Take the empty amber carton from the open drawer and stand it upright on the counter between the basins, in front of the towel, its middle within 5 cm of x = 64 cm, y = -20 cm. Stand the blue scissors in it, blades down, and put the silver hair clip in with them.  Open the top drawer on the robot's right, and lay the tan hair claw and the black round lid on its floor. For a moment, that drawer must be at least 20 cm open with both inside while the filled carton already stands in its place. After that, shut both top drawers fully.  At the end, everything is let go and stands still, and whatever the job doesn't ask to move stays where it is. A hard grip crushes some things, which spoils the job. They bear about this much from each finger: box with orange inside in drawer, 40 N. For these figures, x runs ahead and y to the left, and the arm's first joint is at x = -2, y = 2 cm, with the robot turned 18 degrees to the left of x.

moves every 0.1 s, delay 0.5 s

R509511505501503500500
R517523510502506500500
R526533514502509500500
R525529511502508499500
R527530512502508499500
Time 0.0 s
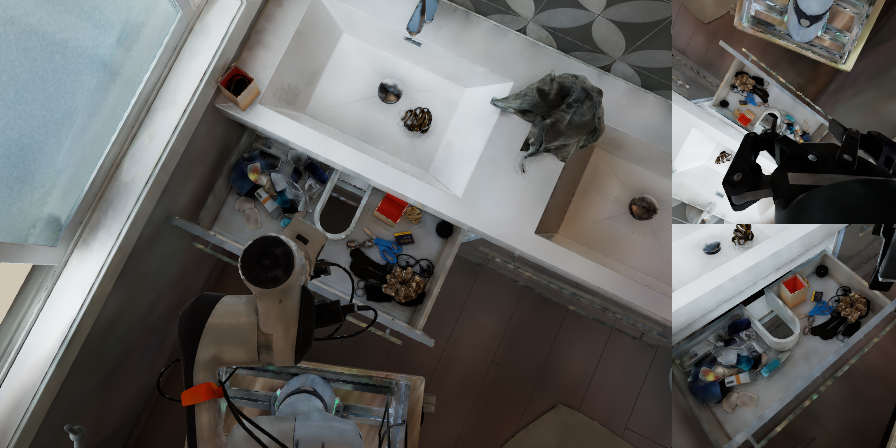C584 R478740251502600493402500479088e480665136

R528531513502509498500
R531534515503510498500
R526528511502508498500
R527529512502508498500
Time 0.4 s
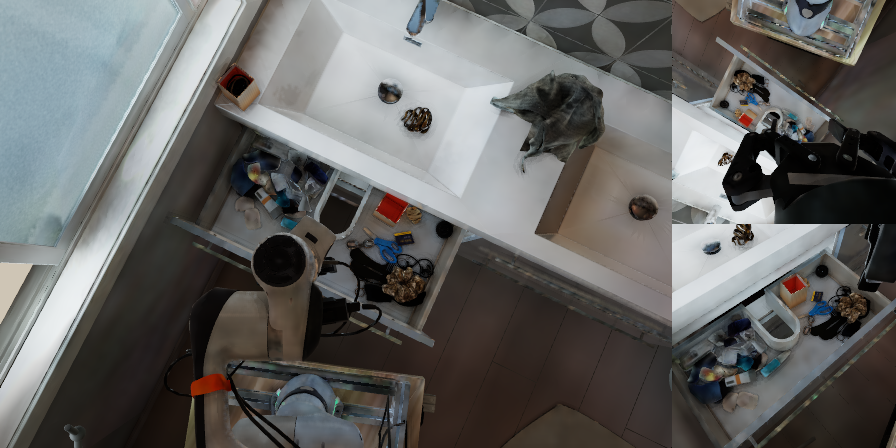C584 R483747254500600495401499484088e479665138

R528530513502509498500
R531534515502510498500
R527529511501508498500
R528530512501508498500
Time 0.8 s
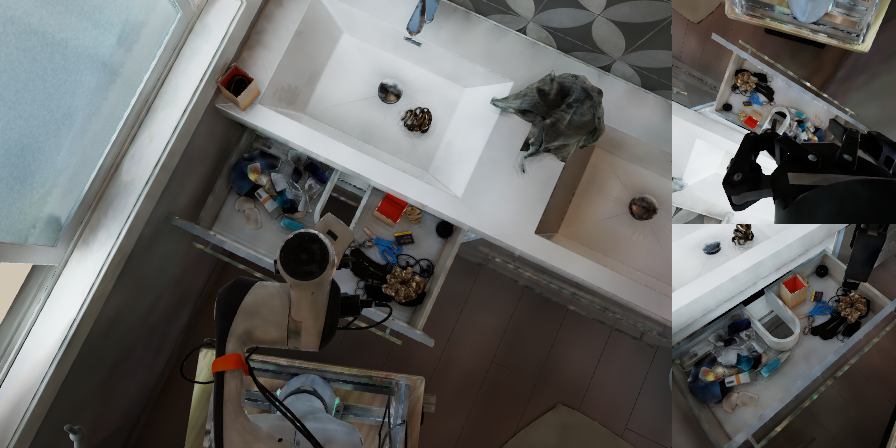C584 R490757258500600498400500492088e479663143

R529531513502509498500
R531534515502510498500
R526529511502508498500
R527530512502508498500
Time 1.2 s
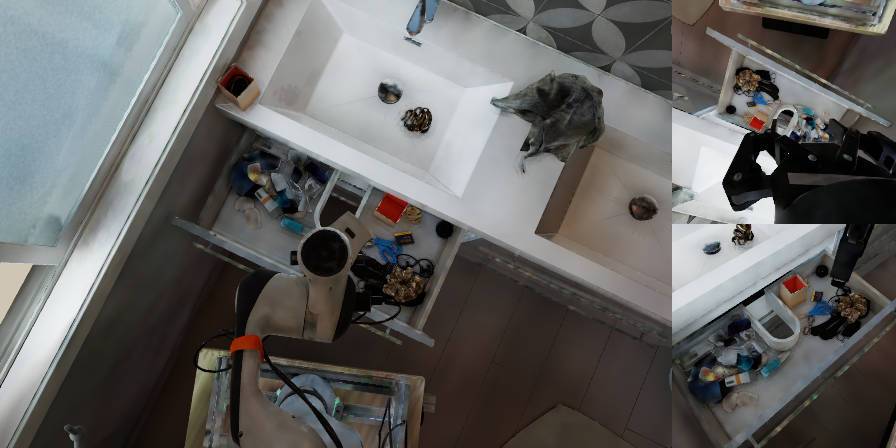C584 R497766262500600500400500501088e479660149

R528532514502509498500
R531535515502510498500
R526529512501508498500
R526532513502509498500
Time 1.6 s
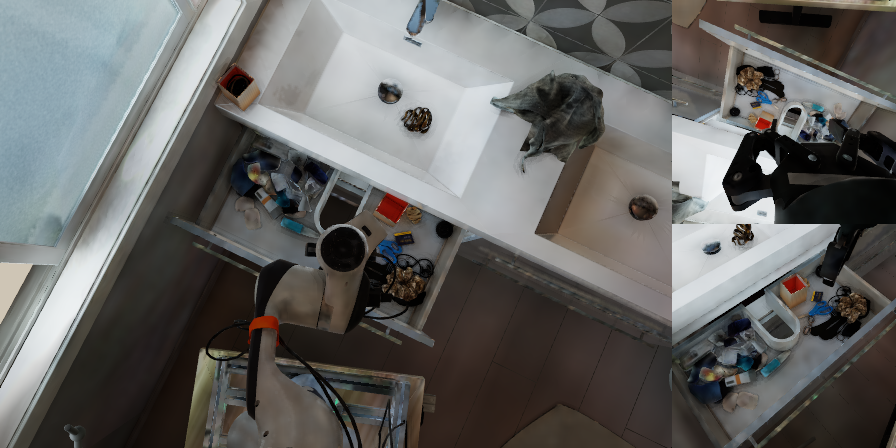C584 R504775266501600502400501509088e480658158

R526532516503509497500
R529535519504510497500
R524530515502508498500
R524532517503509498500
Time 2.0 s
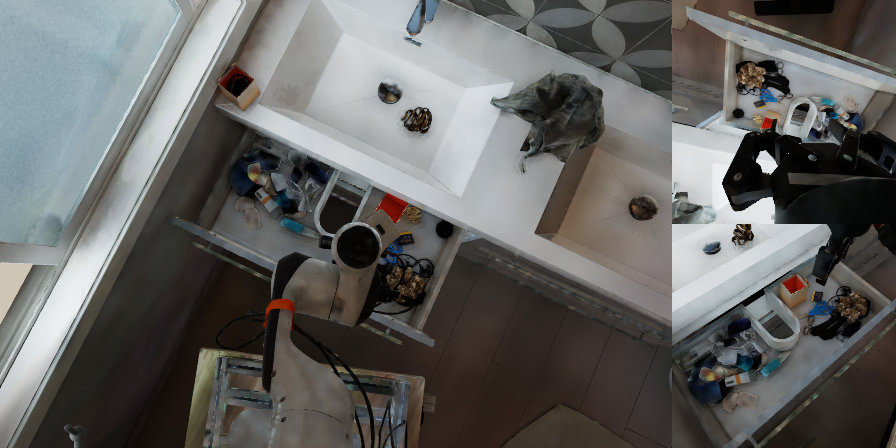C584 R510784269502600505402501517088e482657168

R524533521504510498500
R526536524505511497500
R522531520504509498500
R521533521504509498500
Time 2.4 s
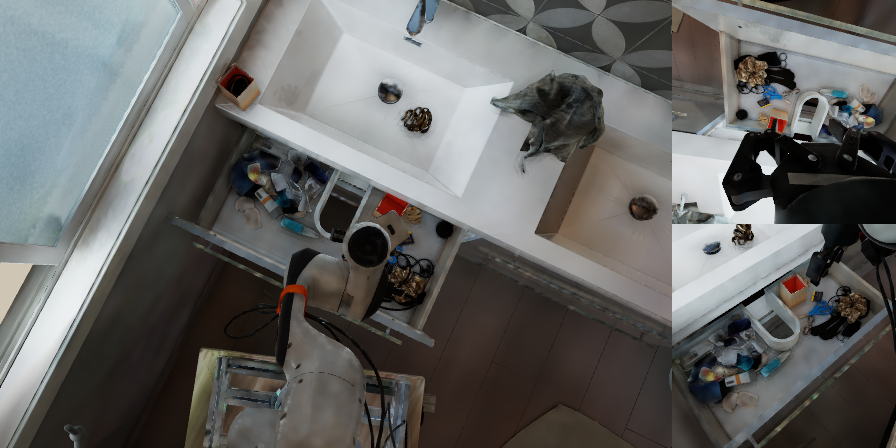C584 R516794273504600509403501526088e485658179

R521535523506510498500
R521537525507511498500
R519533521506510498500
R517531520505509498500
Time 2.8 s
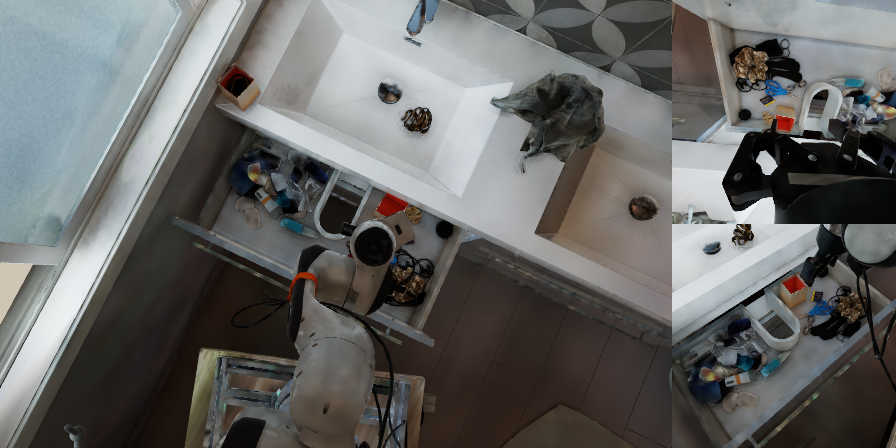C584 R522803278507599513406502534088e488660191

R515527520505508498500
R513522519505508499500
R511519517504507499500
R509516515503506499500
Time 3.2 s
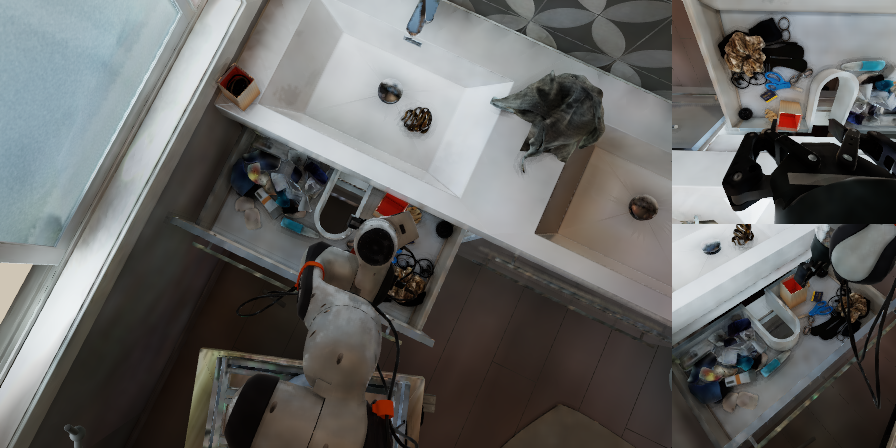C584 R526812283510598519409502542088e492664203

R507513513503505499500
R505511512503504499500
R505509511503504499500
R505509510502504499500
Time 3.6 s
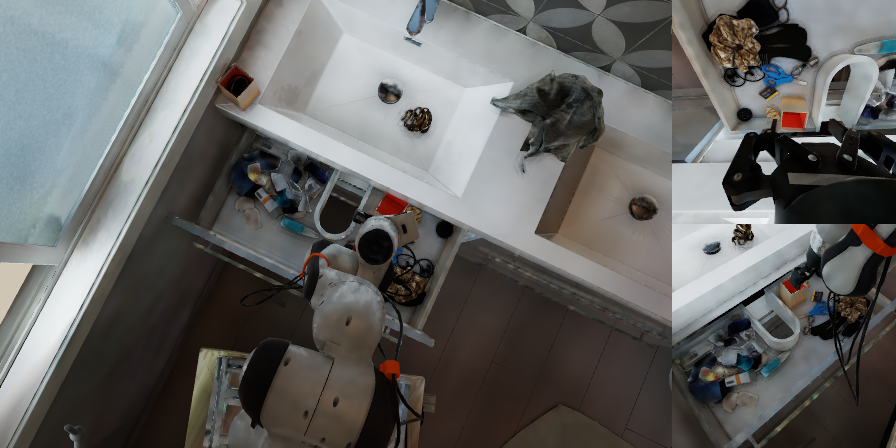C584 R530820287513597522412501548088e494669213

R504508510502504500500
R504507509502504500500
R503504507502503500500
R502502506
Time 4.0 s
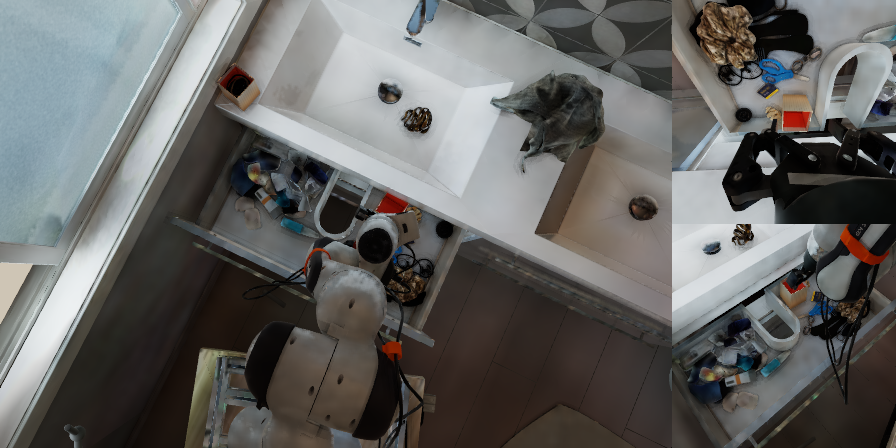C584 R531823289515596525414501551088e495673218

R501501505
R501500504
R501500504
R501500504
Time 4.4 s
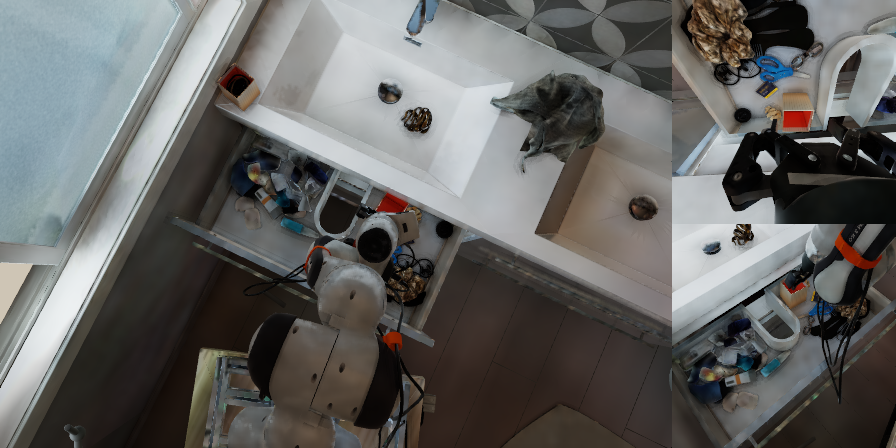C584 R532825291516595525415500553088e496674220

R500501503
hold
hold
hold
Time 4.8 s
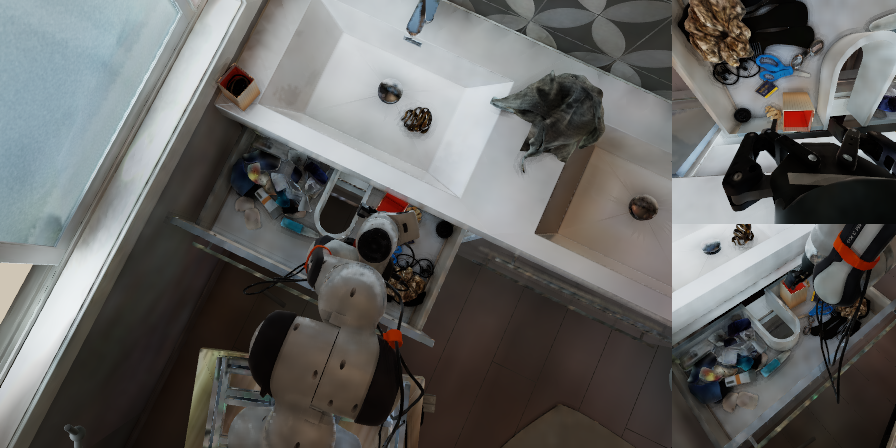C584 R532825291516595526416500554088e496675221

hold
hold
hold
R503511502
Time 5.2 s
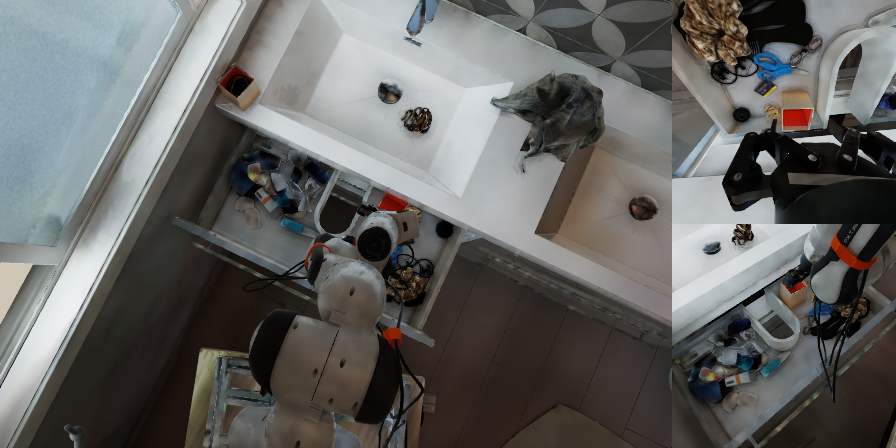C584 R532826292516595526416499554088e496675221

R505521505
R505521505
R506526506
R505526507
R504522507
R504520507
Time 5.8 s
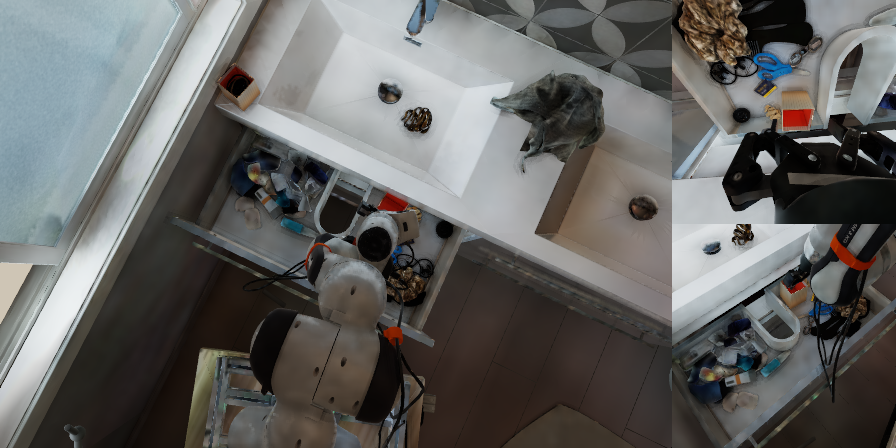C584 R532827292516595526416499554088e497677222

R504517507
R504514506
R503510505
R502509504
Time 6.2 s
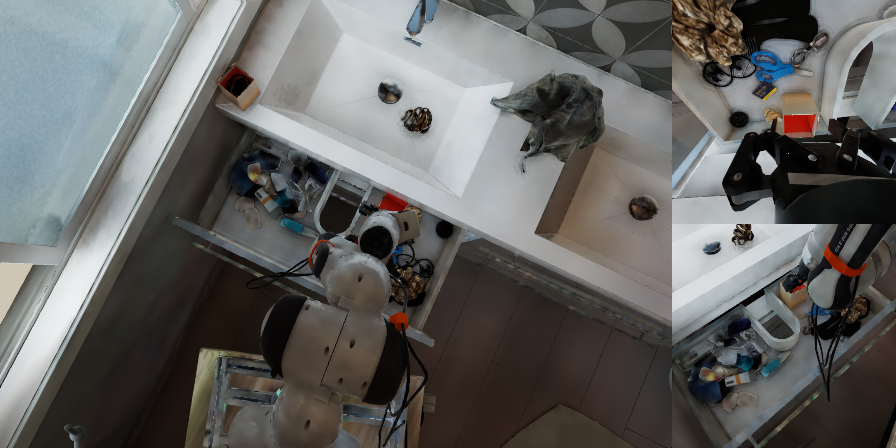C584 R534834293516595526416499555088e499682227

R502508503
R502509503
R502510503
R502507503
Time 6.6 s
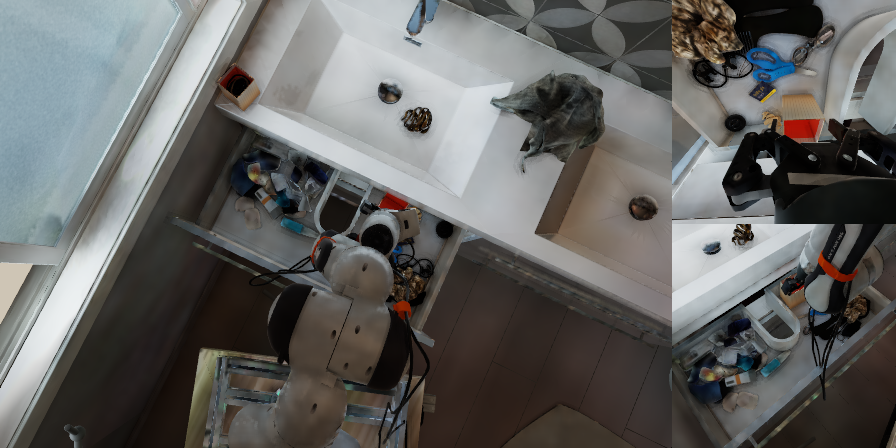C584 R535839295516595526416499555088e501685230

R501505502
R501502502
hold
hold
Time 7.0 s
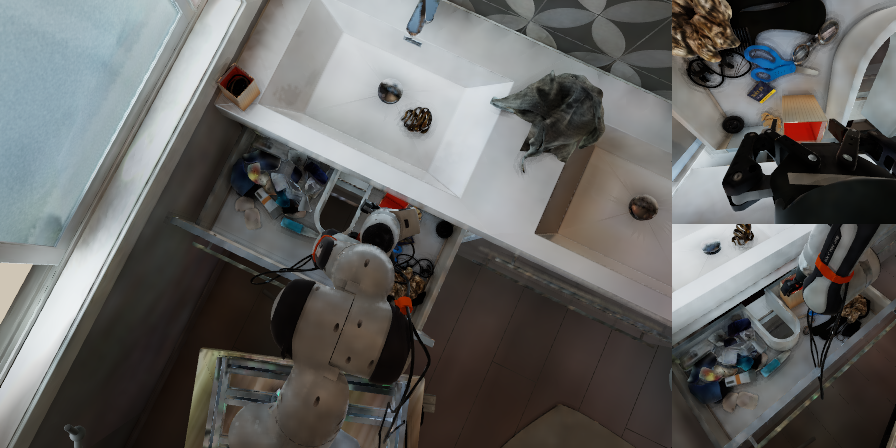C584 R535841296516595526417499555088e502688232

hold
hold
hold
R500500499499499499460
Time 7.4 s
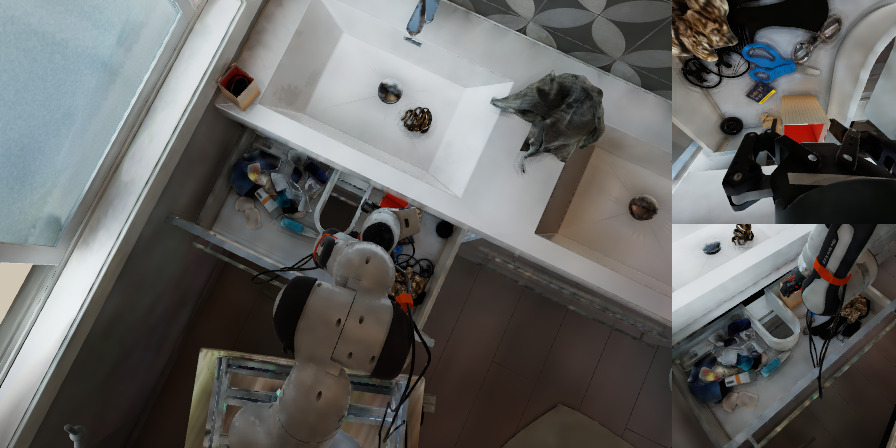C584 R535842296516595526416499555088e502689233

R500500499499499499460
R500500499499499499460
R500500499499499499460
R500501499499499499460
R500501499499499500460
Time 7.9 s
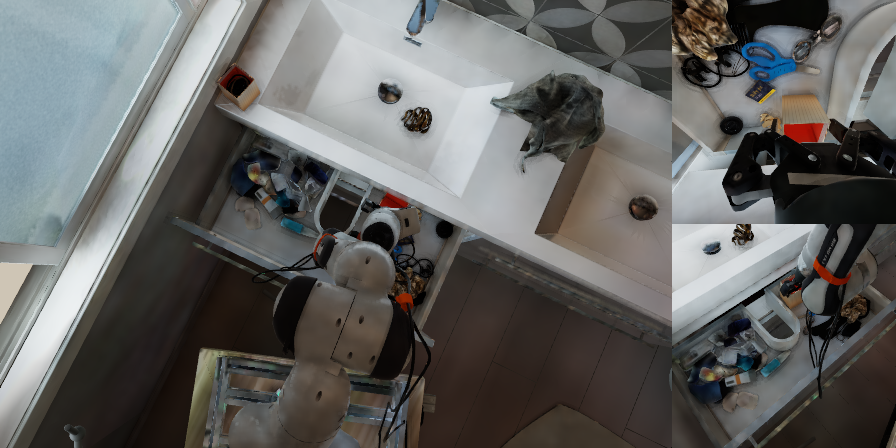C584 R535842296516595526416499555085e502689233

R500501499499500500460
hold
hold
hold
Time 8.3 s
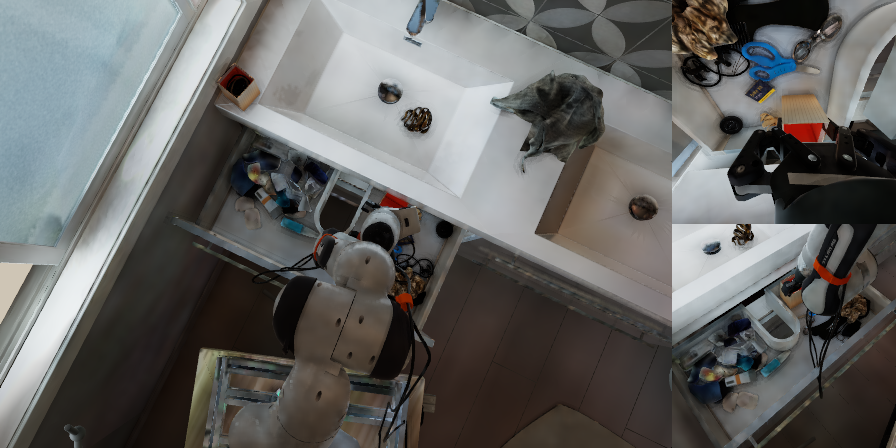C584 R535842296517595526416500554072e502689233

hold
hold
hold
hold
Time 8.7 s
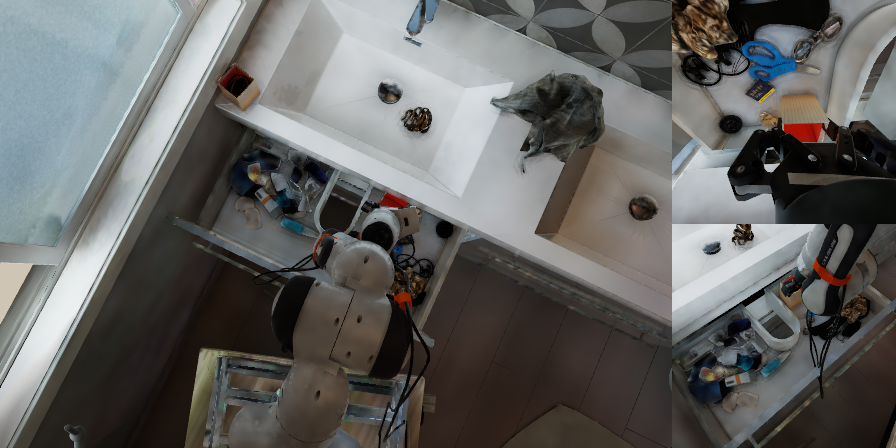C584 R535842297517595526416500554072e501689233

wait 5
R498484493
R495466487
R493447477498499501490
R489431468498498502490
R489419459496497503490
R490435464497497503490
R491433459497496503490
R496430463496494503490
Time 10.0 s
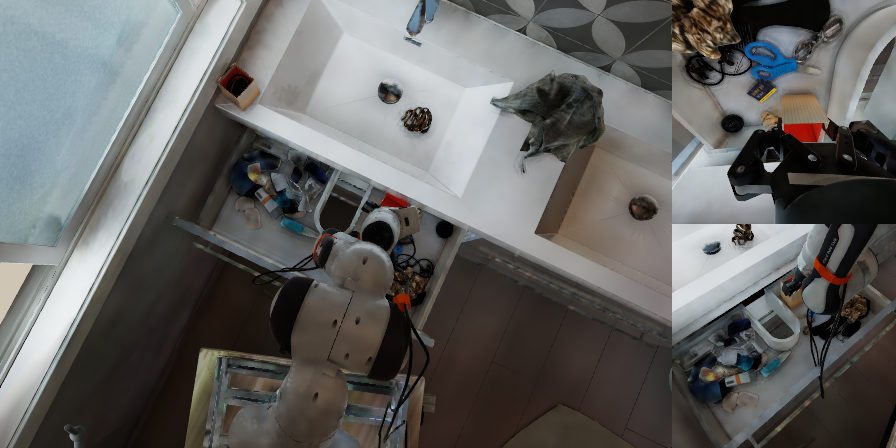C584 R536839295517595525416501554072e500685229

R503422466495493504490
R511413472495493504490
R509431480497495503490
R510431483497495502490
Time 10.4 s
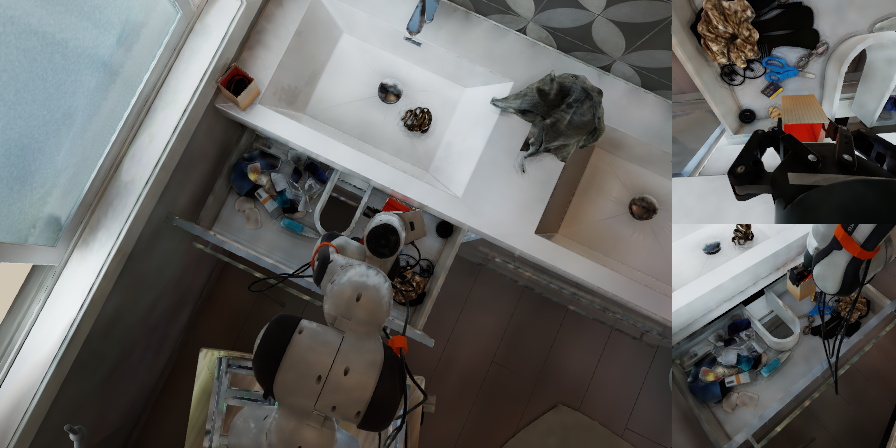C584 R534821288514597521415501553072e496672214

R512431485496494502490
R517425487495493503490
R528421491497493502490
R536420494498492502490
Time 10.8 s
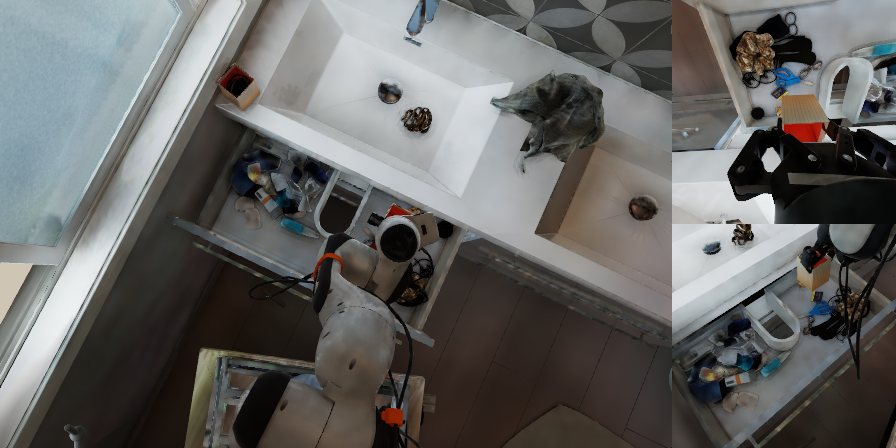C584 R537801281509599515413500549072e492662196

R541437499500493501490
R543455504502493500490
R543469508503493499490
R532482509502494500490
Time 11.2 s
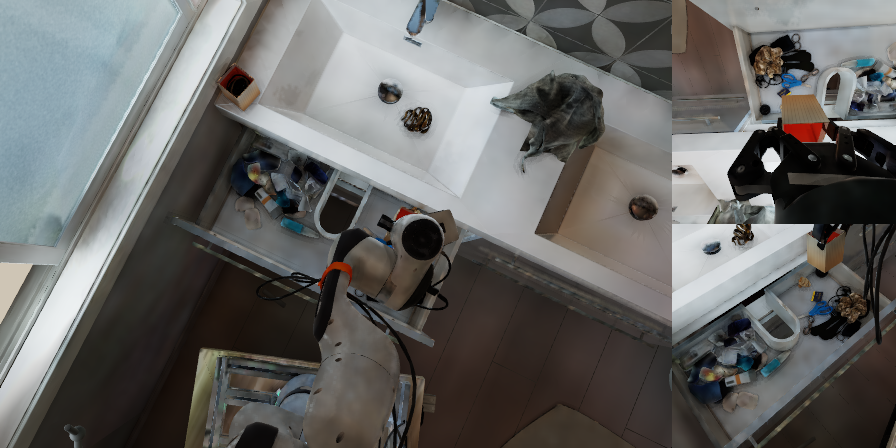C584 R541782277504599509411500545072e489658183

R534491514503495500490
R537496518505495500490
R543498521506495499490
R537498520506496499490
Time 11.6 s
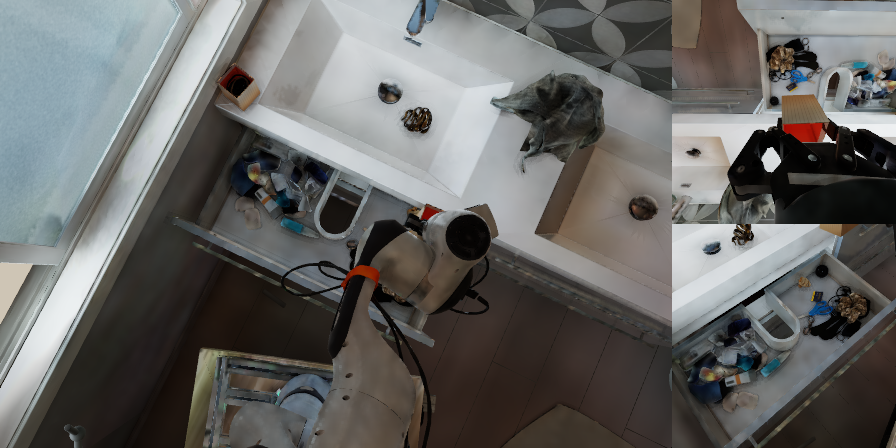C584 R554765276504599510408500540072e488658178

R540499522507496498490
R542500524509496498490
R547501525510495498490
R541501522508496498490
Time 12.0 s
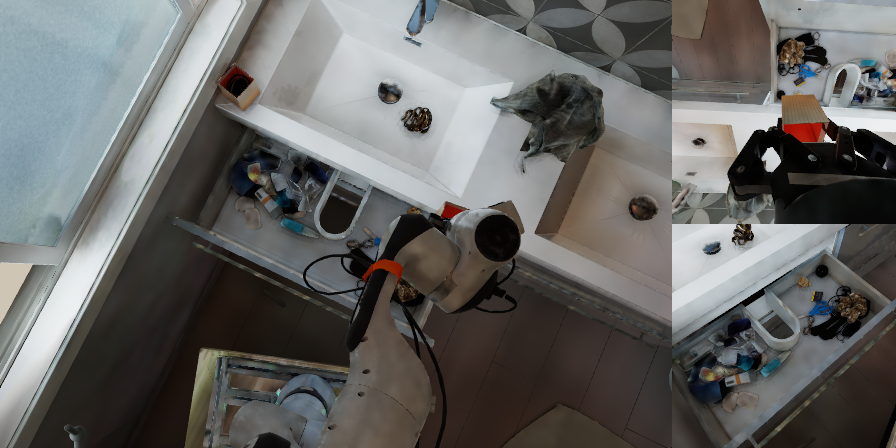C584 R564763277505599511407500536072e491658181

R543501522508496497490
R545501524508496497490
R548500526509496497490
R542500522508496497490
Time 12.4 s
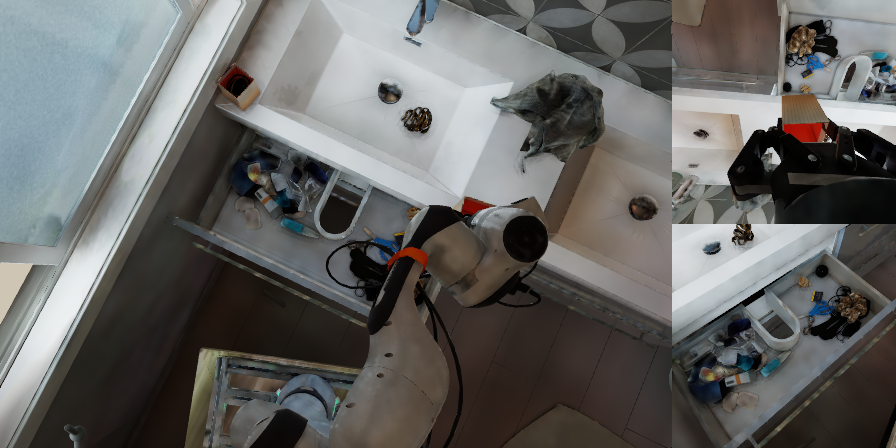C584 R575763281505598517406500533072e495660187

R537509520507497497490
R531515519507497497490
R527518518506497498490
R522516515506498498490
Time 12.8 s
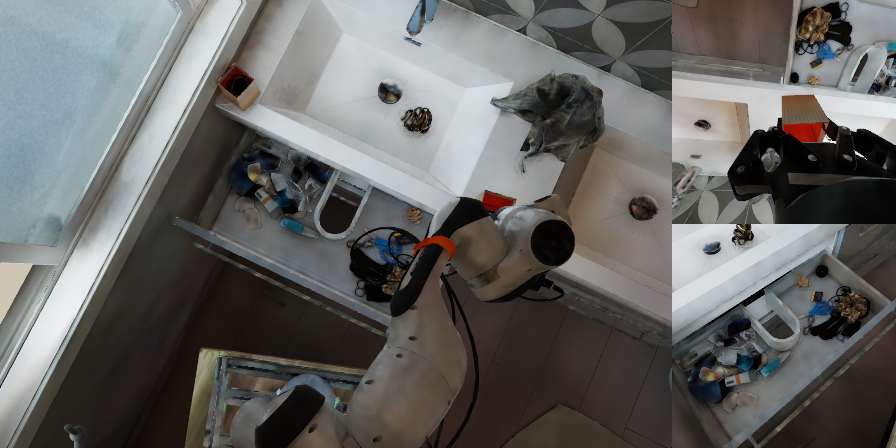C584 R587764285506597522405499530072e499662194

R516514513505499498490
R511511512505499498490
R507509512505499499490
R505507511505499499490
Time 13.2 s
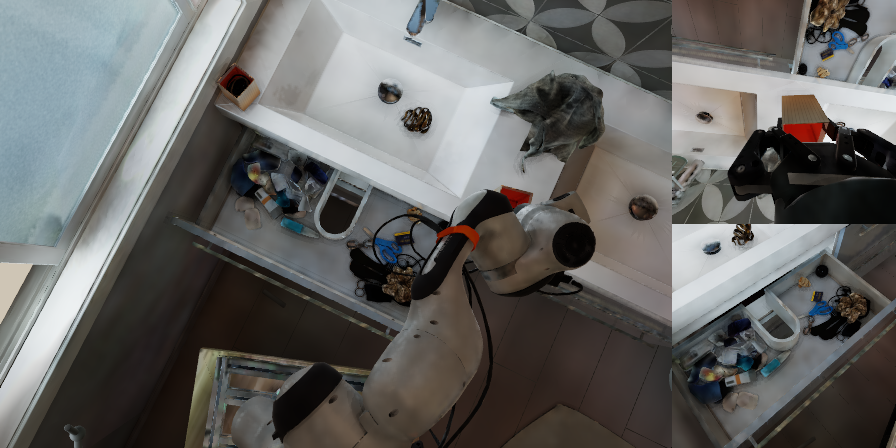C584 R595768287507597525404500528072e504665199

R505506510505499499490
R505506509505500499490
R505506509504500499490
R505506509504500498490
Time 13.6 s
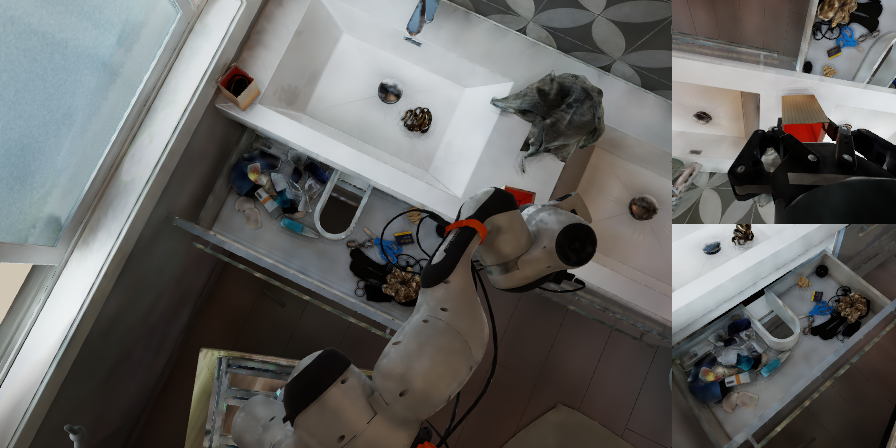C584 R598774288507596525404500527072e506668203

R504503509504500498490
R504501509505500499490
R503500508505499499490
R503499508505499499490
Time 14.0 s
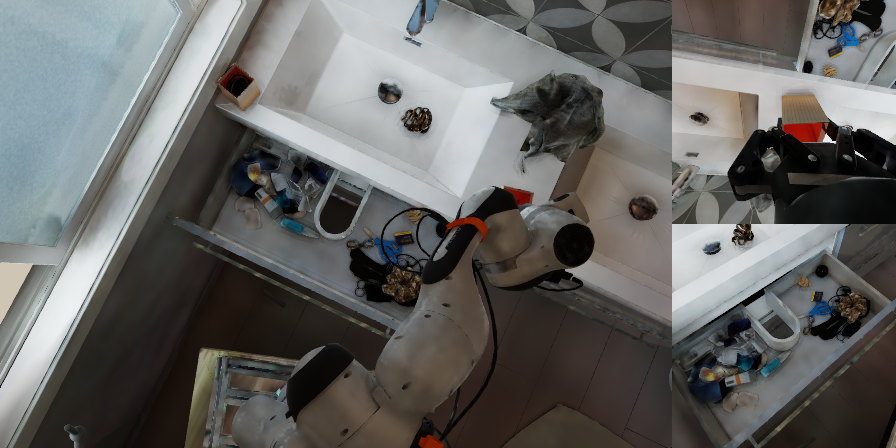C584 R598776288507596526404500527072e507669204

R503499508504500499490
R503499508504500499490
R503499506503500499490
R502499503
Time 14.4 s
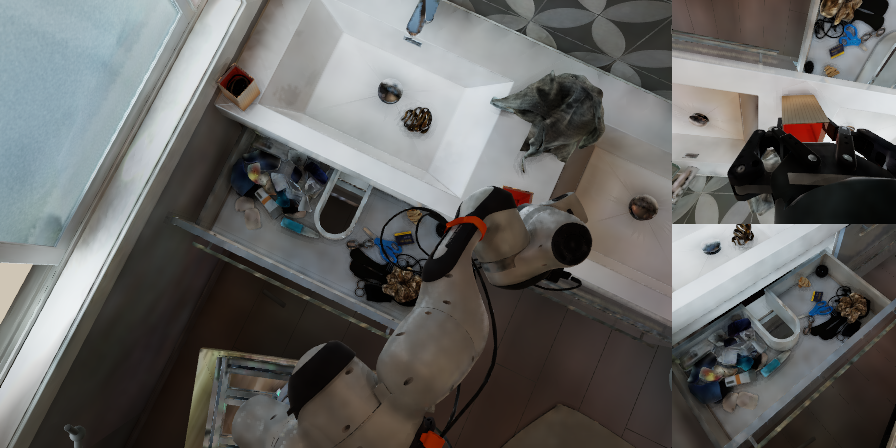C584 R598777289507596526404500527072e507669205

R501499501
hold
hold
hold
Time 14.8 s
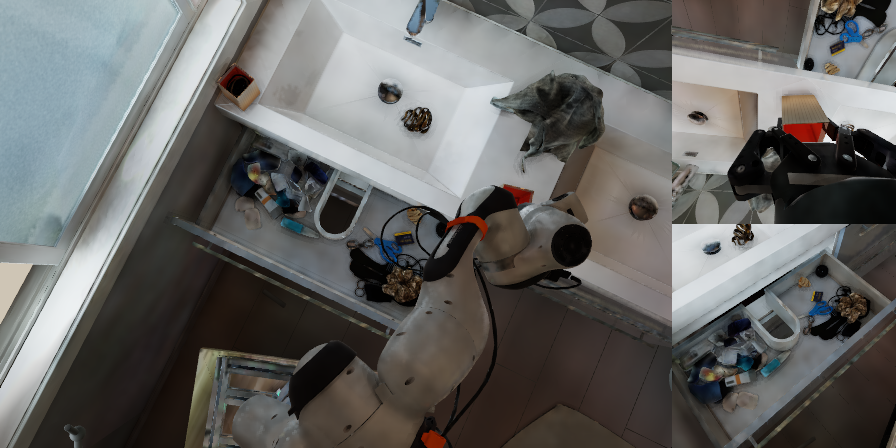C584 R599777290508596528404500527072e508669205

hold
R500500500500500500516
R500499500500500500516
R500500500500500500516
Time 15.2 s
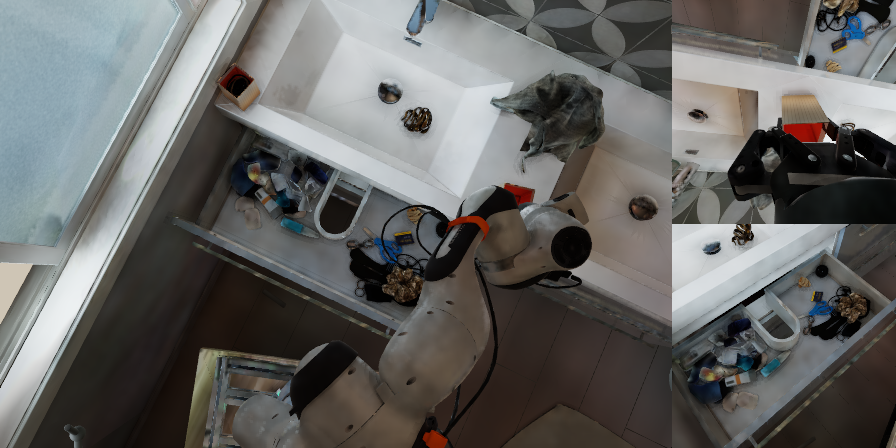C584 R599777291508595529404500527072e508669205

R500500500500500500510
hold
hold
hold
hold
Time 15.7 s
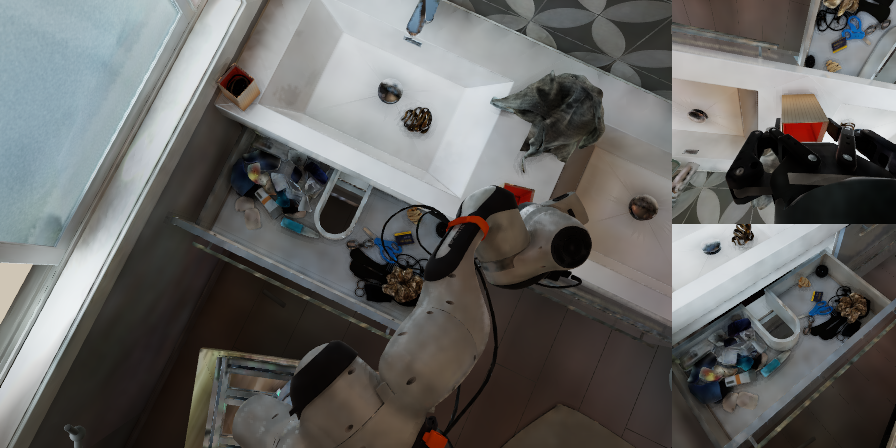C584 R599777291508595529404500527086e508669205

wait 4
R494479491501502500500
R488458483501503501500
R476459475503510502500
R462467466503515504500
R456482464502516505500
R451495465502518505500
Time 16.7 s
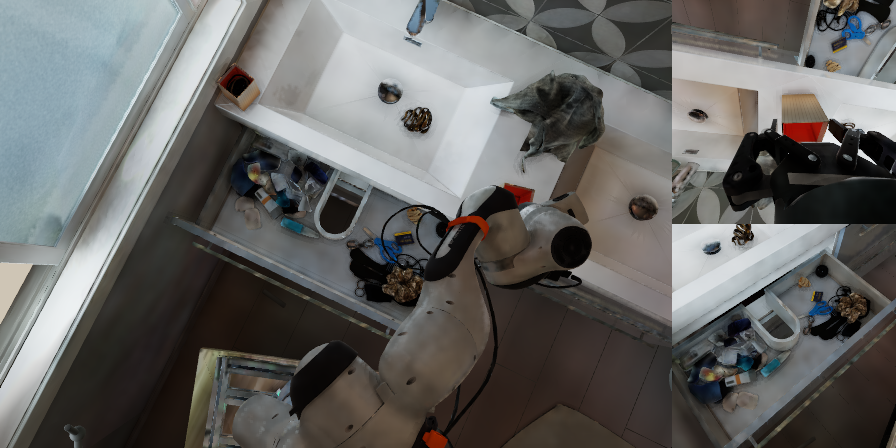C584 R599777291508595529404500527088e507668203

R449501468503520504500
R456504472502518503500
R453507475503518503460
R452509478503520504460
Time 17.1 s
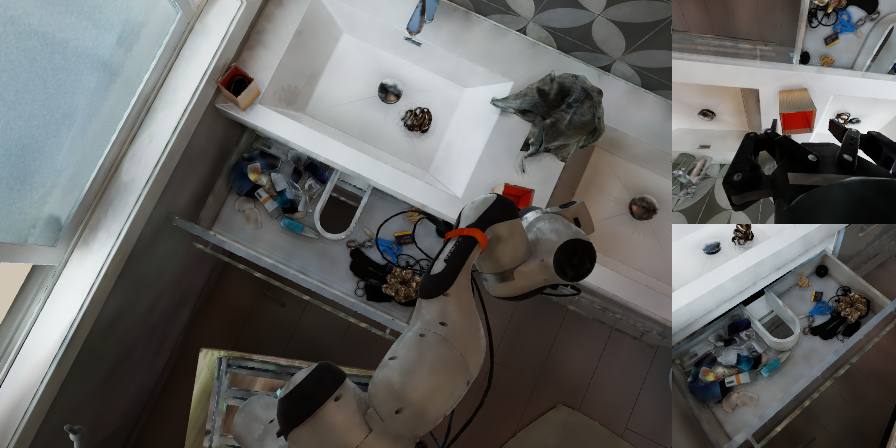C584 R595766287509594534407496537088e502664196

R457508481503517503460
R454511485503518503469
R453513487504519503479
R457512489504517503488
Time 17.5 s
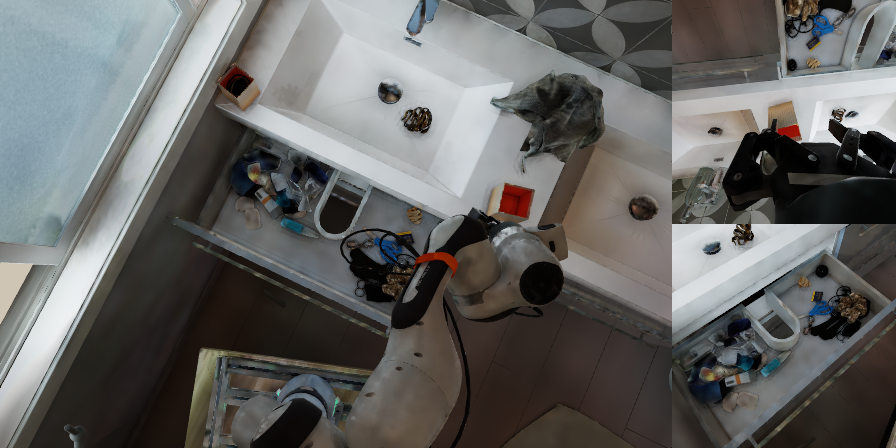C584 R583767280512593535415490553085e496660186

R455514489504518504500
R454515489504519504500
R459513489504517503500
R459517489503518504500
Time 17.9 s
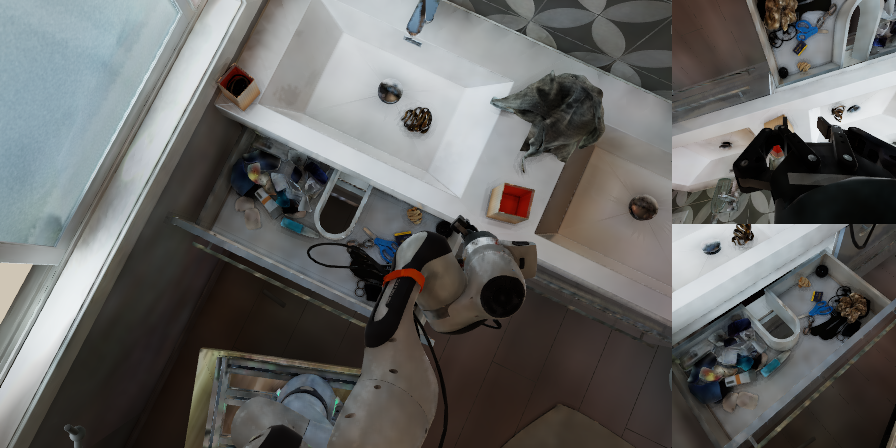C584 R572770277515592537427485567046e491658180

R460520488503520505500
R468517489502517505500
R469522490501518506500
R470527491501520507500
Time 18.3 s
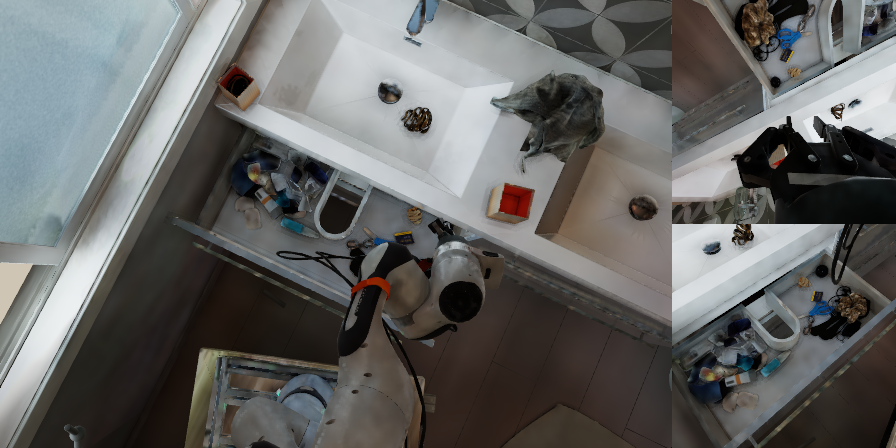C584 R560775277518591538441479578044e487657177

R477522492500517506500
R479530494499517508500
R481536495498519510500
R487531497498515508500
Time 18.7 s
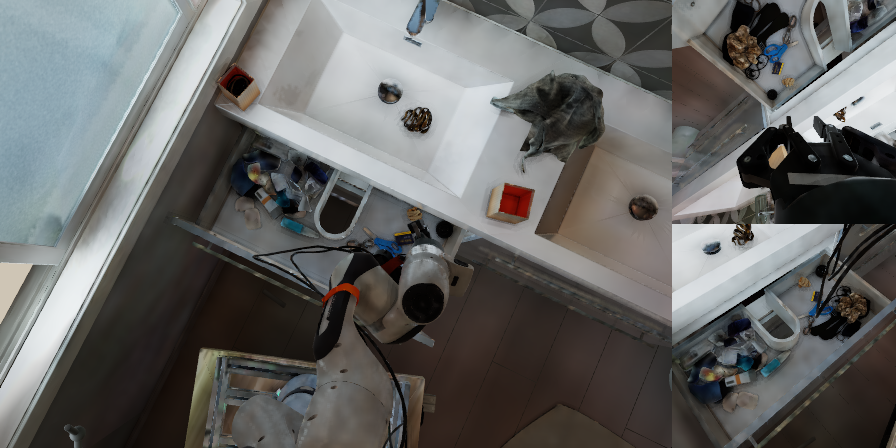C584 R550782275519591537456474586044e485657177

R489537499497516509500
R490542500496517511500
R493534501496514510500
R494538505496515511500
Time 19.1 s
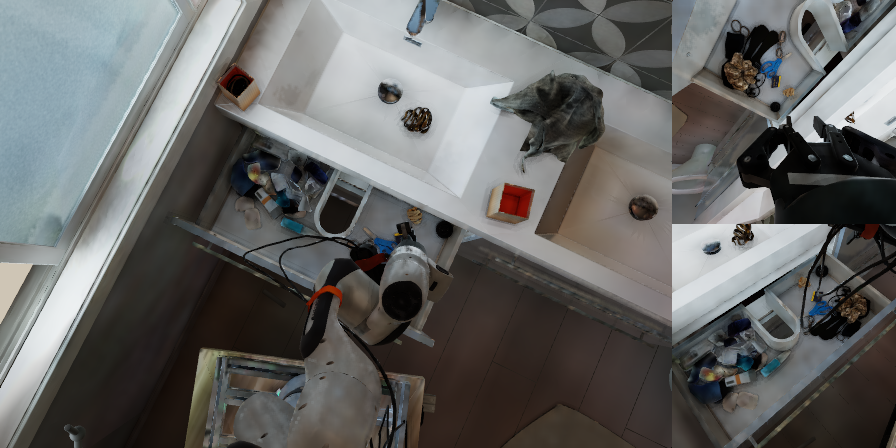C584 R543789273518592534475471592044e485658180

R495542507496516513500
R496536506496513511500
R495541506495515513500
R494544507495517515500
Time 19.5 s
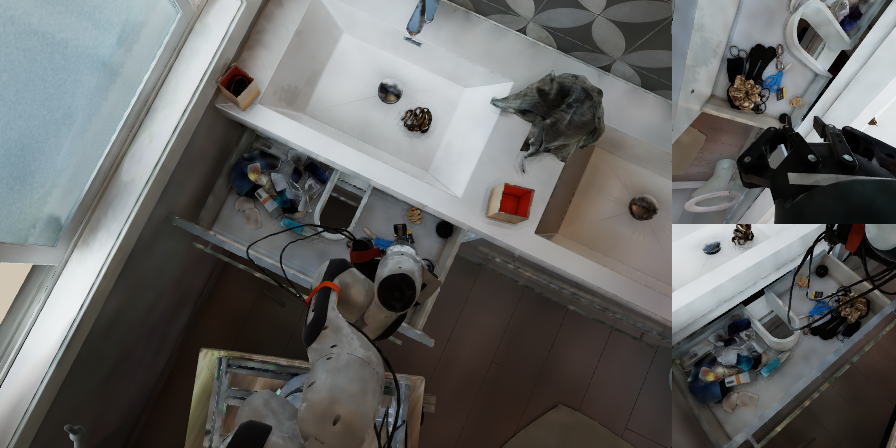C584 R539799272514595528492473596044e489659187

R494536506496514513500
R493540507495515514500
R491544506494517515500
R492536506495515513500
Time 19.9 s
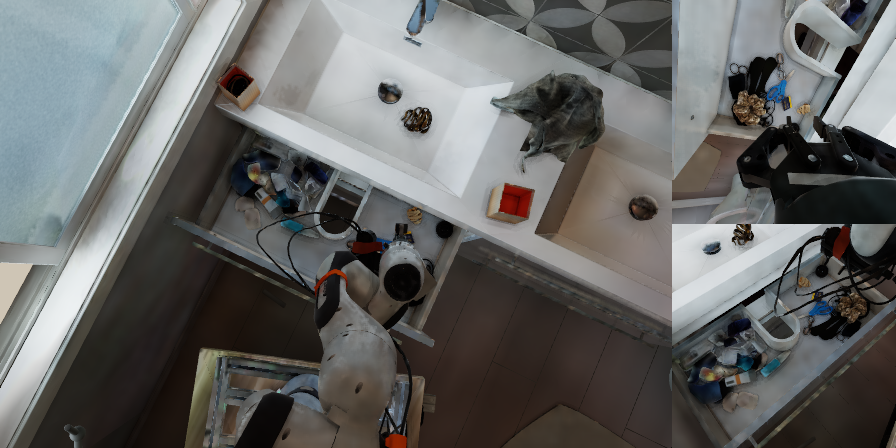C584 R538809272508597524507476597044e496662195

R492538506495515514500
R492537506496515514500
R492535506496514514500
R494526505497510510500
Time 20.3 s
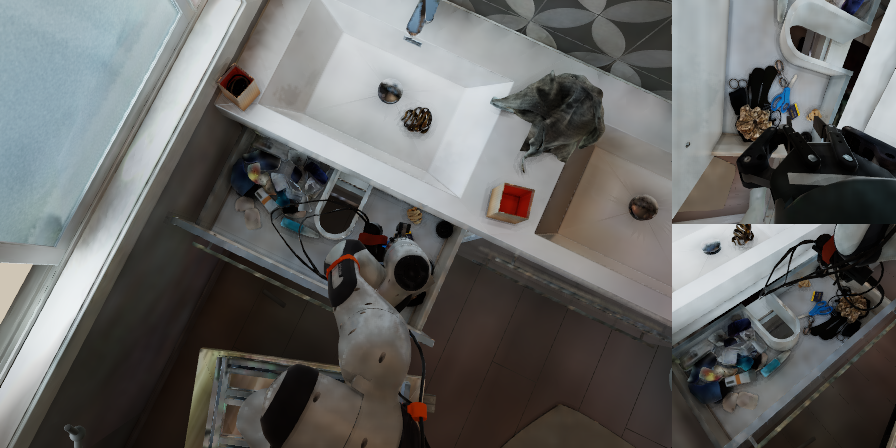C584 R537820273499598519524481595044e503667203

R494523505497509509500
R493520505497509509500
R492517505497509509500
R493516504497508508500
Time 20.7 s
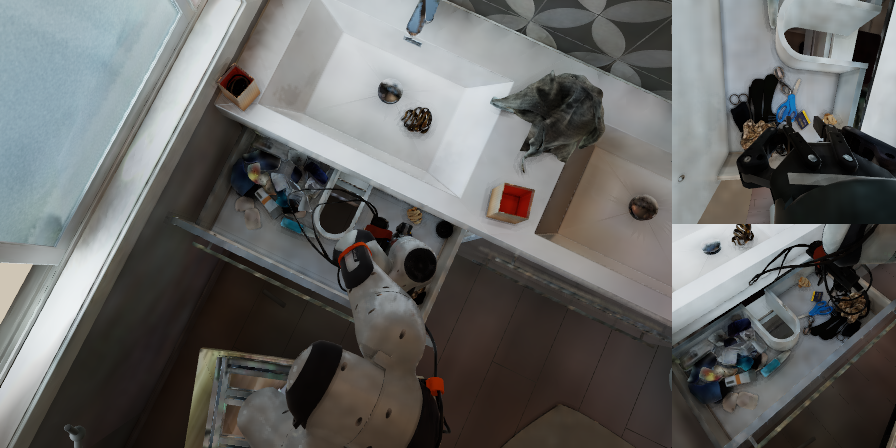C584 R535830273491598516538488592044e510673209

R493514503497507507500
R493513503497506507500
R493512502497506507500
R494511502498506506500
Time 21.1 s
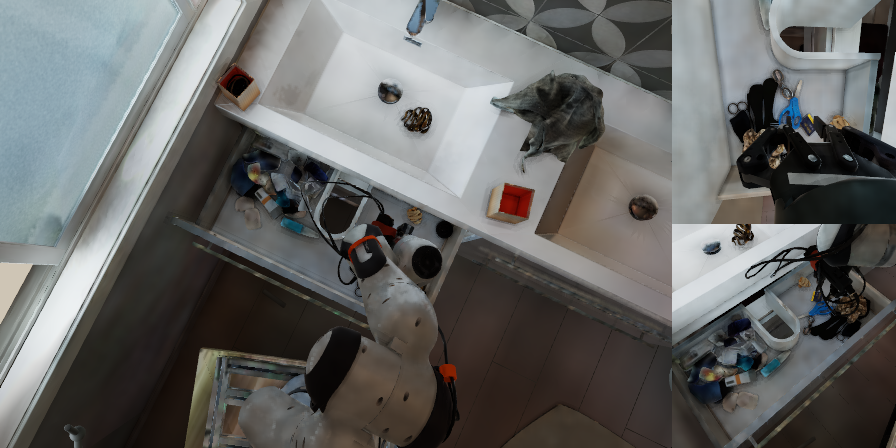C584 R535836274486598515545493589044e515677213

R495510502498506506500
R495507501498504505500
R495504501498503504500
R495502501498503504500
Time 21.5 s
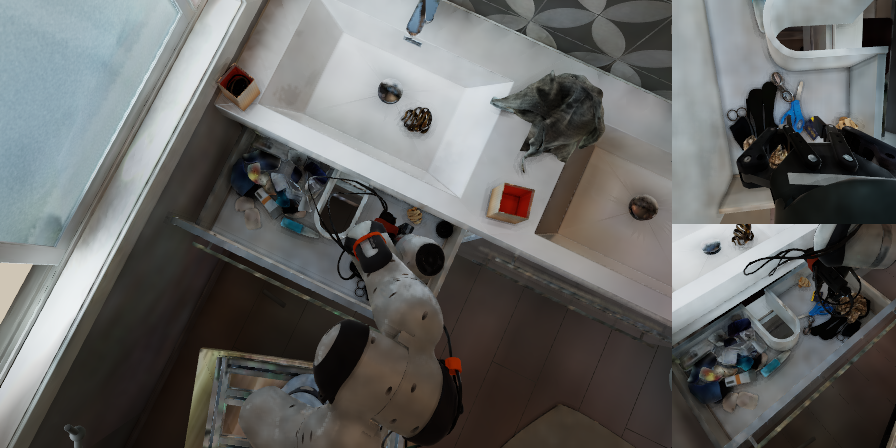C584 R534840275482597514549496587044e518680215

R495501501499503503500
R495501501499502503500
R496501500499502502500
R497501500
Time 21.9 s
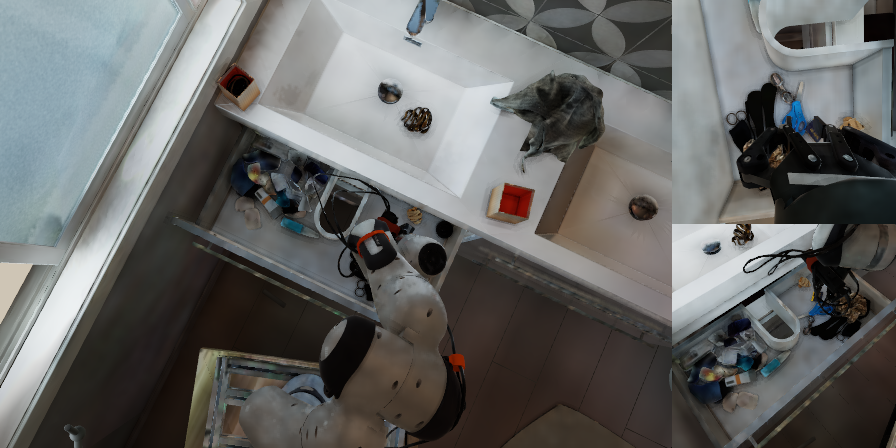C584 R534842275481597514552498586044e519682216

hold
hold
hold
hold
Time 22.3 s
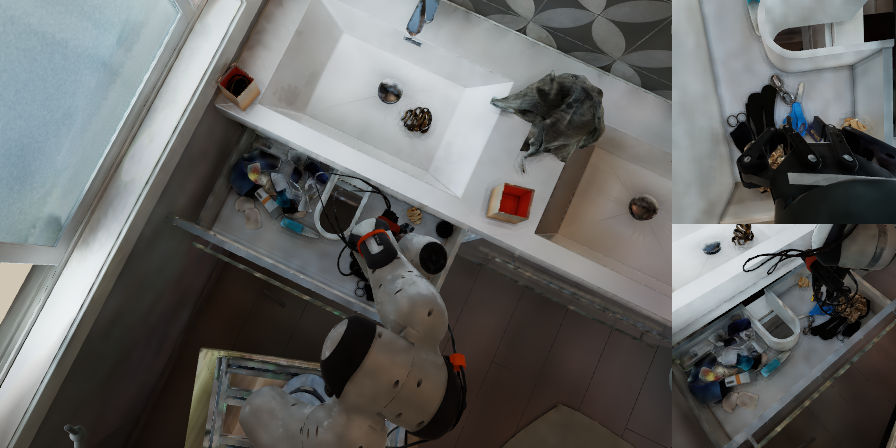C584 R533842275479597514553499585044e520682216

R498511502500498500500
R495521503500497500500
R495526503500496500500
R496528504500496499500
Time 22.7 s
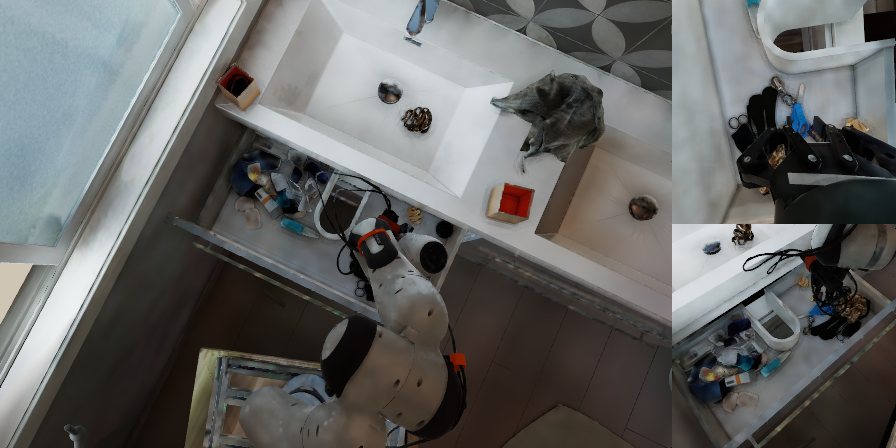C584 R532843275478597514554500584044e520683216

R499526504501496498500
R500522504501496498500
R501517504501496497500
R502514503501497497500
R502512503501497497500
R501511503501497497500
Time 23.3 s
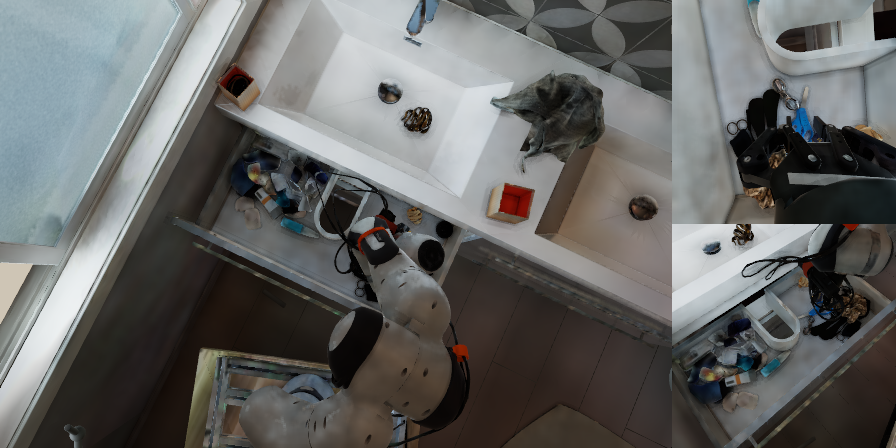C584 R530849275476596513553502585044e523687219

R501511503501497497500
R501511502501496497500
R502509502501496496500
R503506501501497496500
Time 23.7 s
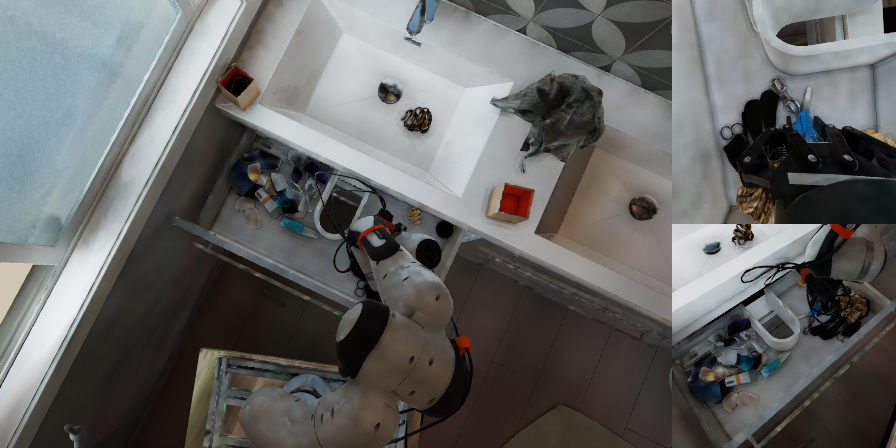C584 R529854276475596512553503585044e525691221

R503504501501497496500
R503503500501497497500
R504502500501497497500
R504502500501497497500
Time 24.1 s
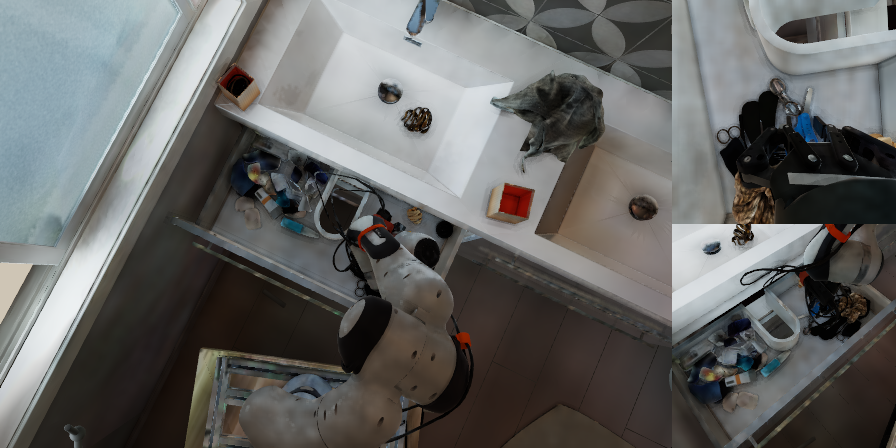C584 R528856276475596512553503585044e526693222

R503502500501497497500
R501501499
hold
R500500498
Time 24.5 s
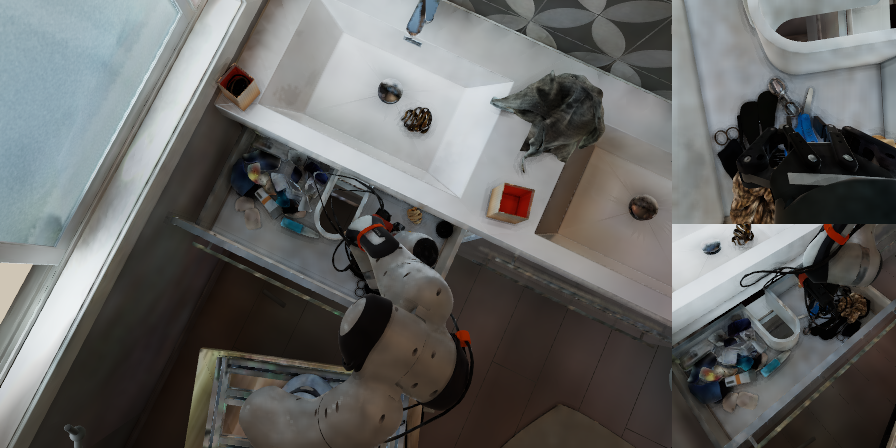C584 R528857277476596513553502585044e526694223

R501500497
R501500497
R501500497
R501500497
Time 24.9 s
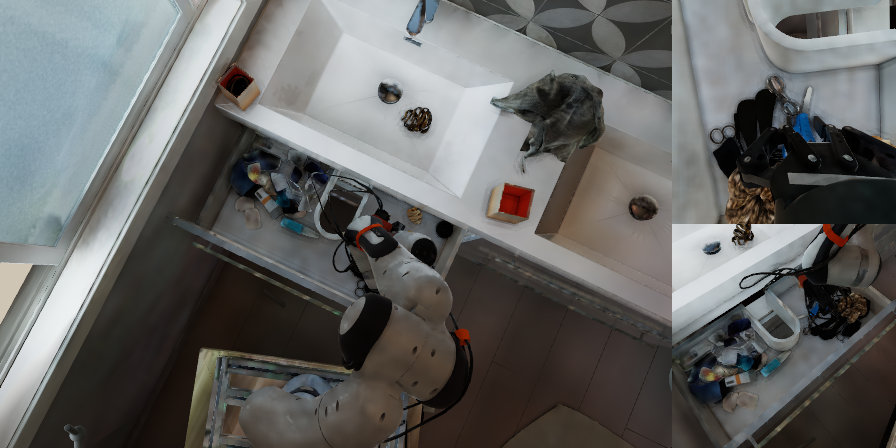C584 R529857277478597513551500586044e526694223

R500499498
hold
hold
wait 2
R500499500500500500460
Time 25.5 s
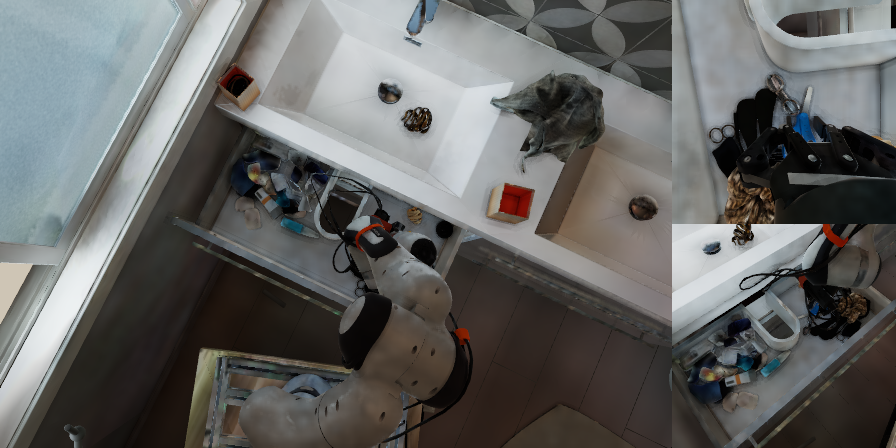C584 R529857277478597513551500586044e526695223

R500499500500500500460
R500499500500500500460
R500499499500500501469
R499500498499501501475
R499500499499501501475
R499500499499501501475
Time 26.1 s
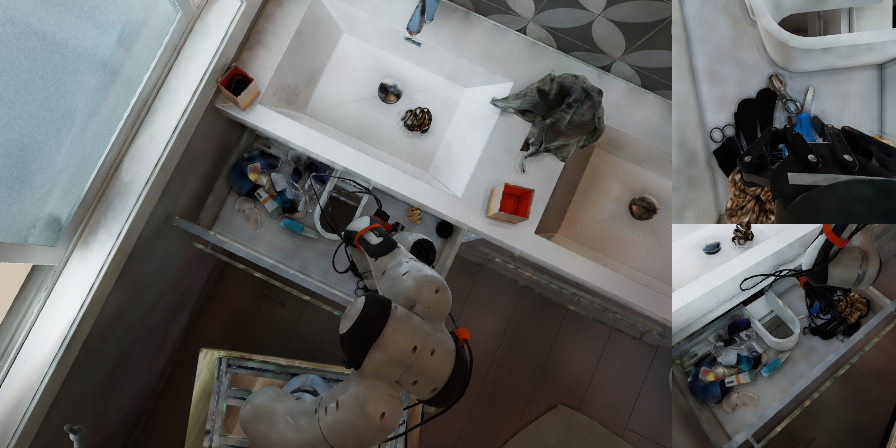C584 R529857277478597513550500586031e526695223

R499500499
R499500499
R499500499
hold
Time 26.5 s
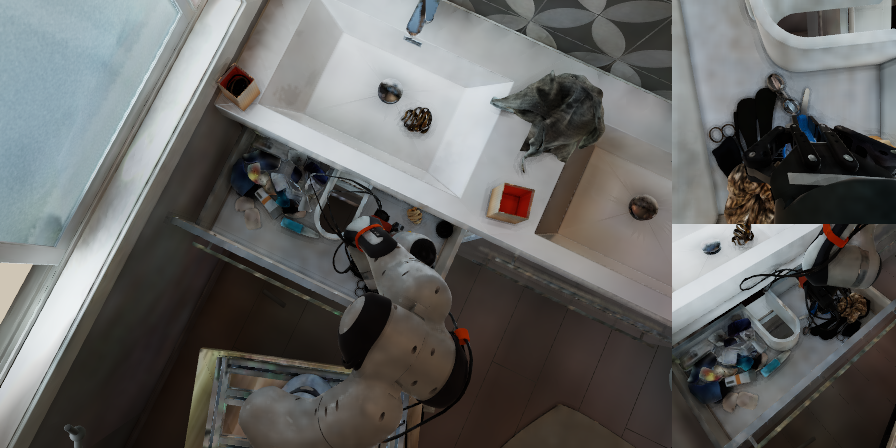C584 R529857277478597513550500586025e526694223

hold
hold
hold
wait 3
R495492502
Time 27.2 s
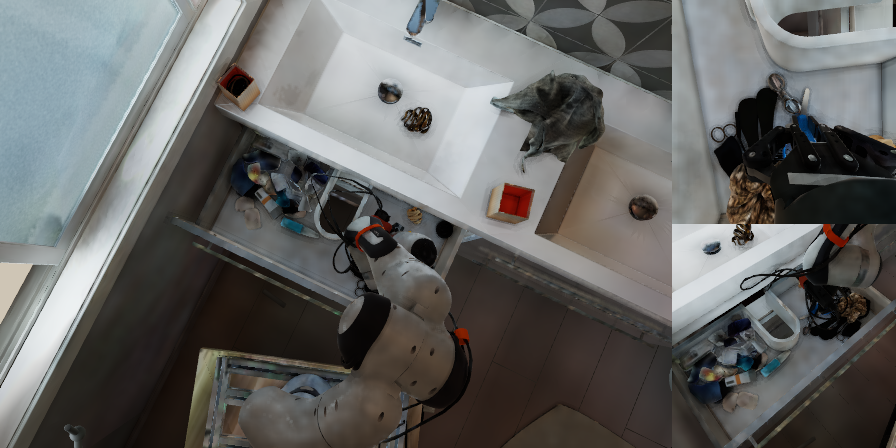C584 R529857277478597513551501586025e525694224

R490485503
R488466504
R489449504
R494433503501499497490
R499423500500499495490
R508418494498499491490
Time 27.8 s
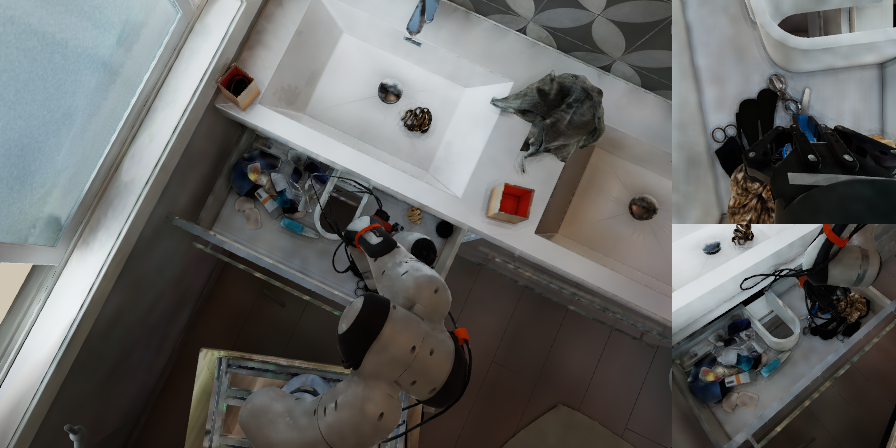C584 R528857277477597512551501586025e524693223

R514416490497498488490
R518416487496497486490
R520417486496497485490
R521419486496497485490
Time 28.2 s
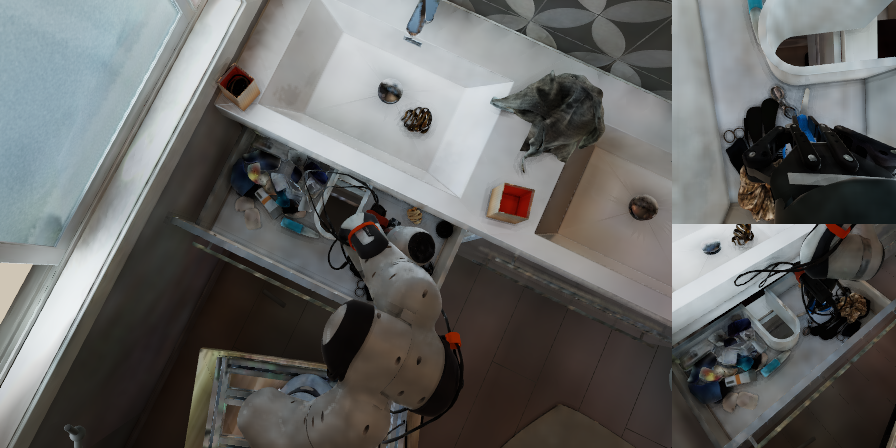C584 R526844279477597512550501587025e516684219

R522421487496497485490
R522422488496497485490
R522423489496496485490
R523423491496496484490
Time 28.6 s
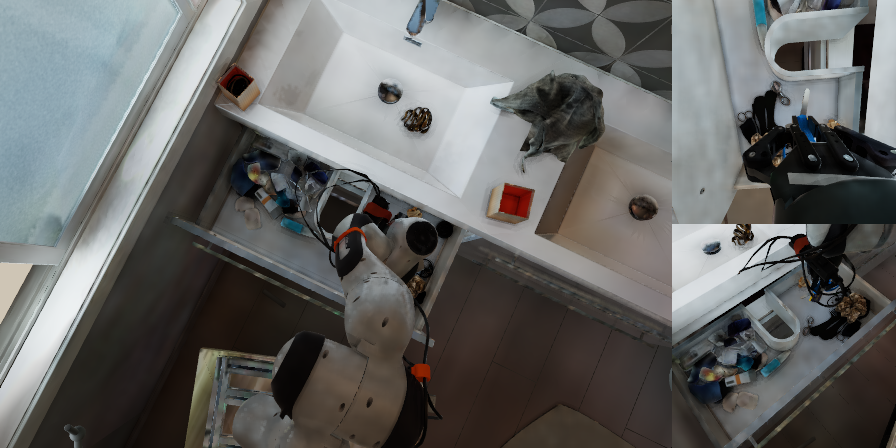C584 R532821278490599506547499588025e501669208

R524423494496496484490
R526423497496496484490
R529424500496495483490
R536430506495494481490
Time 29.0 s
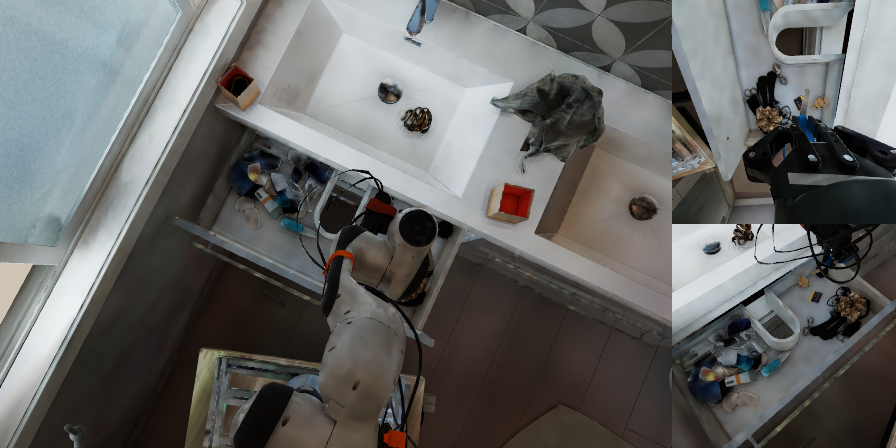C584 R539798274505600500545498589025e492661192

R541435511493494479490
R543450517493495479490
R544463522492495481490
R541475524493495483490
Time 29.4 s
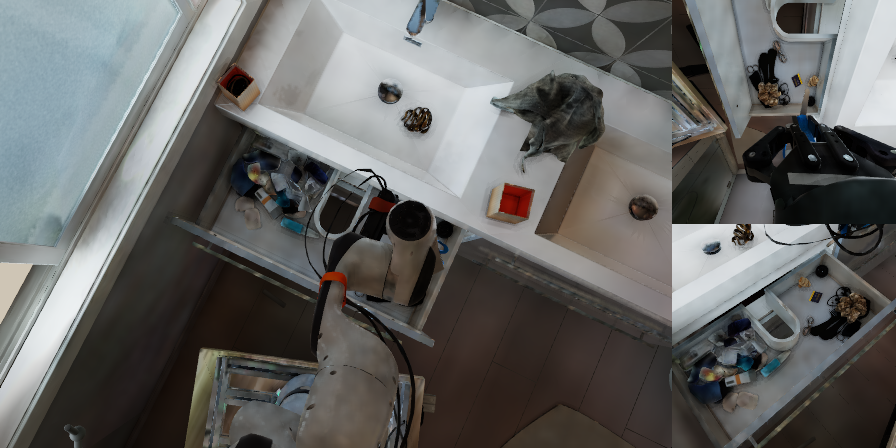C584 R547776270521598494542496591025e487658180

R543486528492495484490
R545492532492496484490
R544496533492496485490
R545498535492496485490
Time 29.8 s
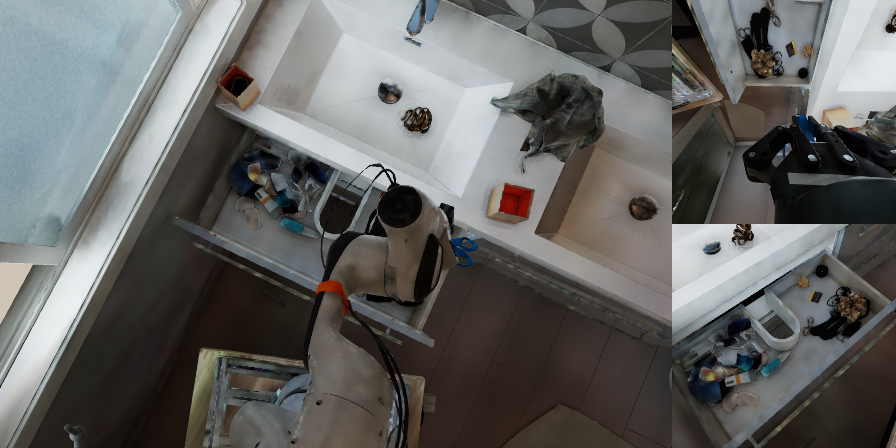C584 R559758271542590489537494593025e485657176

R546499536492495484490
R544500536492495485490
R544501537492495485490
R544502537492496486490
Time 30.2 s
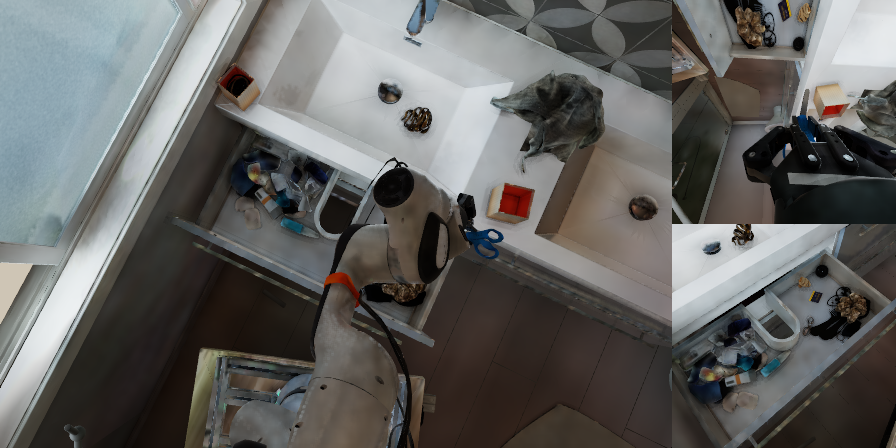C584 R572752274557581484535494594025e487658182

R541503536492496487490
R531505531494496491490
R527506529495496492490
R524506526495496493490
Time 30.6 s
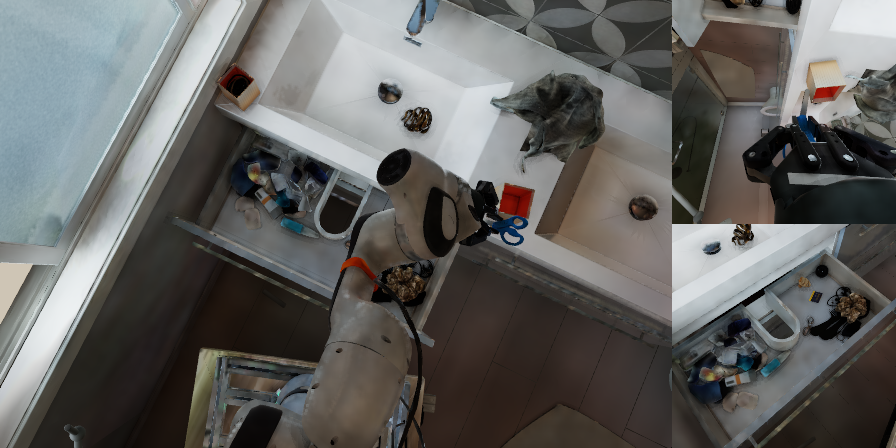C584 R585750280570568479532496595025e492661192

R522505524496496494490
R519506523496496496490
R516507521496496497490
R513508520496496497490
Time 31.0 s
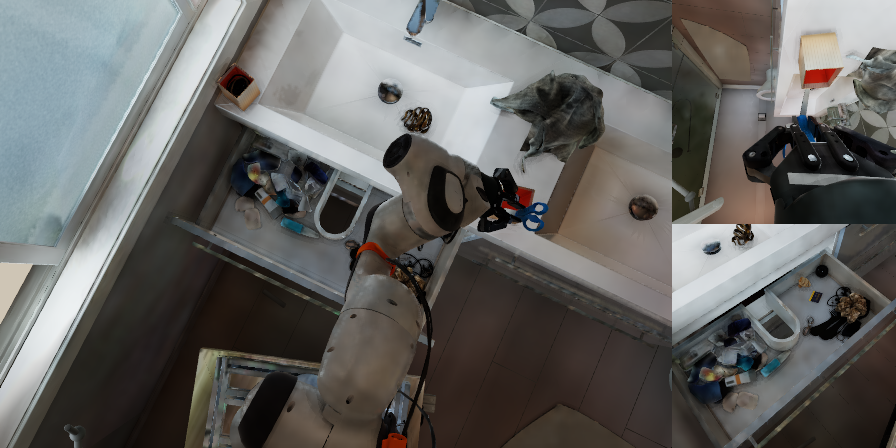C584 R595749285579557476531497595025e495664201

R511508520497496498490
R510509519497496498490
R510509519497496498490
R509509518497496498490
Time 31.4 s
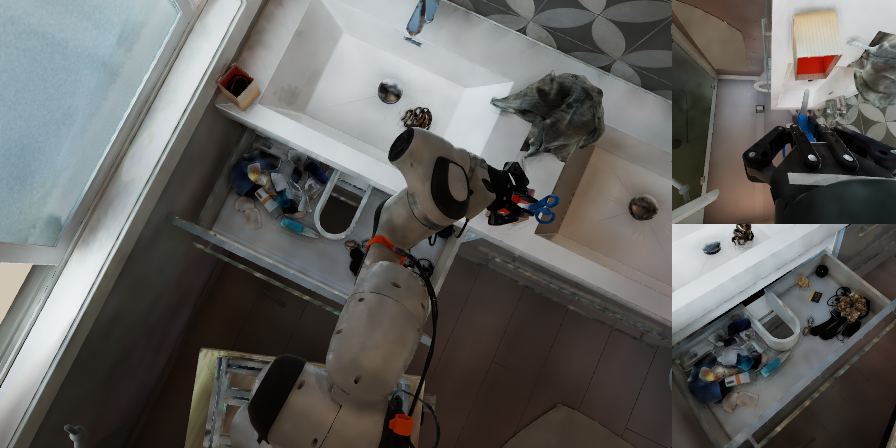C584 R601748288583550475530498595025e498666205

R506510517497496500490
R503510516497496501490
R501510515498496501490
R500510515498496501490
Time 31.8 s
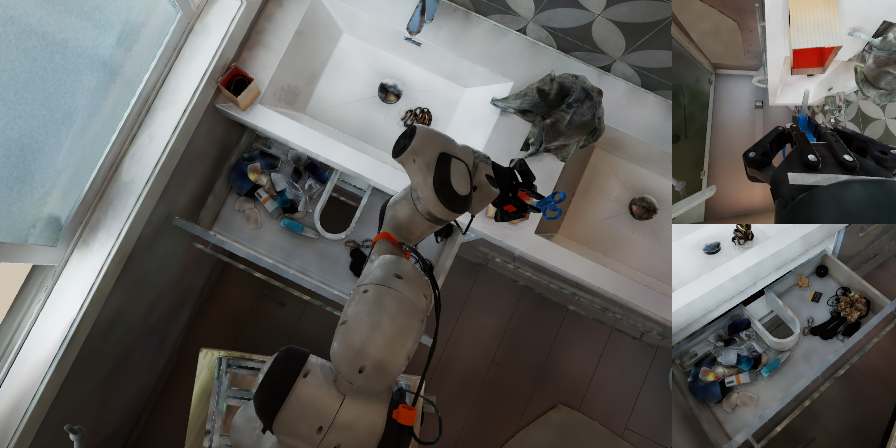C584 R604747289585546475530498595025e499668208

R500510514498496501490
R499510514498497502490
R499510513498497502490
R500508511498497502490
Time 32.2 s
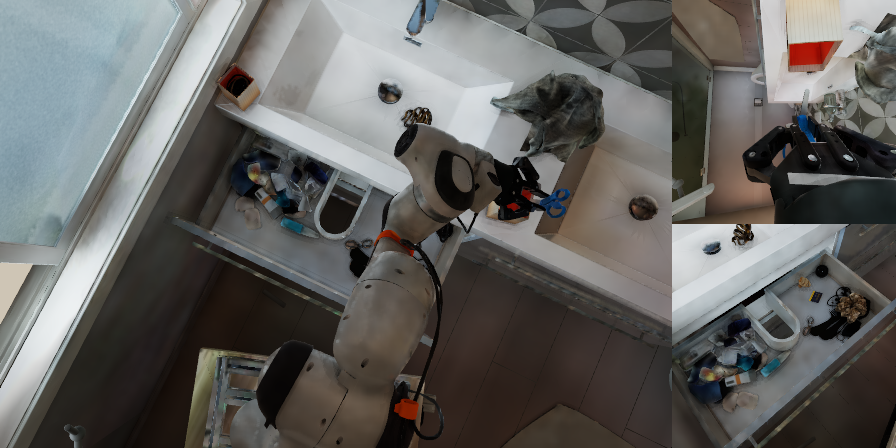C584 R605747290586545475529498596025e499668209

R500505507499498502490
R500501504
hold
hold
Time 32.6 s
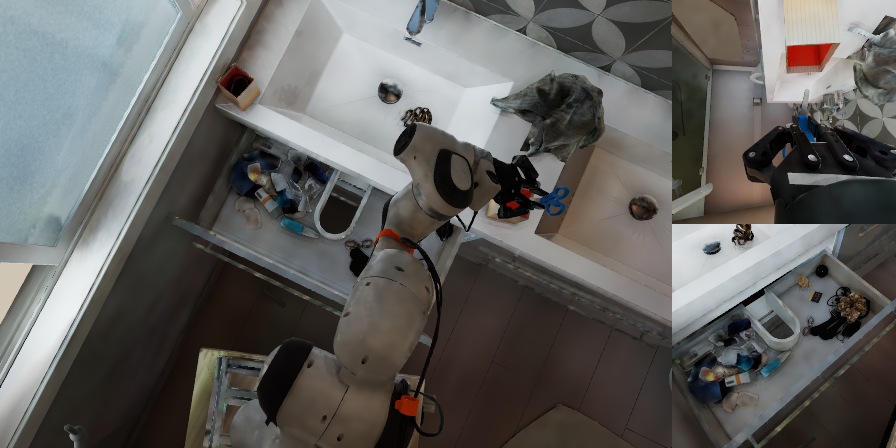C584 R605748292586544475529499596025e500669210

R499500498
R499501497
R499501497
R499500497
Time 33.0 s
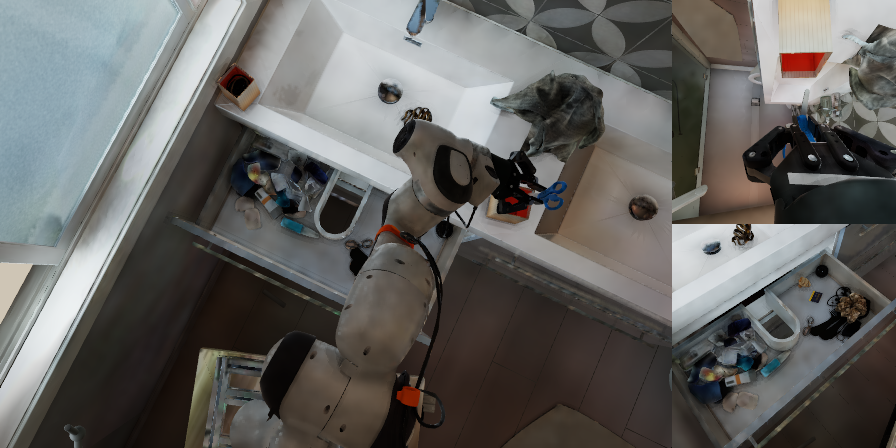C584 R605750294586545476527500596025e500670212

R498500497
R498500498
R497500498
R498500498
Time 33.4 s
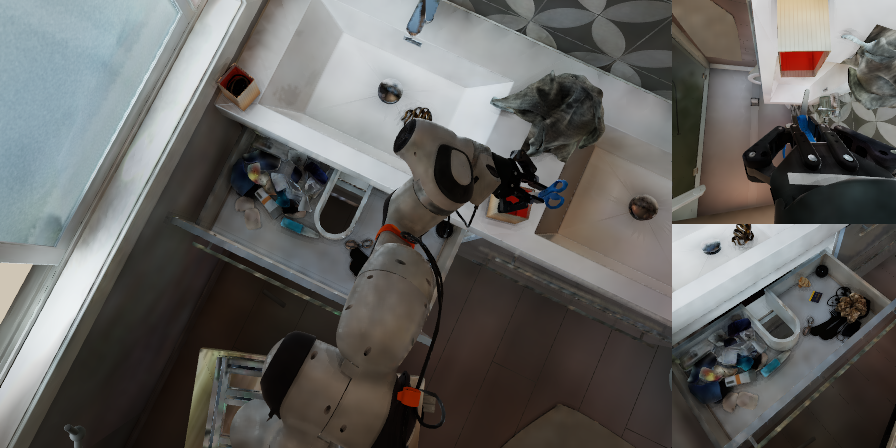C584 R606750294586545476527500596025e500670212

R498500498
R498500498
R499501498
R499501498
R499501498
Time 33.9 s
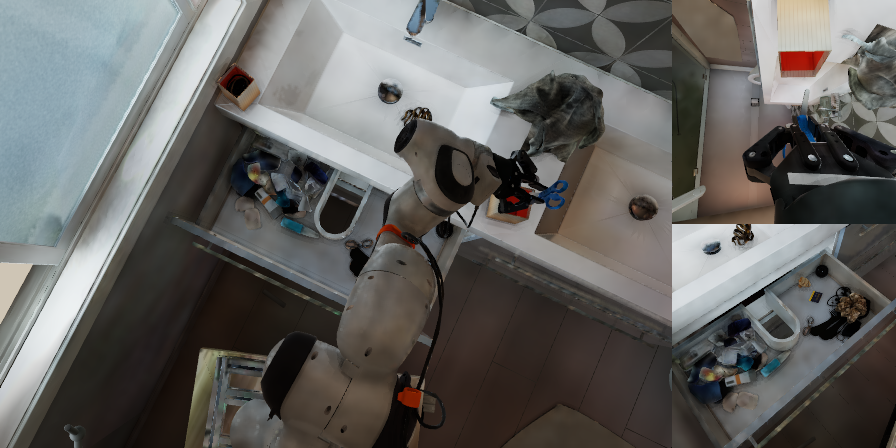C584 R606750294586545476527500596025e501670212

hold
hold
hold
hold
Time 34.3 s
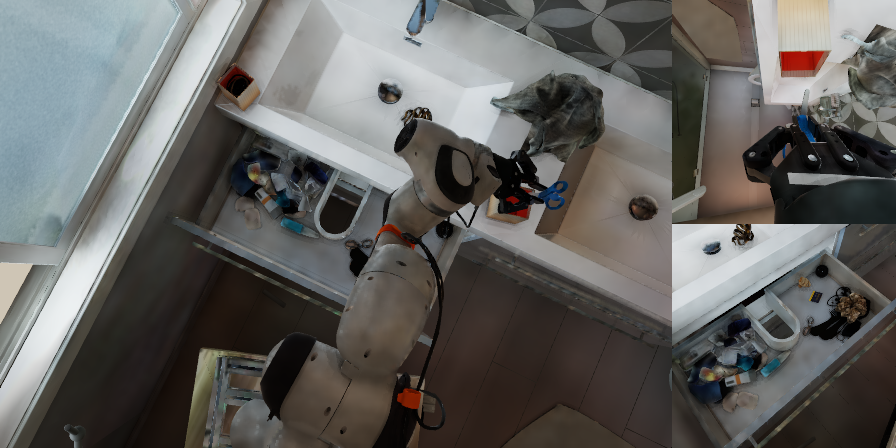C584 R605749294586546476527500596025e500670211

hold
R500514499
R500528498500499500490
R501536499
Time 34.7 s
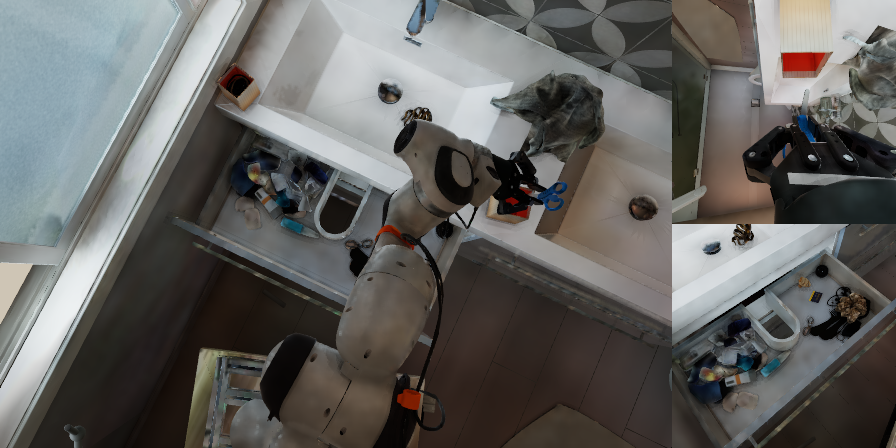C584 R605750293586546476527500596025e500670211

R503539500
R506528502500500497490
R508523504500500496490
R508519505501500496490
R508518506501499496490
R509513506501499496490
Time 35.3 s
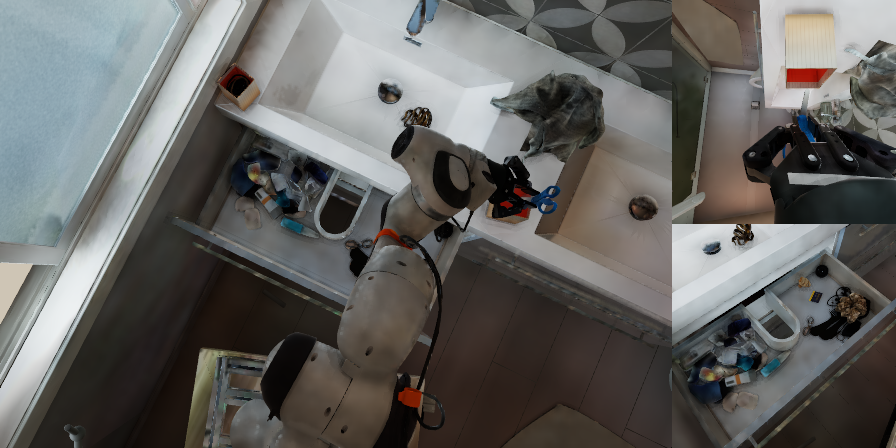C584 R603758292584548476526502596025e501671212

R509512505501499495490
R509510505501499495490
R509511505501499496490
R508511505501499496490
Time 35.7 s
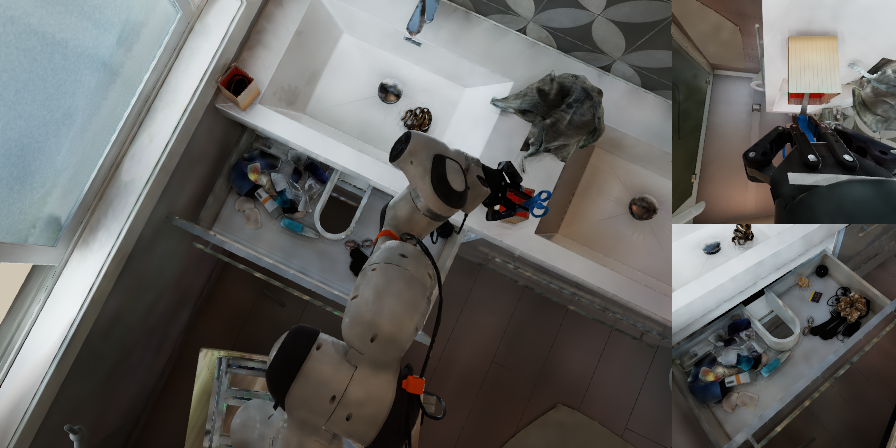C584 R603764292584549476527502596025e502672214

R508511505501499496490
R508511505501499496490
R508509504501499496490
R508506504501500496490
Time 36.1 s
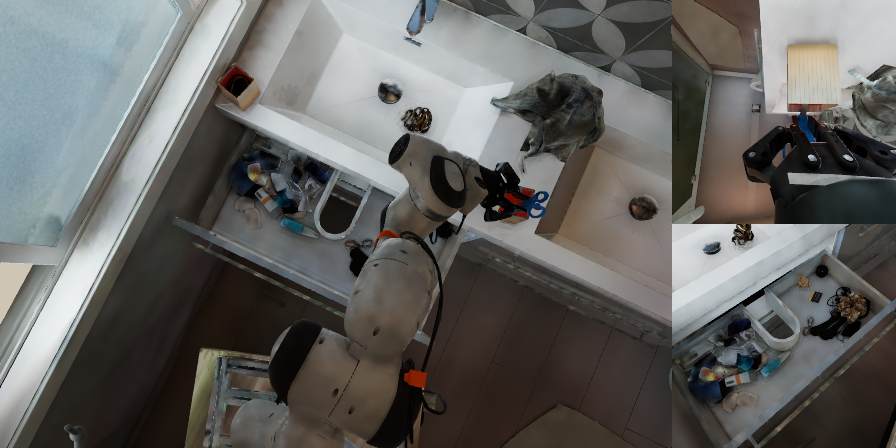C584 R603768292584548476526502596025e503673216

R508503504501500496490
R508501505501499496514
R508501505501499496513
R508501505501499496513
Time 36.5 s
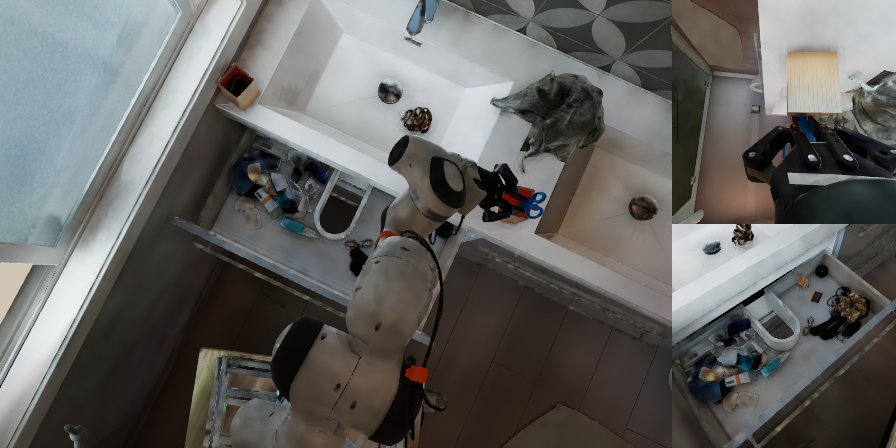C584 R603770292584548476526502596025e503674217

R507502504500500496506
R505502504
R503501505
R501500504
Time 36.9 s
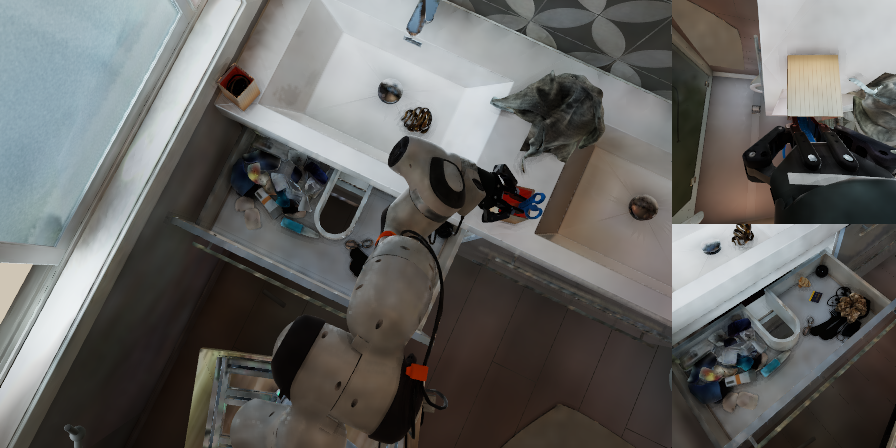C584 R603771292584548476526501596031e503675217

R501498502
R500498500
R500498499
R500498498
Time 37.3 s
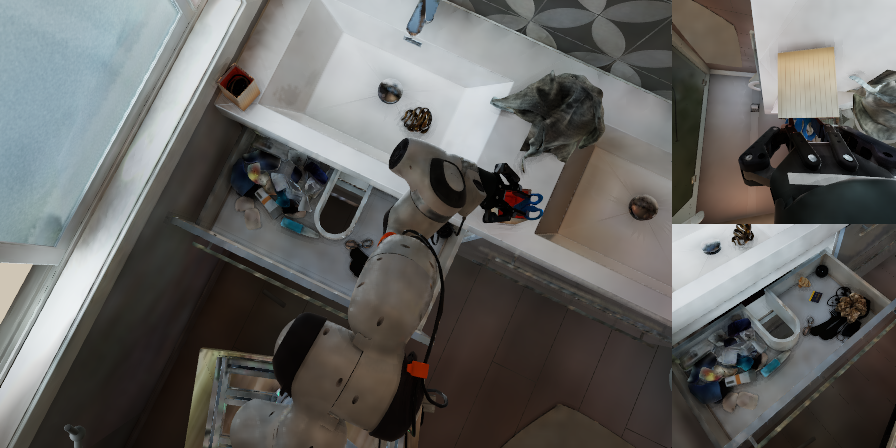C584 R605772292586546477526500597038e504675218

R499498498
hold
hold
hold
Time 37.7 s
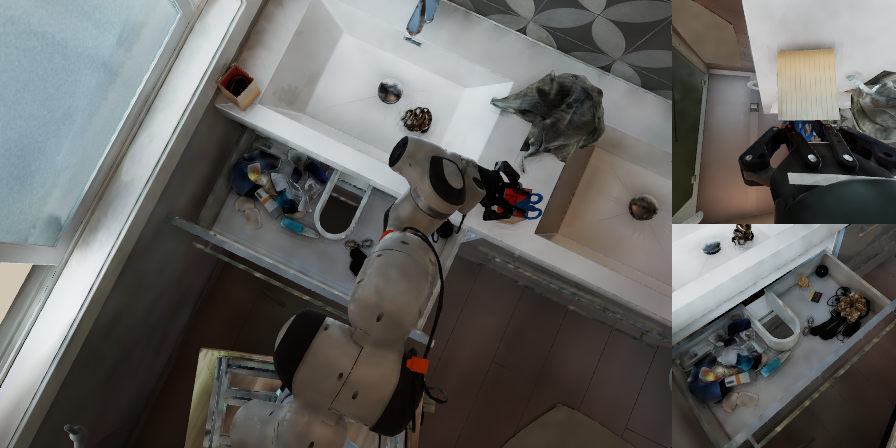C584 R605772293586545477526500597038e504676219

hold
R490490502
R481479505
R468469506500499503500
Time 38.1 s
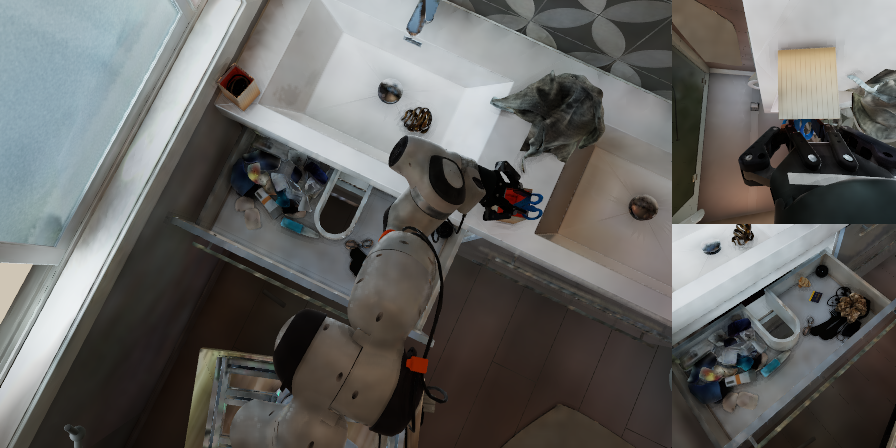C584 R605771293586545476526500596038e503676219

R458463506500499506500
R450467500499498511500
R447473494497497515500
R445479488497496518500
R459487486497497514500
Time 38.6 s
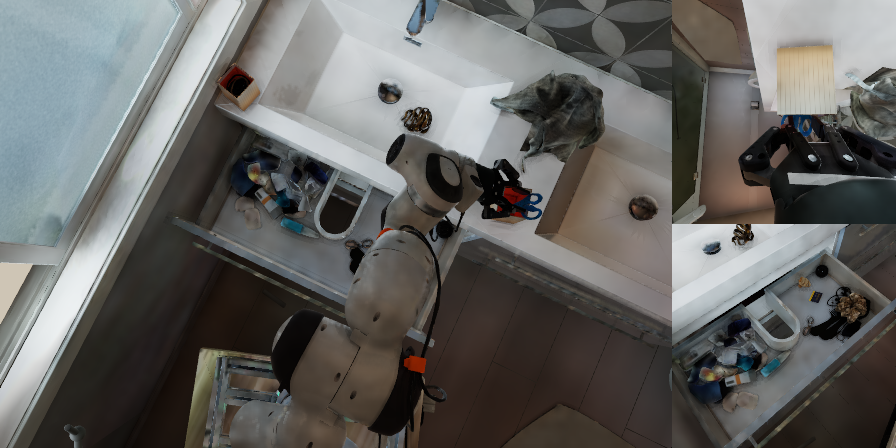C584 R603768295587543477526500597038e502675218

R458496482497497515500
R455505479496496517500
R450511478496495519500
R448516478497494519500
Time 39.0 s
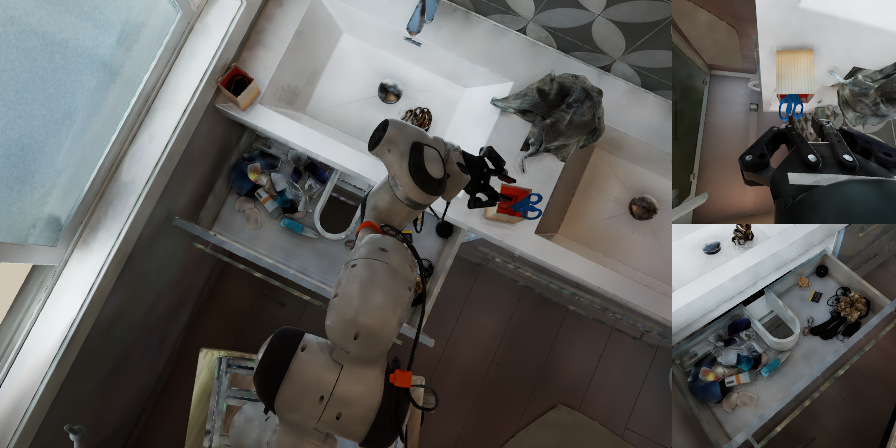C584 R590758298583551478524503597038e497670213

R449519477498494519500
R450522476498494519500
R462517480499495515500
R462517481499495515500
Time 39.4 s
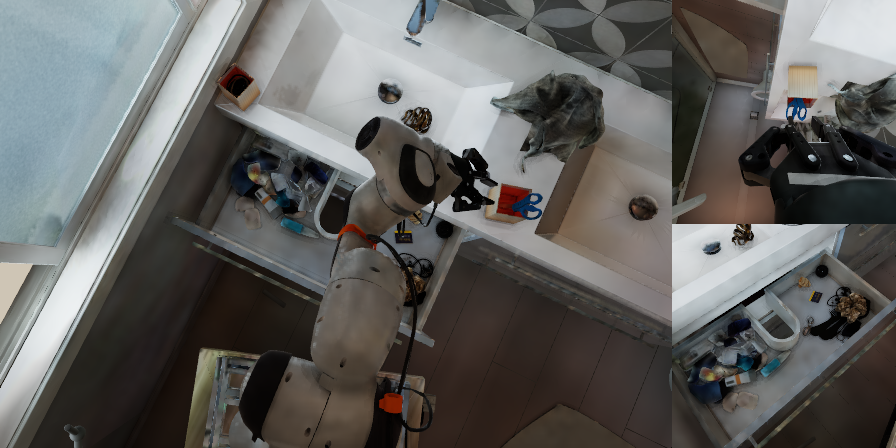C584 R579758295576561478521509597038e494666206

R460519480499495516500
R455522479499495518500
R463516483500495514500
R463516483500495514500
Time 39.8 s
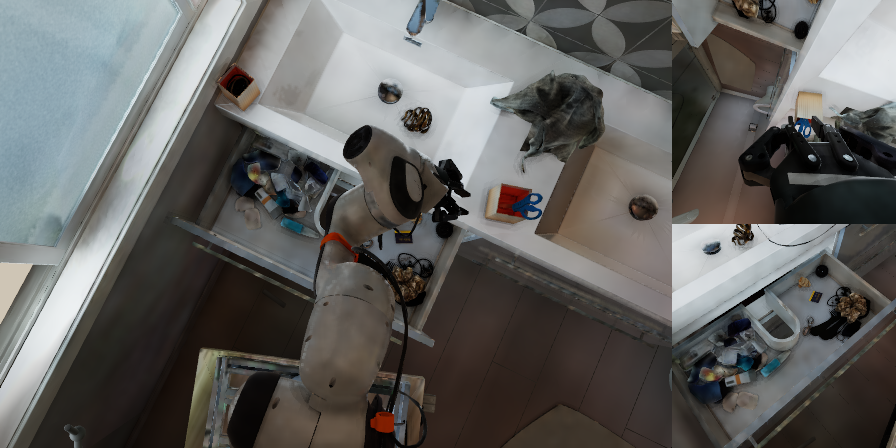C584 R567764290567571479515515598038e491663201

R461518482500495516500
R456521480500495518500
R464515484501496514500
R466519485502495514500
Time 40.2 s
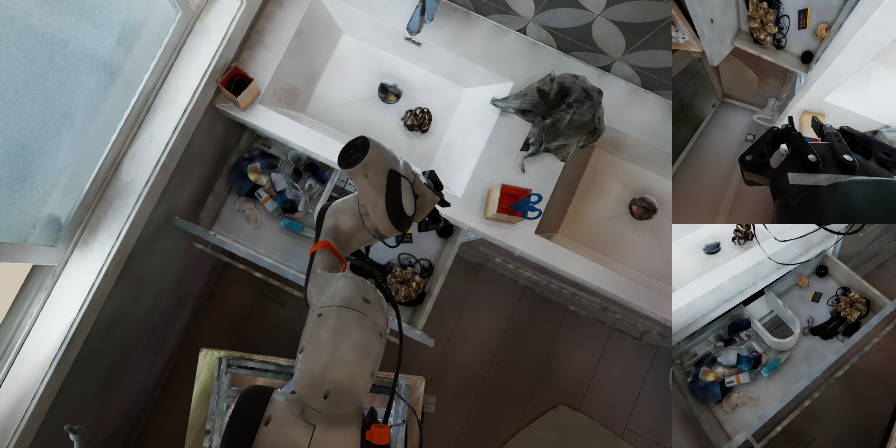C584 R557770285558579479510519598038e490662197

R465524486502495515500
R463530484502494517500
R471523487502496513500
R475526489503496513500
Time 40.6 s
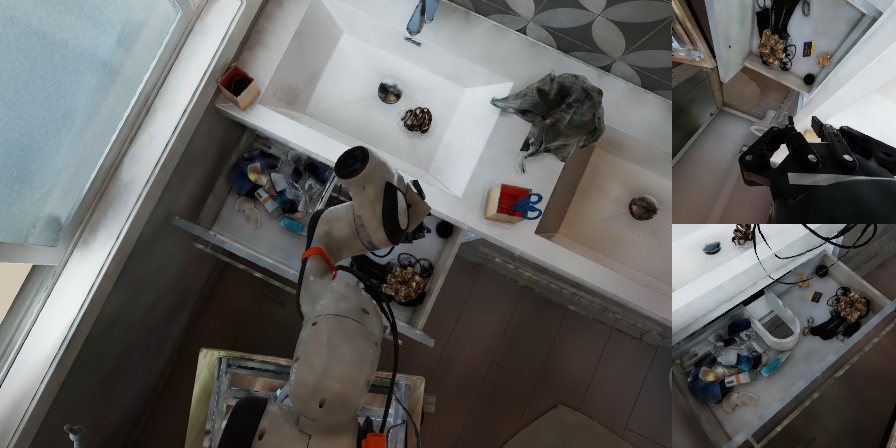C584 R548777281548585479504522597038e489661195

R477530492504496514500
R477537492504495516500
R484530493503497513500
R489534496503497512500
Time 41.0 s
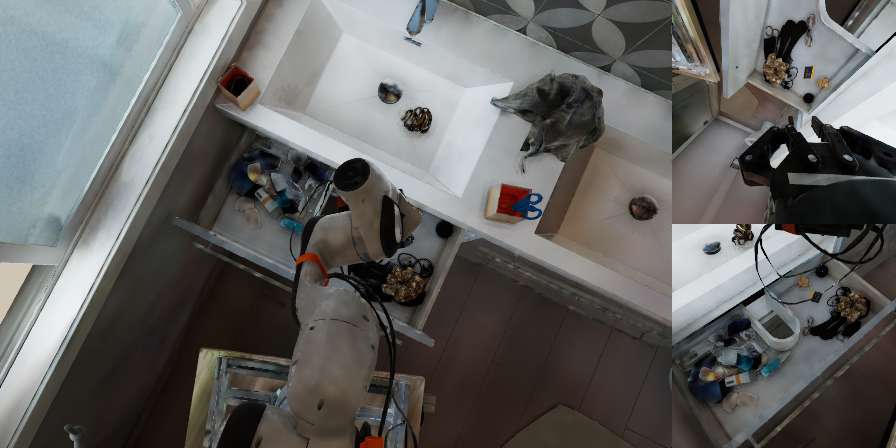C584 R539785278538590480497523597038e488660193

R490538499504497512500
R490544500505496514500
R493535500504497511500
R494537500504498511500
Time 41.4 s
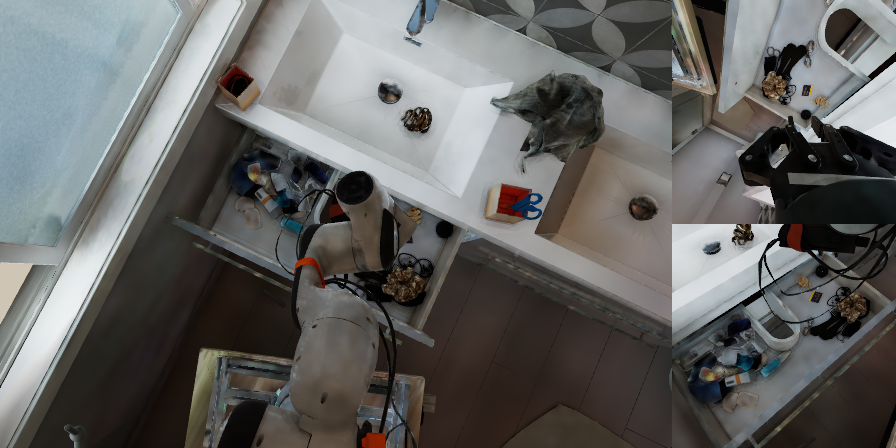C584 R533794275528595483491521597038e489661195

R494538502505498511500
R492543502506497513500
R495534501505498510500
R495537501505498510500
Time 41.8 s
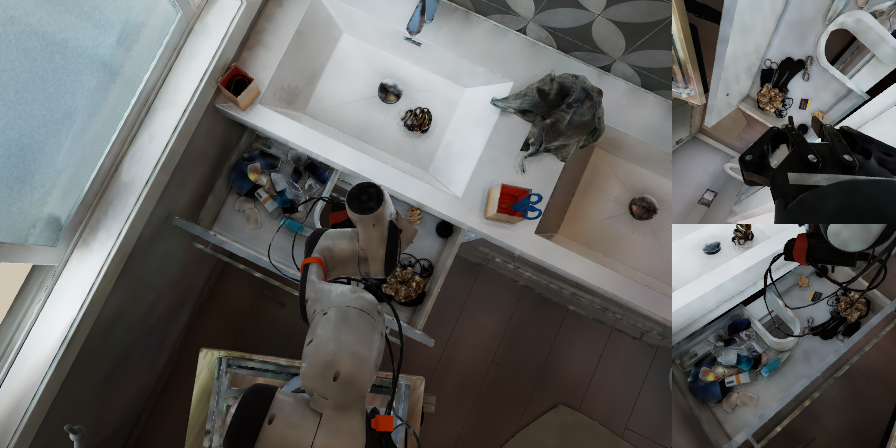C584 R530806274518597485485518597038e492663200

R493538503505498511500
R491541504505497512500
R493534504505498510500
R496530506505498509500
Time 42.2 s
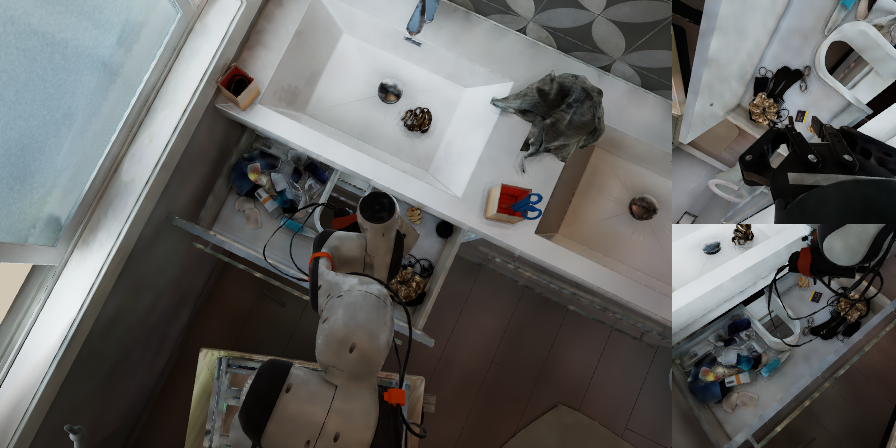C584 R528817274508599488481513597038e496667207

R497525507504499508500
R498522508504499507500
R498519509504500506500
R499516509504500505500
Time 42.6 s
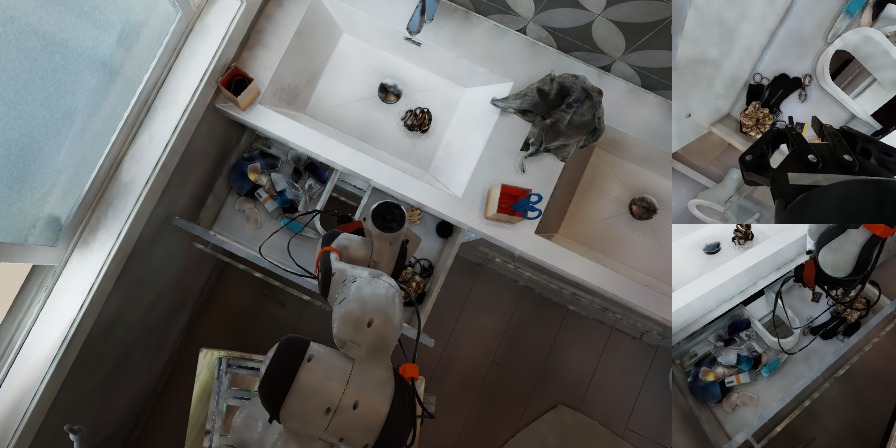C584 R526829273499600491477509597038e501671213

R499512508504500505500
R500510508504500504500
R500508507504501504500
R500508507504501504500
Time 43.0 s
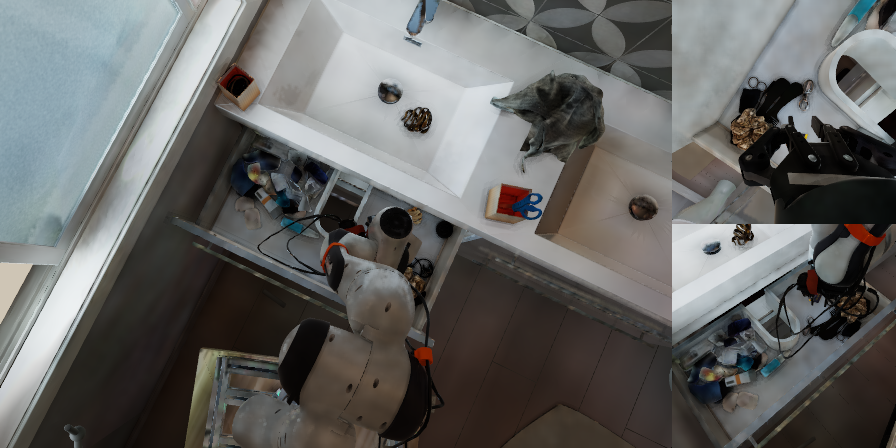C584 R525836273493599492474506596038e507676217

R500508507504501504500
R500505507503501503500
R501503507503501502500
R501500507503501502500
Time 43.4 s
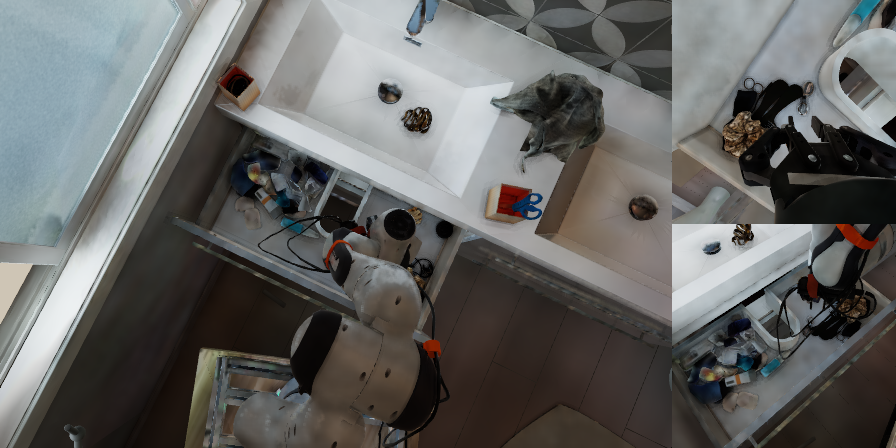C584 R524840273490599493473504596038e510679219

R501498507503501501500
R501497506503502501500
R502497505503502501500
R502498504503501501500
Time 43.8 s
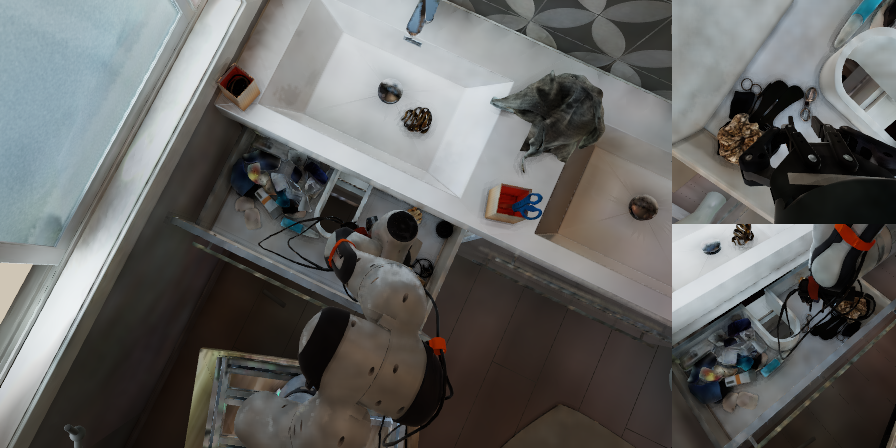C584 R523843273488599493472503596038e512681220

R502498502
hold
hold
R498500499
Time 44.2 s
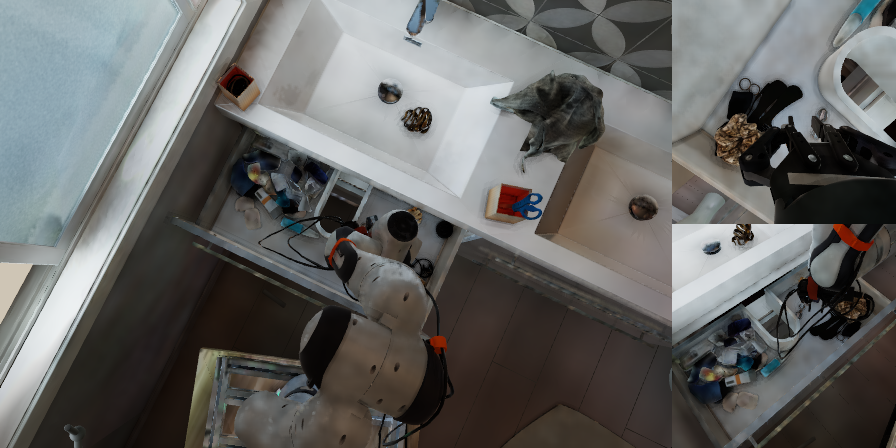C584 R523843275487599494473502596038e513681220

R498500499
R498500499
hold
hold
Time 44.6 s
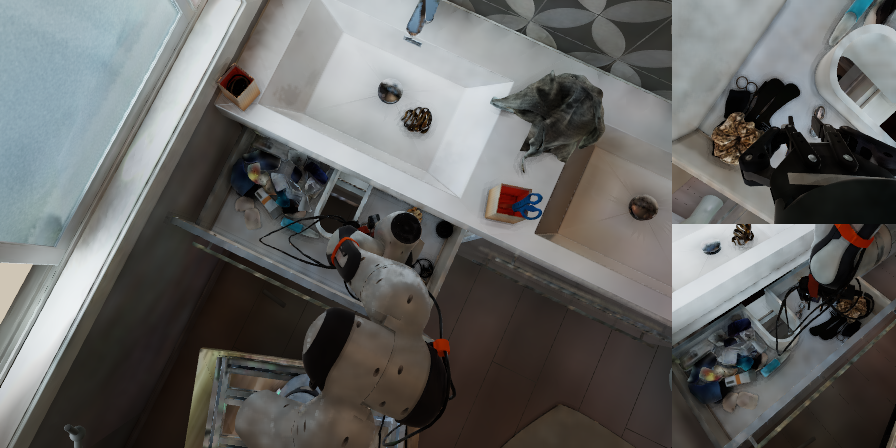C584 R524842275486599496473500596038e514681220

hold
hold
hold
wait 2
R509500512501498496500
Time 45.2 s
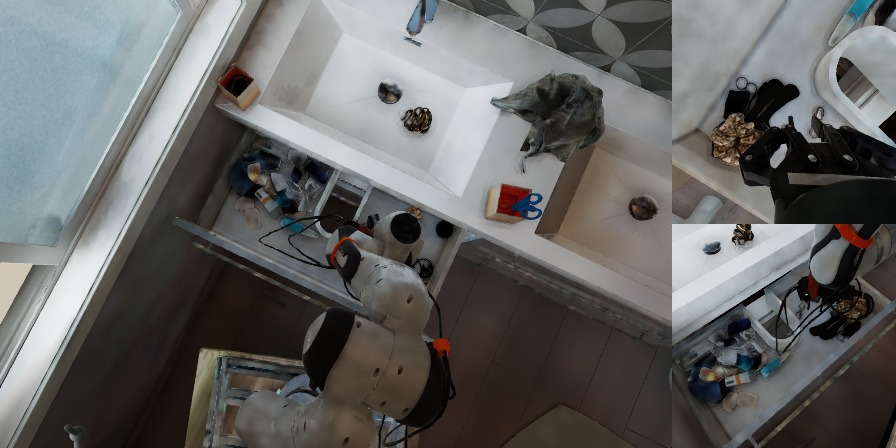C584 R524842275486599496473500596038e514681220

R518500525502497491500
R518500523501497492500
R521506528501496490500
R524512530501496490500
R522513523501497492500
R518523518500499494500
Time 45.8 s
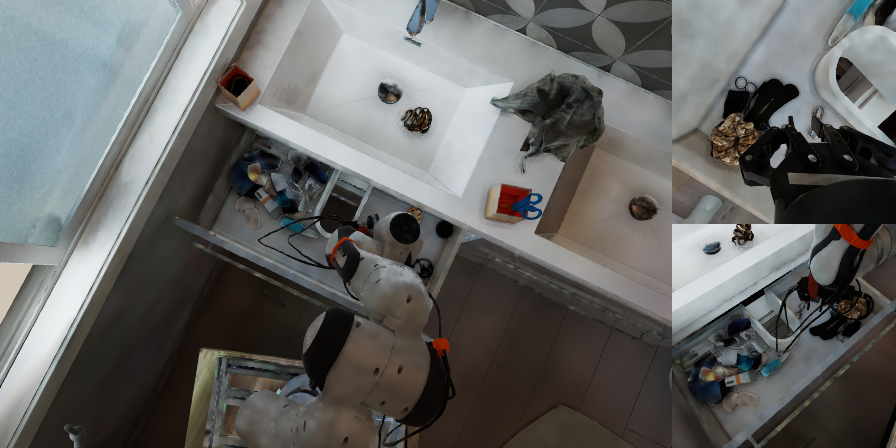C584 R525842277488599498472499596038e512682221

R514528513499500496500
R513529511499500497500
R511528509
R510525507
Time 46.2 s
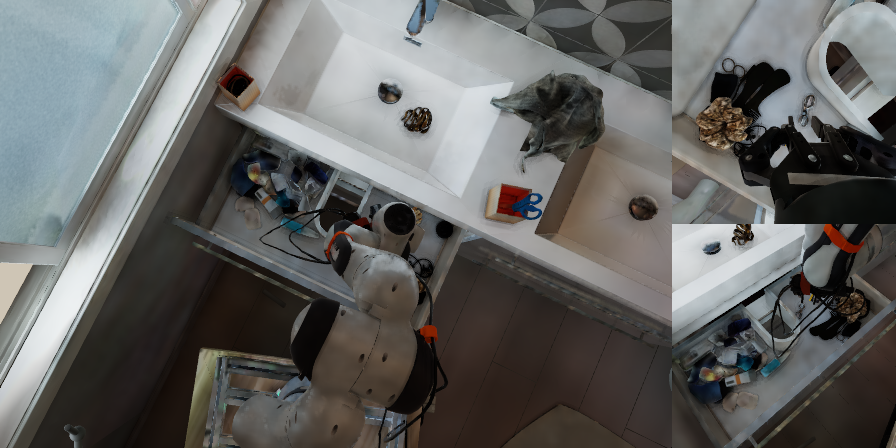C584 R529842285496600500468499595038e509683225

R509522506
R508516505
R507514504
R507513504
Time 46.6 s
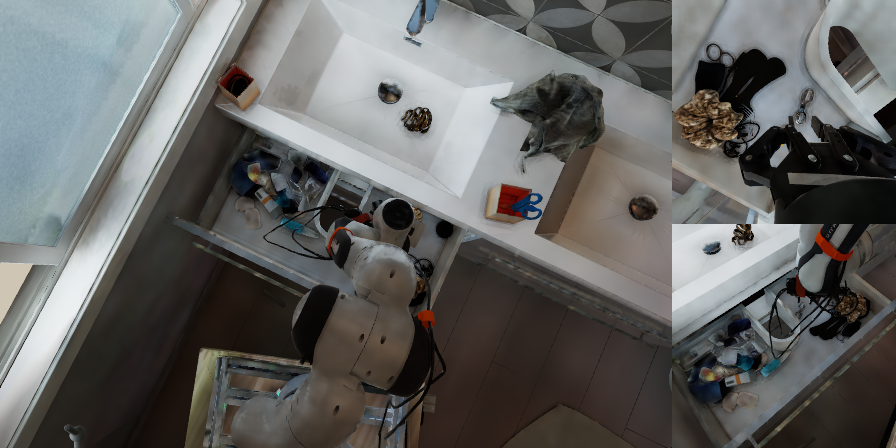C584 R531848287498600501468499595038e510688229

R507513503
R507514503
R507513503
R507510503
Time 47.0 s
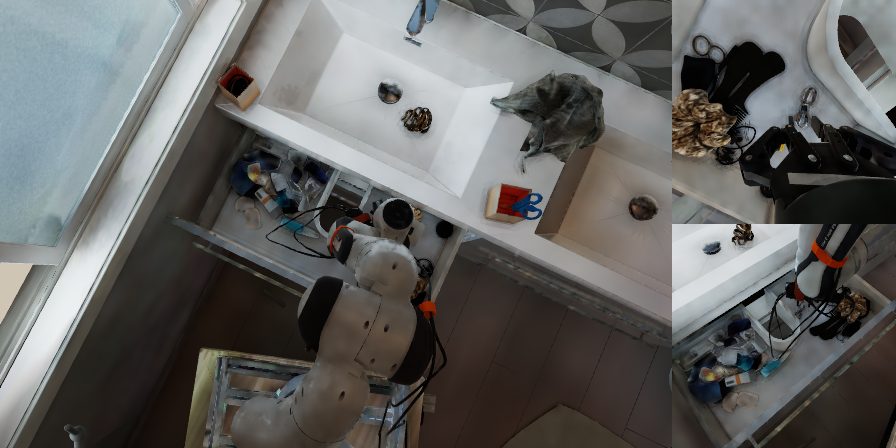C584 R531853288498600501468499595038e511692232

R507508503
R507506503
R507504503
R507504503
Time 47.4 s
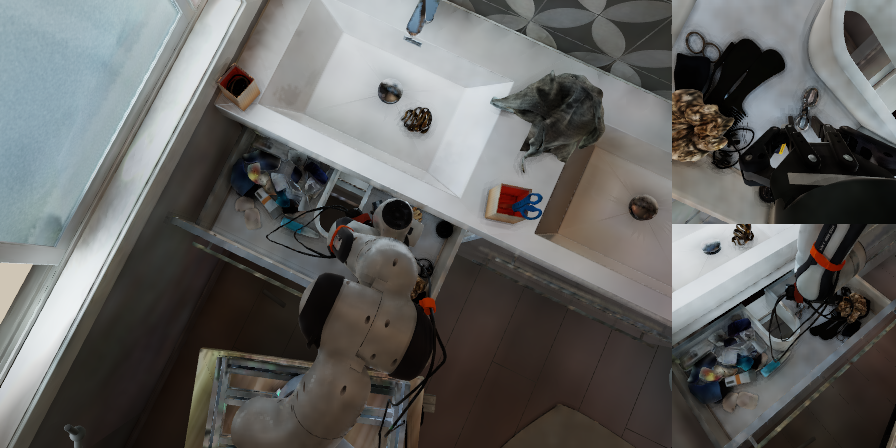C584 R531856288498600501468499595038e511694233

R506504502
R505504502
R503504501
R501502500
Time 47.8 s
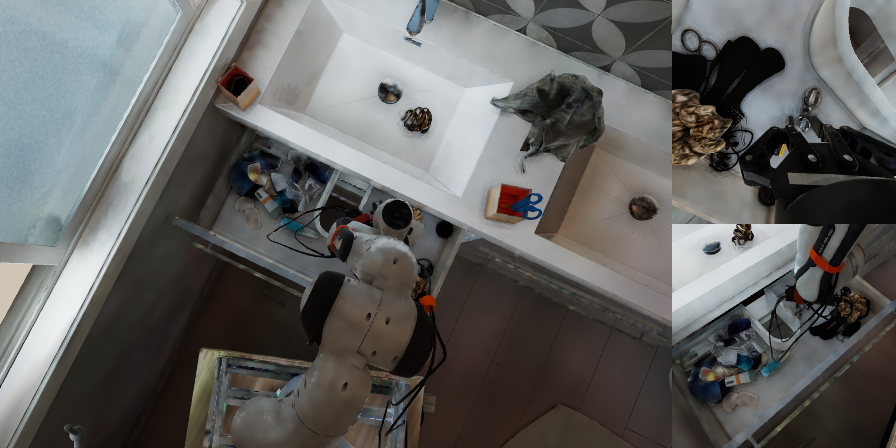C584 R531856288498600501468499595038e511695234

hold
hold
hold
R500500499499500500463
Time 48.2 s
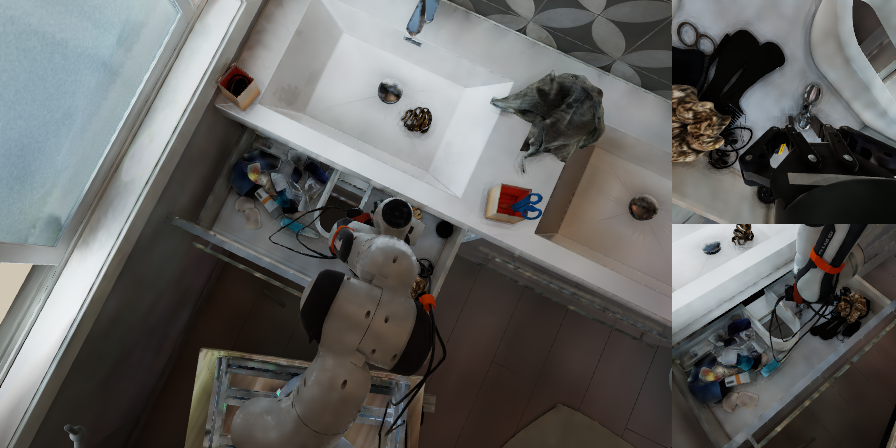C584 R533857288500600500467500595038e511696234

R500500499499500500463
R500500498499500500466
R500501497499500500475
R500501496499500500477
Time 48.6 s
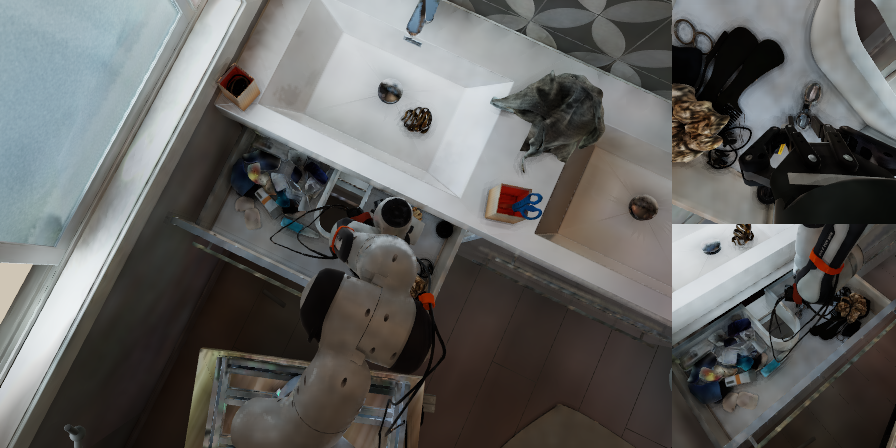C584 R533858289500600500468500595038e511696235

R500501496499500501477
R500501496499500501477
R500501496
R500501497
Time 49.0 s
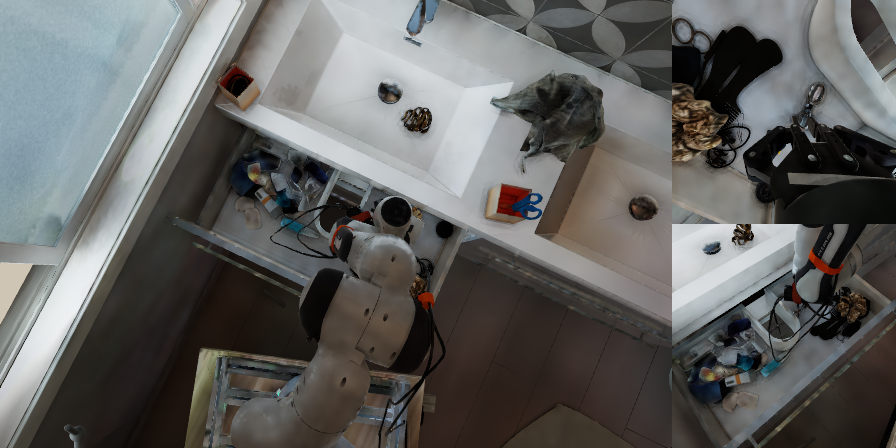C584 R533857289500600500467500595023e511696235

R500501496
R500501497
R500501497
R500501497
R500501497
R500501497
R500501497
R500501497
R500501497
R500501497
R502481497
R504461497
R506441498
R507425499501500500490
R505414494504501498490
R502410488506503497490
R501409481507505495490
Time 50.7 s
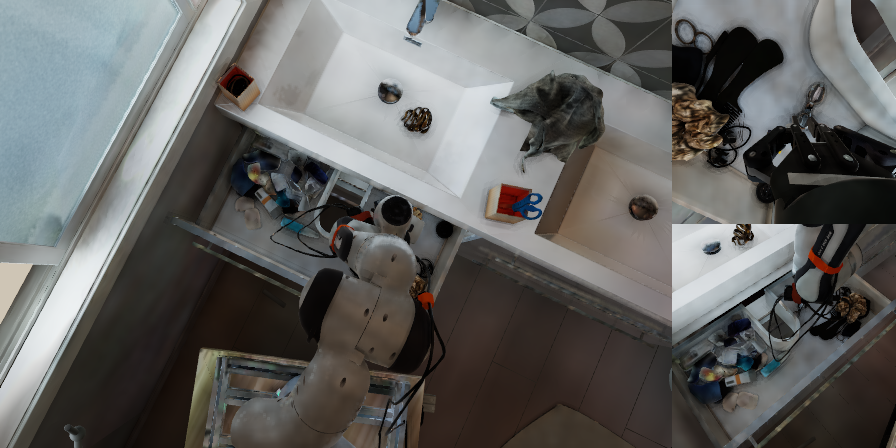C584 R533856289500600499468501595023e510694233

R498433480506505496490
R500500500500500500490
R500500500
R497506499
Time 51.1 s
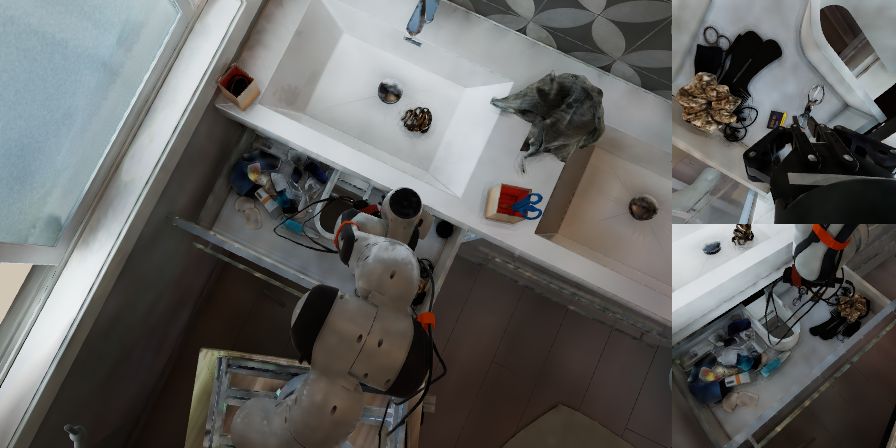C584 R538837291503600501469500595023e508684226

R498503501
R500499504
R500497505
R500496506
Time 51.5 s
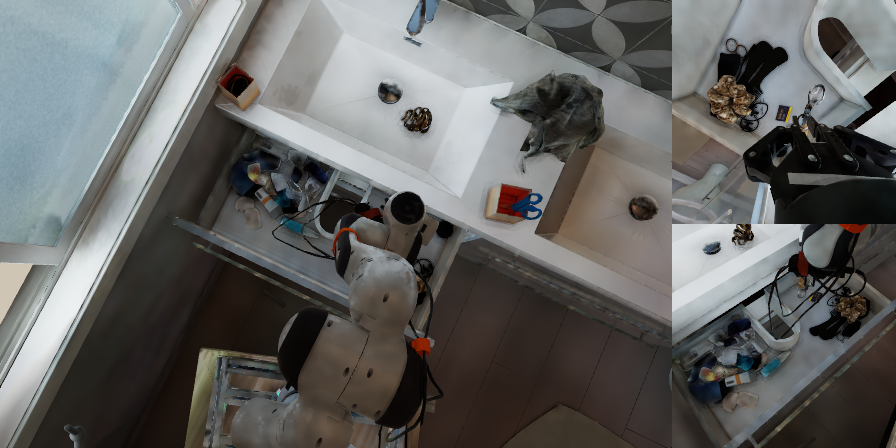C584 R538832286503600499471502596023e505678221

R500497506
R500497505
R500498503
R500498501
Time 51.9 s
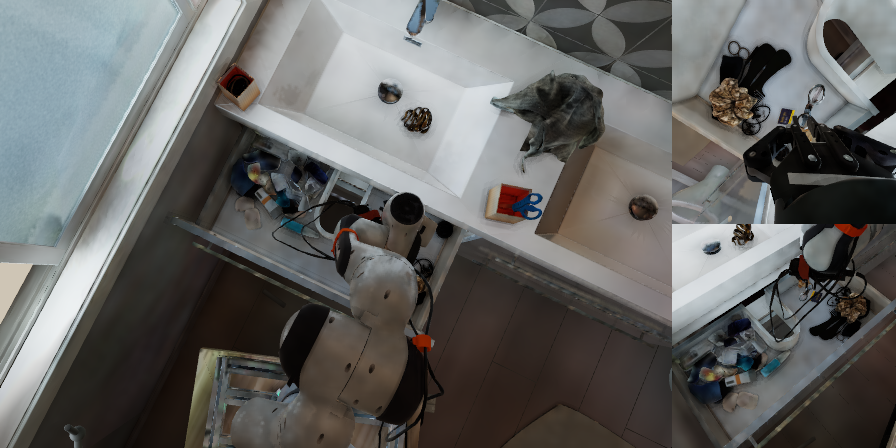C584 R537833285502600497471503596023e505679221

hold
hold
hold
hold
hold
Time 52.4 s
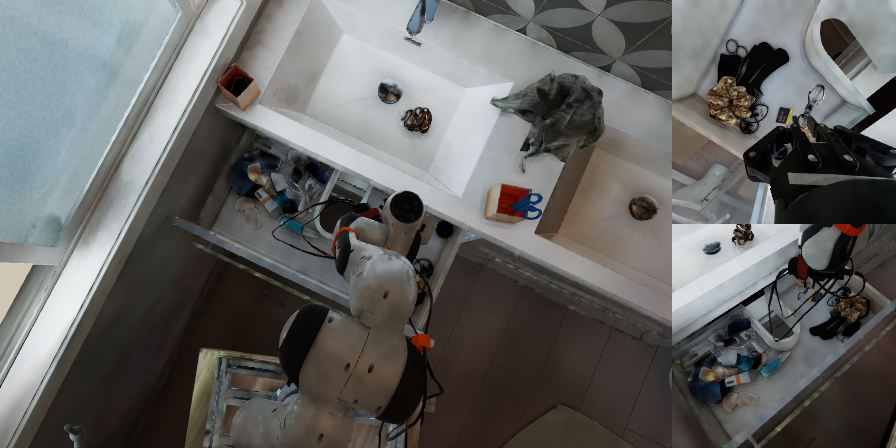C584 R537833287503600498470503595023e505679221

R495493487501501499490
R491487474
R488484465
R491463465500503496490
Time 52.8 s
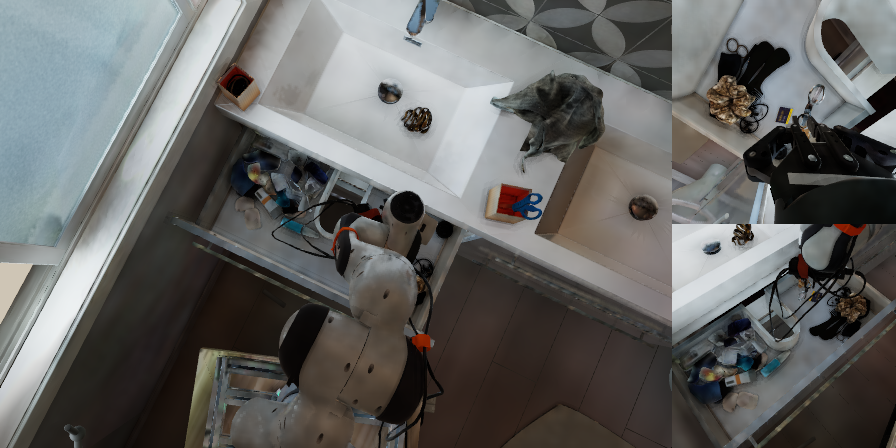C584 R538833286503600498470503595023e505679221

R496443470501505493490
R501425478501506490490
R501415480500507488490
R502412480500508488490
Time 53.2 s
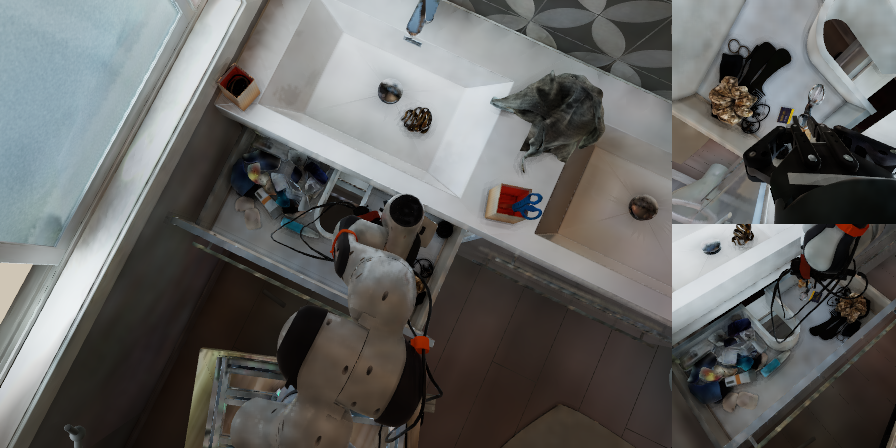C584 R537832283503600499470502596023e503676219

R504413480500508487490
R506415479500508487490
R508417480500508487490
R510419481500509487490
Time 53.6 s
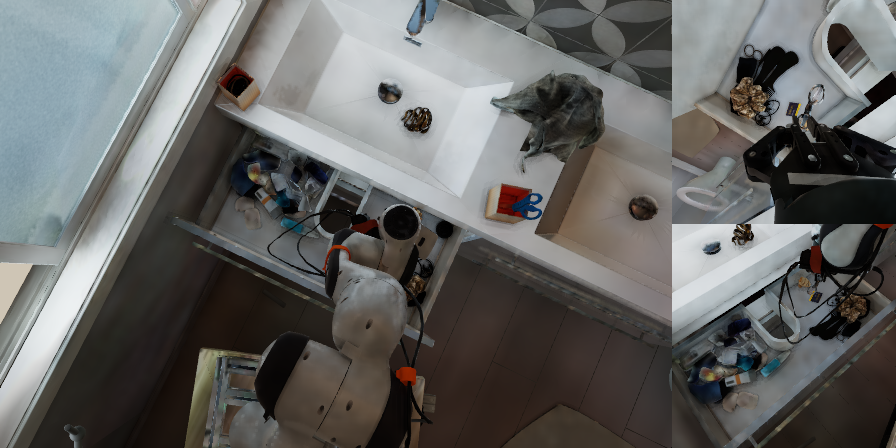C584 R538815279511599500474503597023e497667207

R511420482500509486490
R520422488500509483490
R529424494500509480490
R546434503499510477490
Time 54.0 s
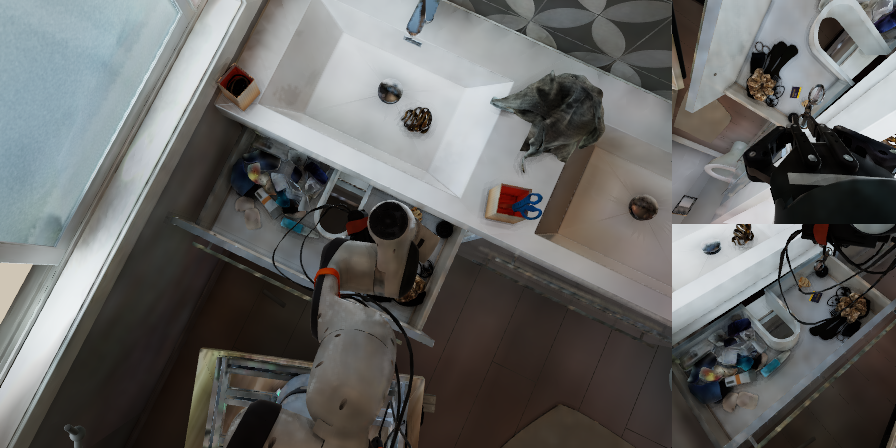C584 R540790276522597500481505598023e489659187

R560445510497511475490
R564465515496510476490
R562481520496509479490
R559493523496508481490
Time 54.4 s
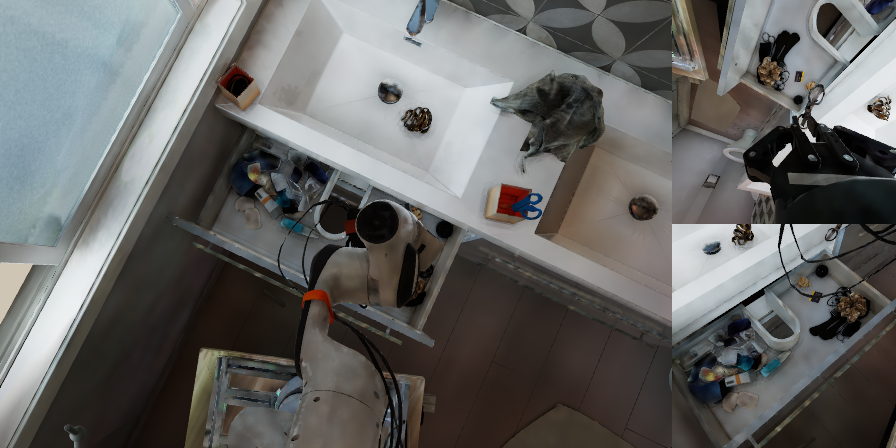C584 R544767273534594499488505599023e485657172

R546498520496507485490
R546499521496507485490
R547497522497506484490
R552496523497506482490
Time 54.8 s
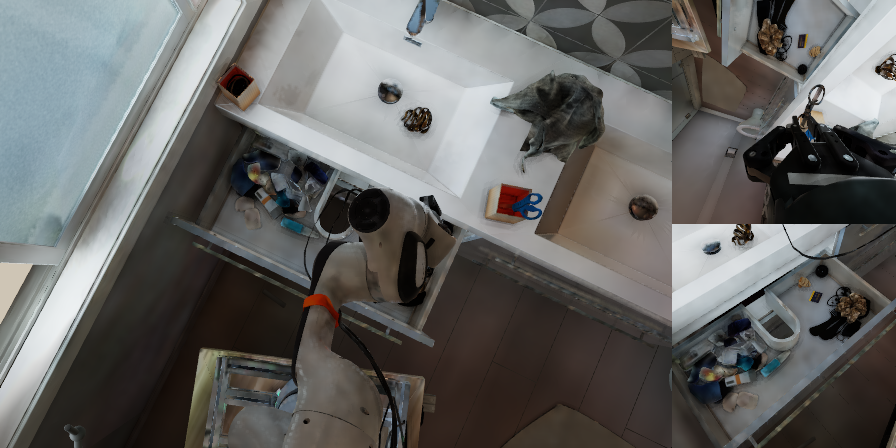C584 R559752275553585496497507600023e484657172

R544497520498505485490
R545498521498505485490
R548497522497506485490
R551496523497506484490
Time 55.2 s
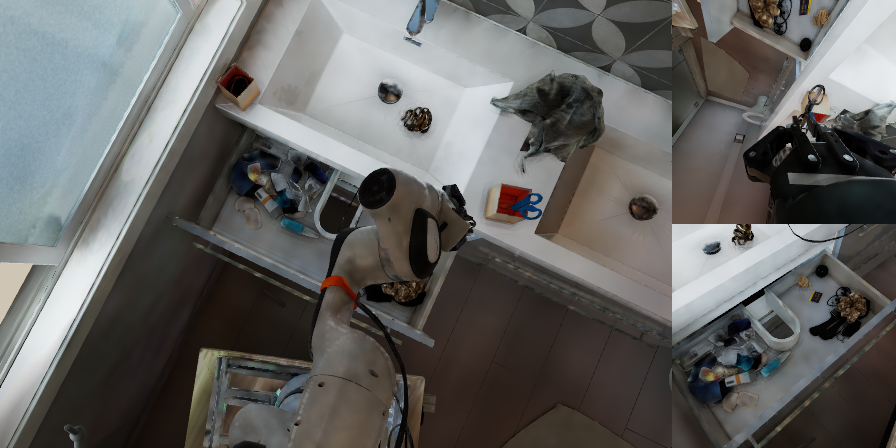C584 R570752280562578490503510599023e487658182

R545497521498505486490
R542499520498504487490
R538499517499504487490
R535498516499503488490
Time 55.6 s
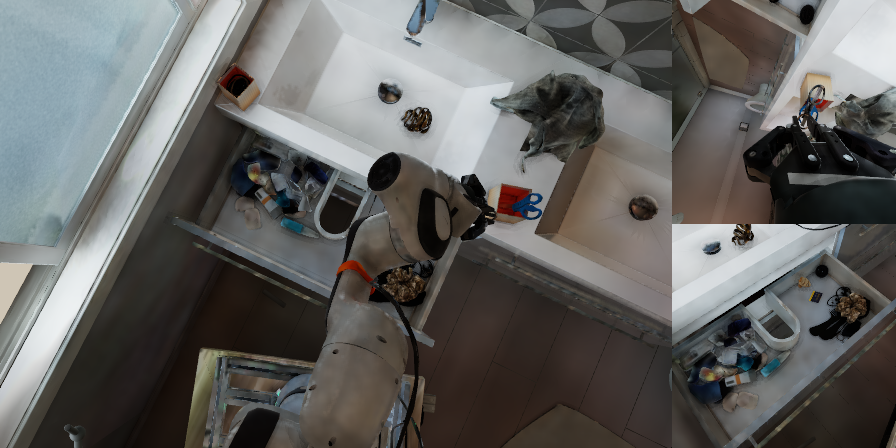C584 R582751284571570486508511599023e491660191

R531498514499503489490
R527498513499502491490
R524498511499502491490
R522498510500502492490
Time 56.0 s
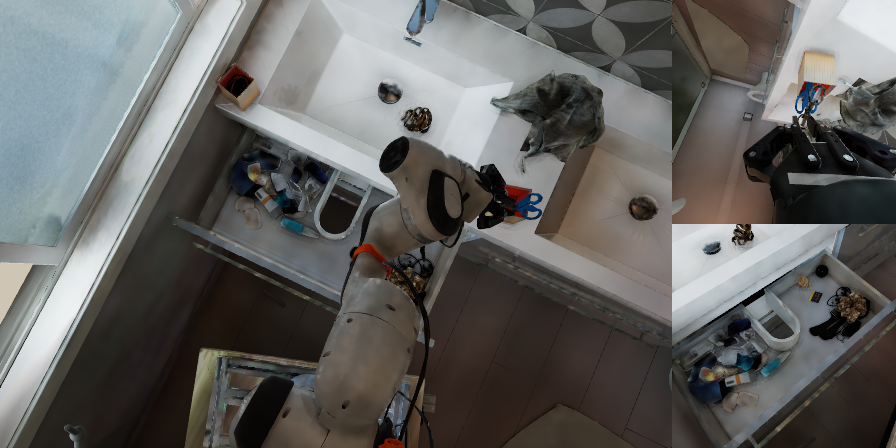C584 R592751288576562482513512598023e494663200

R520498509500502492490
R519498509500502493490
R519498509499501493490
R517498508499501493490
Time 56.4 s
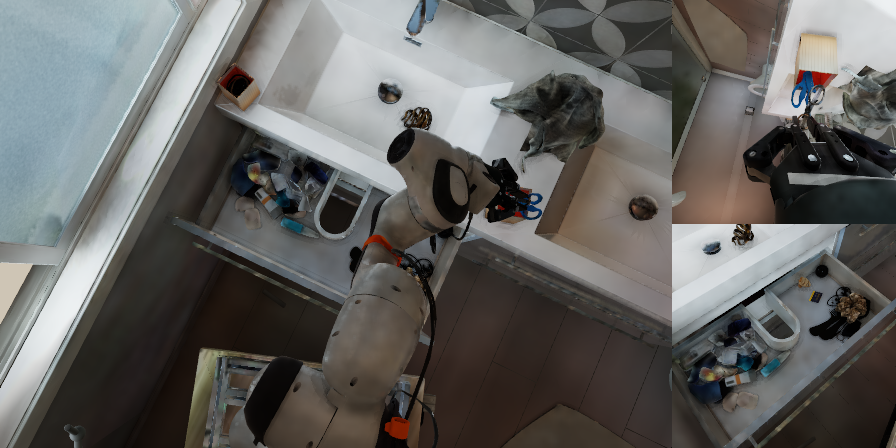C584 R597751291580557480516512598023e496666205

R515499507500501494490
R512500506500501494490
R510499505500500495490
R509499504500500495490
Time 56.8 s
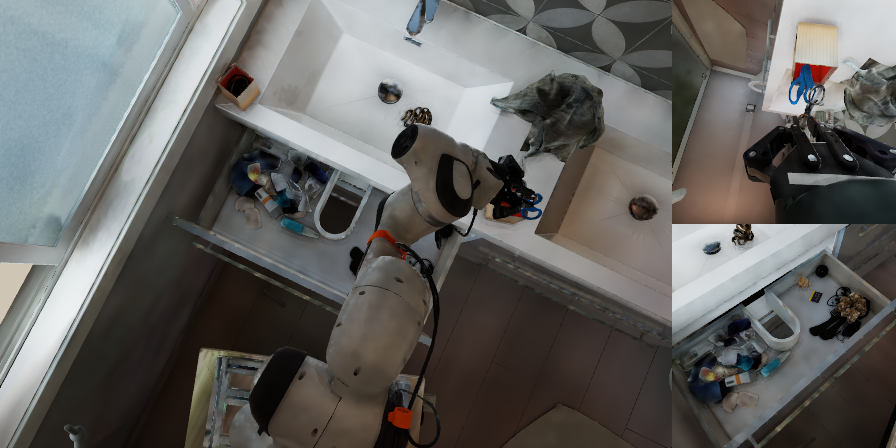C584 R600750292581555479518512598023e497667207

R509499504500500495490
R508500504500501496490
R506501503
R503501502
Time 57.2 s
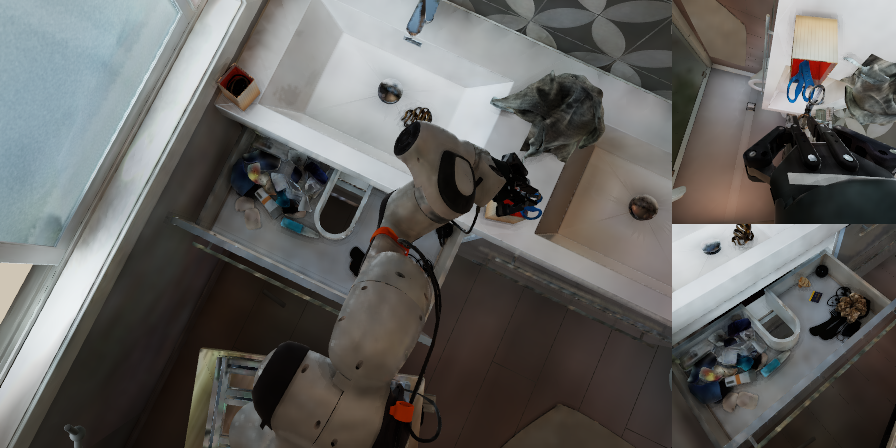C584 R602750293582554478518512598023e498668209

hold
hold
R498499500
R498499500
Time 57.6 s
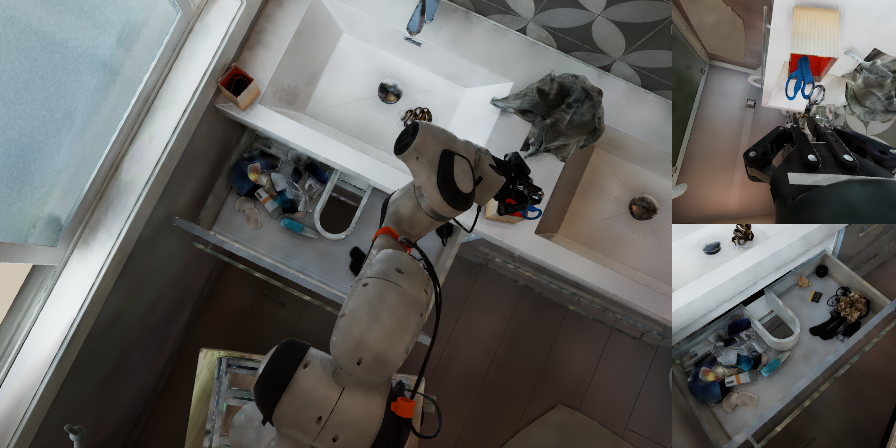C584 R604750294584550478519511598023e499669210

R498500499
hold
hold
hold
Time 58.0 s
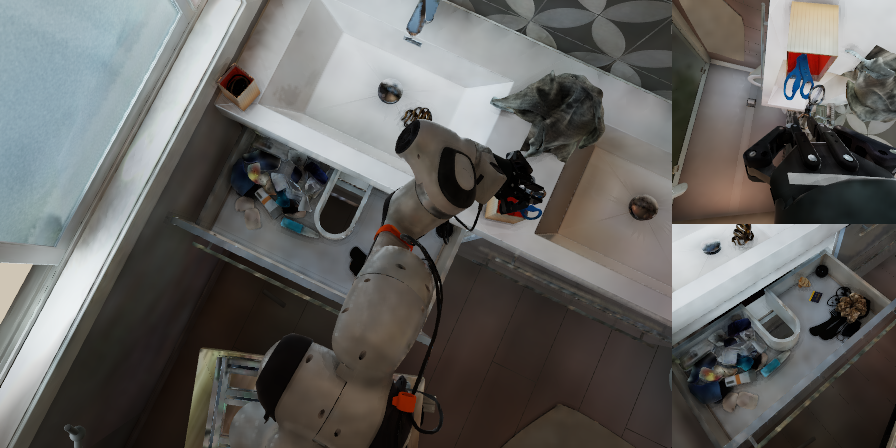C584 R604750294584550478519511597023e499669211

hold
hold
hold
hold
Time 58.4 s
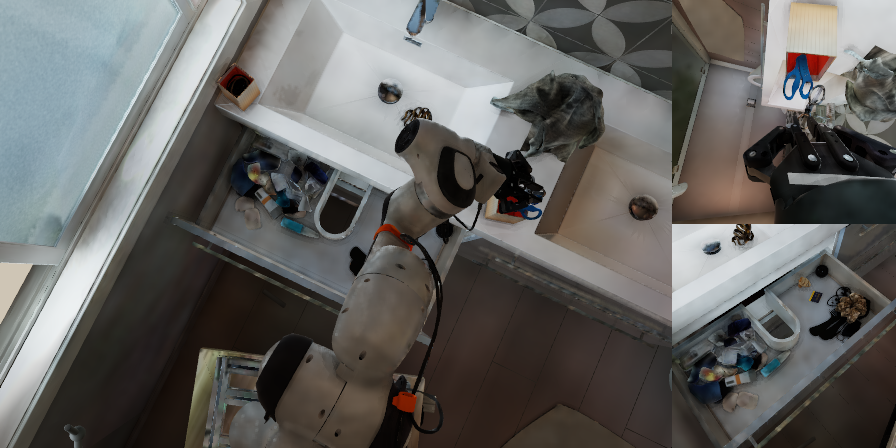C584 R604750294584550478519511597023e499669211

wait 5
R497513498500497501490
R495526497500494501490
R496535498500494501490
R497538499501496500490
R500527501
R502524504
R504523507
R504523507
R505519507
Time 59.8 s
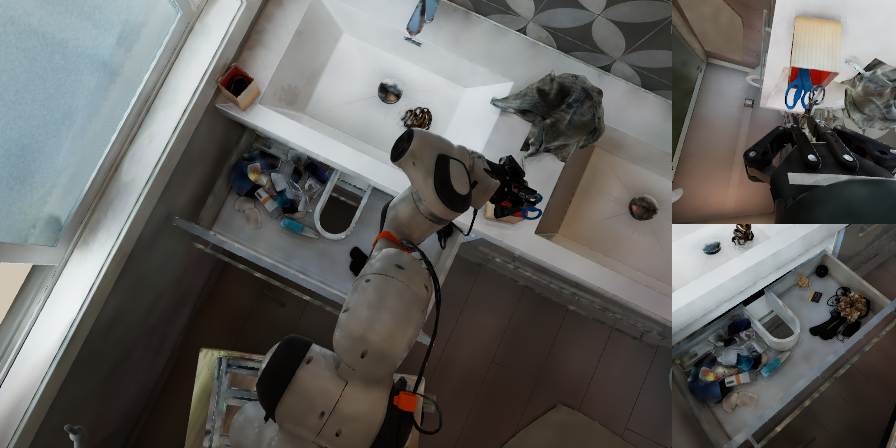C584 R602757292584550480516513598023e499669211

R505517507
R505515507
R506515507
R506515507
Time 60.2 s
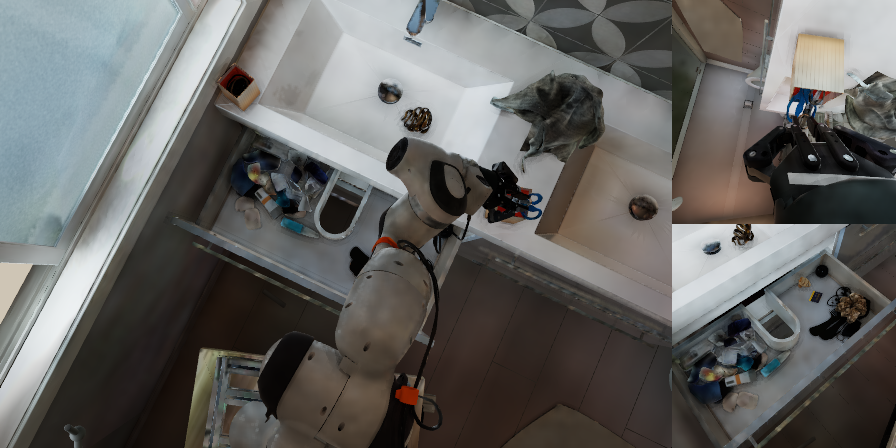C584 R601763292584550480516512598023e500670212

R506516507
R506516506
R506513506
R506510506
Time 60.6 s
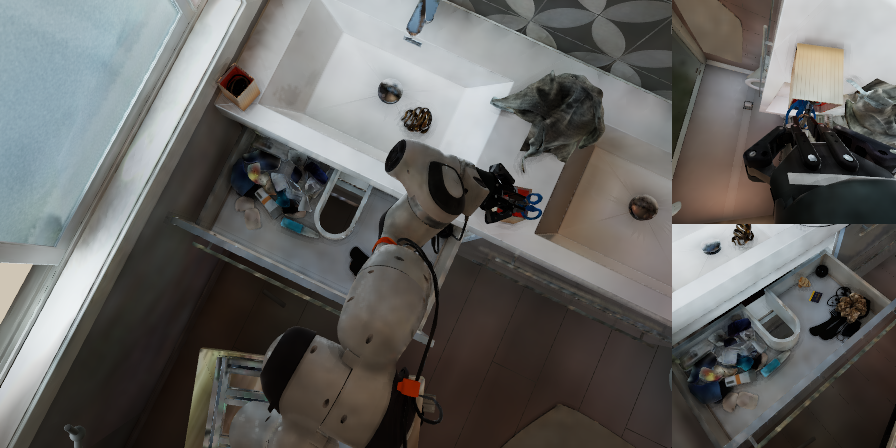C584 R601766292584550480516512598023e500671213

R506508506
R506506506501498500514
R506505505501499500511
R505503505500499500511
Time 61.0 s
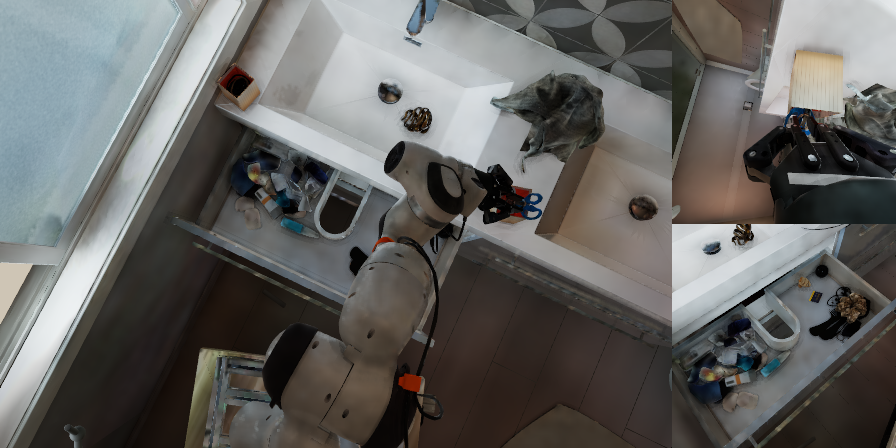C584 R601769292584550480516512598023e501672214

R504501505500500500505
R502500504
R501500503
hold
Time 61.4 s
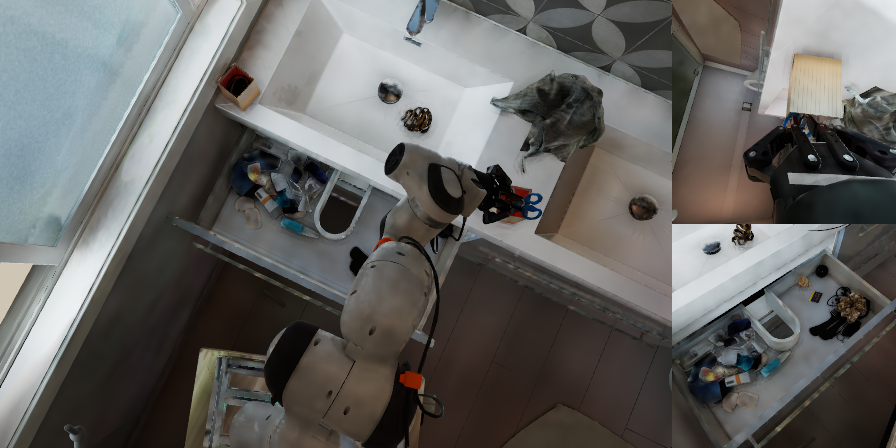C584 R602771292584550482514512598029e501673215

hold
hold
R498499499
R498499499
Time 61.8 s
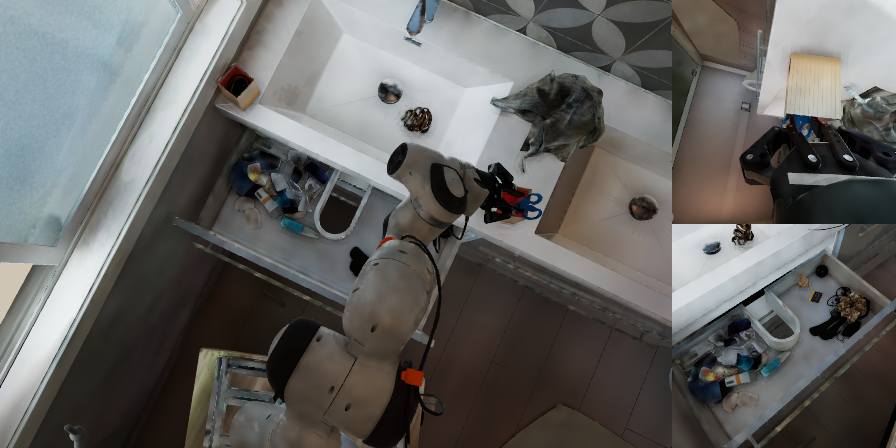C584 R603771293585550482514511598034e502673216

R498500498
R499500498
R499500498
R499500498
R499500498
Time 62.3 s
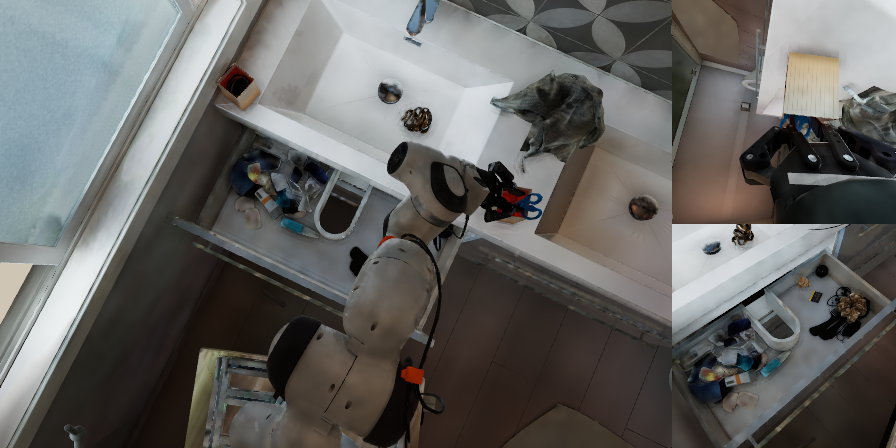C584 R603771294585550482514511598034e502674216

R499500498
R499500498
R499500498
hold
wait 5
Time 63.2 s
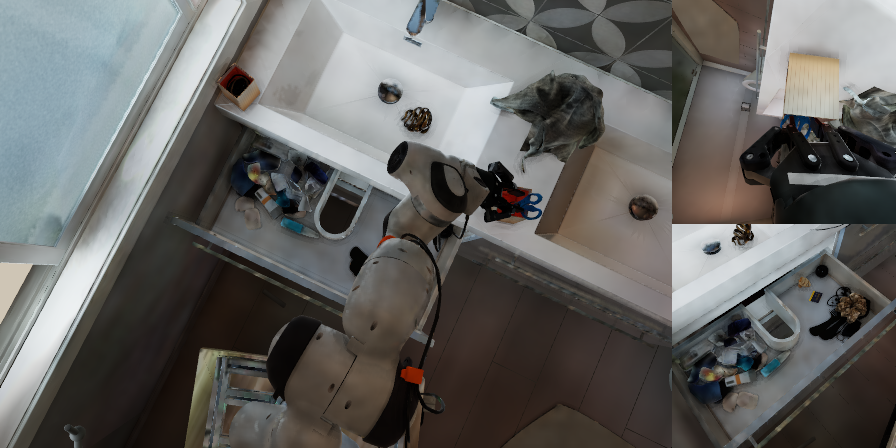C584 R603771293585550482514512598034e501673216

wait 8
R490487502
R481476504
R473468498502500503500
R467464490503500507500
R472475473505501513500
R479486459506502517500
R487496460506502516500
R492503458508502517500
R495508457509502519500
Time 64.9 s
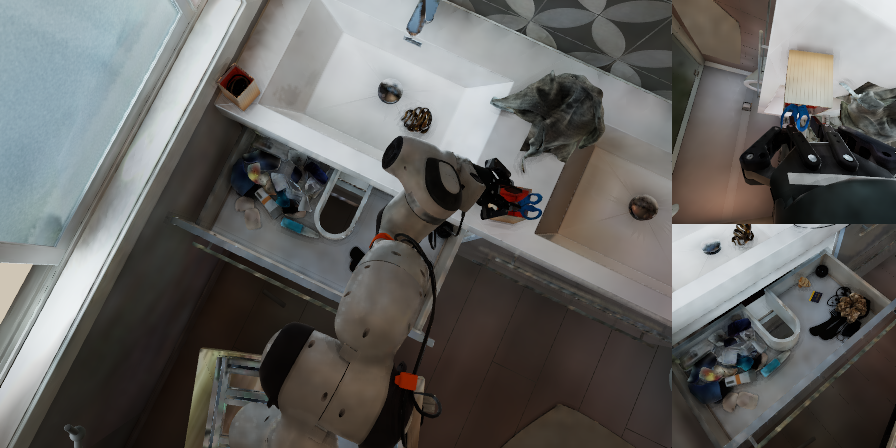C584 R597764294583552482515511598034e499670212

R497508466508501516500
R502508465509501517500
R505510464510502519500
R506508473508501515500
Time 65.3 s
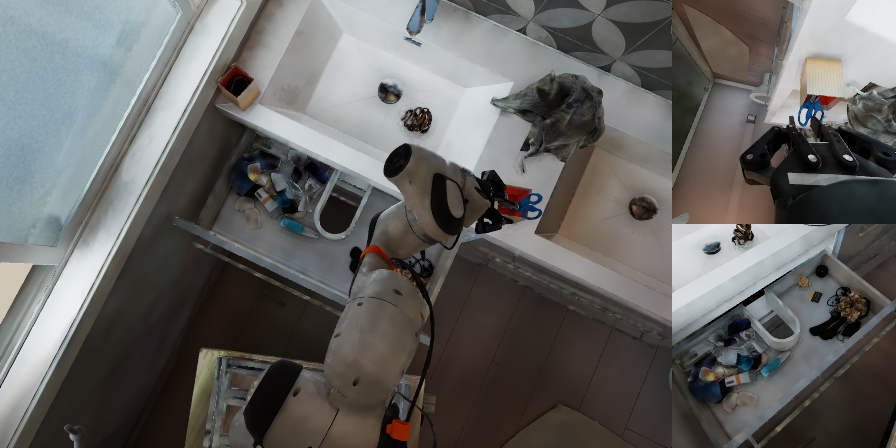C584 R592761283573566481518509598034e496664200

R514510474509502515500
R519513475509502517500
R518512480508502514500
R526514480508502514500
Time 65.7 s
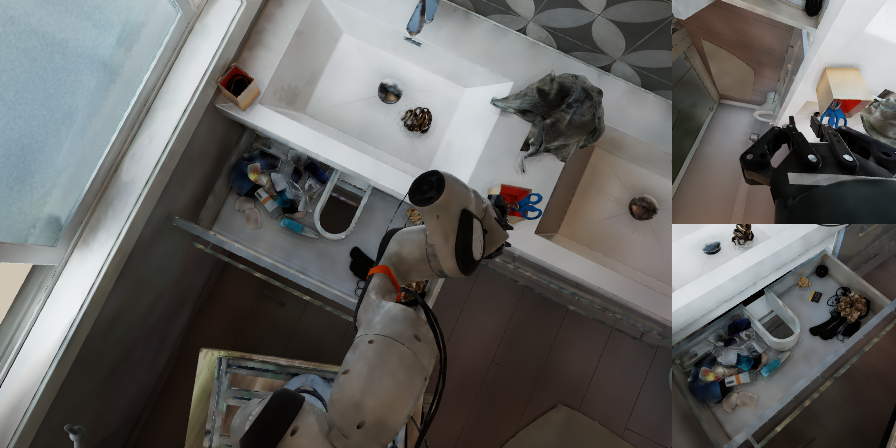C584 R592764271558580484520506598034e495661192

R530517480508502515500
R530518484507502513500
R537519483507503514500
R541521484507503515500
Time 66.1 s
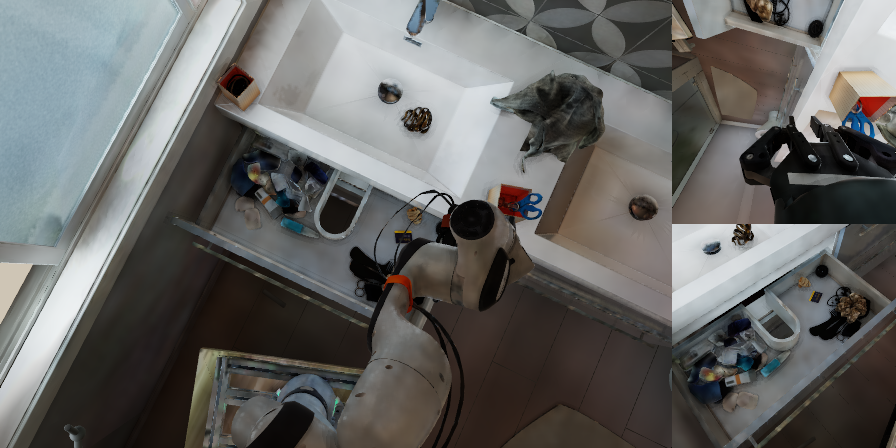C584 R595767261541590488522502598034e496660187

R539518487506503513500
R542520484505503514500
R542522482506504515500
R540521484505503514500
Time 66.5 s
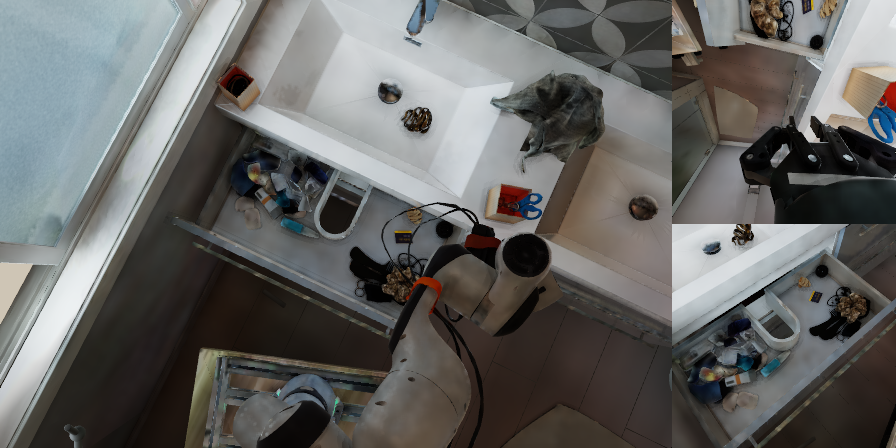C584 R599772254525597495524499597034e500661188

R543525484508503512500
R544529485510503511500
R543531486511503510500
R543535488514503507500
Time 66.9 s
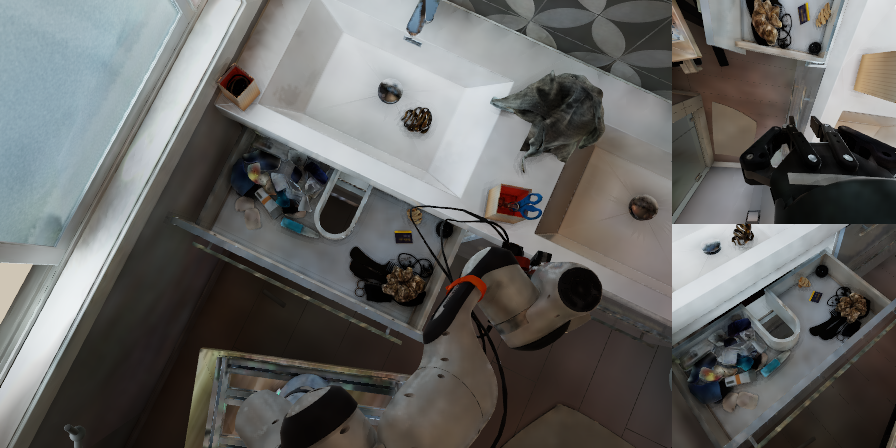C584 R607777248508600503528495596034e506664191

R543538491517503504500
R537534494516502502500
R538537495518503499500
R539539497520503495500
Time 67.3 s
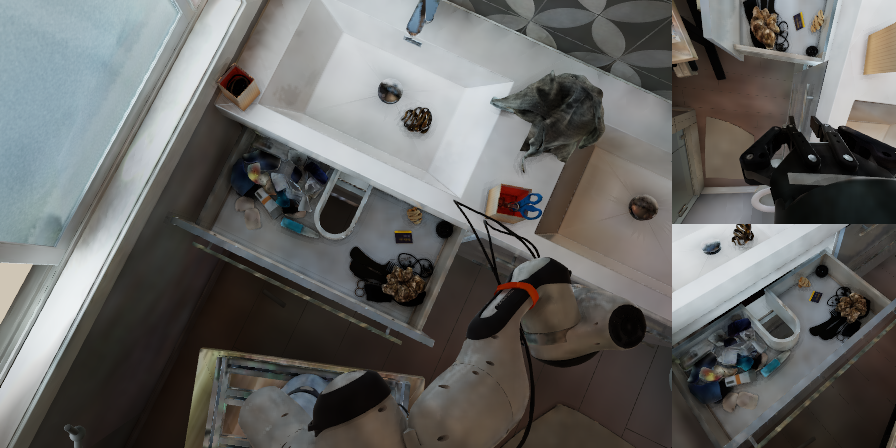C584 R616783242496599514531488594034e516669194

R540542498523504492500
R539544497523504491500
R538545496523505490500
R538545497523505490500
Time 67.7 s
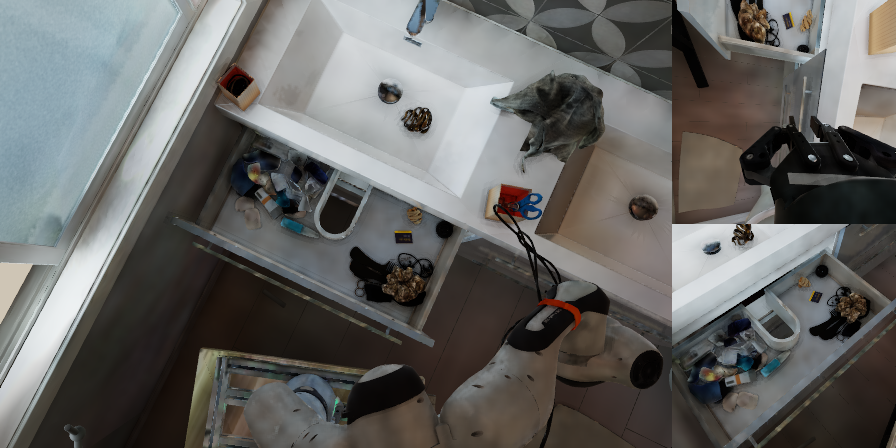C584 R624793239492594532533472590034e526675194

R537545501522505490500
R536544503520505491500
R531537504515504493500
R525532509510503496500
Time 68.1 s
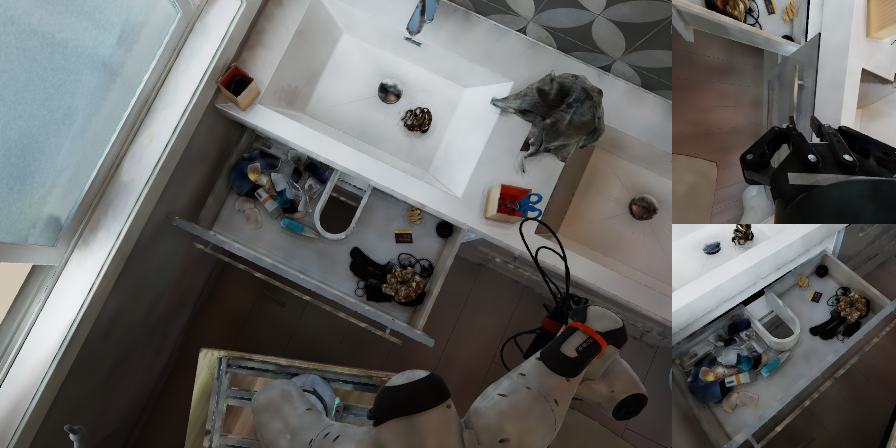C584 R631803239500583555532448579034e535681190

R521525513506502498500
R518520515503502500500
R515515511
R514515508
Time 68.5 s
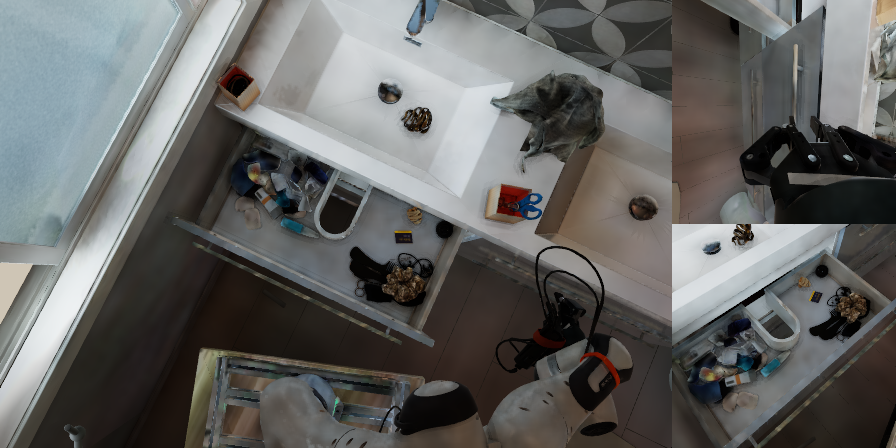C584 R637814240510569572529429565034e544689186

R513515505
R512516504500503501500
R512518504500503501500
R512518504500503501500
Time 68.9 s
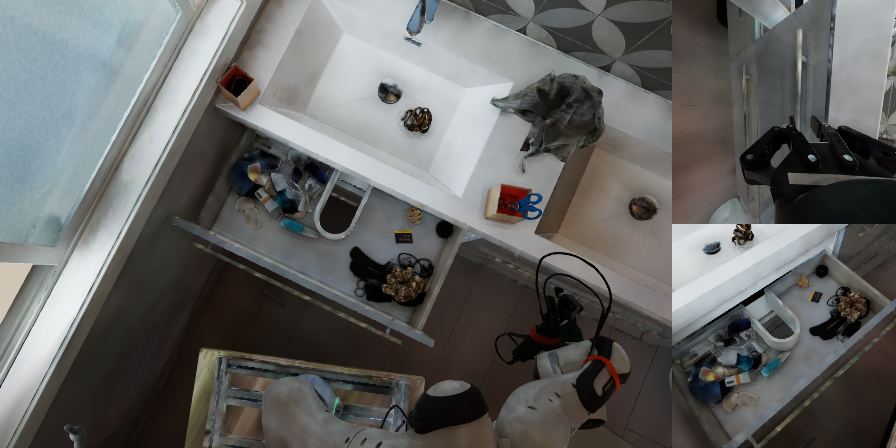C584 R640819244510565575527426561034e548695185

R512519504499503501500
R511517502499503501500
R511515500499504500500
R511513497499504500500
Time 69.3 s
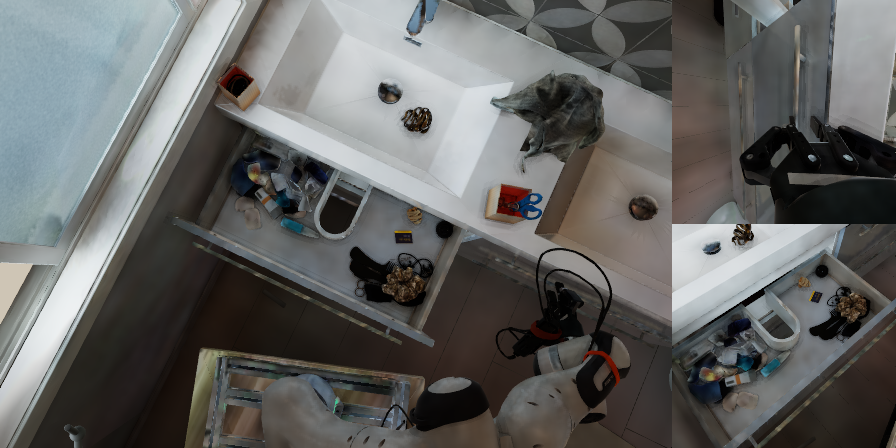C584 R641820247510565576527425561034e549697186

R511512496499504501500
R510512495499503501500
R510511495499503501500
R508510496499503501500
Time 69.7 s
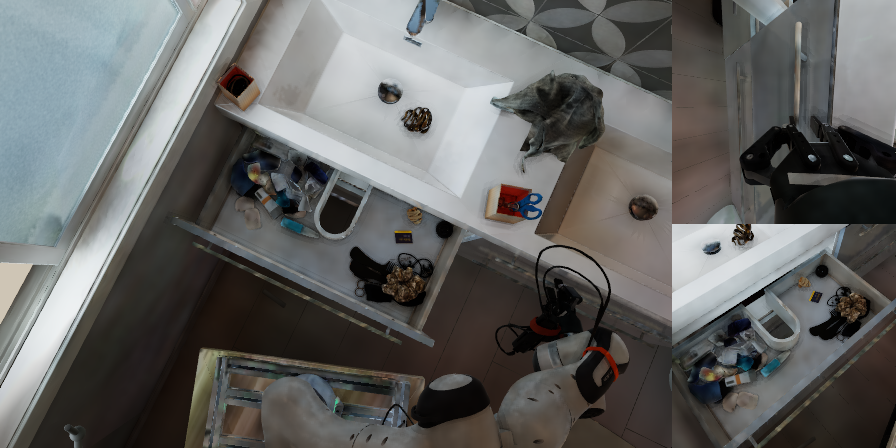C584 R641822249510564576527425560034e550699186

R506507497
R504503499
R502500500
R500498500
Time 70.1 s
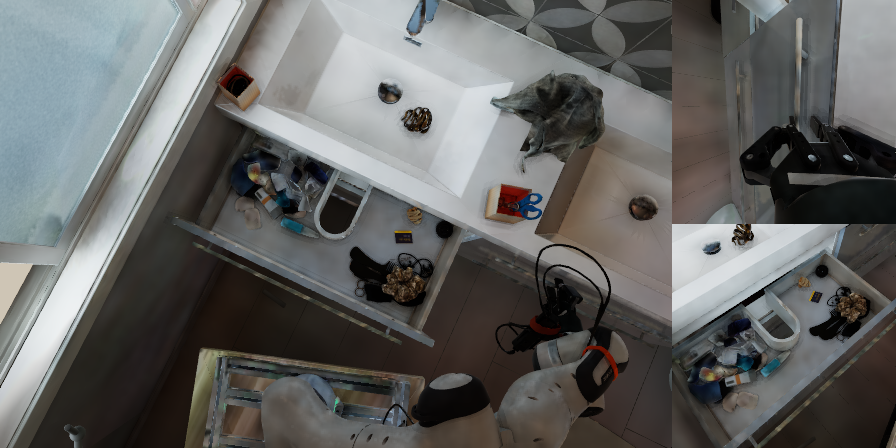C584 R642823249511565575527425560034e551700187

R499498500
R498498500
R498499500
R498499499
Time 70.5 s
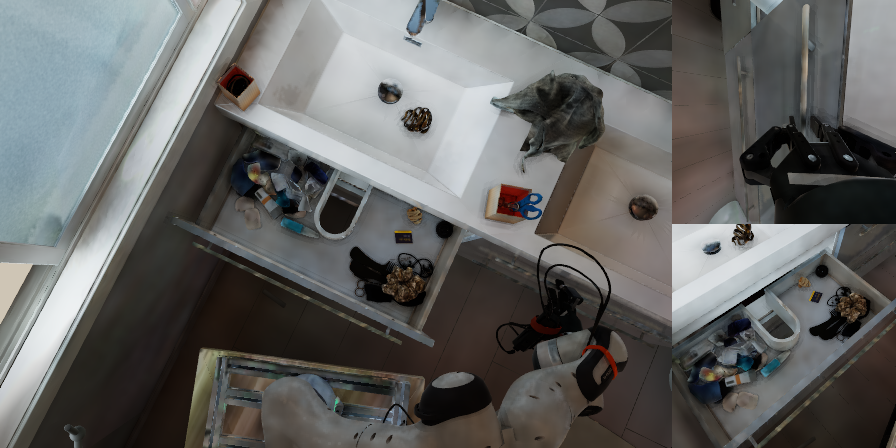C584 R644825248512565575528425560034e552702186

R498499499
R498499499
R498499499
R498499499
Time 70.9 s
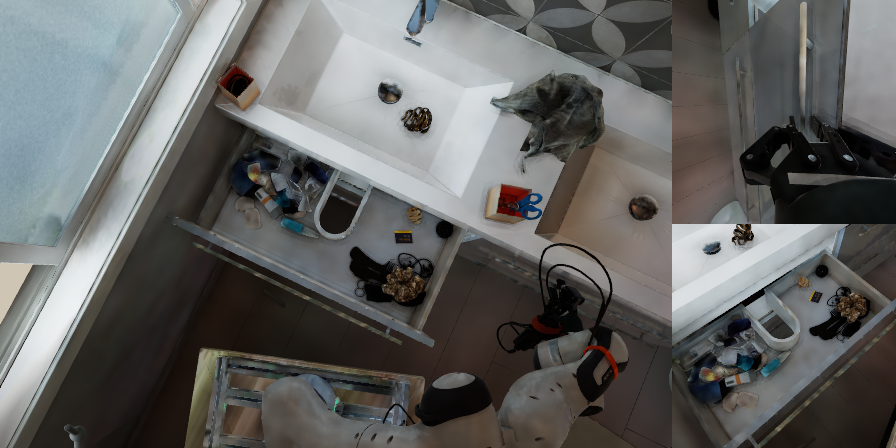C584 R644825248512565575529425560034e552702186

R498499499
R498499499
R498499499
R498499499
R498499499
R498499499
R498500499
R498500499
R498500499
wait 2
R499500500500500500466
R500500500500500500466
R500500500500500500469
R500500500500500500479
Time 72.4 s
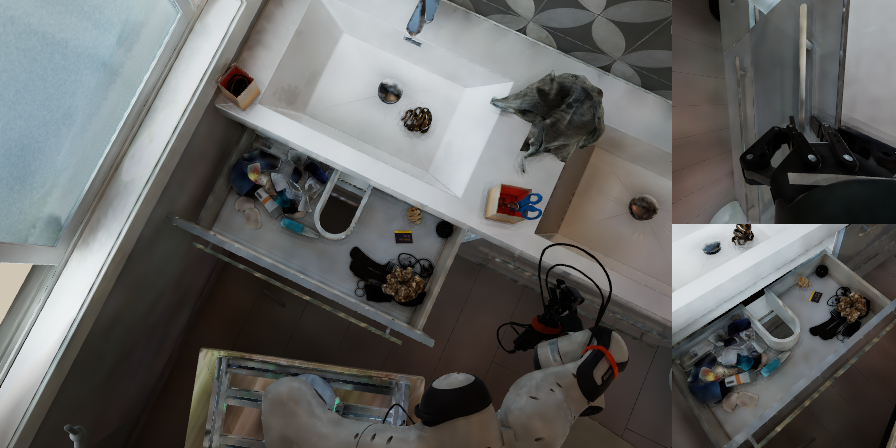C584 R644825248512565575529425560034e552701186

R500500500500500500488
R501500501500500500490
R501500501500500500490
R501500501500500500490
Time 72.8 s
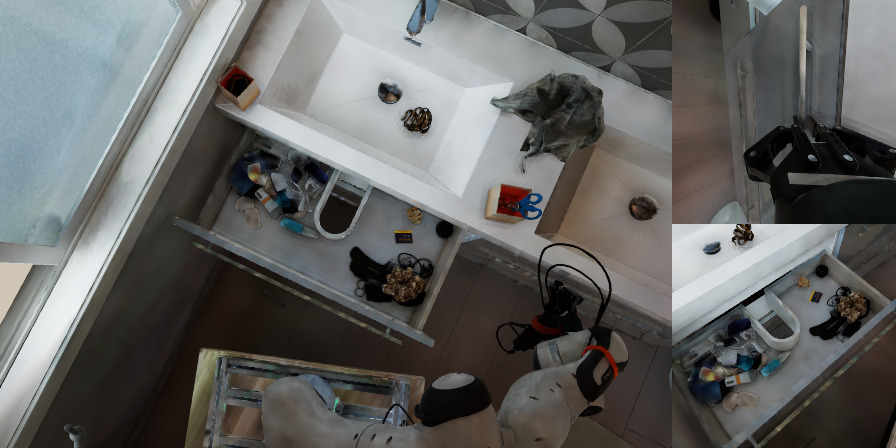C584 R643825248512565575529426560012e552701186

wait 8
R499500496
R497500492
R493500484
R489500476
R482500463
R476500451
R479500455
R476500450
R475500448
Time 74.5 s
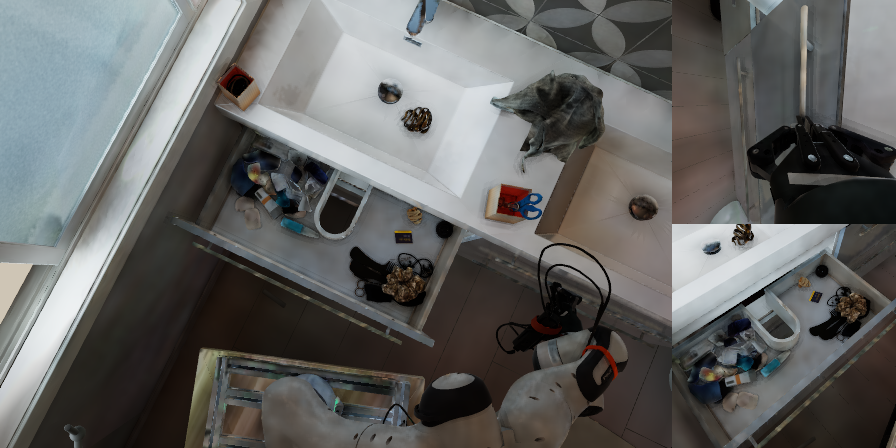C584 R643825247512565575529426560011e551701186

R481500459
R480500457
R479500454
R483500463
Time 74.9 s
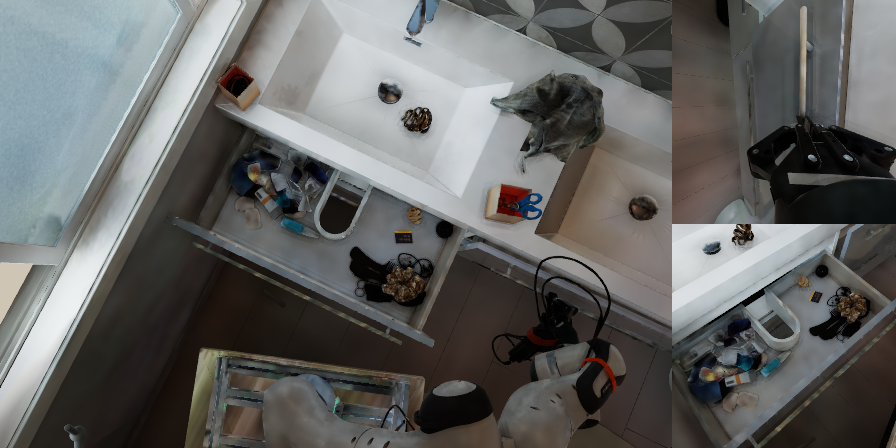C584 R639825239511566575529426561011e550698183

R481500459
R479500454
R483500463
R480500458
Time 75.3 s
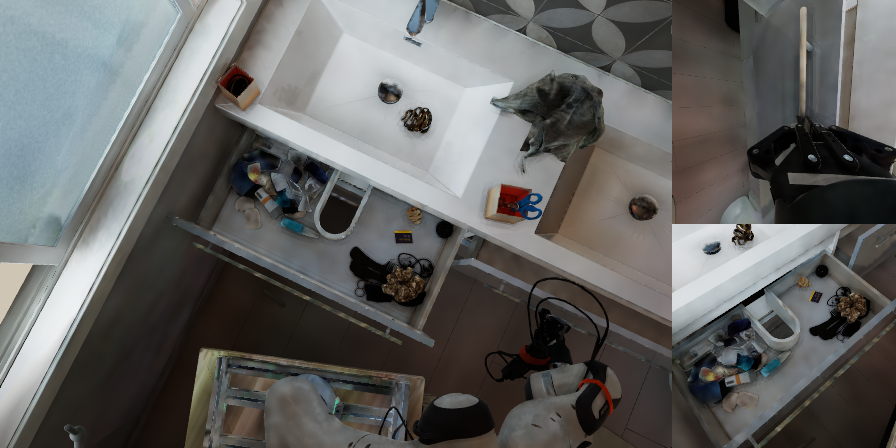C584 R634825228511566575529426561011e548694179

R478500454
R482500462
R480500457
R478500454
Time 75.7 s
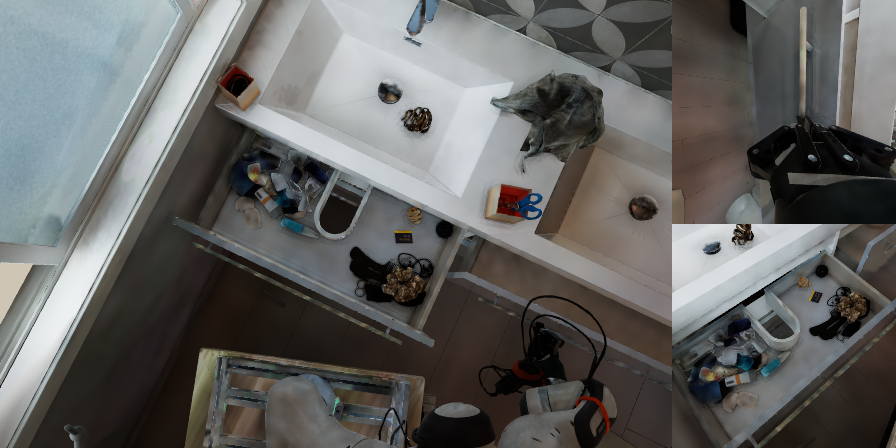C584 R630825220511566575530426561011e547691176

R483500463
R481500460
R482500460
R483500463
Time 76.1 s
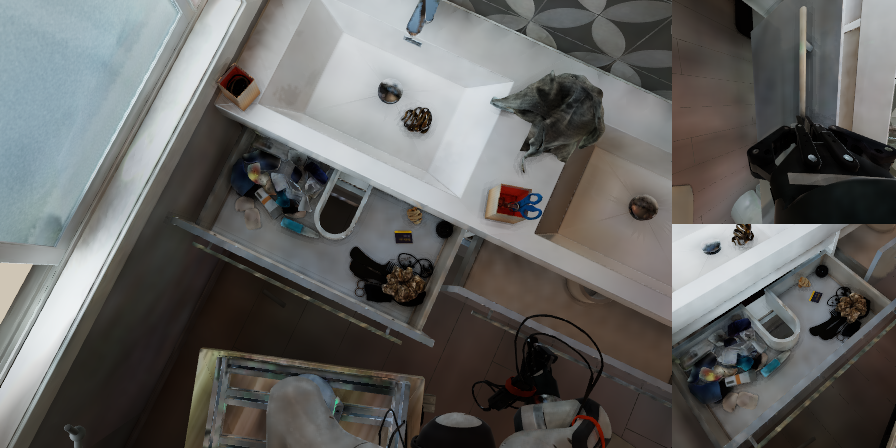C584 R625825210511566575530426560011e545689172

R484500465
R485500468
R487500471
R490500477
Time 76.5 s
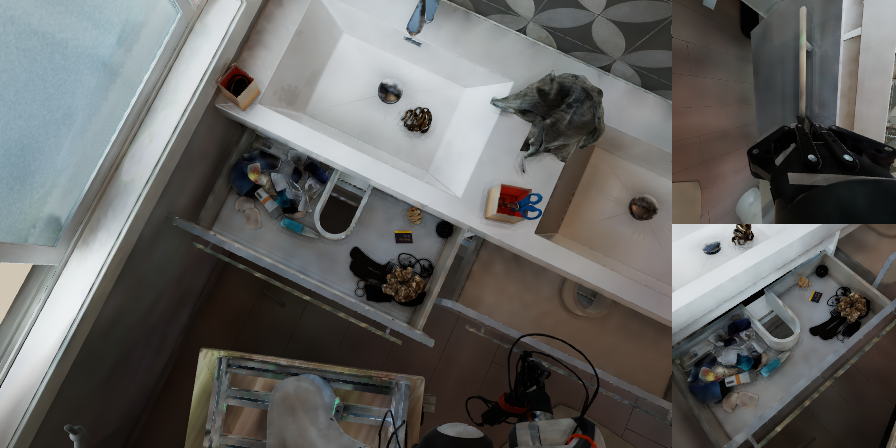C584 R621825201511565575530426560011e544687169

R491500479
R492500482
R492500482
R492500482
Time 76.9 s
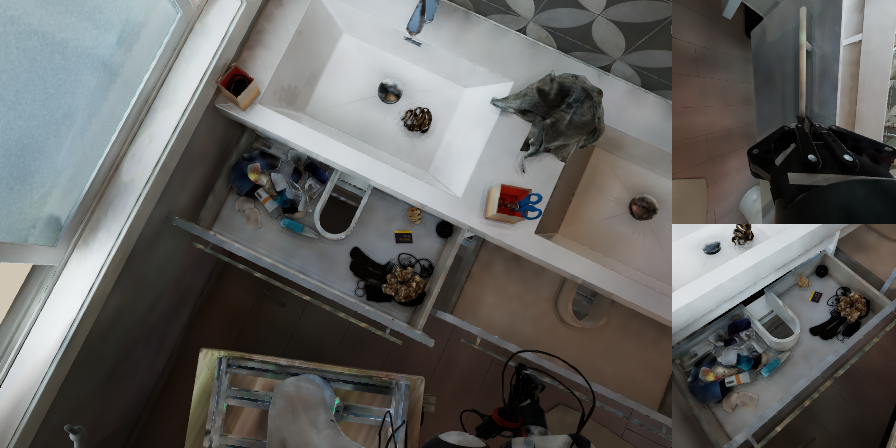C584 R618825194511565575530426560011e543686167

R492500481
R492500481
R493500483
R494500485
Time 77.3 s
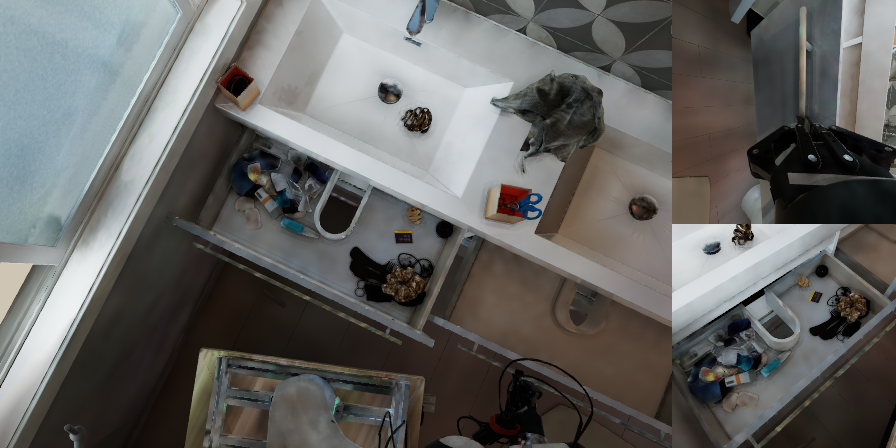C584 R616825191511565575530426560011e542686166

R495500487
R496500489
R496500490
R498500493
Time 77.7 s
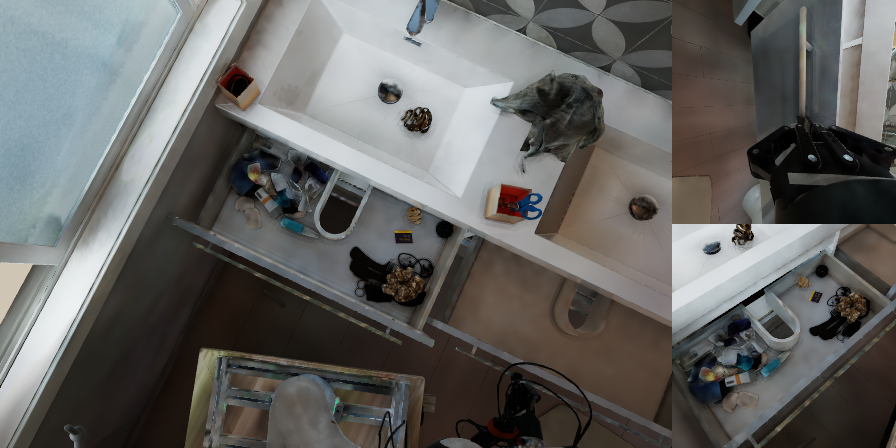C584 R615825189511565575530426560011e542686165

R499500496
hold
R502500501
R502500503
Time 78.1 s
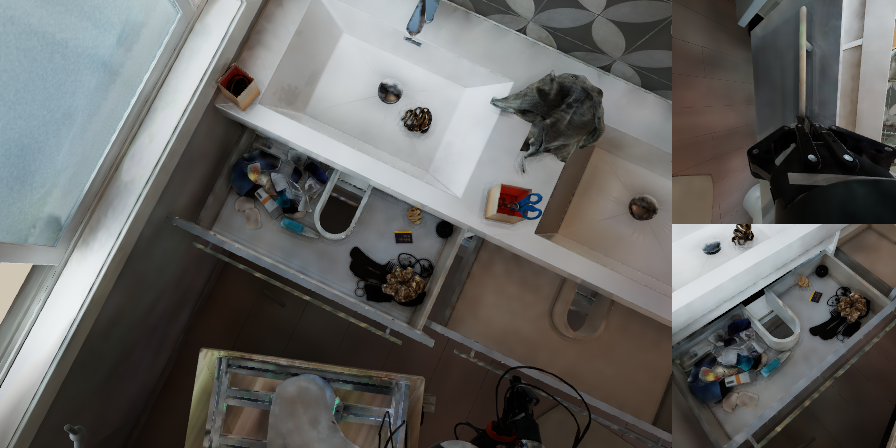C584 R614825187511565575530426560011e542685164

R502500503
R502500503
R502500503
R502500503
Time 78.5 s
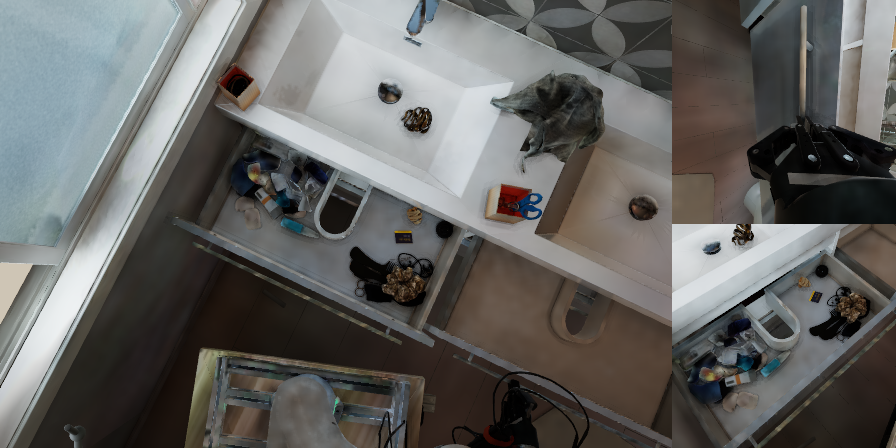C584 R614825185512565575529426560011e541685163

R502500503
R502500503
R502500503
R502500503
R502500503
R502500503500500500520
R502500503500500500520
R502500503500500500519
R501501501500500500510
R499502499
R499501498
R499501498
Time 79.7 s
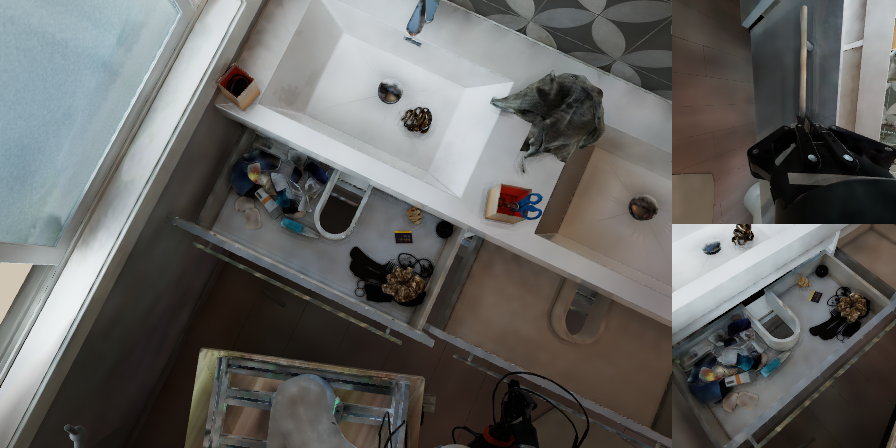C584 R614825186512565575528426560020e541685163

R499501498
R499501498
R499501498
R499501498
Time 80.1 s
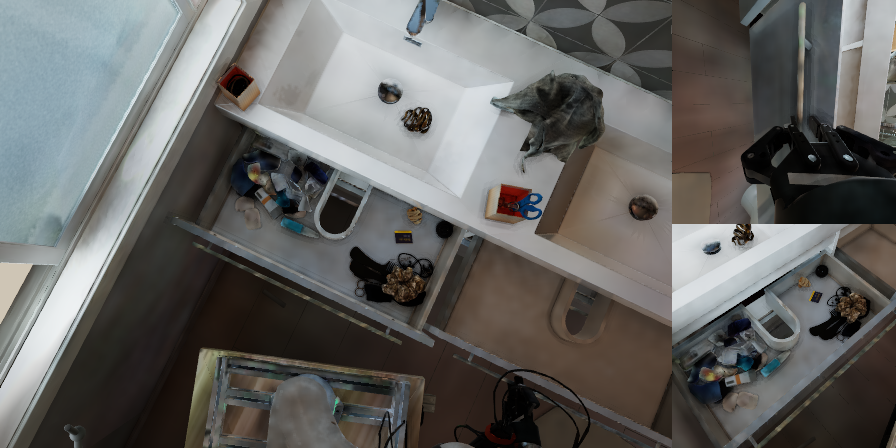C584 R614824186512565575528426561030e542685164

R499501499
R497491490
R495480480
R493459481495496499500
R490439487490492497500
R487430506485489495535
R483429523481487494535
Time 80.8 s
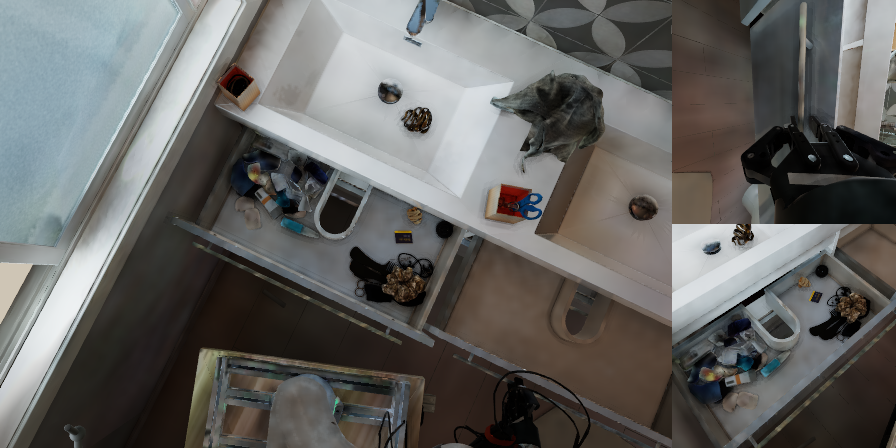C584 R614825185512566575528426561030e541684163

R479448539480488494532
R476468547481488495523
R476485546484490496514
R477497544485490496505
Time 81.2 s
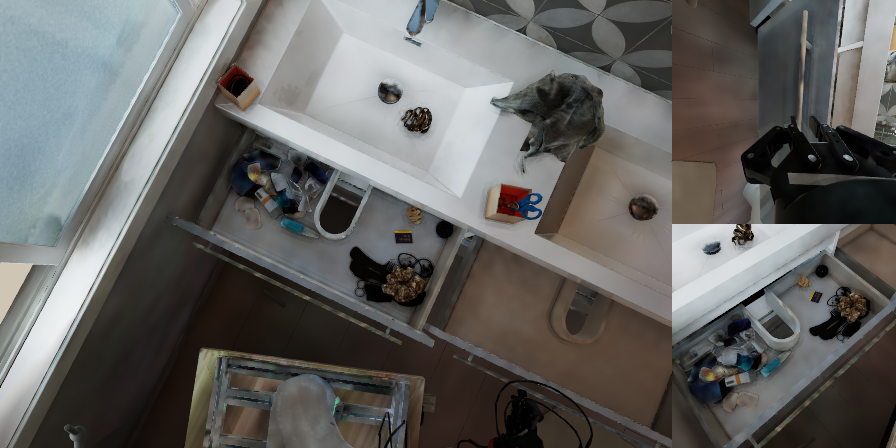C584 R615815179511570570523429567033e535679165

R480501542485490496500
R482501543485490496500
R486498531488493497500
R487496532489493496500
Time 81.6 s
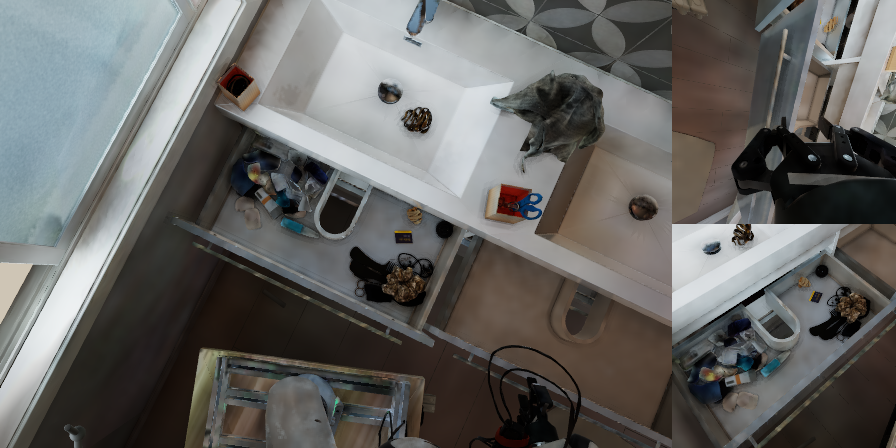C584 R612802192510581558510442581065e522669172

R488496533488493496500
R487497539486492495500
R489496532489493496500
R488496535490493496500
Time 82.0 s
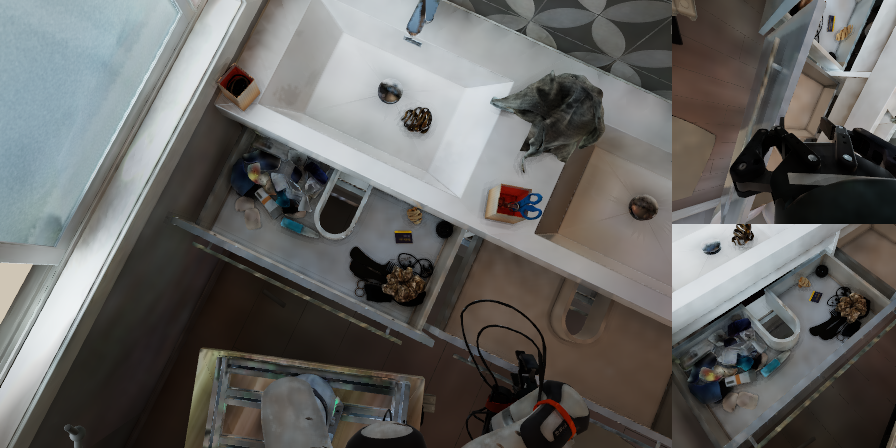C584 R608804205508588547501453588065e518666177

R488496535489492496500
R488497539487492495500
R490496532490493496500
R488499535491493495500
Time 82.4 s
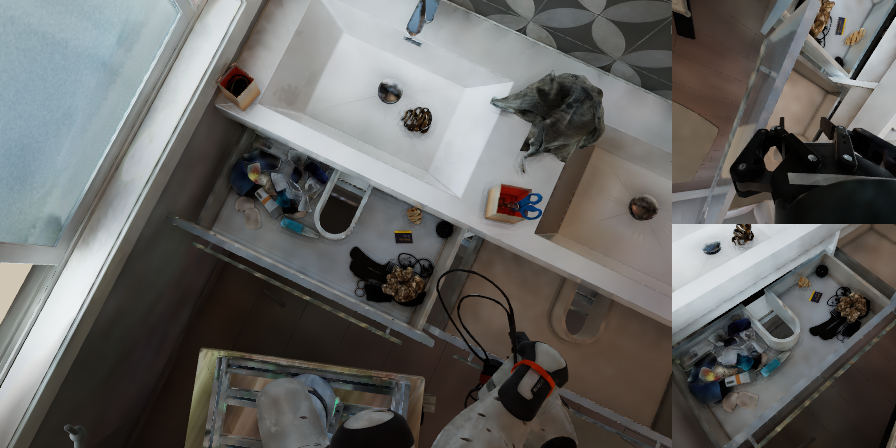C584 R605805215509592537493464593065e515666182

R488501535491492495500
R486504538490492495500
R489504529492494496500
R488507530493493496500
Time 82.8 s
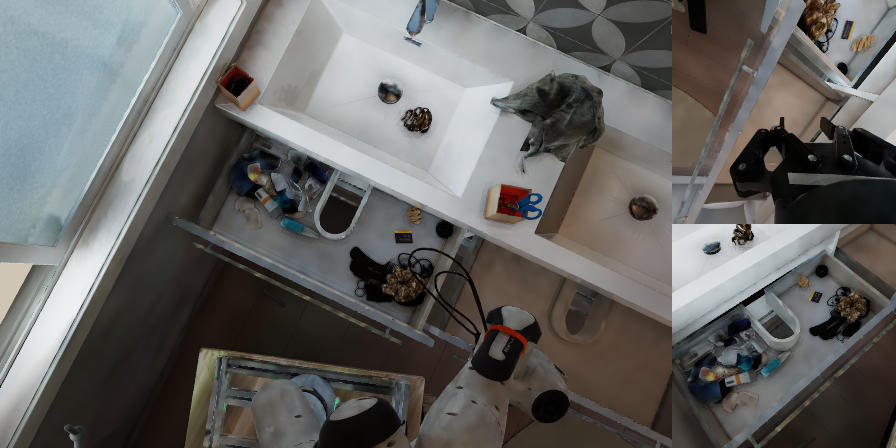C584 R602805226510596527485474595065e514666186

R487510530493493496500
R485512534492492495500
R488510527494493496500
R485513529496493496500
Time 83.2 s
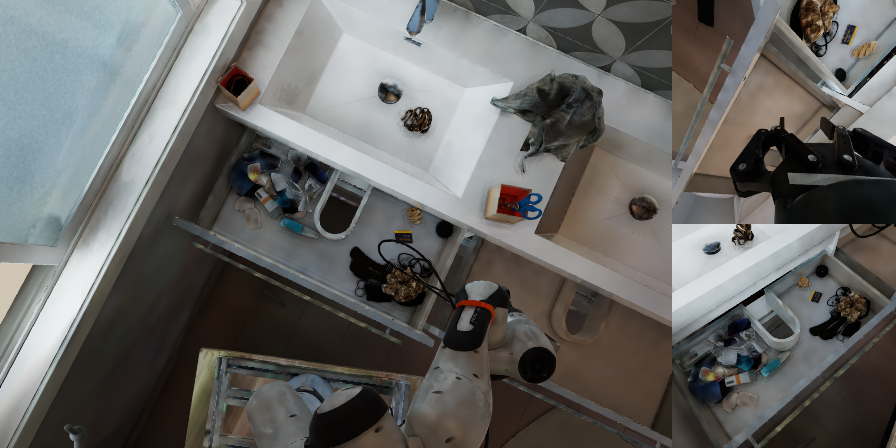C584 R598805237513597521477483596065e512666190

R484515528497492496500
R481517531497491495500
R485513524497493496500
R482515525498493496500
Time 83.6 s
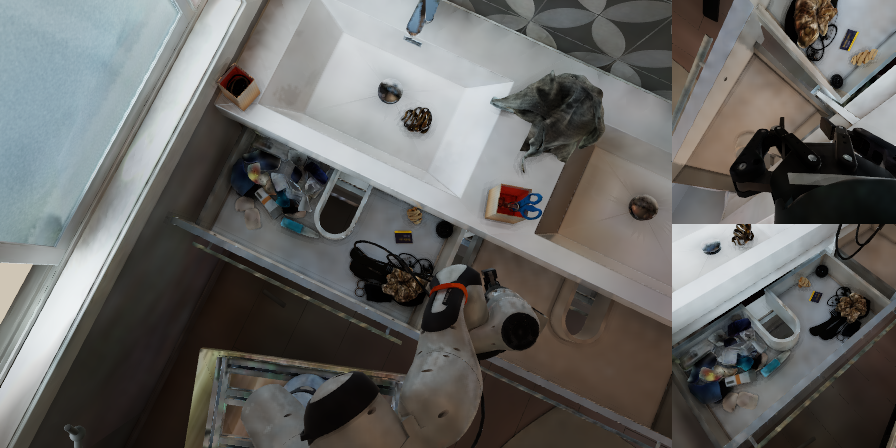C584 R593808247515598516470489595065e512667195

R480517525499492496500
R476520528500491496500
R481516522500493497500
R478518524501493497500
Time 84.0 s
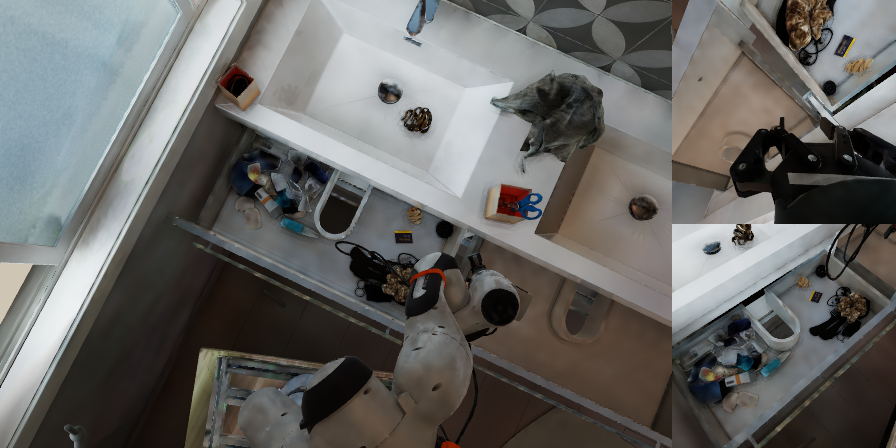C584 R588812255518597515463492593065e512669201

R476519526502492497500
R472522530503491497500
R477517524502493497500
R477519524503493497500
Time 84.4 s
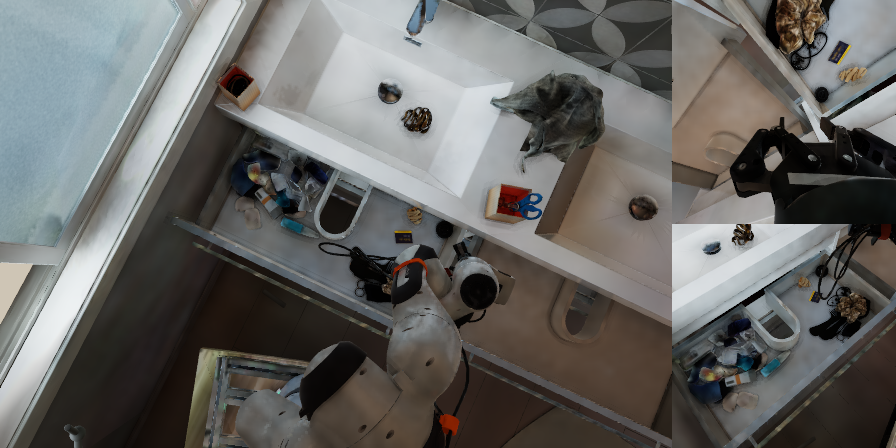C584 R582817262520597516457494590065e512671206

R476519526503493497500
R472522530503491497500
R477517524502493498500
R476519526503493498500
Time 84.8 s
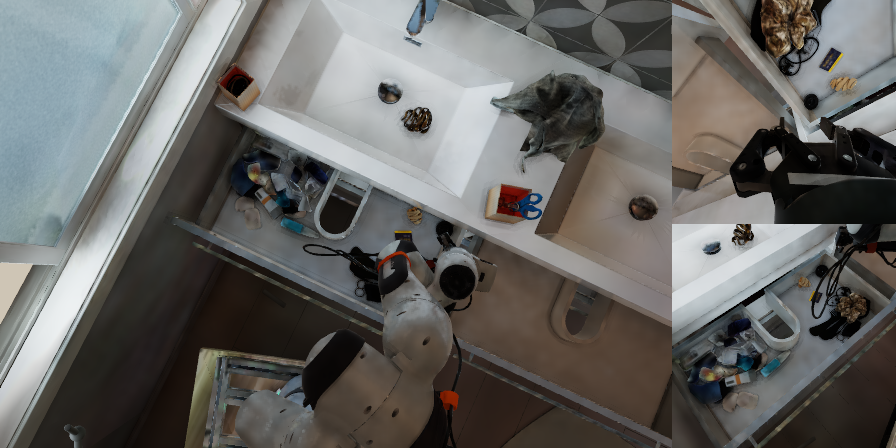C584 R574823269521596520451493587065e513675211

R476519529503492498500
R474520532504491497500
R479518529503492498500
R481517527502493498500
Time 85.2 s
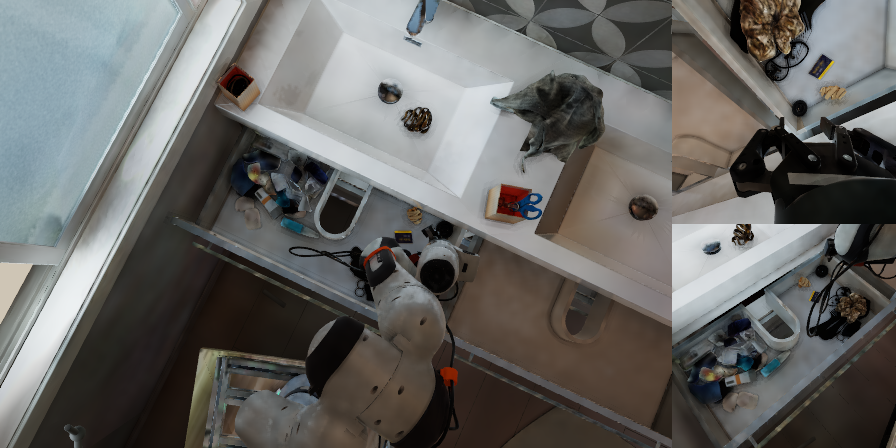C584 R567829275523595524445492583065e514679216

R484515525502494498500
R486513524502494498500
R488511522502495499500
R489510520502495499500
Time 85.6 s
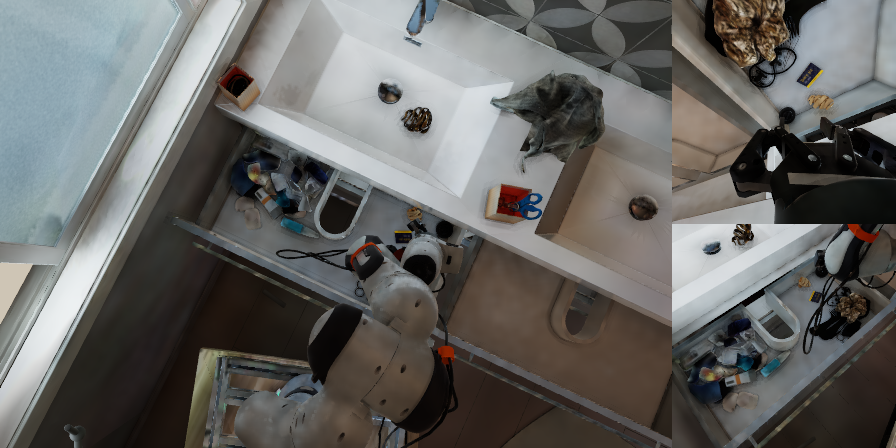C584 R560834281523593528440491580065e515683221

R491508518502496499500
R492507517502496499500
R492506516502496499500
R492506516502496499500
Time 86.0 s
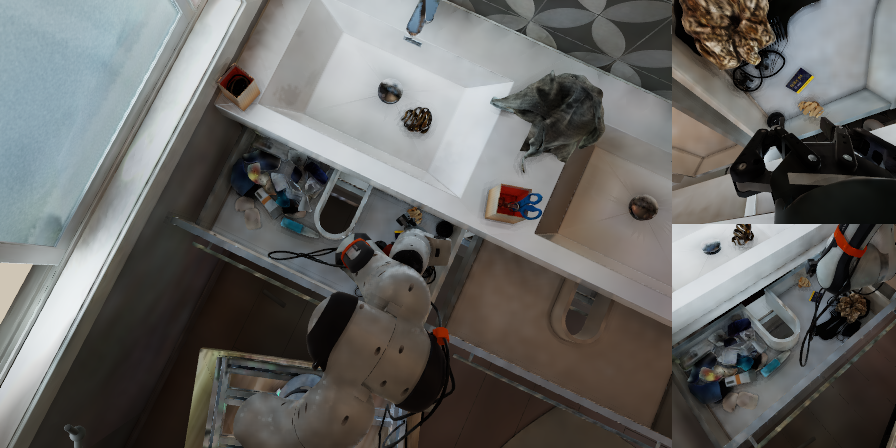C584 R556837285523593530437492577065e514687225

R491506516502496499500
R493505514501496500500
R494504512501497500500
R496502511501497500500
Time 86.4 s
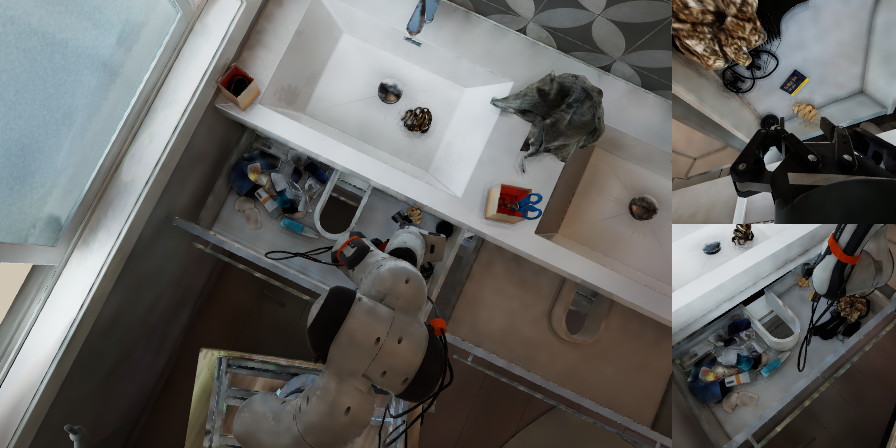C584 R554839288524592531435491576065e514689227

R497501510
R497500510
R497500510
R497501508
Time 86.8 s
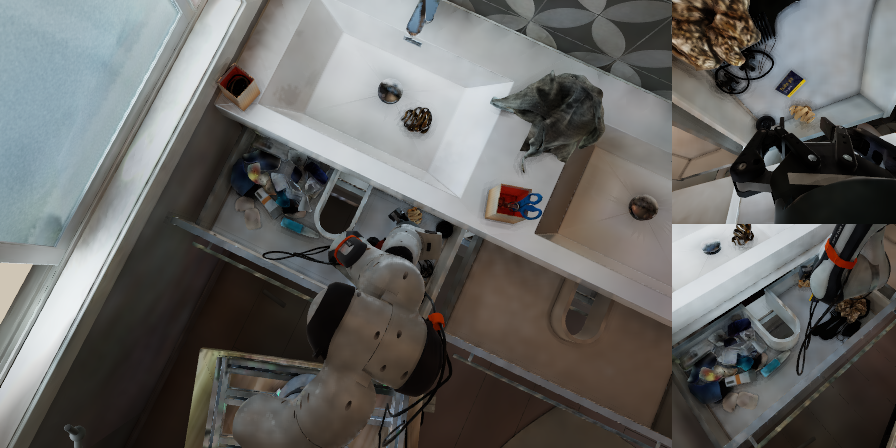C584 R552841289524592532434491575065e514690228

R498501505
R499502502
R499501501
hold
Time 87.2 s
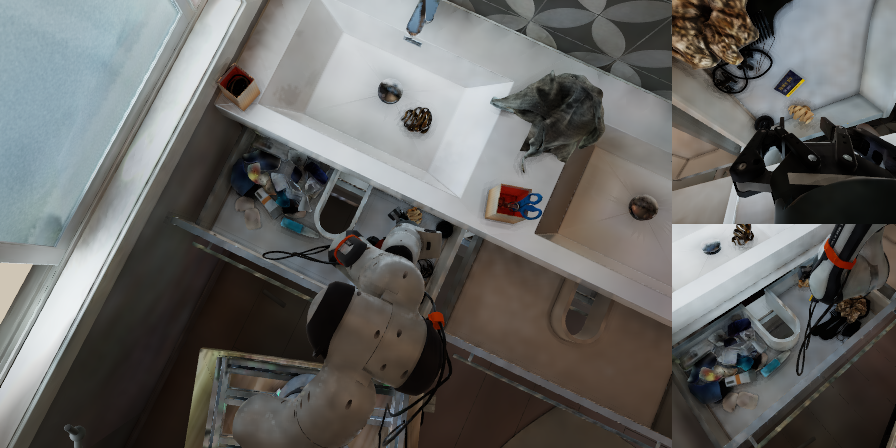C584 R552840290524592533433491574065e514691229

hold
hold
hold
R503510504
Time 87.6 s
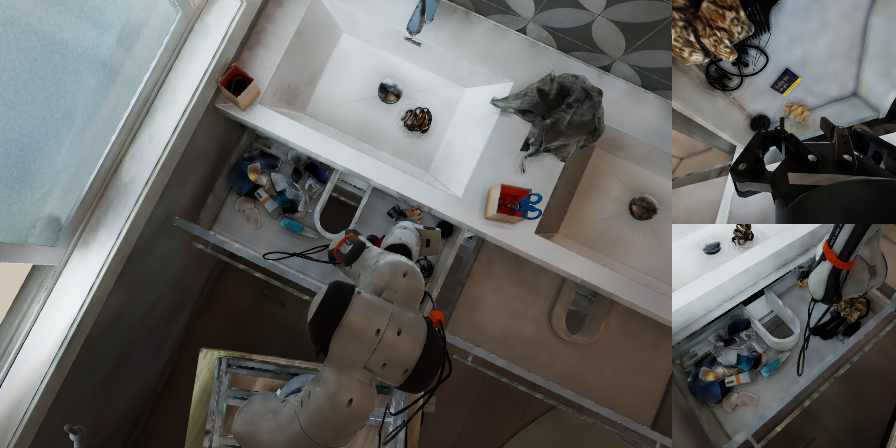C584 R551841292523591533432491573065e514692229

R506519508
R508524510
R509526510
R509524508
R509520507
R508515505
R508512504
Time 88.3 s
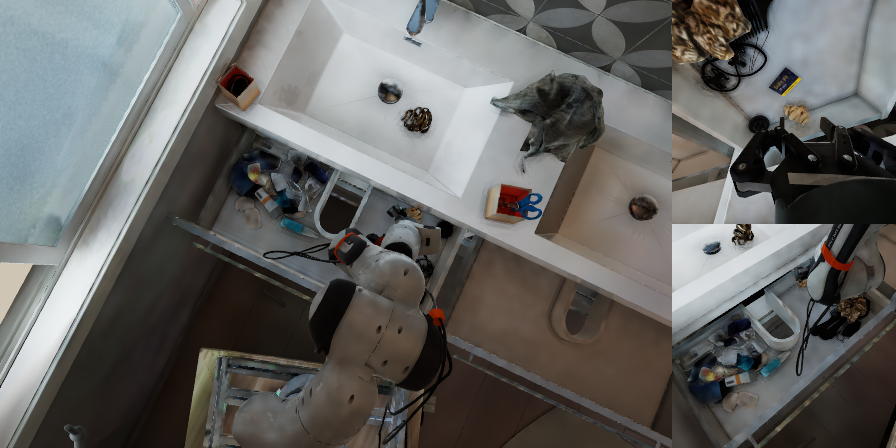C584 R552844293523592533432490573065e515694231

R508510503
R508510503
R508510502
R508510502
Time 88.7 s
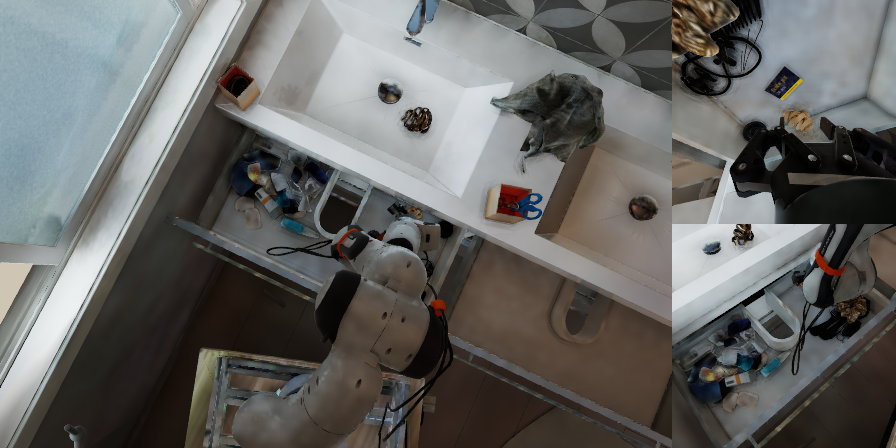C584 R553850296522592533432490573065e517700233

R507508500
R507505499
R506503498
R506501498
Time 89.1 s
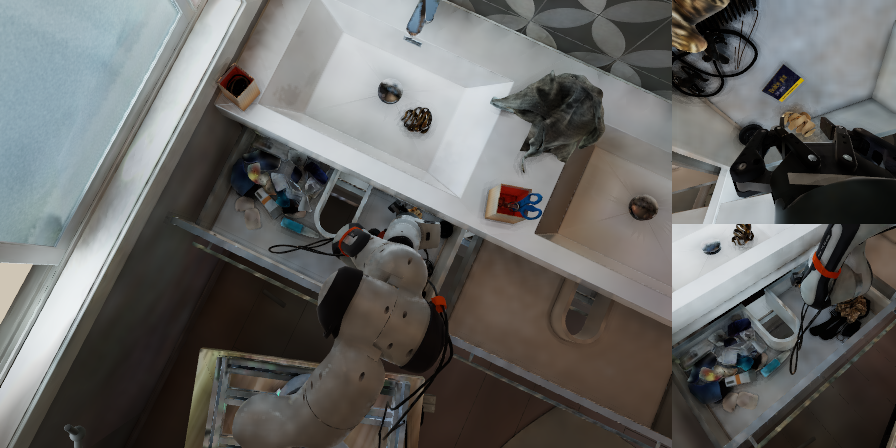C584 R553853297522592533432490573065e518703235

R506501498
R505501498
R503501498
hold
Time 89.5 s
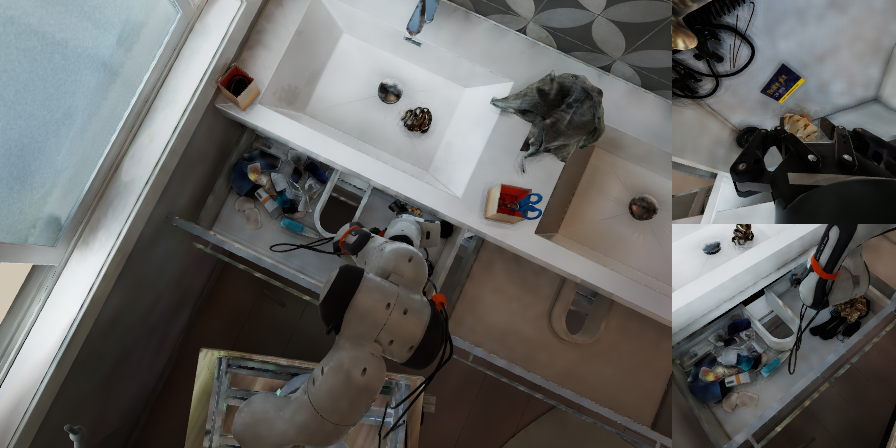C584 R554854298522592533432490573065e518704236

hold
hold
hold
R500499500500501500460
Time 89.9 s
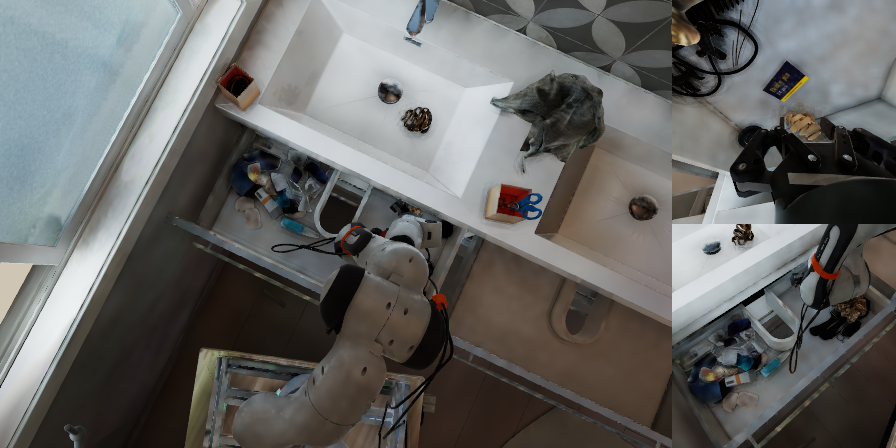C584 R555855297523591533432491573065e518705236

R500499500500501500460
R500499500500500500460
R500500500500500500460
R500500500500500500460
R500500500500500500460
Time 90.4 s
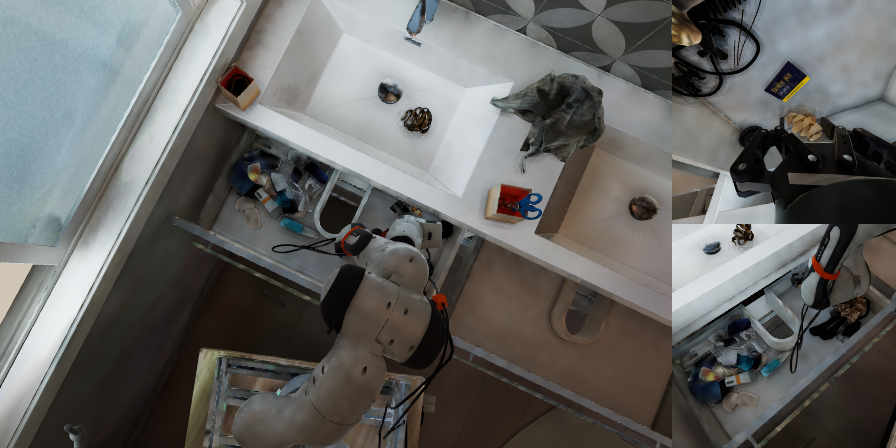C584 R555855297523591533432491573062e519705236

R500500500500500500460
hold
hold
hold
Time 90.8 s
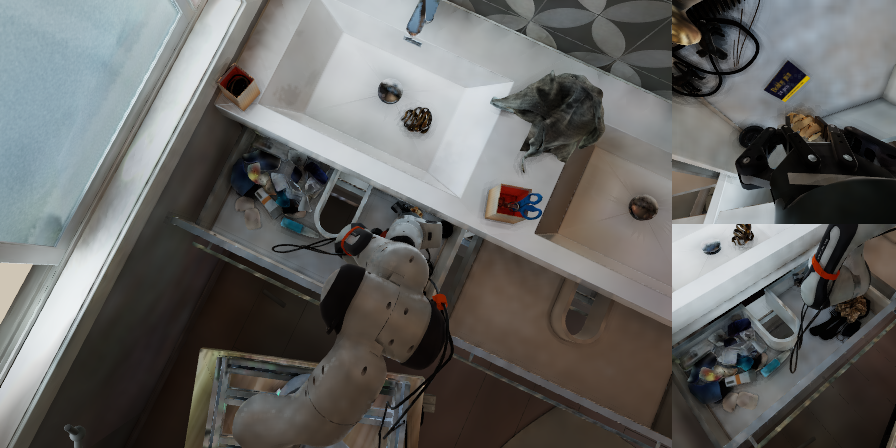C584 R555855297523591533432491573048e519705236

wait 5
R495485491
R490471481
R495456467499505502490
R501444456498510503490
R515439447496516505490
R525440440495520507490
R528452443494520507490
R528463449495519507490
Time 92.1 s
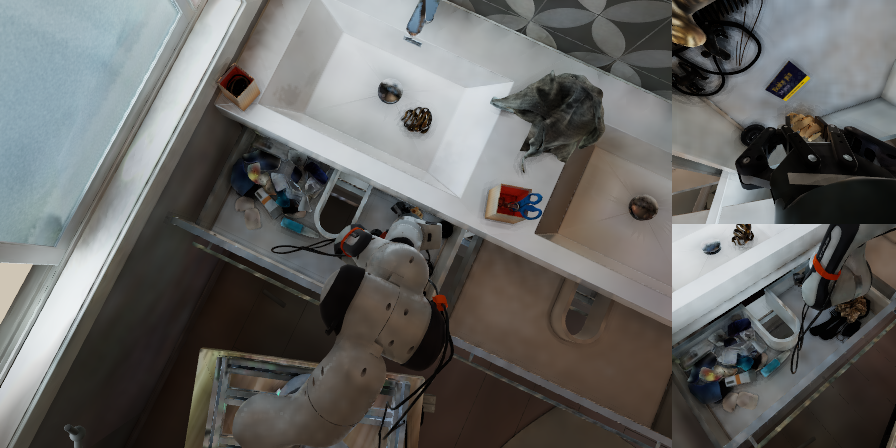C584 R555852295524591534433491574048e518701233

R525473455496518507490
R514483468497513506490
R516489471497512505490
R520493472497513505490
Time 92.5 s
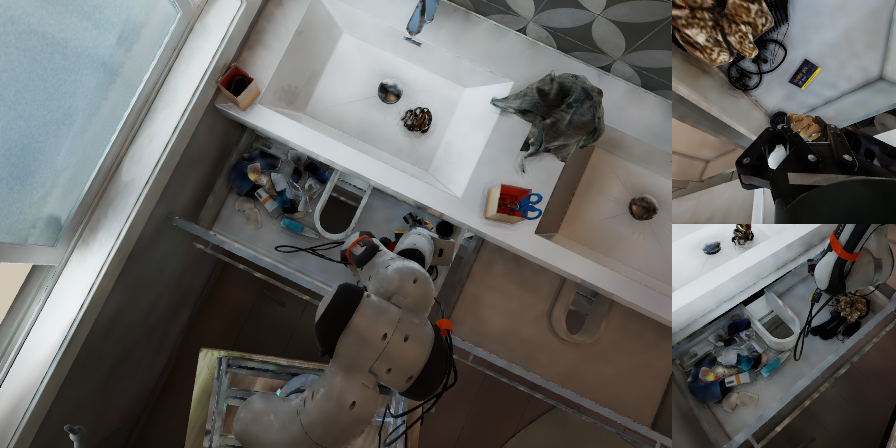C584 R565837282526593527447491584048e516689225

R527494471497515506490
R522494479498512505490
R525493481498512505490
R527494481498513505490
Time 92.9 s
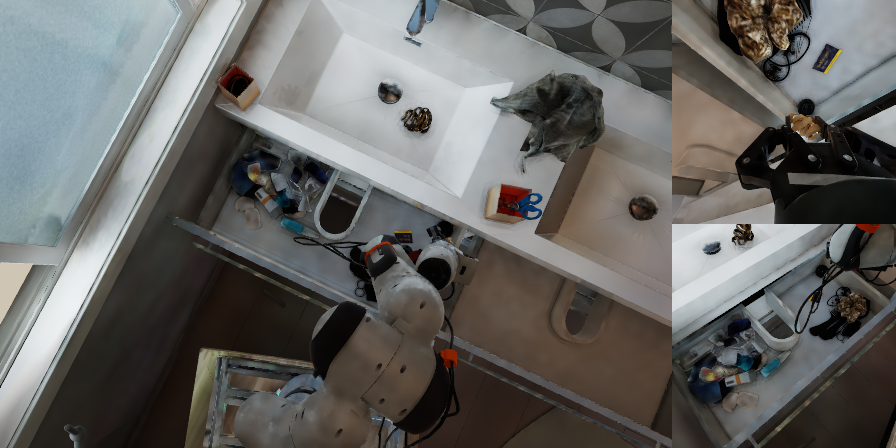C584 R574832272526594520460492591048e516682219

R532495477498515506490
R525496483498512505490
R525497484498512505490
R527500483498513505490
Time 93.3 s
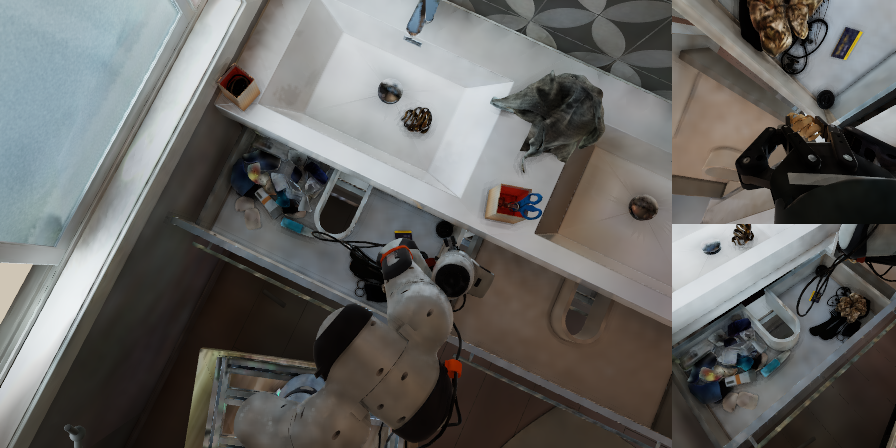C584 R583832263526596514472493596048e517682218

R532501480498515505490
R526502485498512504490
R528503485498512504490
R529505485499513504490
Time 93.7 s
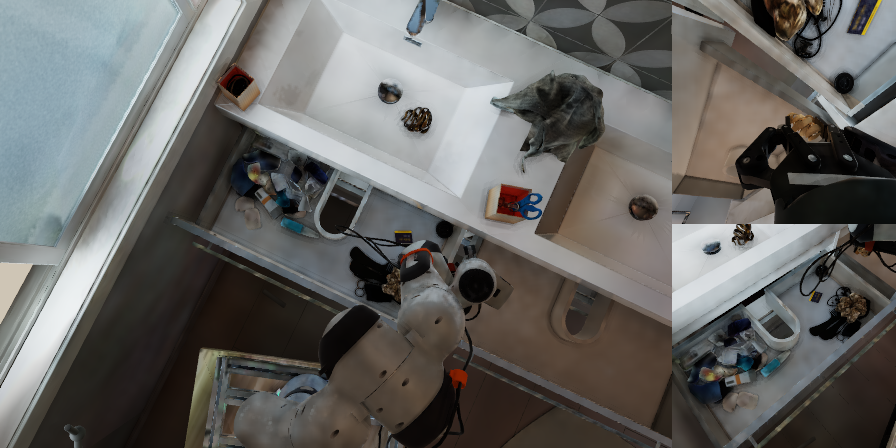C584 R593830256524597509484495599048e518682217

R534505482499515504490
R527505486499512504490
R529510486499512502490
R531516486500513499490
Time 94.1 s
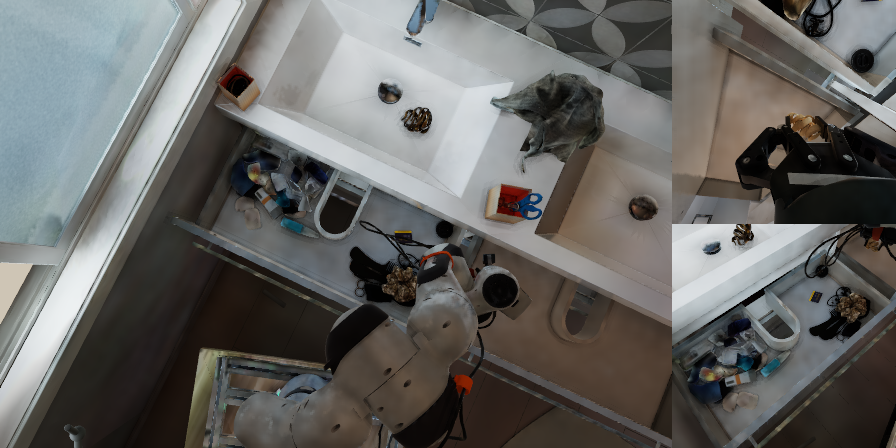C584 R603829249522597504497497600048e520683217

R534521484500515498490
R527519488500512498490
R528524490501511495490
R529529492502511492490
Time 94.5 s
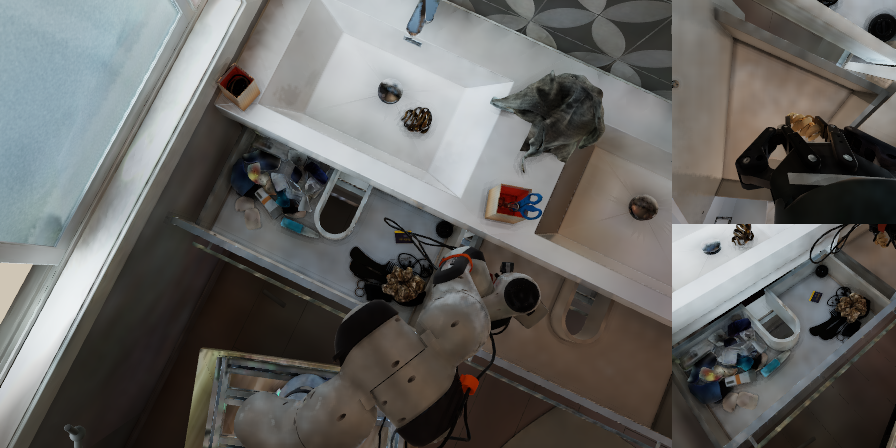C584 R612830243521598500509499600048e523687218

R530533491502512489490
R524530494502509492490
R520530496502508492490
R518527499502507493490
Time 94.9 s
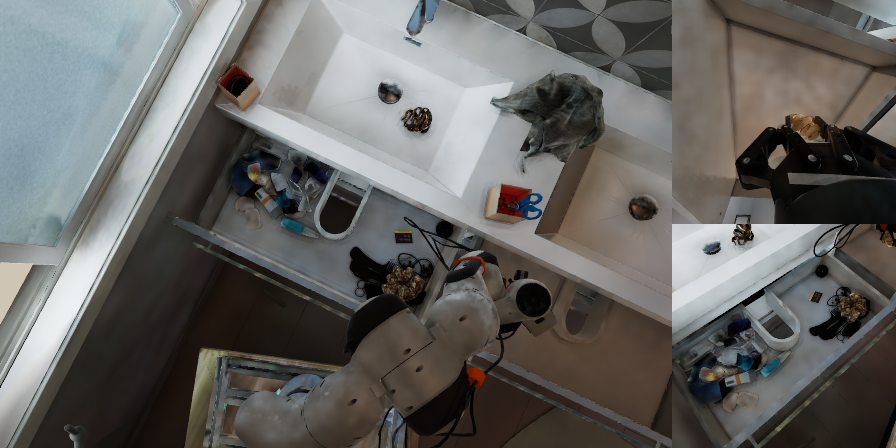C584 R621835238523597496521499598048e527693220

R517524501503507494490
R515522501503506494490
R513519502503505495490
R510515502503504496490
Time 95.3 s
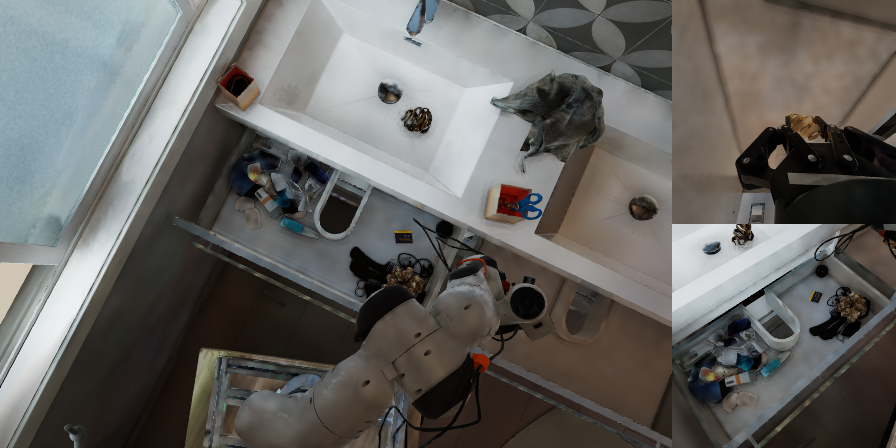C584 R628843234532594494529496596048e531702224

R507513503503503498490
R505512504503503499490
R503511504502502499490
R502511504502502499490
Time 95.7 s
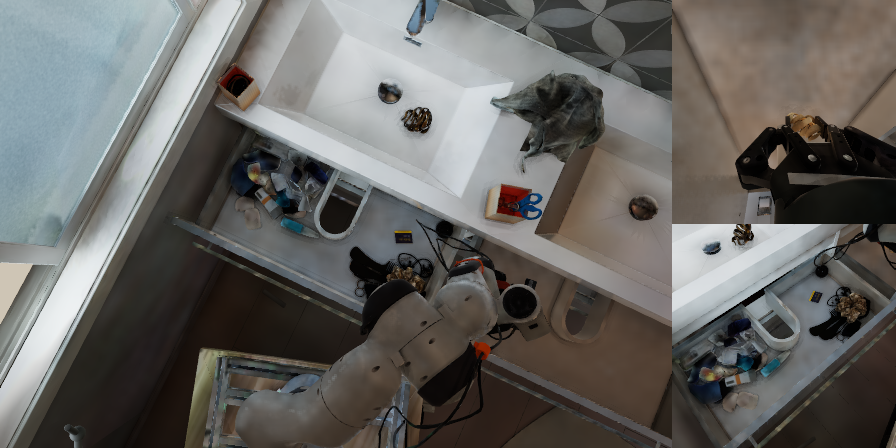C584 R632849232538592493533494594048e534709226

R501511505
R501508505
R501506505
R501503504
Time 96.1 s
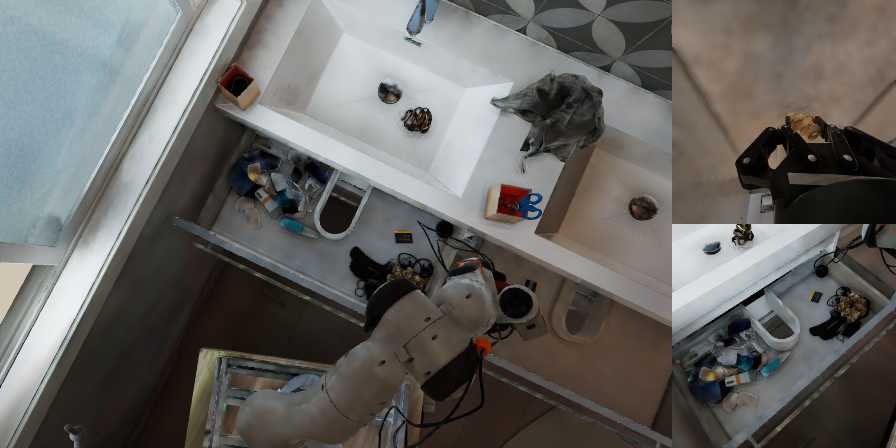C584 R634852232540592492535493594048e535713226

R500502504
R500501504
R500501504
R500501503
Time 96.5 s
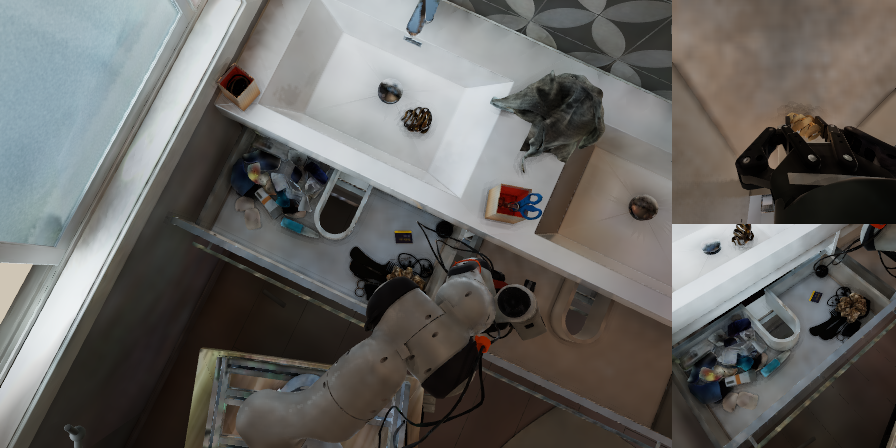C584 R634855232540591492535493593048e536715227

R500501502
hold
hold
hold
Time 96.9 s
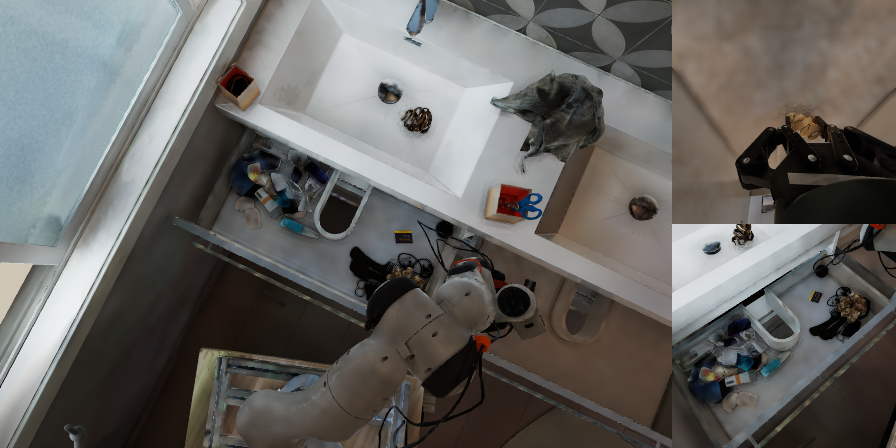C584 R634855233540591493536492593048e536715227

hold
hold
hold
R500500500500500500523
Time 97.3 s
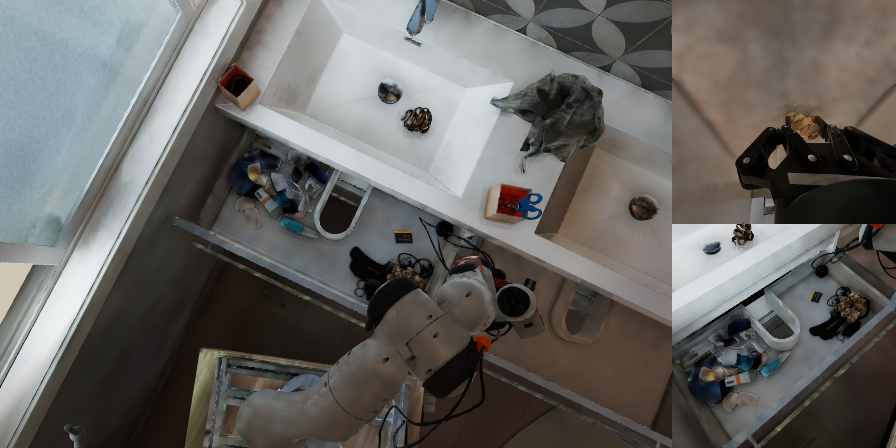C584 R634855233540591493537490592048e536715227

R500500500500500500523
R500500500500500500523
R500500500500500500516
R500500500500500500507
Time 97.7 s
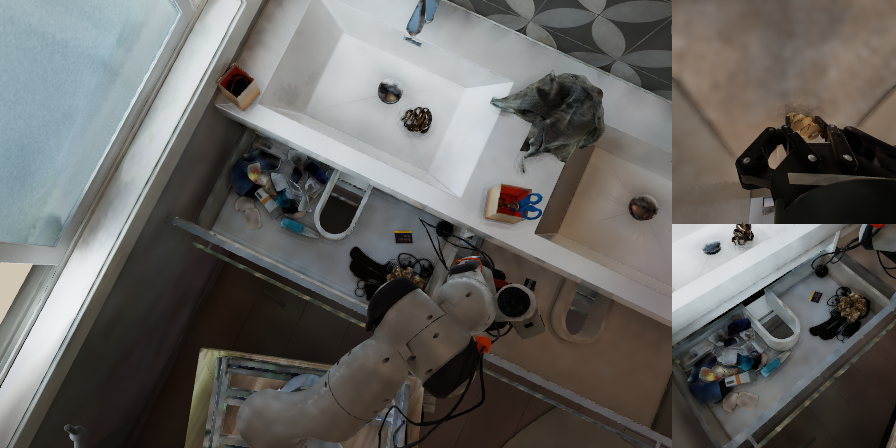C584 R634855233540591493536491593048e536715227

hold
hold
hold
hold
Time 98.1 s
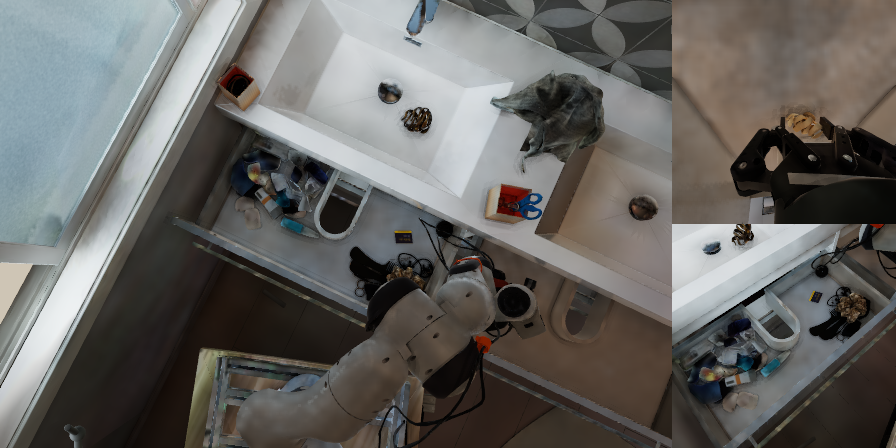C584 R634855233540591493536491593071e536715227

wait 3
R489478502
R479456504
R462442512496496499500
R446432518492492499500
R449448514493494500487
R446462512492494501487
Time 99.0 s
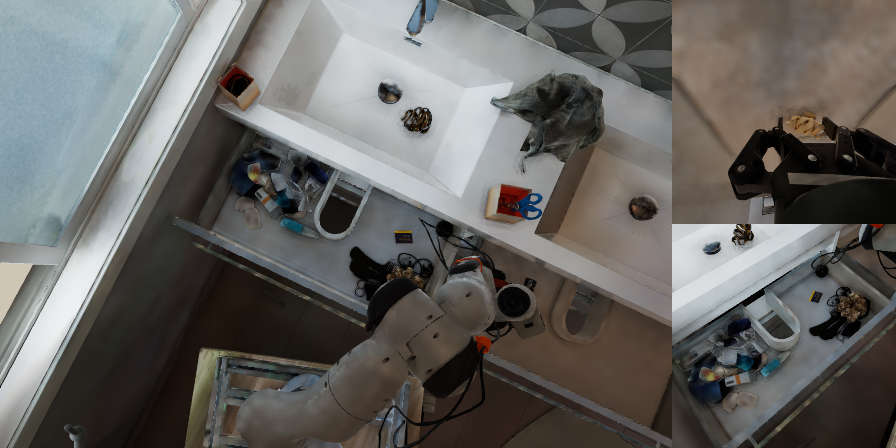C584 R634855233540591494536491593070e535714227

R448473507492495501490
R451476505490494500500
R460480504492496500500
R458483508492496500500
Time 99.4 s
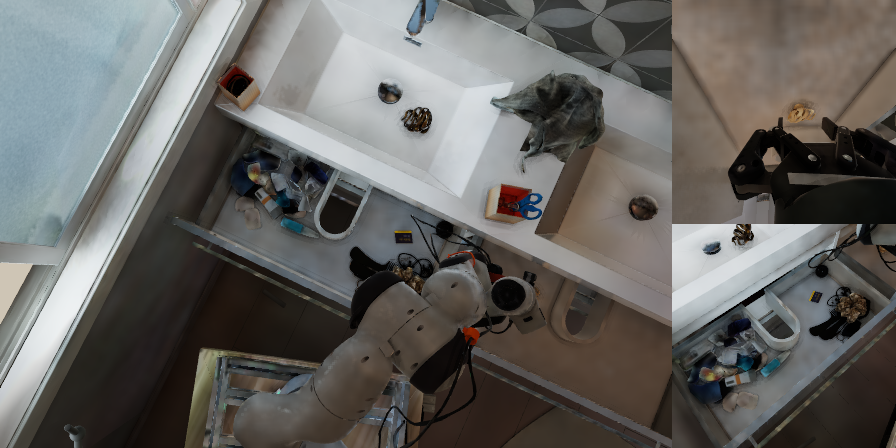C584 R628840240545589493528493596067e525706231

R457486510492496499500
R454487511491495499500
R462490508493496498500
R462492508492496498500
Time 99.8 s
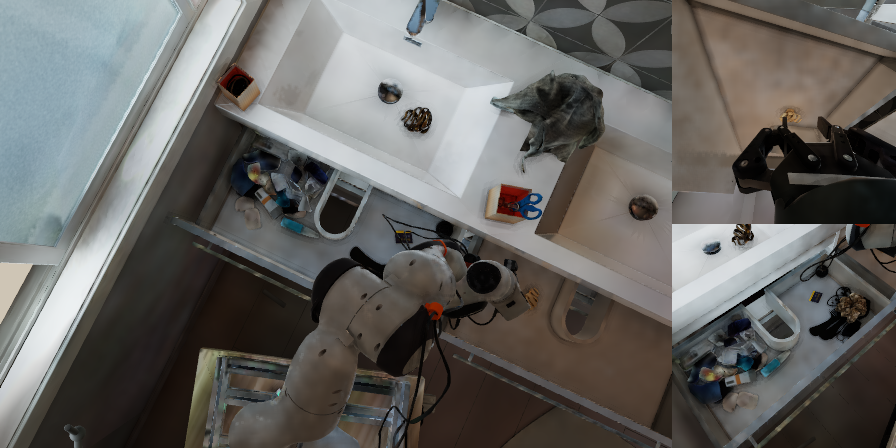C584 R616834245548587489519502598057e510701238

R463494508491496497500
R461494510490495496500
R468494508492496496500
R467494509492496496500
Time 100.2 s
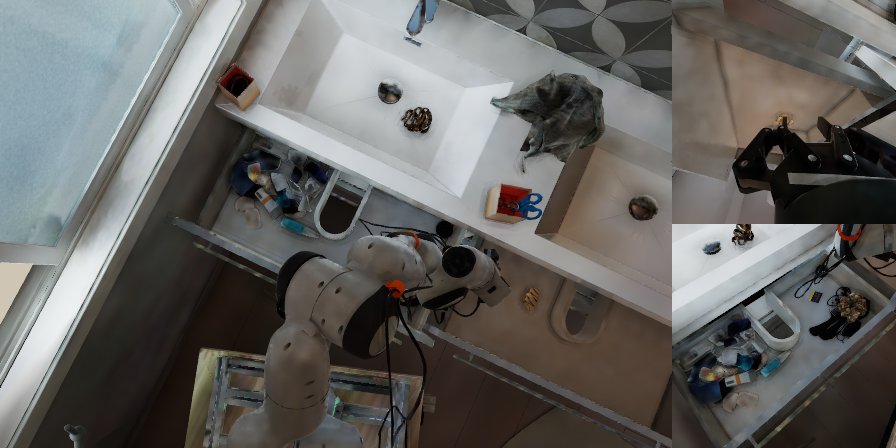C584 R604832252550586487511508599057e495701242

R467493509491495496500
R465491511490495495500
R471491509492496496500
R472495512495495496500
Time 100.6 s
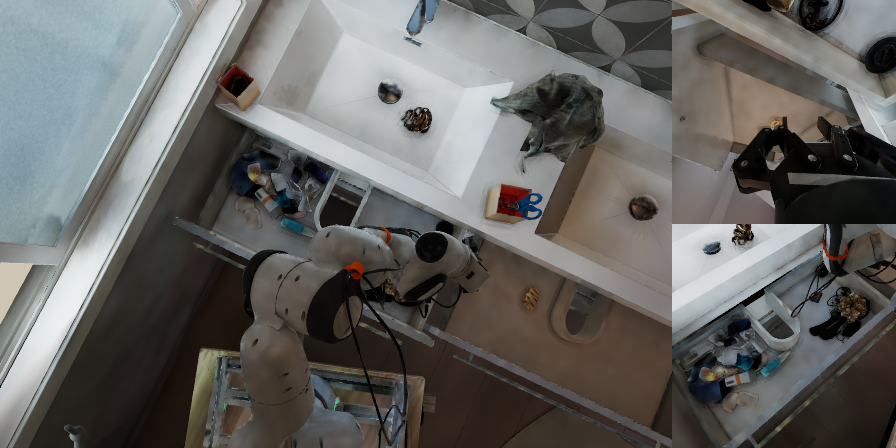C584 R592832258553584485503516599057e481703245

R473499515497494496500
R472502518498493497500
R478501514499495498500
R482510518504494500500
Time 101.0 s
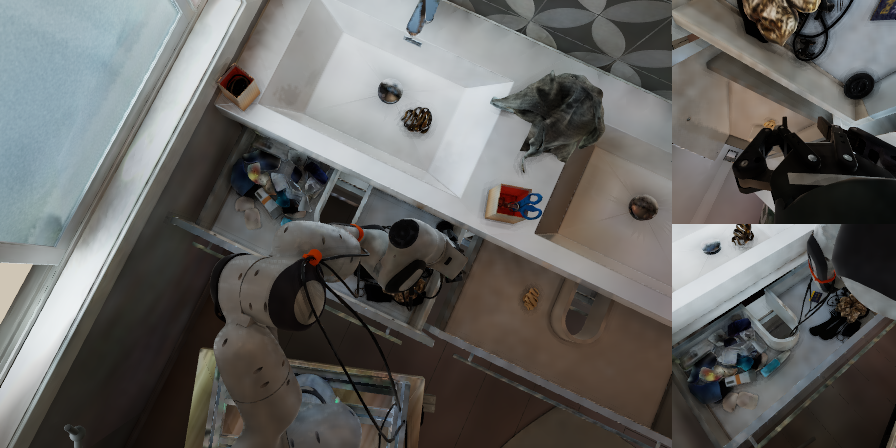C584 R581832263556581483495524597057e467707246

R488516521509493501500
R492519521511493502500
R495515517510495503500
R497511517510496504500
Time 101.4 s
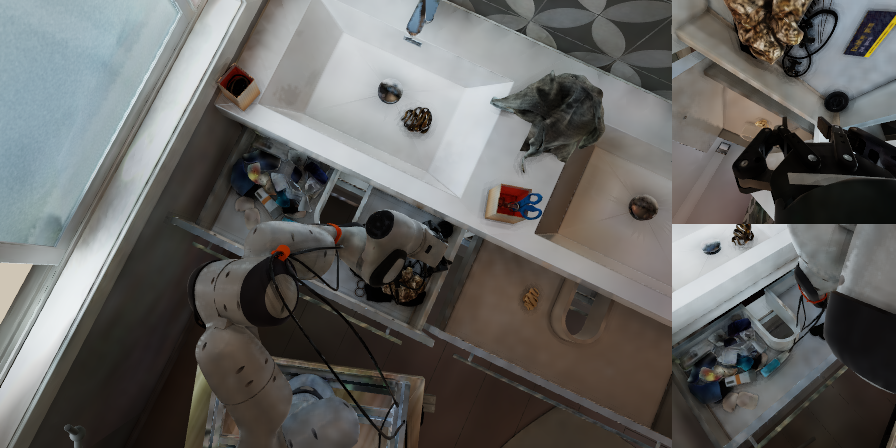C584 R572834269559579486487527595057e459710245

R497507518509496505500
R496506518508496505500
R496503516507496505500
R496501514506497505500
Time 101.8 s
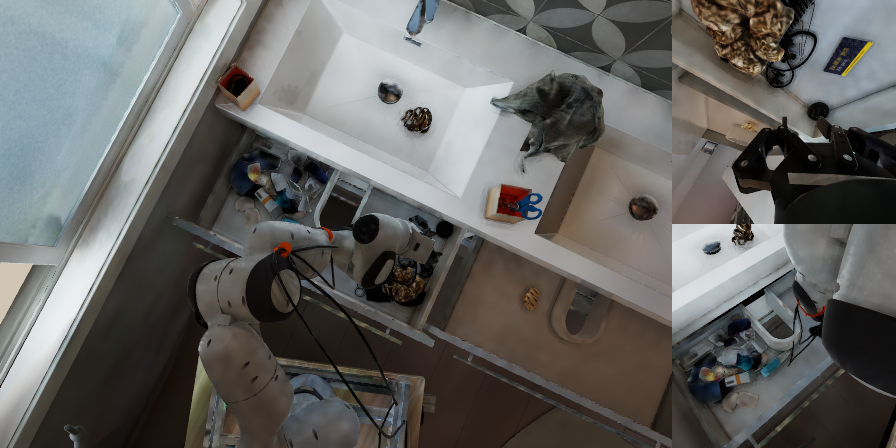C584 R569841275560580497479520596057e461712246

R495500512505497505500
R495500511505497504500
R495500510505497504500
R495500509504497504500
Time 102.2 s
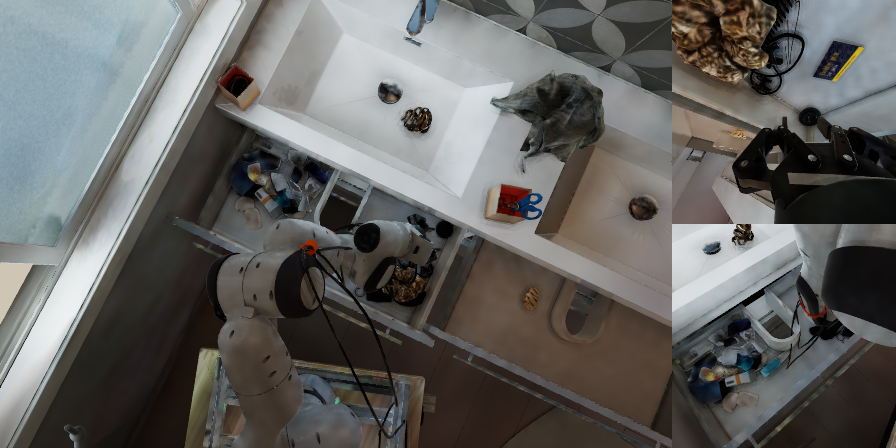C584 R569846279559581505475512596057e470712248

R496498507503497504500
R497496505502498503500
R496494504501498503500
R496493504
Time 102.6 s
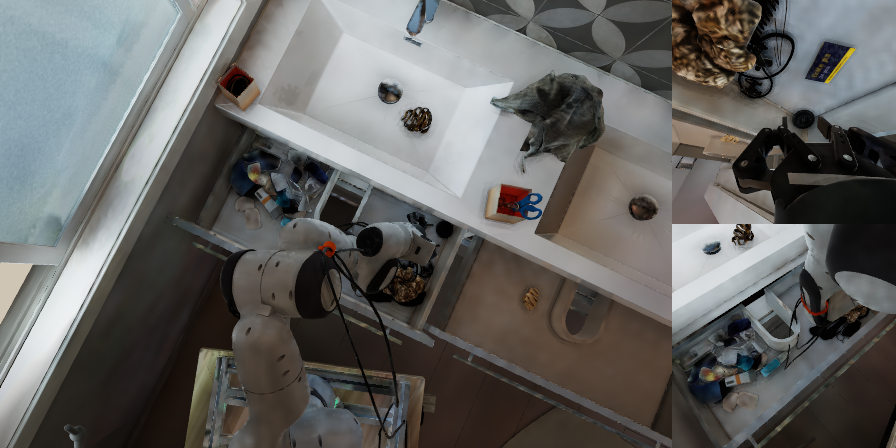C584 R568848281557582511473506596057e476712249

R495493503
R495493503
R496494501
R497495498
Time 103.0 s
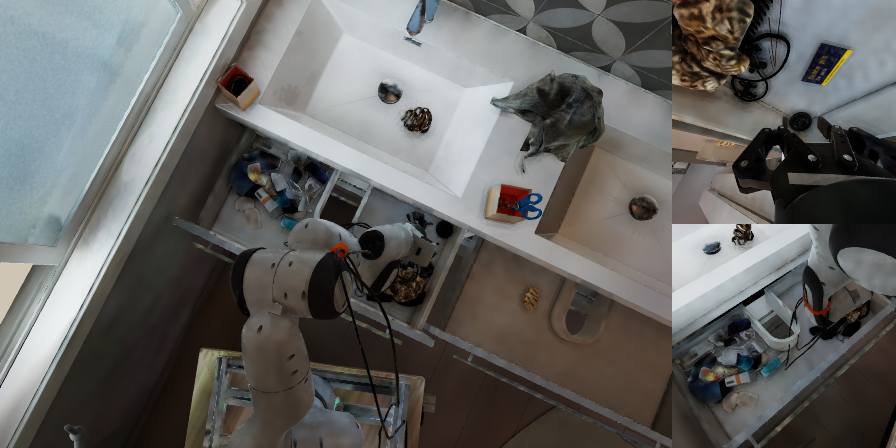C584 R568849282556582513471504596057e479712249

R497498495
R497500495
R497502496
R498502498
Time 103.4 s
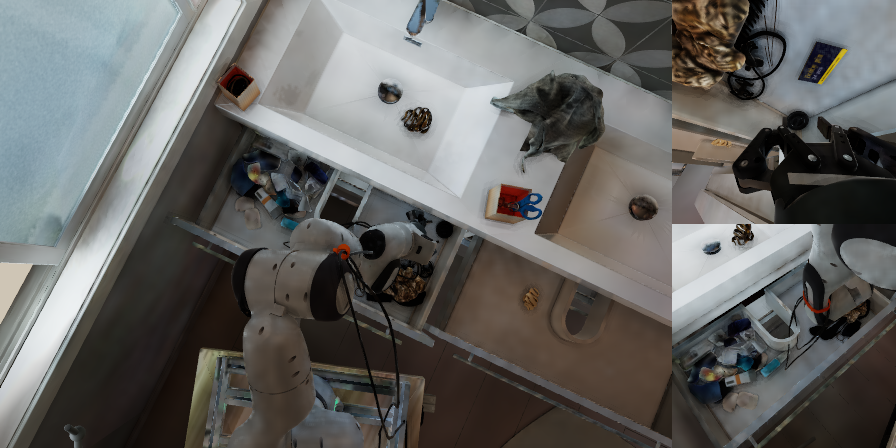C584 R568848284555582515470503595057e480711249

hold
hold
hold
hold
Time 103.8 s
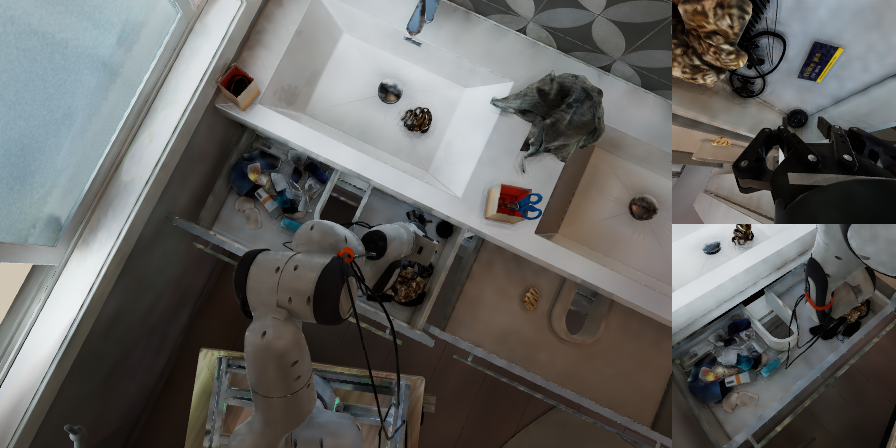C584 R567847283554583515470503595057e481709248

R508506503499499500500
R515511505497498501500
R516512506497498501500
R520514507
R521515507
R517516506499498499500
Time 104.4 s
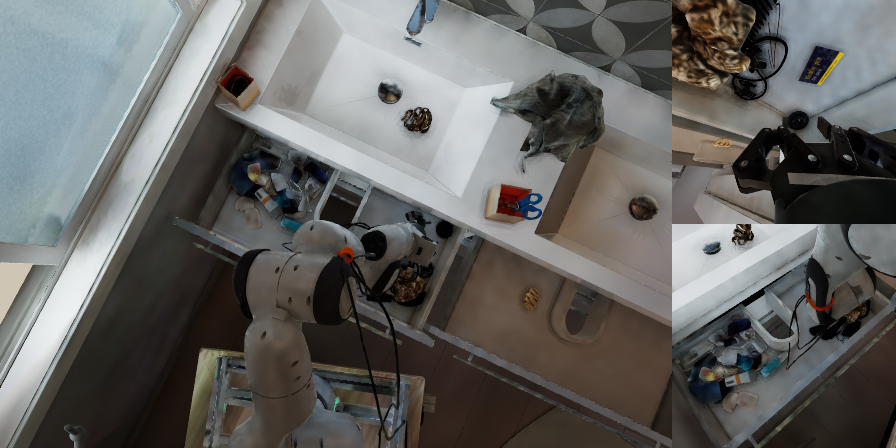C584 R567848283553584514470503595057e482709248

R515517506
R513517506
R512515506
R512515507
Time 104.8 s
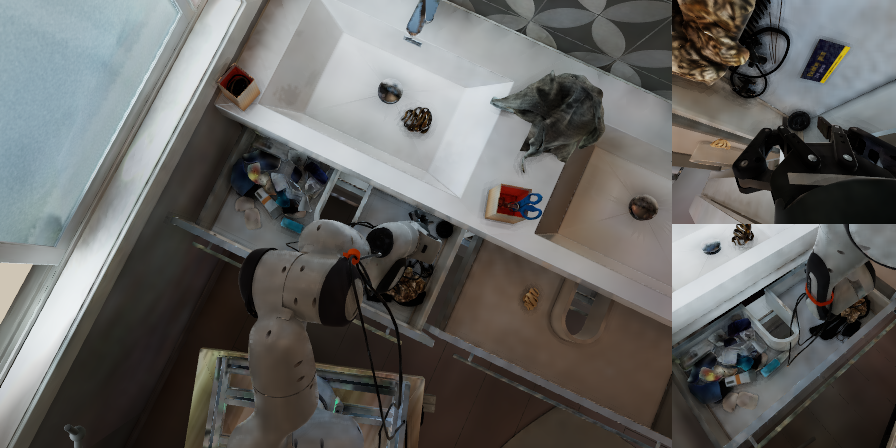C584 R570849283551585512469505595057e485709248

R512515507
R512515506
R510513505
R508511504
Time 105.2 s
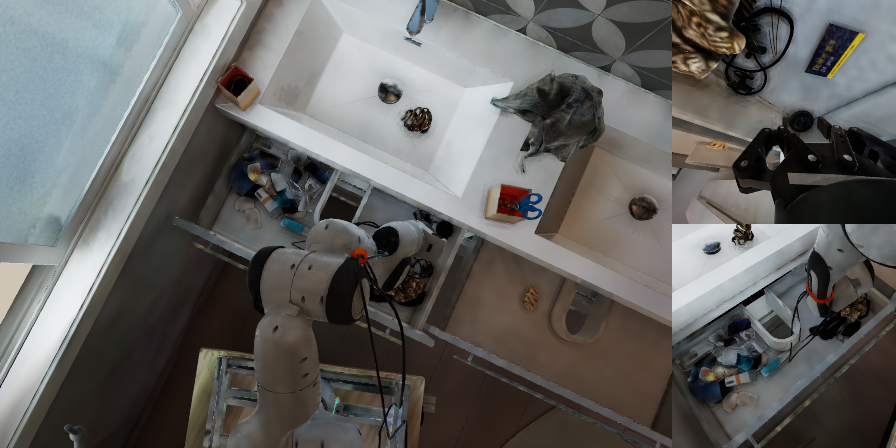C584 R573852284551585512469505595057e487712249

R506509504
R504508504
R504507503
R503505502
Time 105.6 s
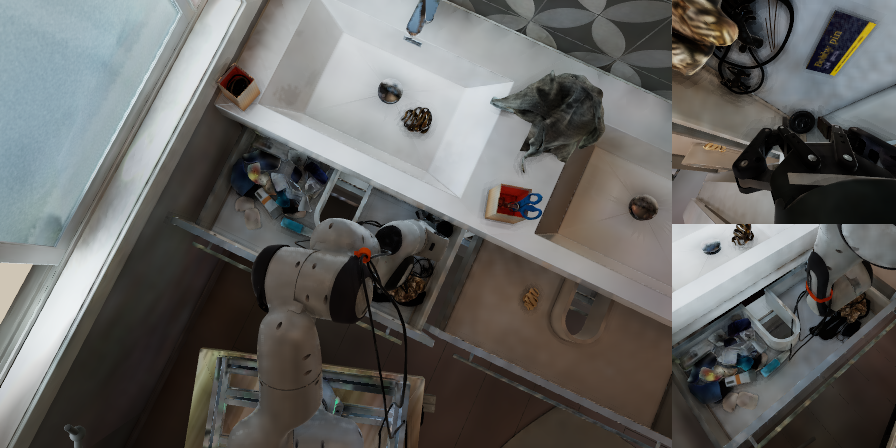C584 R575853285551585512469505595057e489714249

R503503502
R502500502
R503499502
R503498502
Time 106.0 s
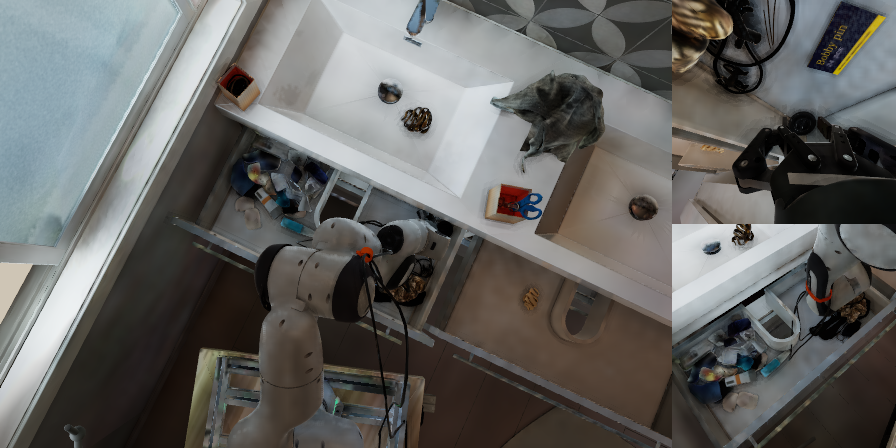C584 R576855285551585512468506595057e489715250

R503498502
R503499501
R502499501
R502499500
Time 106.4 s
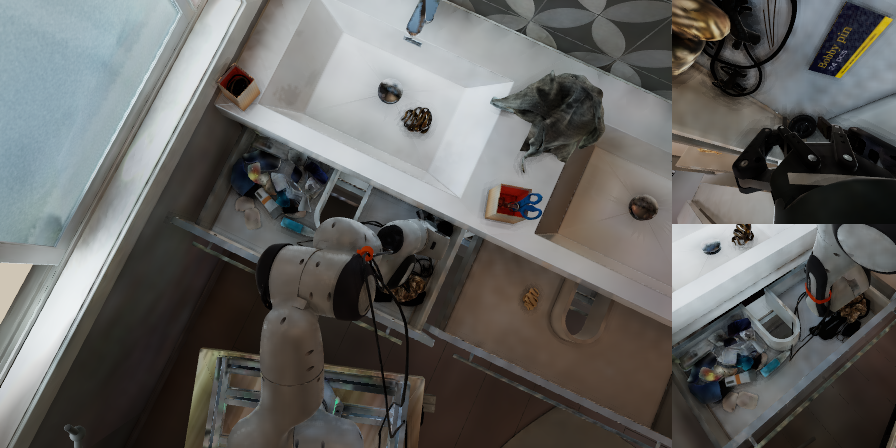C584 R576856286551585512467506594057e490717250

R502499500
R502499499
R502499499
R502499499500500500460
R502499499500500500460
R501499499500500500460
R499499497499500500460
R499499497499500500460
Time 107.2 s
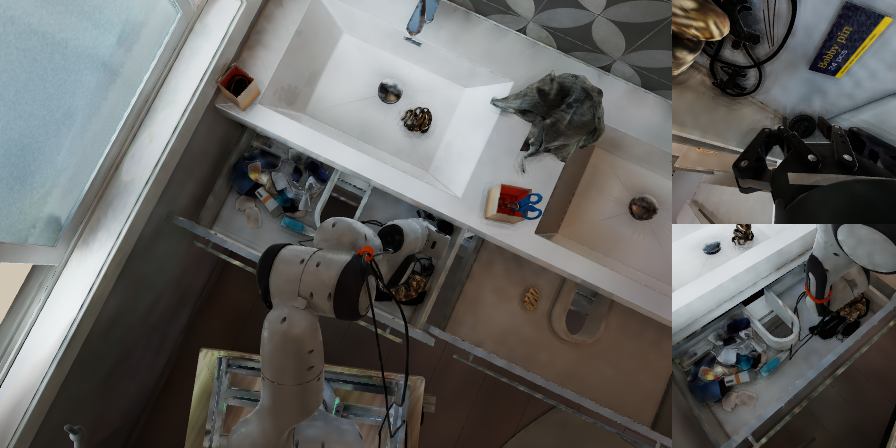C584 R576856286552585513467506594057e490717250

R499499497499500500460
R499499497
R499499497
R499499497
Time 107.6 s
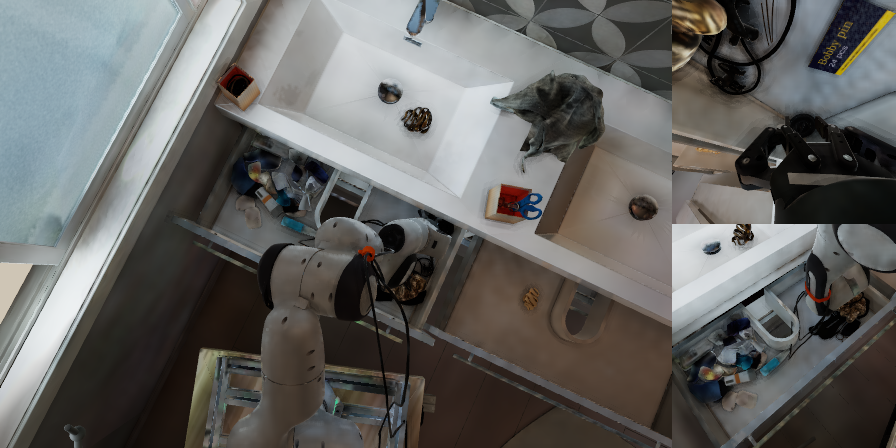C584 R577856286552585513467505594049e490717250

R499499497
R499499497
R499499497
R499499497
R499499497
R499499497
R499499497
R499500498
R499500498
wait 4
R494494498
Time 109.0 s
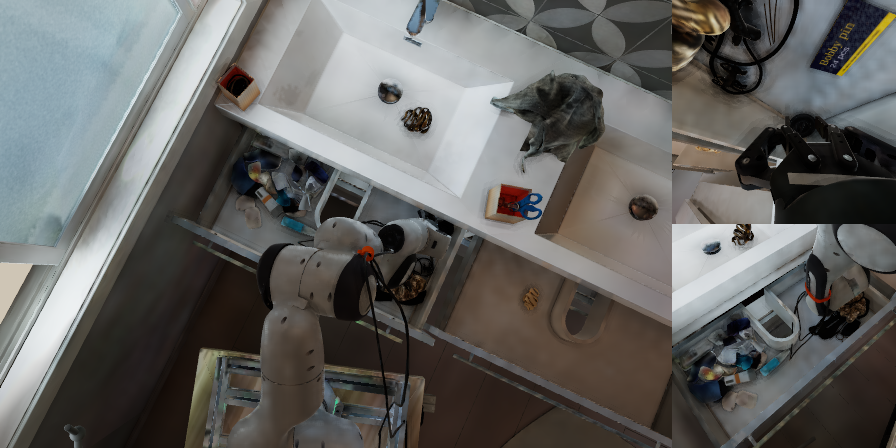C584 R576856286552585513467506594049e490716250

R488488497
R479477490
R470467487501501501490
R476456479503506507490
R485449472505511512490
R500448466506516517490
R511448464507519520490
R518457469507518520490
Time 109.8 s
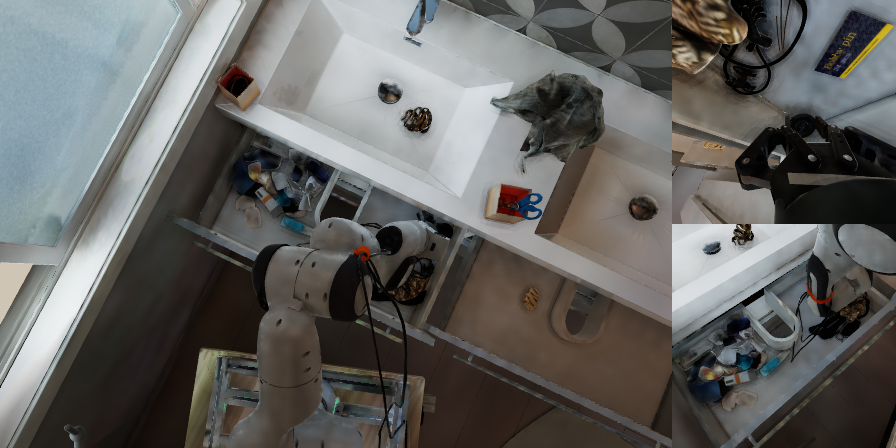C584 R574852282552584511468508594049e488712248

R520465475508515520490
R516475485507510515490
R519483488507509514490
R522490488506510513490
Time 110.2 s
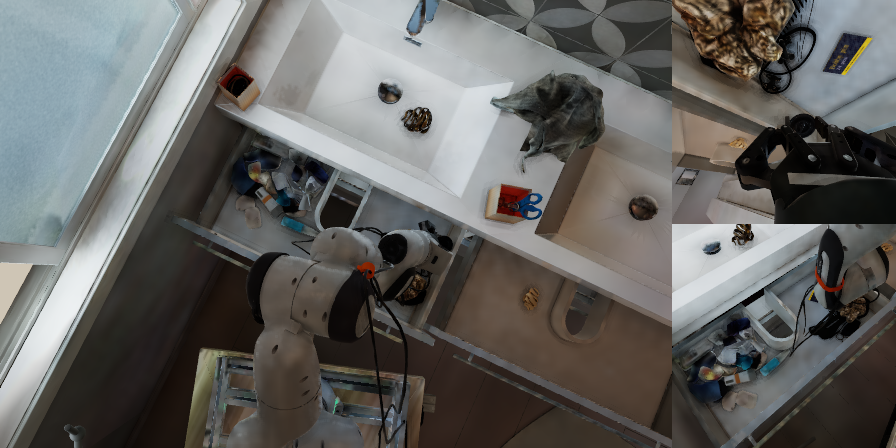C584 R574841270544590504483504598049e492697240

R524495491505509512490
R532495491505510511490
R537496491505511512490
R535496493506510511490
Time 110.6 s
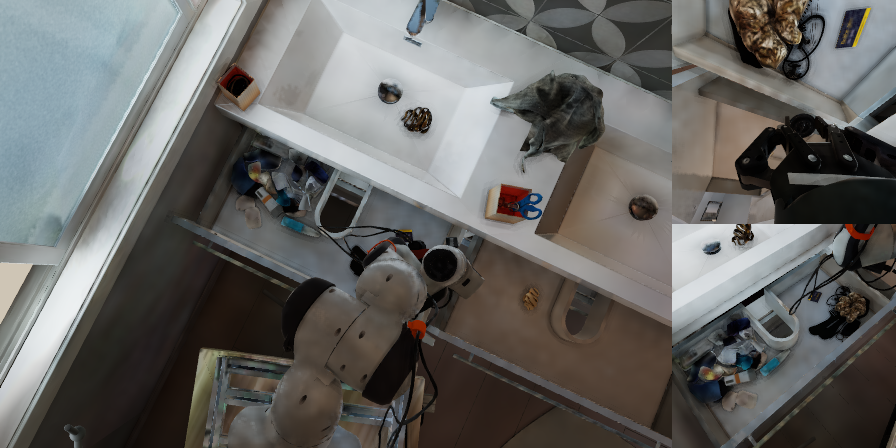C584 R582834258528596502501498600049e507684226

R537501493505511510490
R539507493505513508490
R539512494504513508490
R537526498502513504490
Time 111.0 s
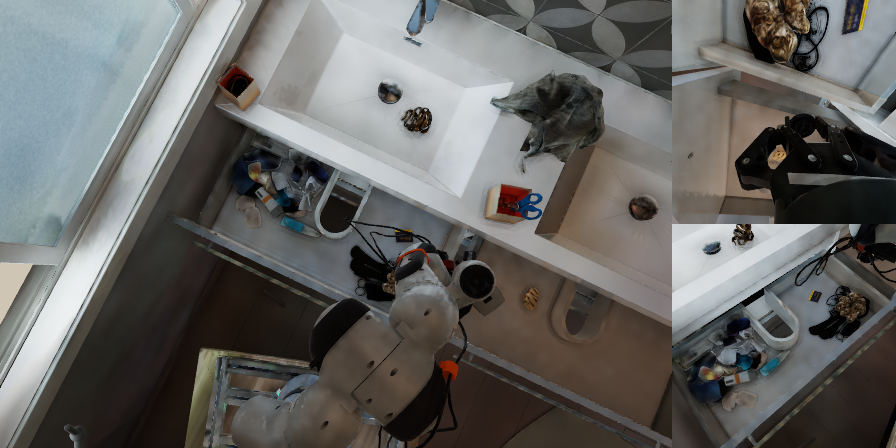C584 R588833250514599501514497599049e516682218

R535539501500512500490
R531546505499511497490
R526543508498510497490
R525540510498508495490
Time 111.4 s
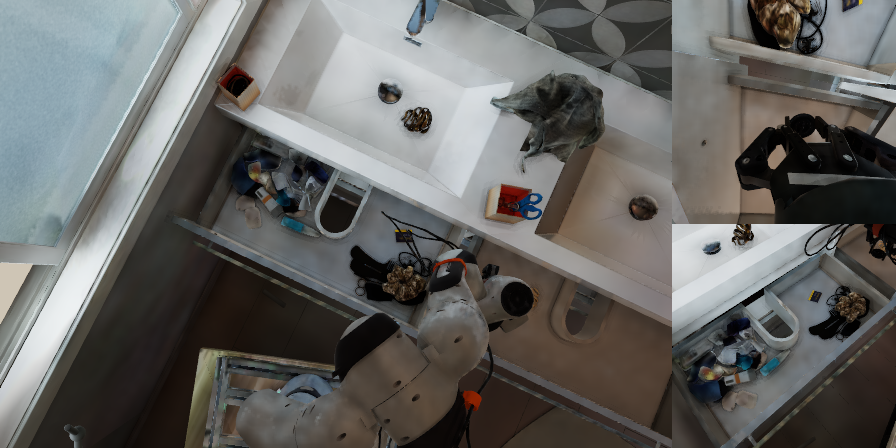C584 R597833242504600502528497596049e524683213

R524534511499507494490
R523529510499506494490
R521525511500505494490
R519521511500505494490
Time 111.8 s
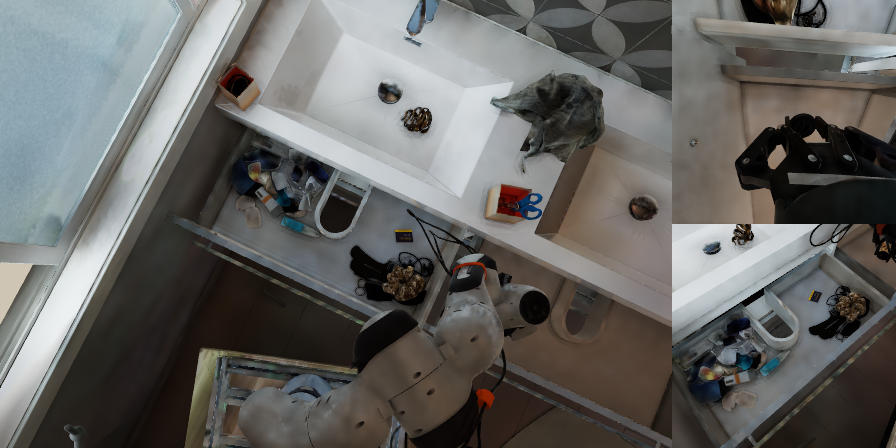C584 R603842238501600500538500593049e530690215

R518517511500504494490
R516513511500503495490
R515512511501503495490
R514512511501502495490
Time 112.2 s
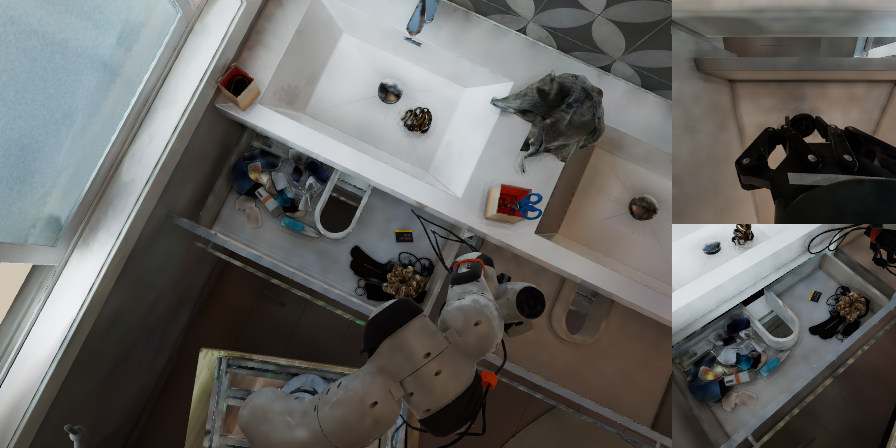C584 R605850238502600498542501591049e533697218

R513514511501502495490
R513515511501502496490
R512512512501502496490
R512510513501502496490
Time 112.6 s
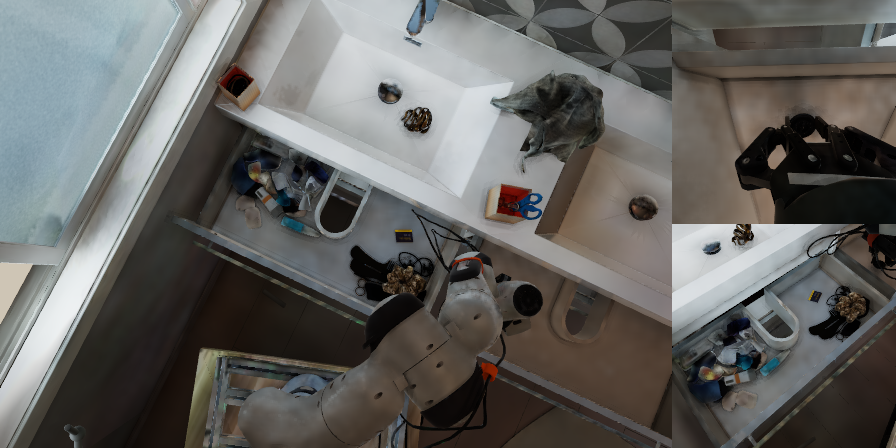C584 R607854237504600497544502590049e534700220

R512507513502502496490
R512506513502502496490
R511505512502502496490
R511505512502502496490
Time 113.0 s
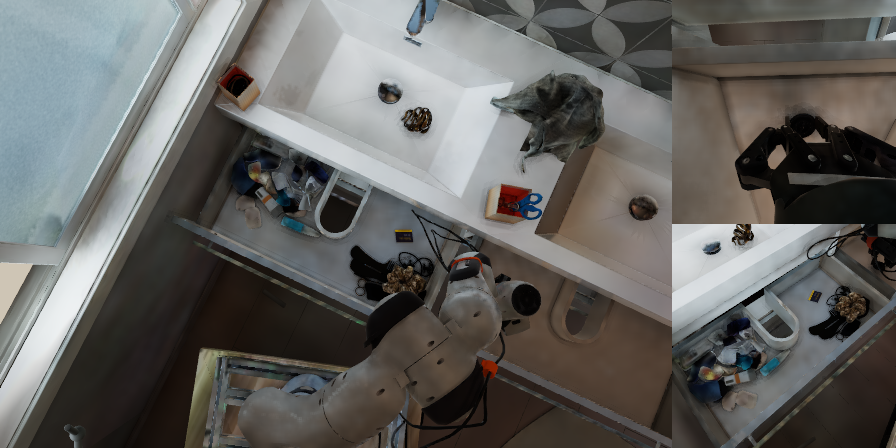C584 R607856237504600496544502590049e535702220

R509506511501501497490
R505505508
R503504505
R501502502
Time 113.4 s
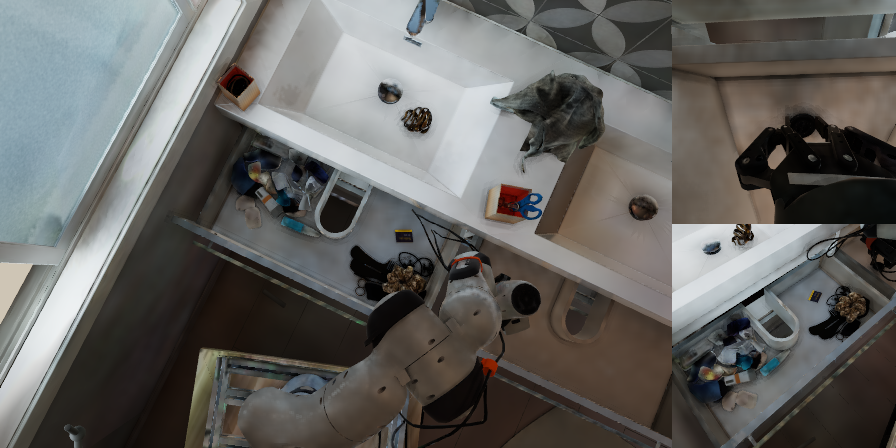C584 R608856238505600496545501589049e535703221

hold
R500498499
R499497499
R499497499
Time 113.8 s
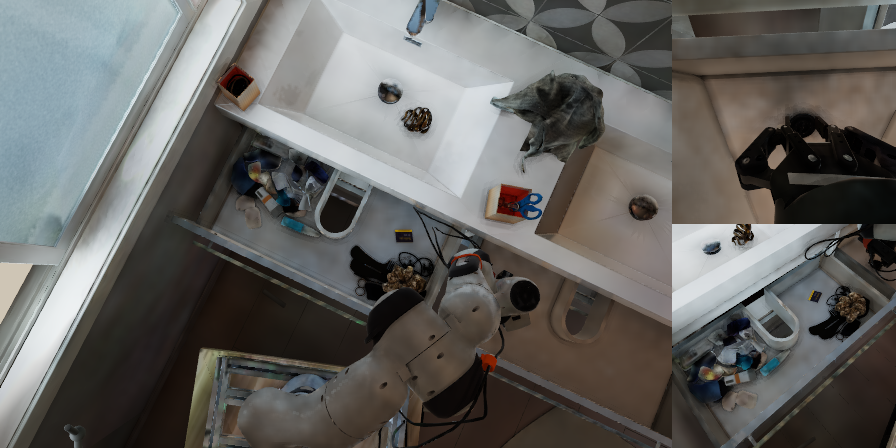C584 R610858240507600497545499589049e535705222

R499497499
R499498499
R499498499
R499498499
R499498499
R499498499
R499498499
R499498499
R498498499
R498499499
R497499499
R497500499
R497500499
R498500500
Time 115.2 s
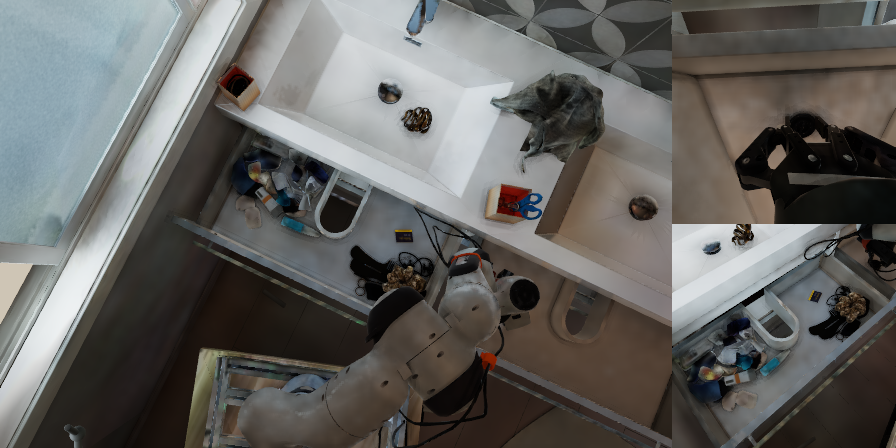C584 R611858240508600497546499589049e536706222

hold
hold
hold
R499500500500500500514
R499500500500500500513
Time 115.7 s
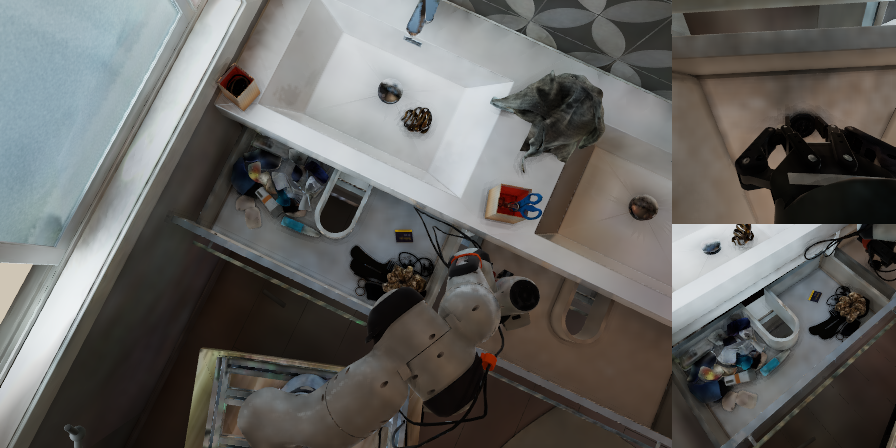C584 R610858240508600497546499589049e536705222

R500500500500500500513
R500500500500500500508
hold
hold
hold
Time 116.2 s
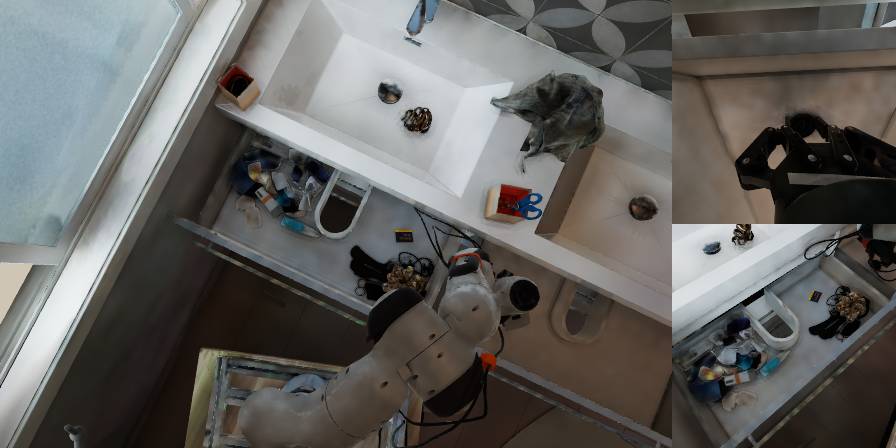C584 R610858240507600497546499589055e535705222

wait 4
R498476501500498500500
R496451501501496501500
R492433501501489502500
R488422498501482503500
R484423495501477504500
R482428492501474505500
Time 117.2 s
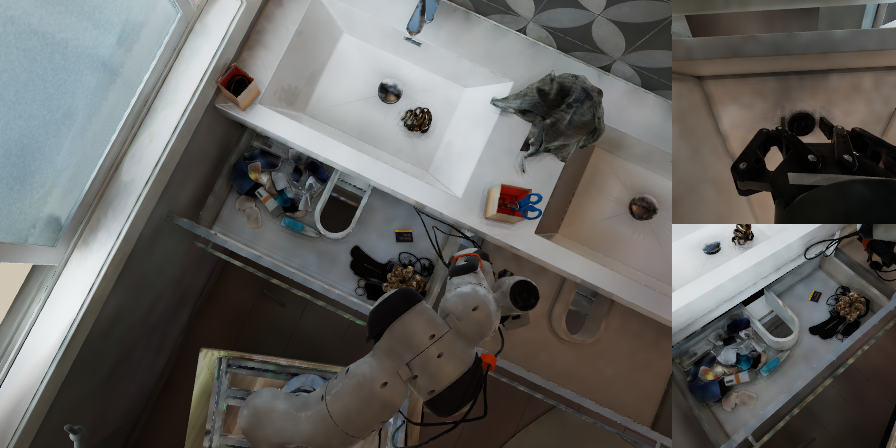C584 R610857240507600497546499589062e534703221

R481436490501472505500
R482441488501472504500
R481449485501472503500
R478454483501472502500
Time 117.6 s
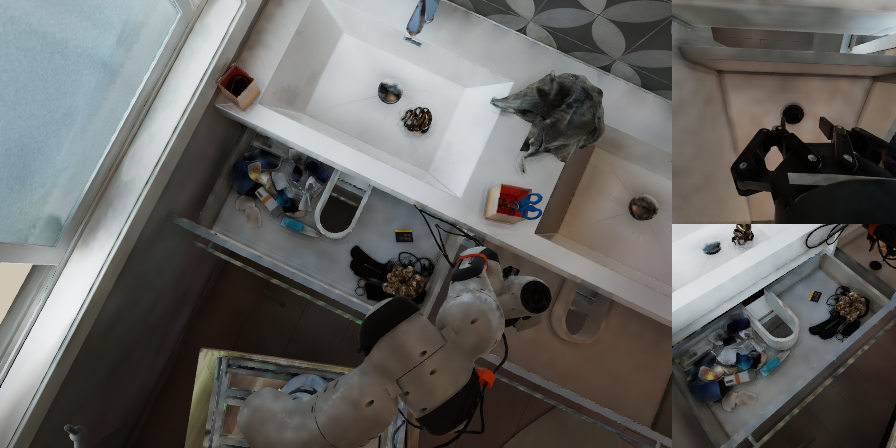C584 R609838243505600501533498594062e530691216

R473462479500471501500
R470468476500471501500
R466476472500472500500
R464481470500473499500
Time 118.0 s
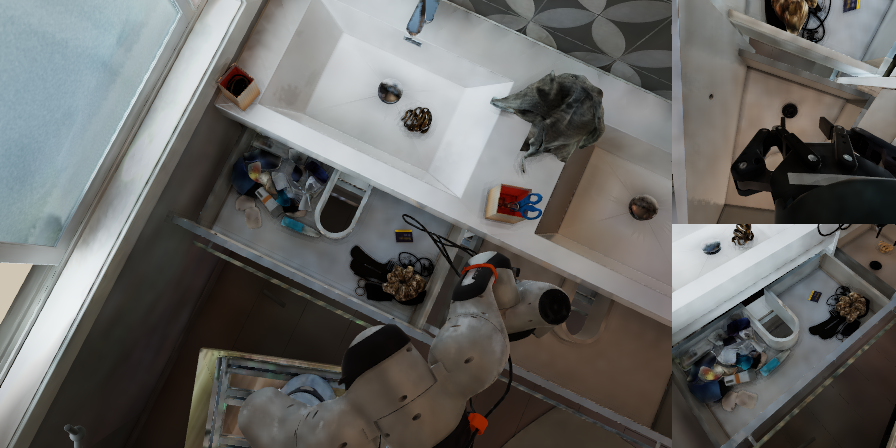C584 R604820241499600504505497600062e522678206

R472487475499480499500
R472490475499481498500
R472492473499479497500
R477494476500482496500
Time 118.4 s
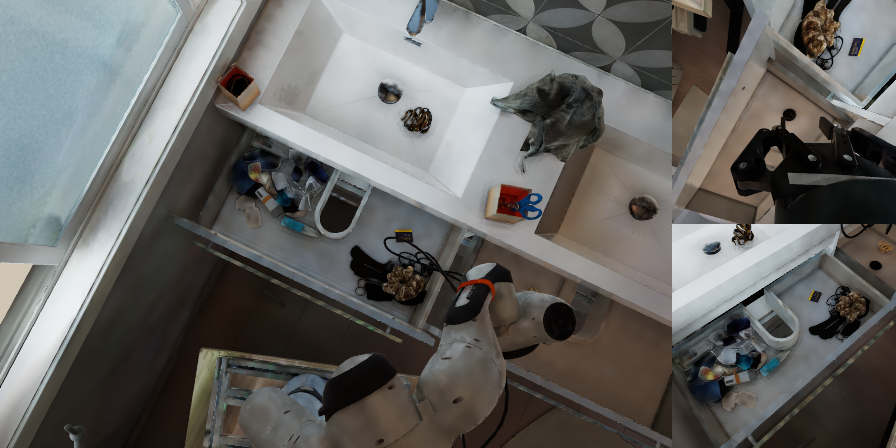C584 R596810235496600504476495597062e515670197

R476494474500481495500
R475493472500480495500
R479493475500482495500
R477492473501481495500
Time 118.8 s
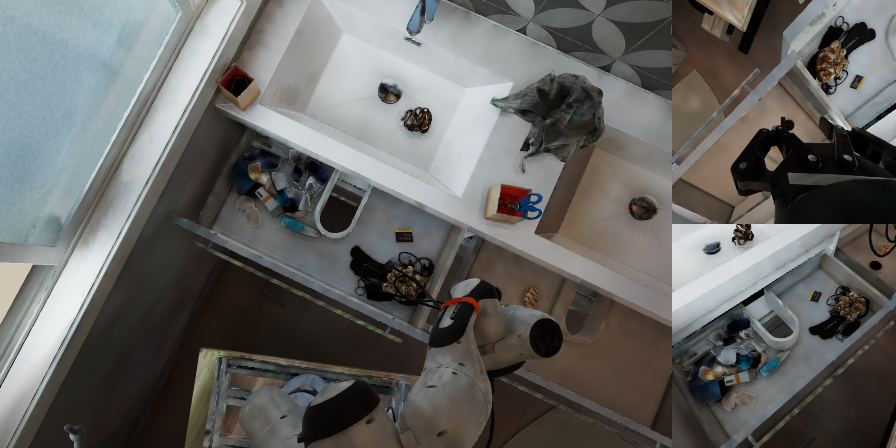C584 R585807227494600502456495590062e509664190

R476491472501480495500
R481492475501483495500
R479491473501482495500
R477491472501480494500
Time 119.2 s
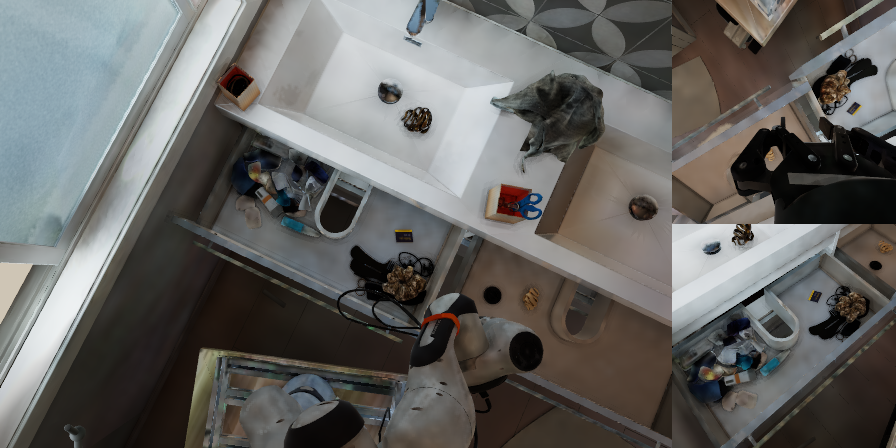C584 R575807220494600501439496579062e502661184

R482492475501483495500
R483501478502484495500
R487507481502485495500
R490513483502486495500
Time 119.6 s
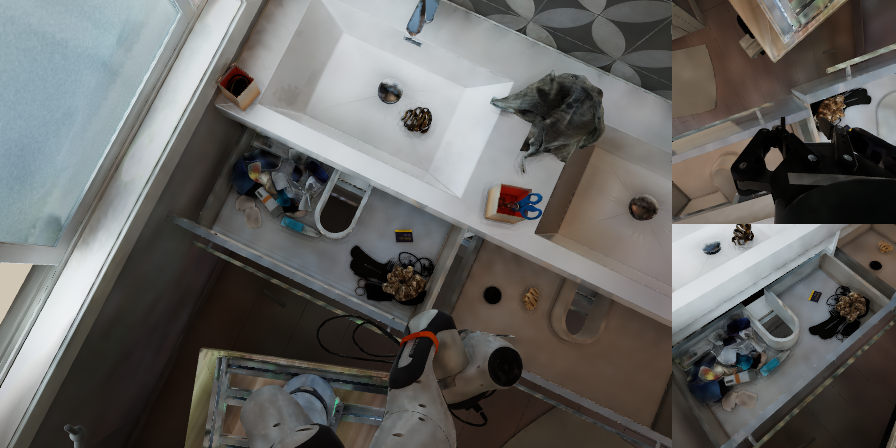C584 R566806212494600499425496566062e495659177

R496511487501490495500
R503512492501494496500
R509511496501497496500
R512512498501498496500
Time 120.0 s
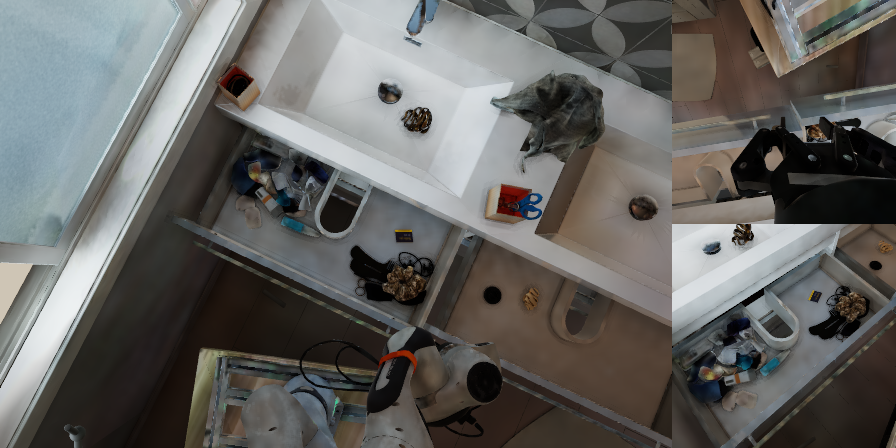C584 R558807205496600499414497552062e489658171

R513513499500499497500
R513514501
R513513502
R514513503501501497500
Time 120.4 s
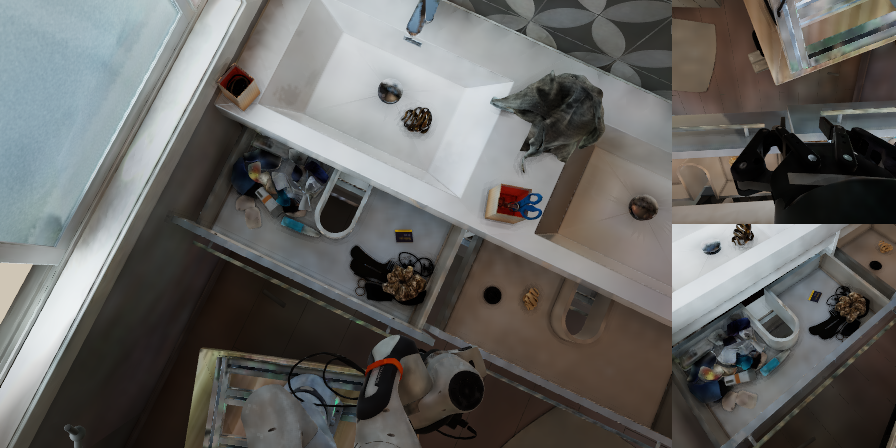C584 R554811202497600500410497544062e489658170

R515512502501501497500
R515510502501501497500
R515507501
R515504501
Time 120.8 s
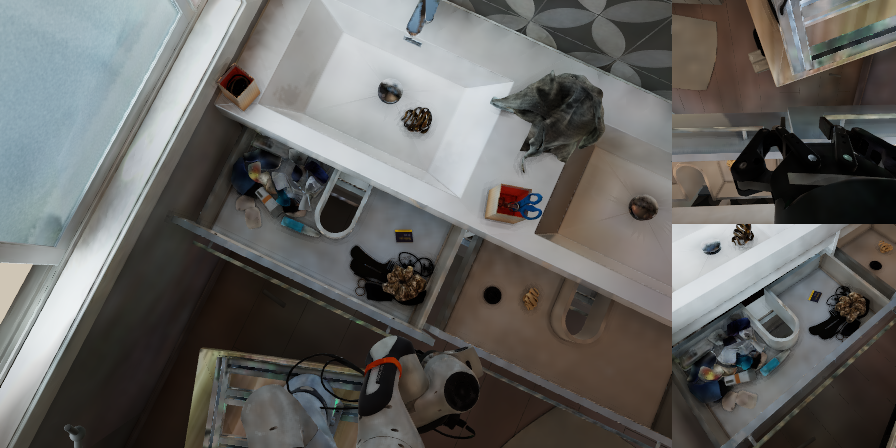C584 R553814202497600499410498543062e492658172

R515502501500501497500
R516501501500501497500
R516500502500501497500
R514501501
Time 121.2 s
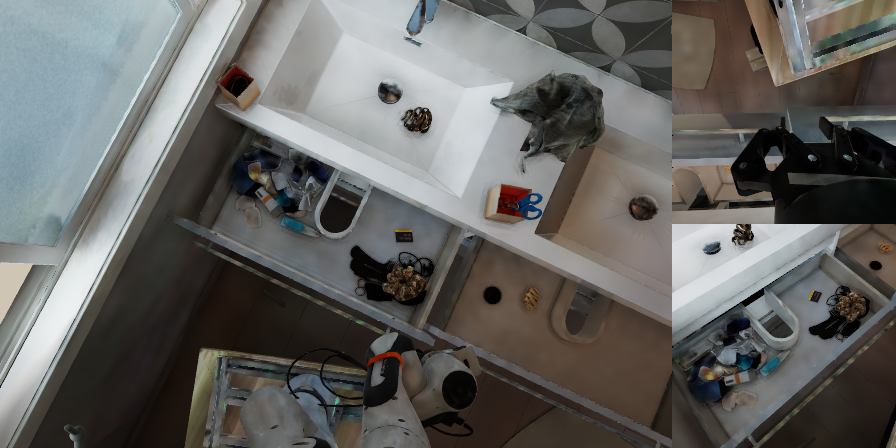C584 R553817202497600500410498543062e495658175

R510501501
R506501501
R502501500
hold
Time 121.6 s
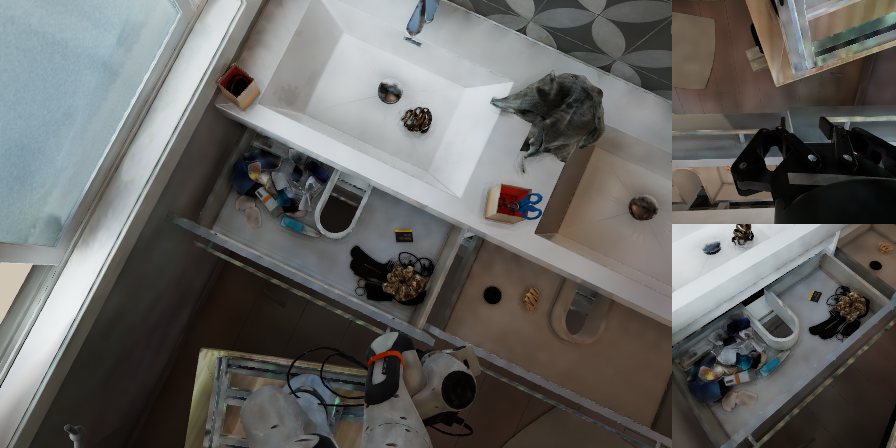C584 R554817202499600500410499543062e496659176

hold
hold
hold
hold
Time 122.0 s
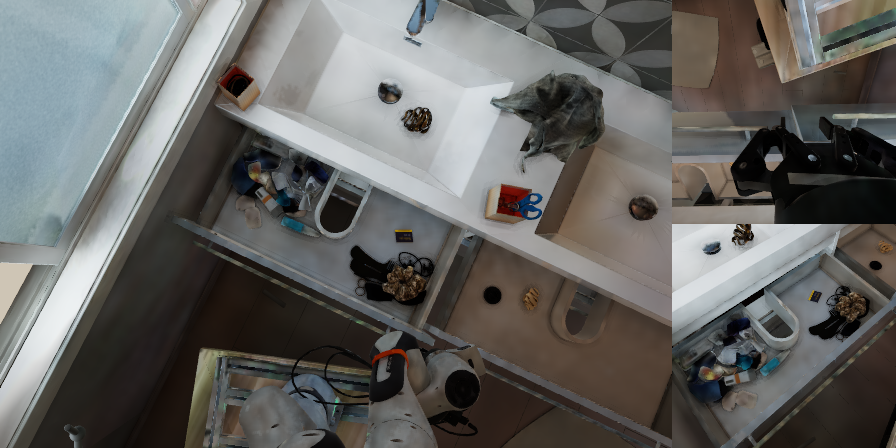C584 R557817202500600500410500543062e498659177

hold
hold
hold
hold
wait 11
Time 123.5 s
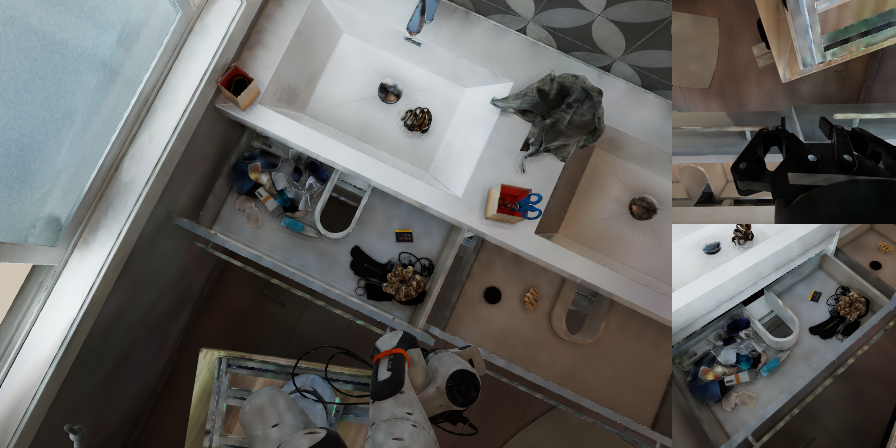C584 R557817202500600500410500543062e498659177

hold
R502500503
R503500506
R505500509
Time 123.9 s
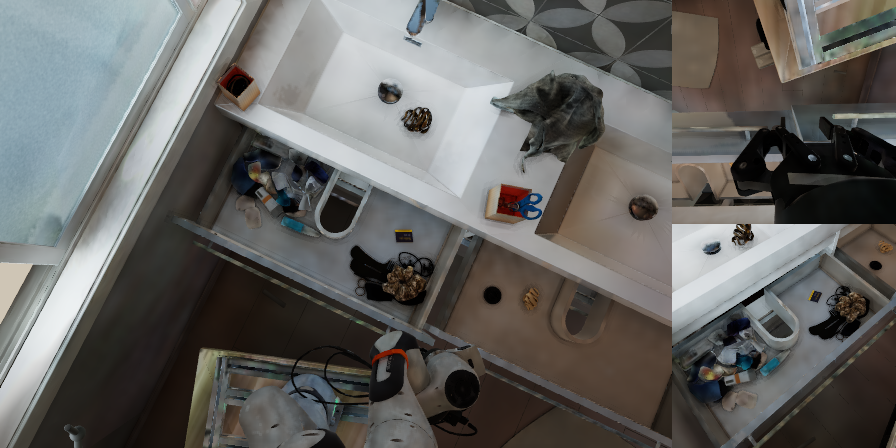C584 R557817202500600500410500543062e497659177

R506500512
R508500515
R508500515
R509501517
R510503518
R510504519
R512504522
R514504525
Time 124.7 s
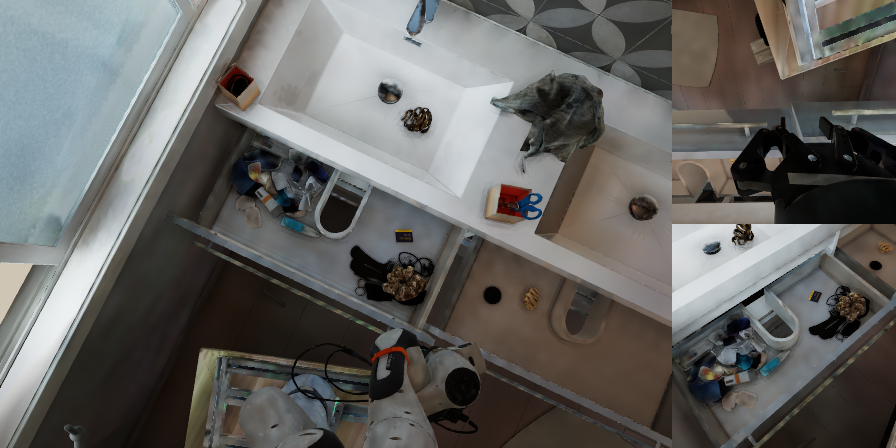C584 R558816205501600501410500544062e497659177

R515504527
R517505531500499499500
R518506533500500497500
R522508540502499495500
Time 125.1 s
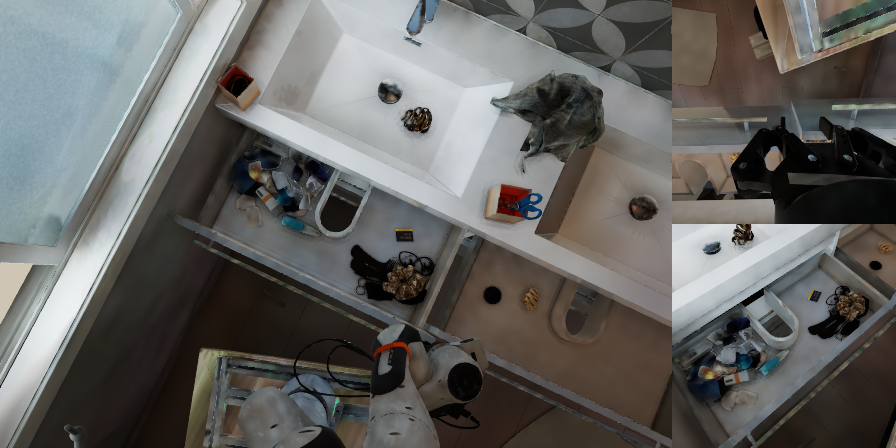C584 R559816207500600501410500544062e498659178

R525510546504499492500
R530511555506497490500
R534511562508496489500
R532509556506495490500
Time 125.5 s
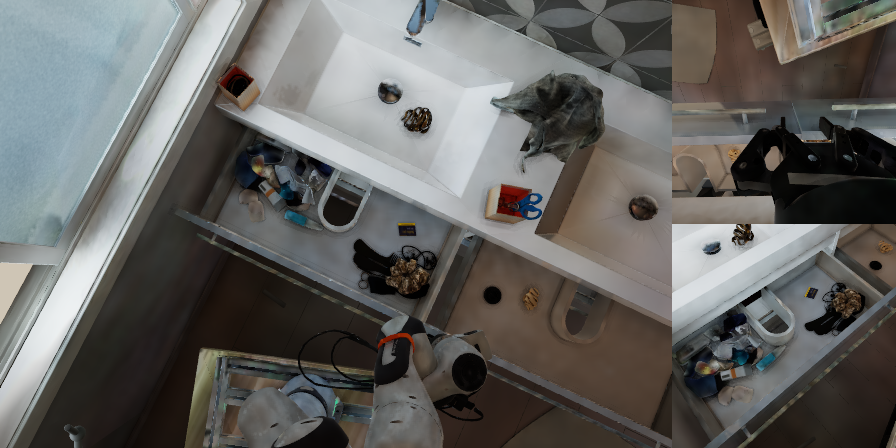C584 R561816213501600501410500544062e500660182

R534509558507495490500
R534511558508495491500
R529510549507496493500
R530512550507496492500
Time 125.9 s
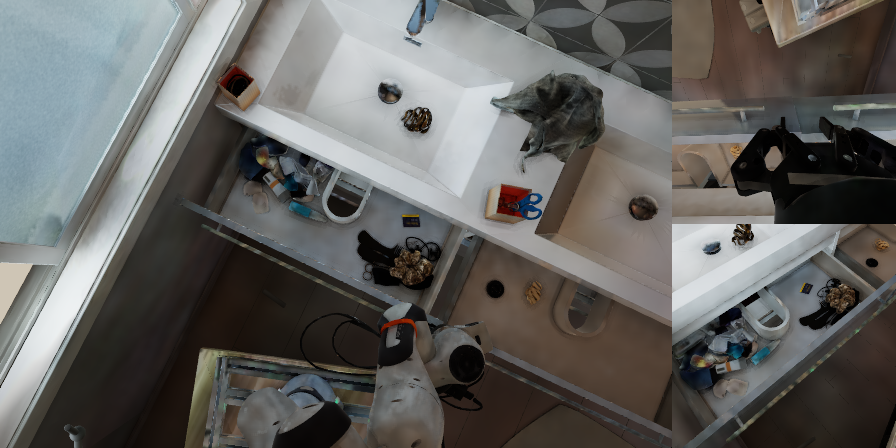C584 R564818220507600506411503546062e503662187

R531513553508496492500
R527513546507497493500
R529514551508497493500
R530514556509497492500
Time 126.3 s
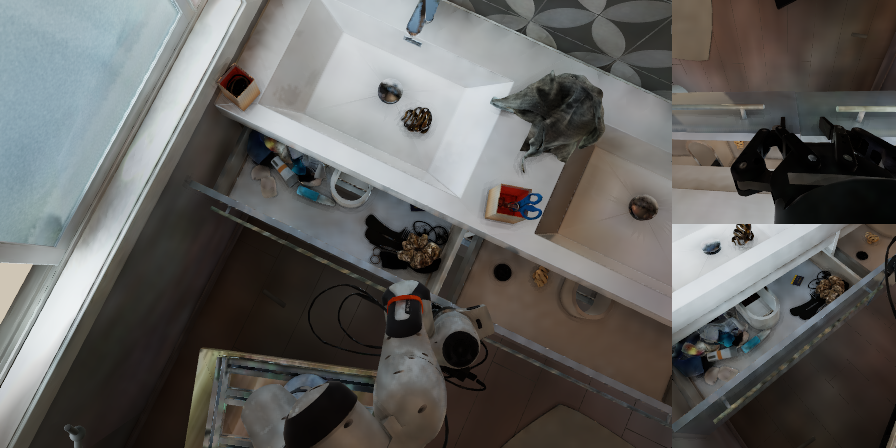C584 R570819233515598513411507544062e508665193

R526513551508497493500
R528513556509497493500
R529514561511497493500
R526512555510496494500
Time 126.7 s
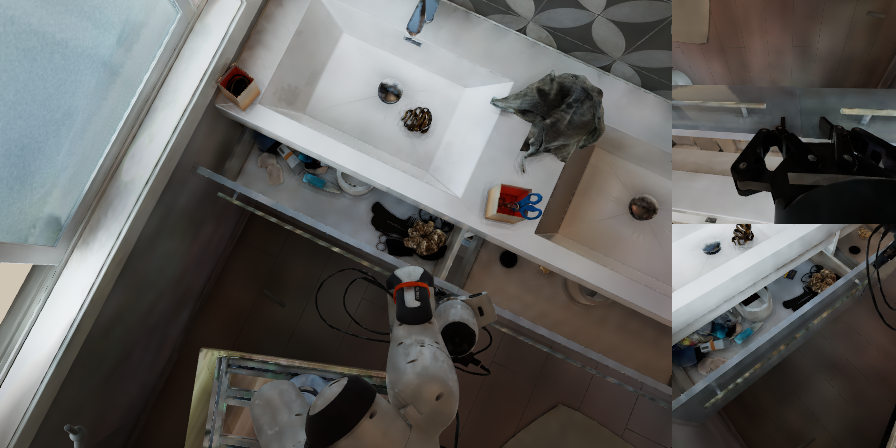C584 R575820241521596519411511543062e516669194

R528513560511497493500
R529513563512497492500
R524511555510498494500
R522511554510498495500
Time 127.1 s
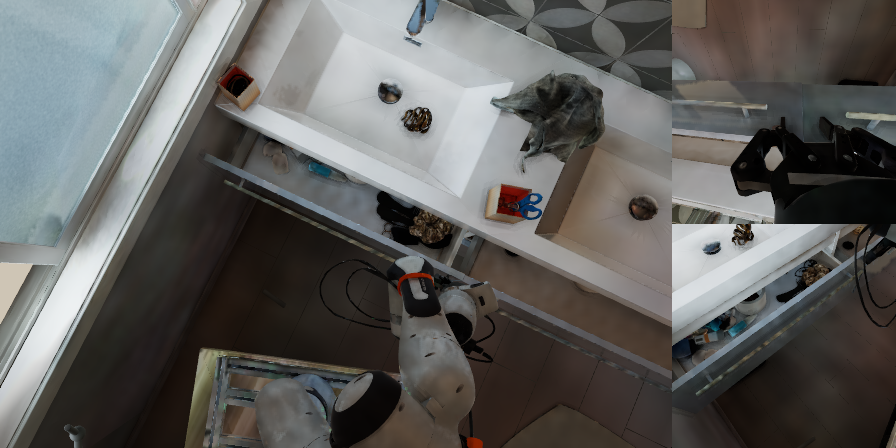C584 R580822250528593524411515544063e524674195

R521510553510498496500
R519508549509498496500
R517508547508499497500
R516507544506499498500
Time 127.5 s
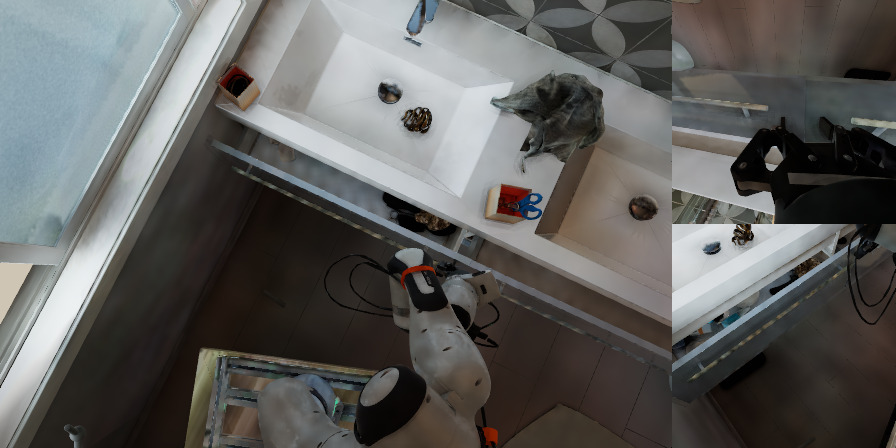C584 R586824260534589530411519542063e532680197

R514506542505499499500
R511505536504499499500
R510505534504499500500
R509505531503499500500
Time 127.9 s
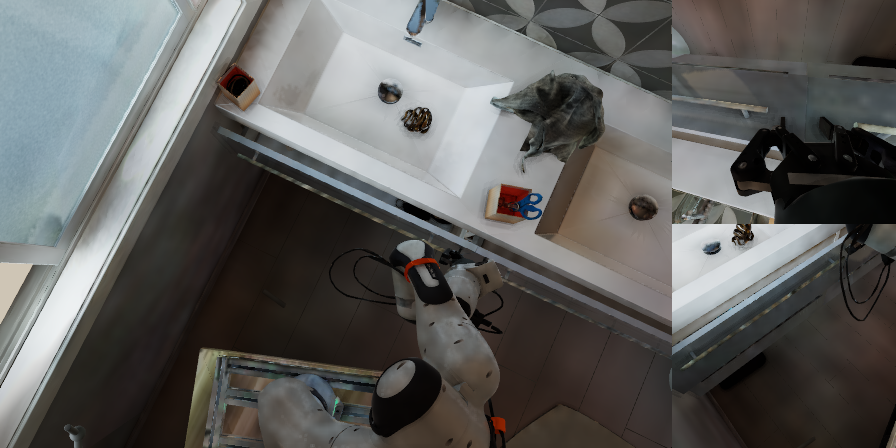C584 R590825267536586535412520542063e537686198

R508505530e501511517
R507505527
R507505527
R507505527
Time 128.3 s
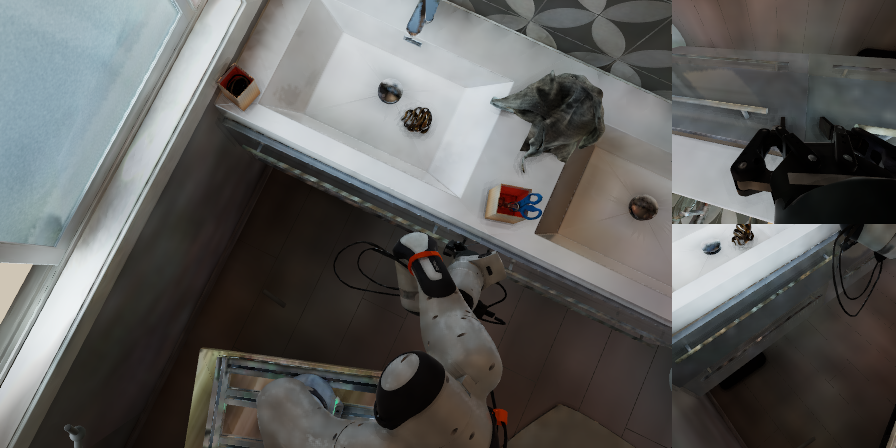C584 R592826273537585537412520543063e538688201

R506505526503499501500
R506504527503498501500
R506504527503500501500
R507504528504501502500
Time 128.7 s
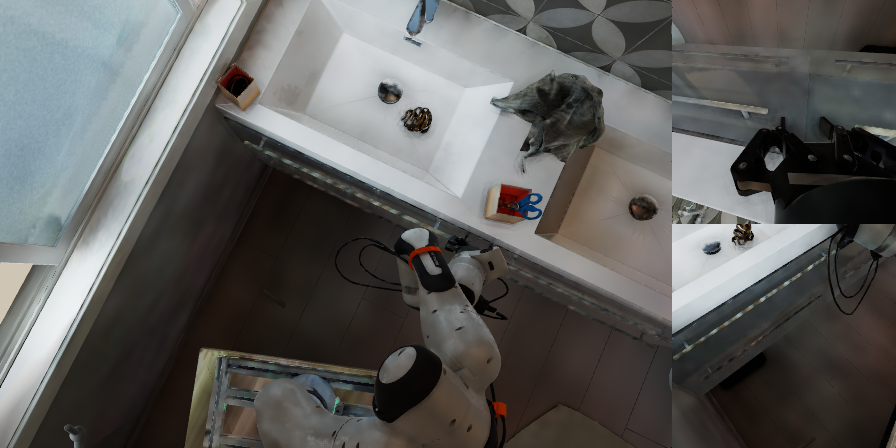C584 R594826275538585537412520543063e537689203

R507503528507507504500
R507503529509512507500
R507503528508510506500e504512510
R506502528507506504500
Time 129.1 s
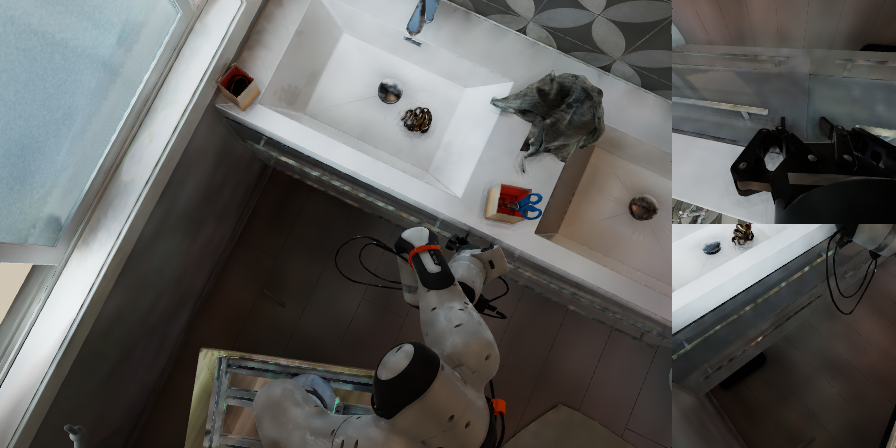C584 R594826275538585537412520544063e537689204

R507501528506504502500
R507500529505502501500
R507500529505501500500
R507500529505500500500
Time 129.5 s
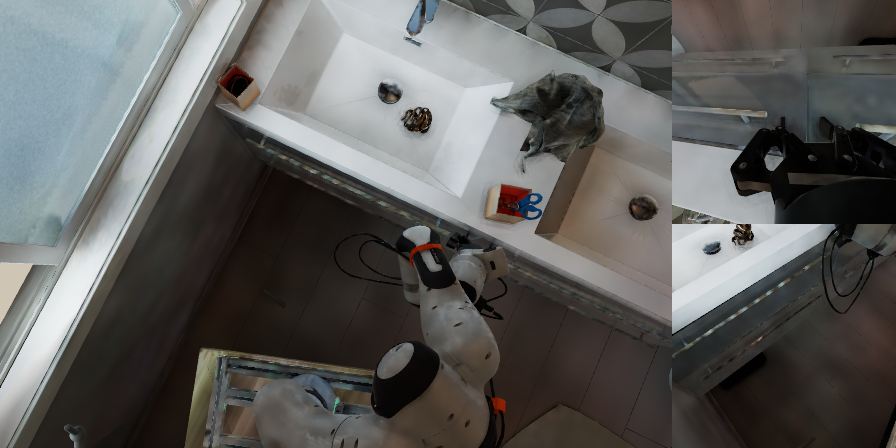C584 R594827275537586536416515551063e537689204

R507500529505500500500
R507500529505500500500
R502496519505500500500
R496493508505500500500
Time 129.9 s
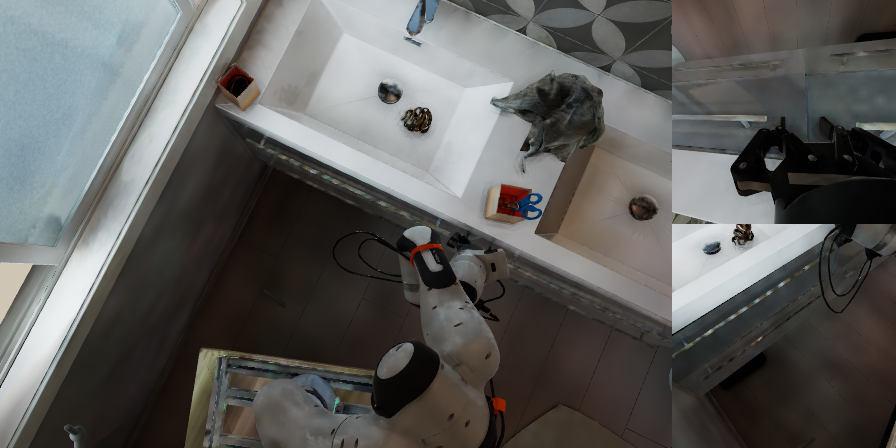C584 R594827275537586536417513554063e537689203

R491489497505500500500
R485486486504500500500
R478482475501499502525
R473478466498498503525
R470466465493496507523
R467456466488494510514
R469452470486494512500
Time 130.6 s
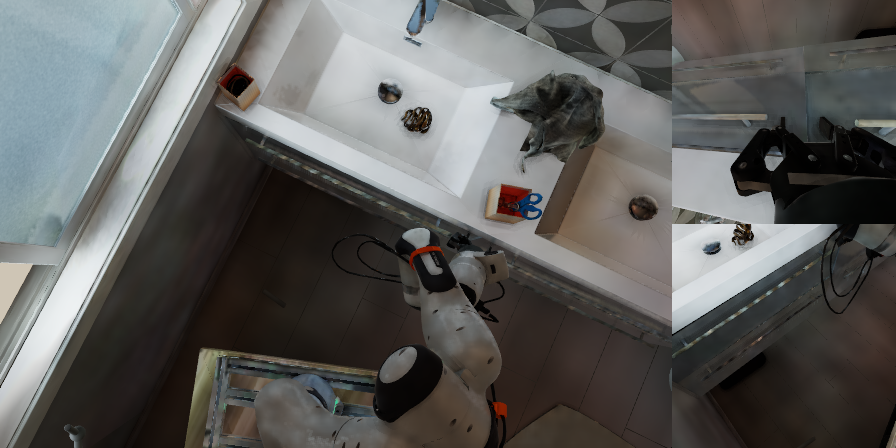C584 R594825274538584538418512555063e537688201

R474453478488495509500
R474453485489495508500
R474466487491497508500
R473467480488496510500
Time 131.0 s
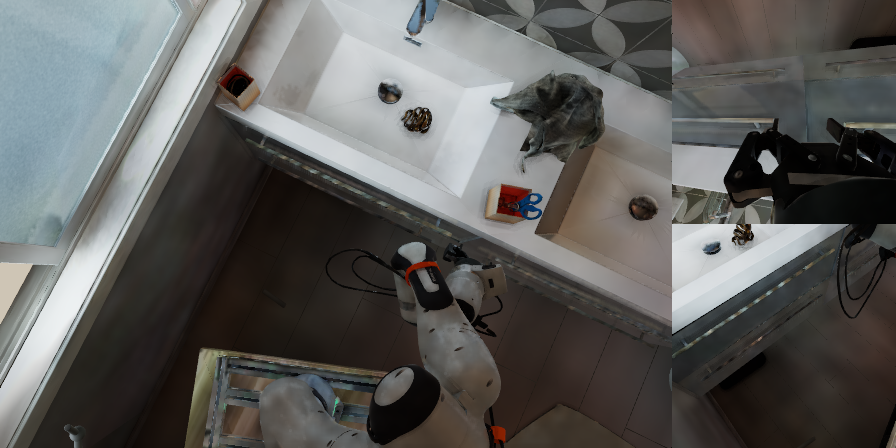C584 R588819264532588534416510553088e529679196

R473464472484495512500
R480473476487497509500
R487482484492498505500
R492494493496499503500
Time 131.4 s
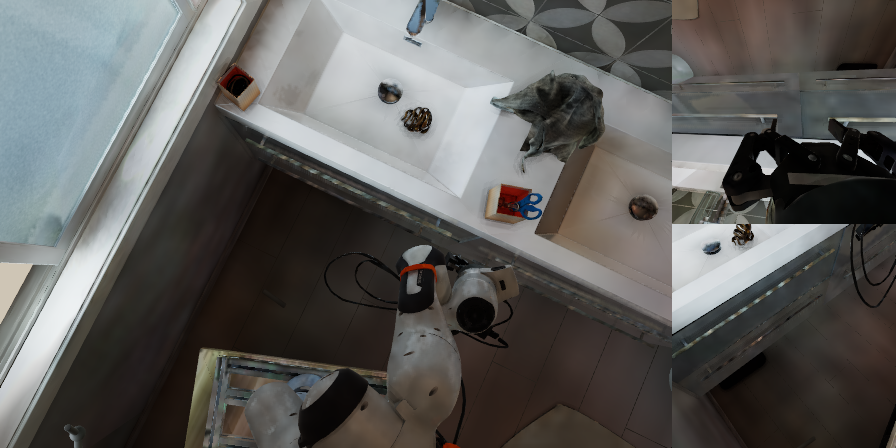C584 R584804259524594525413510548088e509666194

R493505496497499502500
R495509498497499501500
R496509498497498501500
R498507499497499501500
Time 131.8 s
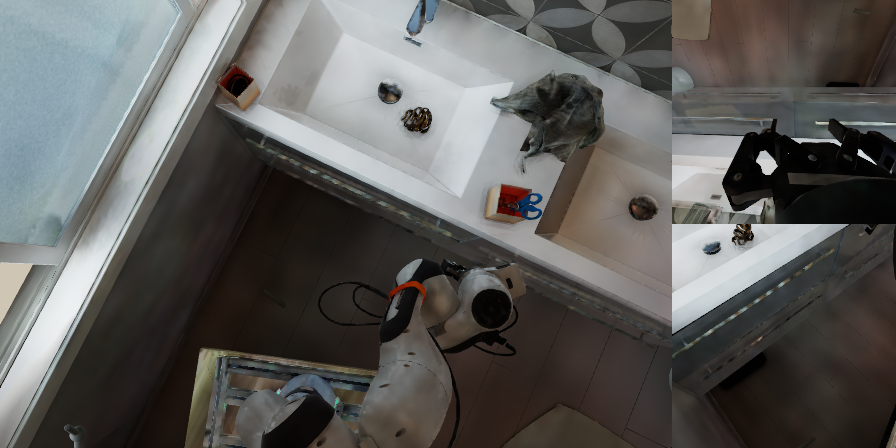C584 R579794253515598515411507544088e499661188

R501505500
R502502501
R503501502
R504499502
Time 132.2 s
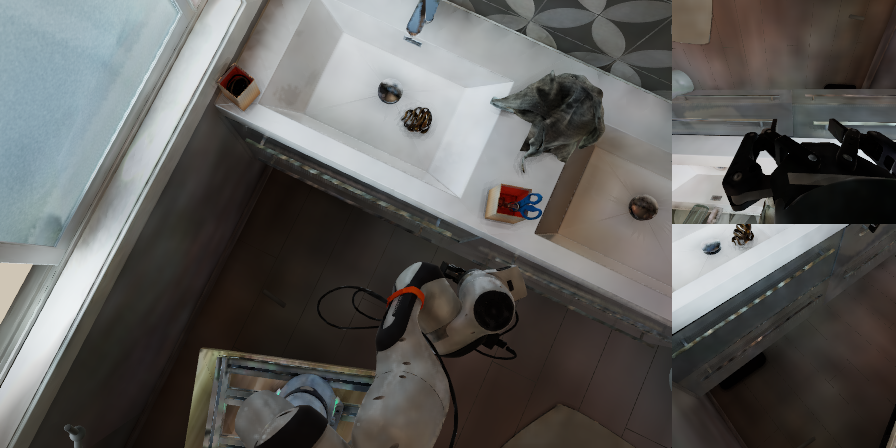C584 R577794252514598514410506544088e497660186

R503499502
R502499502
hold
hold
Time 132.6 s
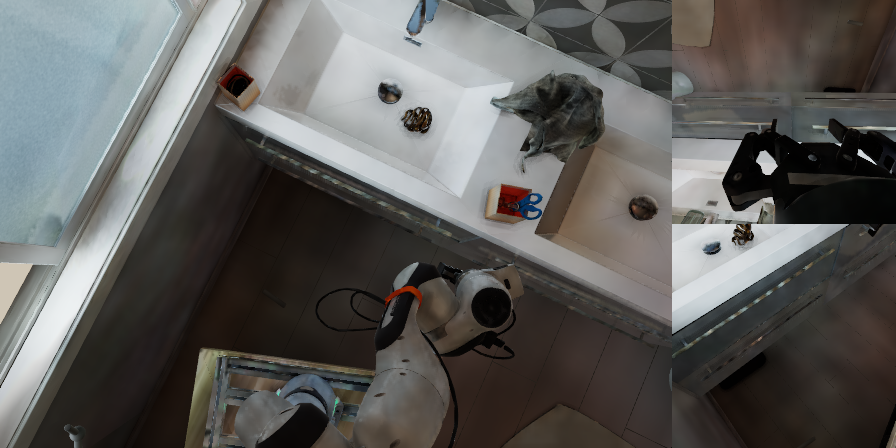C584 R577796252513598513410507543088e498660186

hold
hold
hold
hold
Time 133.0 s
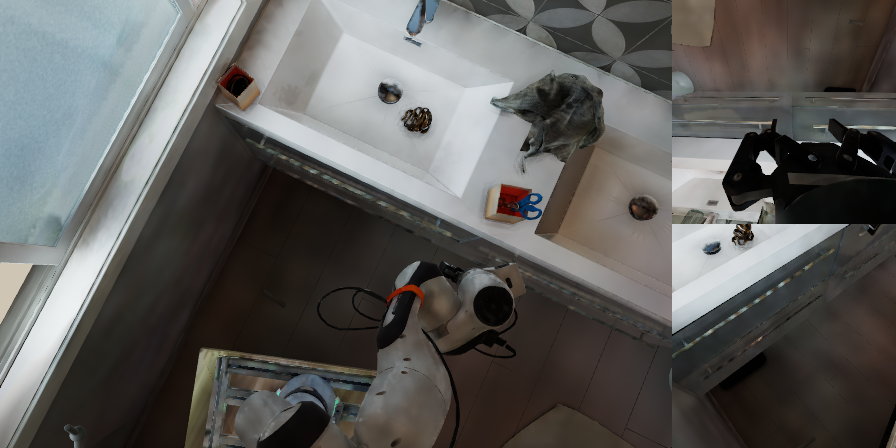C584 R578795252513598512410507544088e498660187

hold
hold
hold
hold
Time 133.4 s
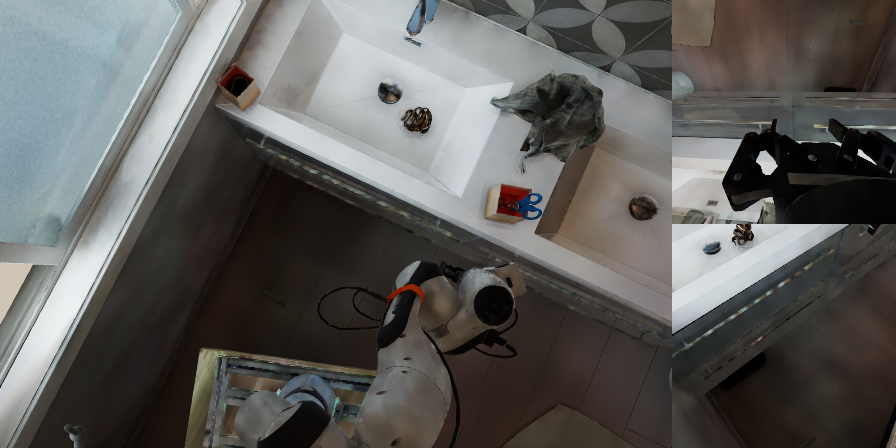C584 R578795252513598512410507544088e498660187

hold
hold
hold
hold
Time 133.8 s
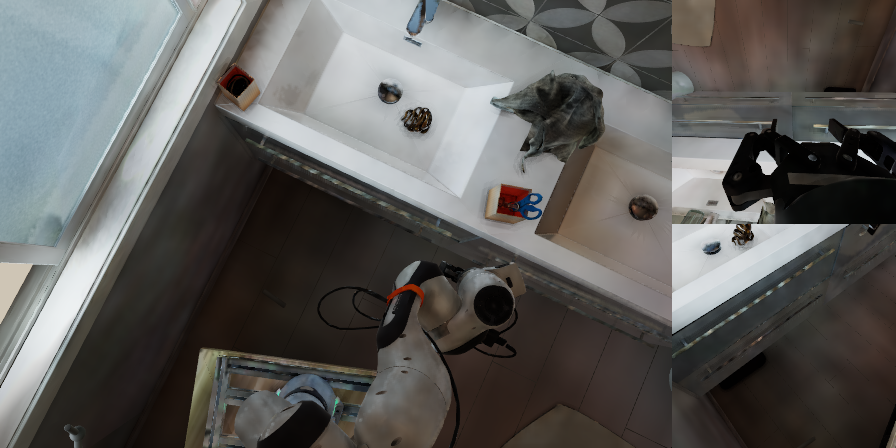C584 R578795252513598512410507544088e498660187

hold
hold
hold
hold
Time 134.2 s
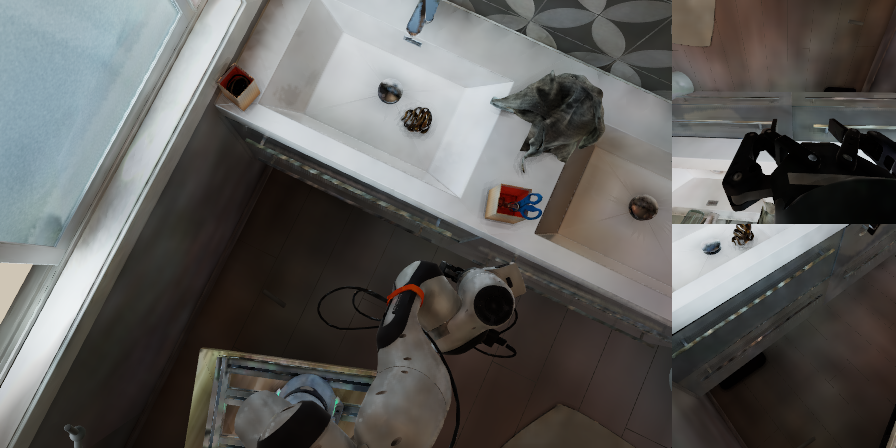C584 R578795252513598512410507544088e498660187

done
